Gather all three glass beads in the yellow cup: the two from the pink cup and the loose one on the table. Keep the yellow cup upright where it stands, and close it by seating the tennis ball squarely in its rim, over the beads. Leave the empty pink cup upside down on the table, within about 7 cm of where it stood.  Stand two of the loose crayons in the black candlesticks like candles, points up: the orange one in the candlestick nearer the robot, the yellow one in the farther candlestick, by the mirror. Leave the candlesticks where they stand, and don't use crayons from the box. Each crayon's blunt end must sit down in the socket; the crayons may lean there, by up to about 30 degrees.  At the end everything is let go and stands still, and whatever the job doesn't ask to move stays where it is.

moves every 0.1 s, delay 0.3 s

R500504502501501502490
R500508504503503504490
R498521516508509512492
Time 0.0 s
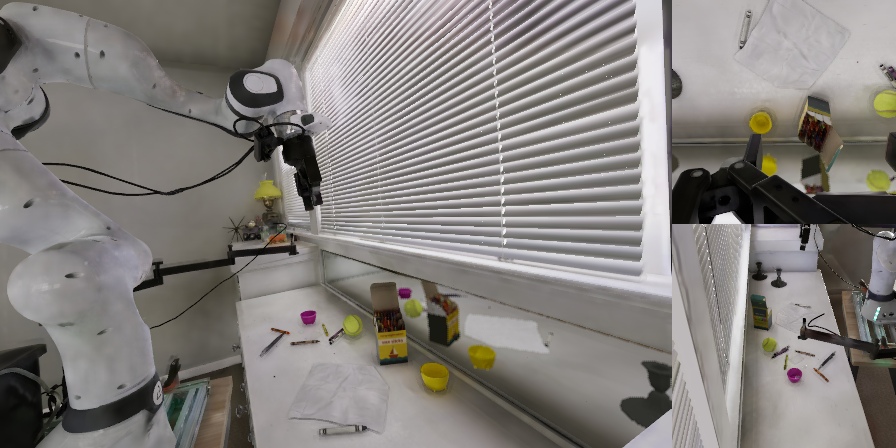C503 R486506408516598492469512594088e373443352

R496531528514514518500
R495544540518522527500
R496551548519527533500
R498556553518530536500
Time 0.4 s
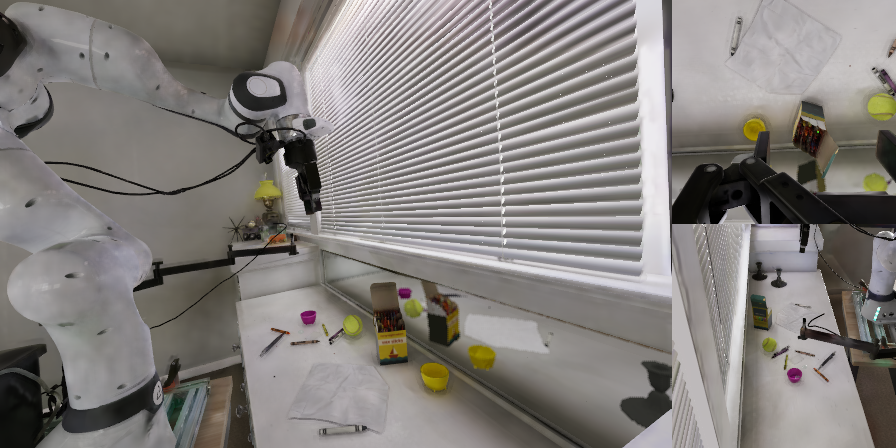C503 R485509411510599496471507596078e376442353

R499557554516531538500
R500556556515531538500
R500554558514532538500
R500552560515533537500
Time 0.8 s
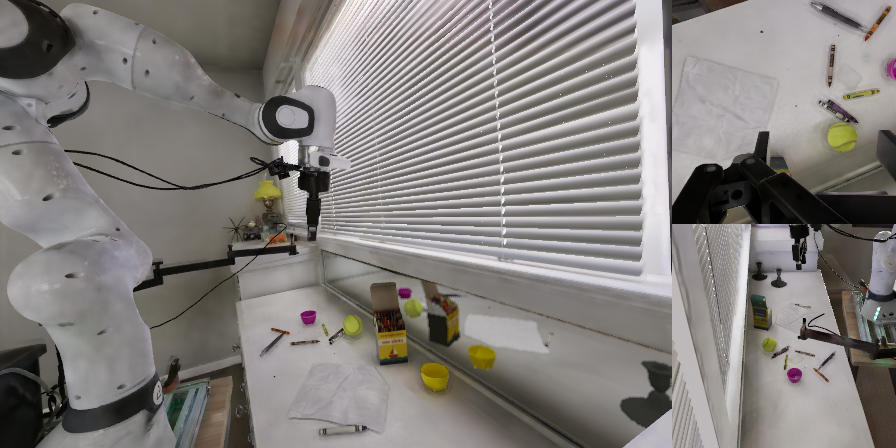C503 R481526424479597516498483599078e391439357

R500551562515533537500
R500552564516534535500
R499555566517535534500
R497559565516535530500
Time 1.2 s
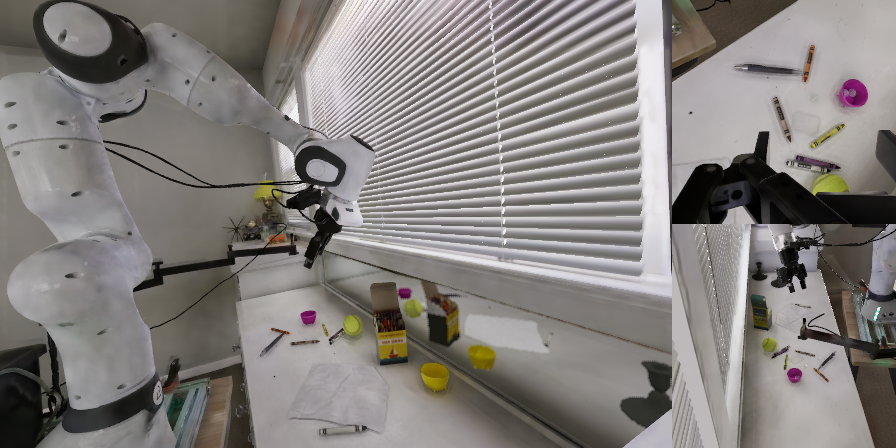C503 R477543441453578542537474589078e412439364

R494563564515534527500
R494567563513533523500
R495571562511533521500
R492569555507526517500
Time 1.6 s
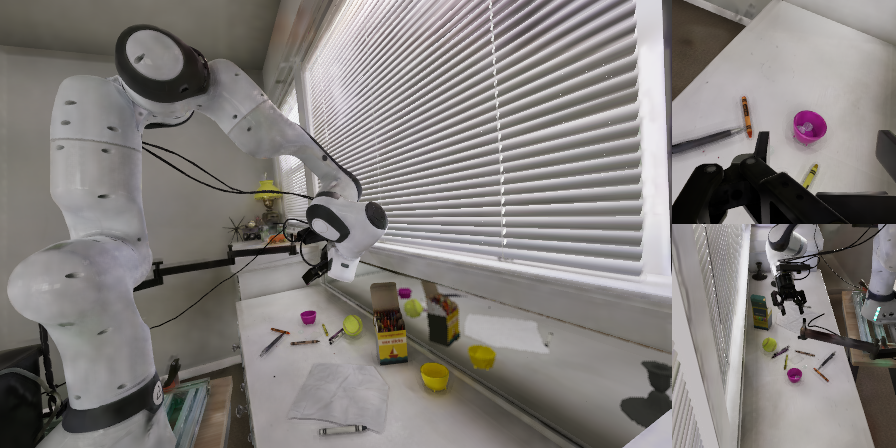C503 R476559461452549572574480564078e431445371

R487567547504519514500
R481549530501508509500
R477531517499499505500
R487514508499497502500
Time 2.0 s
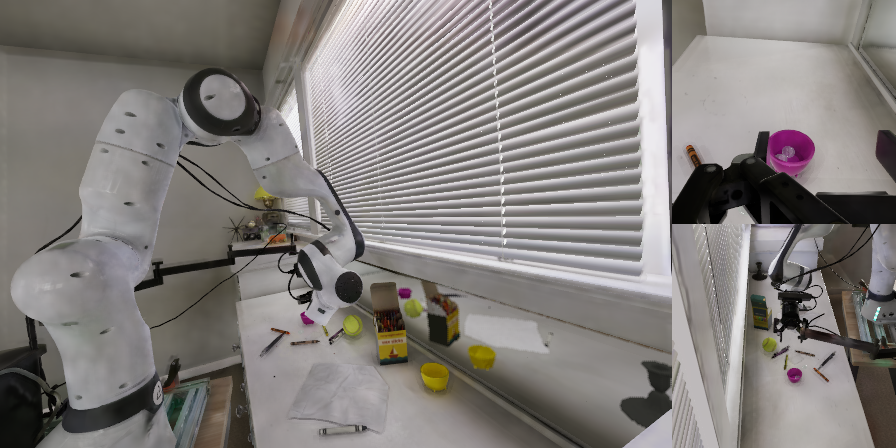C503 R472579478468531590593494535078e446455380

R496503505
R501498504
R502497503
R501498503
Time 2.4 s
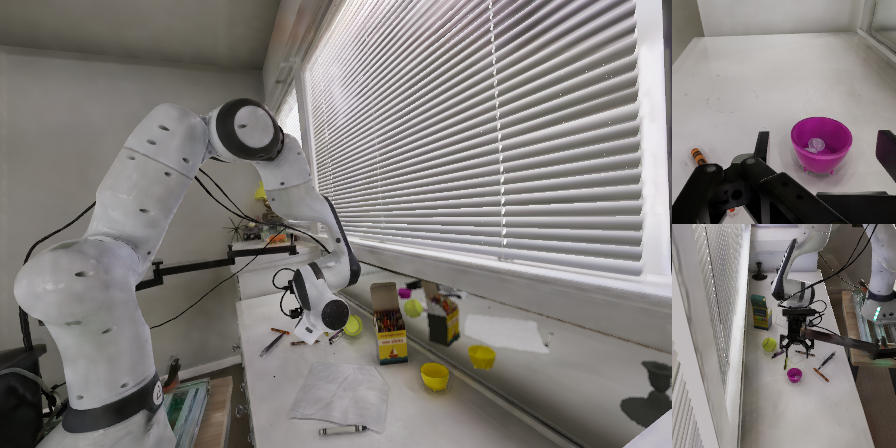C503 R464590483468528591595501533078e453463385

R500498502
R500499502
hold
hold
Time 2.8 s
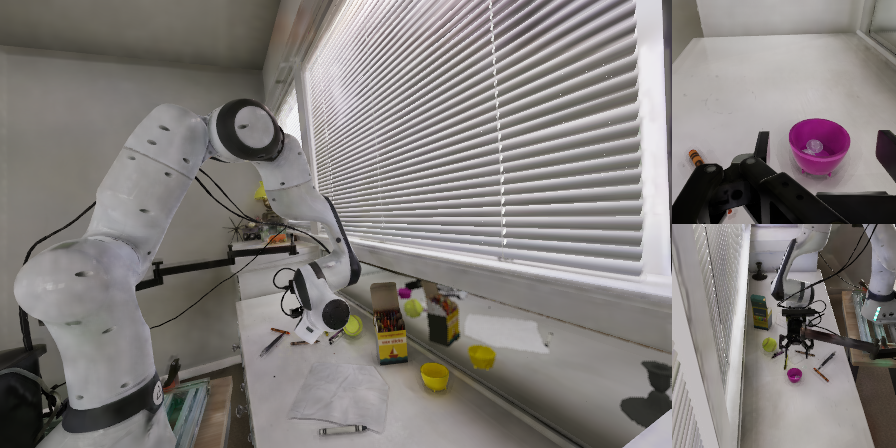C503 R465590483468528591594501533078e453463385

hold
hold
hold
hold
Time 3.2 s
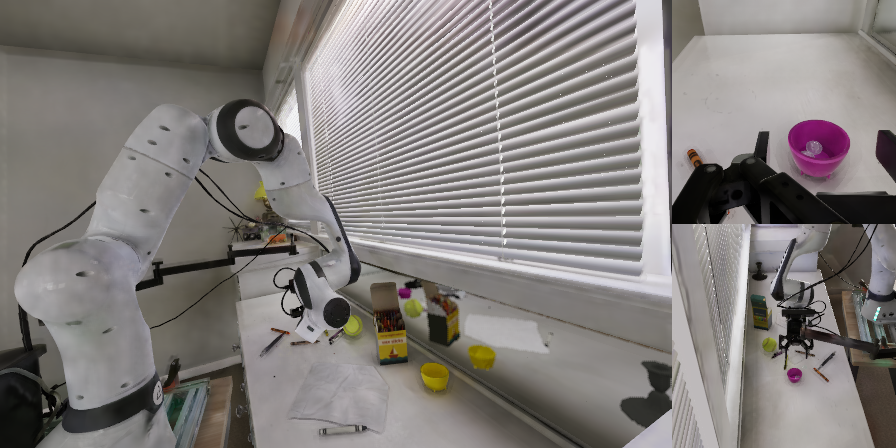C503 R465590484468529590594500534078e453463385

R501505505499502500500
R501512511500504500500
R503523522500506500500
R504533531500508500500
R501534531500506499500
R498532528501504499500
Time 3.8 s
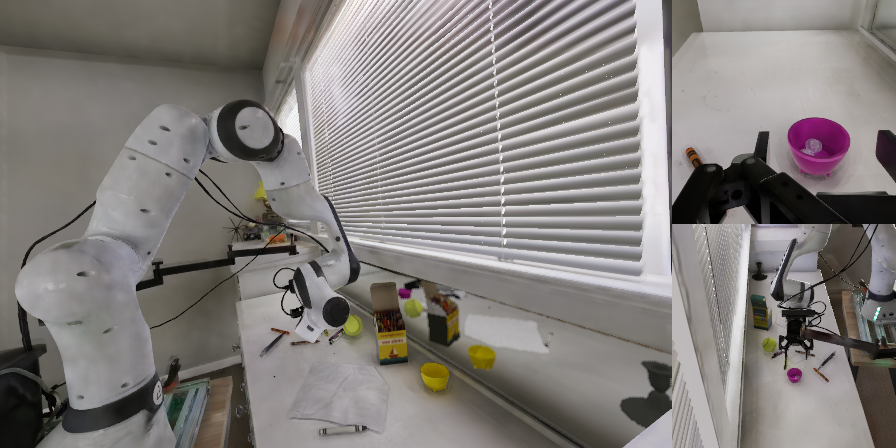C503 R465591485469530590594500533078e453464386

R498524521
R500518516502502499500
R501511510
R502506506
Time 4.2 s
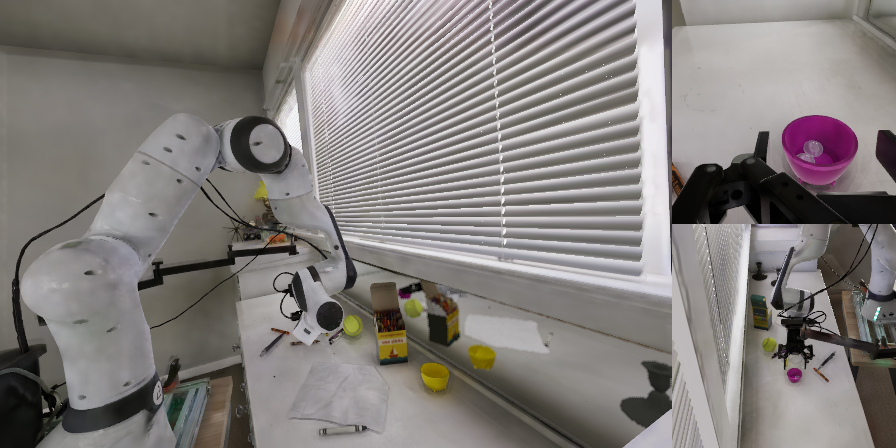C503 R463597492472531591596501529078e455468391

R502504504
R503504503
R503505503
R503505502
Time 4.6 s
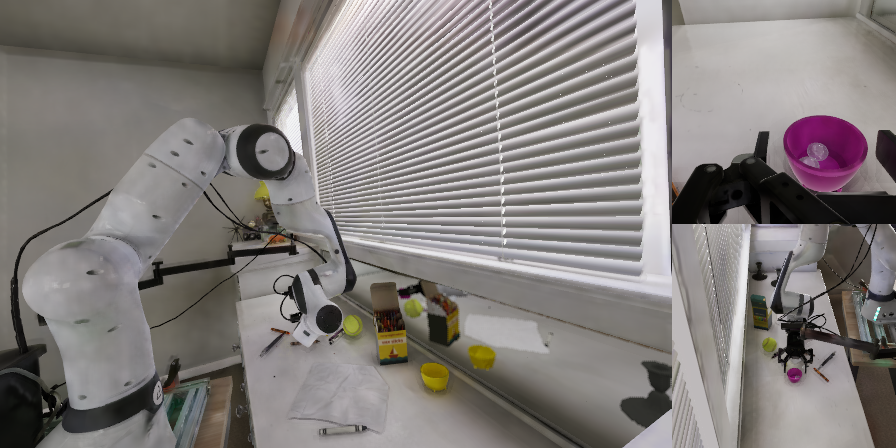C503 R462599494471531591596502529078e456471393

R503505502
R503505502
R502505502
R501505501
R501503501
R501501501
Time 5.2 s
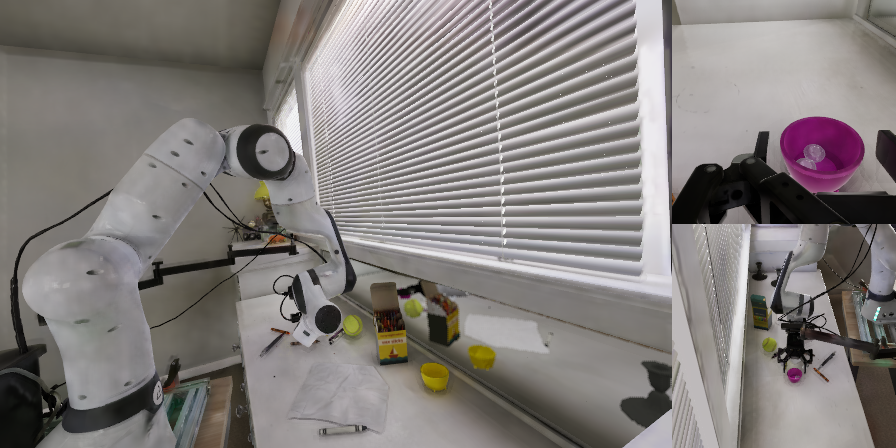C503 R463599495473530591596501528078e456471393

hold
hold
hold
hold
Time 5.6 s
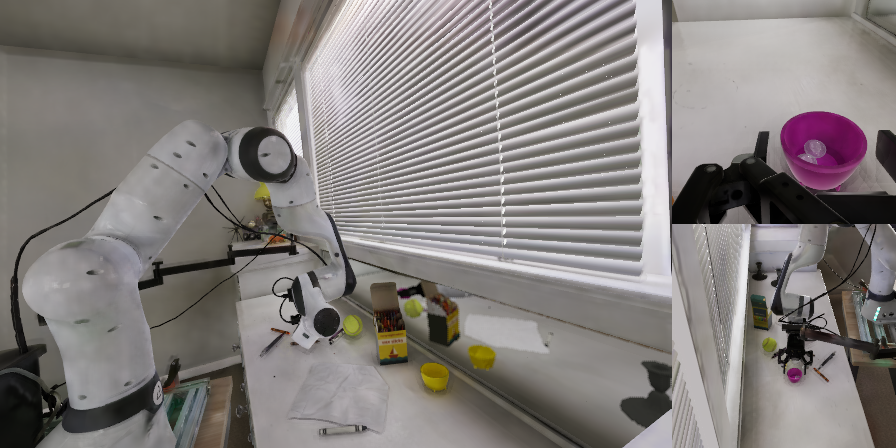C503 R463600495474530592596500528078e457472393

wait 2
R500499499500499501460
R500499499500499501460
R500499499500499501460
R500499499500499501460
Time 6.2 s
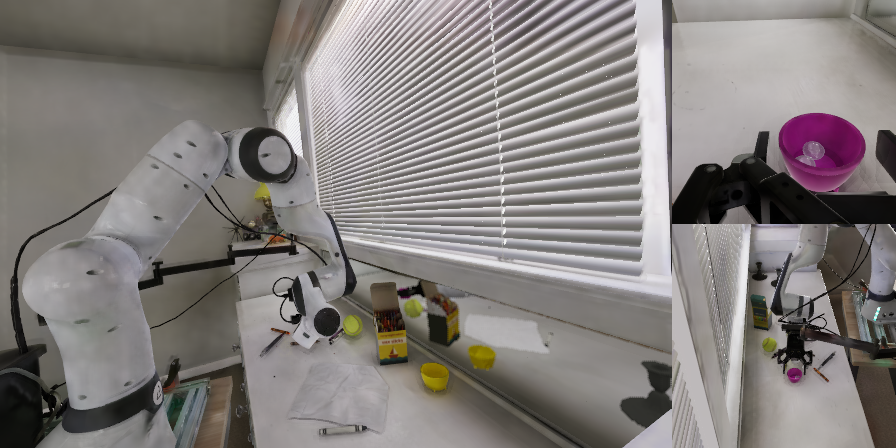C503 R463600495474530592596500528077e457472393

R499499499500499501460
R499500500500499501460
R498499500500499501460
hold
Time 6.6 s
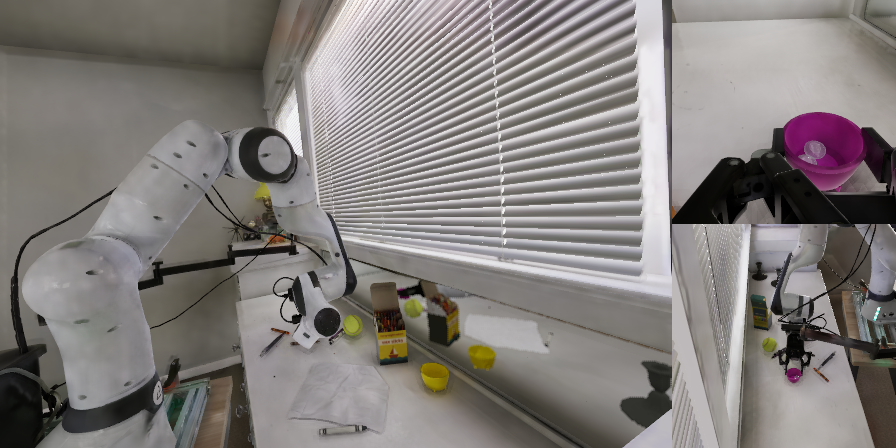C503 R463600495474530592596500527058e457472393

hold
hold
hold
R501498500
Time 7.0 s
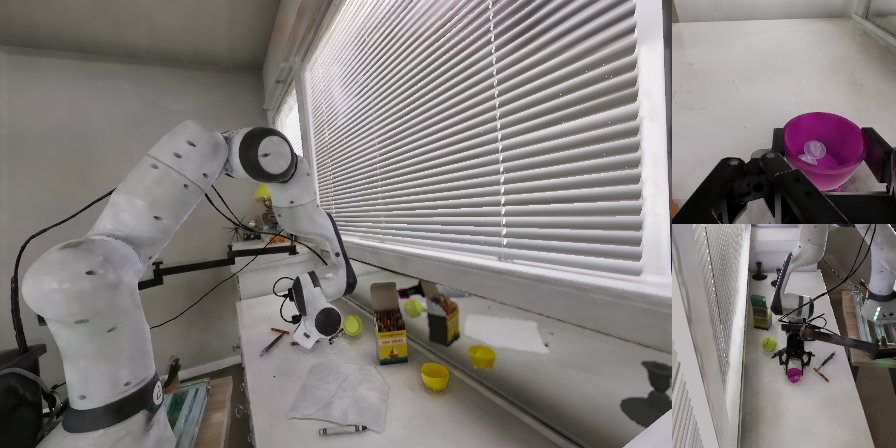C503 R463600495473530592596500528058e457472393

R502496500
R504485492500501500490
R505474484500502500490
R506460462501500496490
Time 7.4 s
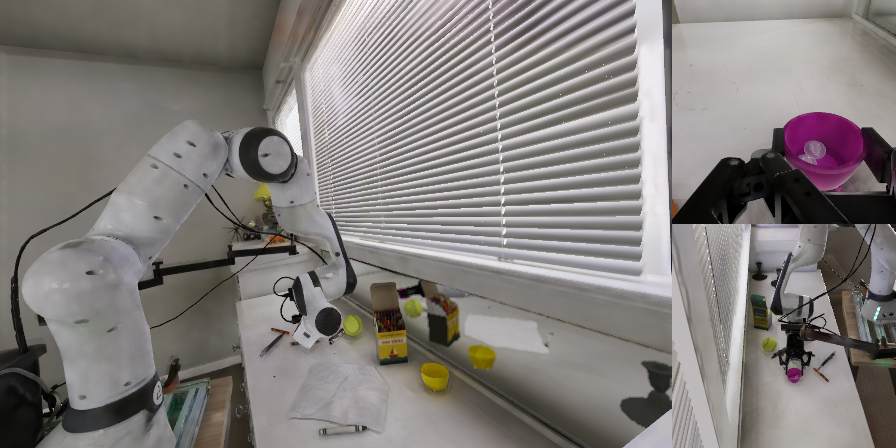C503 R463600495473530591596501528058e457472393

R504449442502497493490
R508455425502496491490
R513466416501497489490
R517479412500498489490
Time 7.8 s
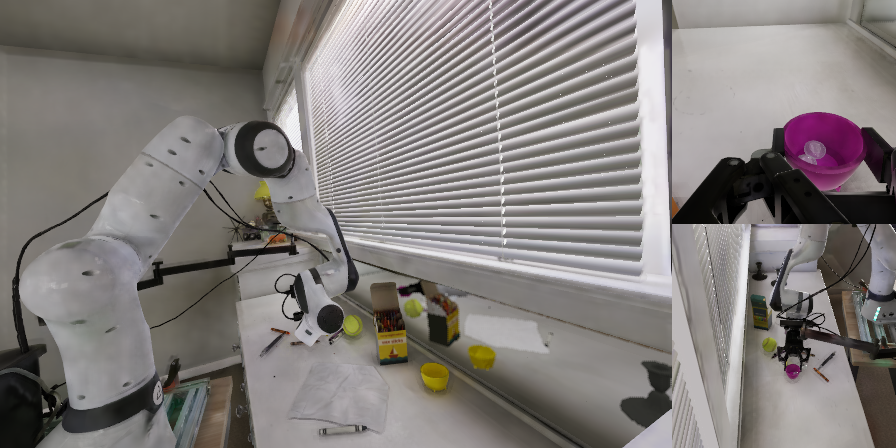C503 R466595492473529592596499528058e456469389

R517488413501498488490
R518492415501497487490
R520493417501497486490
R523492419500496485490
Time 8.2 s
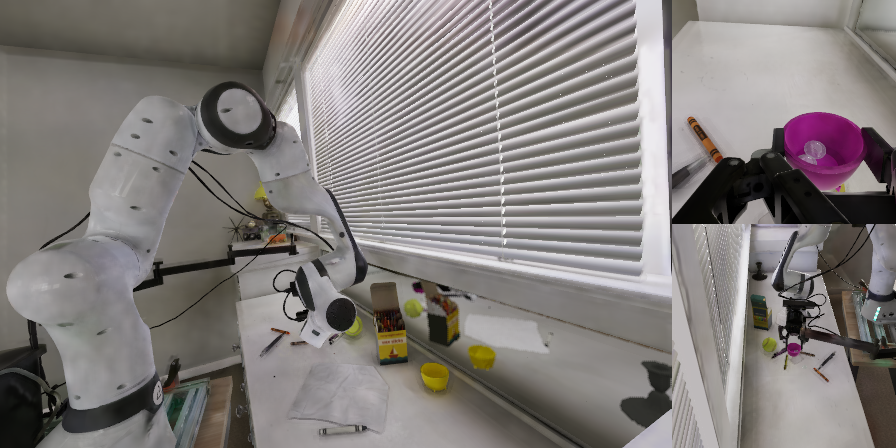C503 R472588469472531591594491532058e452459378

R525489421499496485490
R527484423498495484490
R530481425498494484490
R537478430497493483490
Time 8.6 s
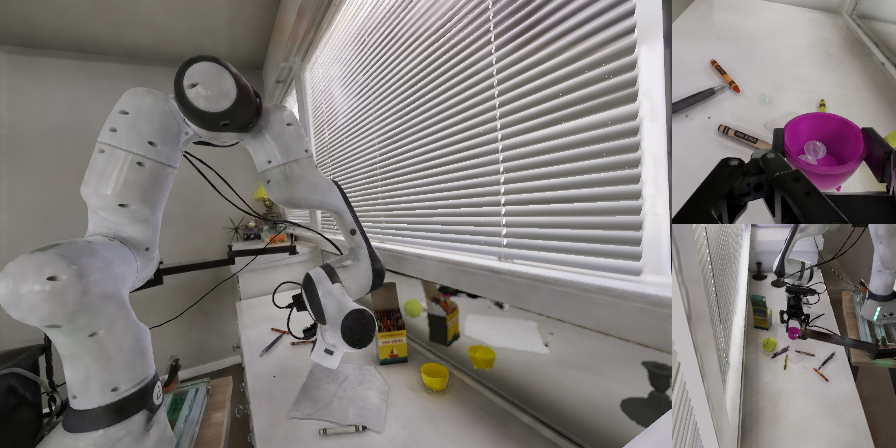C503 R480589443472536589592481536058e451456369

R544477435496493482490
R556482444496493481490
R566487451497494481490
R580496462498495481490
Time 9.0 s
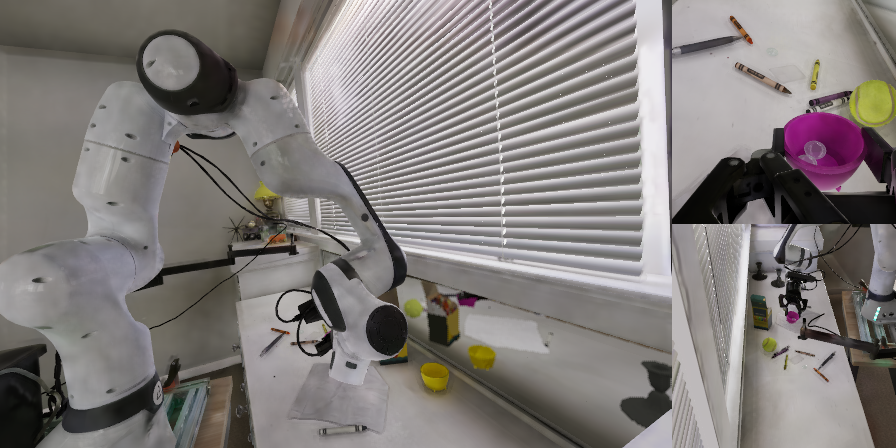C503 R491586419473544586586471542058e449454361

R591506470498497481490
R592514480499498482490
R590520487499499483490
R571515493499499486490
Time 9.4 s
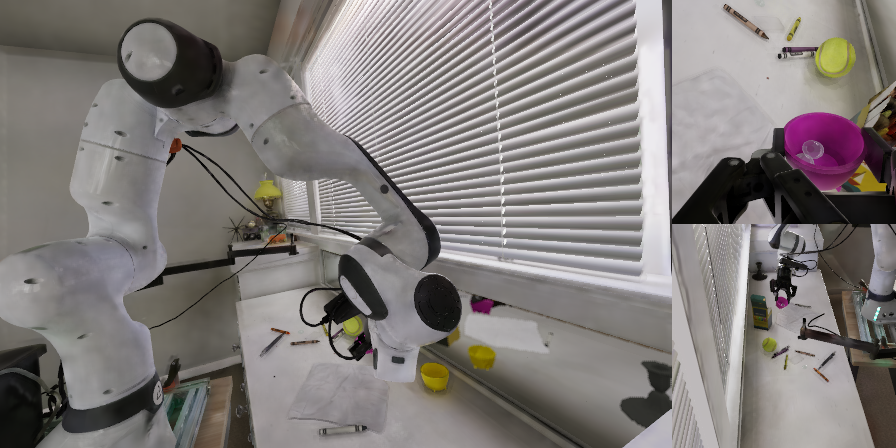C503 R511582403479553582578459547058e450454357

R554506497499500488490
R534500500500500491490
R520497502500500493490
R512498503501500494490
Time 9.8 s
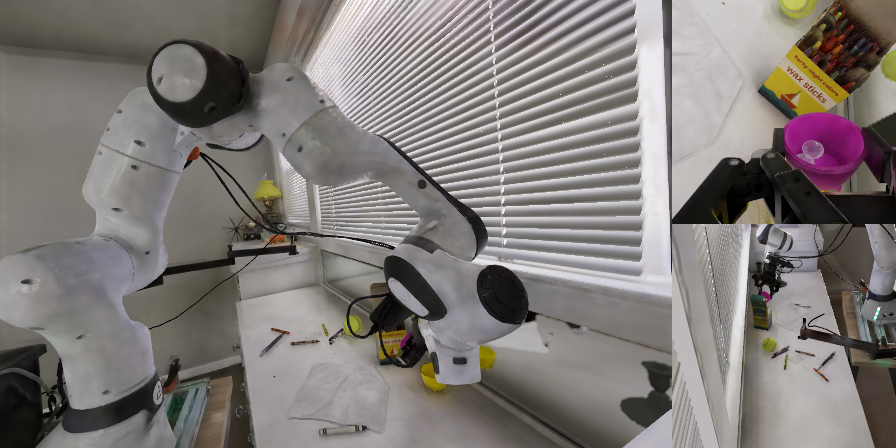C503 R534585399487558581572450548058e458461356

R508499503501500495490
R506500503501500496490
R506500503501500496490
R505500503501500496490
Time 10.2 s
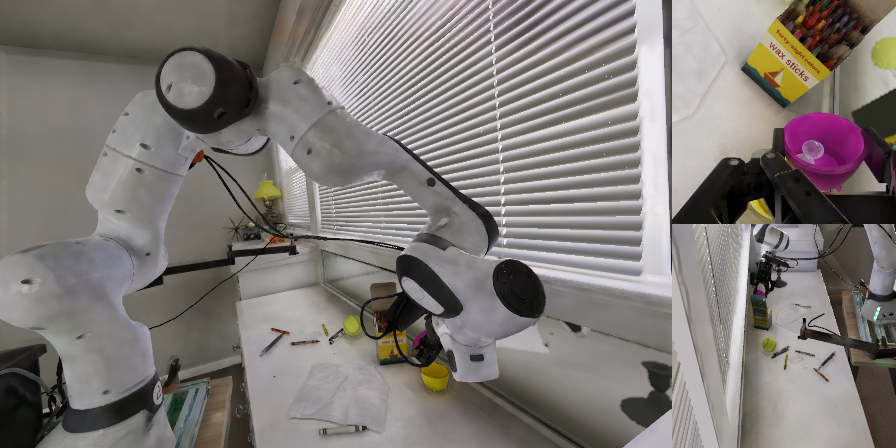C503 R540584398489559580571448548058e460463356

R503501503
R502501503
R500501502
hold
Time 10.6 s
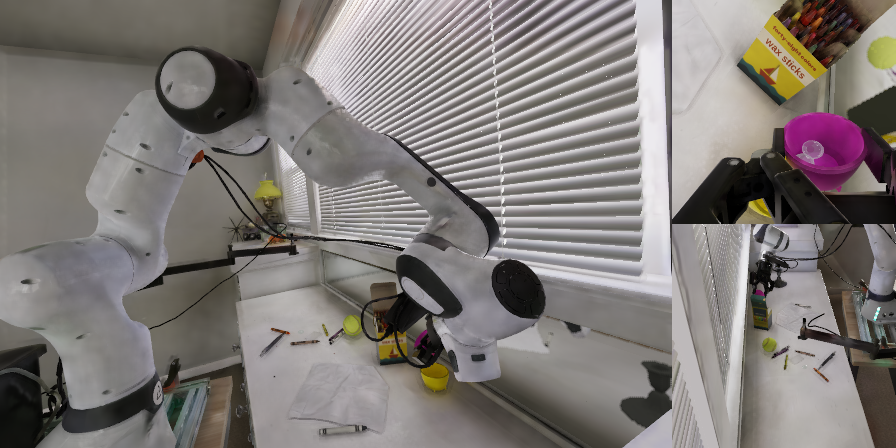C503 R541584398490558581569446548058e460463356

hold
hold
hold
hold
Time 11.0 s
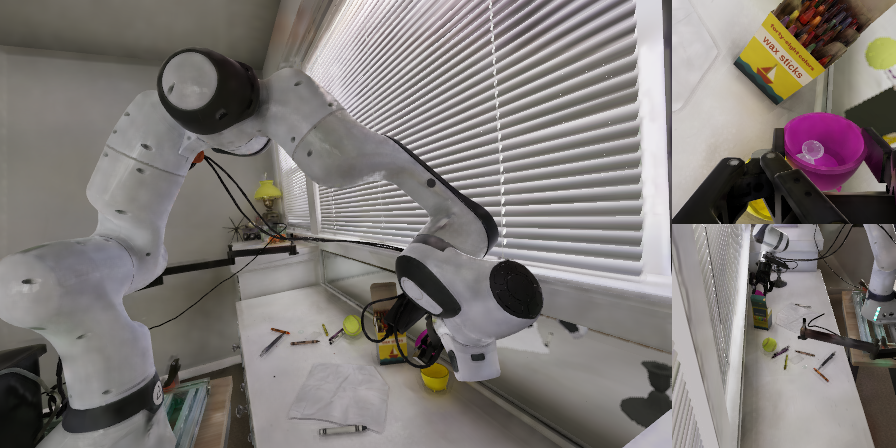C503 R541584399491558581568445548058e461464356

R500501499499499500490
R499501499498498499490
R500504498496495495490
R501506497494492492490
R502507496492490486490
R503506495491489482490
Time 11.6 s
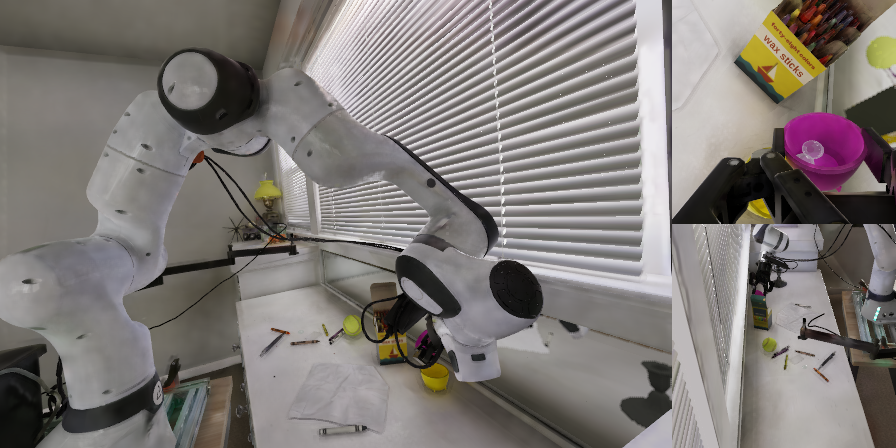C503 R542585399491559580568444548058e461464357

R506502496493491476490
R506498496494492472490
R506493497496496469490
R505489496498499467490
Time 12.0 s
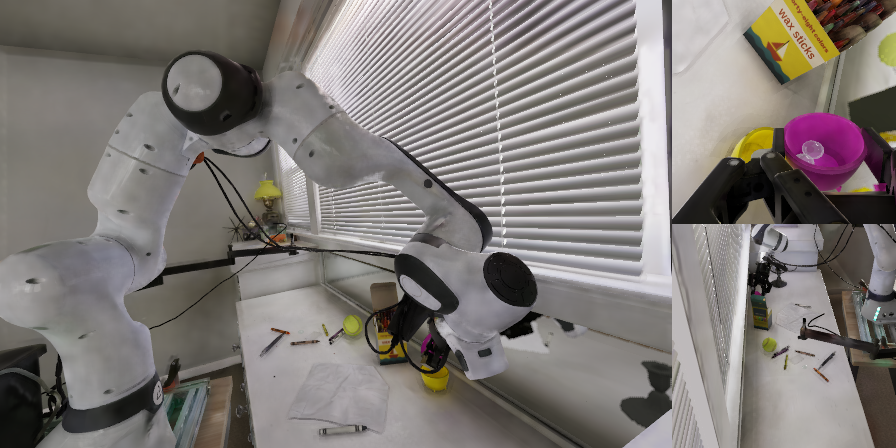C503 R544587398494565576555438557058e460463358

R502488495498501467490
R500489493498502466490
R497490492498503466490
R496490492497503466490
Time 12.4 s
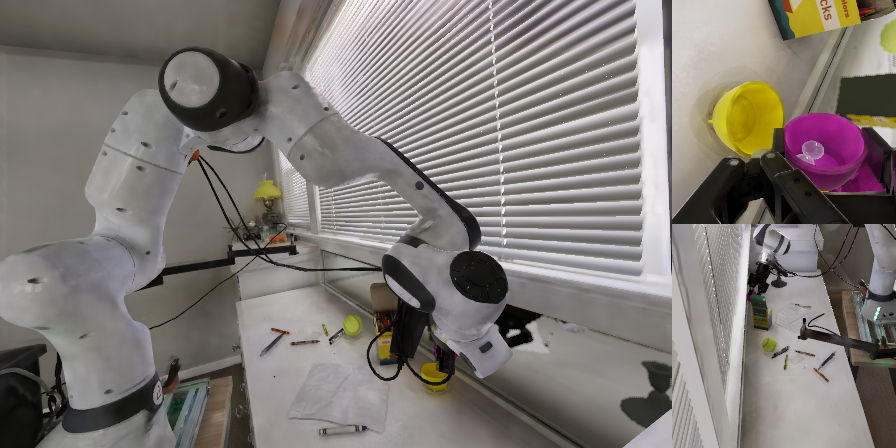C503 R550588397513567573531427561058e458461359

R492491492497502467490
R490491494496501469490
R487492495496498473490
R485492498497496476490
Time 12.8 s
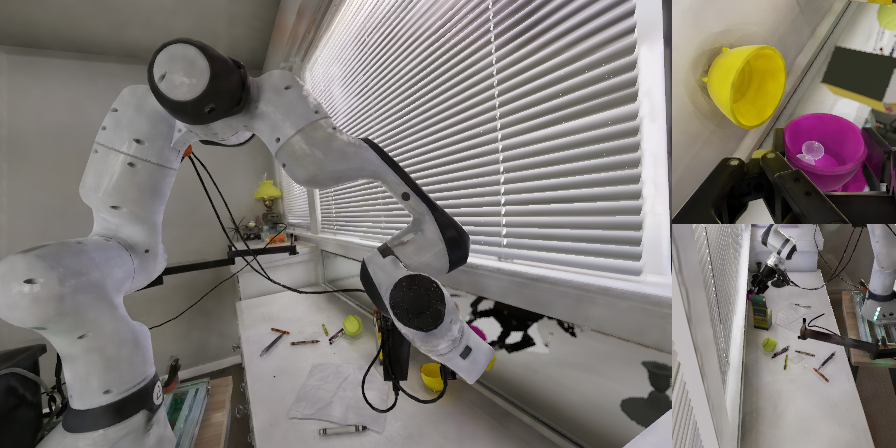C503 R553588396539558571506421561058e455459358

R484492502498493482490
R483492504499492486490
R487492504500494491490
R492491504501496495490
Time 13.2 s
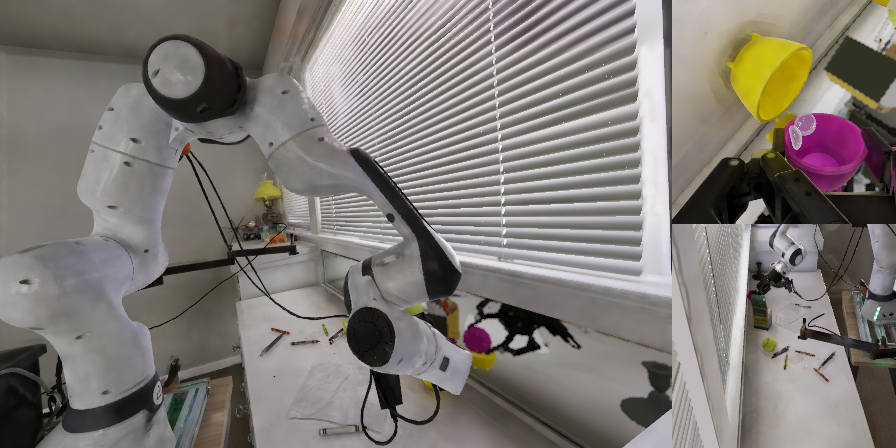C503 R551590394552549569485425565058e455458357

R495491503501498497490
R496490502501498498490
R496490502501499498490
R496490502
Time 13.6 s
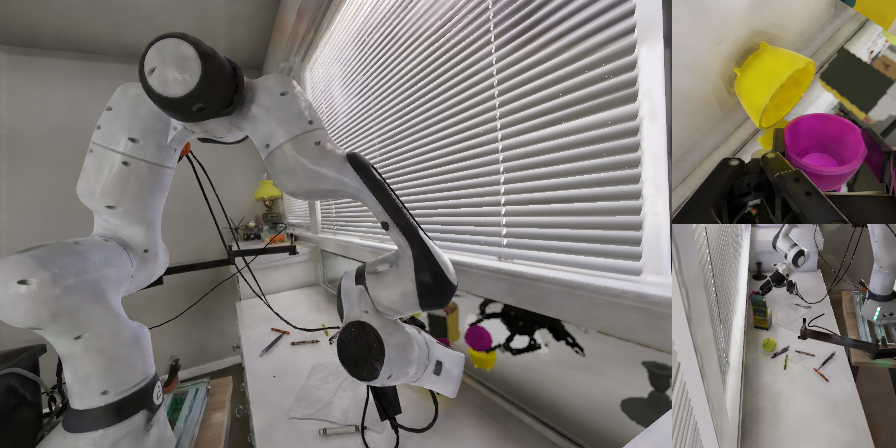C503 R548590395553546571476428565058e455458356

R496491502
R496492501
R496495500
R497497500
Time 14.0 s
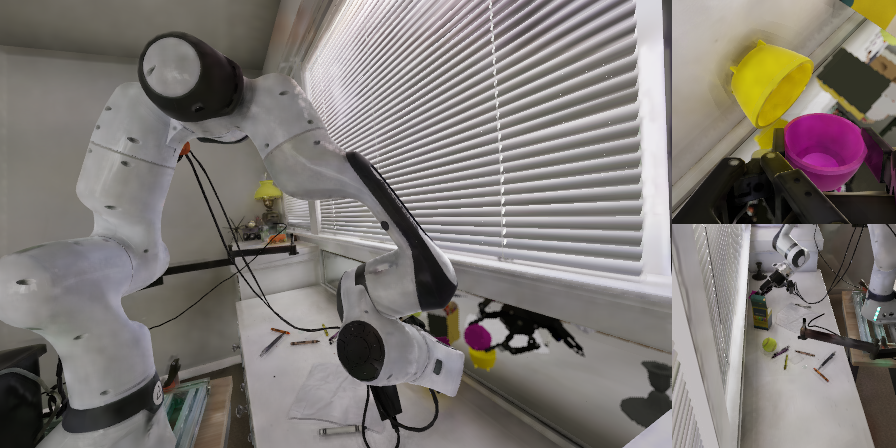C503 R548589395553546572475428564058e455458356

R498499500
hold
hold
hold
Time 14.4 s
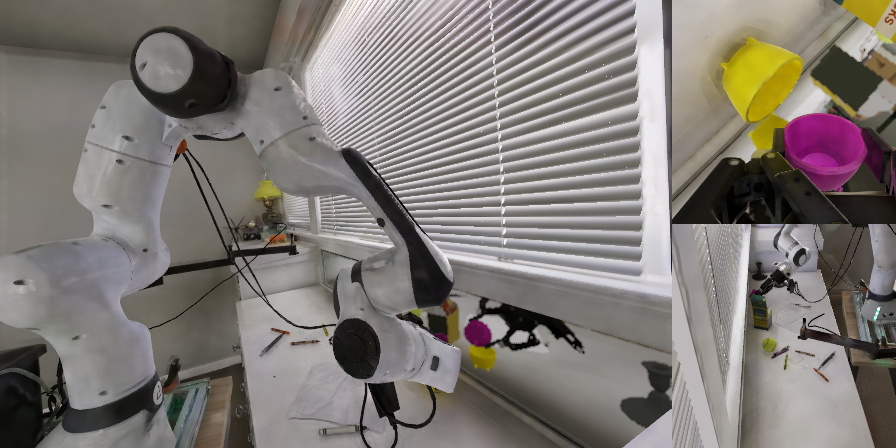C503 R547587395553545572474428564058e453457355

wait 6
R502499500
R503496500501501500490
R499482501
R495468501501501501490
R470449507495491498490
R445435513490481495490
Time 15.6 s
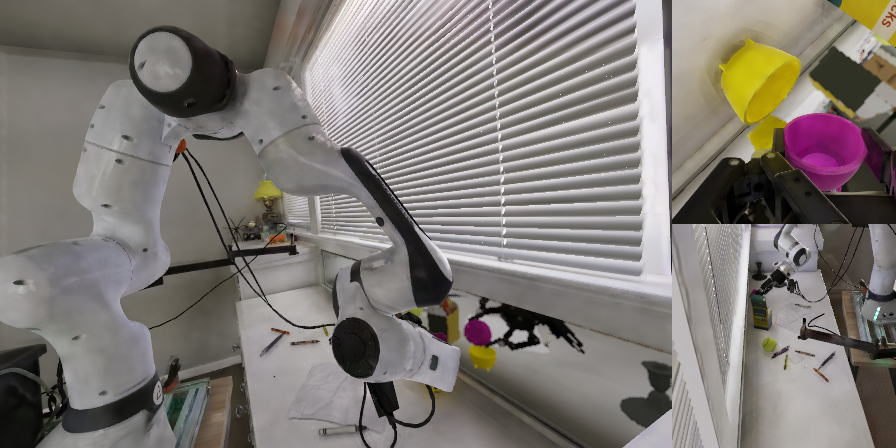C503 R547587395553545572474428564058e452456355

R430442521486474491490
R424454528484470488490
R422475537485467486490
R422491543486465485490
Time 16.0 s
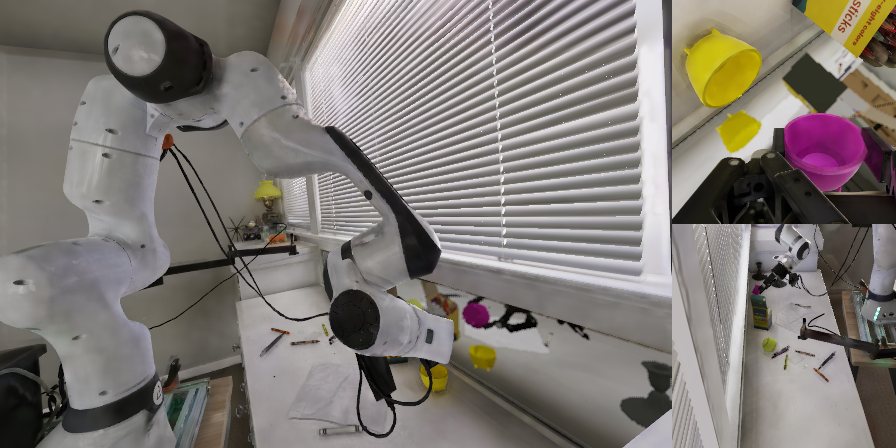C503 R540576398545546576462433563058e444450356

R425502548487463487490
R428508550487463488490
R433509553487464489490
R438510555487465490490
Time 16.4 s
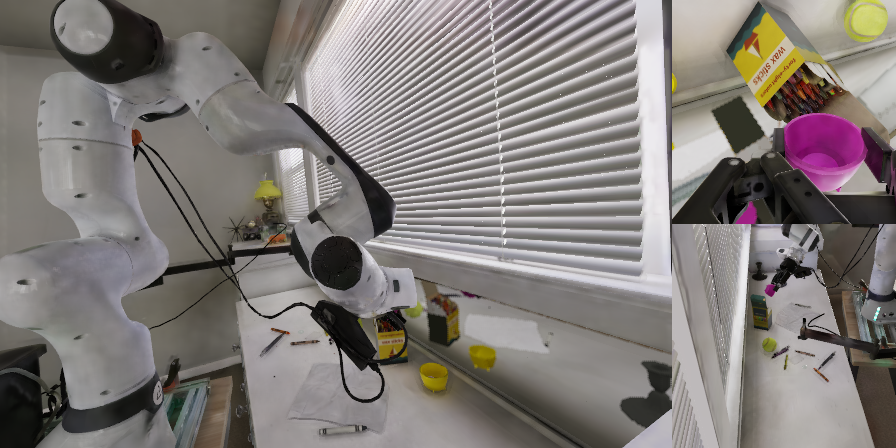C503 R518568408524554581433449554058e427442358

R444513559488466490490
R449515562488467490490
R454517566490468489490
R460519570493468489490
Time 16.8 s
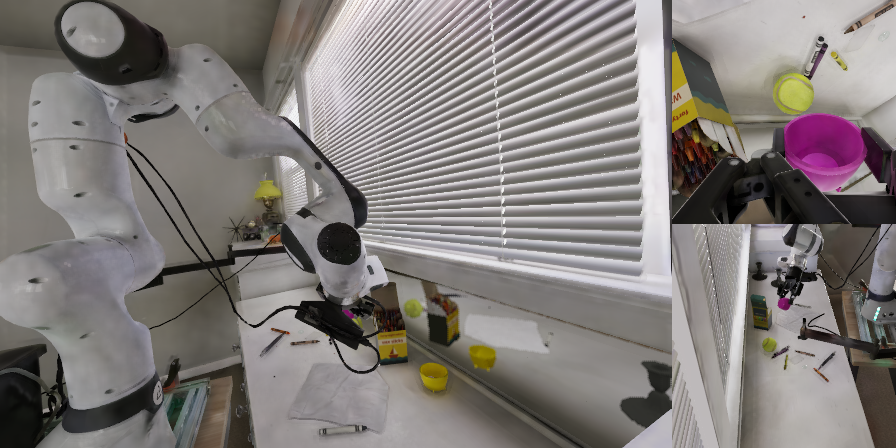C503 R496572425497562578412461528058e422441362

R466522577498468489490
R471525582501468489490
R475528588508468491490
R476529593512468492490
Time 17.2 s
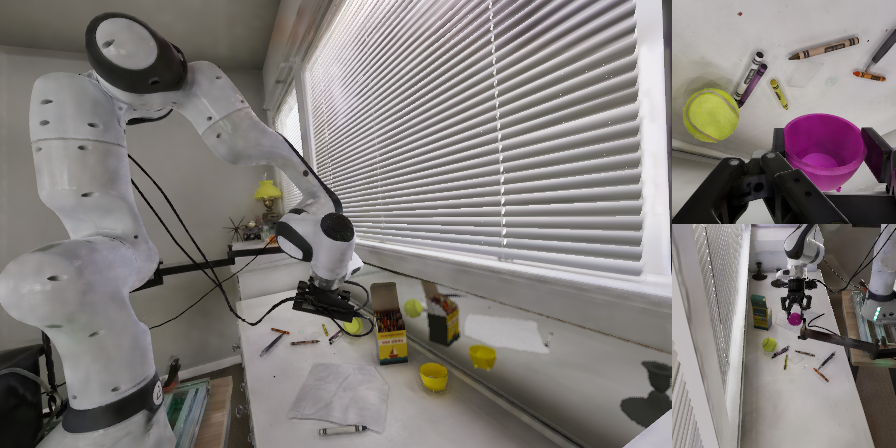C503 R478576444478570567404471498058e422441368

R478532597518468495490
R479535600521467497490
R480541600524468500490
R480546600525469503490
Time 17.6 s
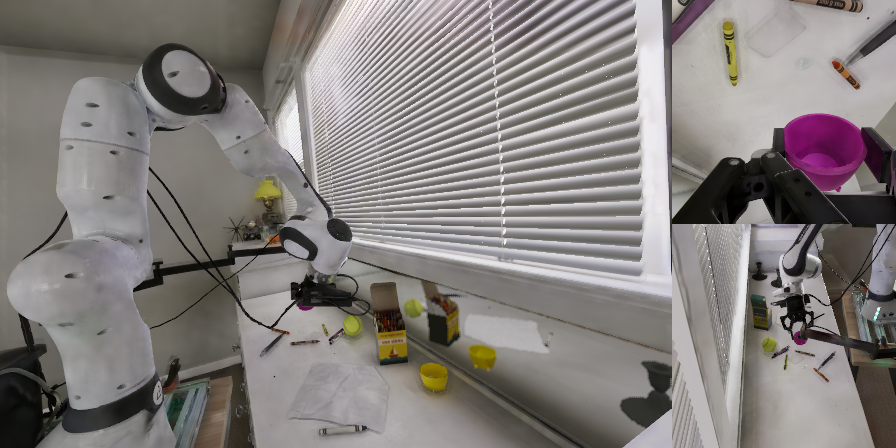C503 R466580467461569561409481463058e432447377

R483544583520479503490
R485539566515488502490
R486532543510494501490
R488524528506497499490
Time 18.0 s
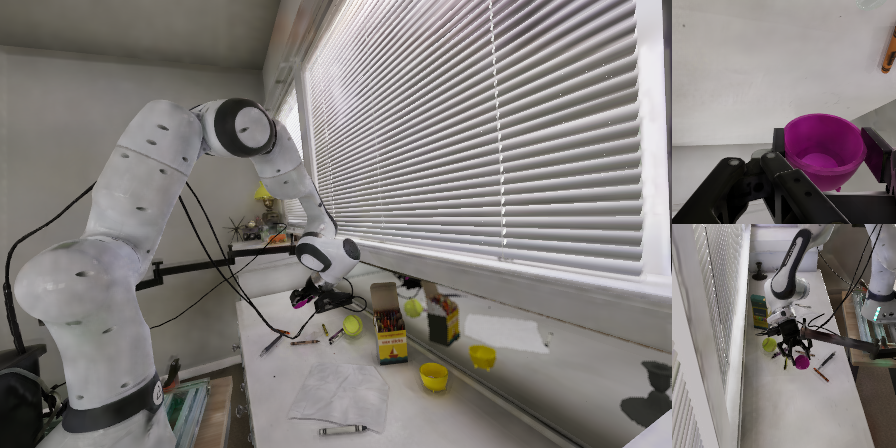C503 R456588493442557558427493432058e449462388

R493517517503499499490
R497514510
R499511507
R501510505
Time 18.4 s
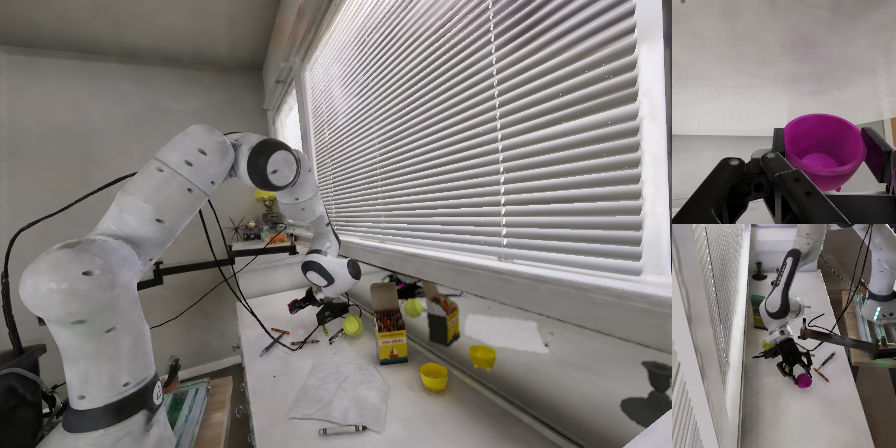C503 R450597503435550558433499426058e458475395

R501509506
R501508506
R501508506
R501508506
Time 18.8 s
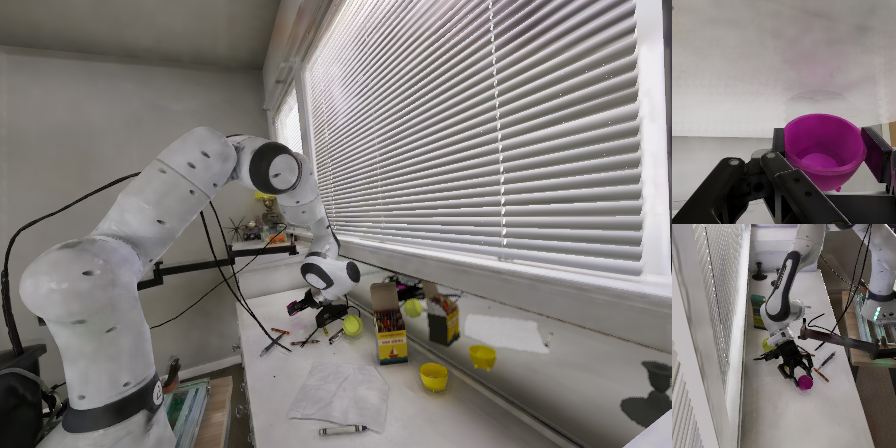C503 R449598504435550557434499425058e458476396

R501508506500502499520
R500507506500502499520
R500504506500501500520
R500502505500501500513
R502500504
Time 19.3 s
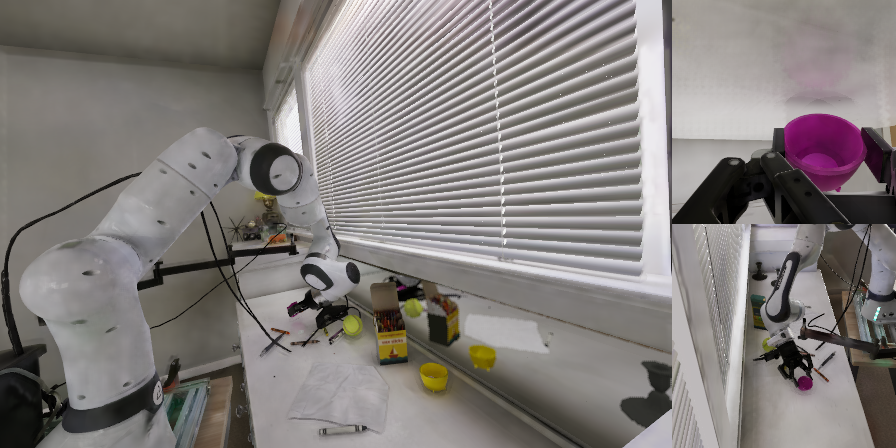C503 R449600504436550558433500426061e458477396

R502500501
R502500499
R501500498
R501500498
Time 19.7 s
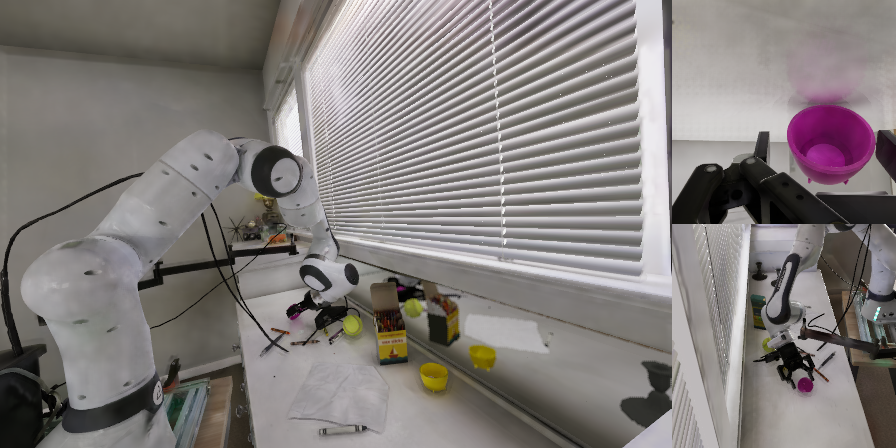C503 R449600505436550558432500426078e458478397

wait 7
R499499499499499499510
R499500498498499498510
R498501497495498495508
R498502496493498493500
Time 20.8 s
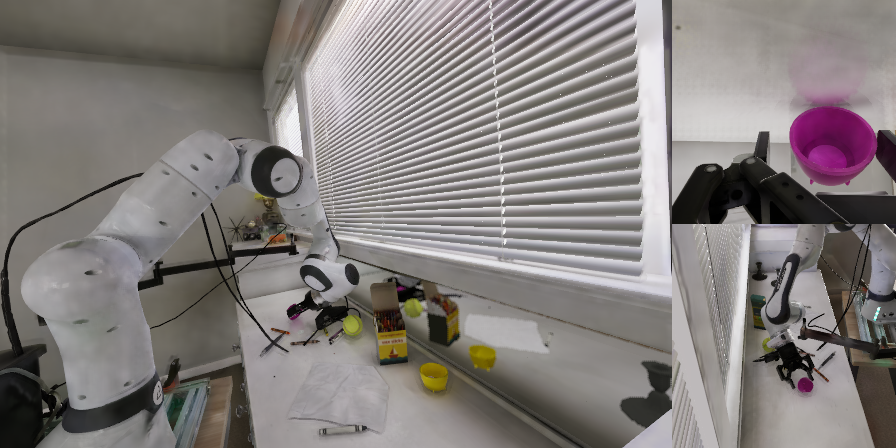C503 R449601505436550558432500426079e458478397

R498502494491497490500
R498502493489497489500
R498501491489497489500
R498500490489498490500
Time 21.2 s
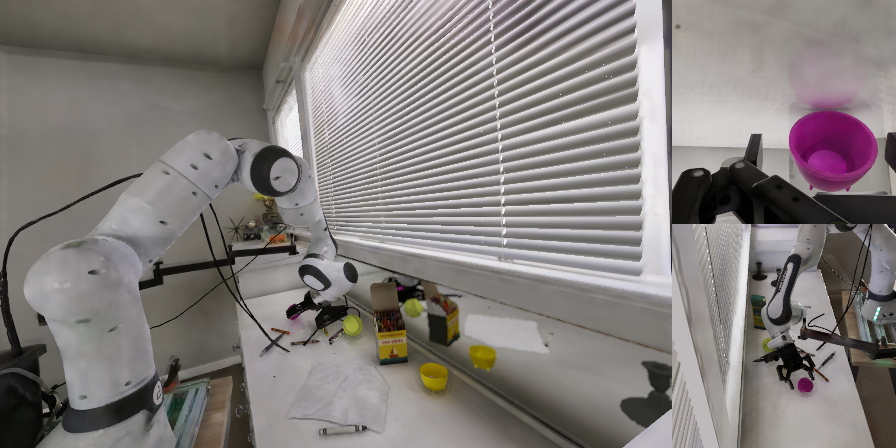C503 R449602505437554557433501426088e457477399

R499499490491499493500
R500499489494500496500
R500500489495500497500
R501501488496500498500
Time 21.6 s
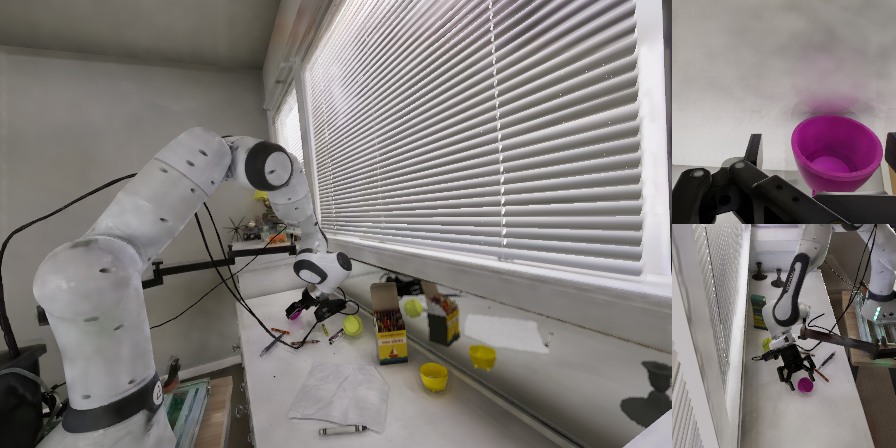C503 R449602506441563551435501424088e452474401

R500502489496500498500
R499500492
R499499495
R499498498
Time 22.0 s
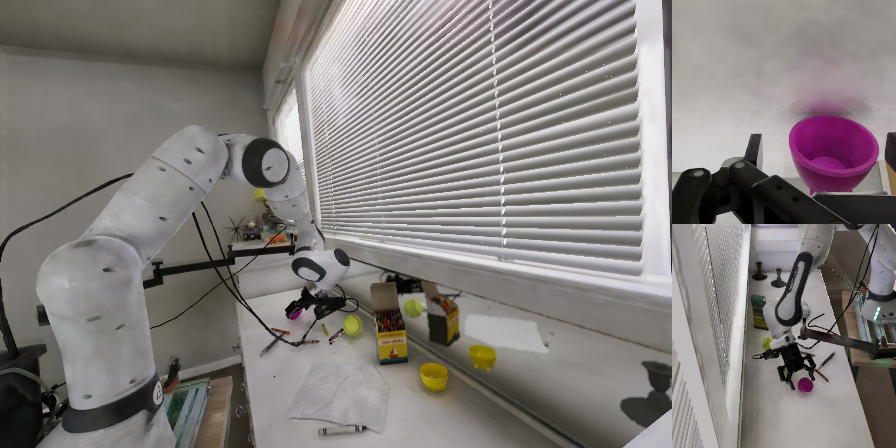C503 R449602505443566549436501423088e451473402

hold
hold
hold
hold
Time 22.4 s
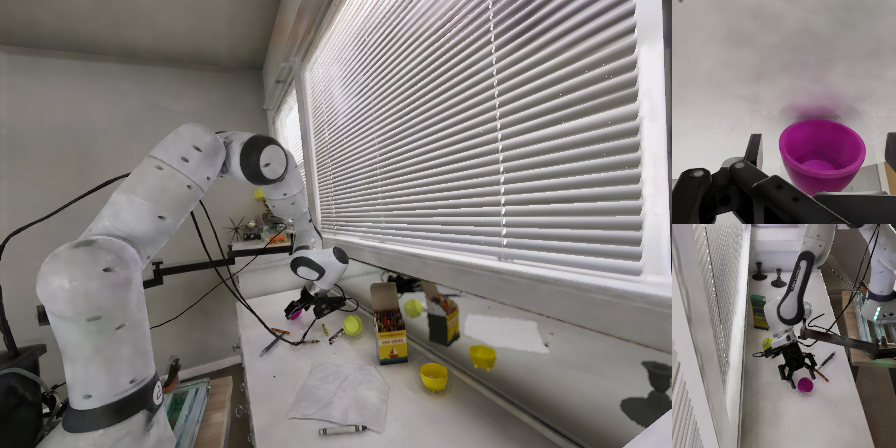C503 R449602503444568547436500424088e450471401

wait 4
R500501501501500501460
R500501501501500501460
R500501501501500501460
R500501501501500501460
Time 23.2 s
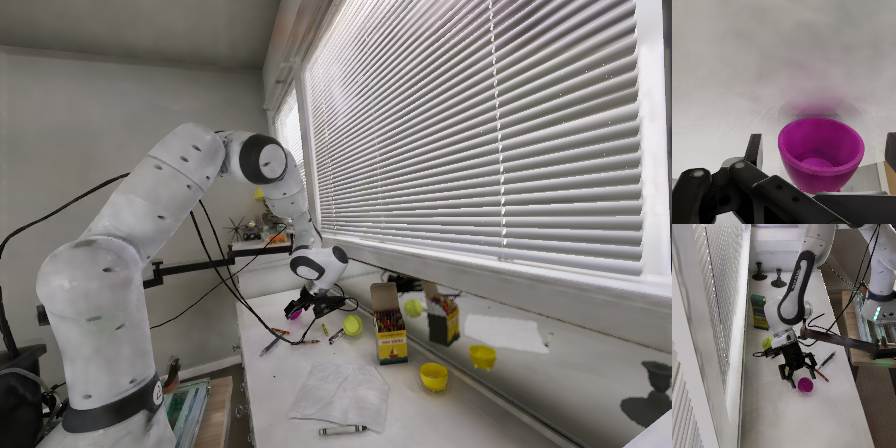C503 R448602503444568547436500423087e450471401

R501501501501500501460
R501501501501500501460
R501501501501500501460
R501501501501500500460
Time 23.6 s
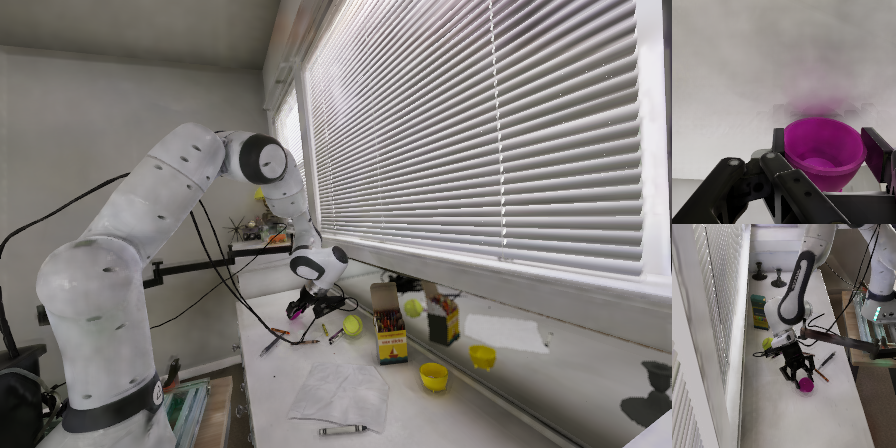C503 R448602503444568547436500423058e450471401

hold
hold
hold
hold
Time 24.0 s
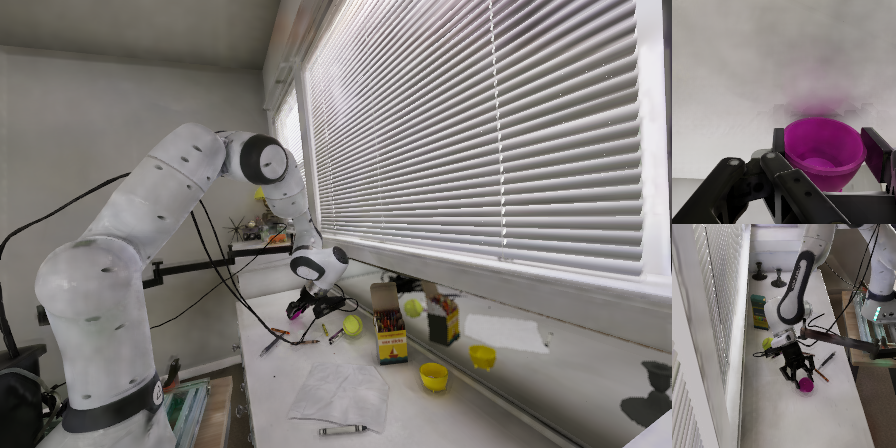C503 R448602503443568547435499424058e450471401

R501502500503500503490
R501502500505500506490
R502503500508500509490
R502504499509500511490
R502504500509500511490
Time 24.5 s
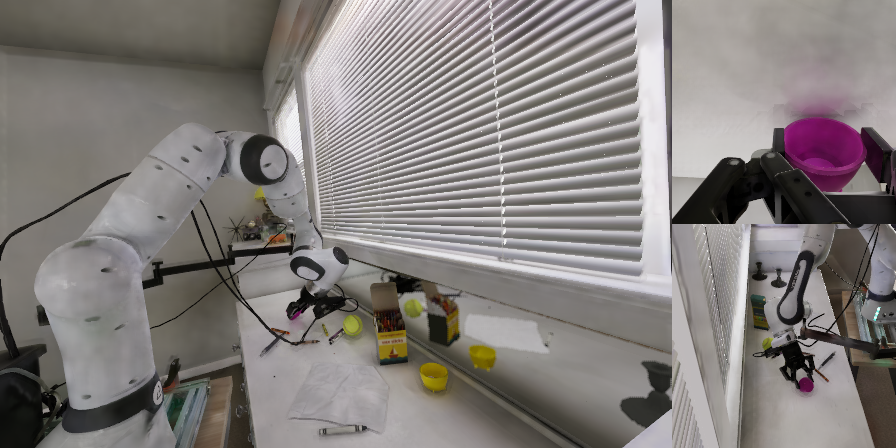C503 R448602503443567548436500423058e451472400

R502504500508500510490
R501504501505500507490
R500503502503501504490
R499503502
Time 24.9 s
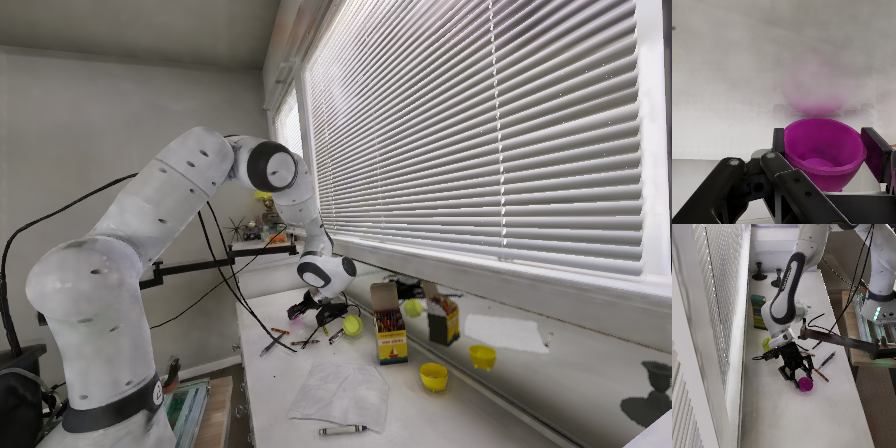C503 R449602502437557553436500423058e456476398

R499502502
R499502502
R499502502
R499502502
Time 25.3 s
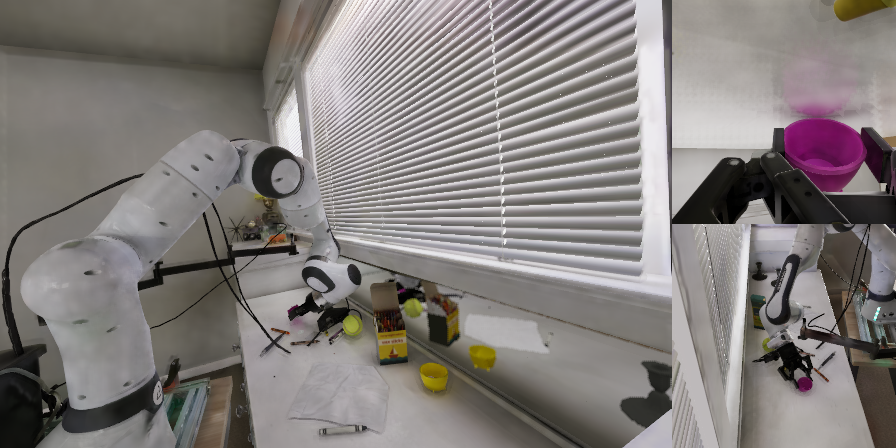C503 R449603502434552555436499424058e459478397

R499502502
R499502502
R499502501
R499502501
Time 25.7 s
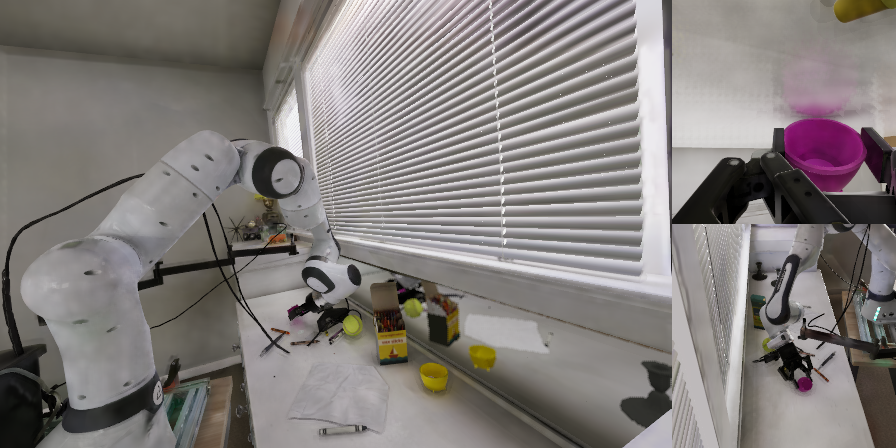C503 R449603502435552555435499424058e459478397

R499502501
R499502501
R500502500
hold
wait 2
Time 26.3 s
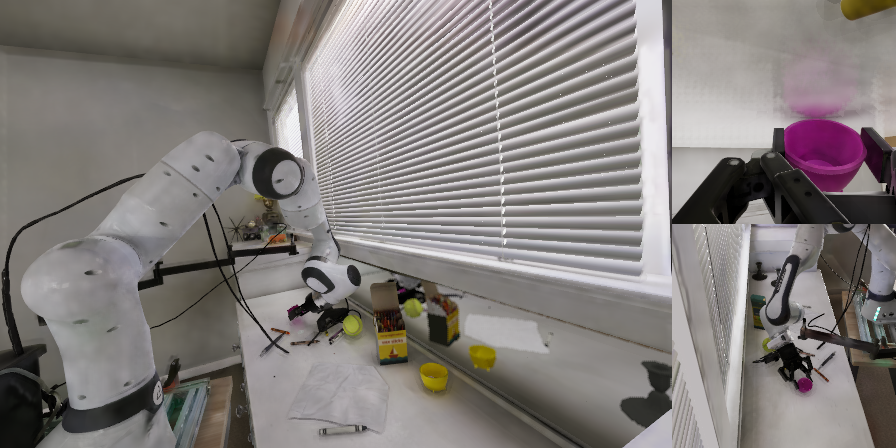C503 R449603503435551555435500424058e459479397

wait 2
R501501499499500499522
R501501499499500499522
R501501499499500499522
R499499499500499500515
R500495500501499501506
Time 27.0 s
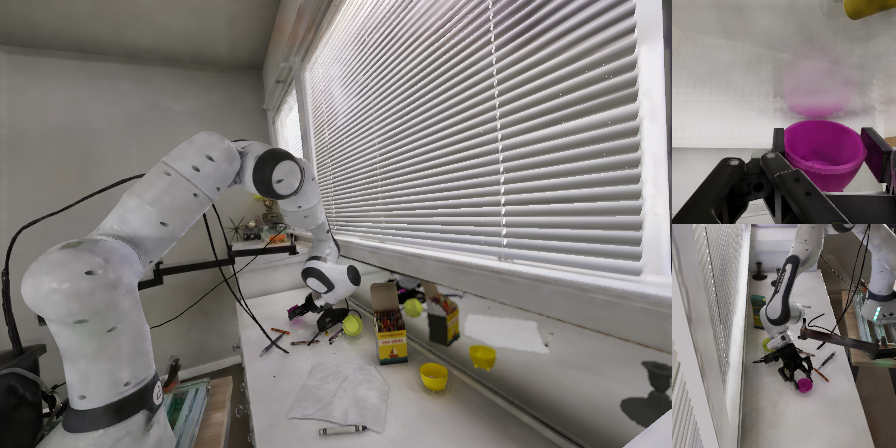C503 R449603503435552555435500424062e459479397

R501494500
R501494500
R500494499
R499495498
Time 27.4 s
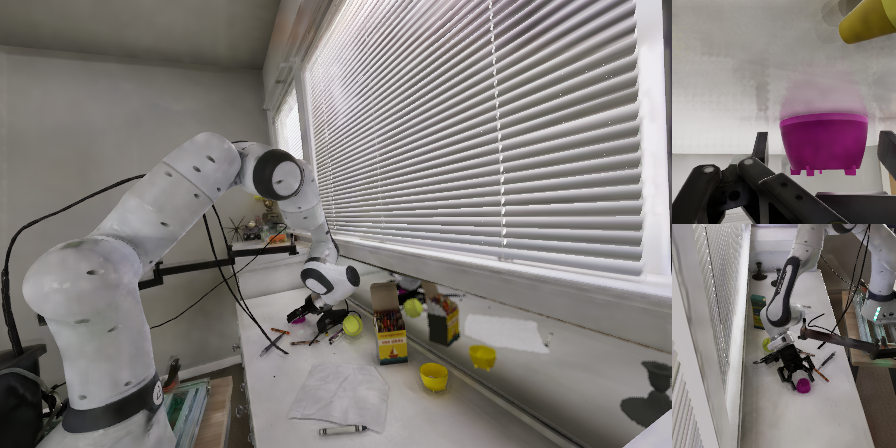C503 R449605503435553555435500424080e459479398

R499496498
R500497498
R501497498
R501498498
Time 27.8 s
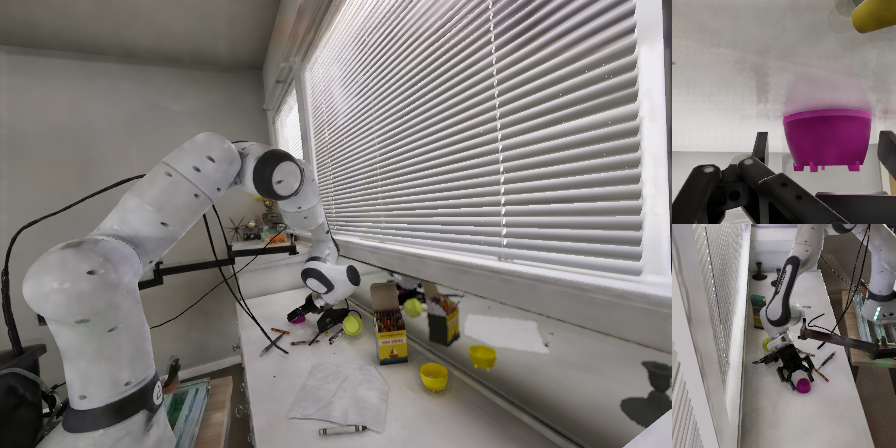C503 R449604503435552555435500424080e459479398

R500498498
hold
hold
R498499500
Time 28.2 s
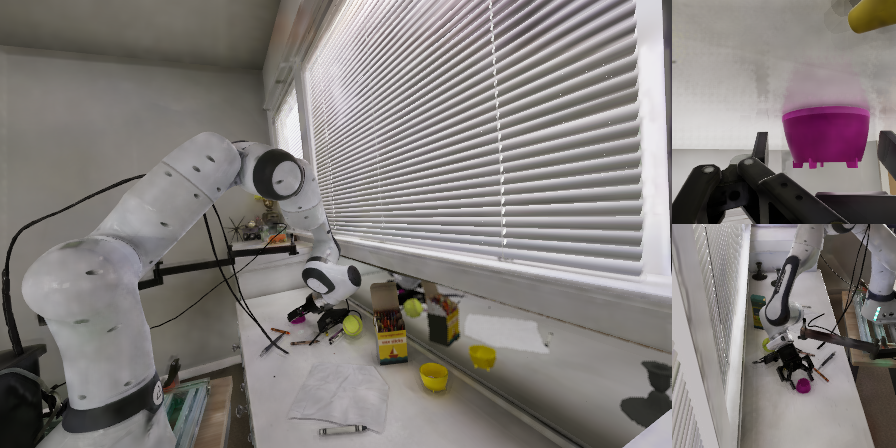C503 R450604503435552555435500424080e459479398

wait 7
R501499498
R502496498
R504487496
R505479494501500500500
R503462486499501499500
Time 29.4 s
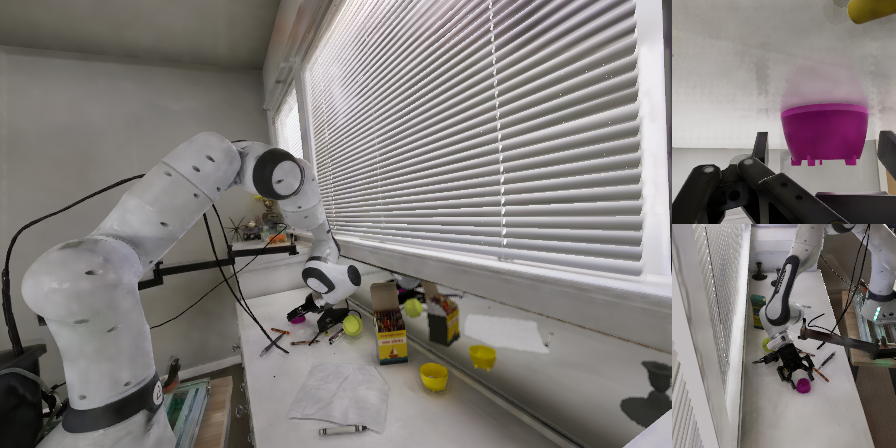C503 R449603503434552555436500423080e459479397

R501449480496502498500
R499444472485507492500
R498445466475511486500
R495452468469513482461
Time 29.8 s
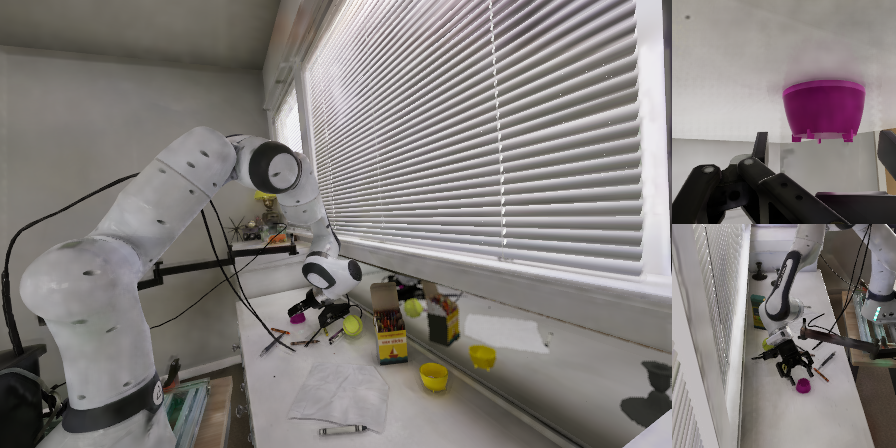C503 R451597502435552555436501423080e456474395

R492458473467514481461
R493466478467515482464
R497473481469517483474
R505482482472522485483
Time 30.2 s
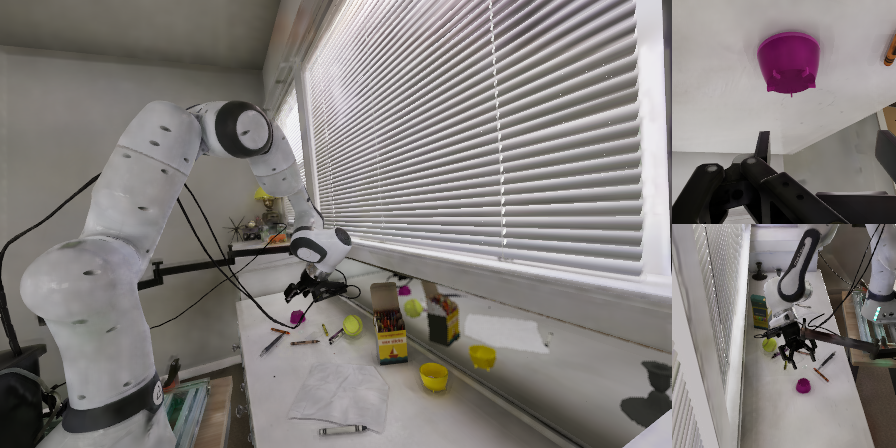C503 R451583494445569547430493429073e443458389

R510489483474526486493
R518502482478533487500
R522512483482538486500
R525524482485540487500
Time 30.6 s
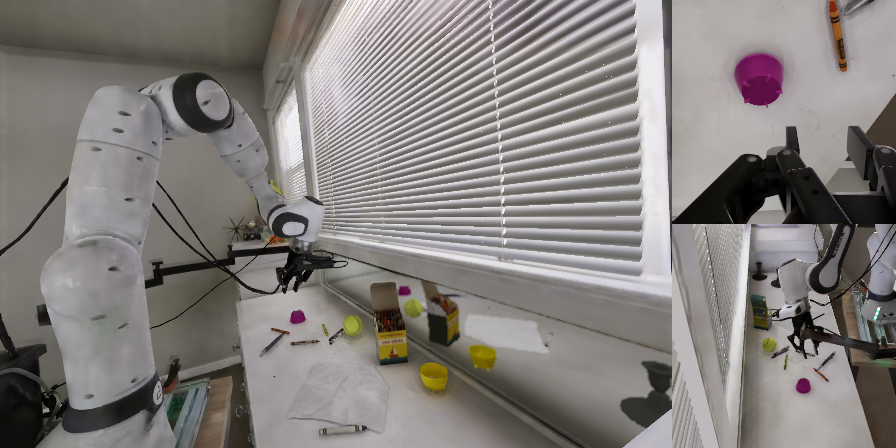C503 R449575488465590527419486443041e426448386

R525531481487541487500
R521535481486541487500
R516538482486540488500
R509549495488536491500
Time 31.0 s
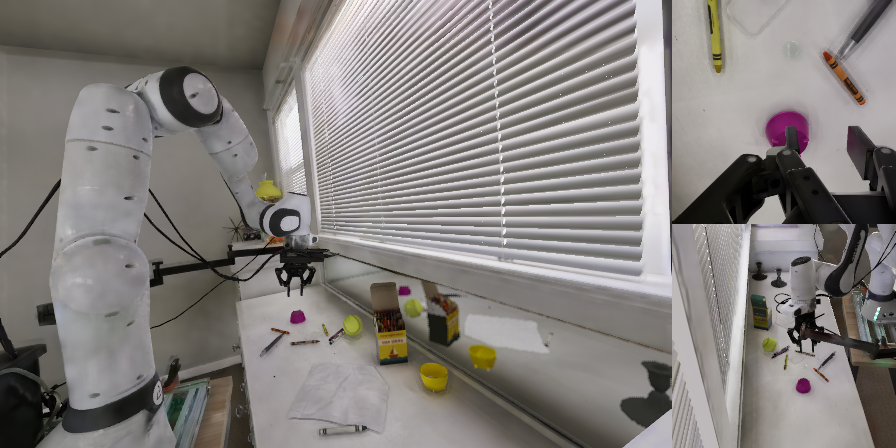C503 R456578481487598516403490478041e421446386

R504560506492533495500
R499559510496524500500
R497555511499516503500
R499542510500510503500
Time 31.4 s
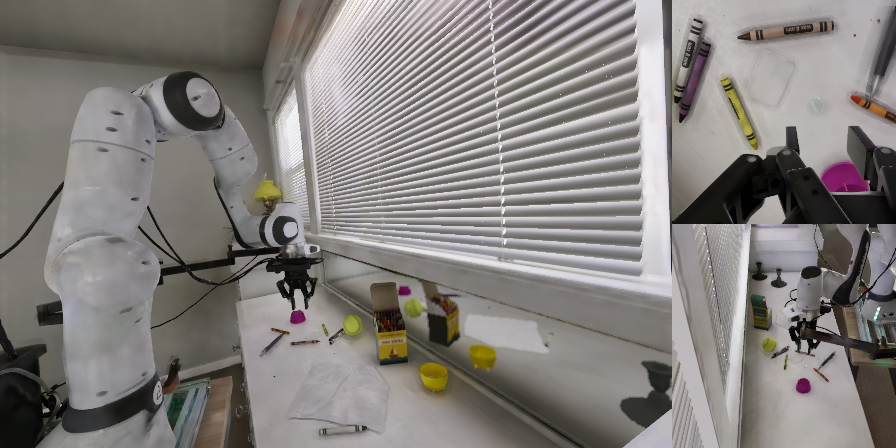C503 R460588473502600502401502516041e422448389

R501531510501507502500
R502520510501505501500
R503515510502504500500
R503511510501504500500
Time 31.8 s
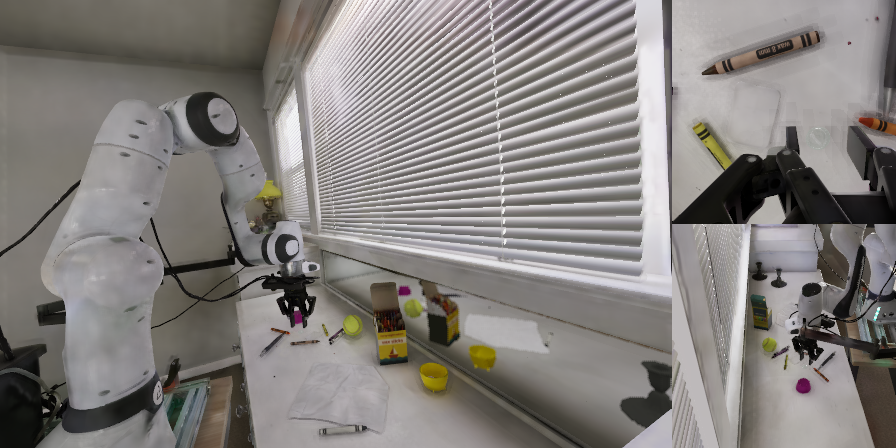C503 R457602472501600499405501530041e425453397

R503509509501503500500
R502508509501503500500
R503508509501503500500
R502508509501503500500
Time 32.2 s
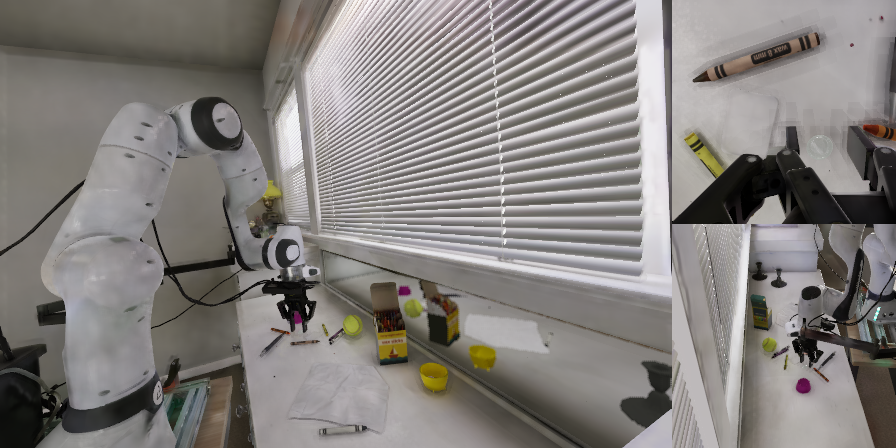C503 R457605471500600499405500531041e427454399

R502508509501503500500
R502508509501503500500
R502507509
R502506508
R501503506
R500501503
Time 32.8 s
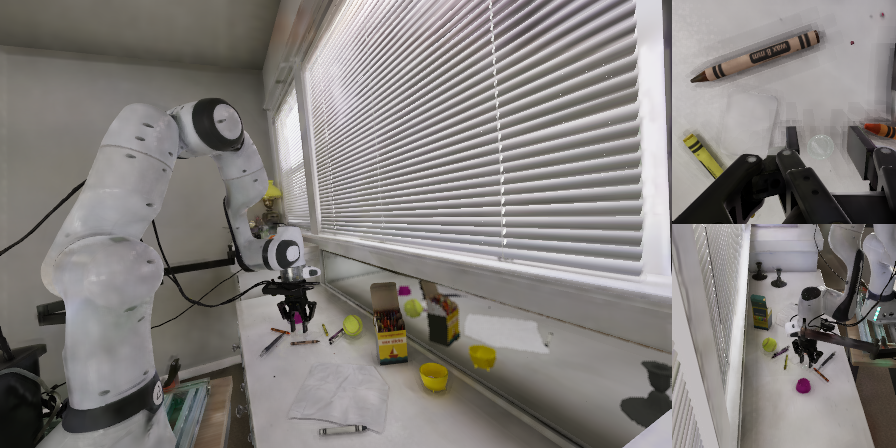C503 R458605472500600499405500533041e427455400

hold
hold
R500498499
R500498498
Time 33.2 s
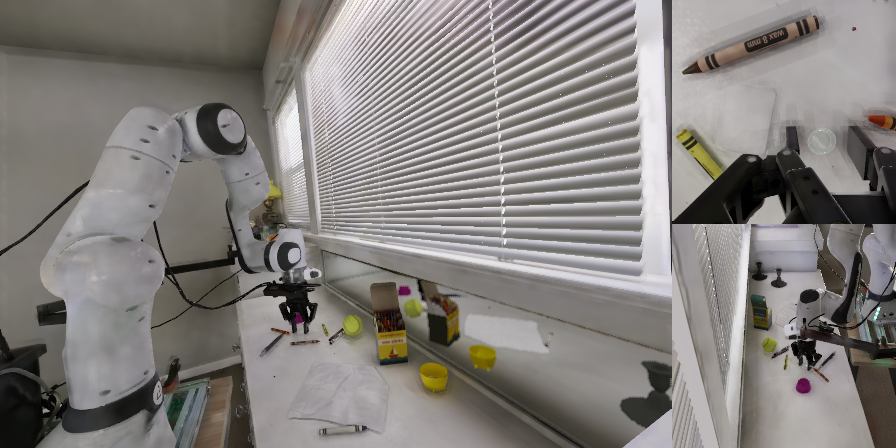C503 R458607474500600500406500534041e427456401

R500498498
R499498498
R499498499
R499498499
R499498499
R499498499
R499498499500500500460
R499498499500500500460
R499498499500500500461
R499499498500500500471
R499499498500500500481
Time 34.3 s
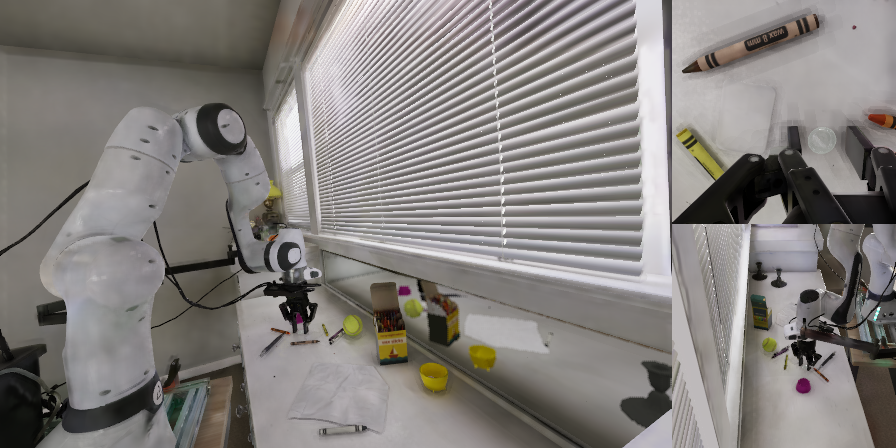C503 R458607474500600500406500534034e427457402

R499500498500500500481
R499500498500500500481
hold
hold
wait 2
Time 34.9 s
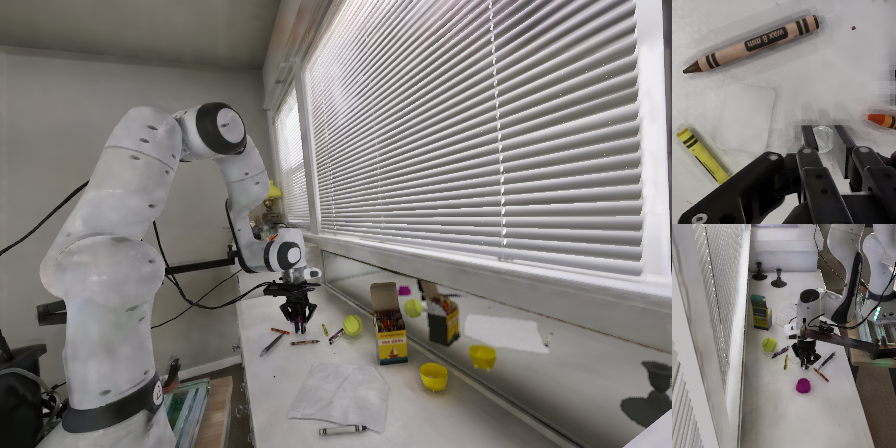C503 R458607474500600500406500534019e427456401

R501498501
R501496502
R501485498
R501475494
R504456477500504501490
R506440461499509502490
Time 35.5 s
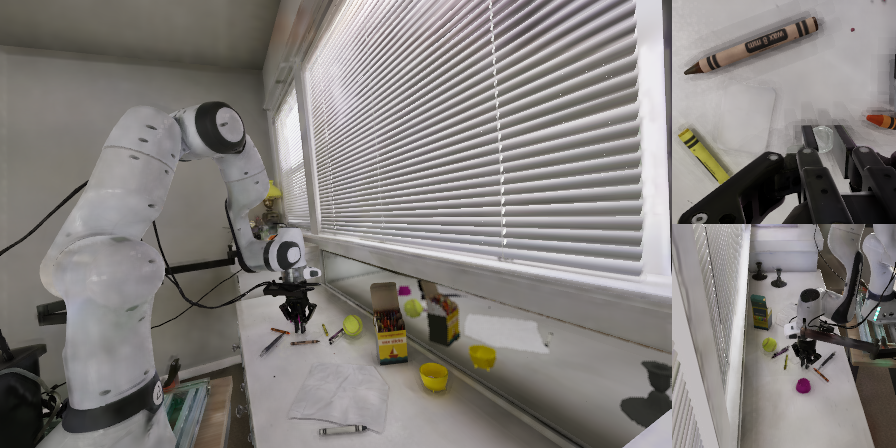C503 R458606474500600500406500534019e427455400

R517437447498513502490
R525441439498516502490
R533453434498519501490
R538465432498521501490
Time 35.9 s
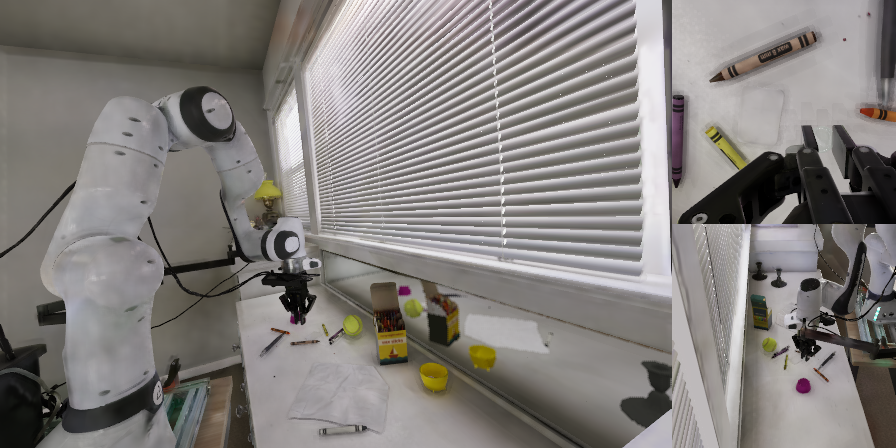C503 R460595469500600500408500540019e423450393

R543475431498522501490
R546481432498523501490
R550486435498524500490
R553490438499525500490
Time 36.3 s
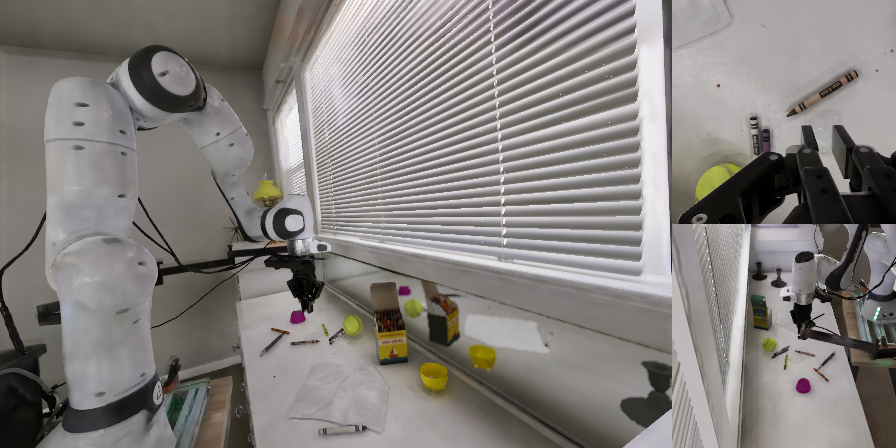C503 R470581451499600499418500557019e417442377

R558494441500526499490
R562497443500526498490
R567501447501526496490
R573504452502526494490
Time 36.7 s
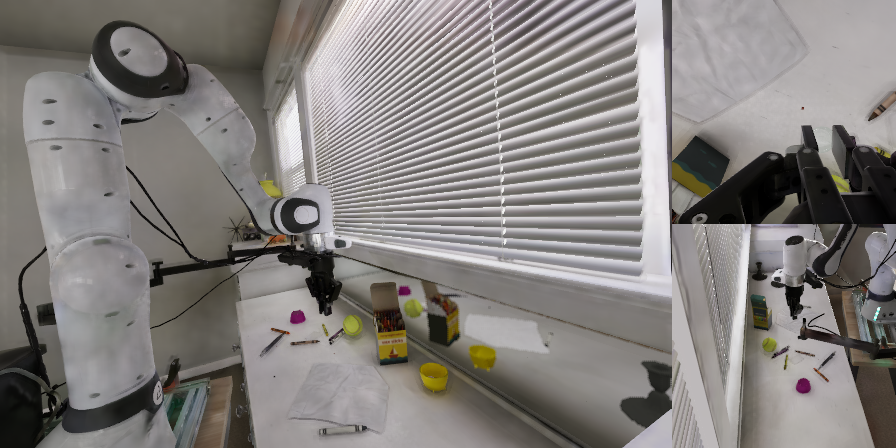C503 R486577432499600499435500576019e417440369

R579510456502526492490
R584516458501526491490
R589526460501526490490
R593533462500526489490
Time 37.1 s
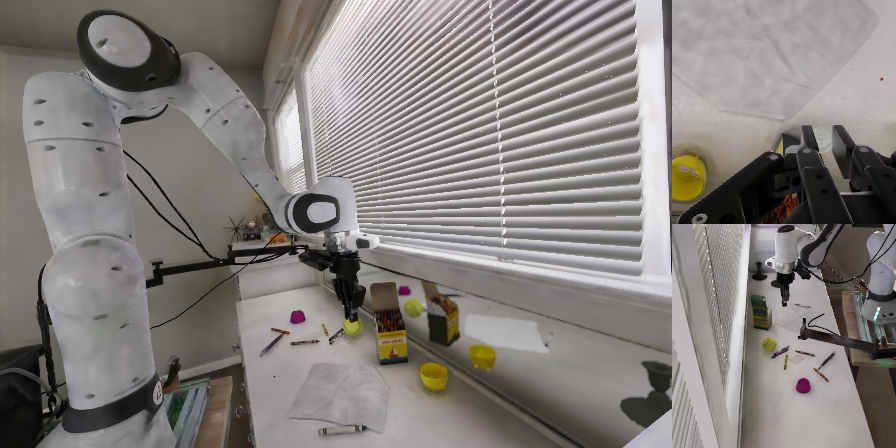C503 R504575415503600502458500591019e420441366

R589540466500524489490
R584545470500522489490
R558539478500515492490
R535532483500510495490
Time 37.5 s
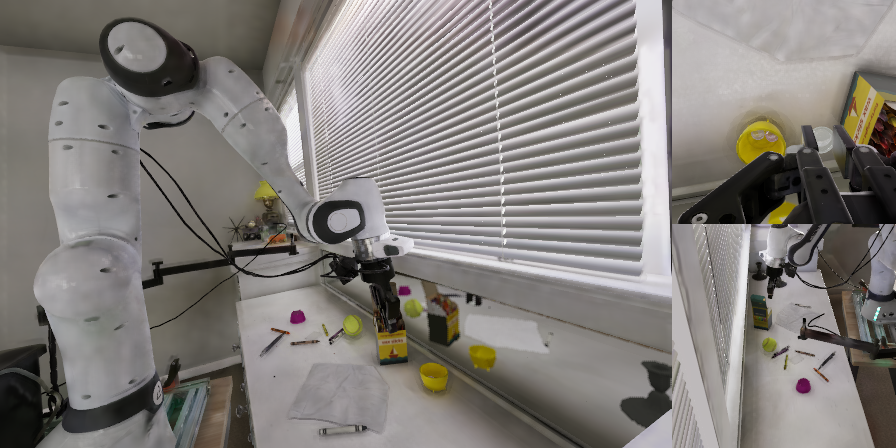C503 R527579402515599502484500599019e429444369

R519521491500505498490
R513511496
R512505498
R511504499
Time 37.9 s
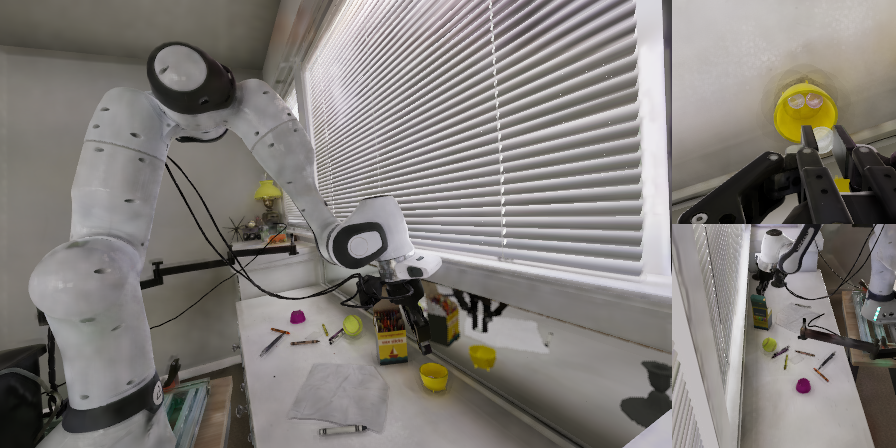C503 R540588394523597500500500600019e441450374

R511505499
R510505498
R509506498
R506506499
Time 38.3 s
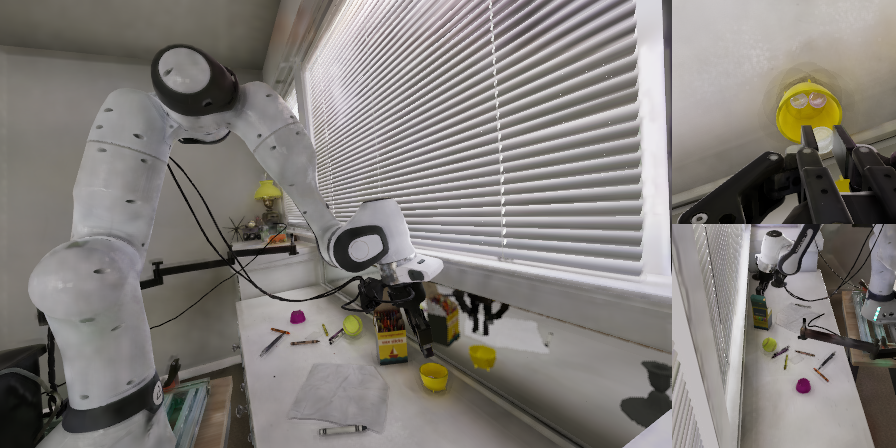C503 R541589394524597500502500600019e442451374

R504505501
R501503502
hold
hold
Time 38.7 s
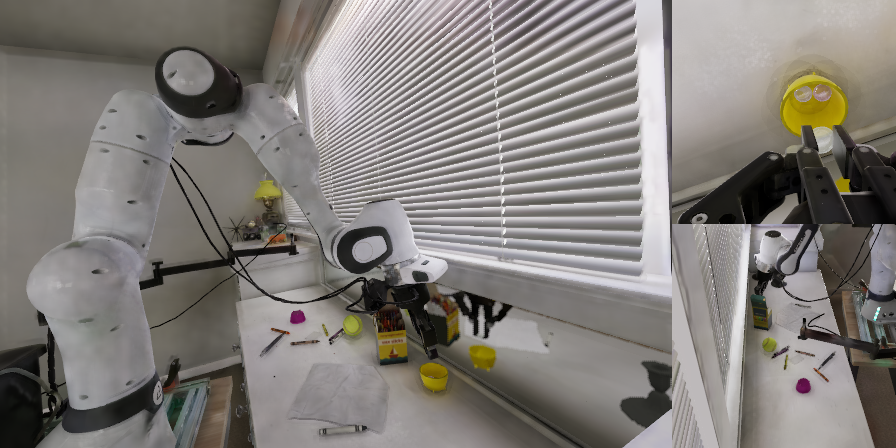C503 R543590393524597500502500600019e443452375

R499498500
R499498499
R499498499
R499498499
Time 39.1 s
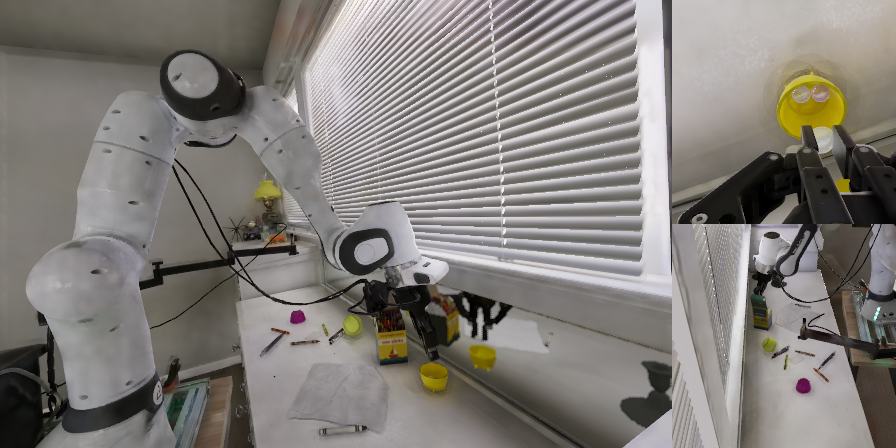C503 R544591394524597500502500600019e444453375

R499498500
R499498500
R498498500
R498498500
R502504500499501499490
R505510501498503499490
R507517501499504499490
R510525501500505499490
R507523500500503499490
R502520500
R501513500
R501508500
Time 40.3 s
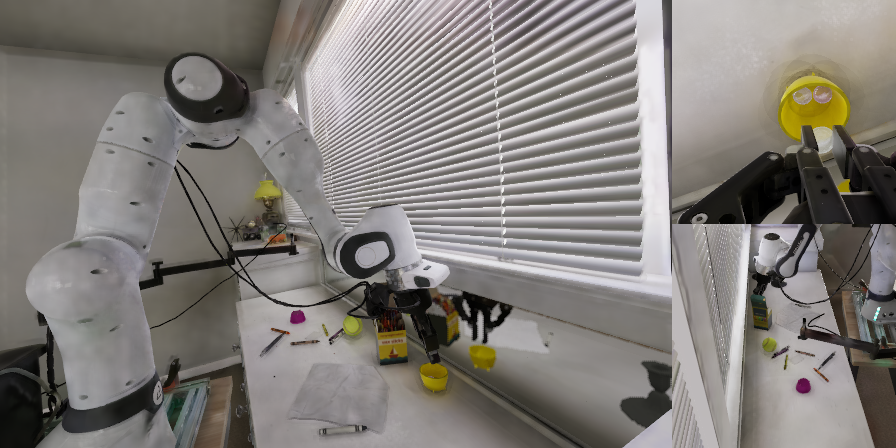C503 R544593394524597499504500600019e446454376

R502506500
R501505500
R501505500500502500514
R501505500500502500508
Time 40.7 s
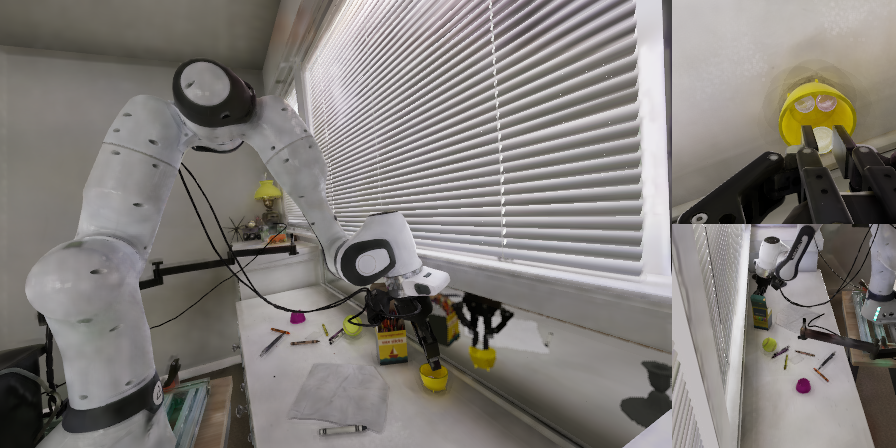C503 R544596393524597499504500600019e448455377

R501505500500502500508
R502504501
R502503501
R502502501
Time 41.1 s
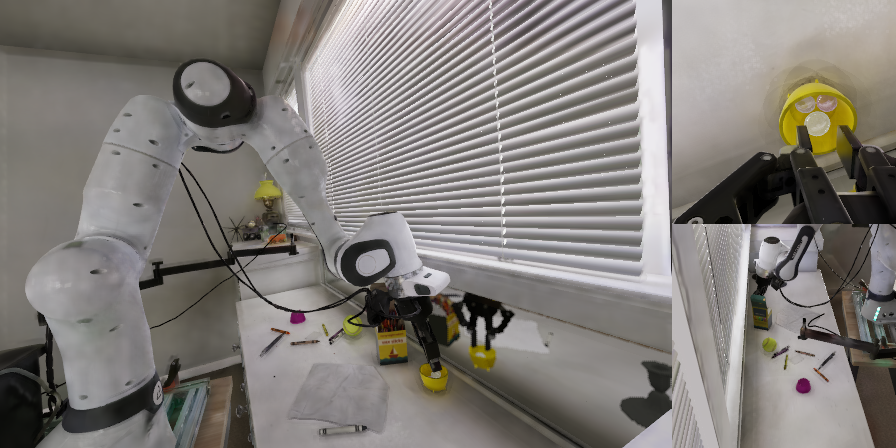C503 R544597393524597499505500600026e448456377

R502500501
hold
hold
hold
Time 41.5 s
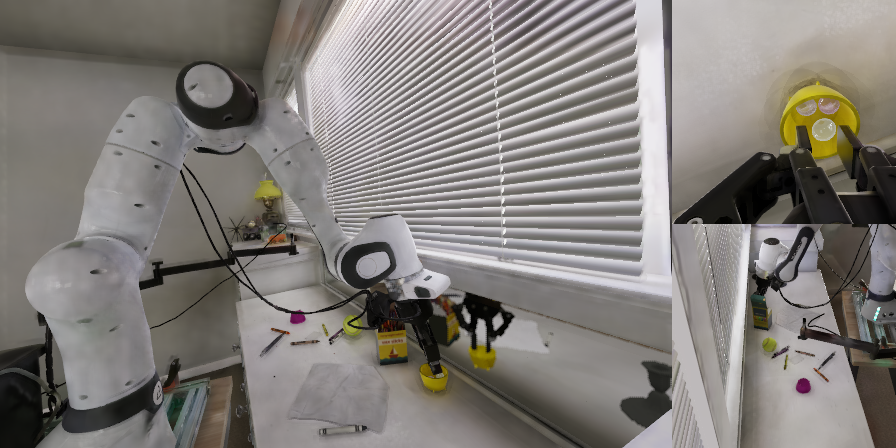C503 R545598393524597499507500600027e448456377

hold
hold
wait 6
R500497499
R501495500
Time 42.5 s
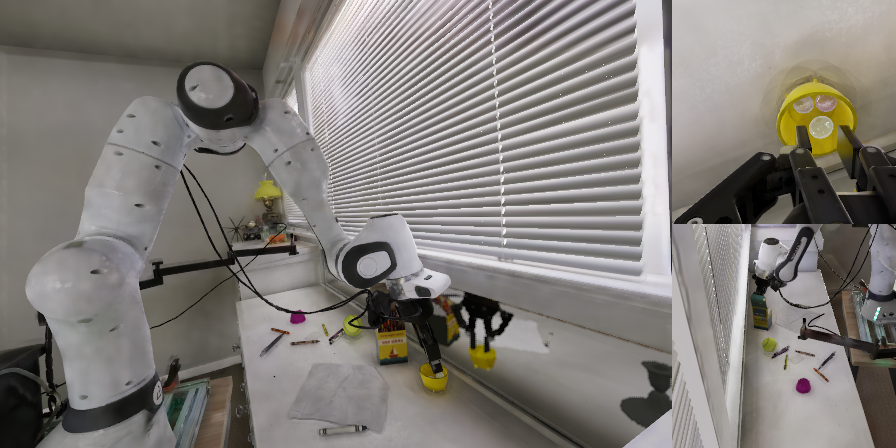C503 R545597394524597499506500600027e448456378

R497482500
R493469501
R471446503500494501500
R449426504500488501500
R429424509500483502500
R416430513500480503500
R413447522500480505540
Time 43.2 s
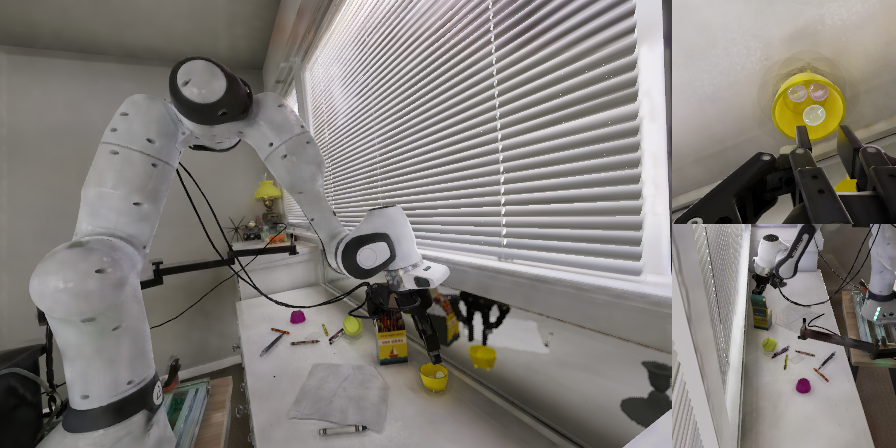C503 R544591395525597499504500600027e443453376

R416462529499480506540
R436486545497485507540
R455504557496490507540
R473519569495497507540
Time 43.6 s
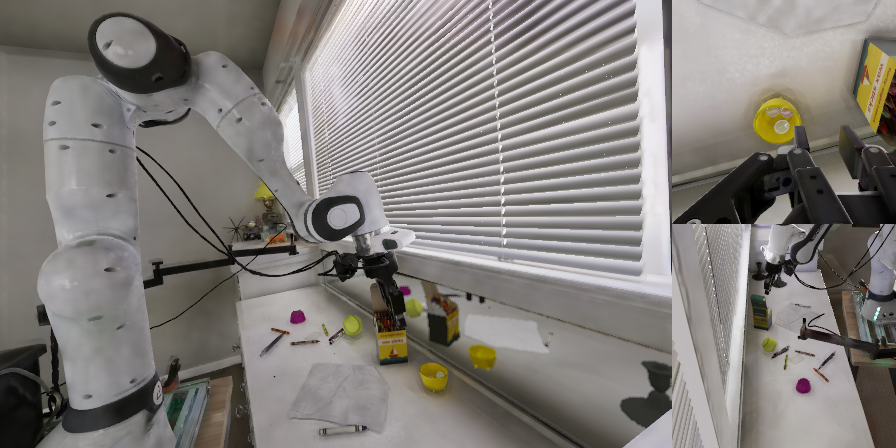C503 R525573402521598502489500599034e425442367

R484527577495502507532
R492527583496507506523
R495525585497510506514
R494521583497514507505
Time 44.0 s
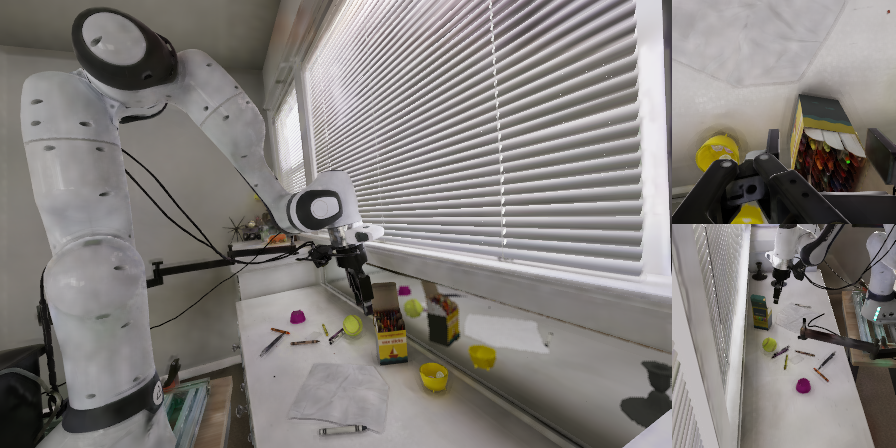C503 R510572419513599502480501598069e420441367

R491517581497518507500
R497528573500514504500
R502541566503510500500
R504550540503505500500
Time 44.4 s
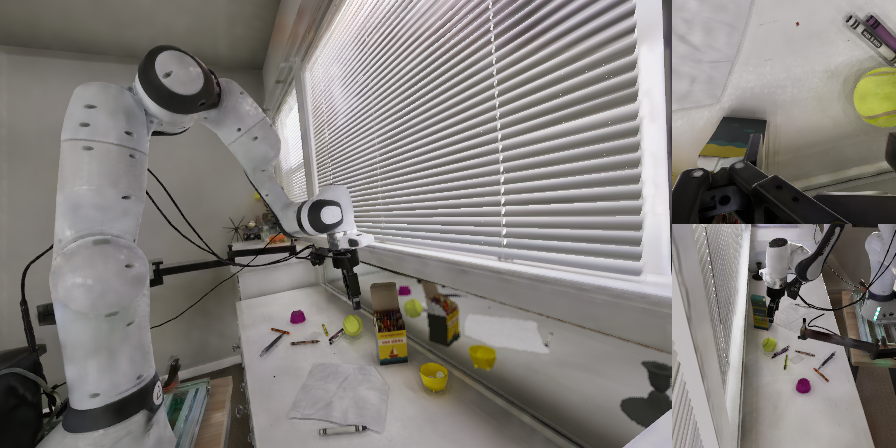C503 R504579444507600499490502600088e427446380

R504554519
R504546505
R503535500501500500500
R503522499
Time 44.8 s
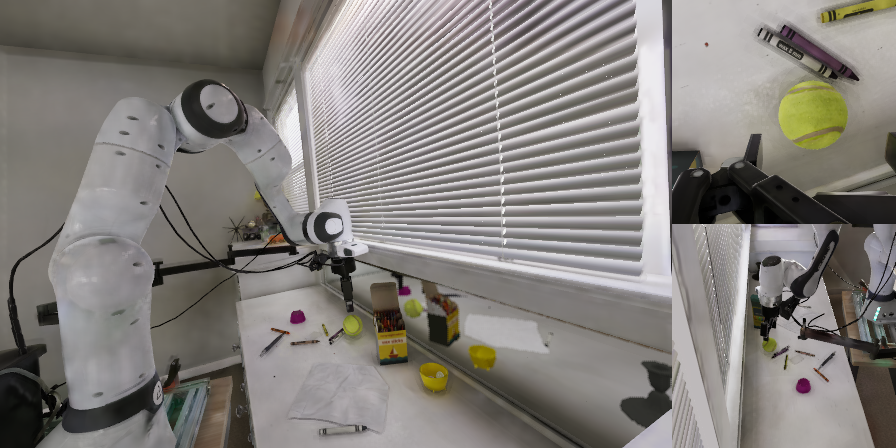C503 R502589462505600499500501600088e434453392

R504513499
R503506499
R503503498
R503501498
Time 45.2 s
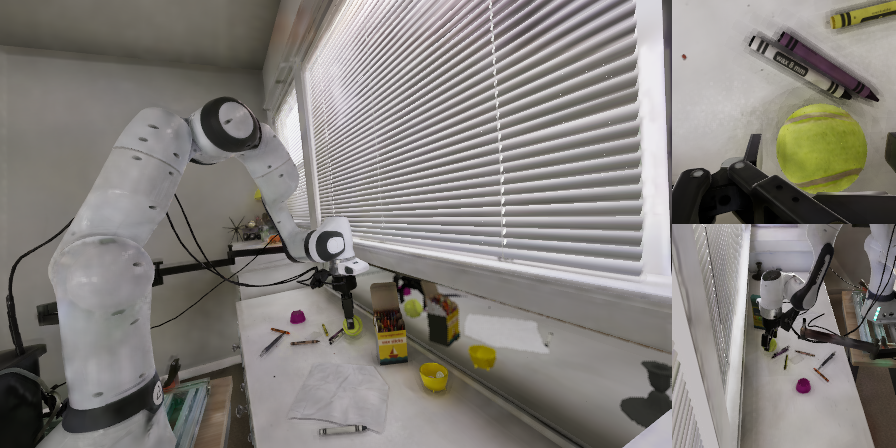C503 R501601462504600499500501600088e438459397

R503500498
R503500498
R502500498
R501500498
hold
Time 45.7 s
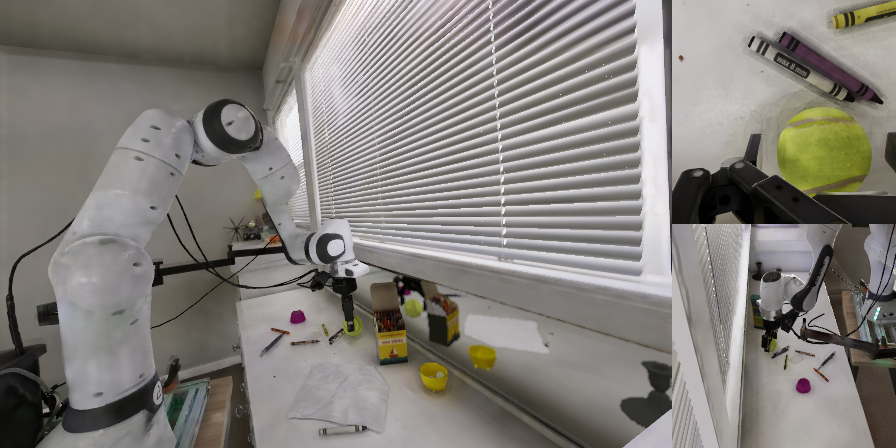C503 R501602462505600499500501600088e438459398

hold
hold
hold
hold
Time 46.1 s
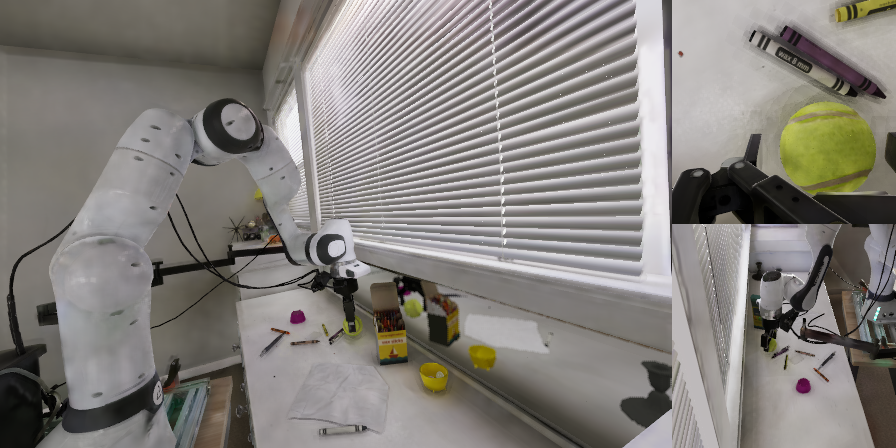C503 R502602461505600500501500600088e439459397

R500498499
R501498499
R501498499
R501498499499500500460
R500498499499500500460
R500498499499500500460
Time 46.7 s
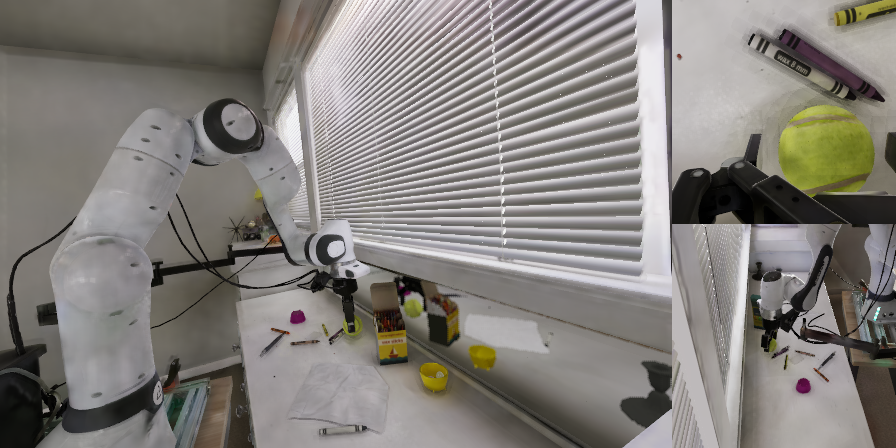C503 R501603461505600500501499600088e439459397

R500498499499500500460
R500498499499500500460
R500499499499500501460
R499500499499500501460
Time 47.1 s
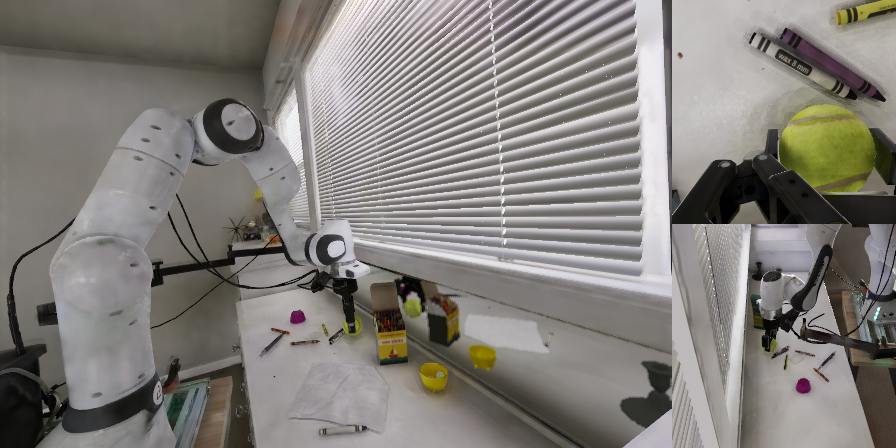C503 R502602461505600500500500600065e439459397

R500499499499500500460
hold
hold
hold
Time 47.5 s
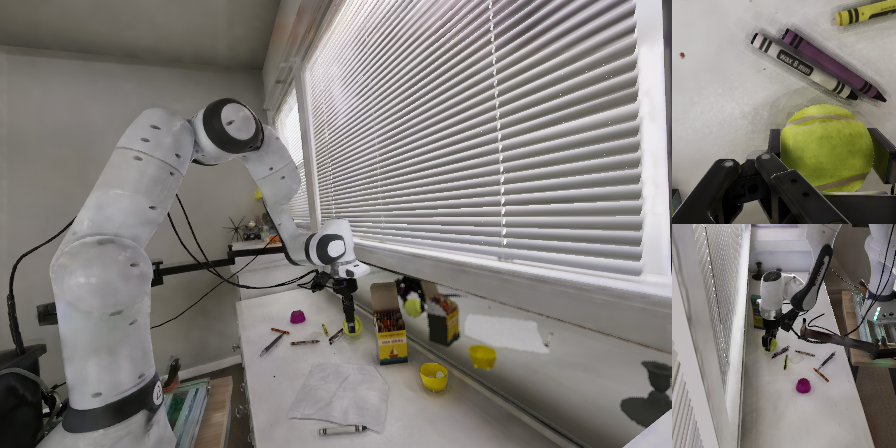C503 R501602461505600500500500600063e439459397

hold
R501497502
R501495502
R500484500500502500490
R498474498
R491453481499499501490
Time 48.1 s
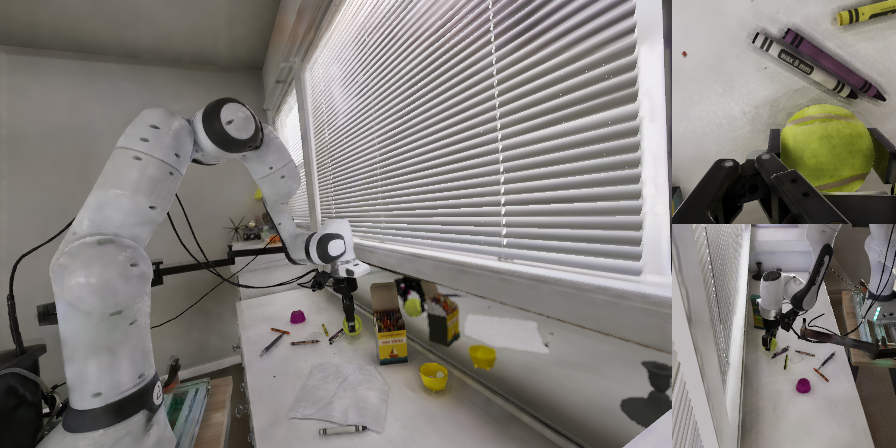C503 R502602461505600500500500600063e438459397

R484436464498496501490
R484434444497492501490
R486438431498489500490
R489448421499491500490
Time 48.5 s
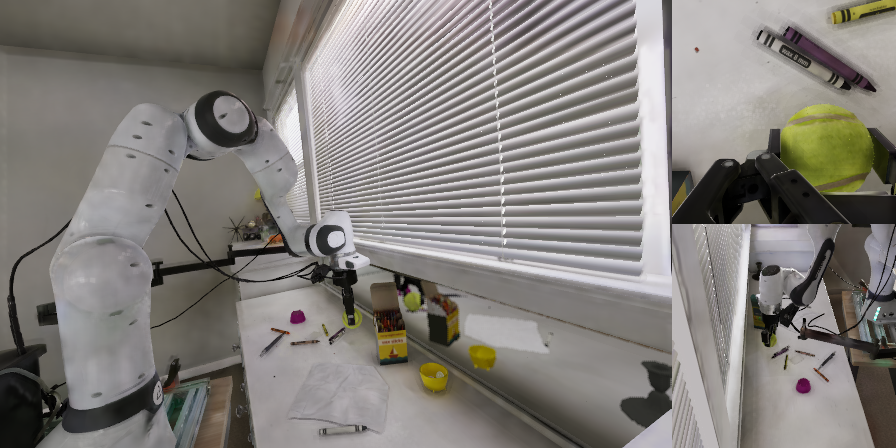C503 R501594460504600498500502600063e436455393

R490457418501493500490
R496463419502496500490
R503467423502498499490
R520477430503501497490
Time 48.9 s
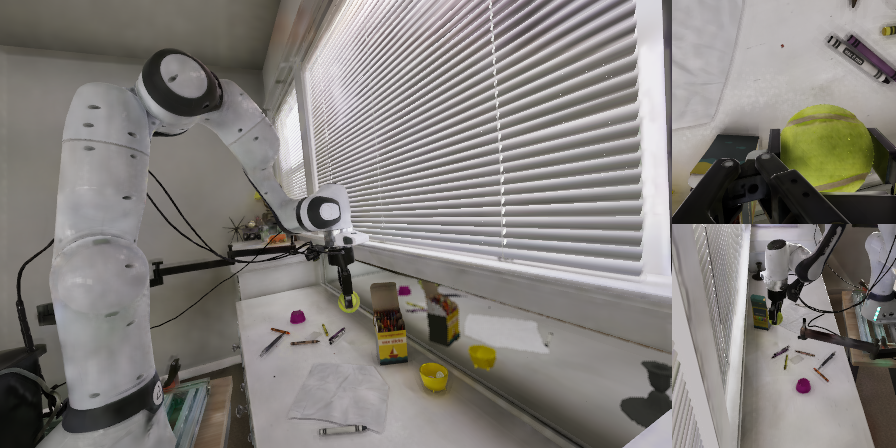C503 R500576442504600496492505600063e425445378

R535486436503502496490
R555505443502505494490
R572520450501507492490
R583537459501509490490
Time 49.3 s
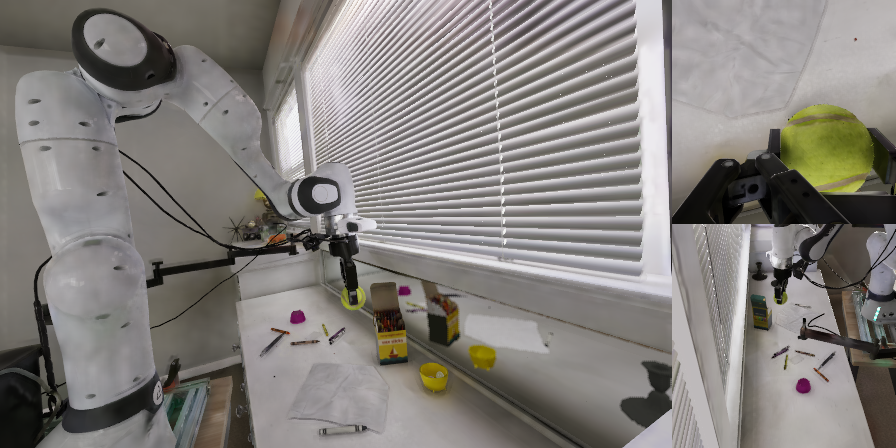C503 R504566419505600497492504600063e417440365

R591549466501510490490
R586557474500509490490
R578560479501508491490
R551549486501506493490
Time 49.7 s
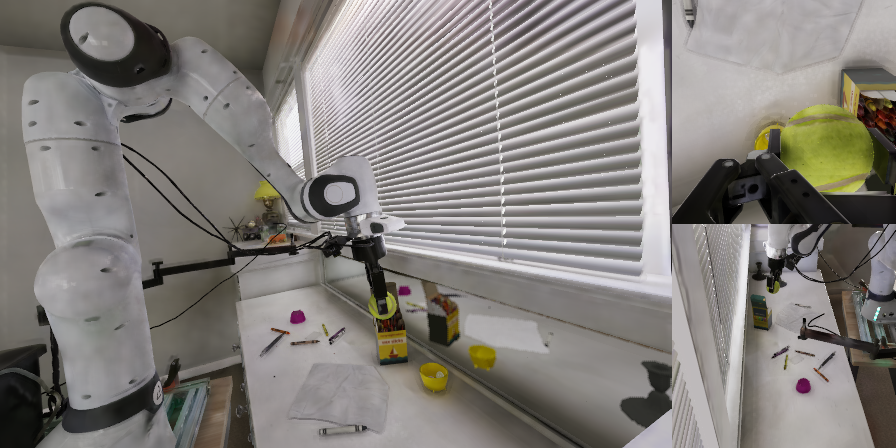C503 R522568402512599498502502600063e422441364

R528537490501503495490
R514521496501501497490
R509509501502501497490
R508503503502501497490
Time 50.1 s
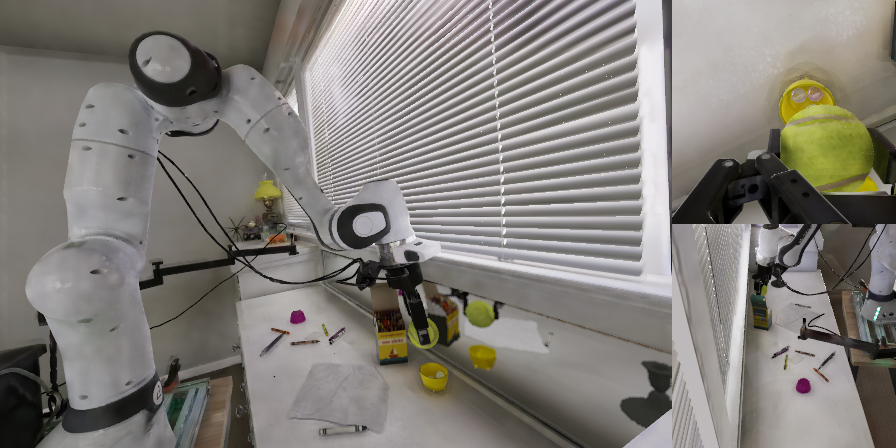C503 R540582394519598496511502599063e437448371

R508502503502501497490
R507503502
R506503502
R505504501
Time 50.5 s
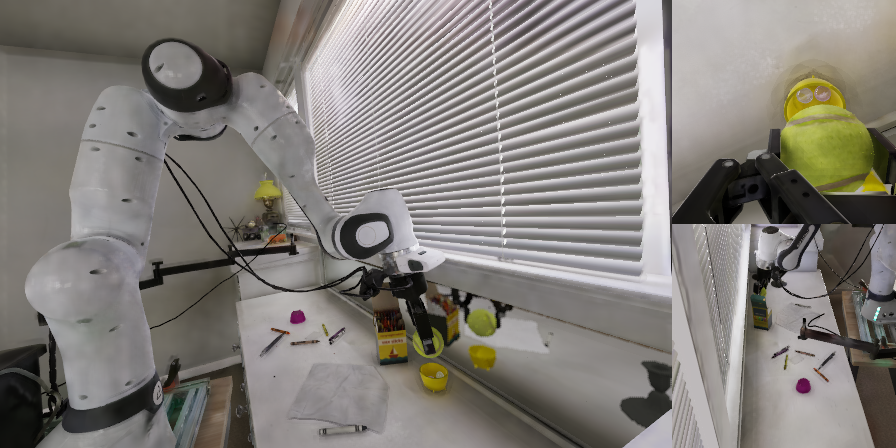C503 R541585393520598496511502599063e440450373

R503504501
R502504500
R501503500
hold
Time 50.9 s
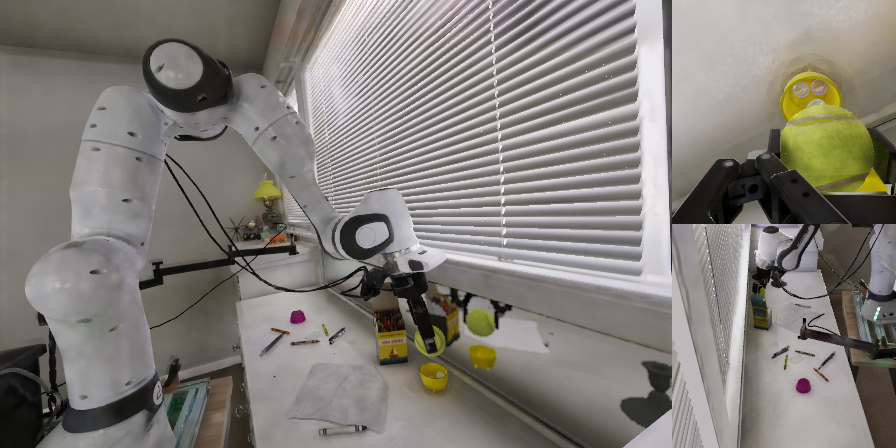C503 R542585393522598497512500599063e441450373

hold
hold
hold
hold
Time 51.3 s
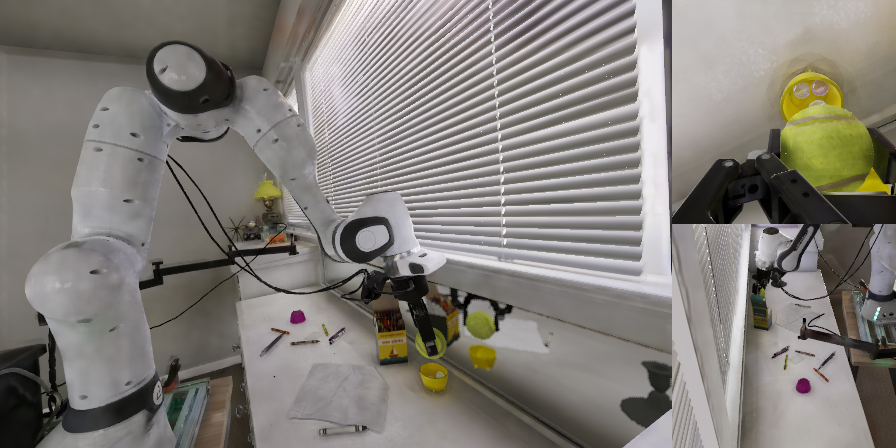C503 R543586393522598497512500599063e441450373

hold
hold
hold
hold
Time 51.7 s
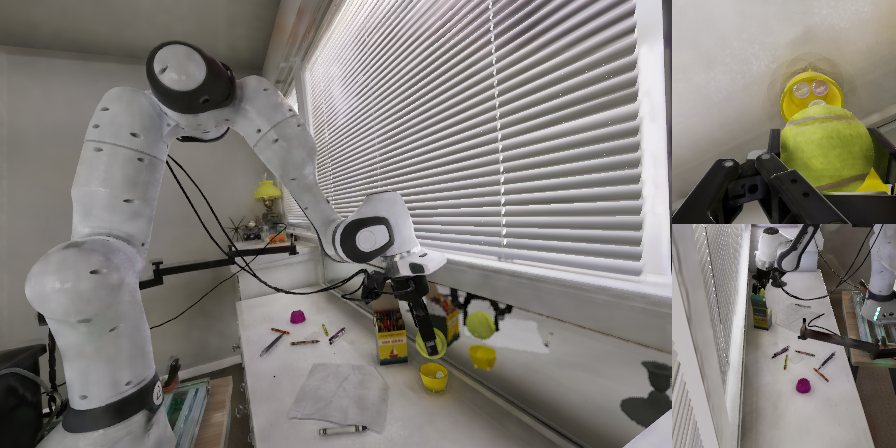C503 R543586393522597497512500599063e442451373

R501505501500501501490
R502511501500502502490
R504519501500503502490
R506527501501503502490
R504527501
R502524501500501501490
R500518501
R500513501
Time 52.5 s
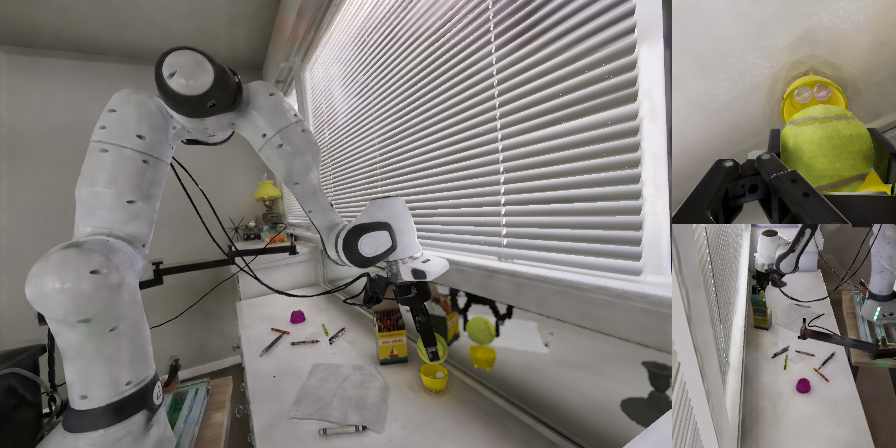C503 R543590393520598497514500599063e444452375

R500509502
R500507502
R500505503
R499504503
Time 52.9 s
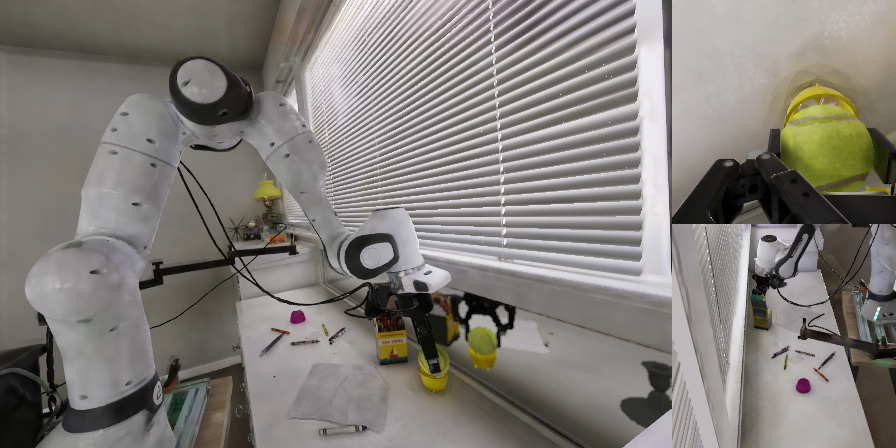C503 R543595392520598496515501599063e447455376

R499503503
R499503502
R499503502
R499503502
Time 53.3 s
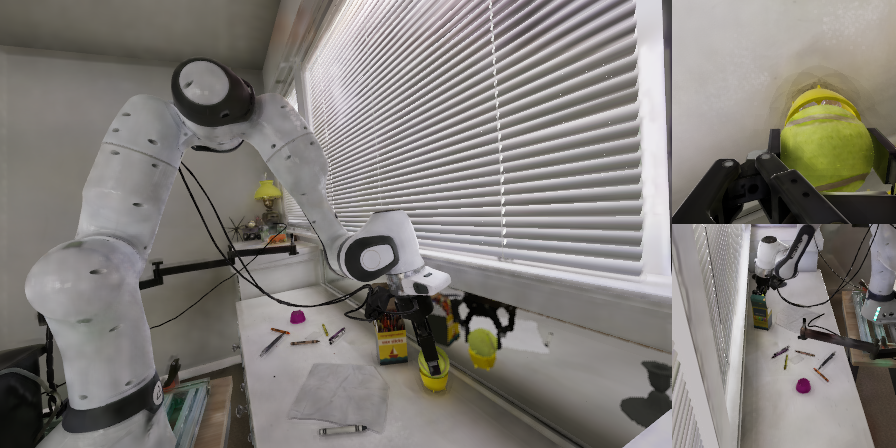C503 R543596392520598496515501599063e447455377

R499503502501501501525
R499503502501501501525
R499502502501501500525
R500501500500501500518
R500501500500501500509
hold
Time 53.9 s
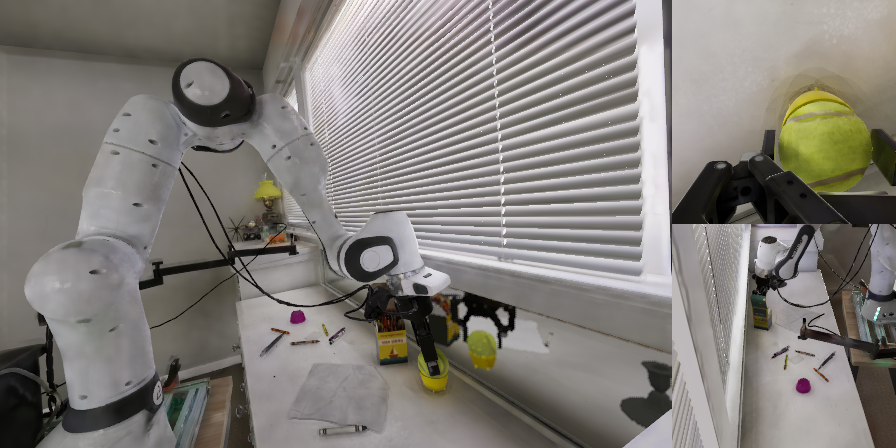C503 R543597393519598496515501599074e448455377

hold
hold
hold
hold
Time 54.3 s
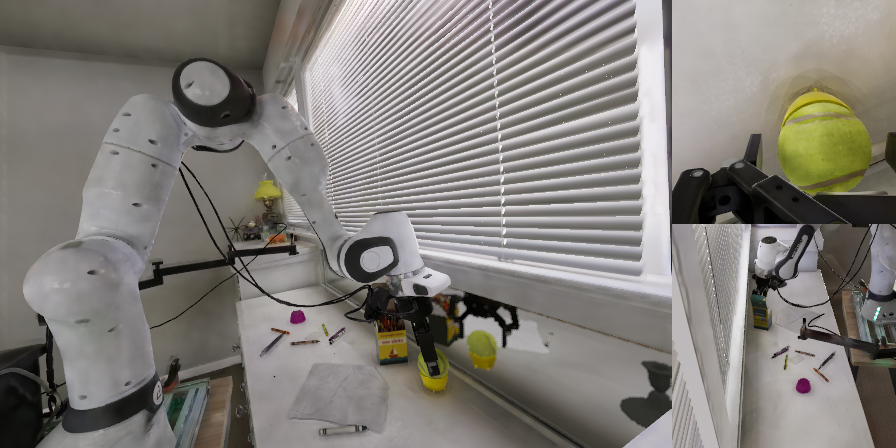C503 R543597393519598497515500599088e448455376

hold
hold
hold
hold
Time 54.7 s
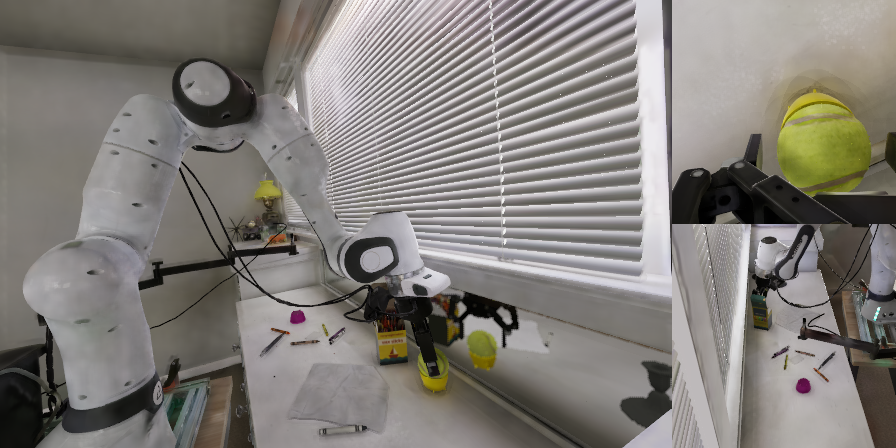C503 R543597393519598497516500599088e448456376

hold
hold
R501497500
R501494500
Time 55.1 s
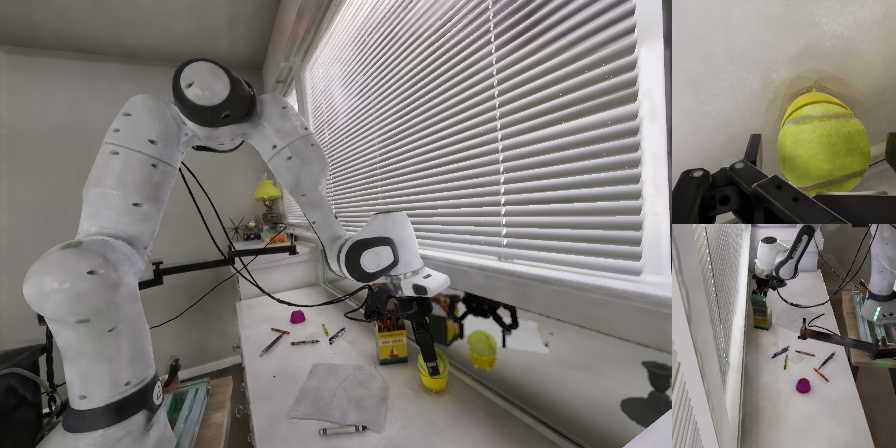C503 R543597393519598497516500599088e448456376

R497480499499501499500
R493467498498502499500
R471448501503493503500
R449433505508485509500
R432437512507473514500
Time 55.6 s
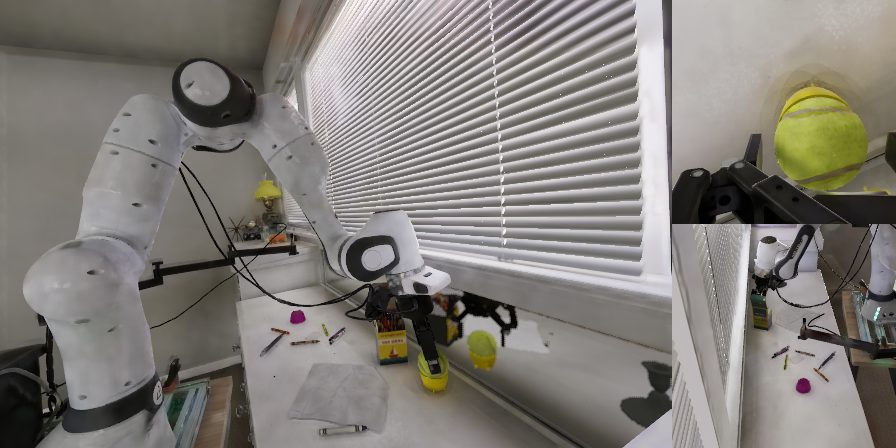C503 R544596393521598496516501599088e447455376

R424447516505464517500
R420464525500457517460
R418479533497453517460
R423494542495454514460
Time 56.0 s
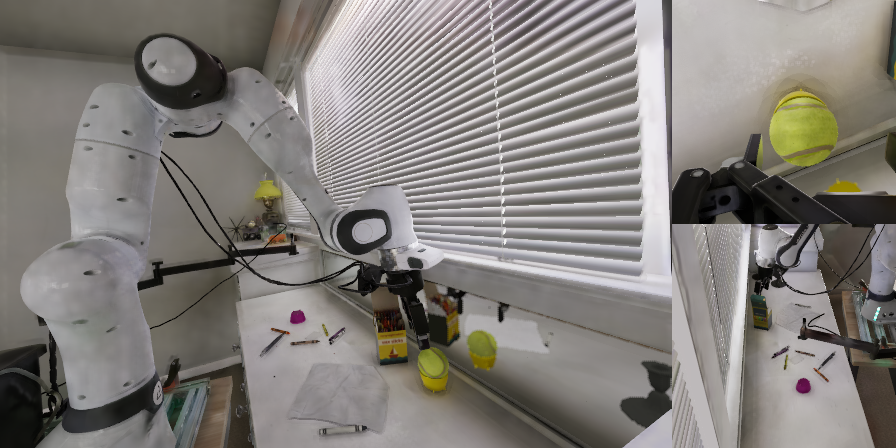C503 R536582396513599501501499600088e437448371

R429502547494457512460
R438510554494461508464
R445514560495464506474
R453518566496466503483
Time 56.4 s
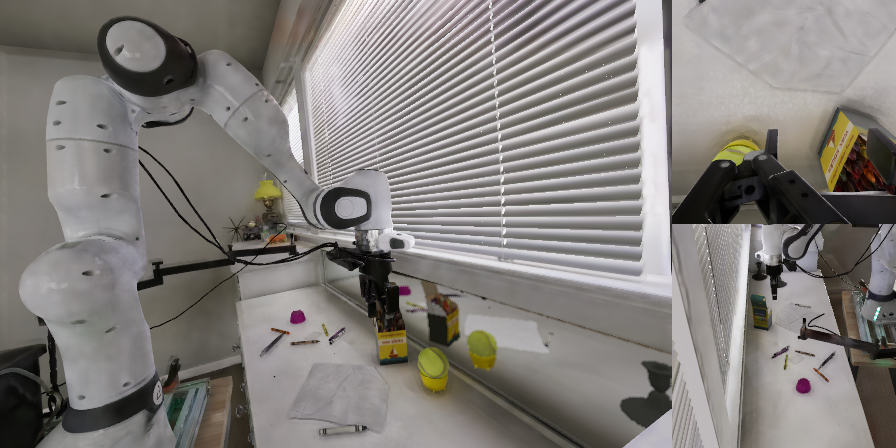C503 R515575406497600499459499591062e427443368

R459522569497467502493
R466523573498465502500
R472524576499464502500
R476524578499460503500
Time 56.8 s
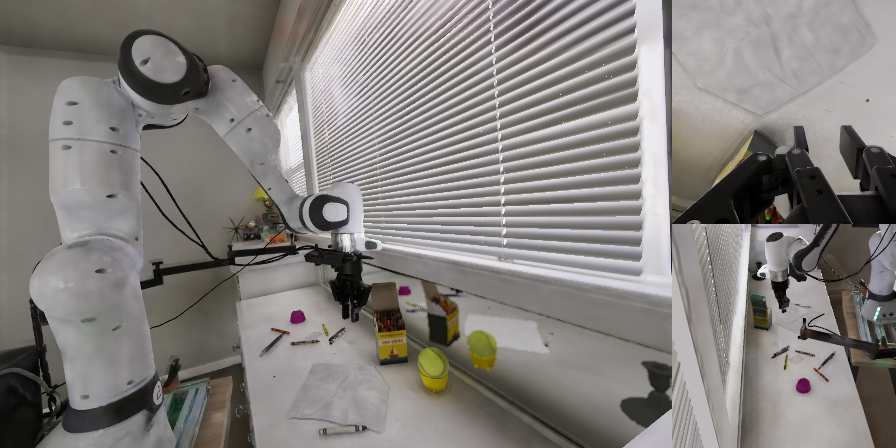C503 R499579426494600492430502571031e426444374

R478524580499457503500
R482526580497452504500
R485529579496448504500
R486533569497454503500
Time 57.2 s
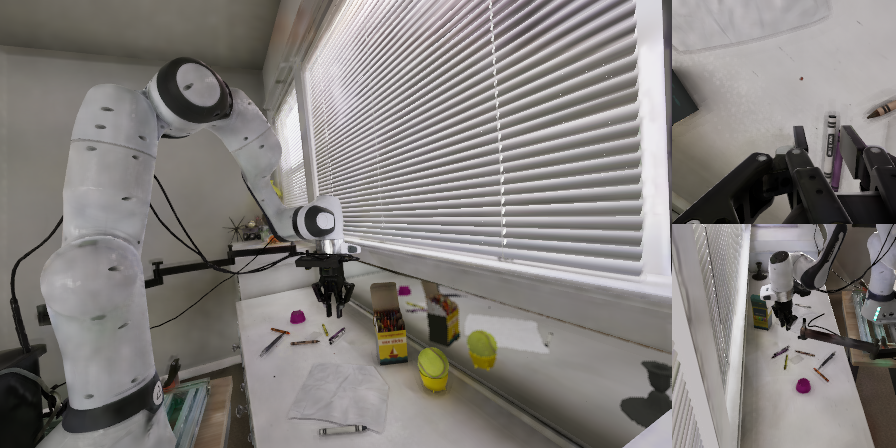C503 R488585449497599488409502541031e430448383

R485536559498462503500
R486533536499475503500
R487528519500485503500
R492522506500492502500
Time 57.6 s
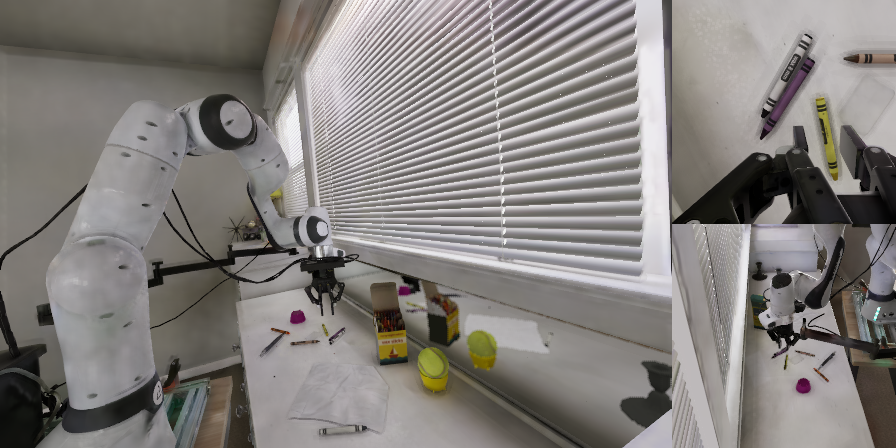C503 R482593471502599487400502495031e436457395

R495516500500495502500
R497511499500496501500
R498507498501496501500
R498505498501497501500
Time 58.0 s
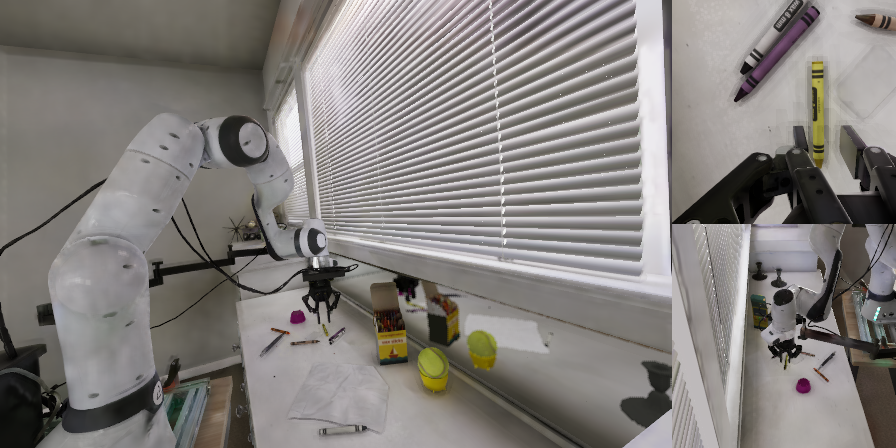C503 R478602477502599486402499482031e440463401

R498503497500497501500
R498502496500497501500
R499501496500497501500
R499500497500497501500
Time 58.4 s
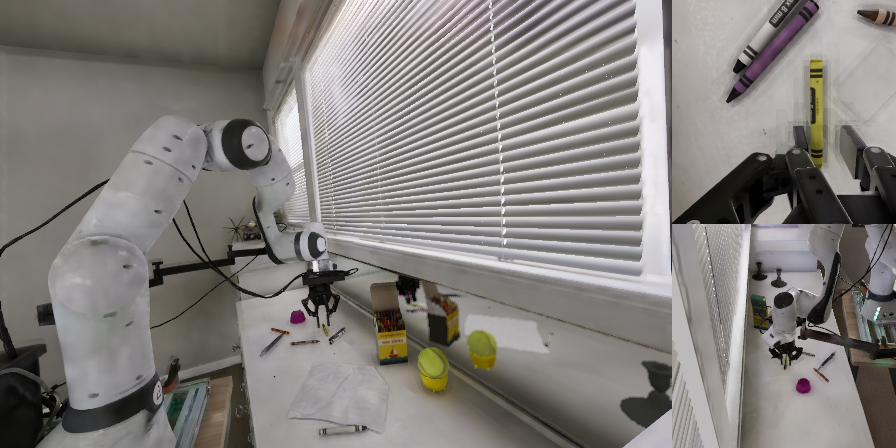C503 R477605477501599487402499481031e441464402

R499500497500497501500
R499500497500497501500
R499500497
R499500497
R498500498
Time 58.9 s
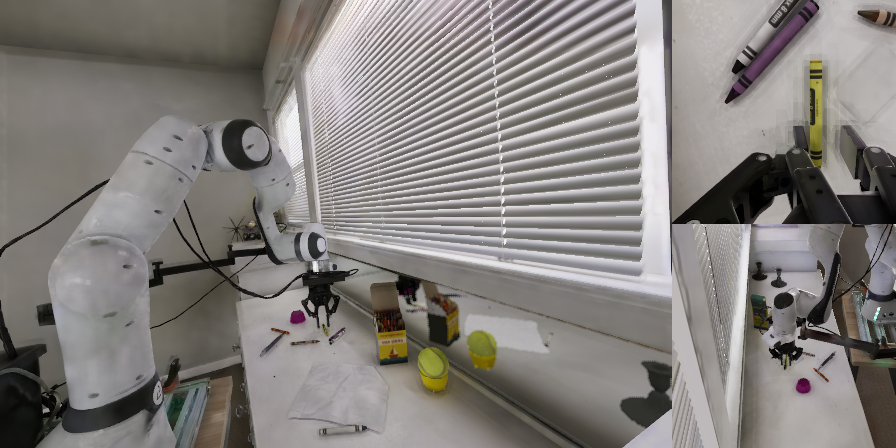C503 R477605477501599487402498480031e441464402

R497499499
R497499500
R498498500
R499498500
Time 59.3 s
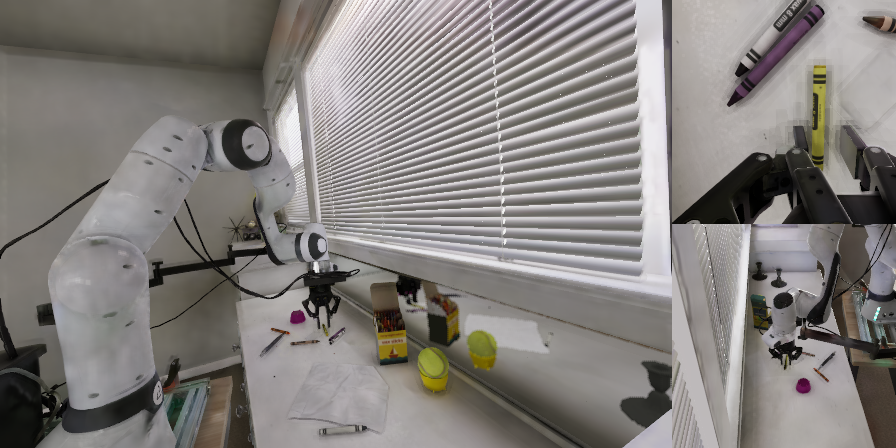C503 R478606476501599486402498478031e441464402

R499498500
R499498500
R499498500
R500498499
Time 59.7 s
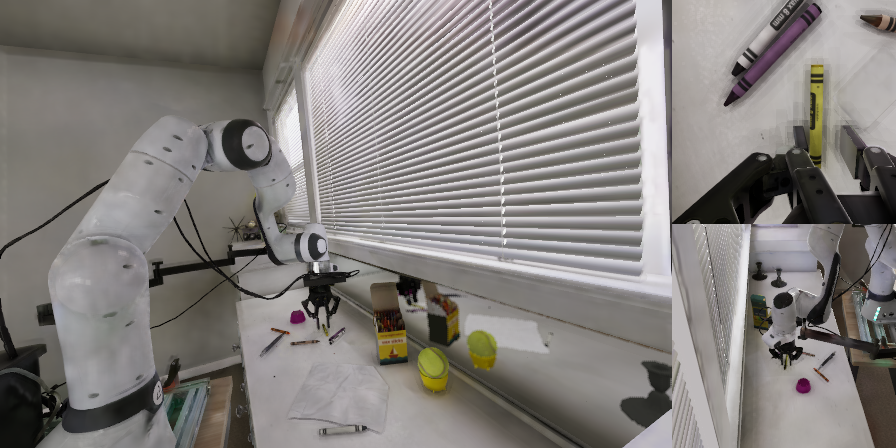C503 R477606476500599487402497479031e441464402

R500498499
R500498499
hold
hold
hold
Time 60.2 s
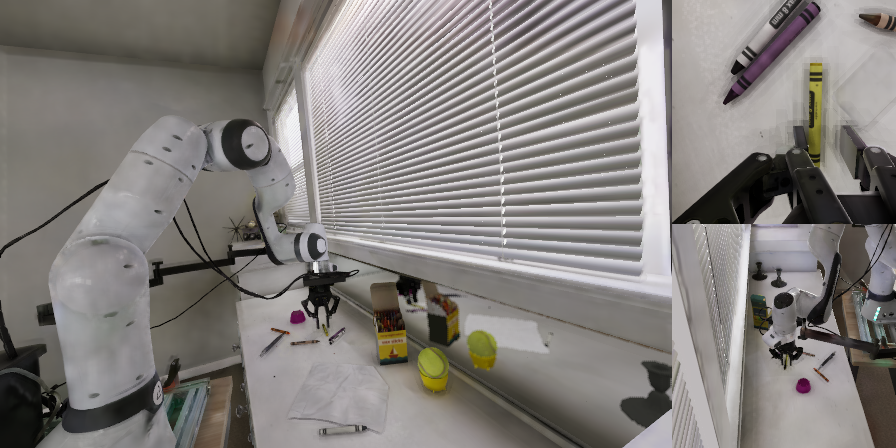C503 R477606477501599487402498478031e440464402

hold
hold
R500500500500500500469
R500500500500500500469
R500500500500500500472
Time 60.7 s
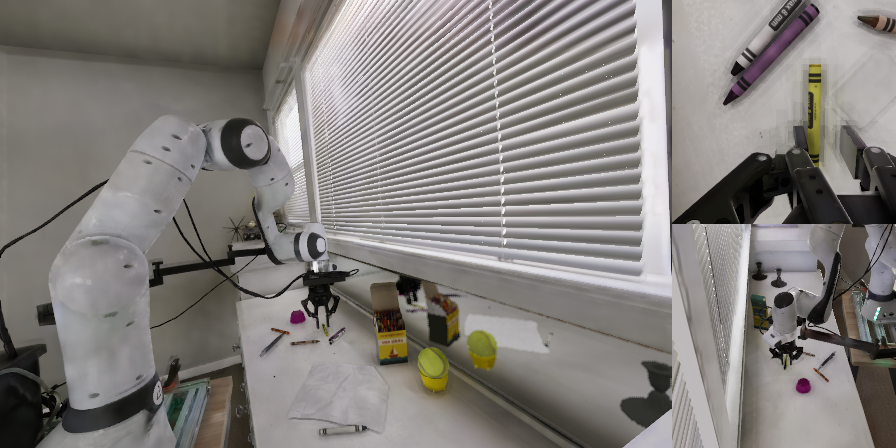C503 R477605476501599487402498478031e440464402

R500500500500500500482
R500501500500500500491
R500502499
R500502500
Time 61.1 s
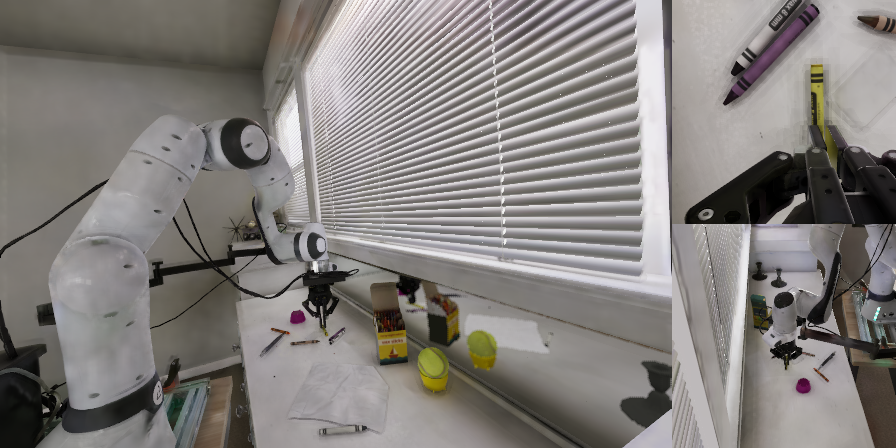C503 R477605476501599487402498478005e440464402

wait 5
R501499501
R502497503500499499500
R502486501
R502475499500500500500
R496449483502508501500
R490426467504517502500
R493415450506525500500
R497413437507531498500
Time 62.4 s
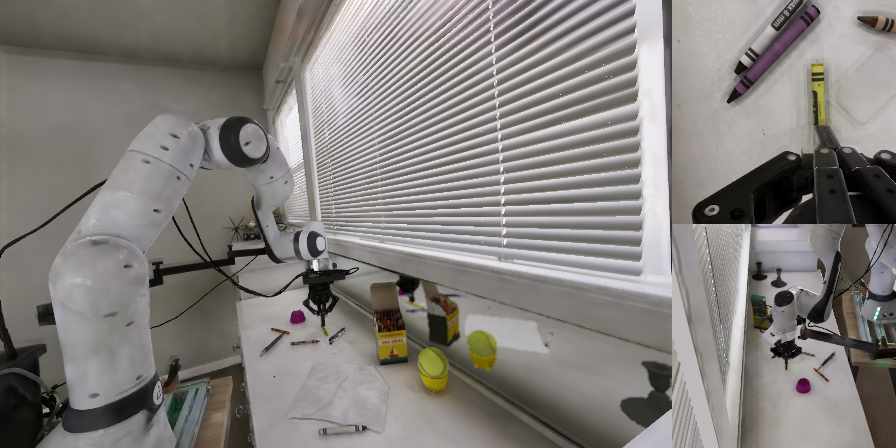C503 R477603477501599487402498480000e439462400

R502423427507537495500
R504434422507540493500
R508445418507543491500
R512452418507544488500
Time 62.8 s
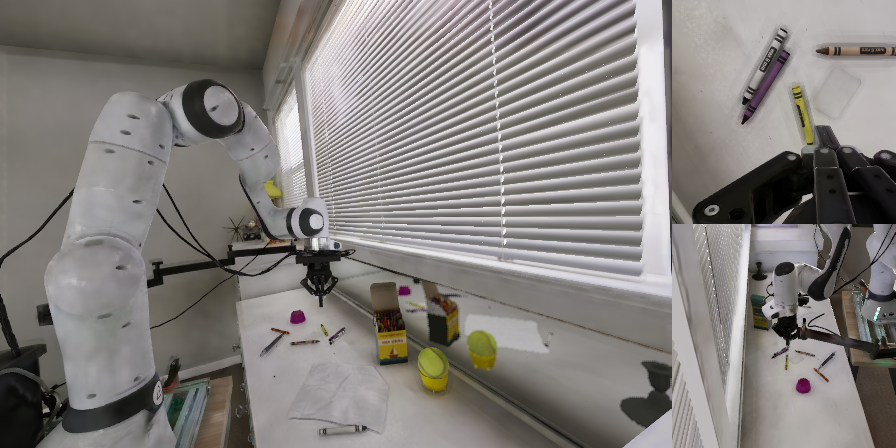C503 R479581467497600495400497504000e429450387

R517457416507545485500
R519460415505546483500
R522463416503546480500
R525466417501546478500
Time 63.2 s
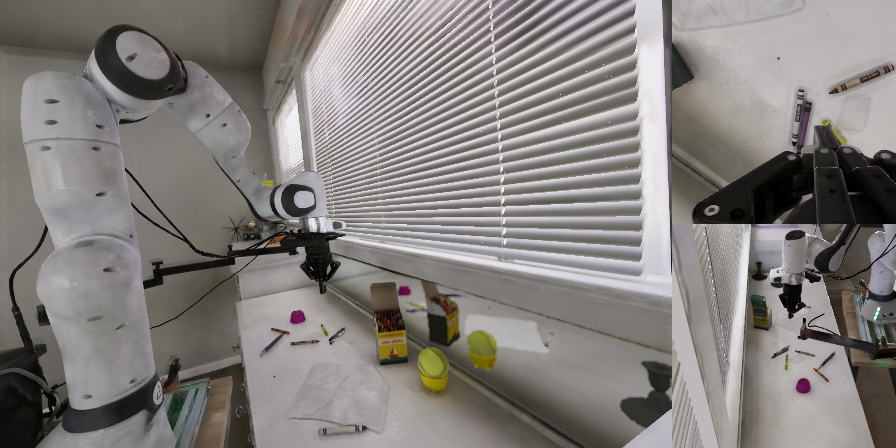C503 R484565446504600502411503545000e412440369

R527469420498546476500
R529472422496546475500
R532475425494545474500
R536478426492544474500
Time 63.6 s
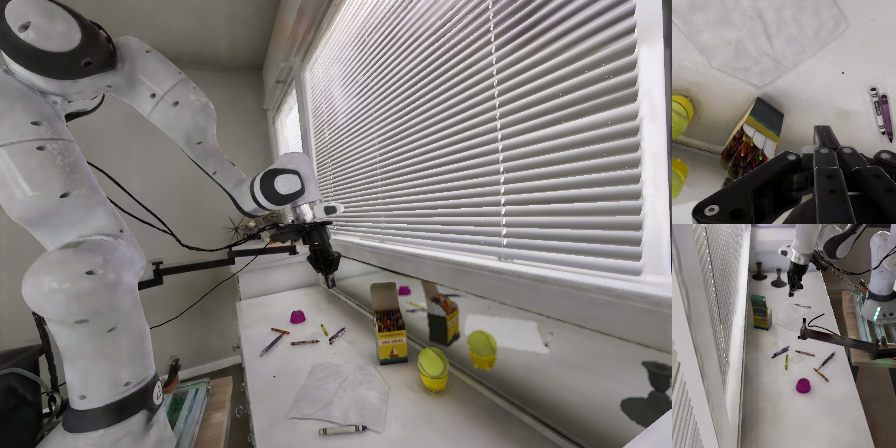C503 R492555422522598500443513581000e394438359

R543483427490541474500
R550487428489539474500
R555495431489535475500
R561499436489530476500
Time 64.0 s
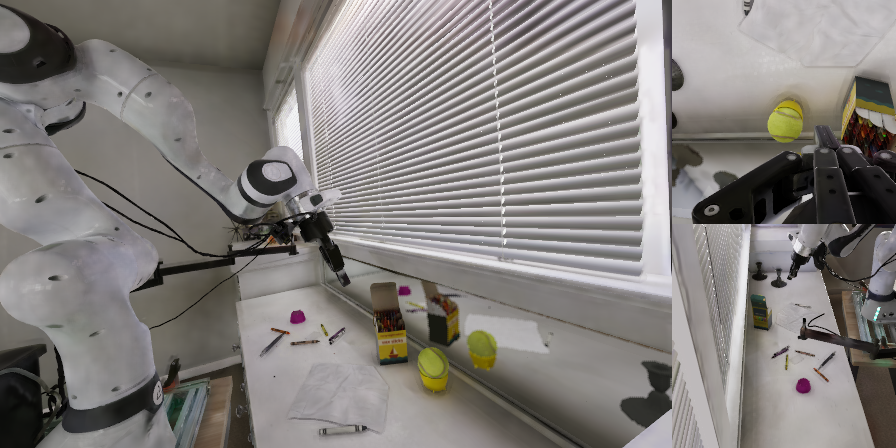C503 R502548400540590480490525596000e383440361

R566506442491524477500
R570511446494519478500
R573516449496514479500
R575518451498511479500
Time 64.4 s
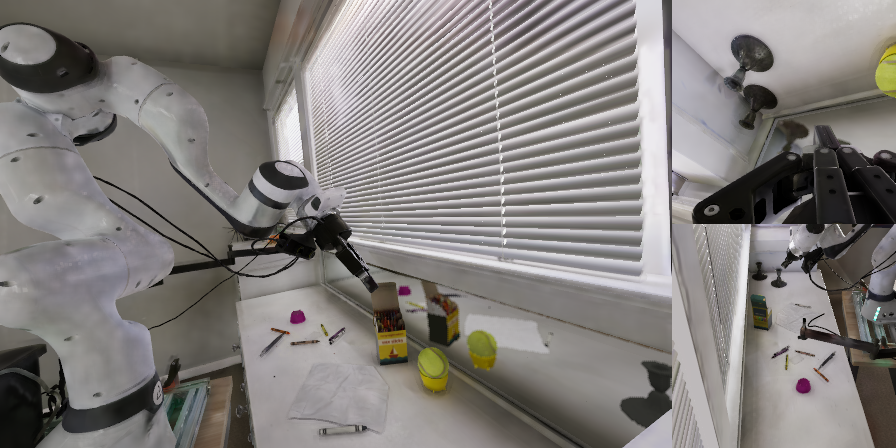C503 R516546377550573454532534588000e387441372

R576519452500509478500
R578520453501508478500
R578522452501507477500
R579523451501506476500
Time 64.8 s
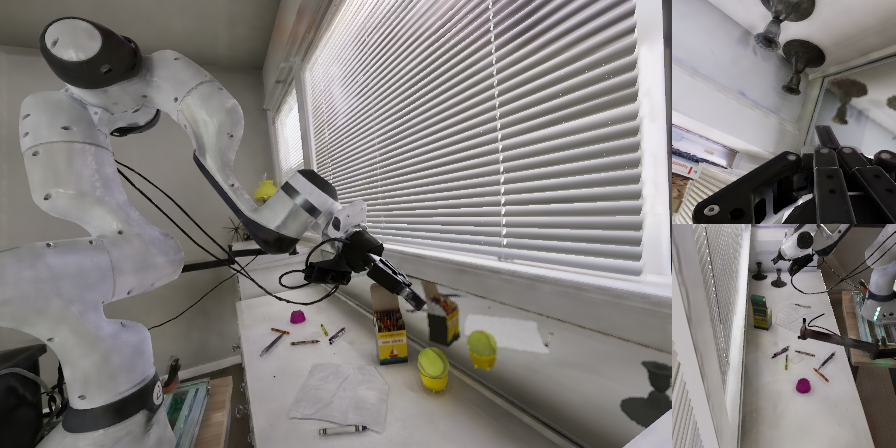C503 R533549358557556440552532579000e408440371

R579525452500505475500
R579526452499505475500
R577528455498505475500
R576529458498504475500
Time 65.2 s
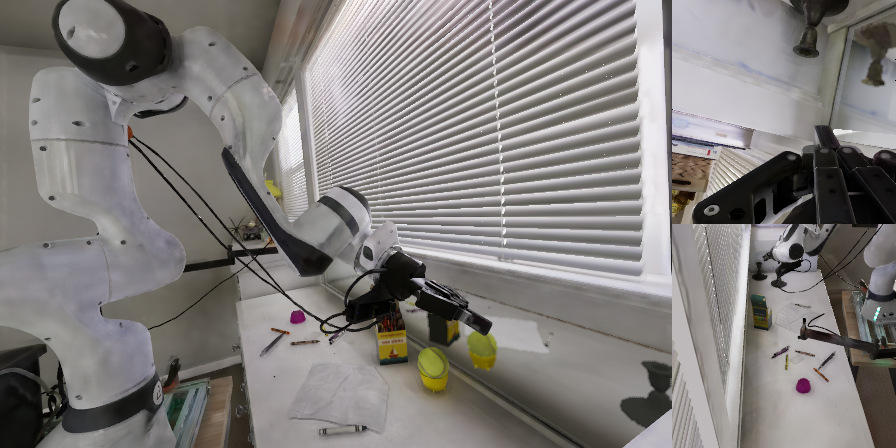C503 R552554342564540434563522575000e431444354

R560526461498505479500
R545522462499506482500
R528514469500506487500
R517506477500505490500
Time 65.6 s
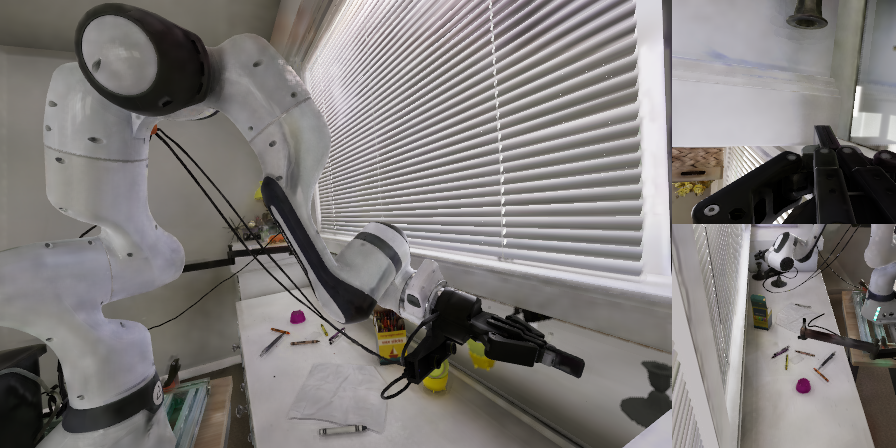C503 R570561326568522430570510571000e451457340

R509499486500503493500
R505495492501502495500
R505493497500501496500
R506492498500501496500
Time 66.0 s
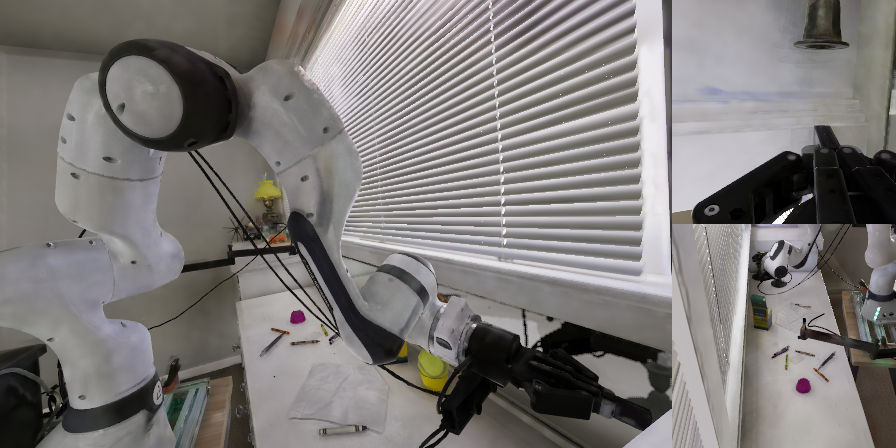C503 R575568316565515425575504566000e460467335

R506492498500501496500e500503495
R506492499500501496500e500503495
R506493499501500496500
R506494500501500496500
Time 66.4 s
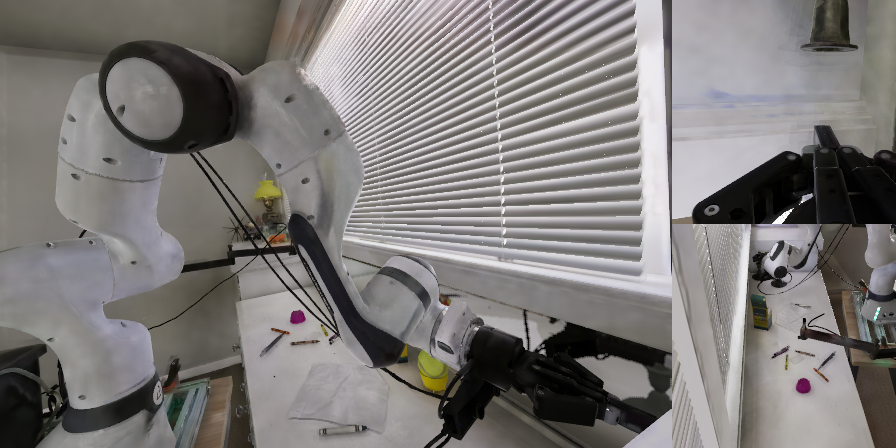C503 R575569315564515425576503565000e460467334

R506495499501500497500
R505497498
R504499498
R502501499
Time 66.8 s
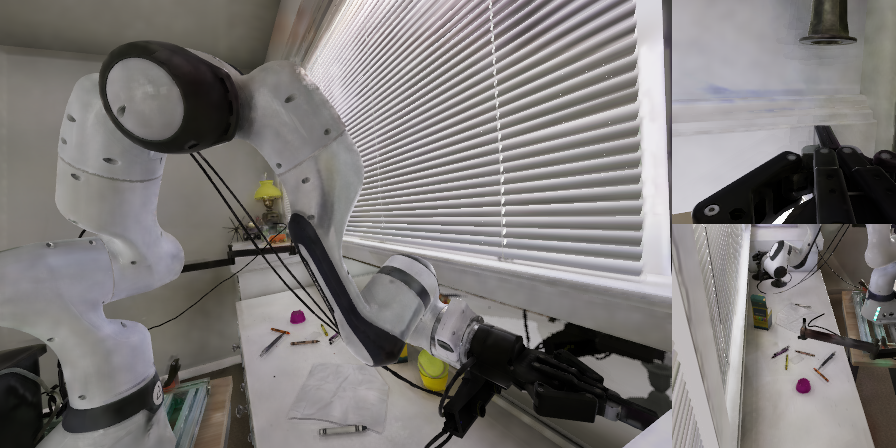C503 R576567315564514424576502565000e460467334

hold
hold
hold
hold
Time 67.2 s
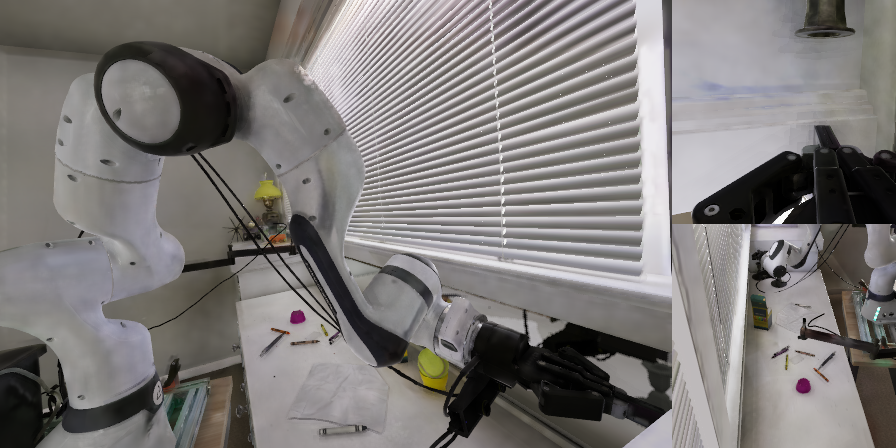C503 R577567314564513425576500565000e460468333

hold
hold
R500497503499499499531
R499494507498498498531
R488491513500500500528
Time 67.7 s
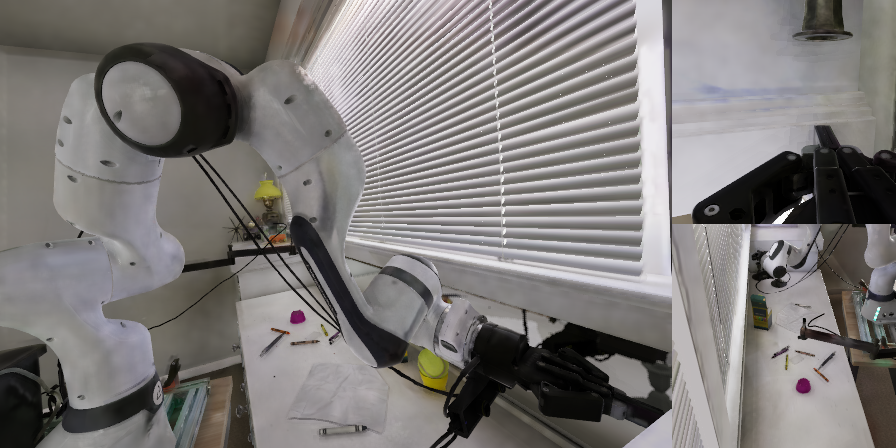C503 R577567315564513425576500565000e460468333

R476489519502501504519
R454497527508505514510
R435501532513509524500
R430508547516507532500
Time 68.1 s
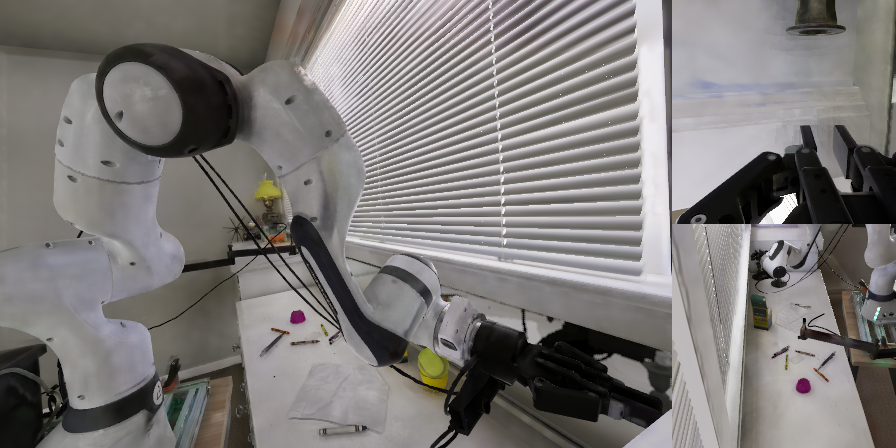C503 R577566316565513425576500566025e459467333

R432511558518503534500
R436514567518499534500
R439517569518497533500
R441518569518495532500
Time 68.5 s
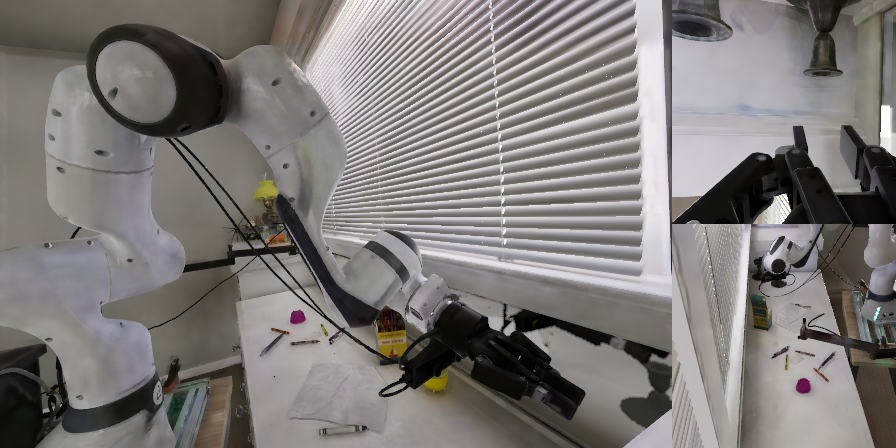C503 R563570328553538424580507559031e454461336

R443519569519493531500
R445517568518490530500e481484516
R446516567518487529500e483486515
R446513566516482528500
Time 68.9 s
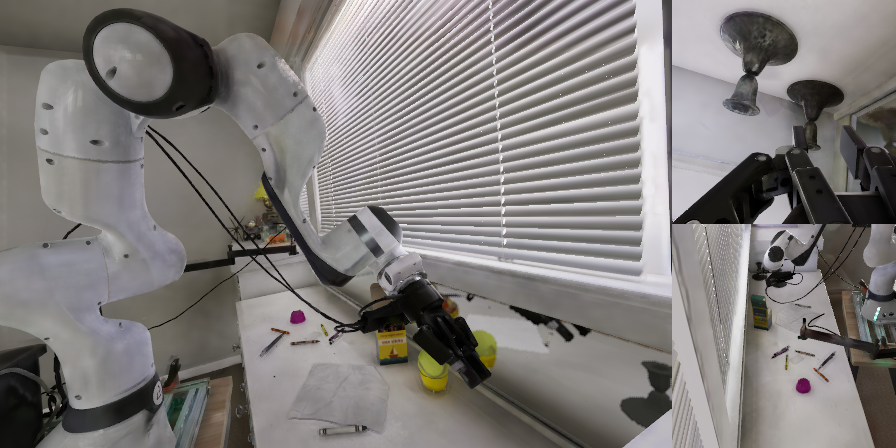C503 R546577351536567435575521563031e448455341

R446510566516477527500
R446508566514470526500
R447508565514465525500
R449509566510460523500e498497505
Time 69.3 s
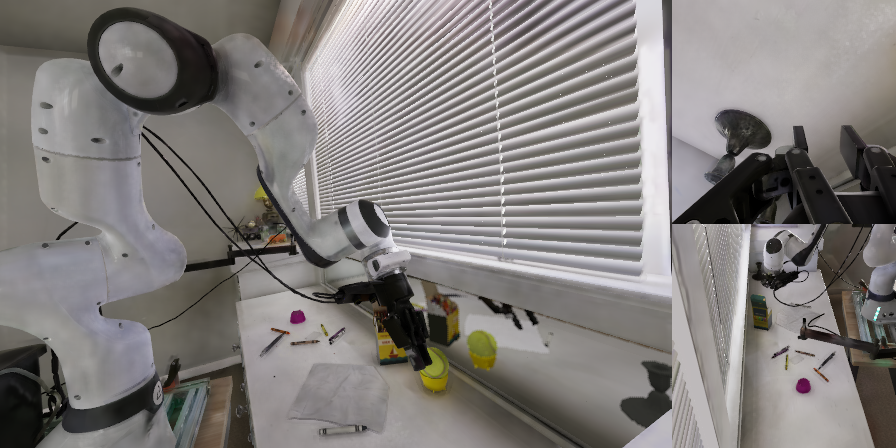C503 R530583374519587454558528576031e446453342

R451511569508456522500e507503506
R454510569506454521500
R457509569505453519500
R460508567503452518500
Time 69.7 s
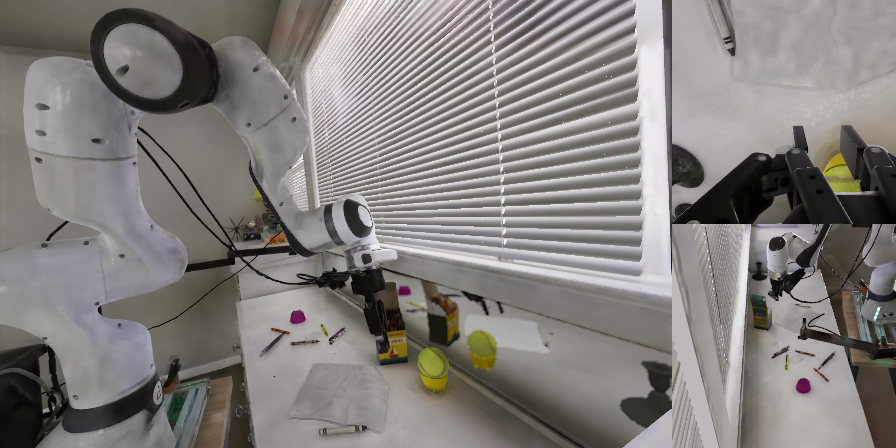C503 R516585395510595469520528594031e445452343

R462507563501452517500
R466507564500452515500e527519519
R470507565500452513500e528521524
R473508568500451512500
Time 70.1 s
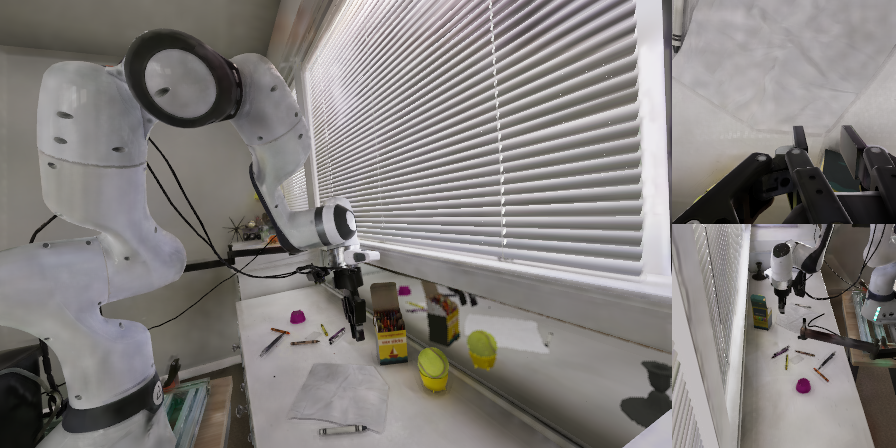C503 R503587415506597477469524592031e450455345

R476509569500451511500
R477511572501451511500
R478513575501451511500
R478517579501450513500e529539550
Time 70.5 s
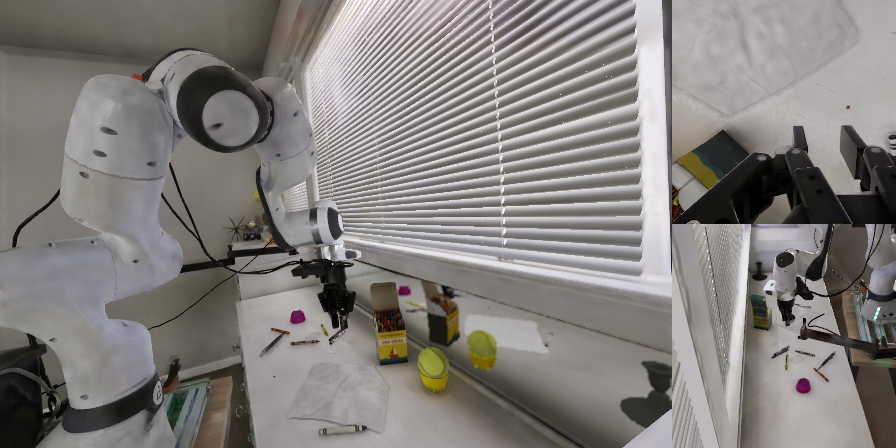C503 R492588435505598481426516565031e457461351

R478520583501449514500e527544558
R481527579501453512500
R484532573502457510500
R489533550501469504500
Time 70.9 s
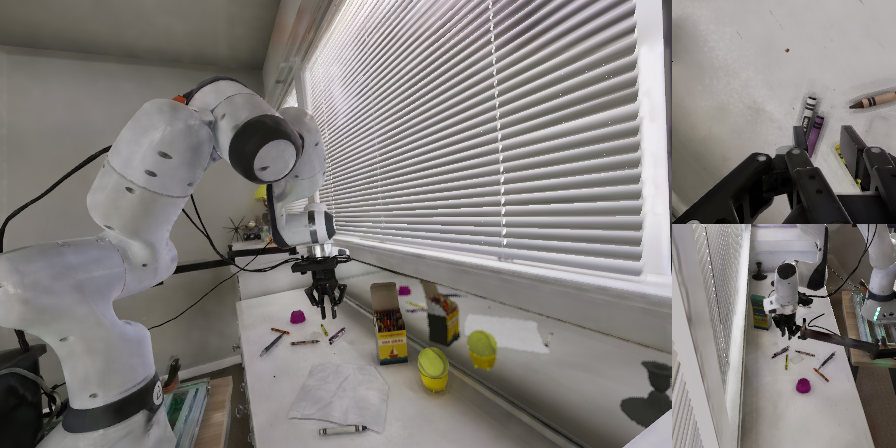C503 R484590458503599485402506521031e466470362

R492532529501480500500
R497528509500489499500
R500524499499494500500
R502518497500496500500
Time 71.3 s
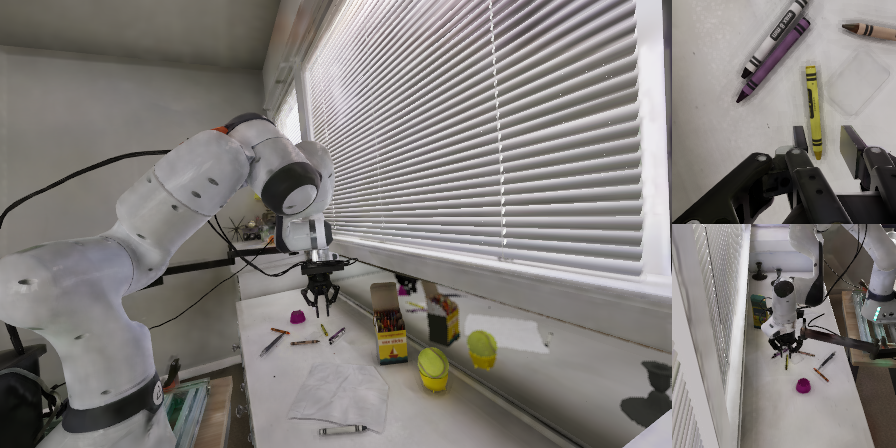C503 R478597477501599489402499482031e471481375

R502514498500497501500
R501510500
R500507500e496495505
R501505501e495494506
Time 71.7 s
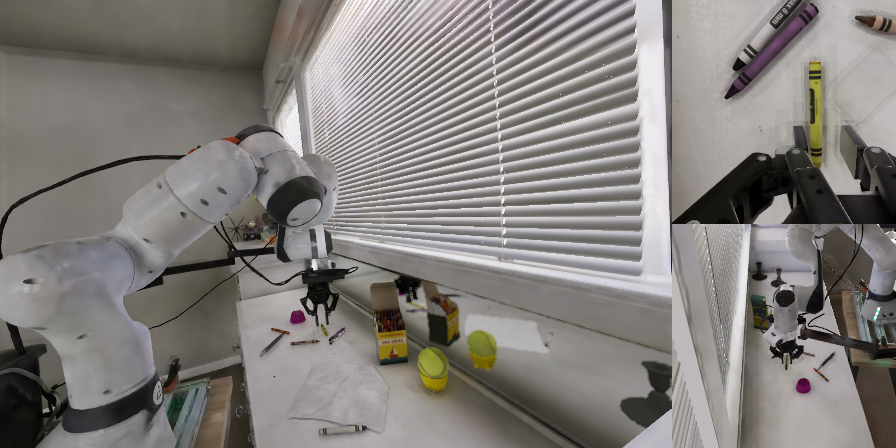C503 R477604477501599487403498476031e473486377

R500503502
R500502502
R499501502
R499501502
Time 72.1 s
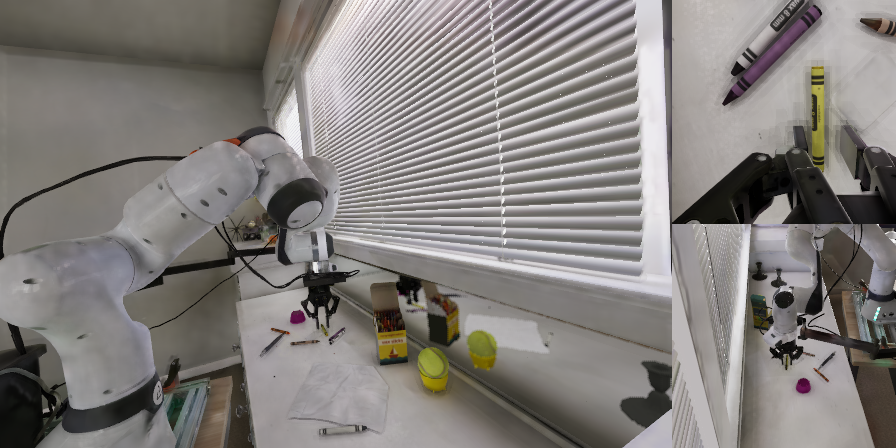C503 R477606476501599488403498476031e473487377

hold
hold
R501496499
R502496498
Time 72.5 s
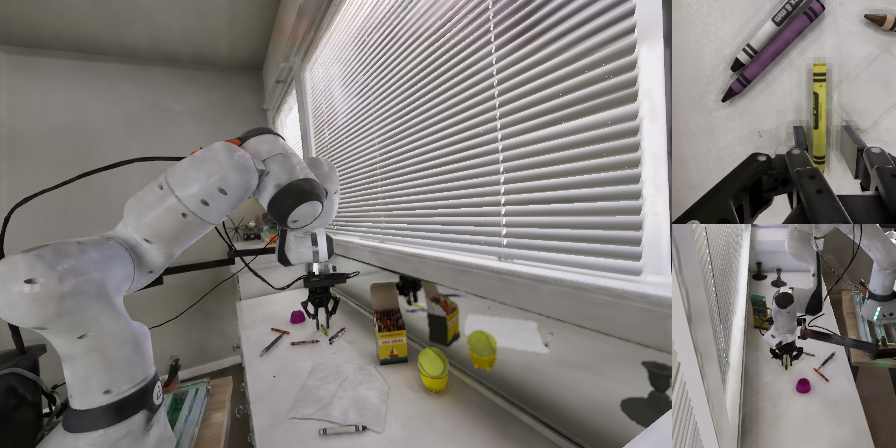C503 R477607477500599489403497475031e473487378

R502497498
R501499498
hold
R498502499
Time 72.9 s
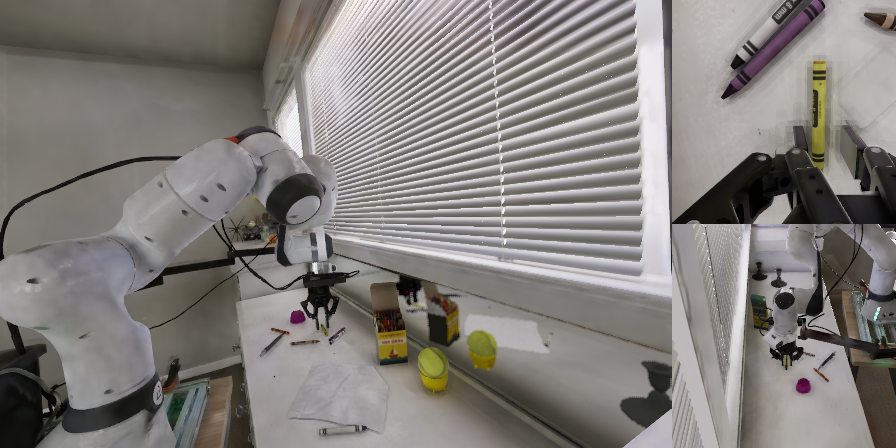C503 R477606477501599488403498474031e472485379

R497502499
R497502500
R498501500
hold
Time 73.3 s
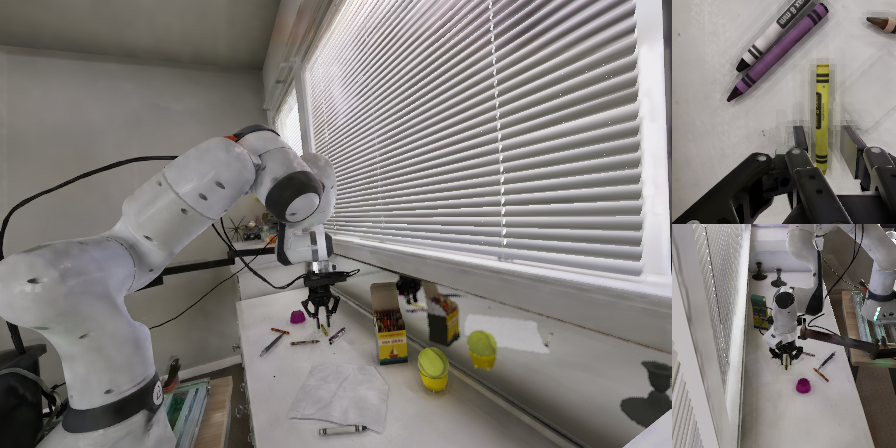C503 R477606476502599488403498474031e471484379

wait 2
R500502501
R499503500
R499503500
R500503501
R500502501
R500502501
R500502501500500500469
R500502501500500500469
R500502501500500500472
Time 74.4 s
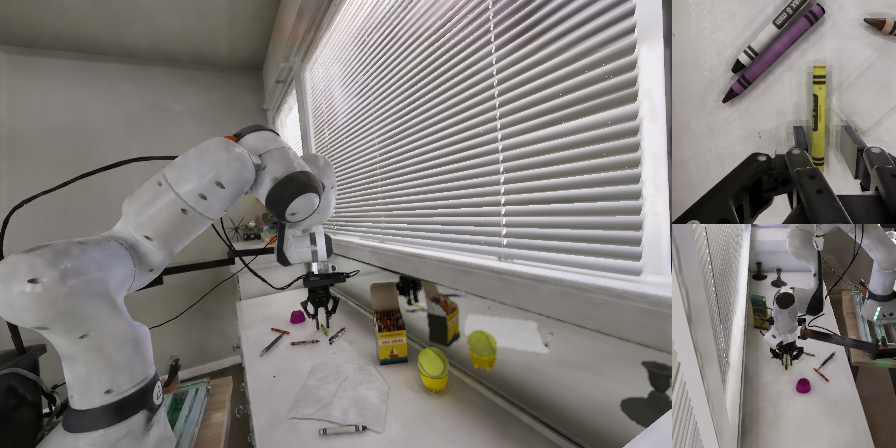C503 R477606476501599488403498474031e471484379

R500502501500500500482
R500501501500500500491
R500501501500500500493
R500501501500500500493
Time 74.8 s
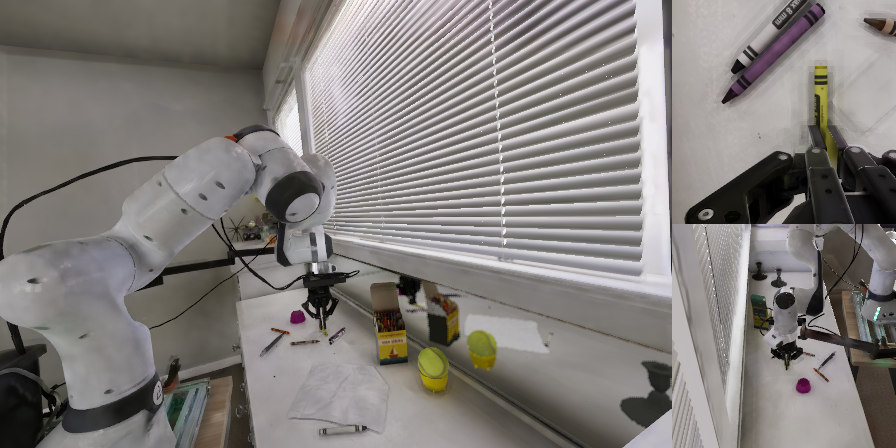C503 R477606476501599488403498474008e471485379

R500501501500500500493
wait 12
R500499503
R500497505
R501485498
R501473491498502501493
R508456465498510494493
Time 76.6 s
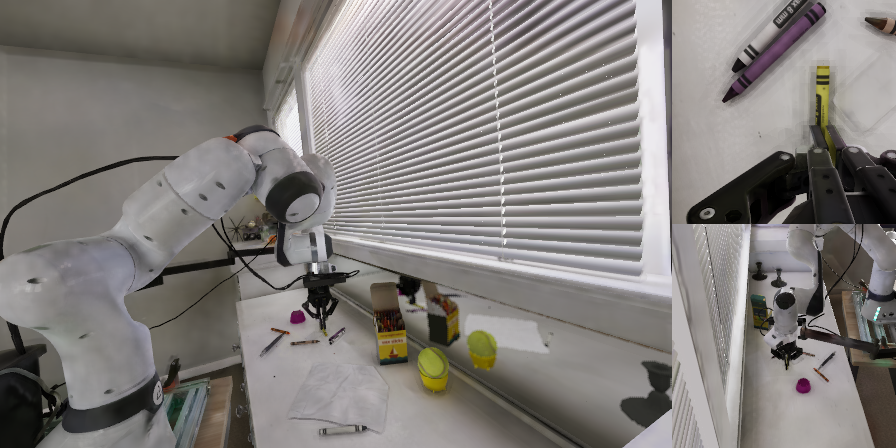C503 R477606476502599488404498474007e472485379

R515441440497519487493
R523446419496526482493e453418453
R526457405495530480493e443415458
R525475399494533481493
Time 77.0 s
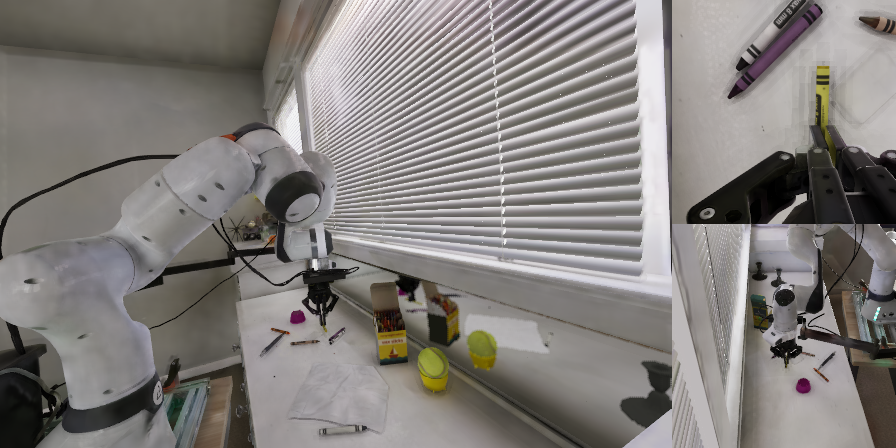C503 R478601476502599489402499478007e471482376

R524487398494535482493
R524494399494536484493
R525497401494537484493
R528499403495537484493e448457496
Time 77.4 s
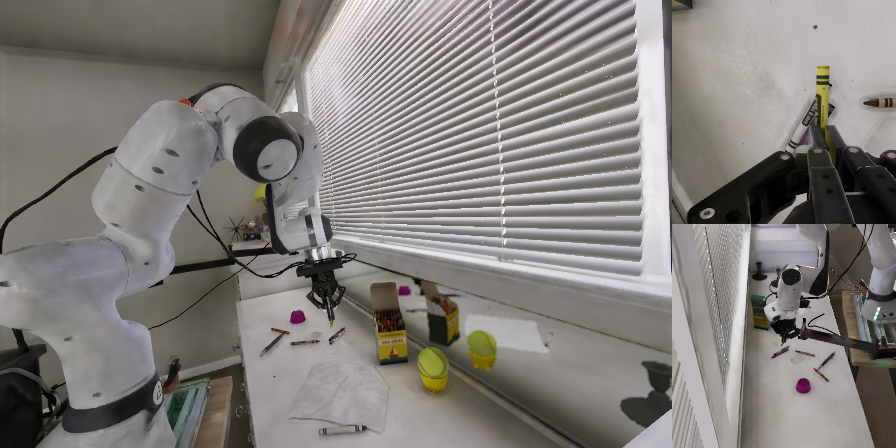C503 R488591455513598485401514507007e463467364

R529499405496536484493e451462501
R531496407497536483493
R533493408498536482493
R536489410499535479493
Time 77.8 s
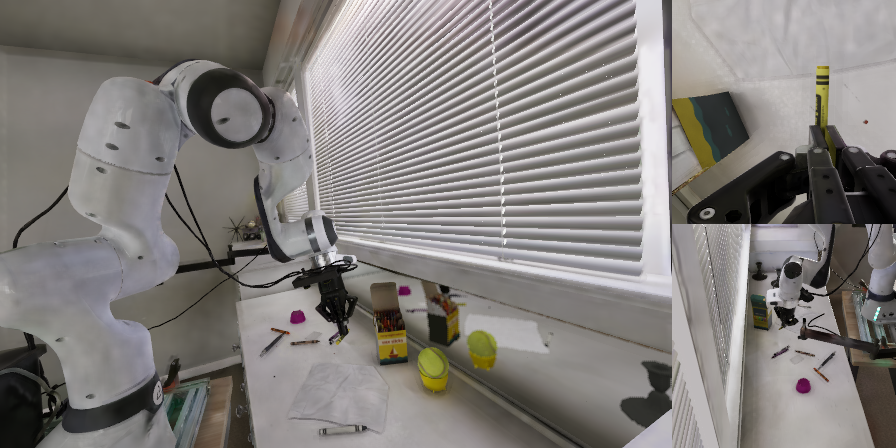C503 R497593430518595476413527541007e454457357

R538488411500534477493
R540485414502533475493
R542482417503531473493
R545478421504529470493e473484503
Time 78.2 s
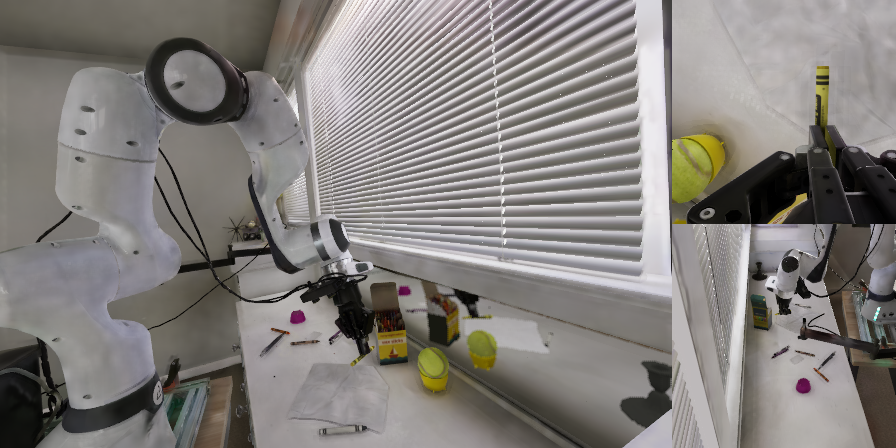C503 R509594406523592468438539568007e447452355

R546475424505527469493e477487502
R547471428506524467493
R549467433506522466493
R550465436507520465493
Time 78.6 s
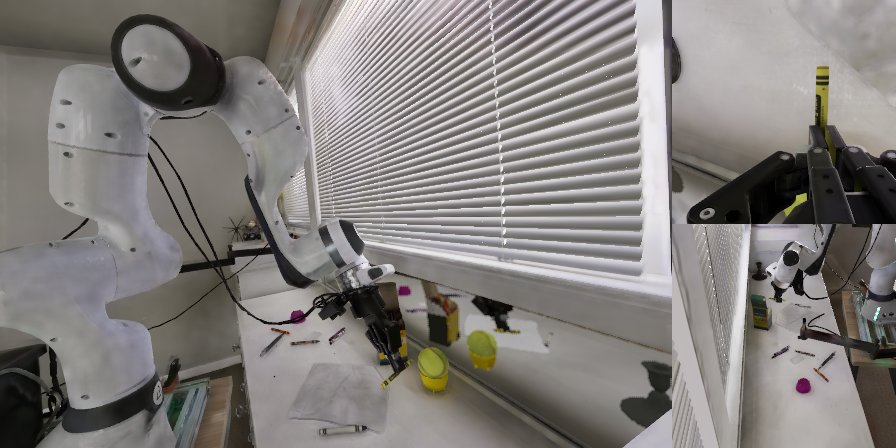C503 R526592383536585463473548584007e444450352

R550464437508519465493
R549465435508519465493
R548467434507520465493
R550471435505521464493
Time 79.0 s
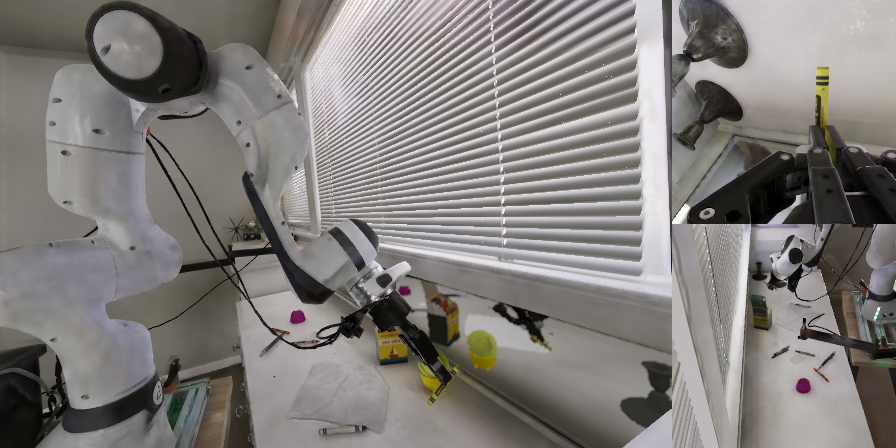C503 R543585363556572458508545589007e443449350

R552476437504522463493
R554483438503523462493
R556489437501524462493
R547495441500523467493e548545488
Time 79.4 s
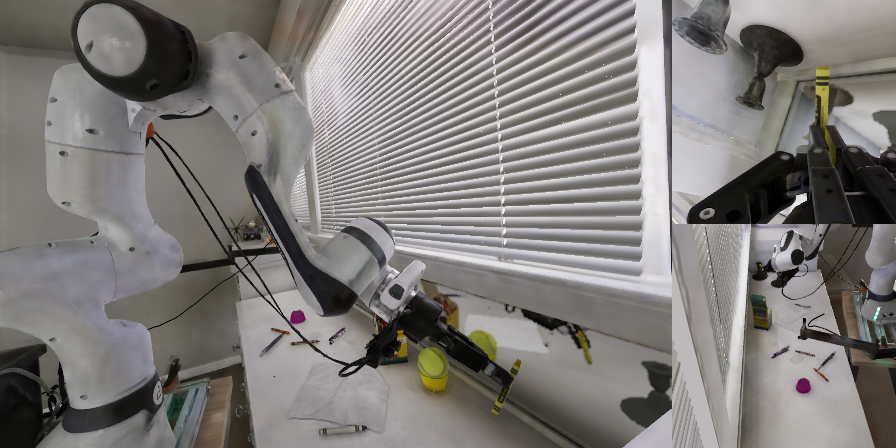C503 R559574344571550450540531586007e445452346

R539500446499521471493e545545492
R523500458499516480493
R511498466499511486493
R500496475499507493493
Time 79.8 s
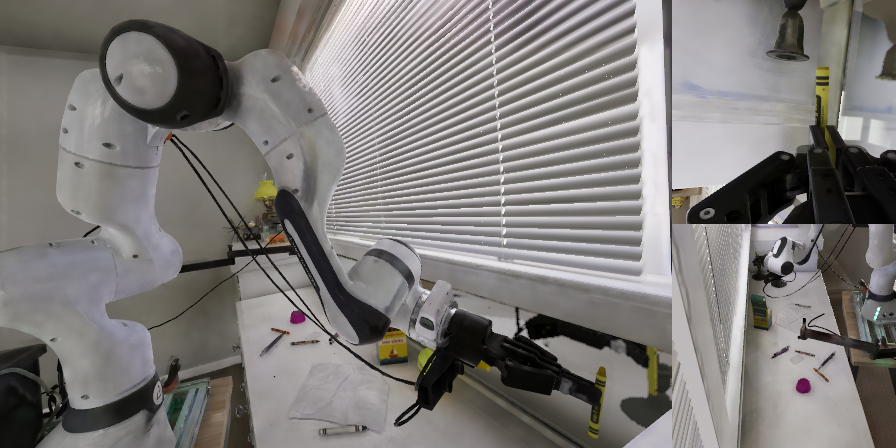C503 R574569326571523434566510574007e456461341

R493493480500505497493
R492492486500504498493
R492491490500503499493
R492491491499503499493
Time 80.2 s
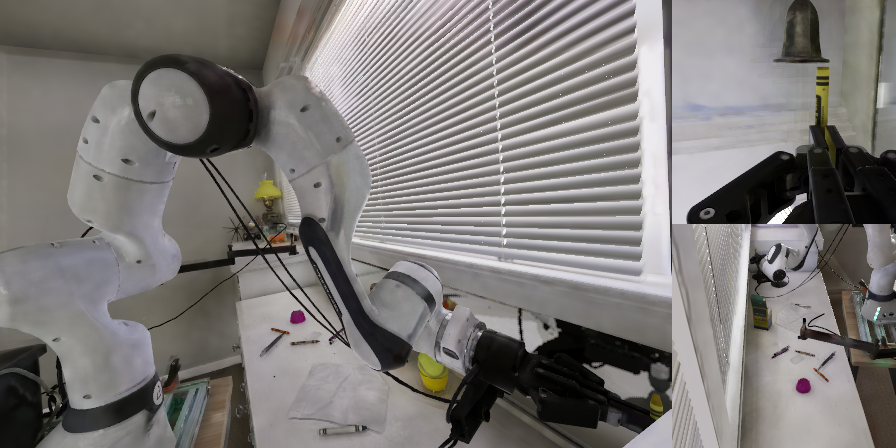C503 R579571317566513426574501567007e463469340

R492491491
R492492491
R493492492
R493493493
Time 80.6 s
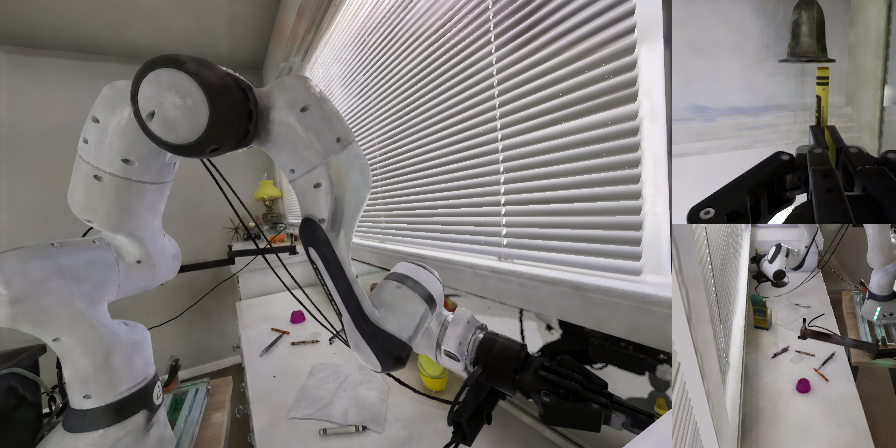C503 R578571317566513426575500566007e463469340

R493494495
R494495497
R495496499
R496498500
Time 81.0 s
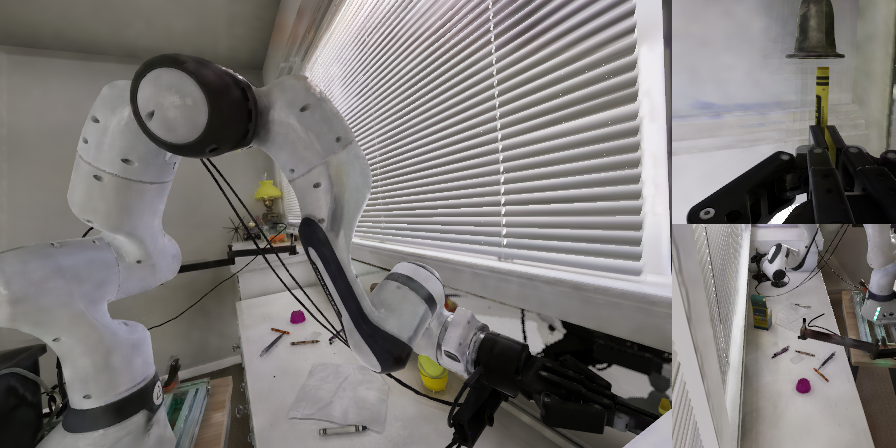C503 R578570315565512425576500565007e463469340

R497499500
hold
hold
hold
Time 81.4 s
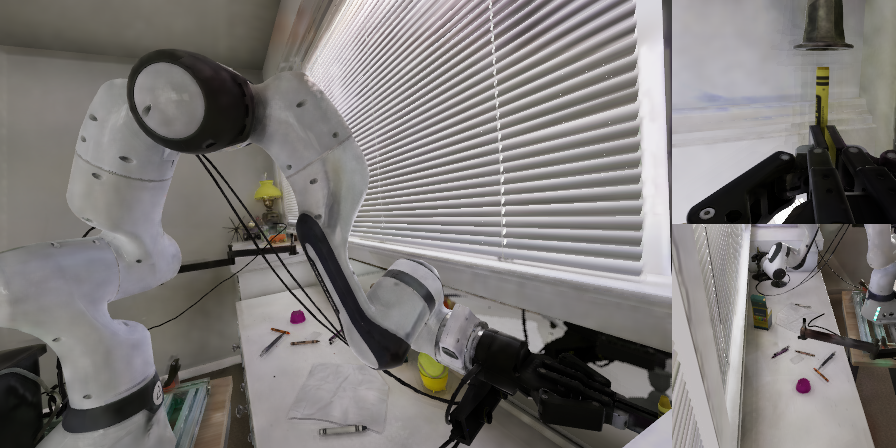C503 R577569314564512424576500564007e462468340

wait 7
R502504500
R504507500
R504510499
R505512499
R506515500
R506516501
R507516501e509516489
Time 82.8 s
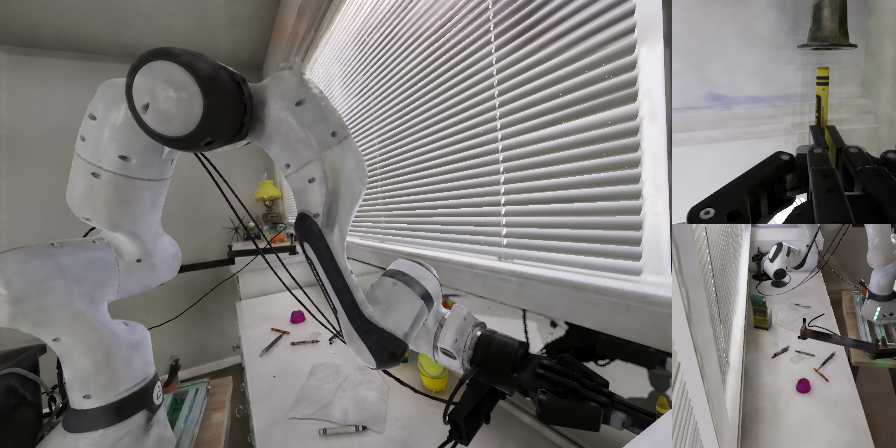C503 R576569314564512424577501564007e462468340

R508516501e510517488
R509516501
R508516501
R508515501
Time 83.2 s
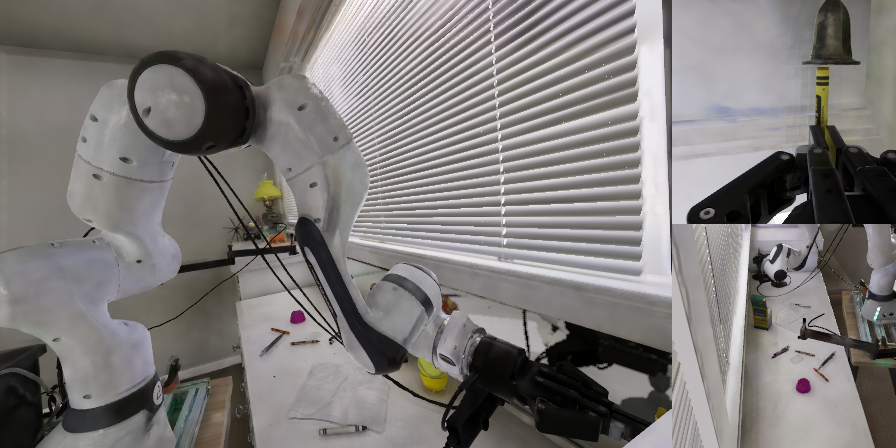C503 R575572314564513424577501564007e463469339

R508514502
R508513502
R508513502e508518485
R508511502e507517484
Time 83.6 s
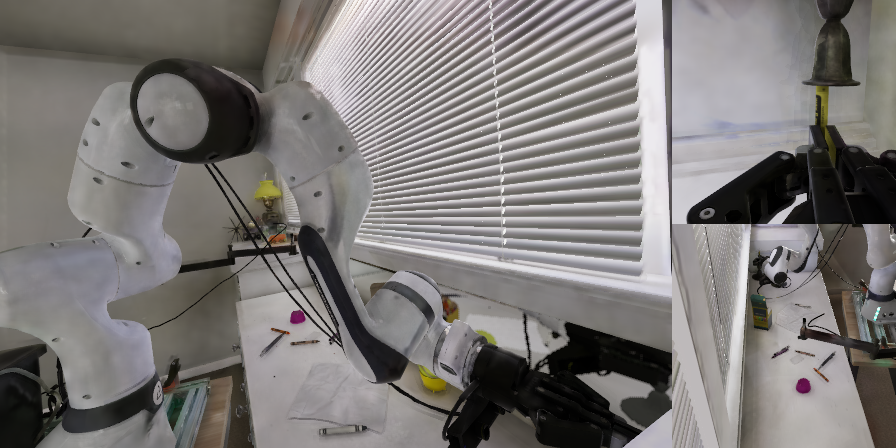C503 R575575314564513424576501564007e464471338

R508509501
R508507500
R508505500
R508504501
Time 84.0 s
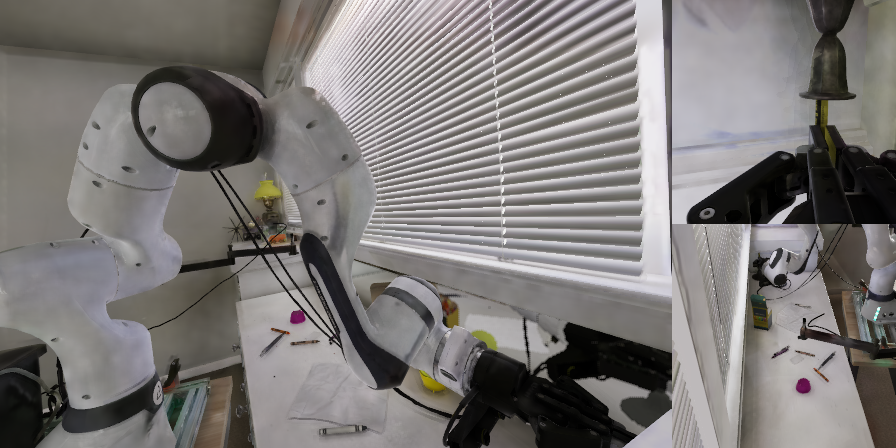C503 R576577314564513424576501565007e465473337

R507504502
R506504501
R504504500
R503503499
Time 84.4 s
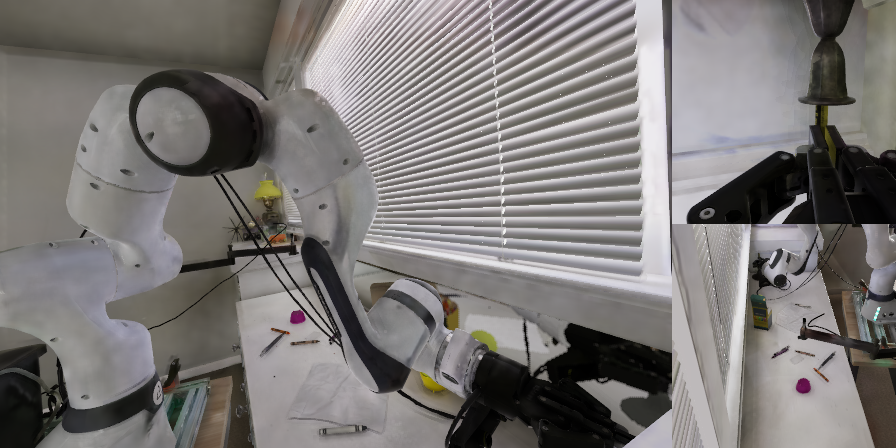C503 R576578314564512424576500565007e466474335

R501503500
R500502500
R499502500
R499502500
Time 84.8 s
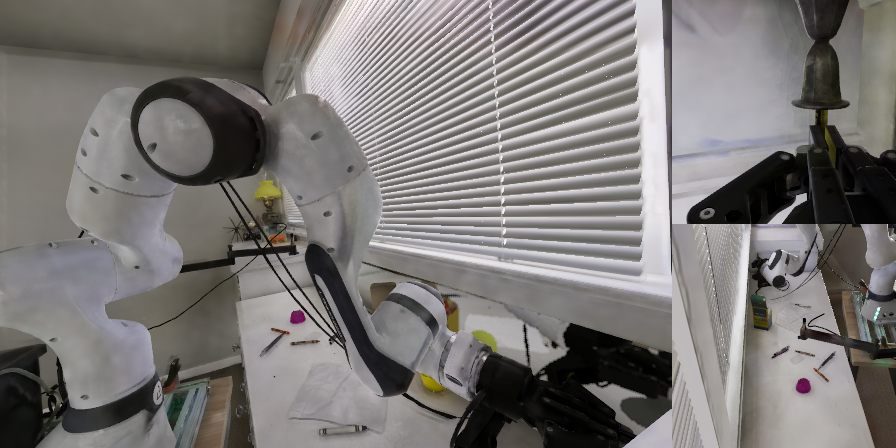C503 R578578314564511424576500564007e466476334

R499502500
R499502500
R499502501
R499502500
R499502500
R499502500501500501531
R499502500501500501531
R499502500501500501530
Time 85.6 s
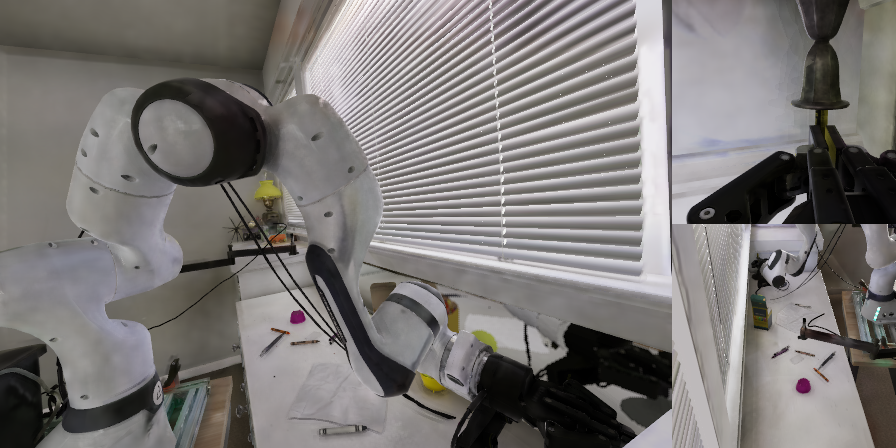C503 R578578314564511424576500564007e467476334

R499497499500500500521
R500494500500500499512
R501493501
R501493501
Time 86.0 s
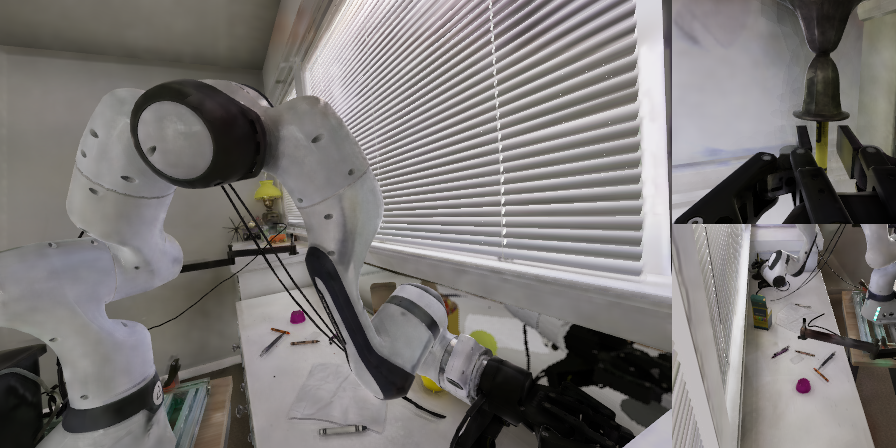C503 R577580314564513424576501565031e467477334

R500493500
R500494500
R499495500
R499497500
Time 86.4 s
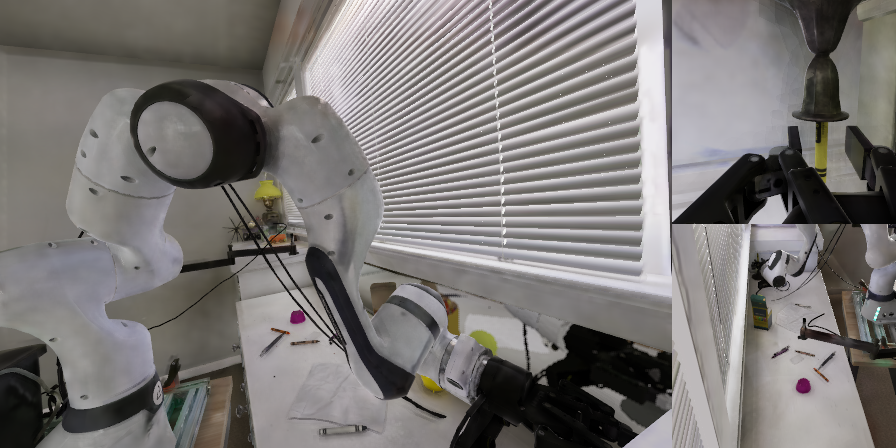C503 R578580314564513424576501565038e467477334

R498499500
R498500501
R498501501
R498501501
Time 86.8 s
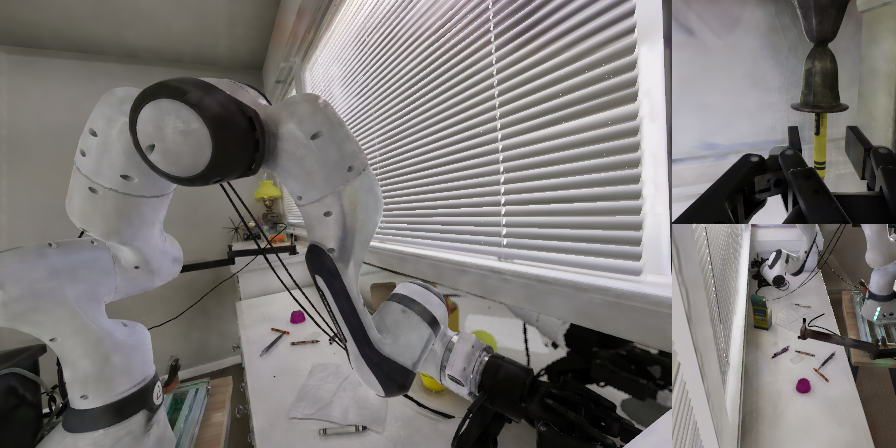C503 R578579314564512424576500565038e466476334

R498501501
hold
hold
hold
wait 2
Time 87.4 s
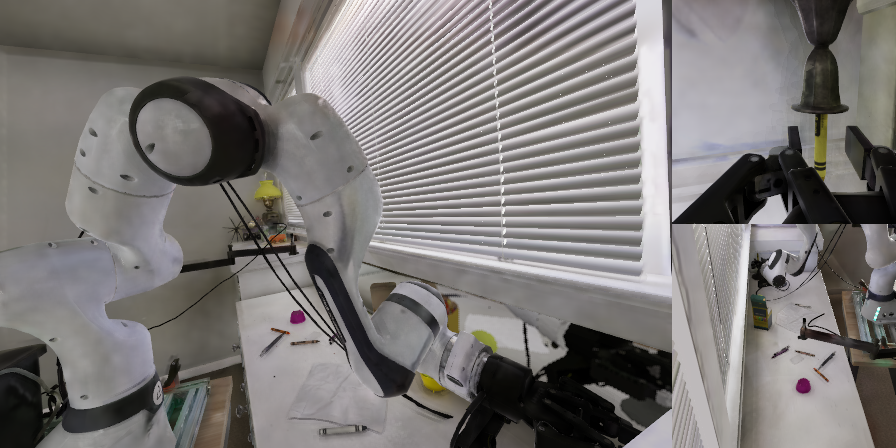C503 R578579314564513424576500565038e466476334

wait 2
R499499502
R497499503
R494497507
R490495510
R484492516
R479489519498501499500e493490502
R473487524498500500500e491486503
R468488527498499502500
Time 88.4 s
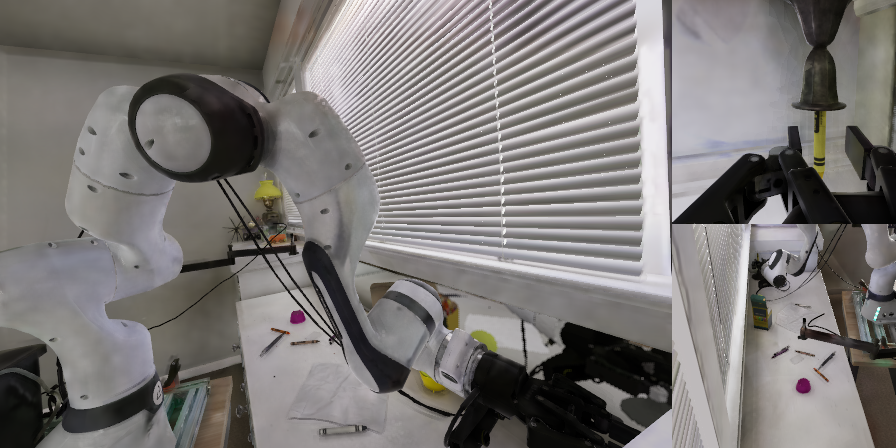C503 R576579316564514425576500565038e466475334

R463489529498498505500
R459488531498497506500
R454487536497496508492
R450486541497495510492
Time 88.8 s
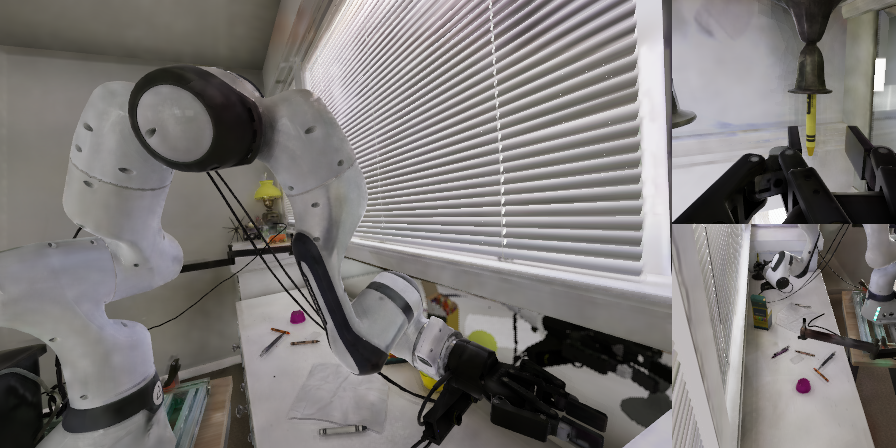C503 R569577325565515425576501565038e463471336

R446488546496495512494
R443489550496494514500
R442494554497494515500
R443497558499494515500
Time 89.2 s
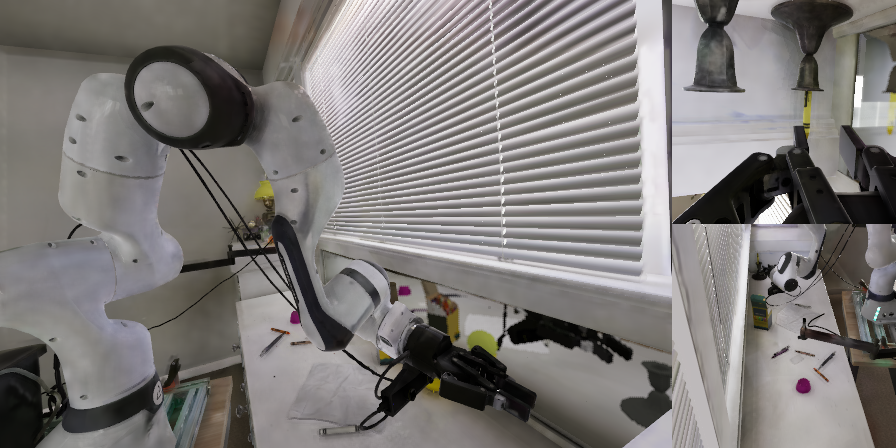C503 R555577337566521428573507568030e458464341

R445501561500495516500
R447504564501495516500
R449507567503496516500
R451511570505497516500e489491526
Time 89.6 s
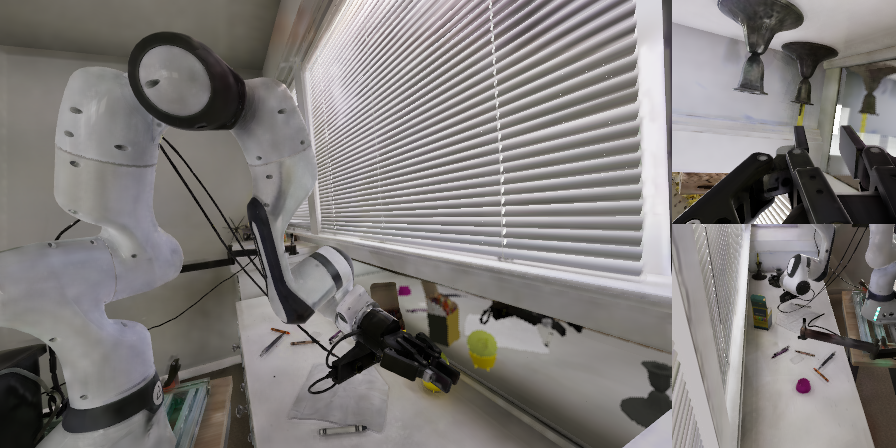C503 R536578354564531430568517571030e452457347

R454515573508498516500e495496524
R457517576511498516500
R460517579513499516500
R462518580515500517500
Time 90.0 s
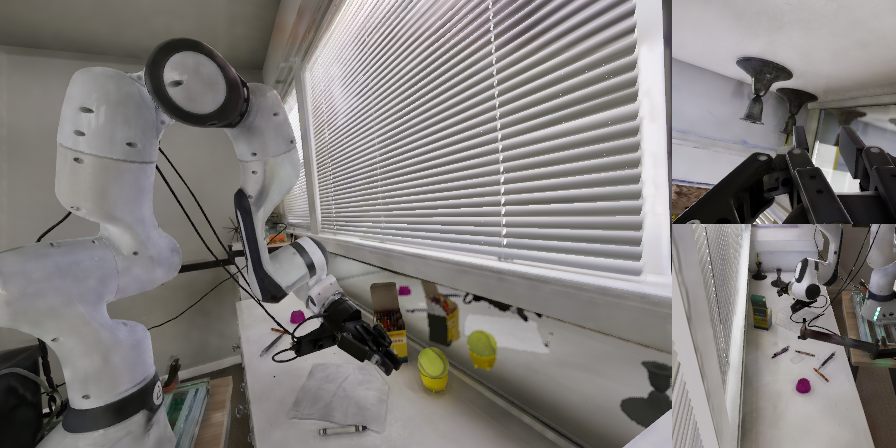C503 R517582373559546434564524573030e449453354

R463519582518501518500
R463521584521502519500e518513503
R462519583523503521500e519514498
R461516583524504522500
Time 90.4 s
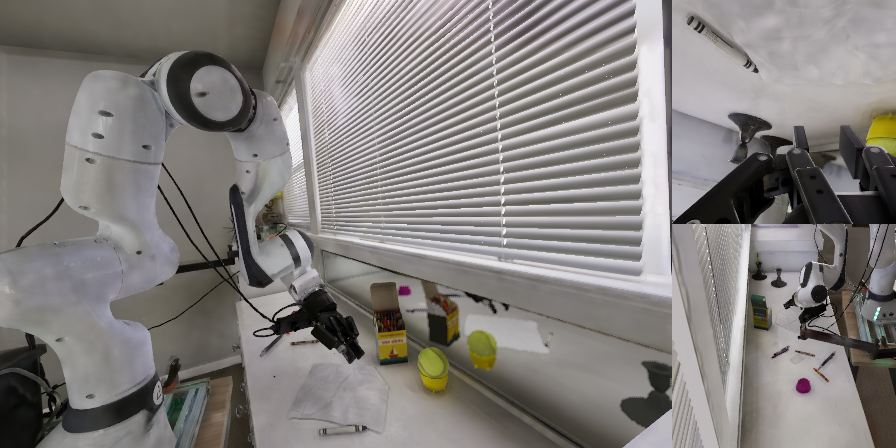C503 R500588395551563441560523577030e448453360

R459511583526503524500
R457508584527503525500
R454503584528502527500e529525481
R452500583528502529500e533530480
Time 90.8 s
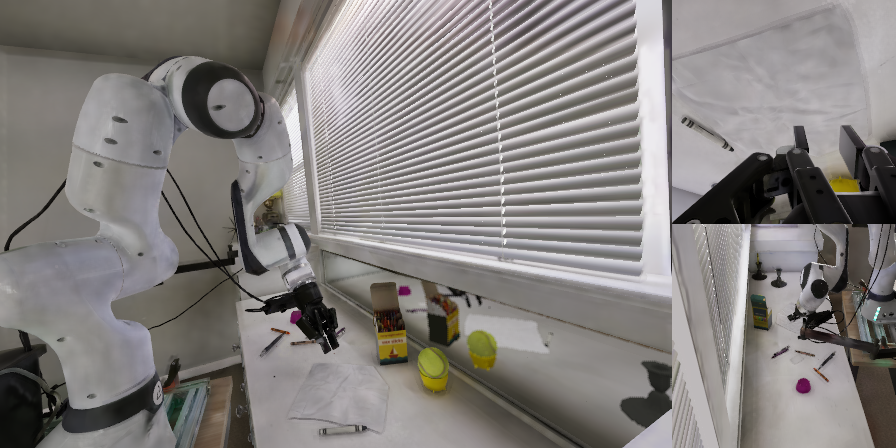C503 R485593417535583456559516579030e450454361

R450495584528501530500
R448492585528500530500
R444492588528500532500
R440493591529500535500e551565494
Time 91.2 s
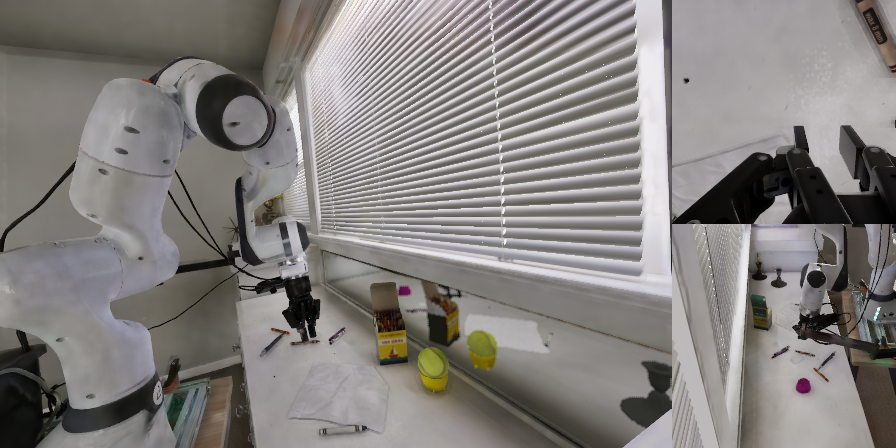C503 R468595440512597479559510580030e456459358

R446500588527499532500e549570505
R453508585526499528500
R474521561517498515500
R490530539510498505500
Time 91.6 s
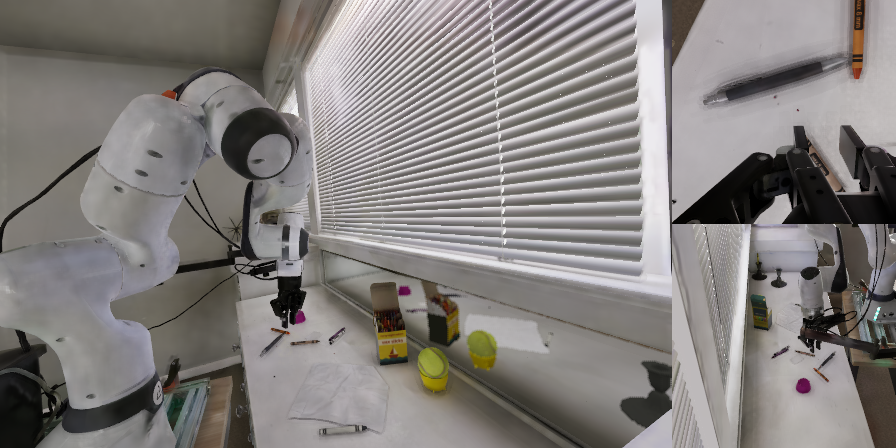C503 R449593462483598505557505582030e465469356

R501531522505498500500
R506527512e506514520
R508519508501500499500e504510513
R510514506
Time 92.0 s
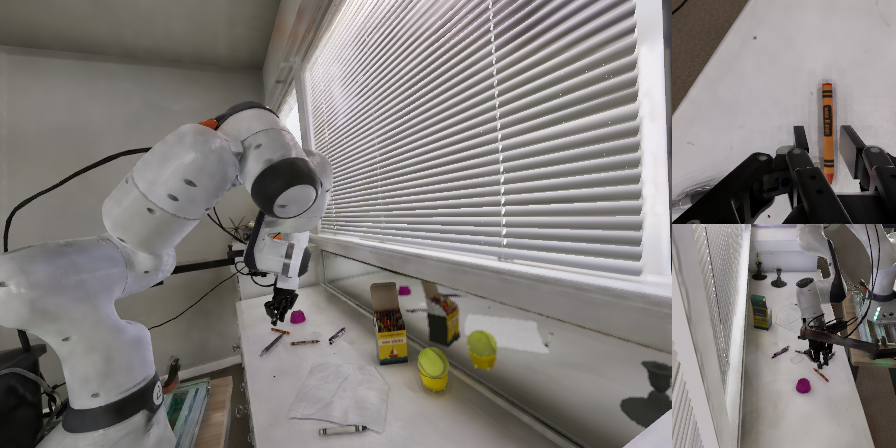C503 R438599476467592520556502583030e473482361

R511509506
R511507506501500499500
R510505507
R510505507
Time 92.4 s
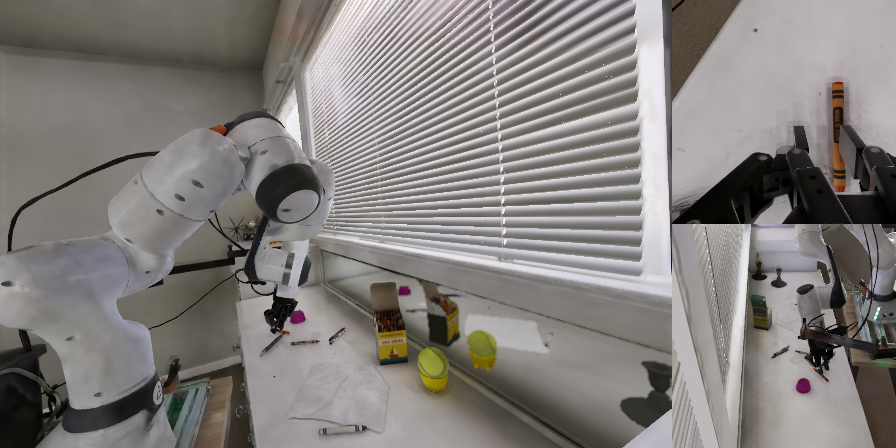C503 R437604476466592520556502583030e474484364

R510505507
R510505508
R510505508
R508505507
R505504506
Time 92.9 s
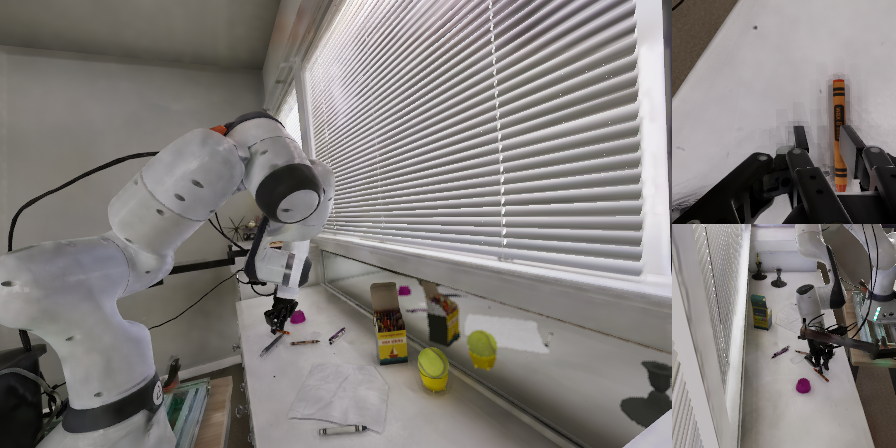C503 R438604476467592520556502583030e474484364

R501502504
R499500503
R499499501
hold
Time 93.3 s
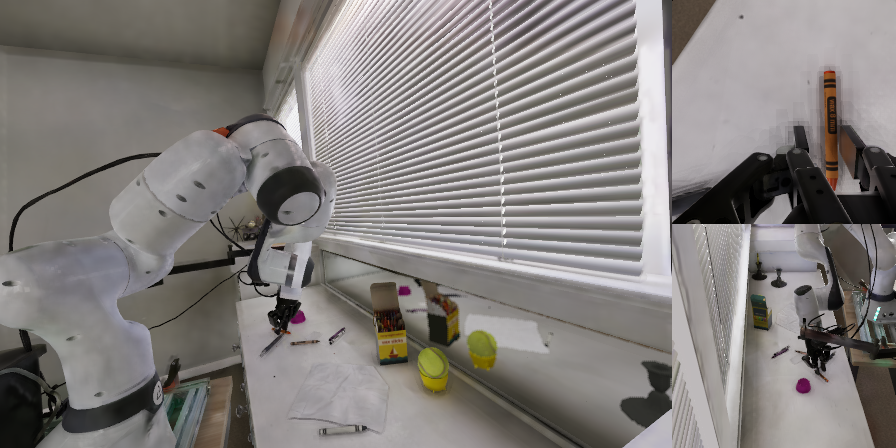C503 R440606477468592520556501583030e475485365

hold
hold
hold
hold
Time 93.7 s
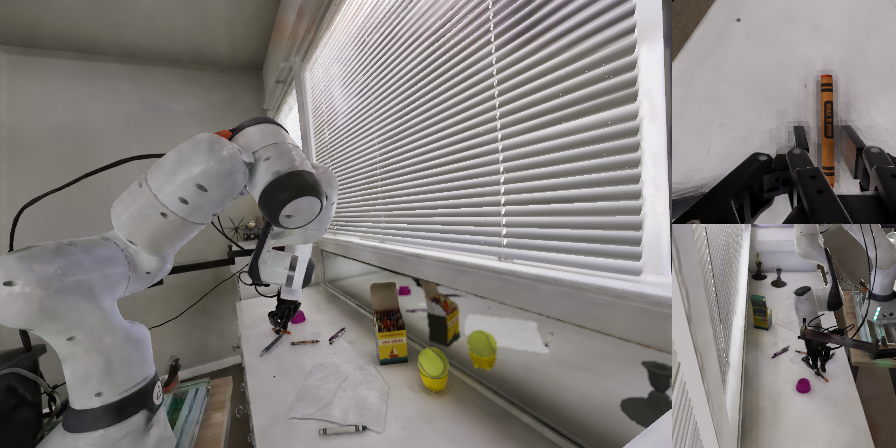C503 R440606478467592521555501583030e475486365

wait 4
R501499500
R502499502
R503499503
R503499503
R501500502
hold
R499500501500500500470
R499500502500500500470
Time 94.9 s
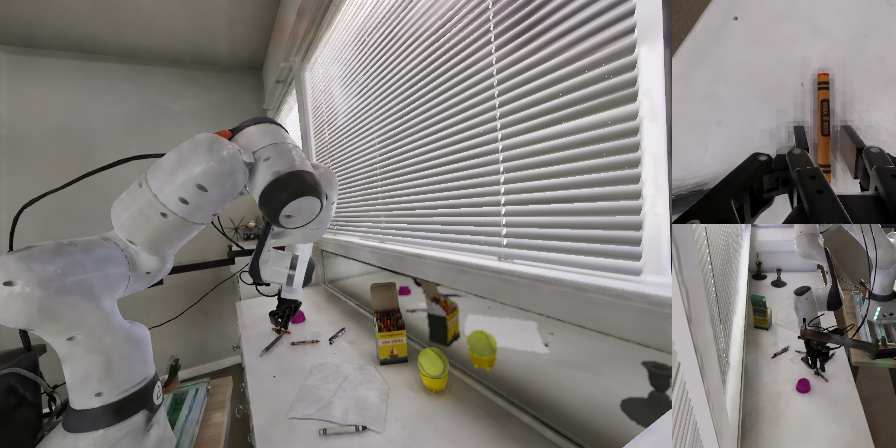C503 R440606478467592521556501583030e475486365

R500500502500500500473
R500500501500500501482
R500500501500500501492
R500500500500500501493
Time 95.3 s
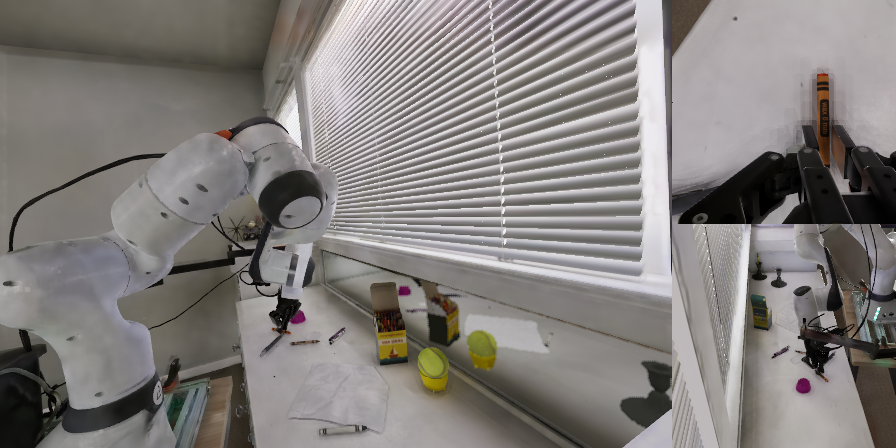C503 R440606478468592521555501583013e475486365

R499500500500500501493
R499500500500500501493
hold
hold
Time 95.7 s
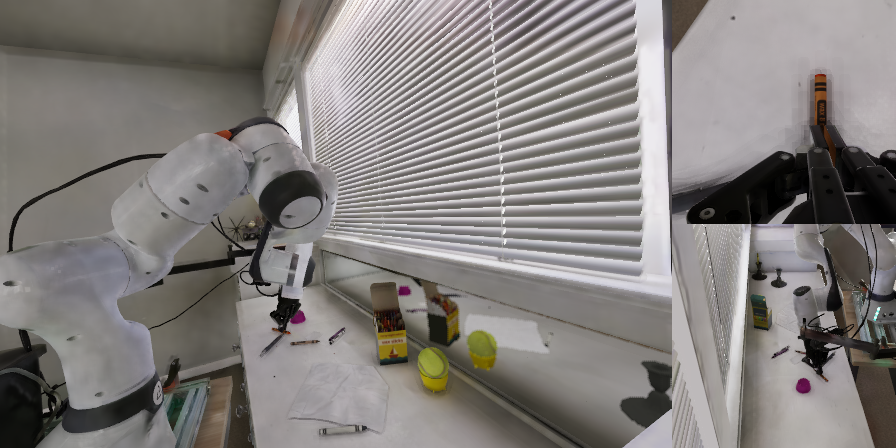C503 R441606479468592521555501583007e475486365

hold
hold
hold
hold
hold
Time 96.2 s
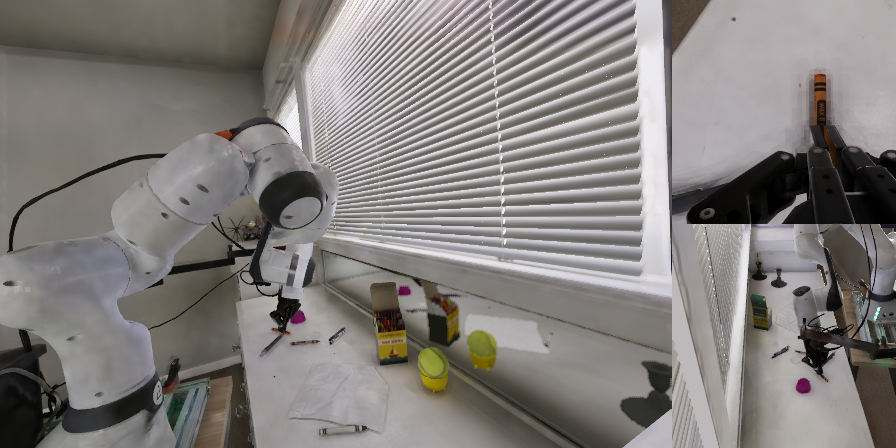C503 R441605479467592521555501583007e475486365

hold
R501498500
R502497500501500499493
R505485494
R508474489501501500493
R515459470496504501493
R521450451491506501493
R532453437487509499493
R540460431484511496493e460442456
R546474428482513493493e455441468
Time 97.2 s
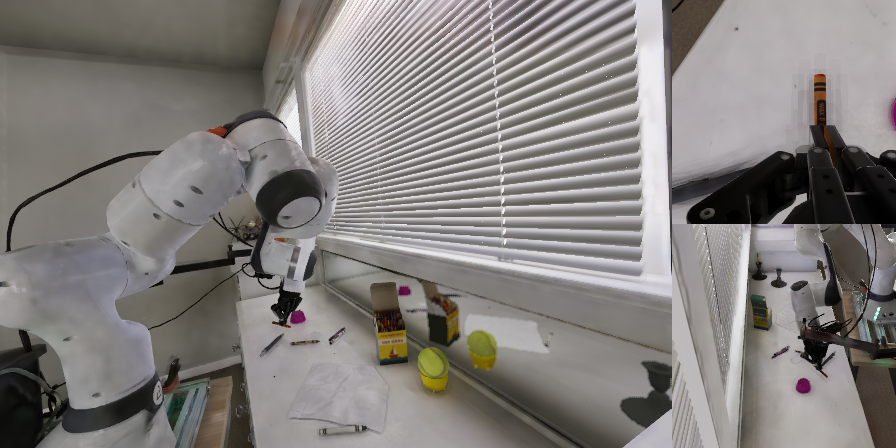C503 R443598477465591520557504582007e474484359

R549484427480513492493
R552491425479514491493
R553493425478514491493
R555493424477516490493e454451502
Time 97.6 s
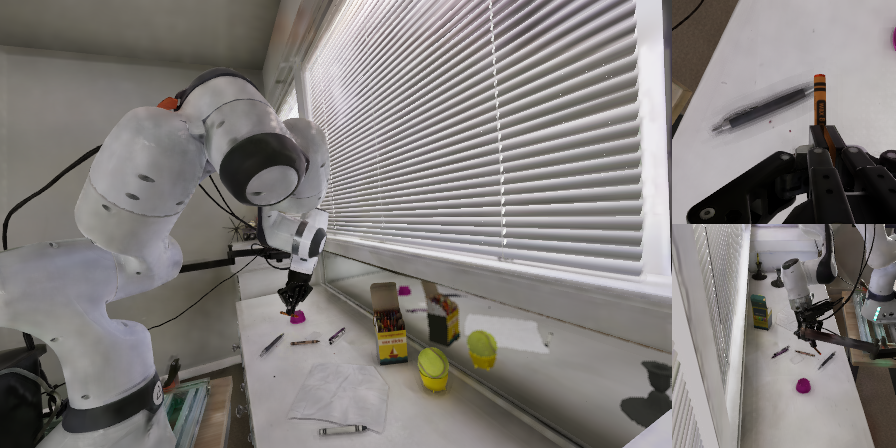C503 R454585461465593512565515574007e468475344

R556492424477517490493e454453509
R558490423476517488493
R559488422475517487493
R559486421474517486493
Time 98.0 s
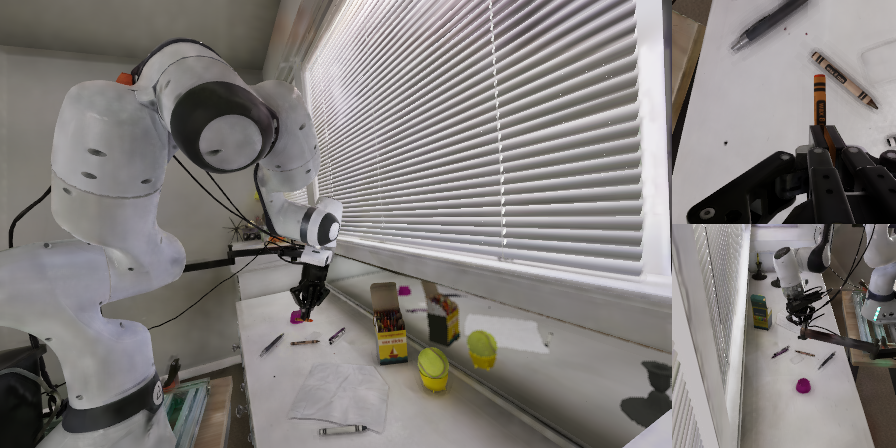C503 R469583441469595499575525561007e459465339

R558484421474517486493e460464533
R558483423473515485493e465468538
R558480425472514485493
R558478427472512484493
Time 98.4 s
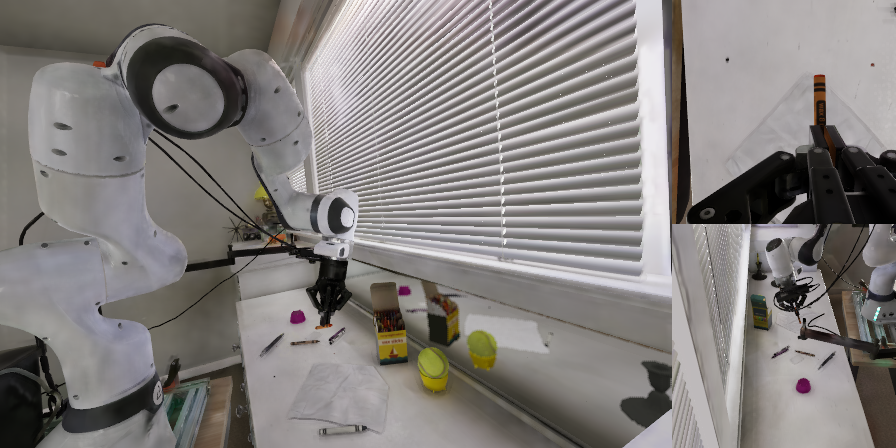C503 R485580420475595483585530544007e450457340

R559476430471509483493
R558475428472506483493e491491528
R556476426472505483493e495495523
R554475422472502483493
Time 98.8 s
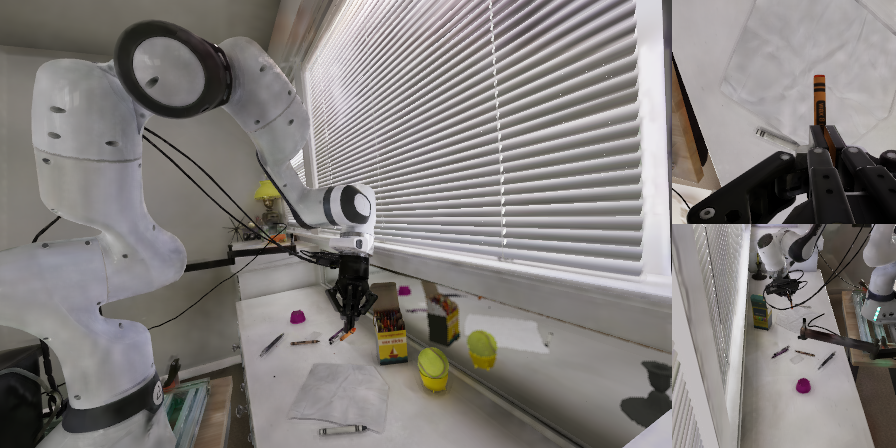C503 R501576399481591464592530526007e445452346

R553474419472500483493
R549474417473497482493
R547475417474494482493
R545476416474491482493
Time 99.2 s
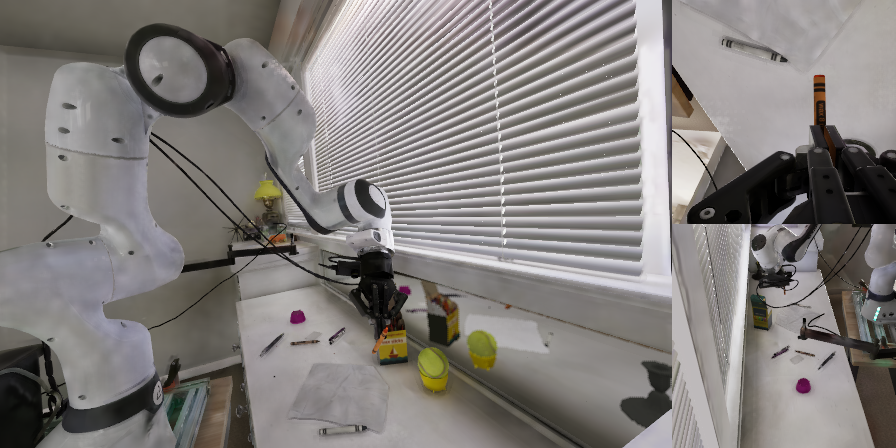C503 R516571378491581442596523517007e446451351

R543478415474489481493
R541484419475486480493e494496504
R541490425477484480493e498499502
R530502442482487484493
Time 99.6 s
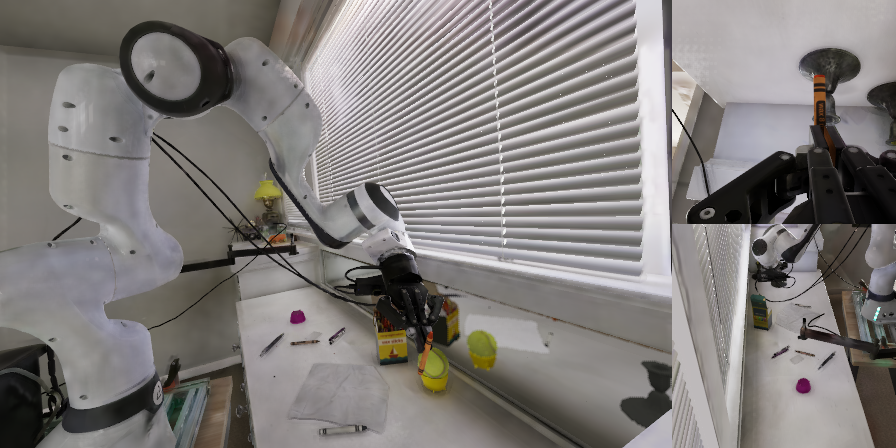C503 R531566354506564424597513518007e447452350

R520512455487491488493
R508518472493496492493
R501522481497499495493
R496517488499501497493
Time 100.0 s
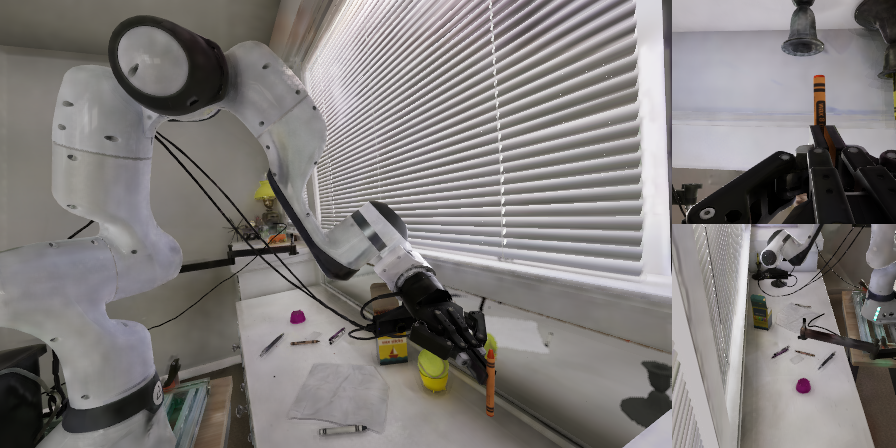C503 R543564331524543413596503528007e448453348

R493510491500501498493
R496503494
R498500496
R498499496
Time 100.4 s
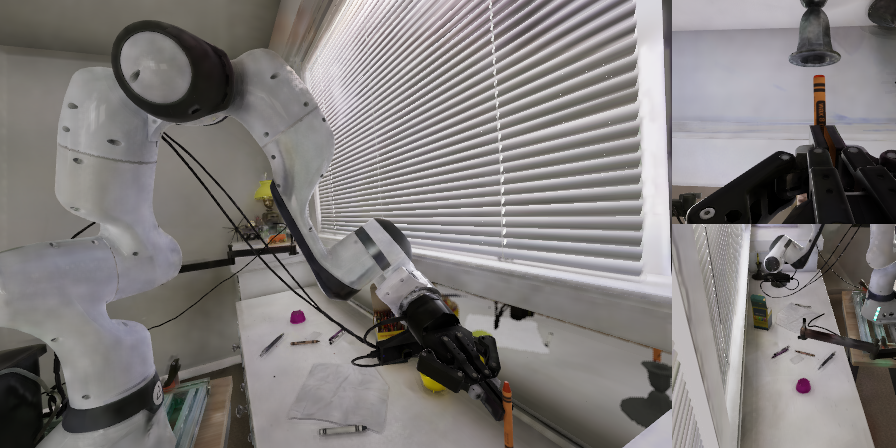C503 R542570325524540412596502528007e451456347

R498499496
R498499496
R498499496
R499499497
R500498498
R501497500
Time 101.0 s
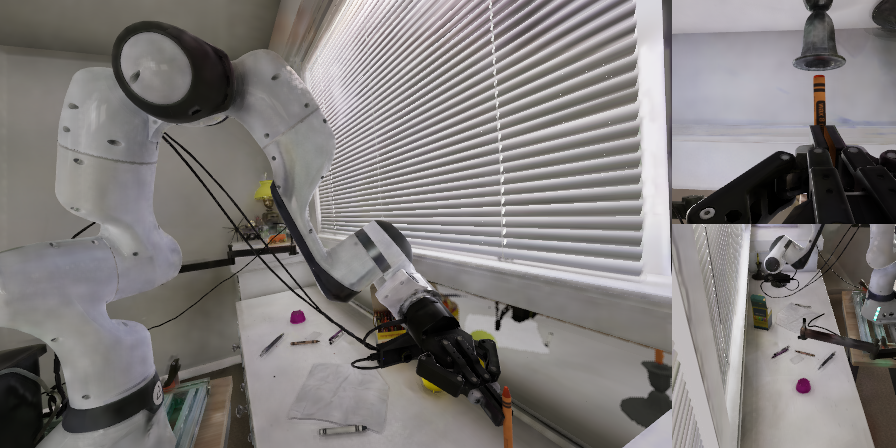C503 R542571324524540411596502527007e452456346

R501497501
R501497501
R501498501
hold
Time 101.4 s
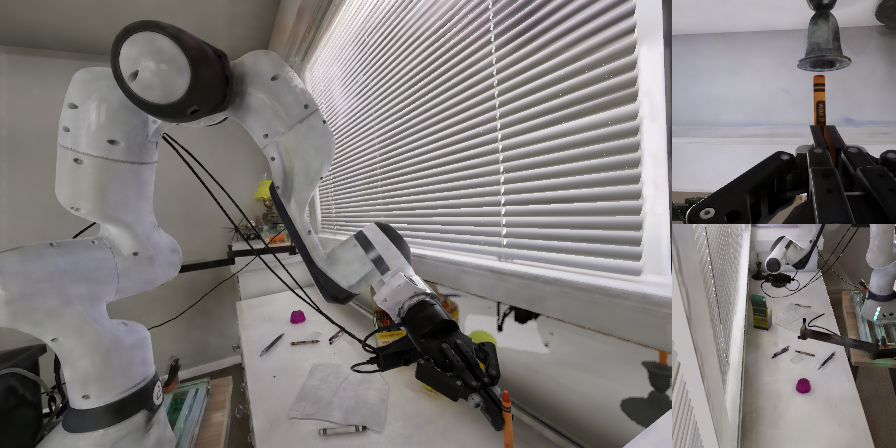C503 R541571323524539411596501527007e452456346

hold
hold
hold
R500502501
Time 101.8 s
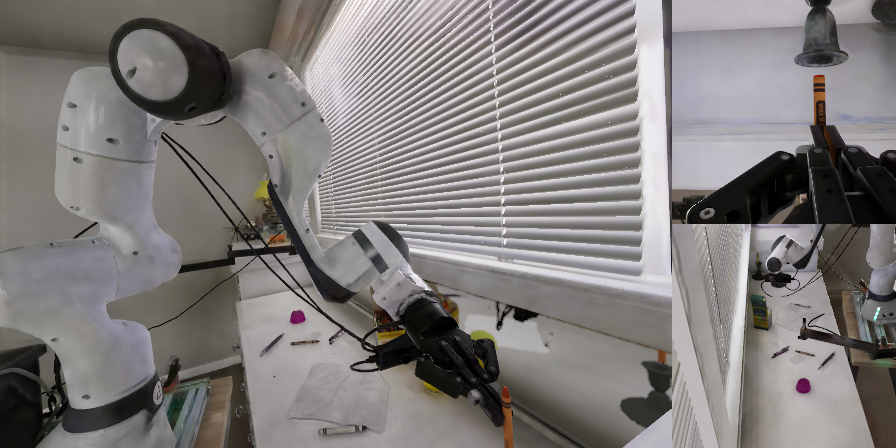C503 R542570323526539412596500528007e451455347

R501502503
R501504503
R501507503
R501509502
R500512501
R501515500
R501516500
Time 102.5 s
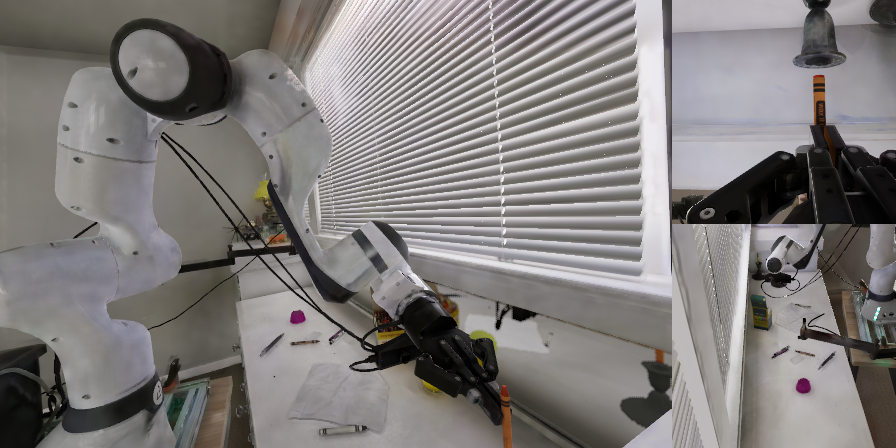C503 R542570324526539412596500528007e451455347

R501517500
R502517501
R502517501
R503516501
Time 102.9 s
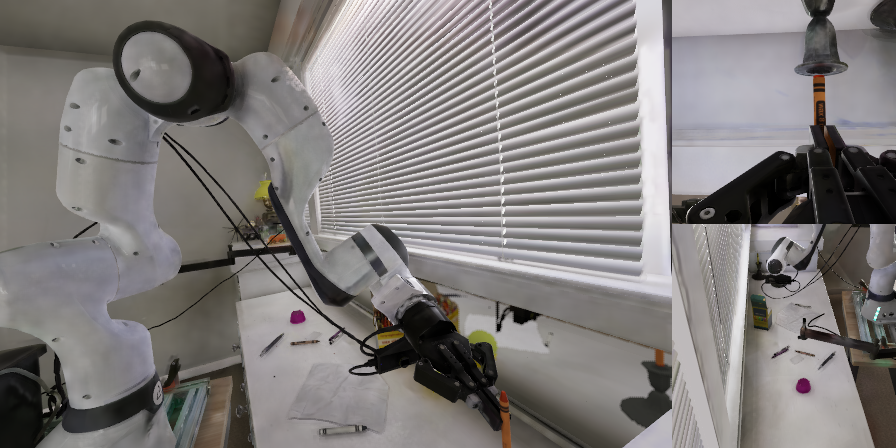C503 R541572324527539412596500529007e452456347

R503516501
R503515501
R504515501
R504515500
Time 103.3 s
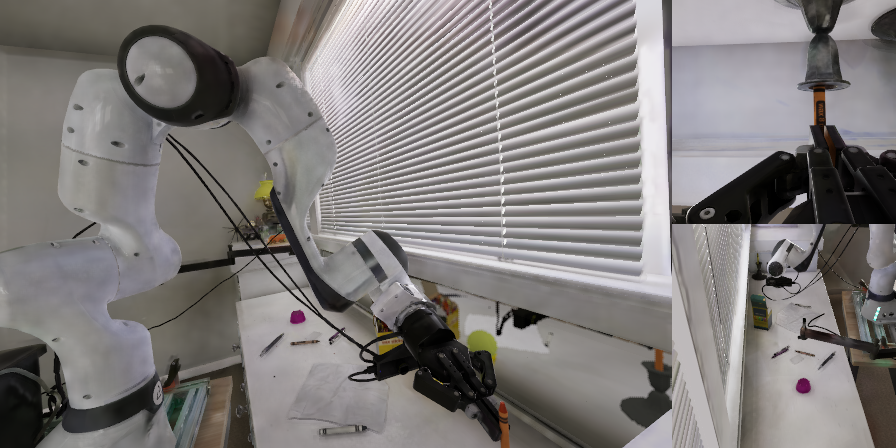C503 R541575324527539412596500529007e453458346

R505512500
R505510500
R505507500
R505506500
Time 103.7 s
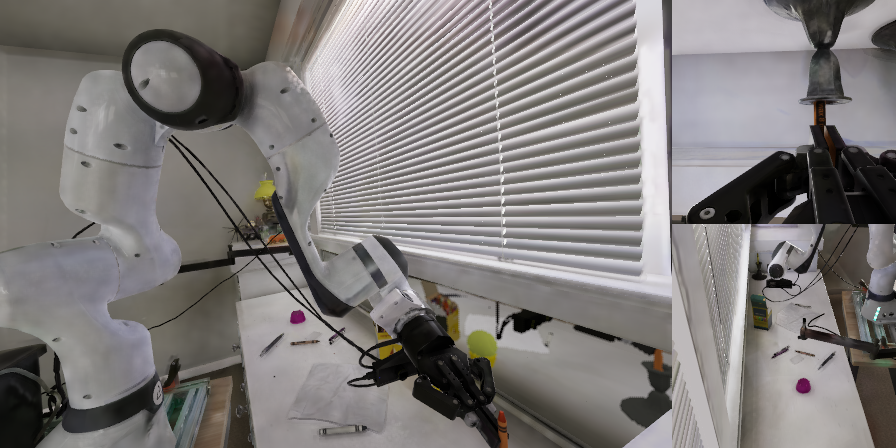C503 R541578324527540412595500530007e455459346

R505505500
R504505500
R504505500
R503505500
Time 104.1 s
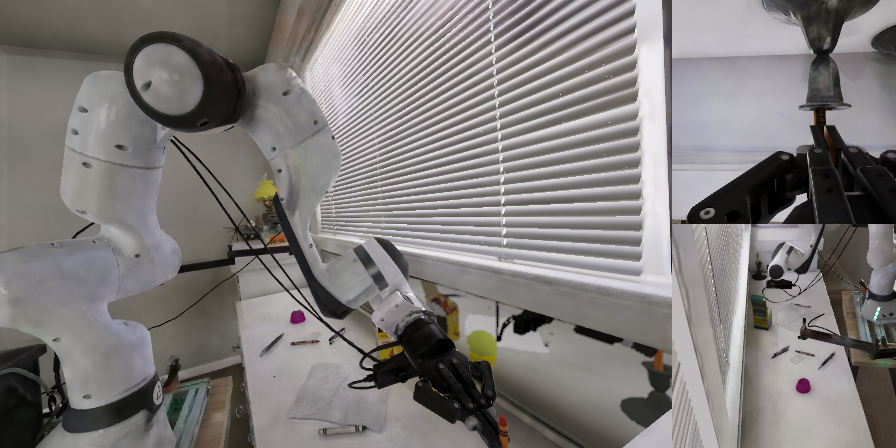C503 R541579324527540412596500530007e456460346

R501504501
R500504501
R499504501
R499504501
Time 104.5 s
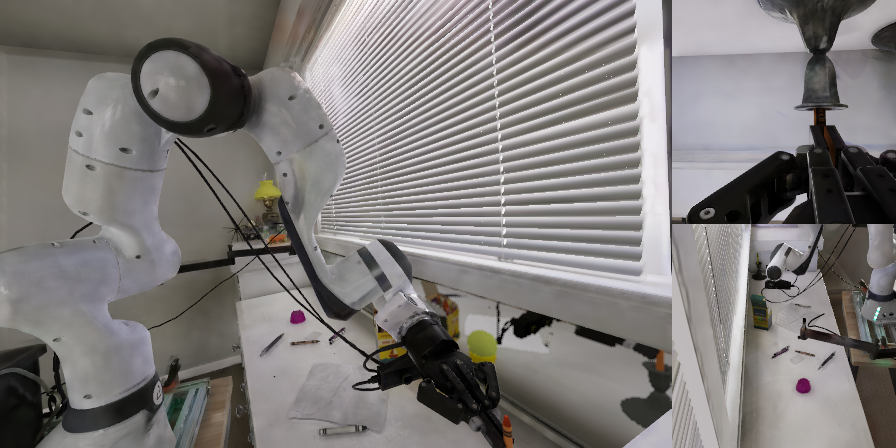C503 R542579324526538411596500528007e457461346

R499504501
R499504501
R499504501
R499504501
R499504501
R499504501501500501531
R499504501501500501531
R499504501501500501531
R499502500501500500527
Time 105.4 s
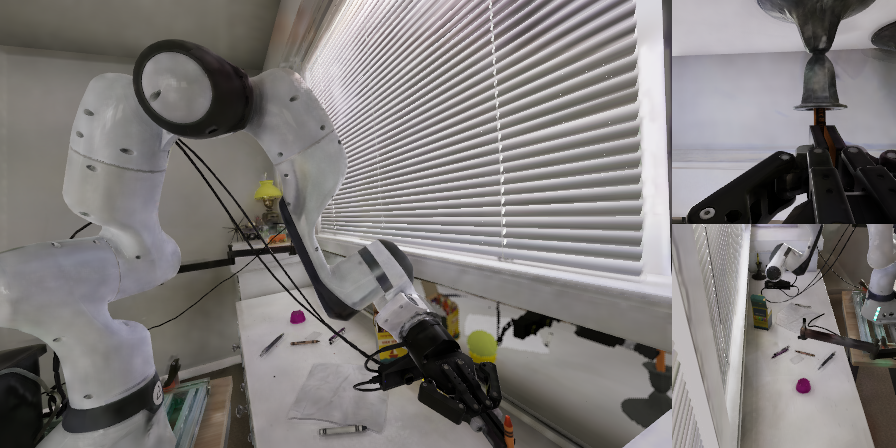C503 R542579324526538411596500528007e458462345

R501494498499500499518
R502491498499500499510
R502491498
R501491498
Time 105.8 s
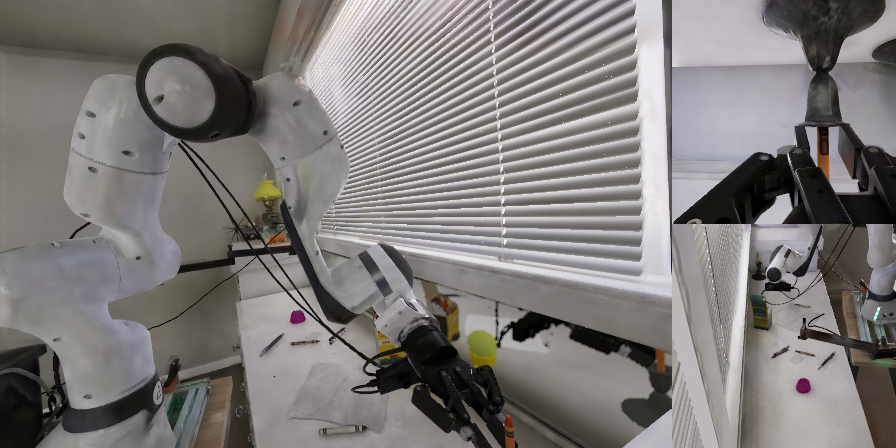C503 R541583325525540412596501528033e459463345

R500492498
R499493499
R499493499
R499494499
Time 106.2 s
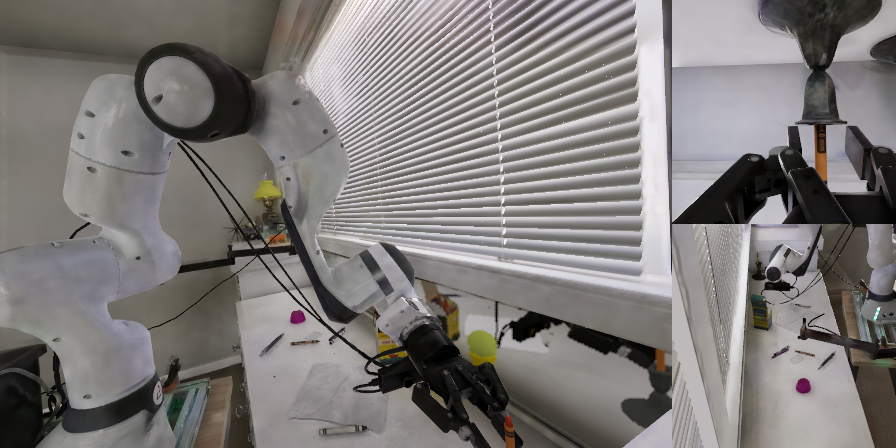C503 R542582325525540412596500528038e458463345

R498495499
R498497499
R497498500
R497499500
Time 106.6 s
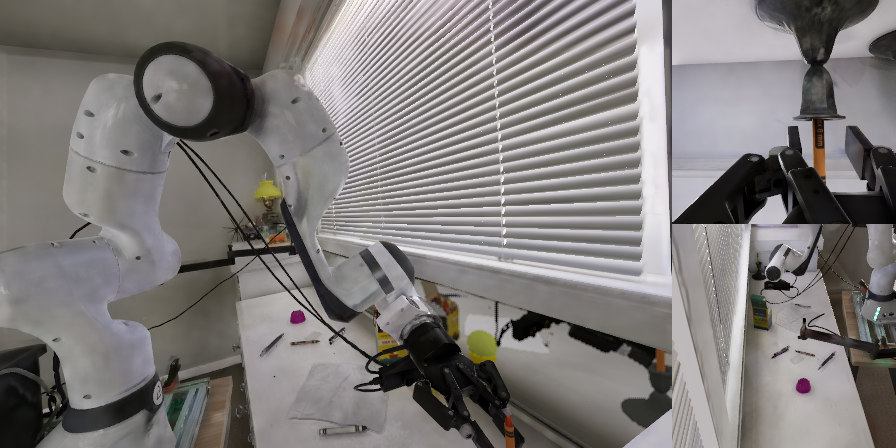C503 R542581324525540412596500528038e458462345

hold
hold
hold
hold
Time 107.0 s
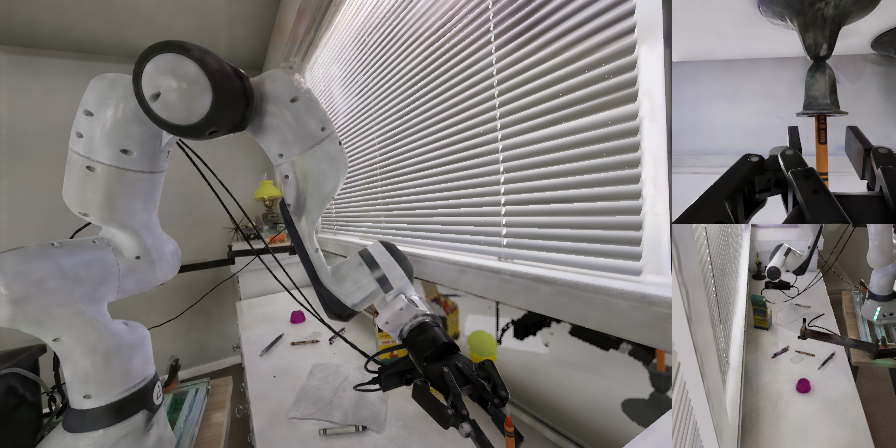C503 R542580324525539412596500528038e458462345

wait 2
R501500502
R500499503
R499497506
R498495508
R495492512
R493490515
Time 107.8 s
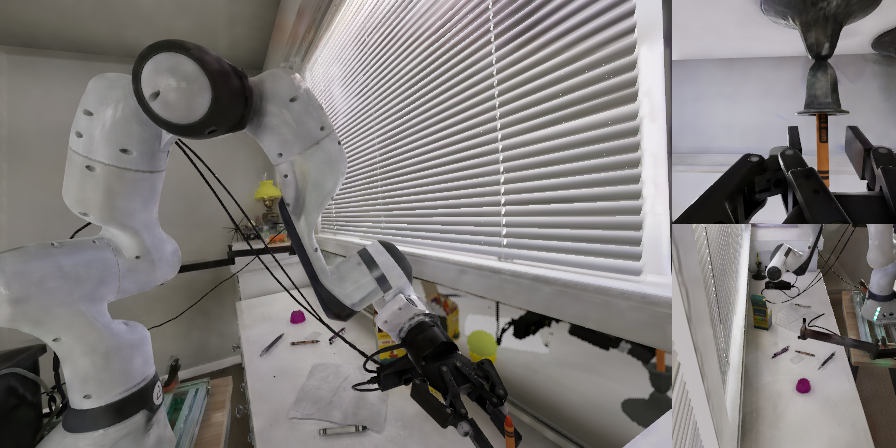C503 R542580325526539412596500528038e457461345

R490488518500502502500
R489485521500502503500
R489482522502502506500
R489480522504502508500
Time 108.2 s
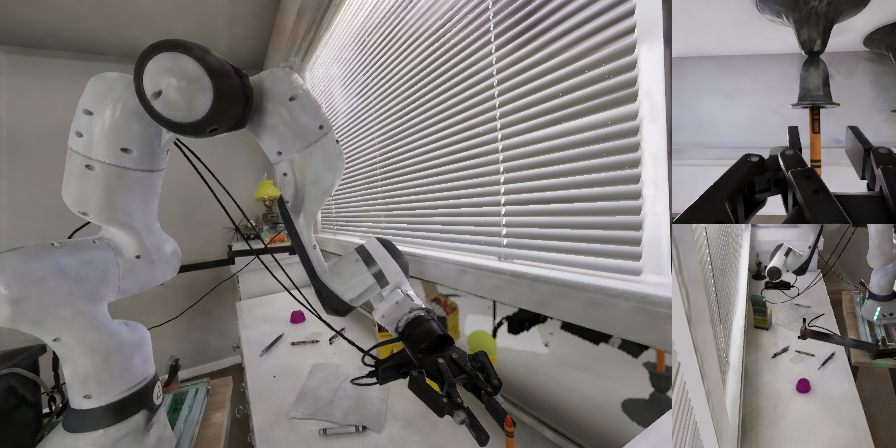C503 R541578328527538412596500529038e457460346

R488472522503502507500
R487466522501501504500
R486464523499502498500
R484464523498503493500
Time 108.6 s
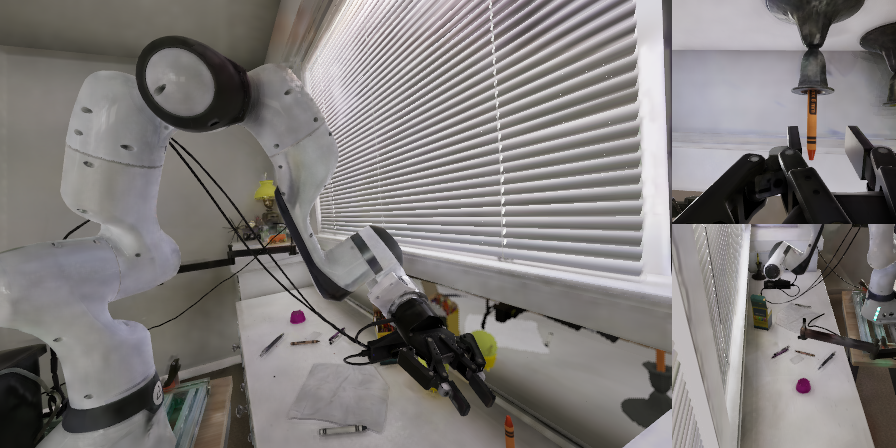C503 R539573335524541412596505529038e454458349

R488474523499502494540
R493483522501501494540
R495492514502502496540
R496498506502503497538
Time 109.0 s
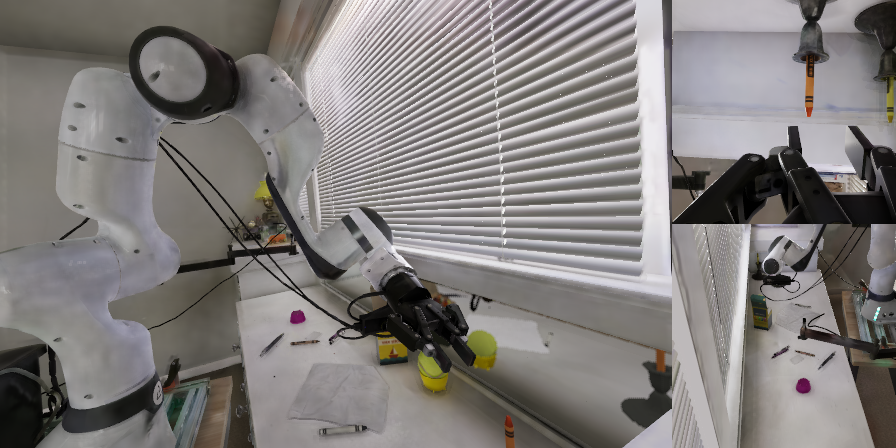C503 R537562342525539412596505529040e448453353

R496501501502503498529
R496503500502503498520
R496503500502503498511
R496503500502503498500
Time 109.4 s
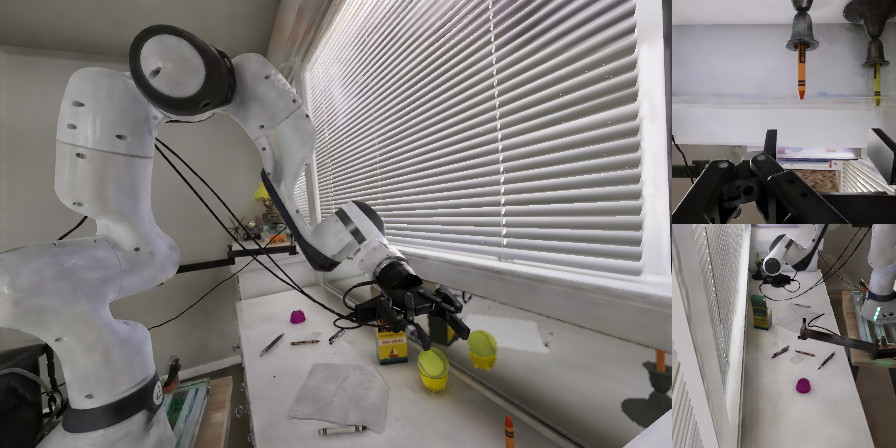C503 R536559346528538412595503531072e445451356

R497502500501503498500
R498501500
hold
hold
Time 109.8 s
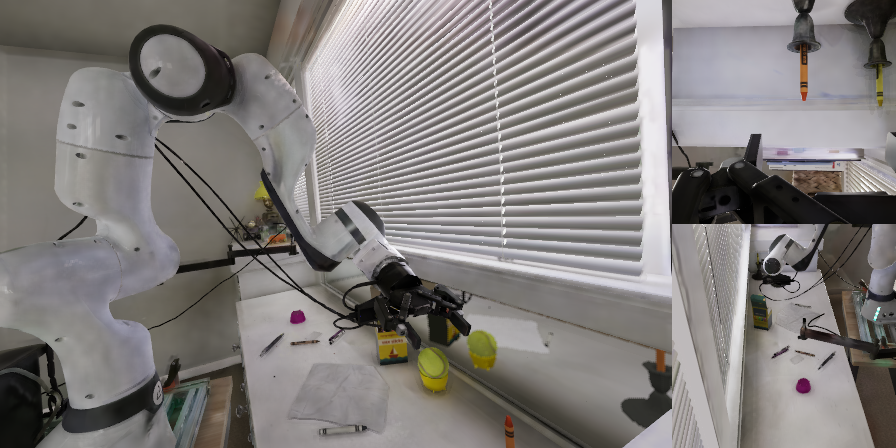C503 R536559346527539412596501529088e445451356

hold
hold
hold
hold
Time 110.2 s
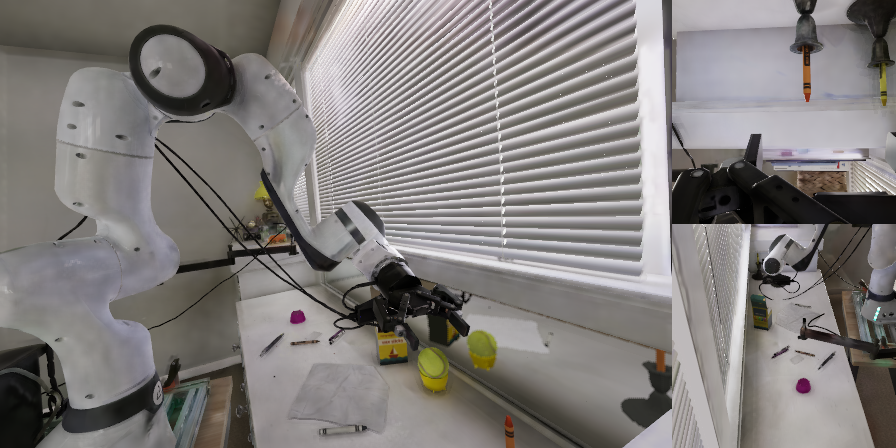C503 R535559346526539412596500528088e445451356

hold
hold
hold
hold
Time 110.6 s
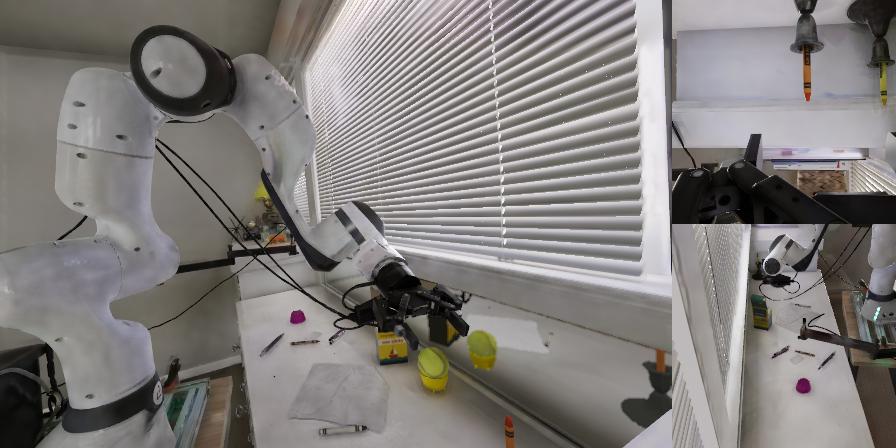C503 R535559346526539411596500528088e445451356

hold
hold
hold
hold
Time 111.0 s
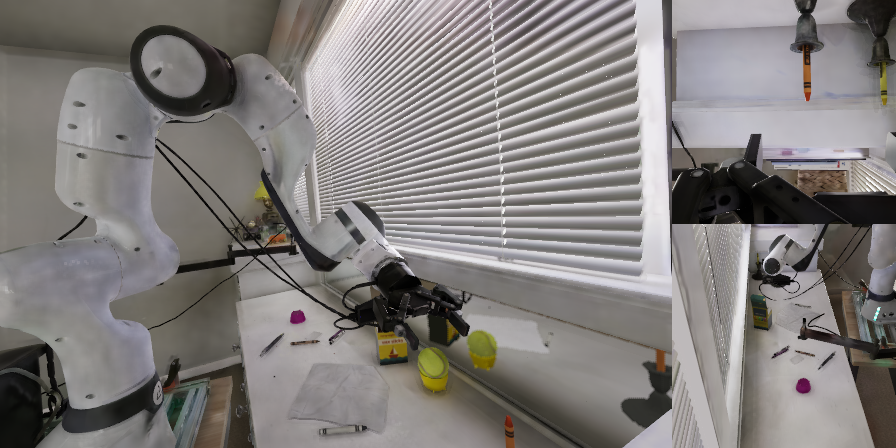C503 R535559346526539411596500528088e445451356

hold
hold
hold
hold
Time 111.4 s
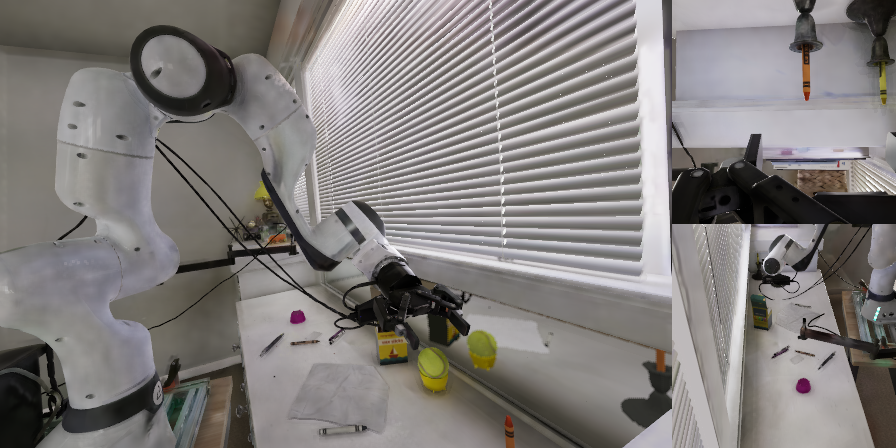C503 R535559346526539411596500528088e445451356

done
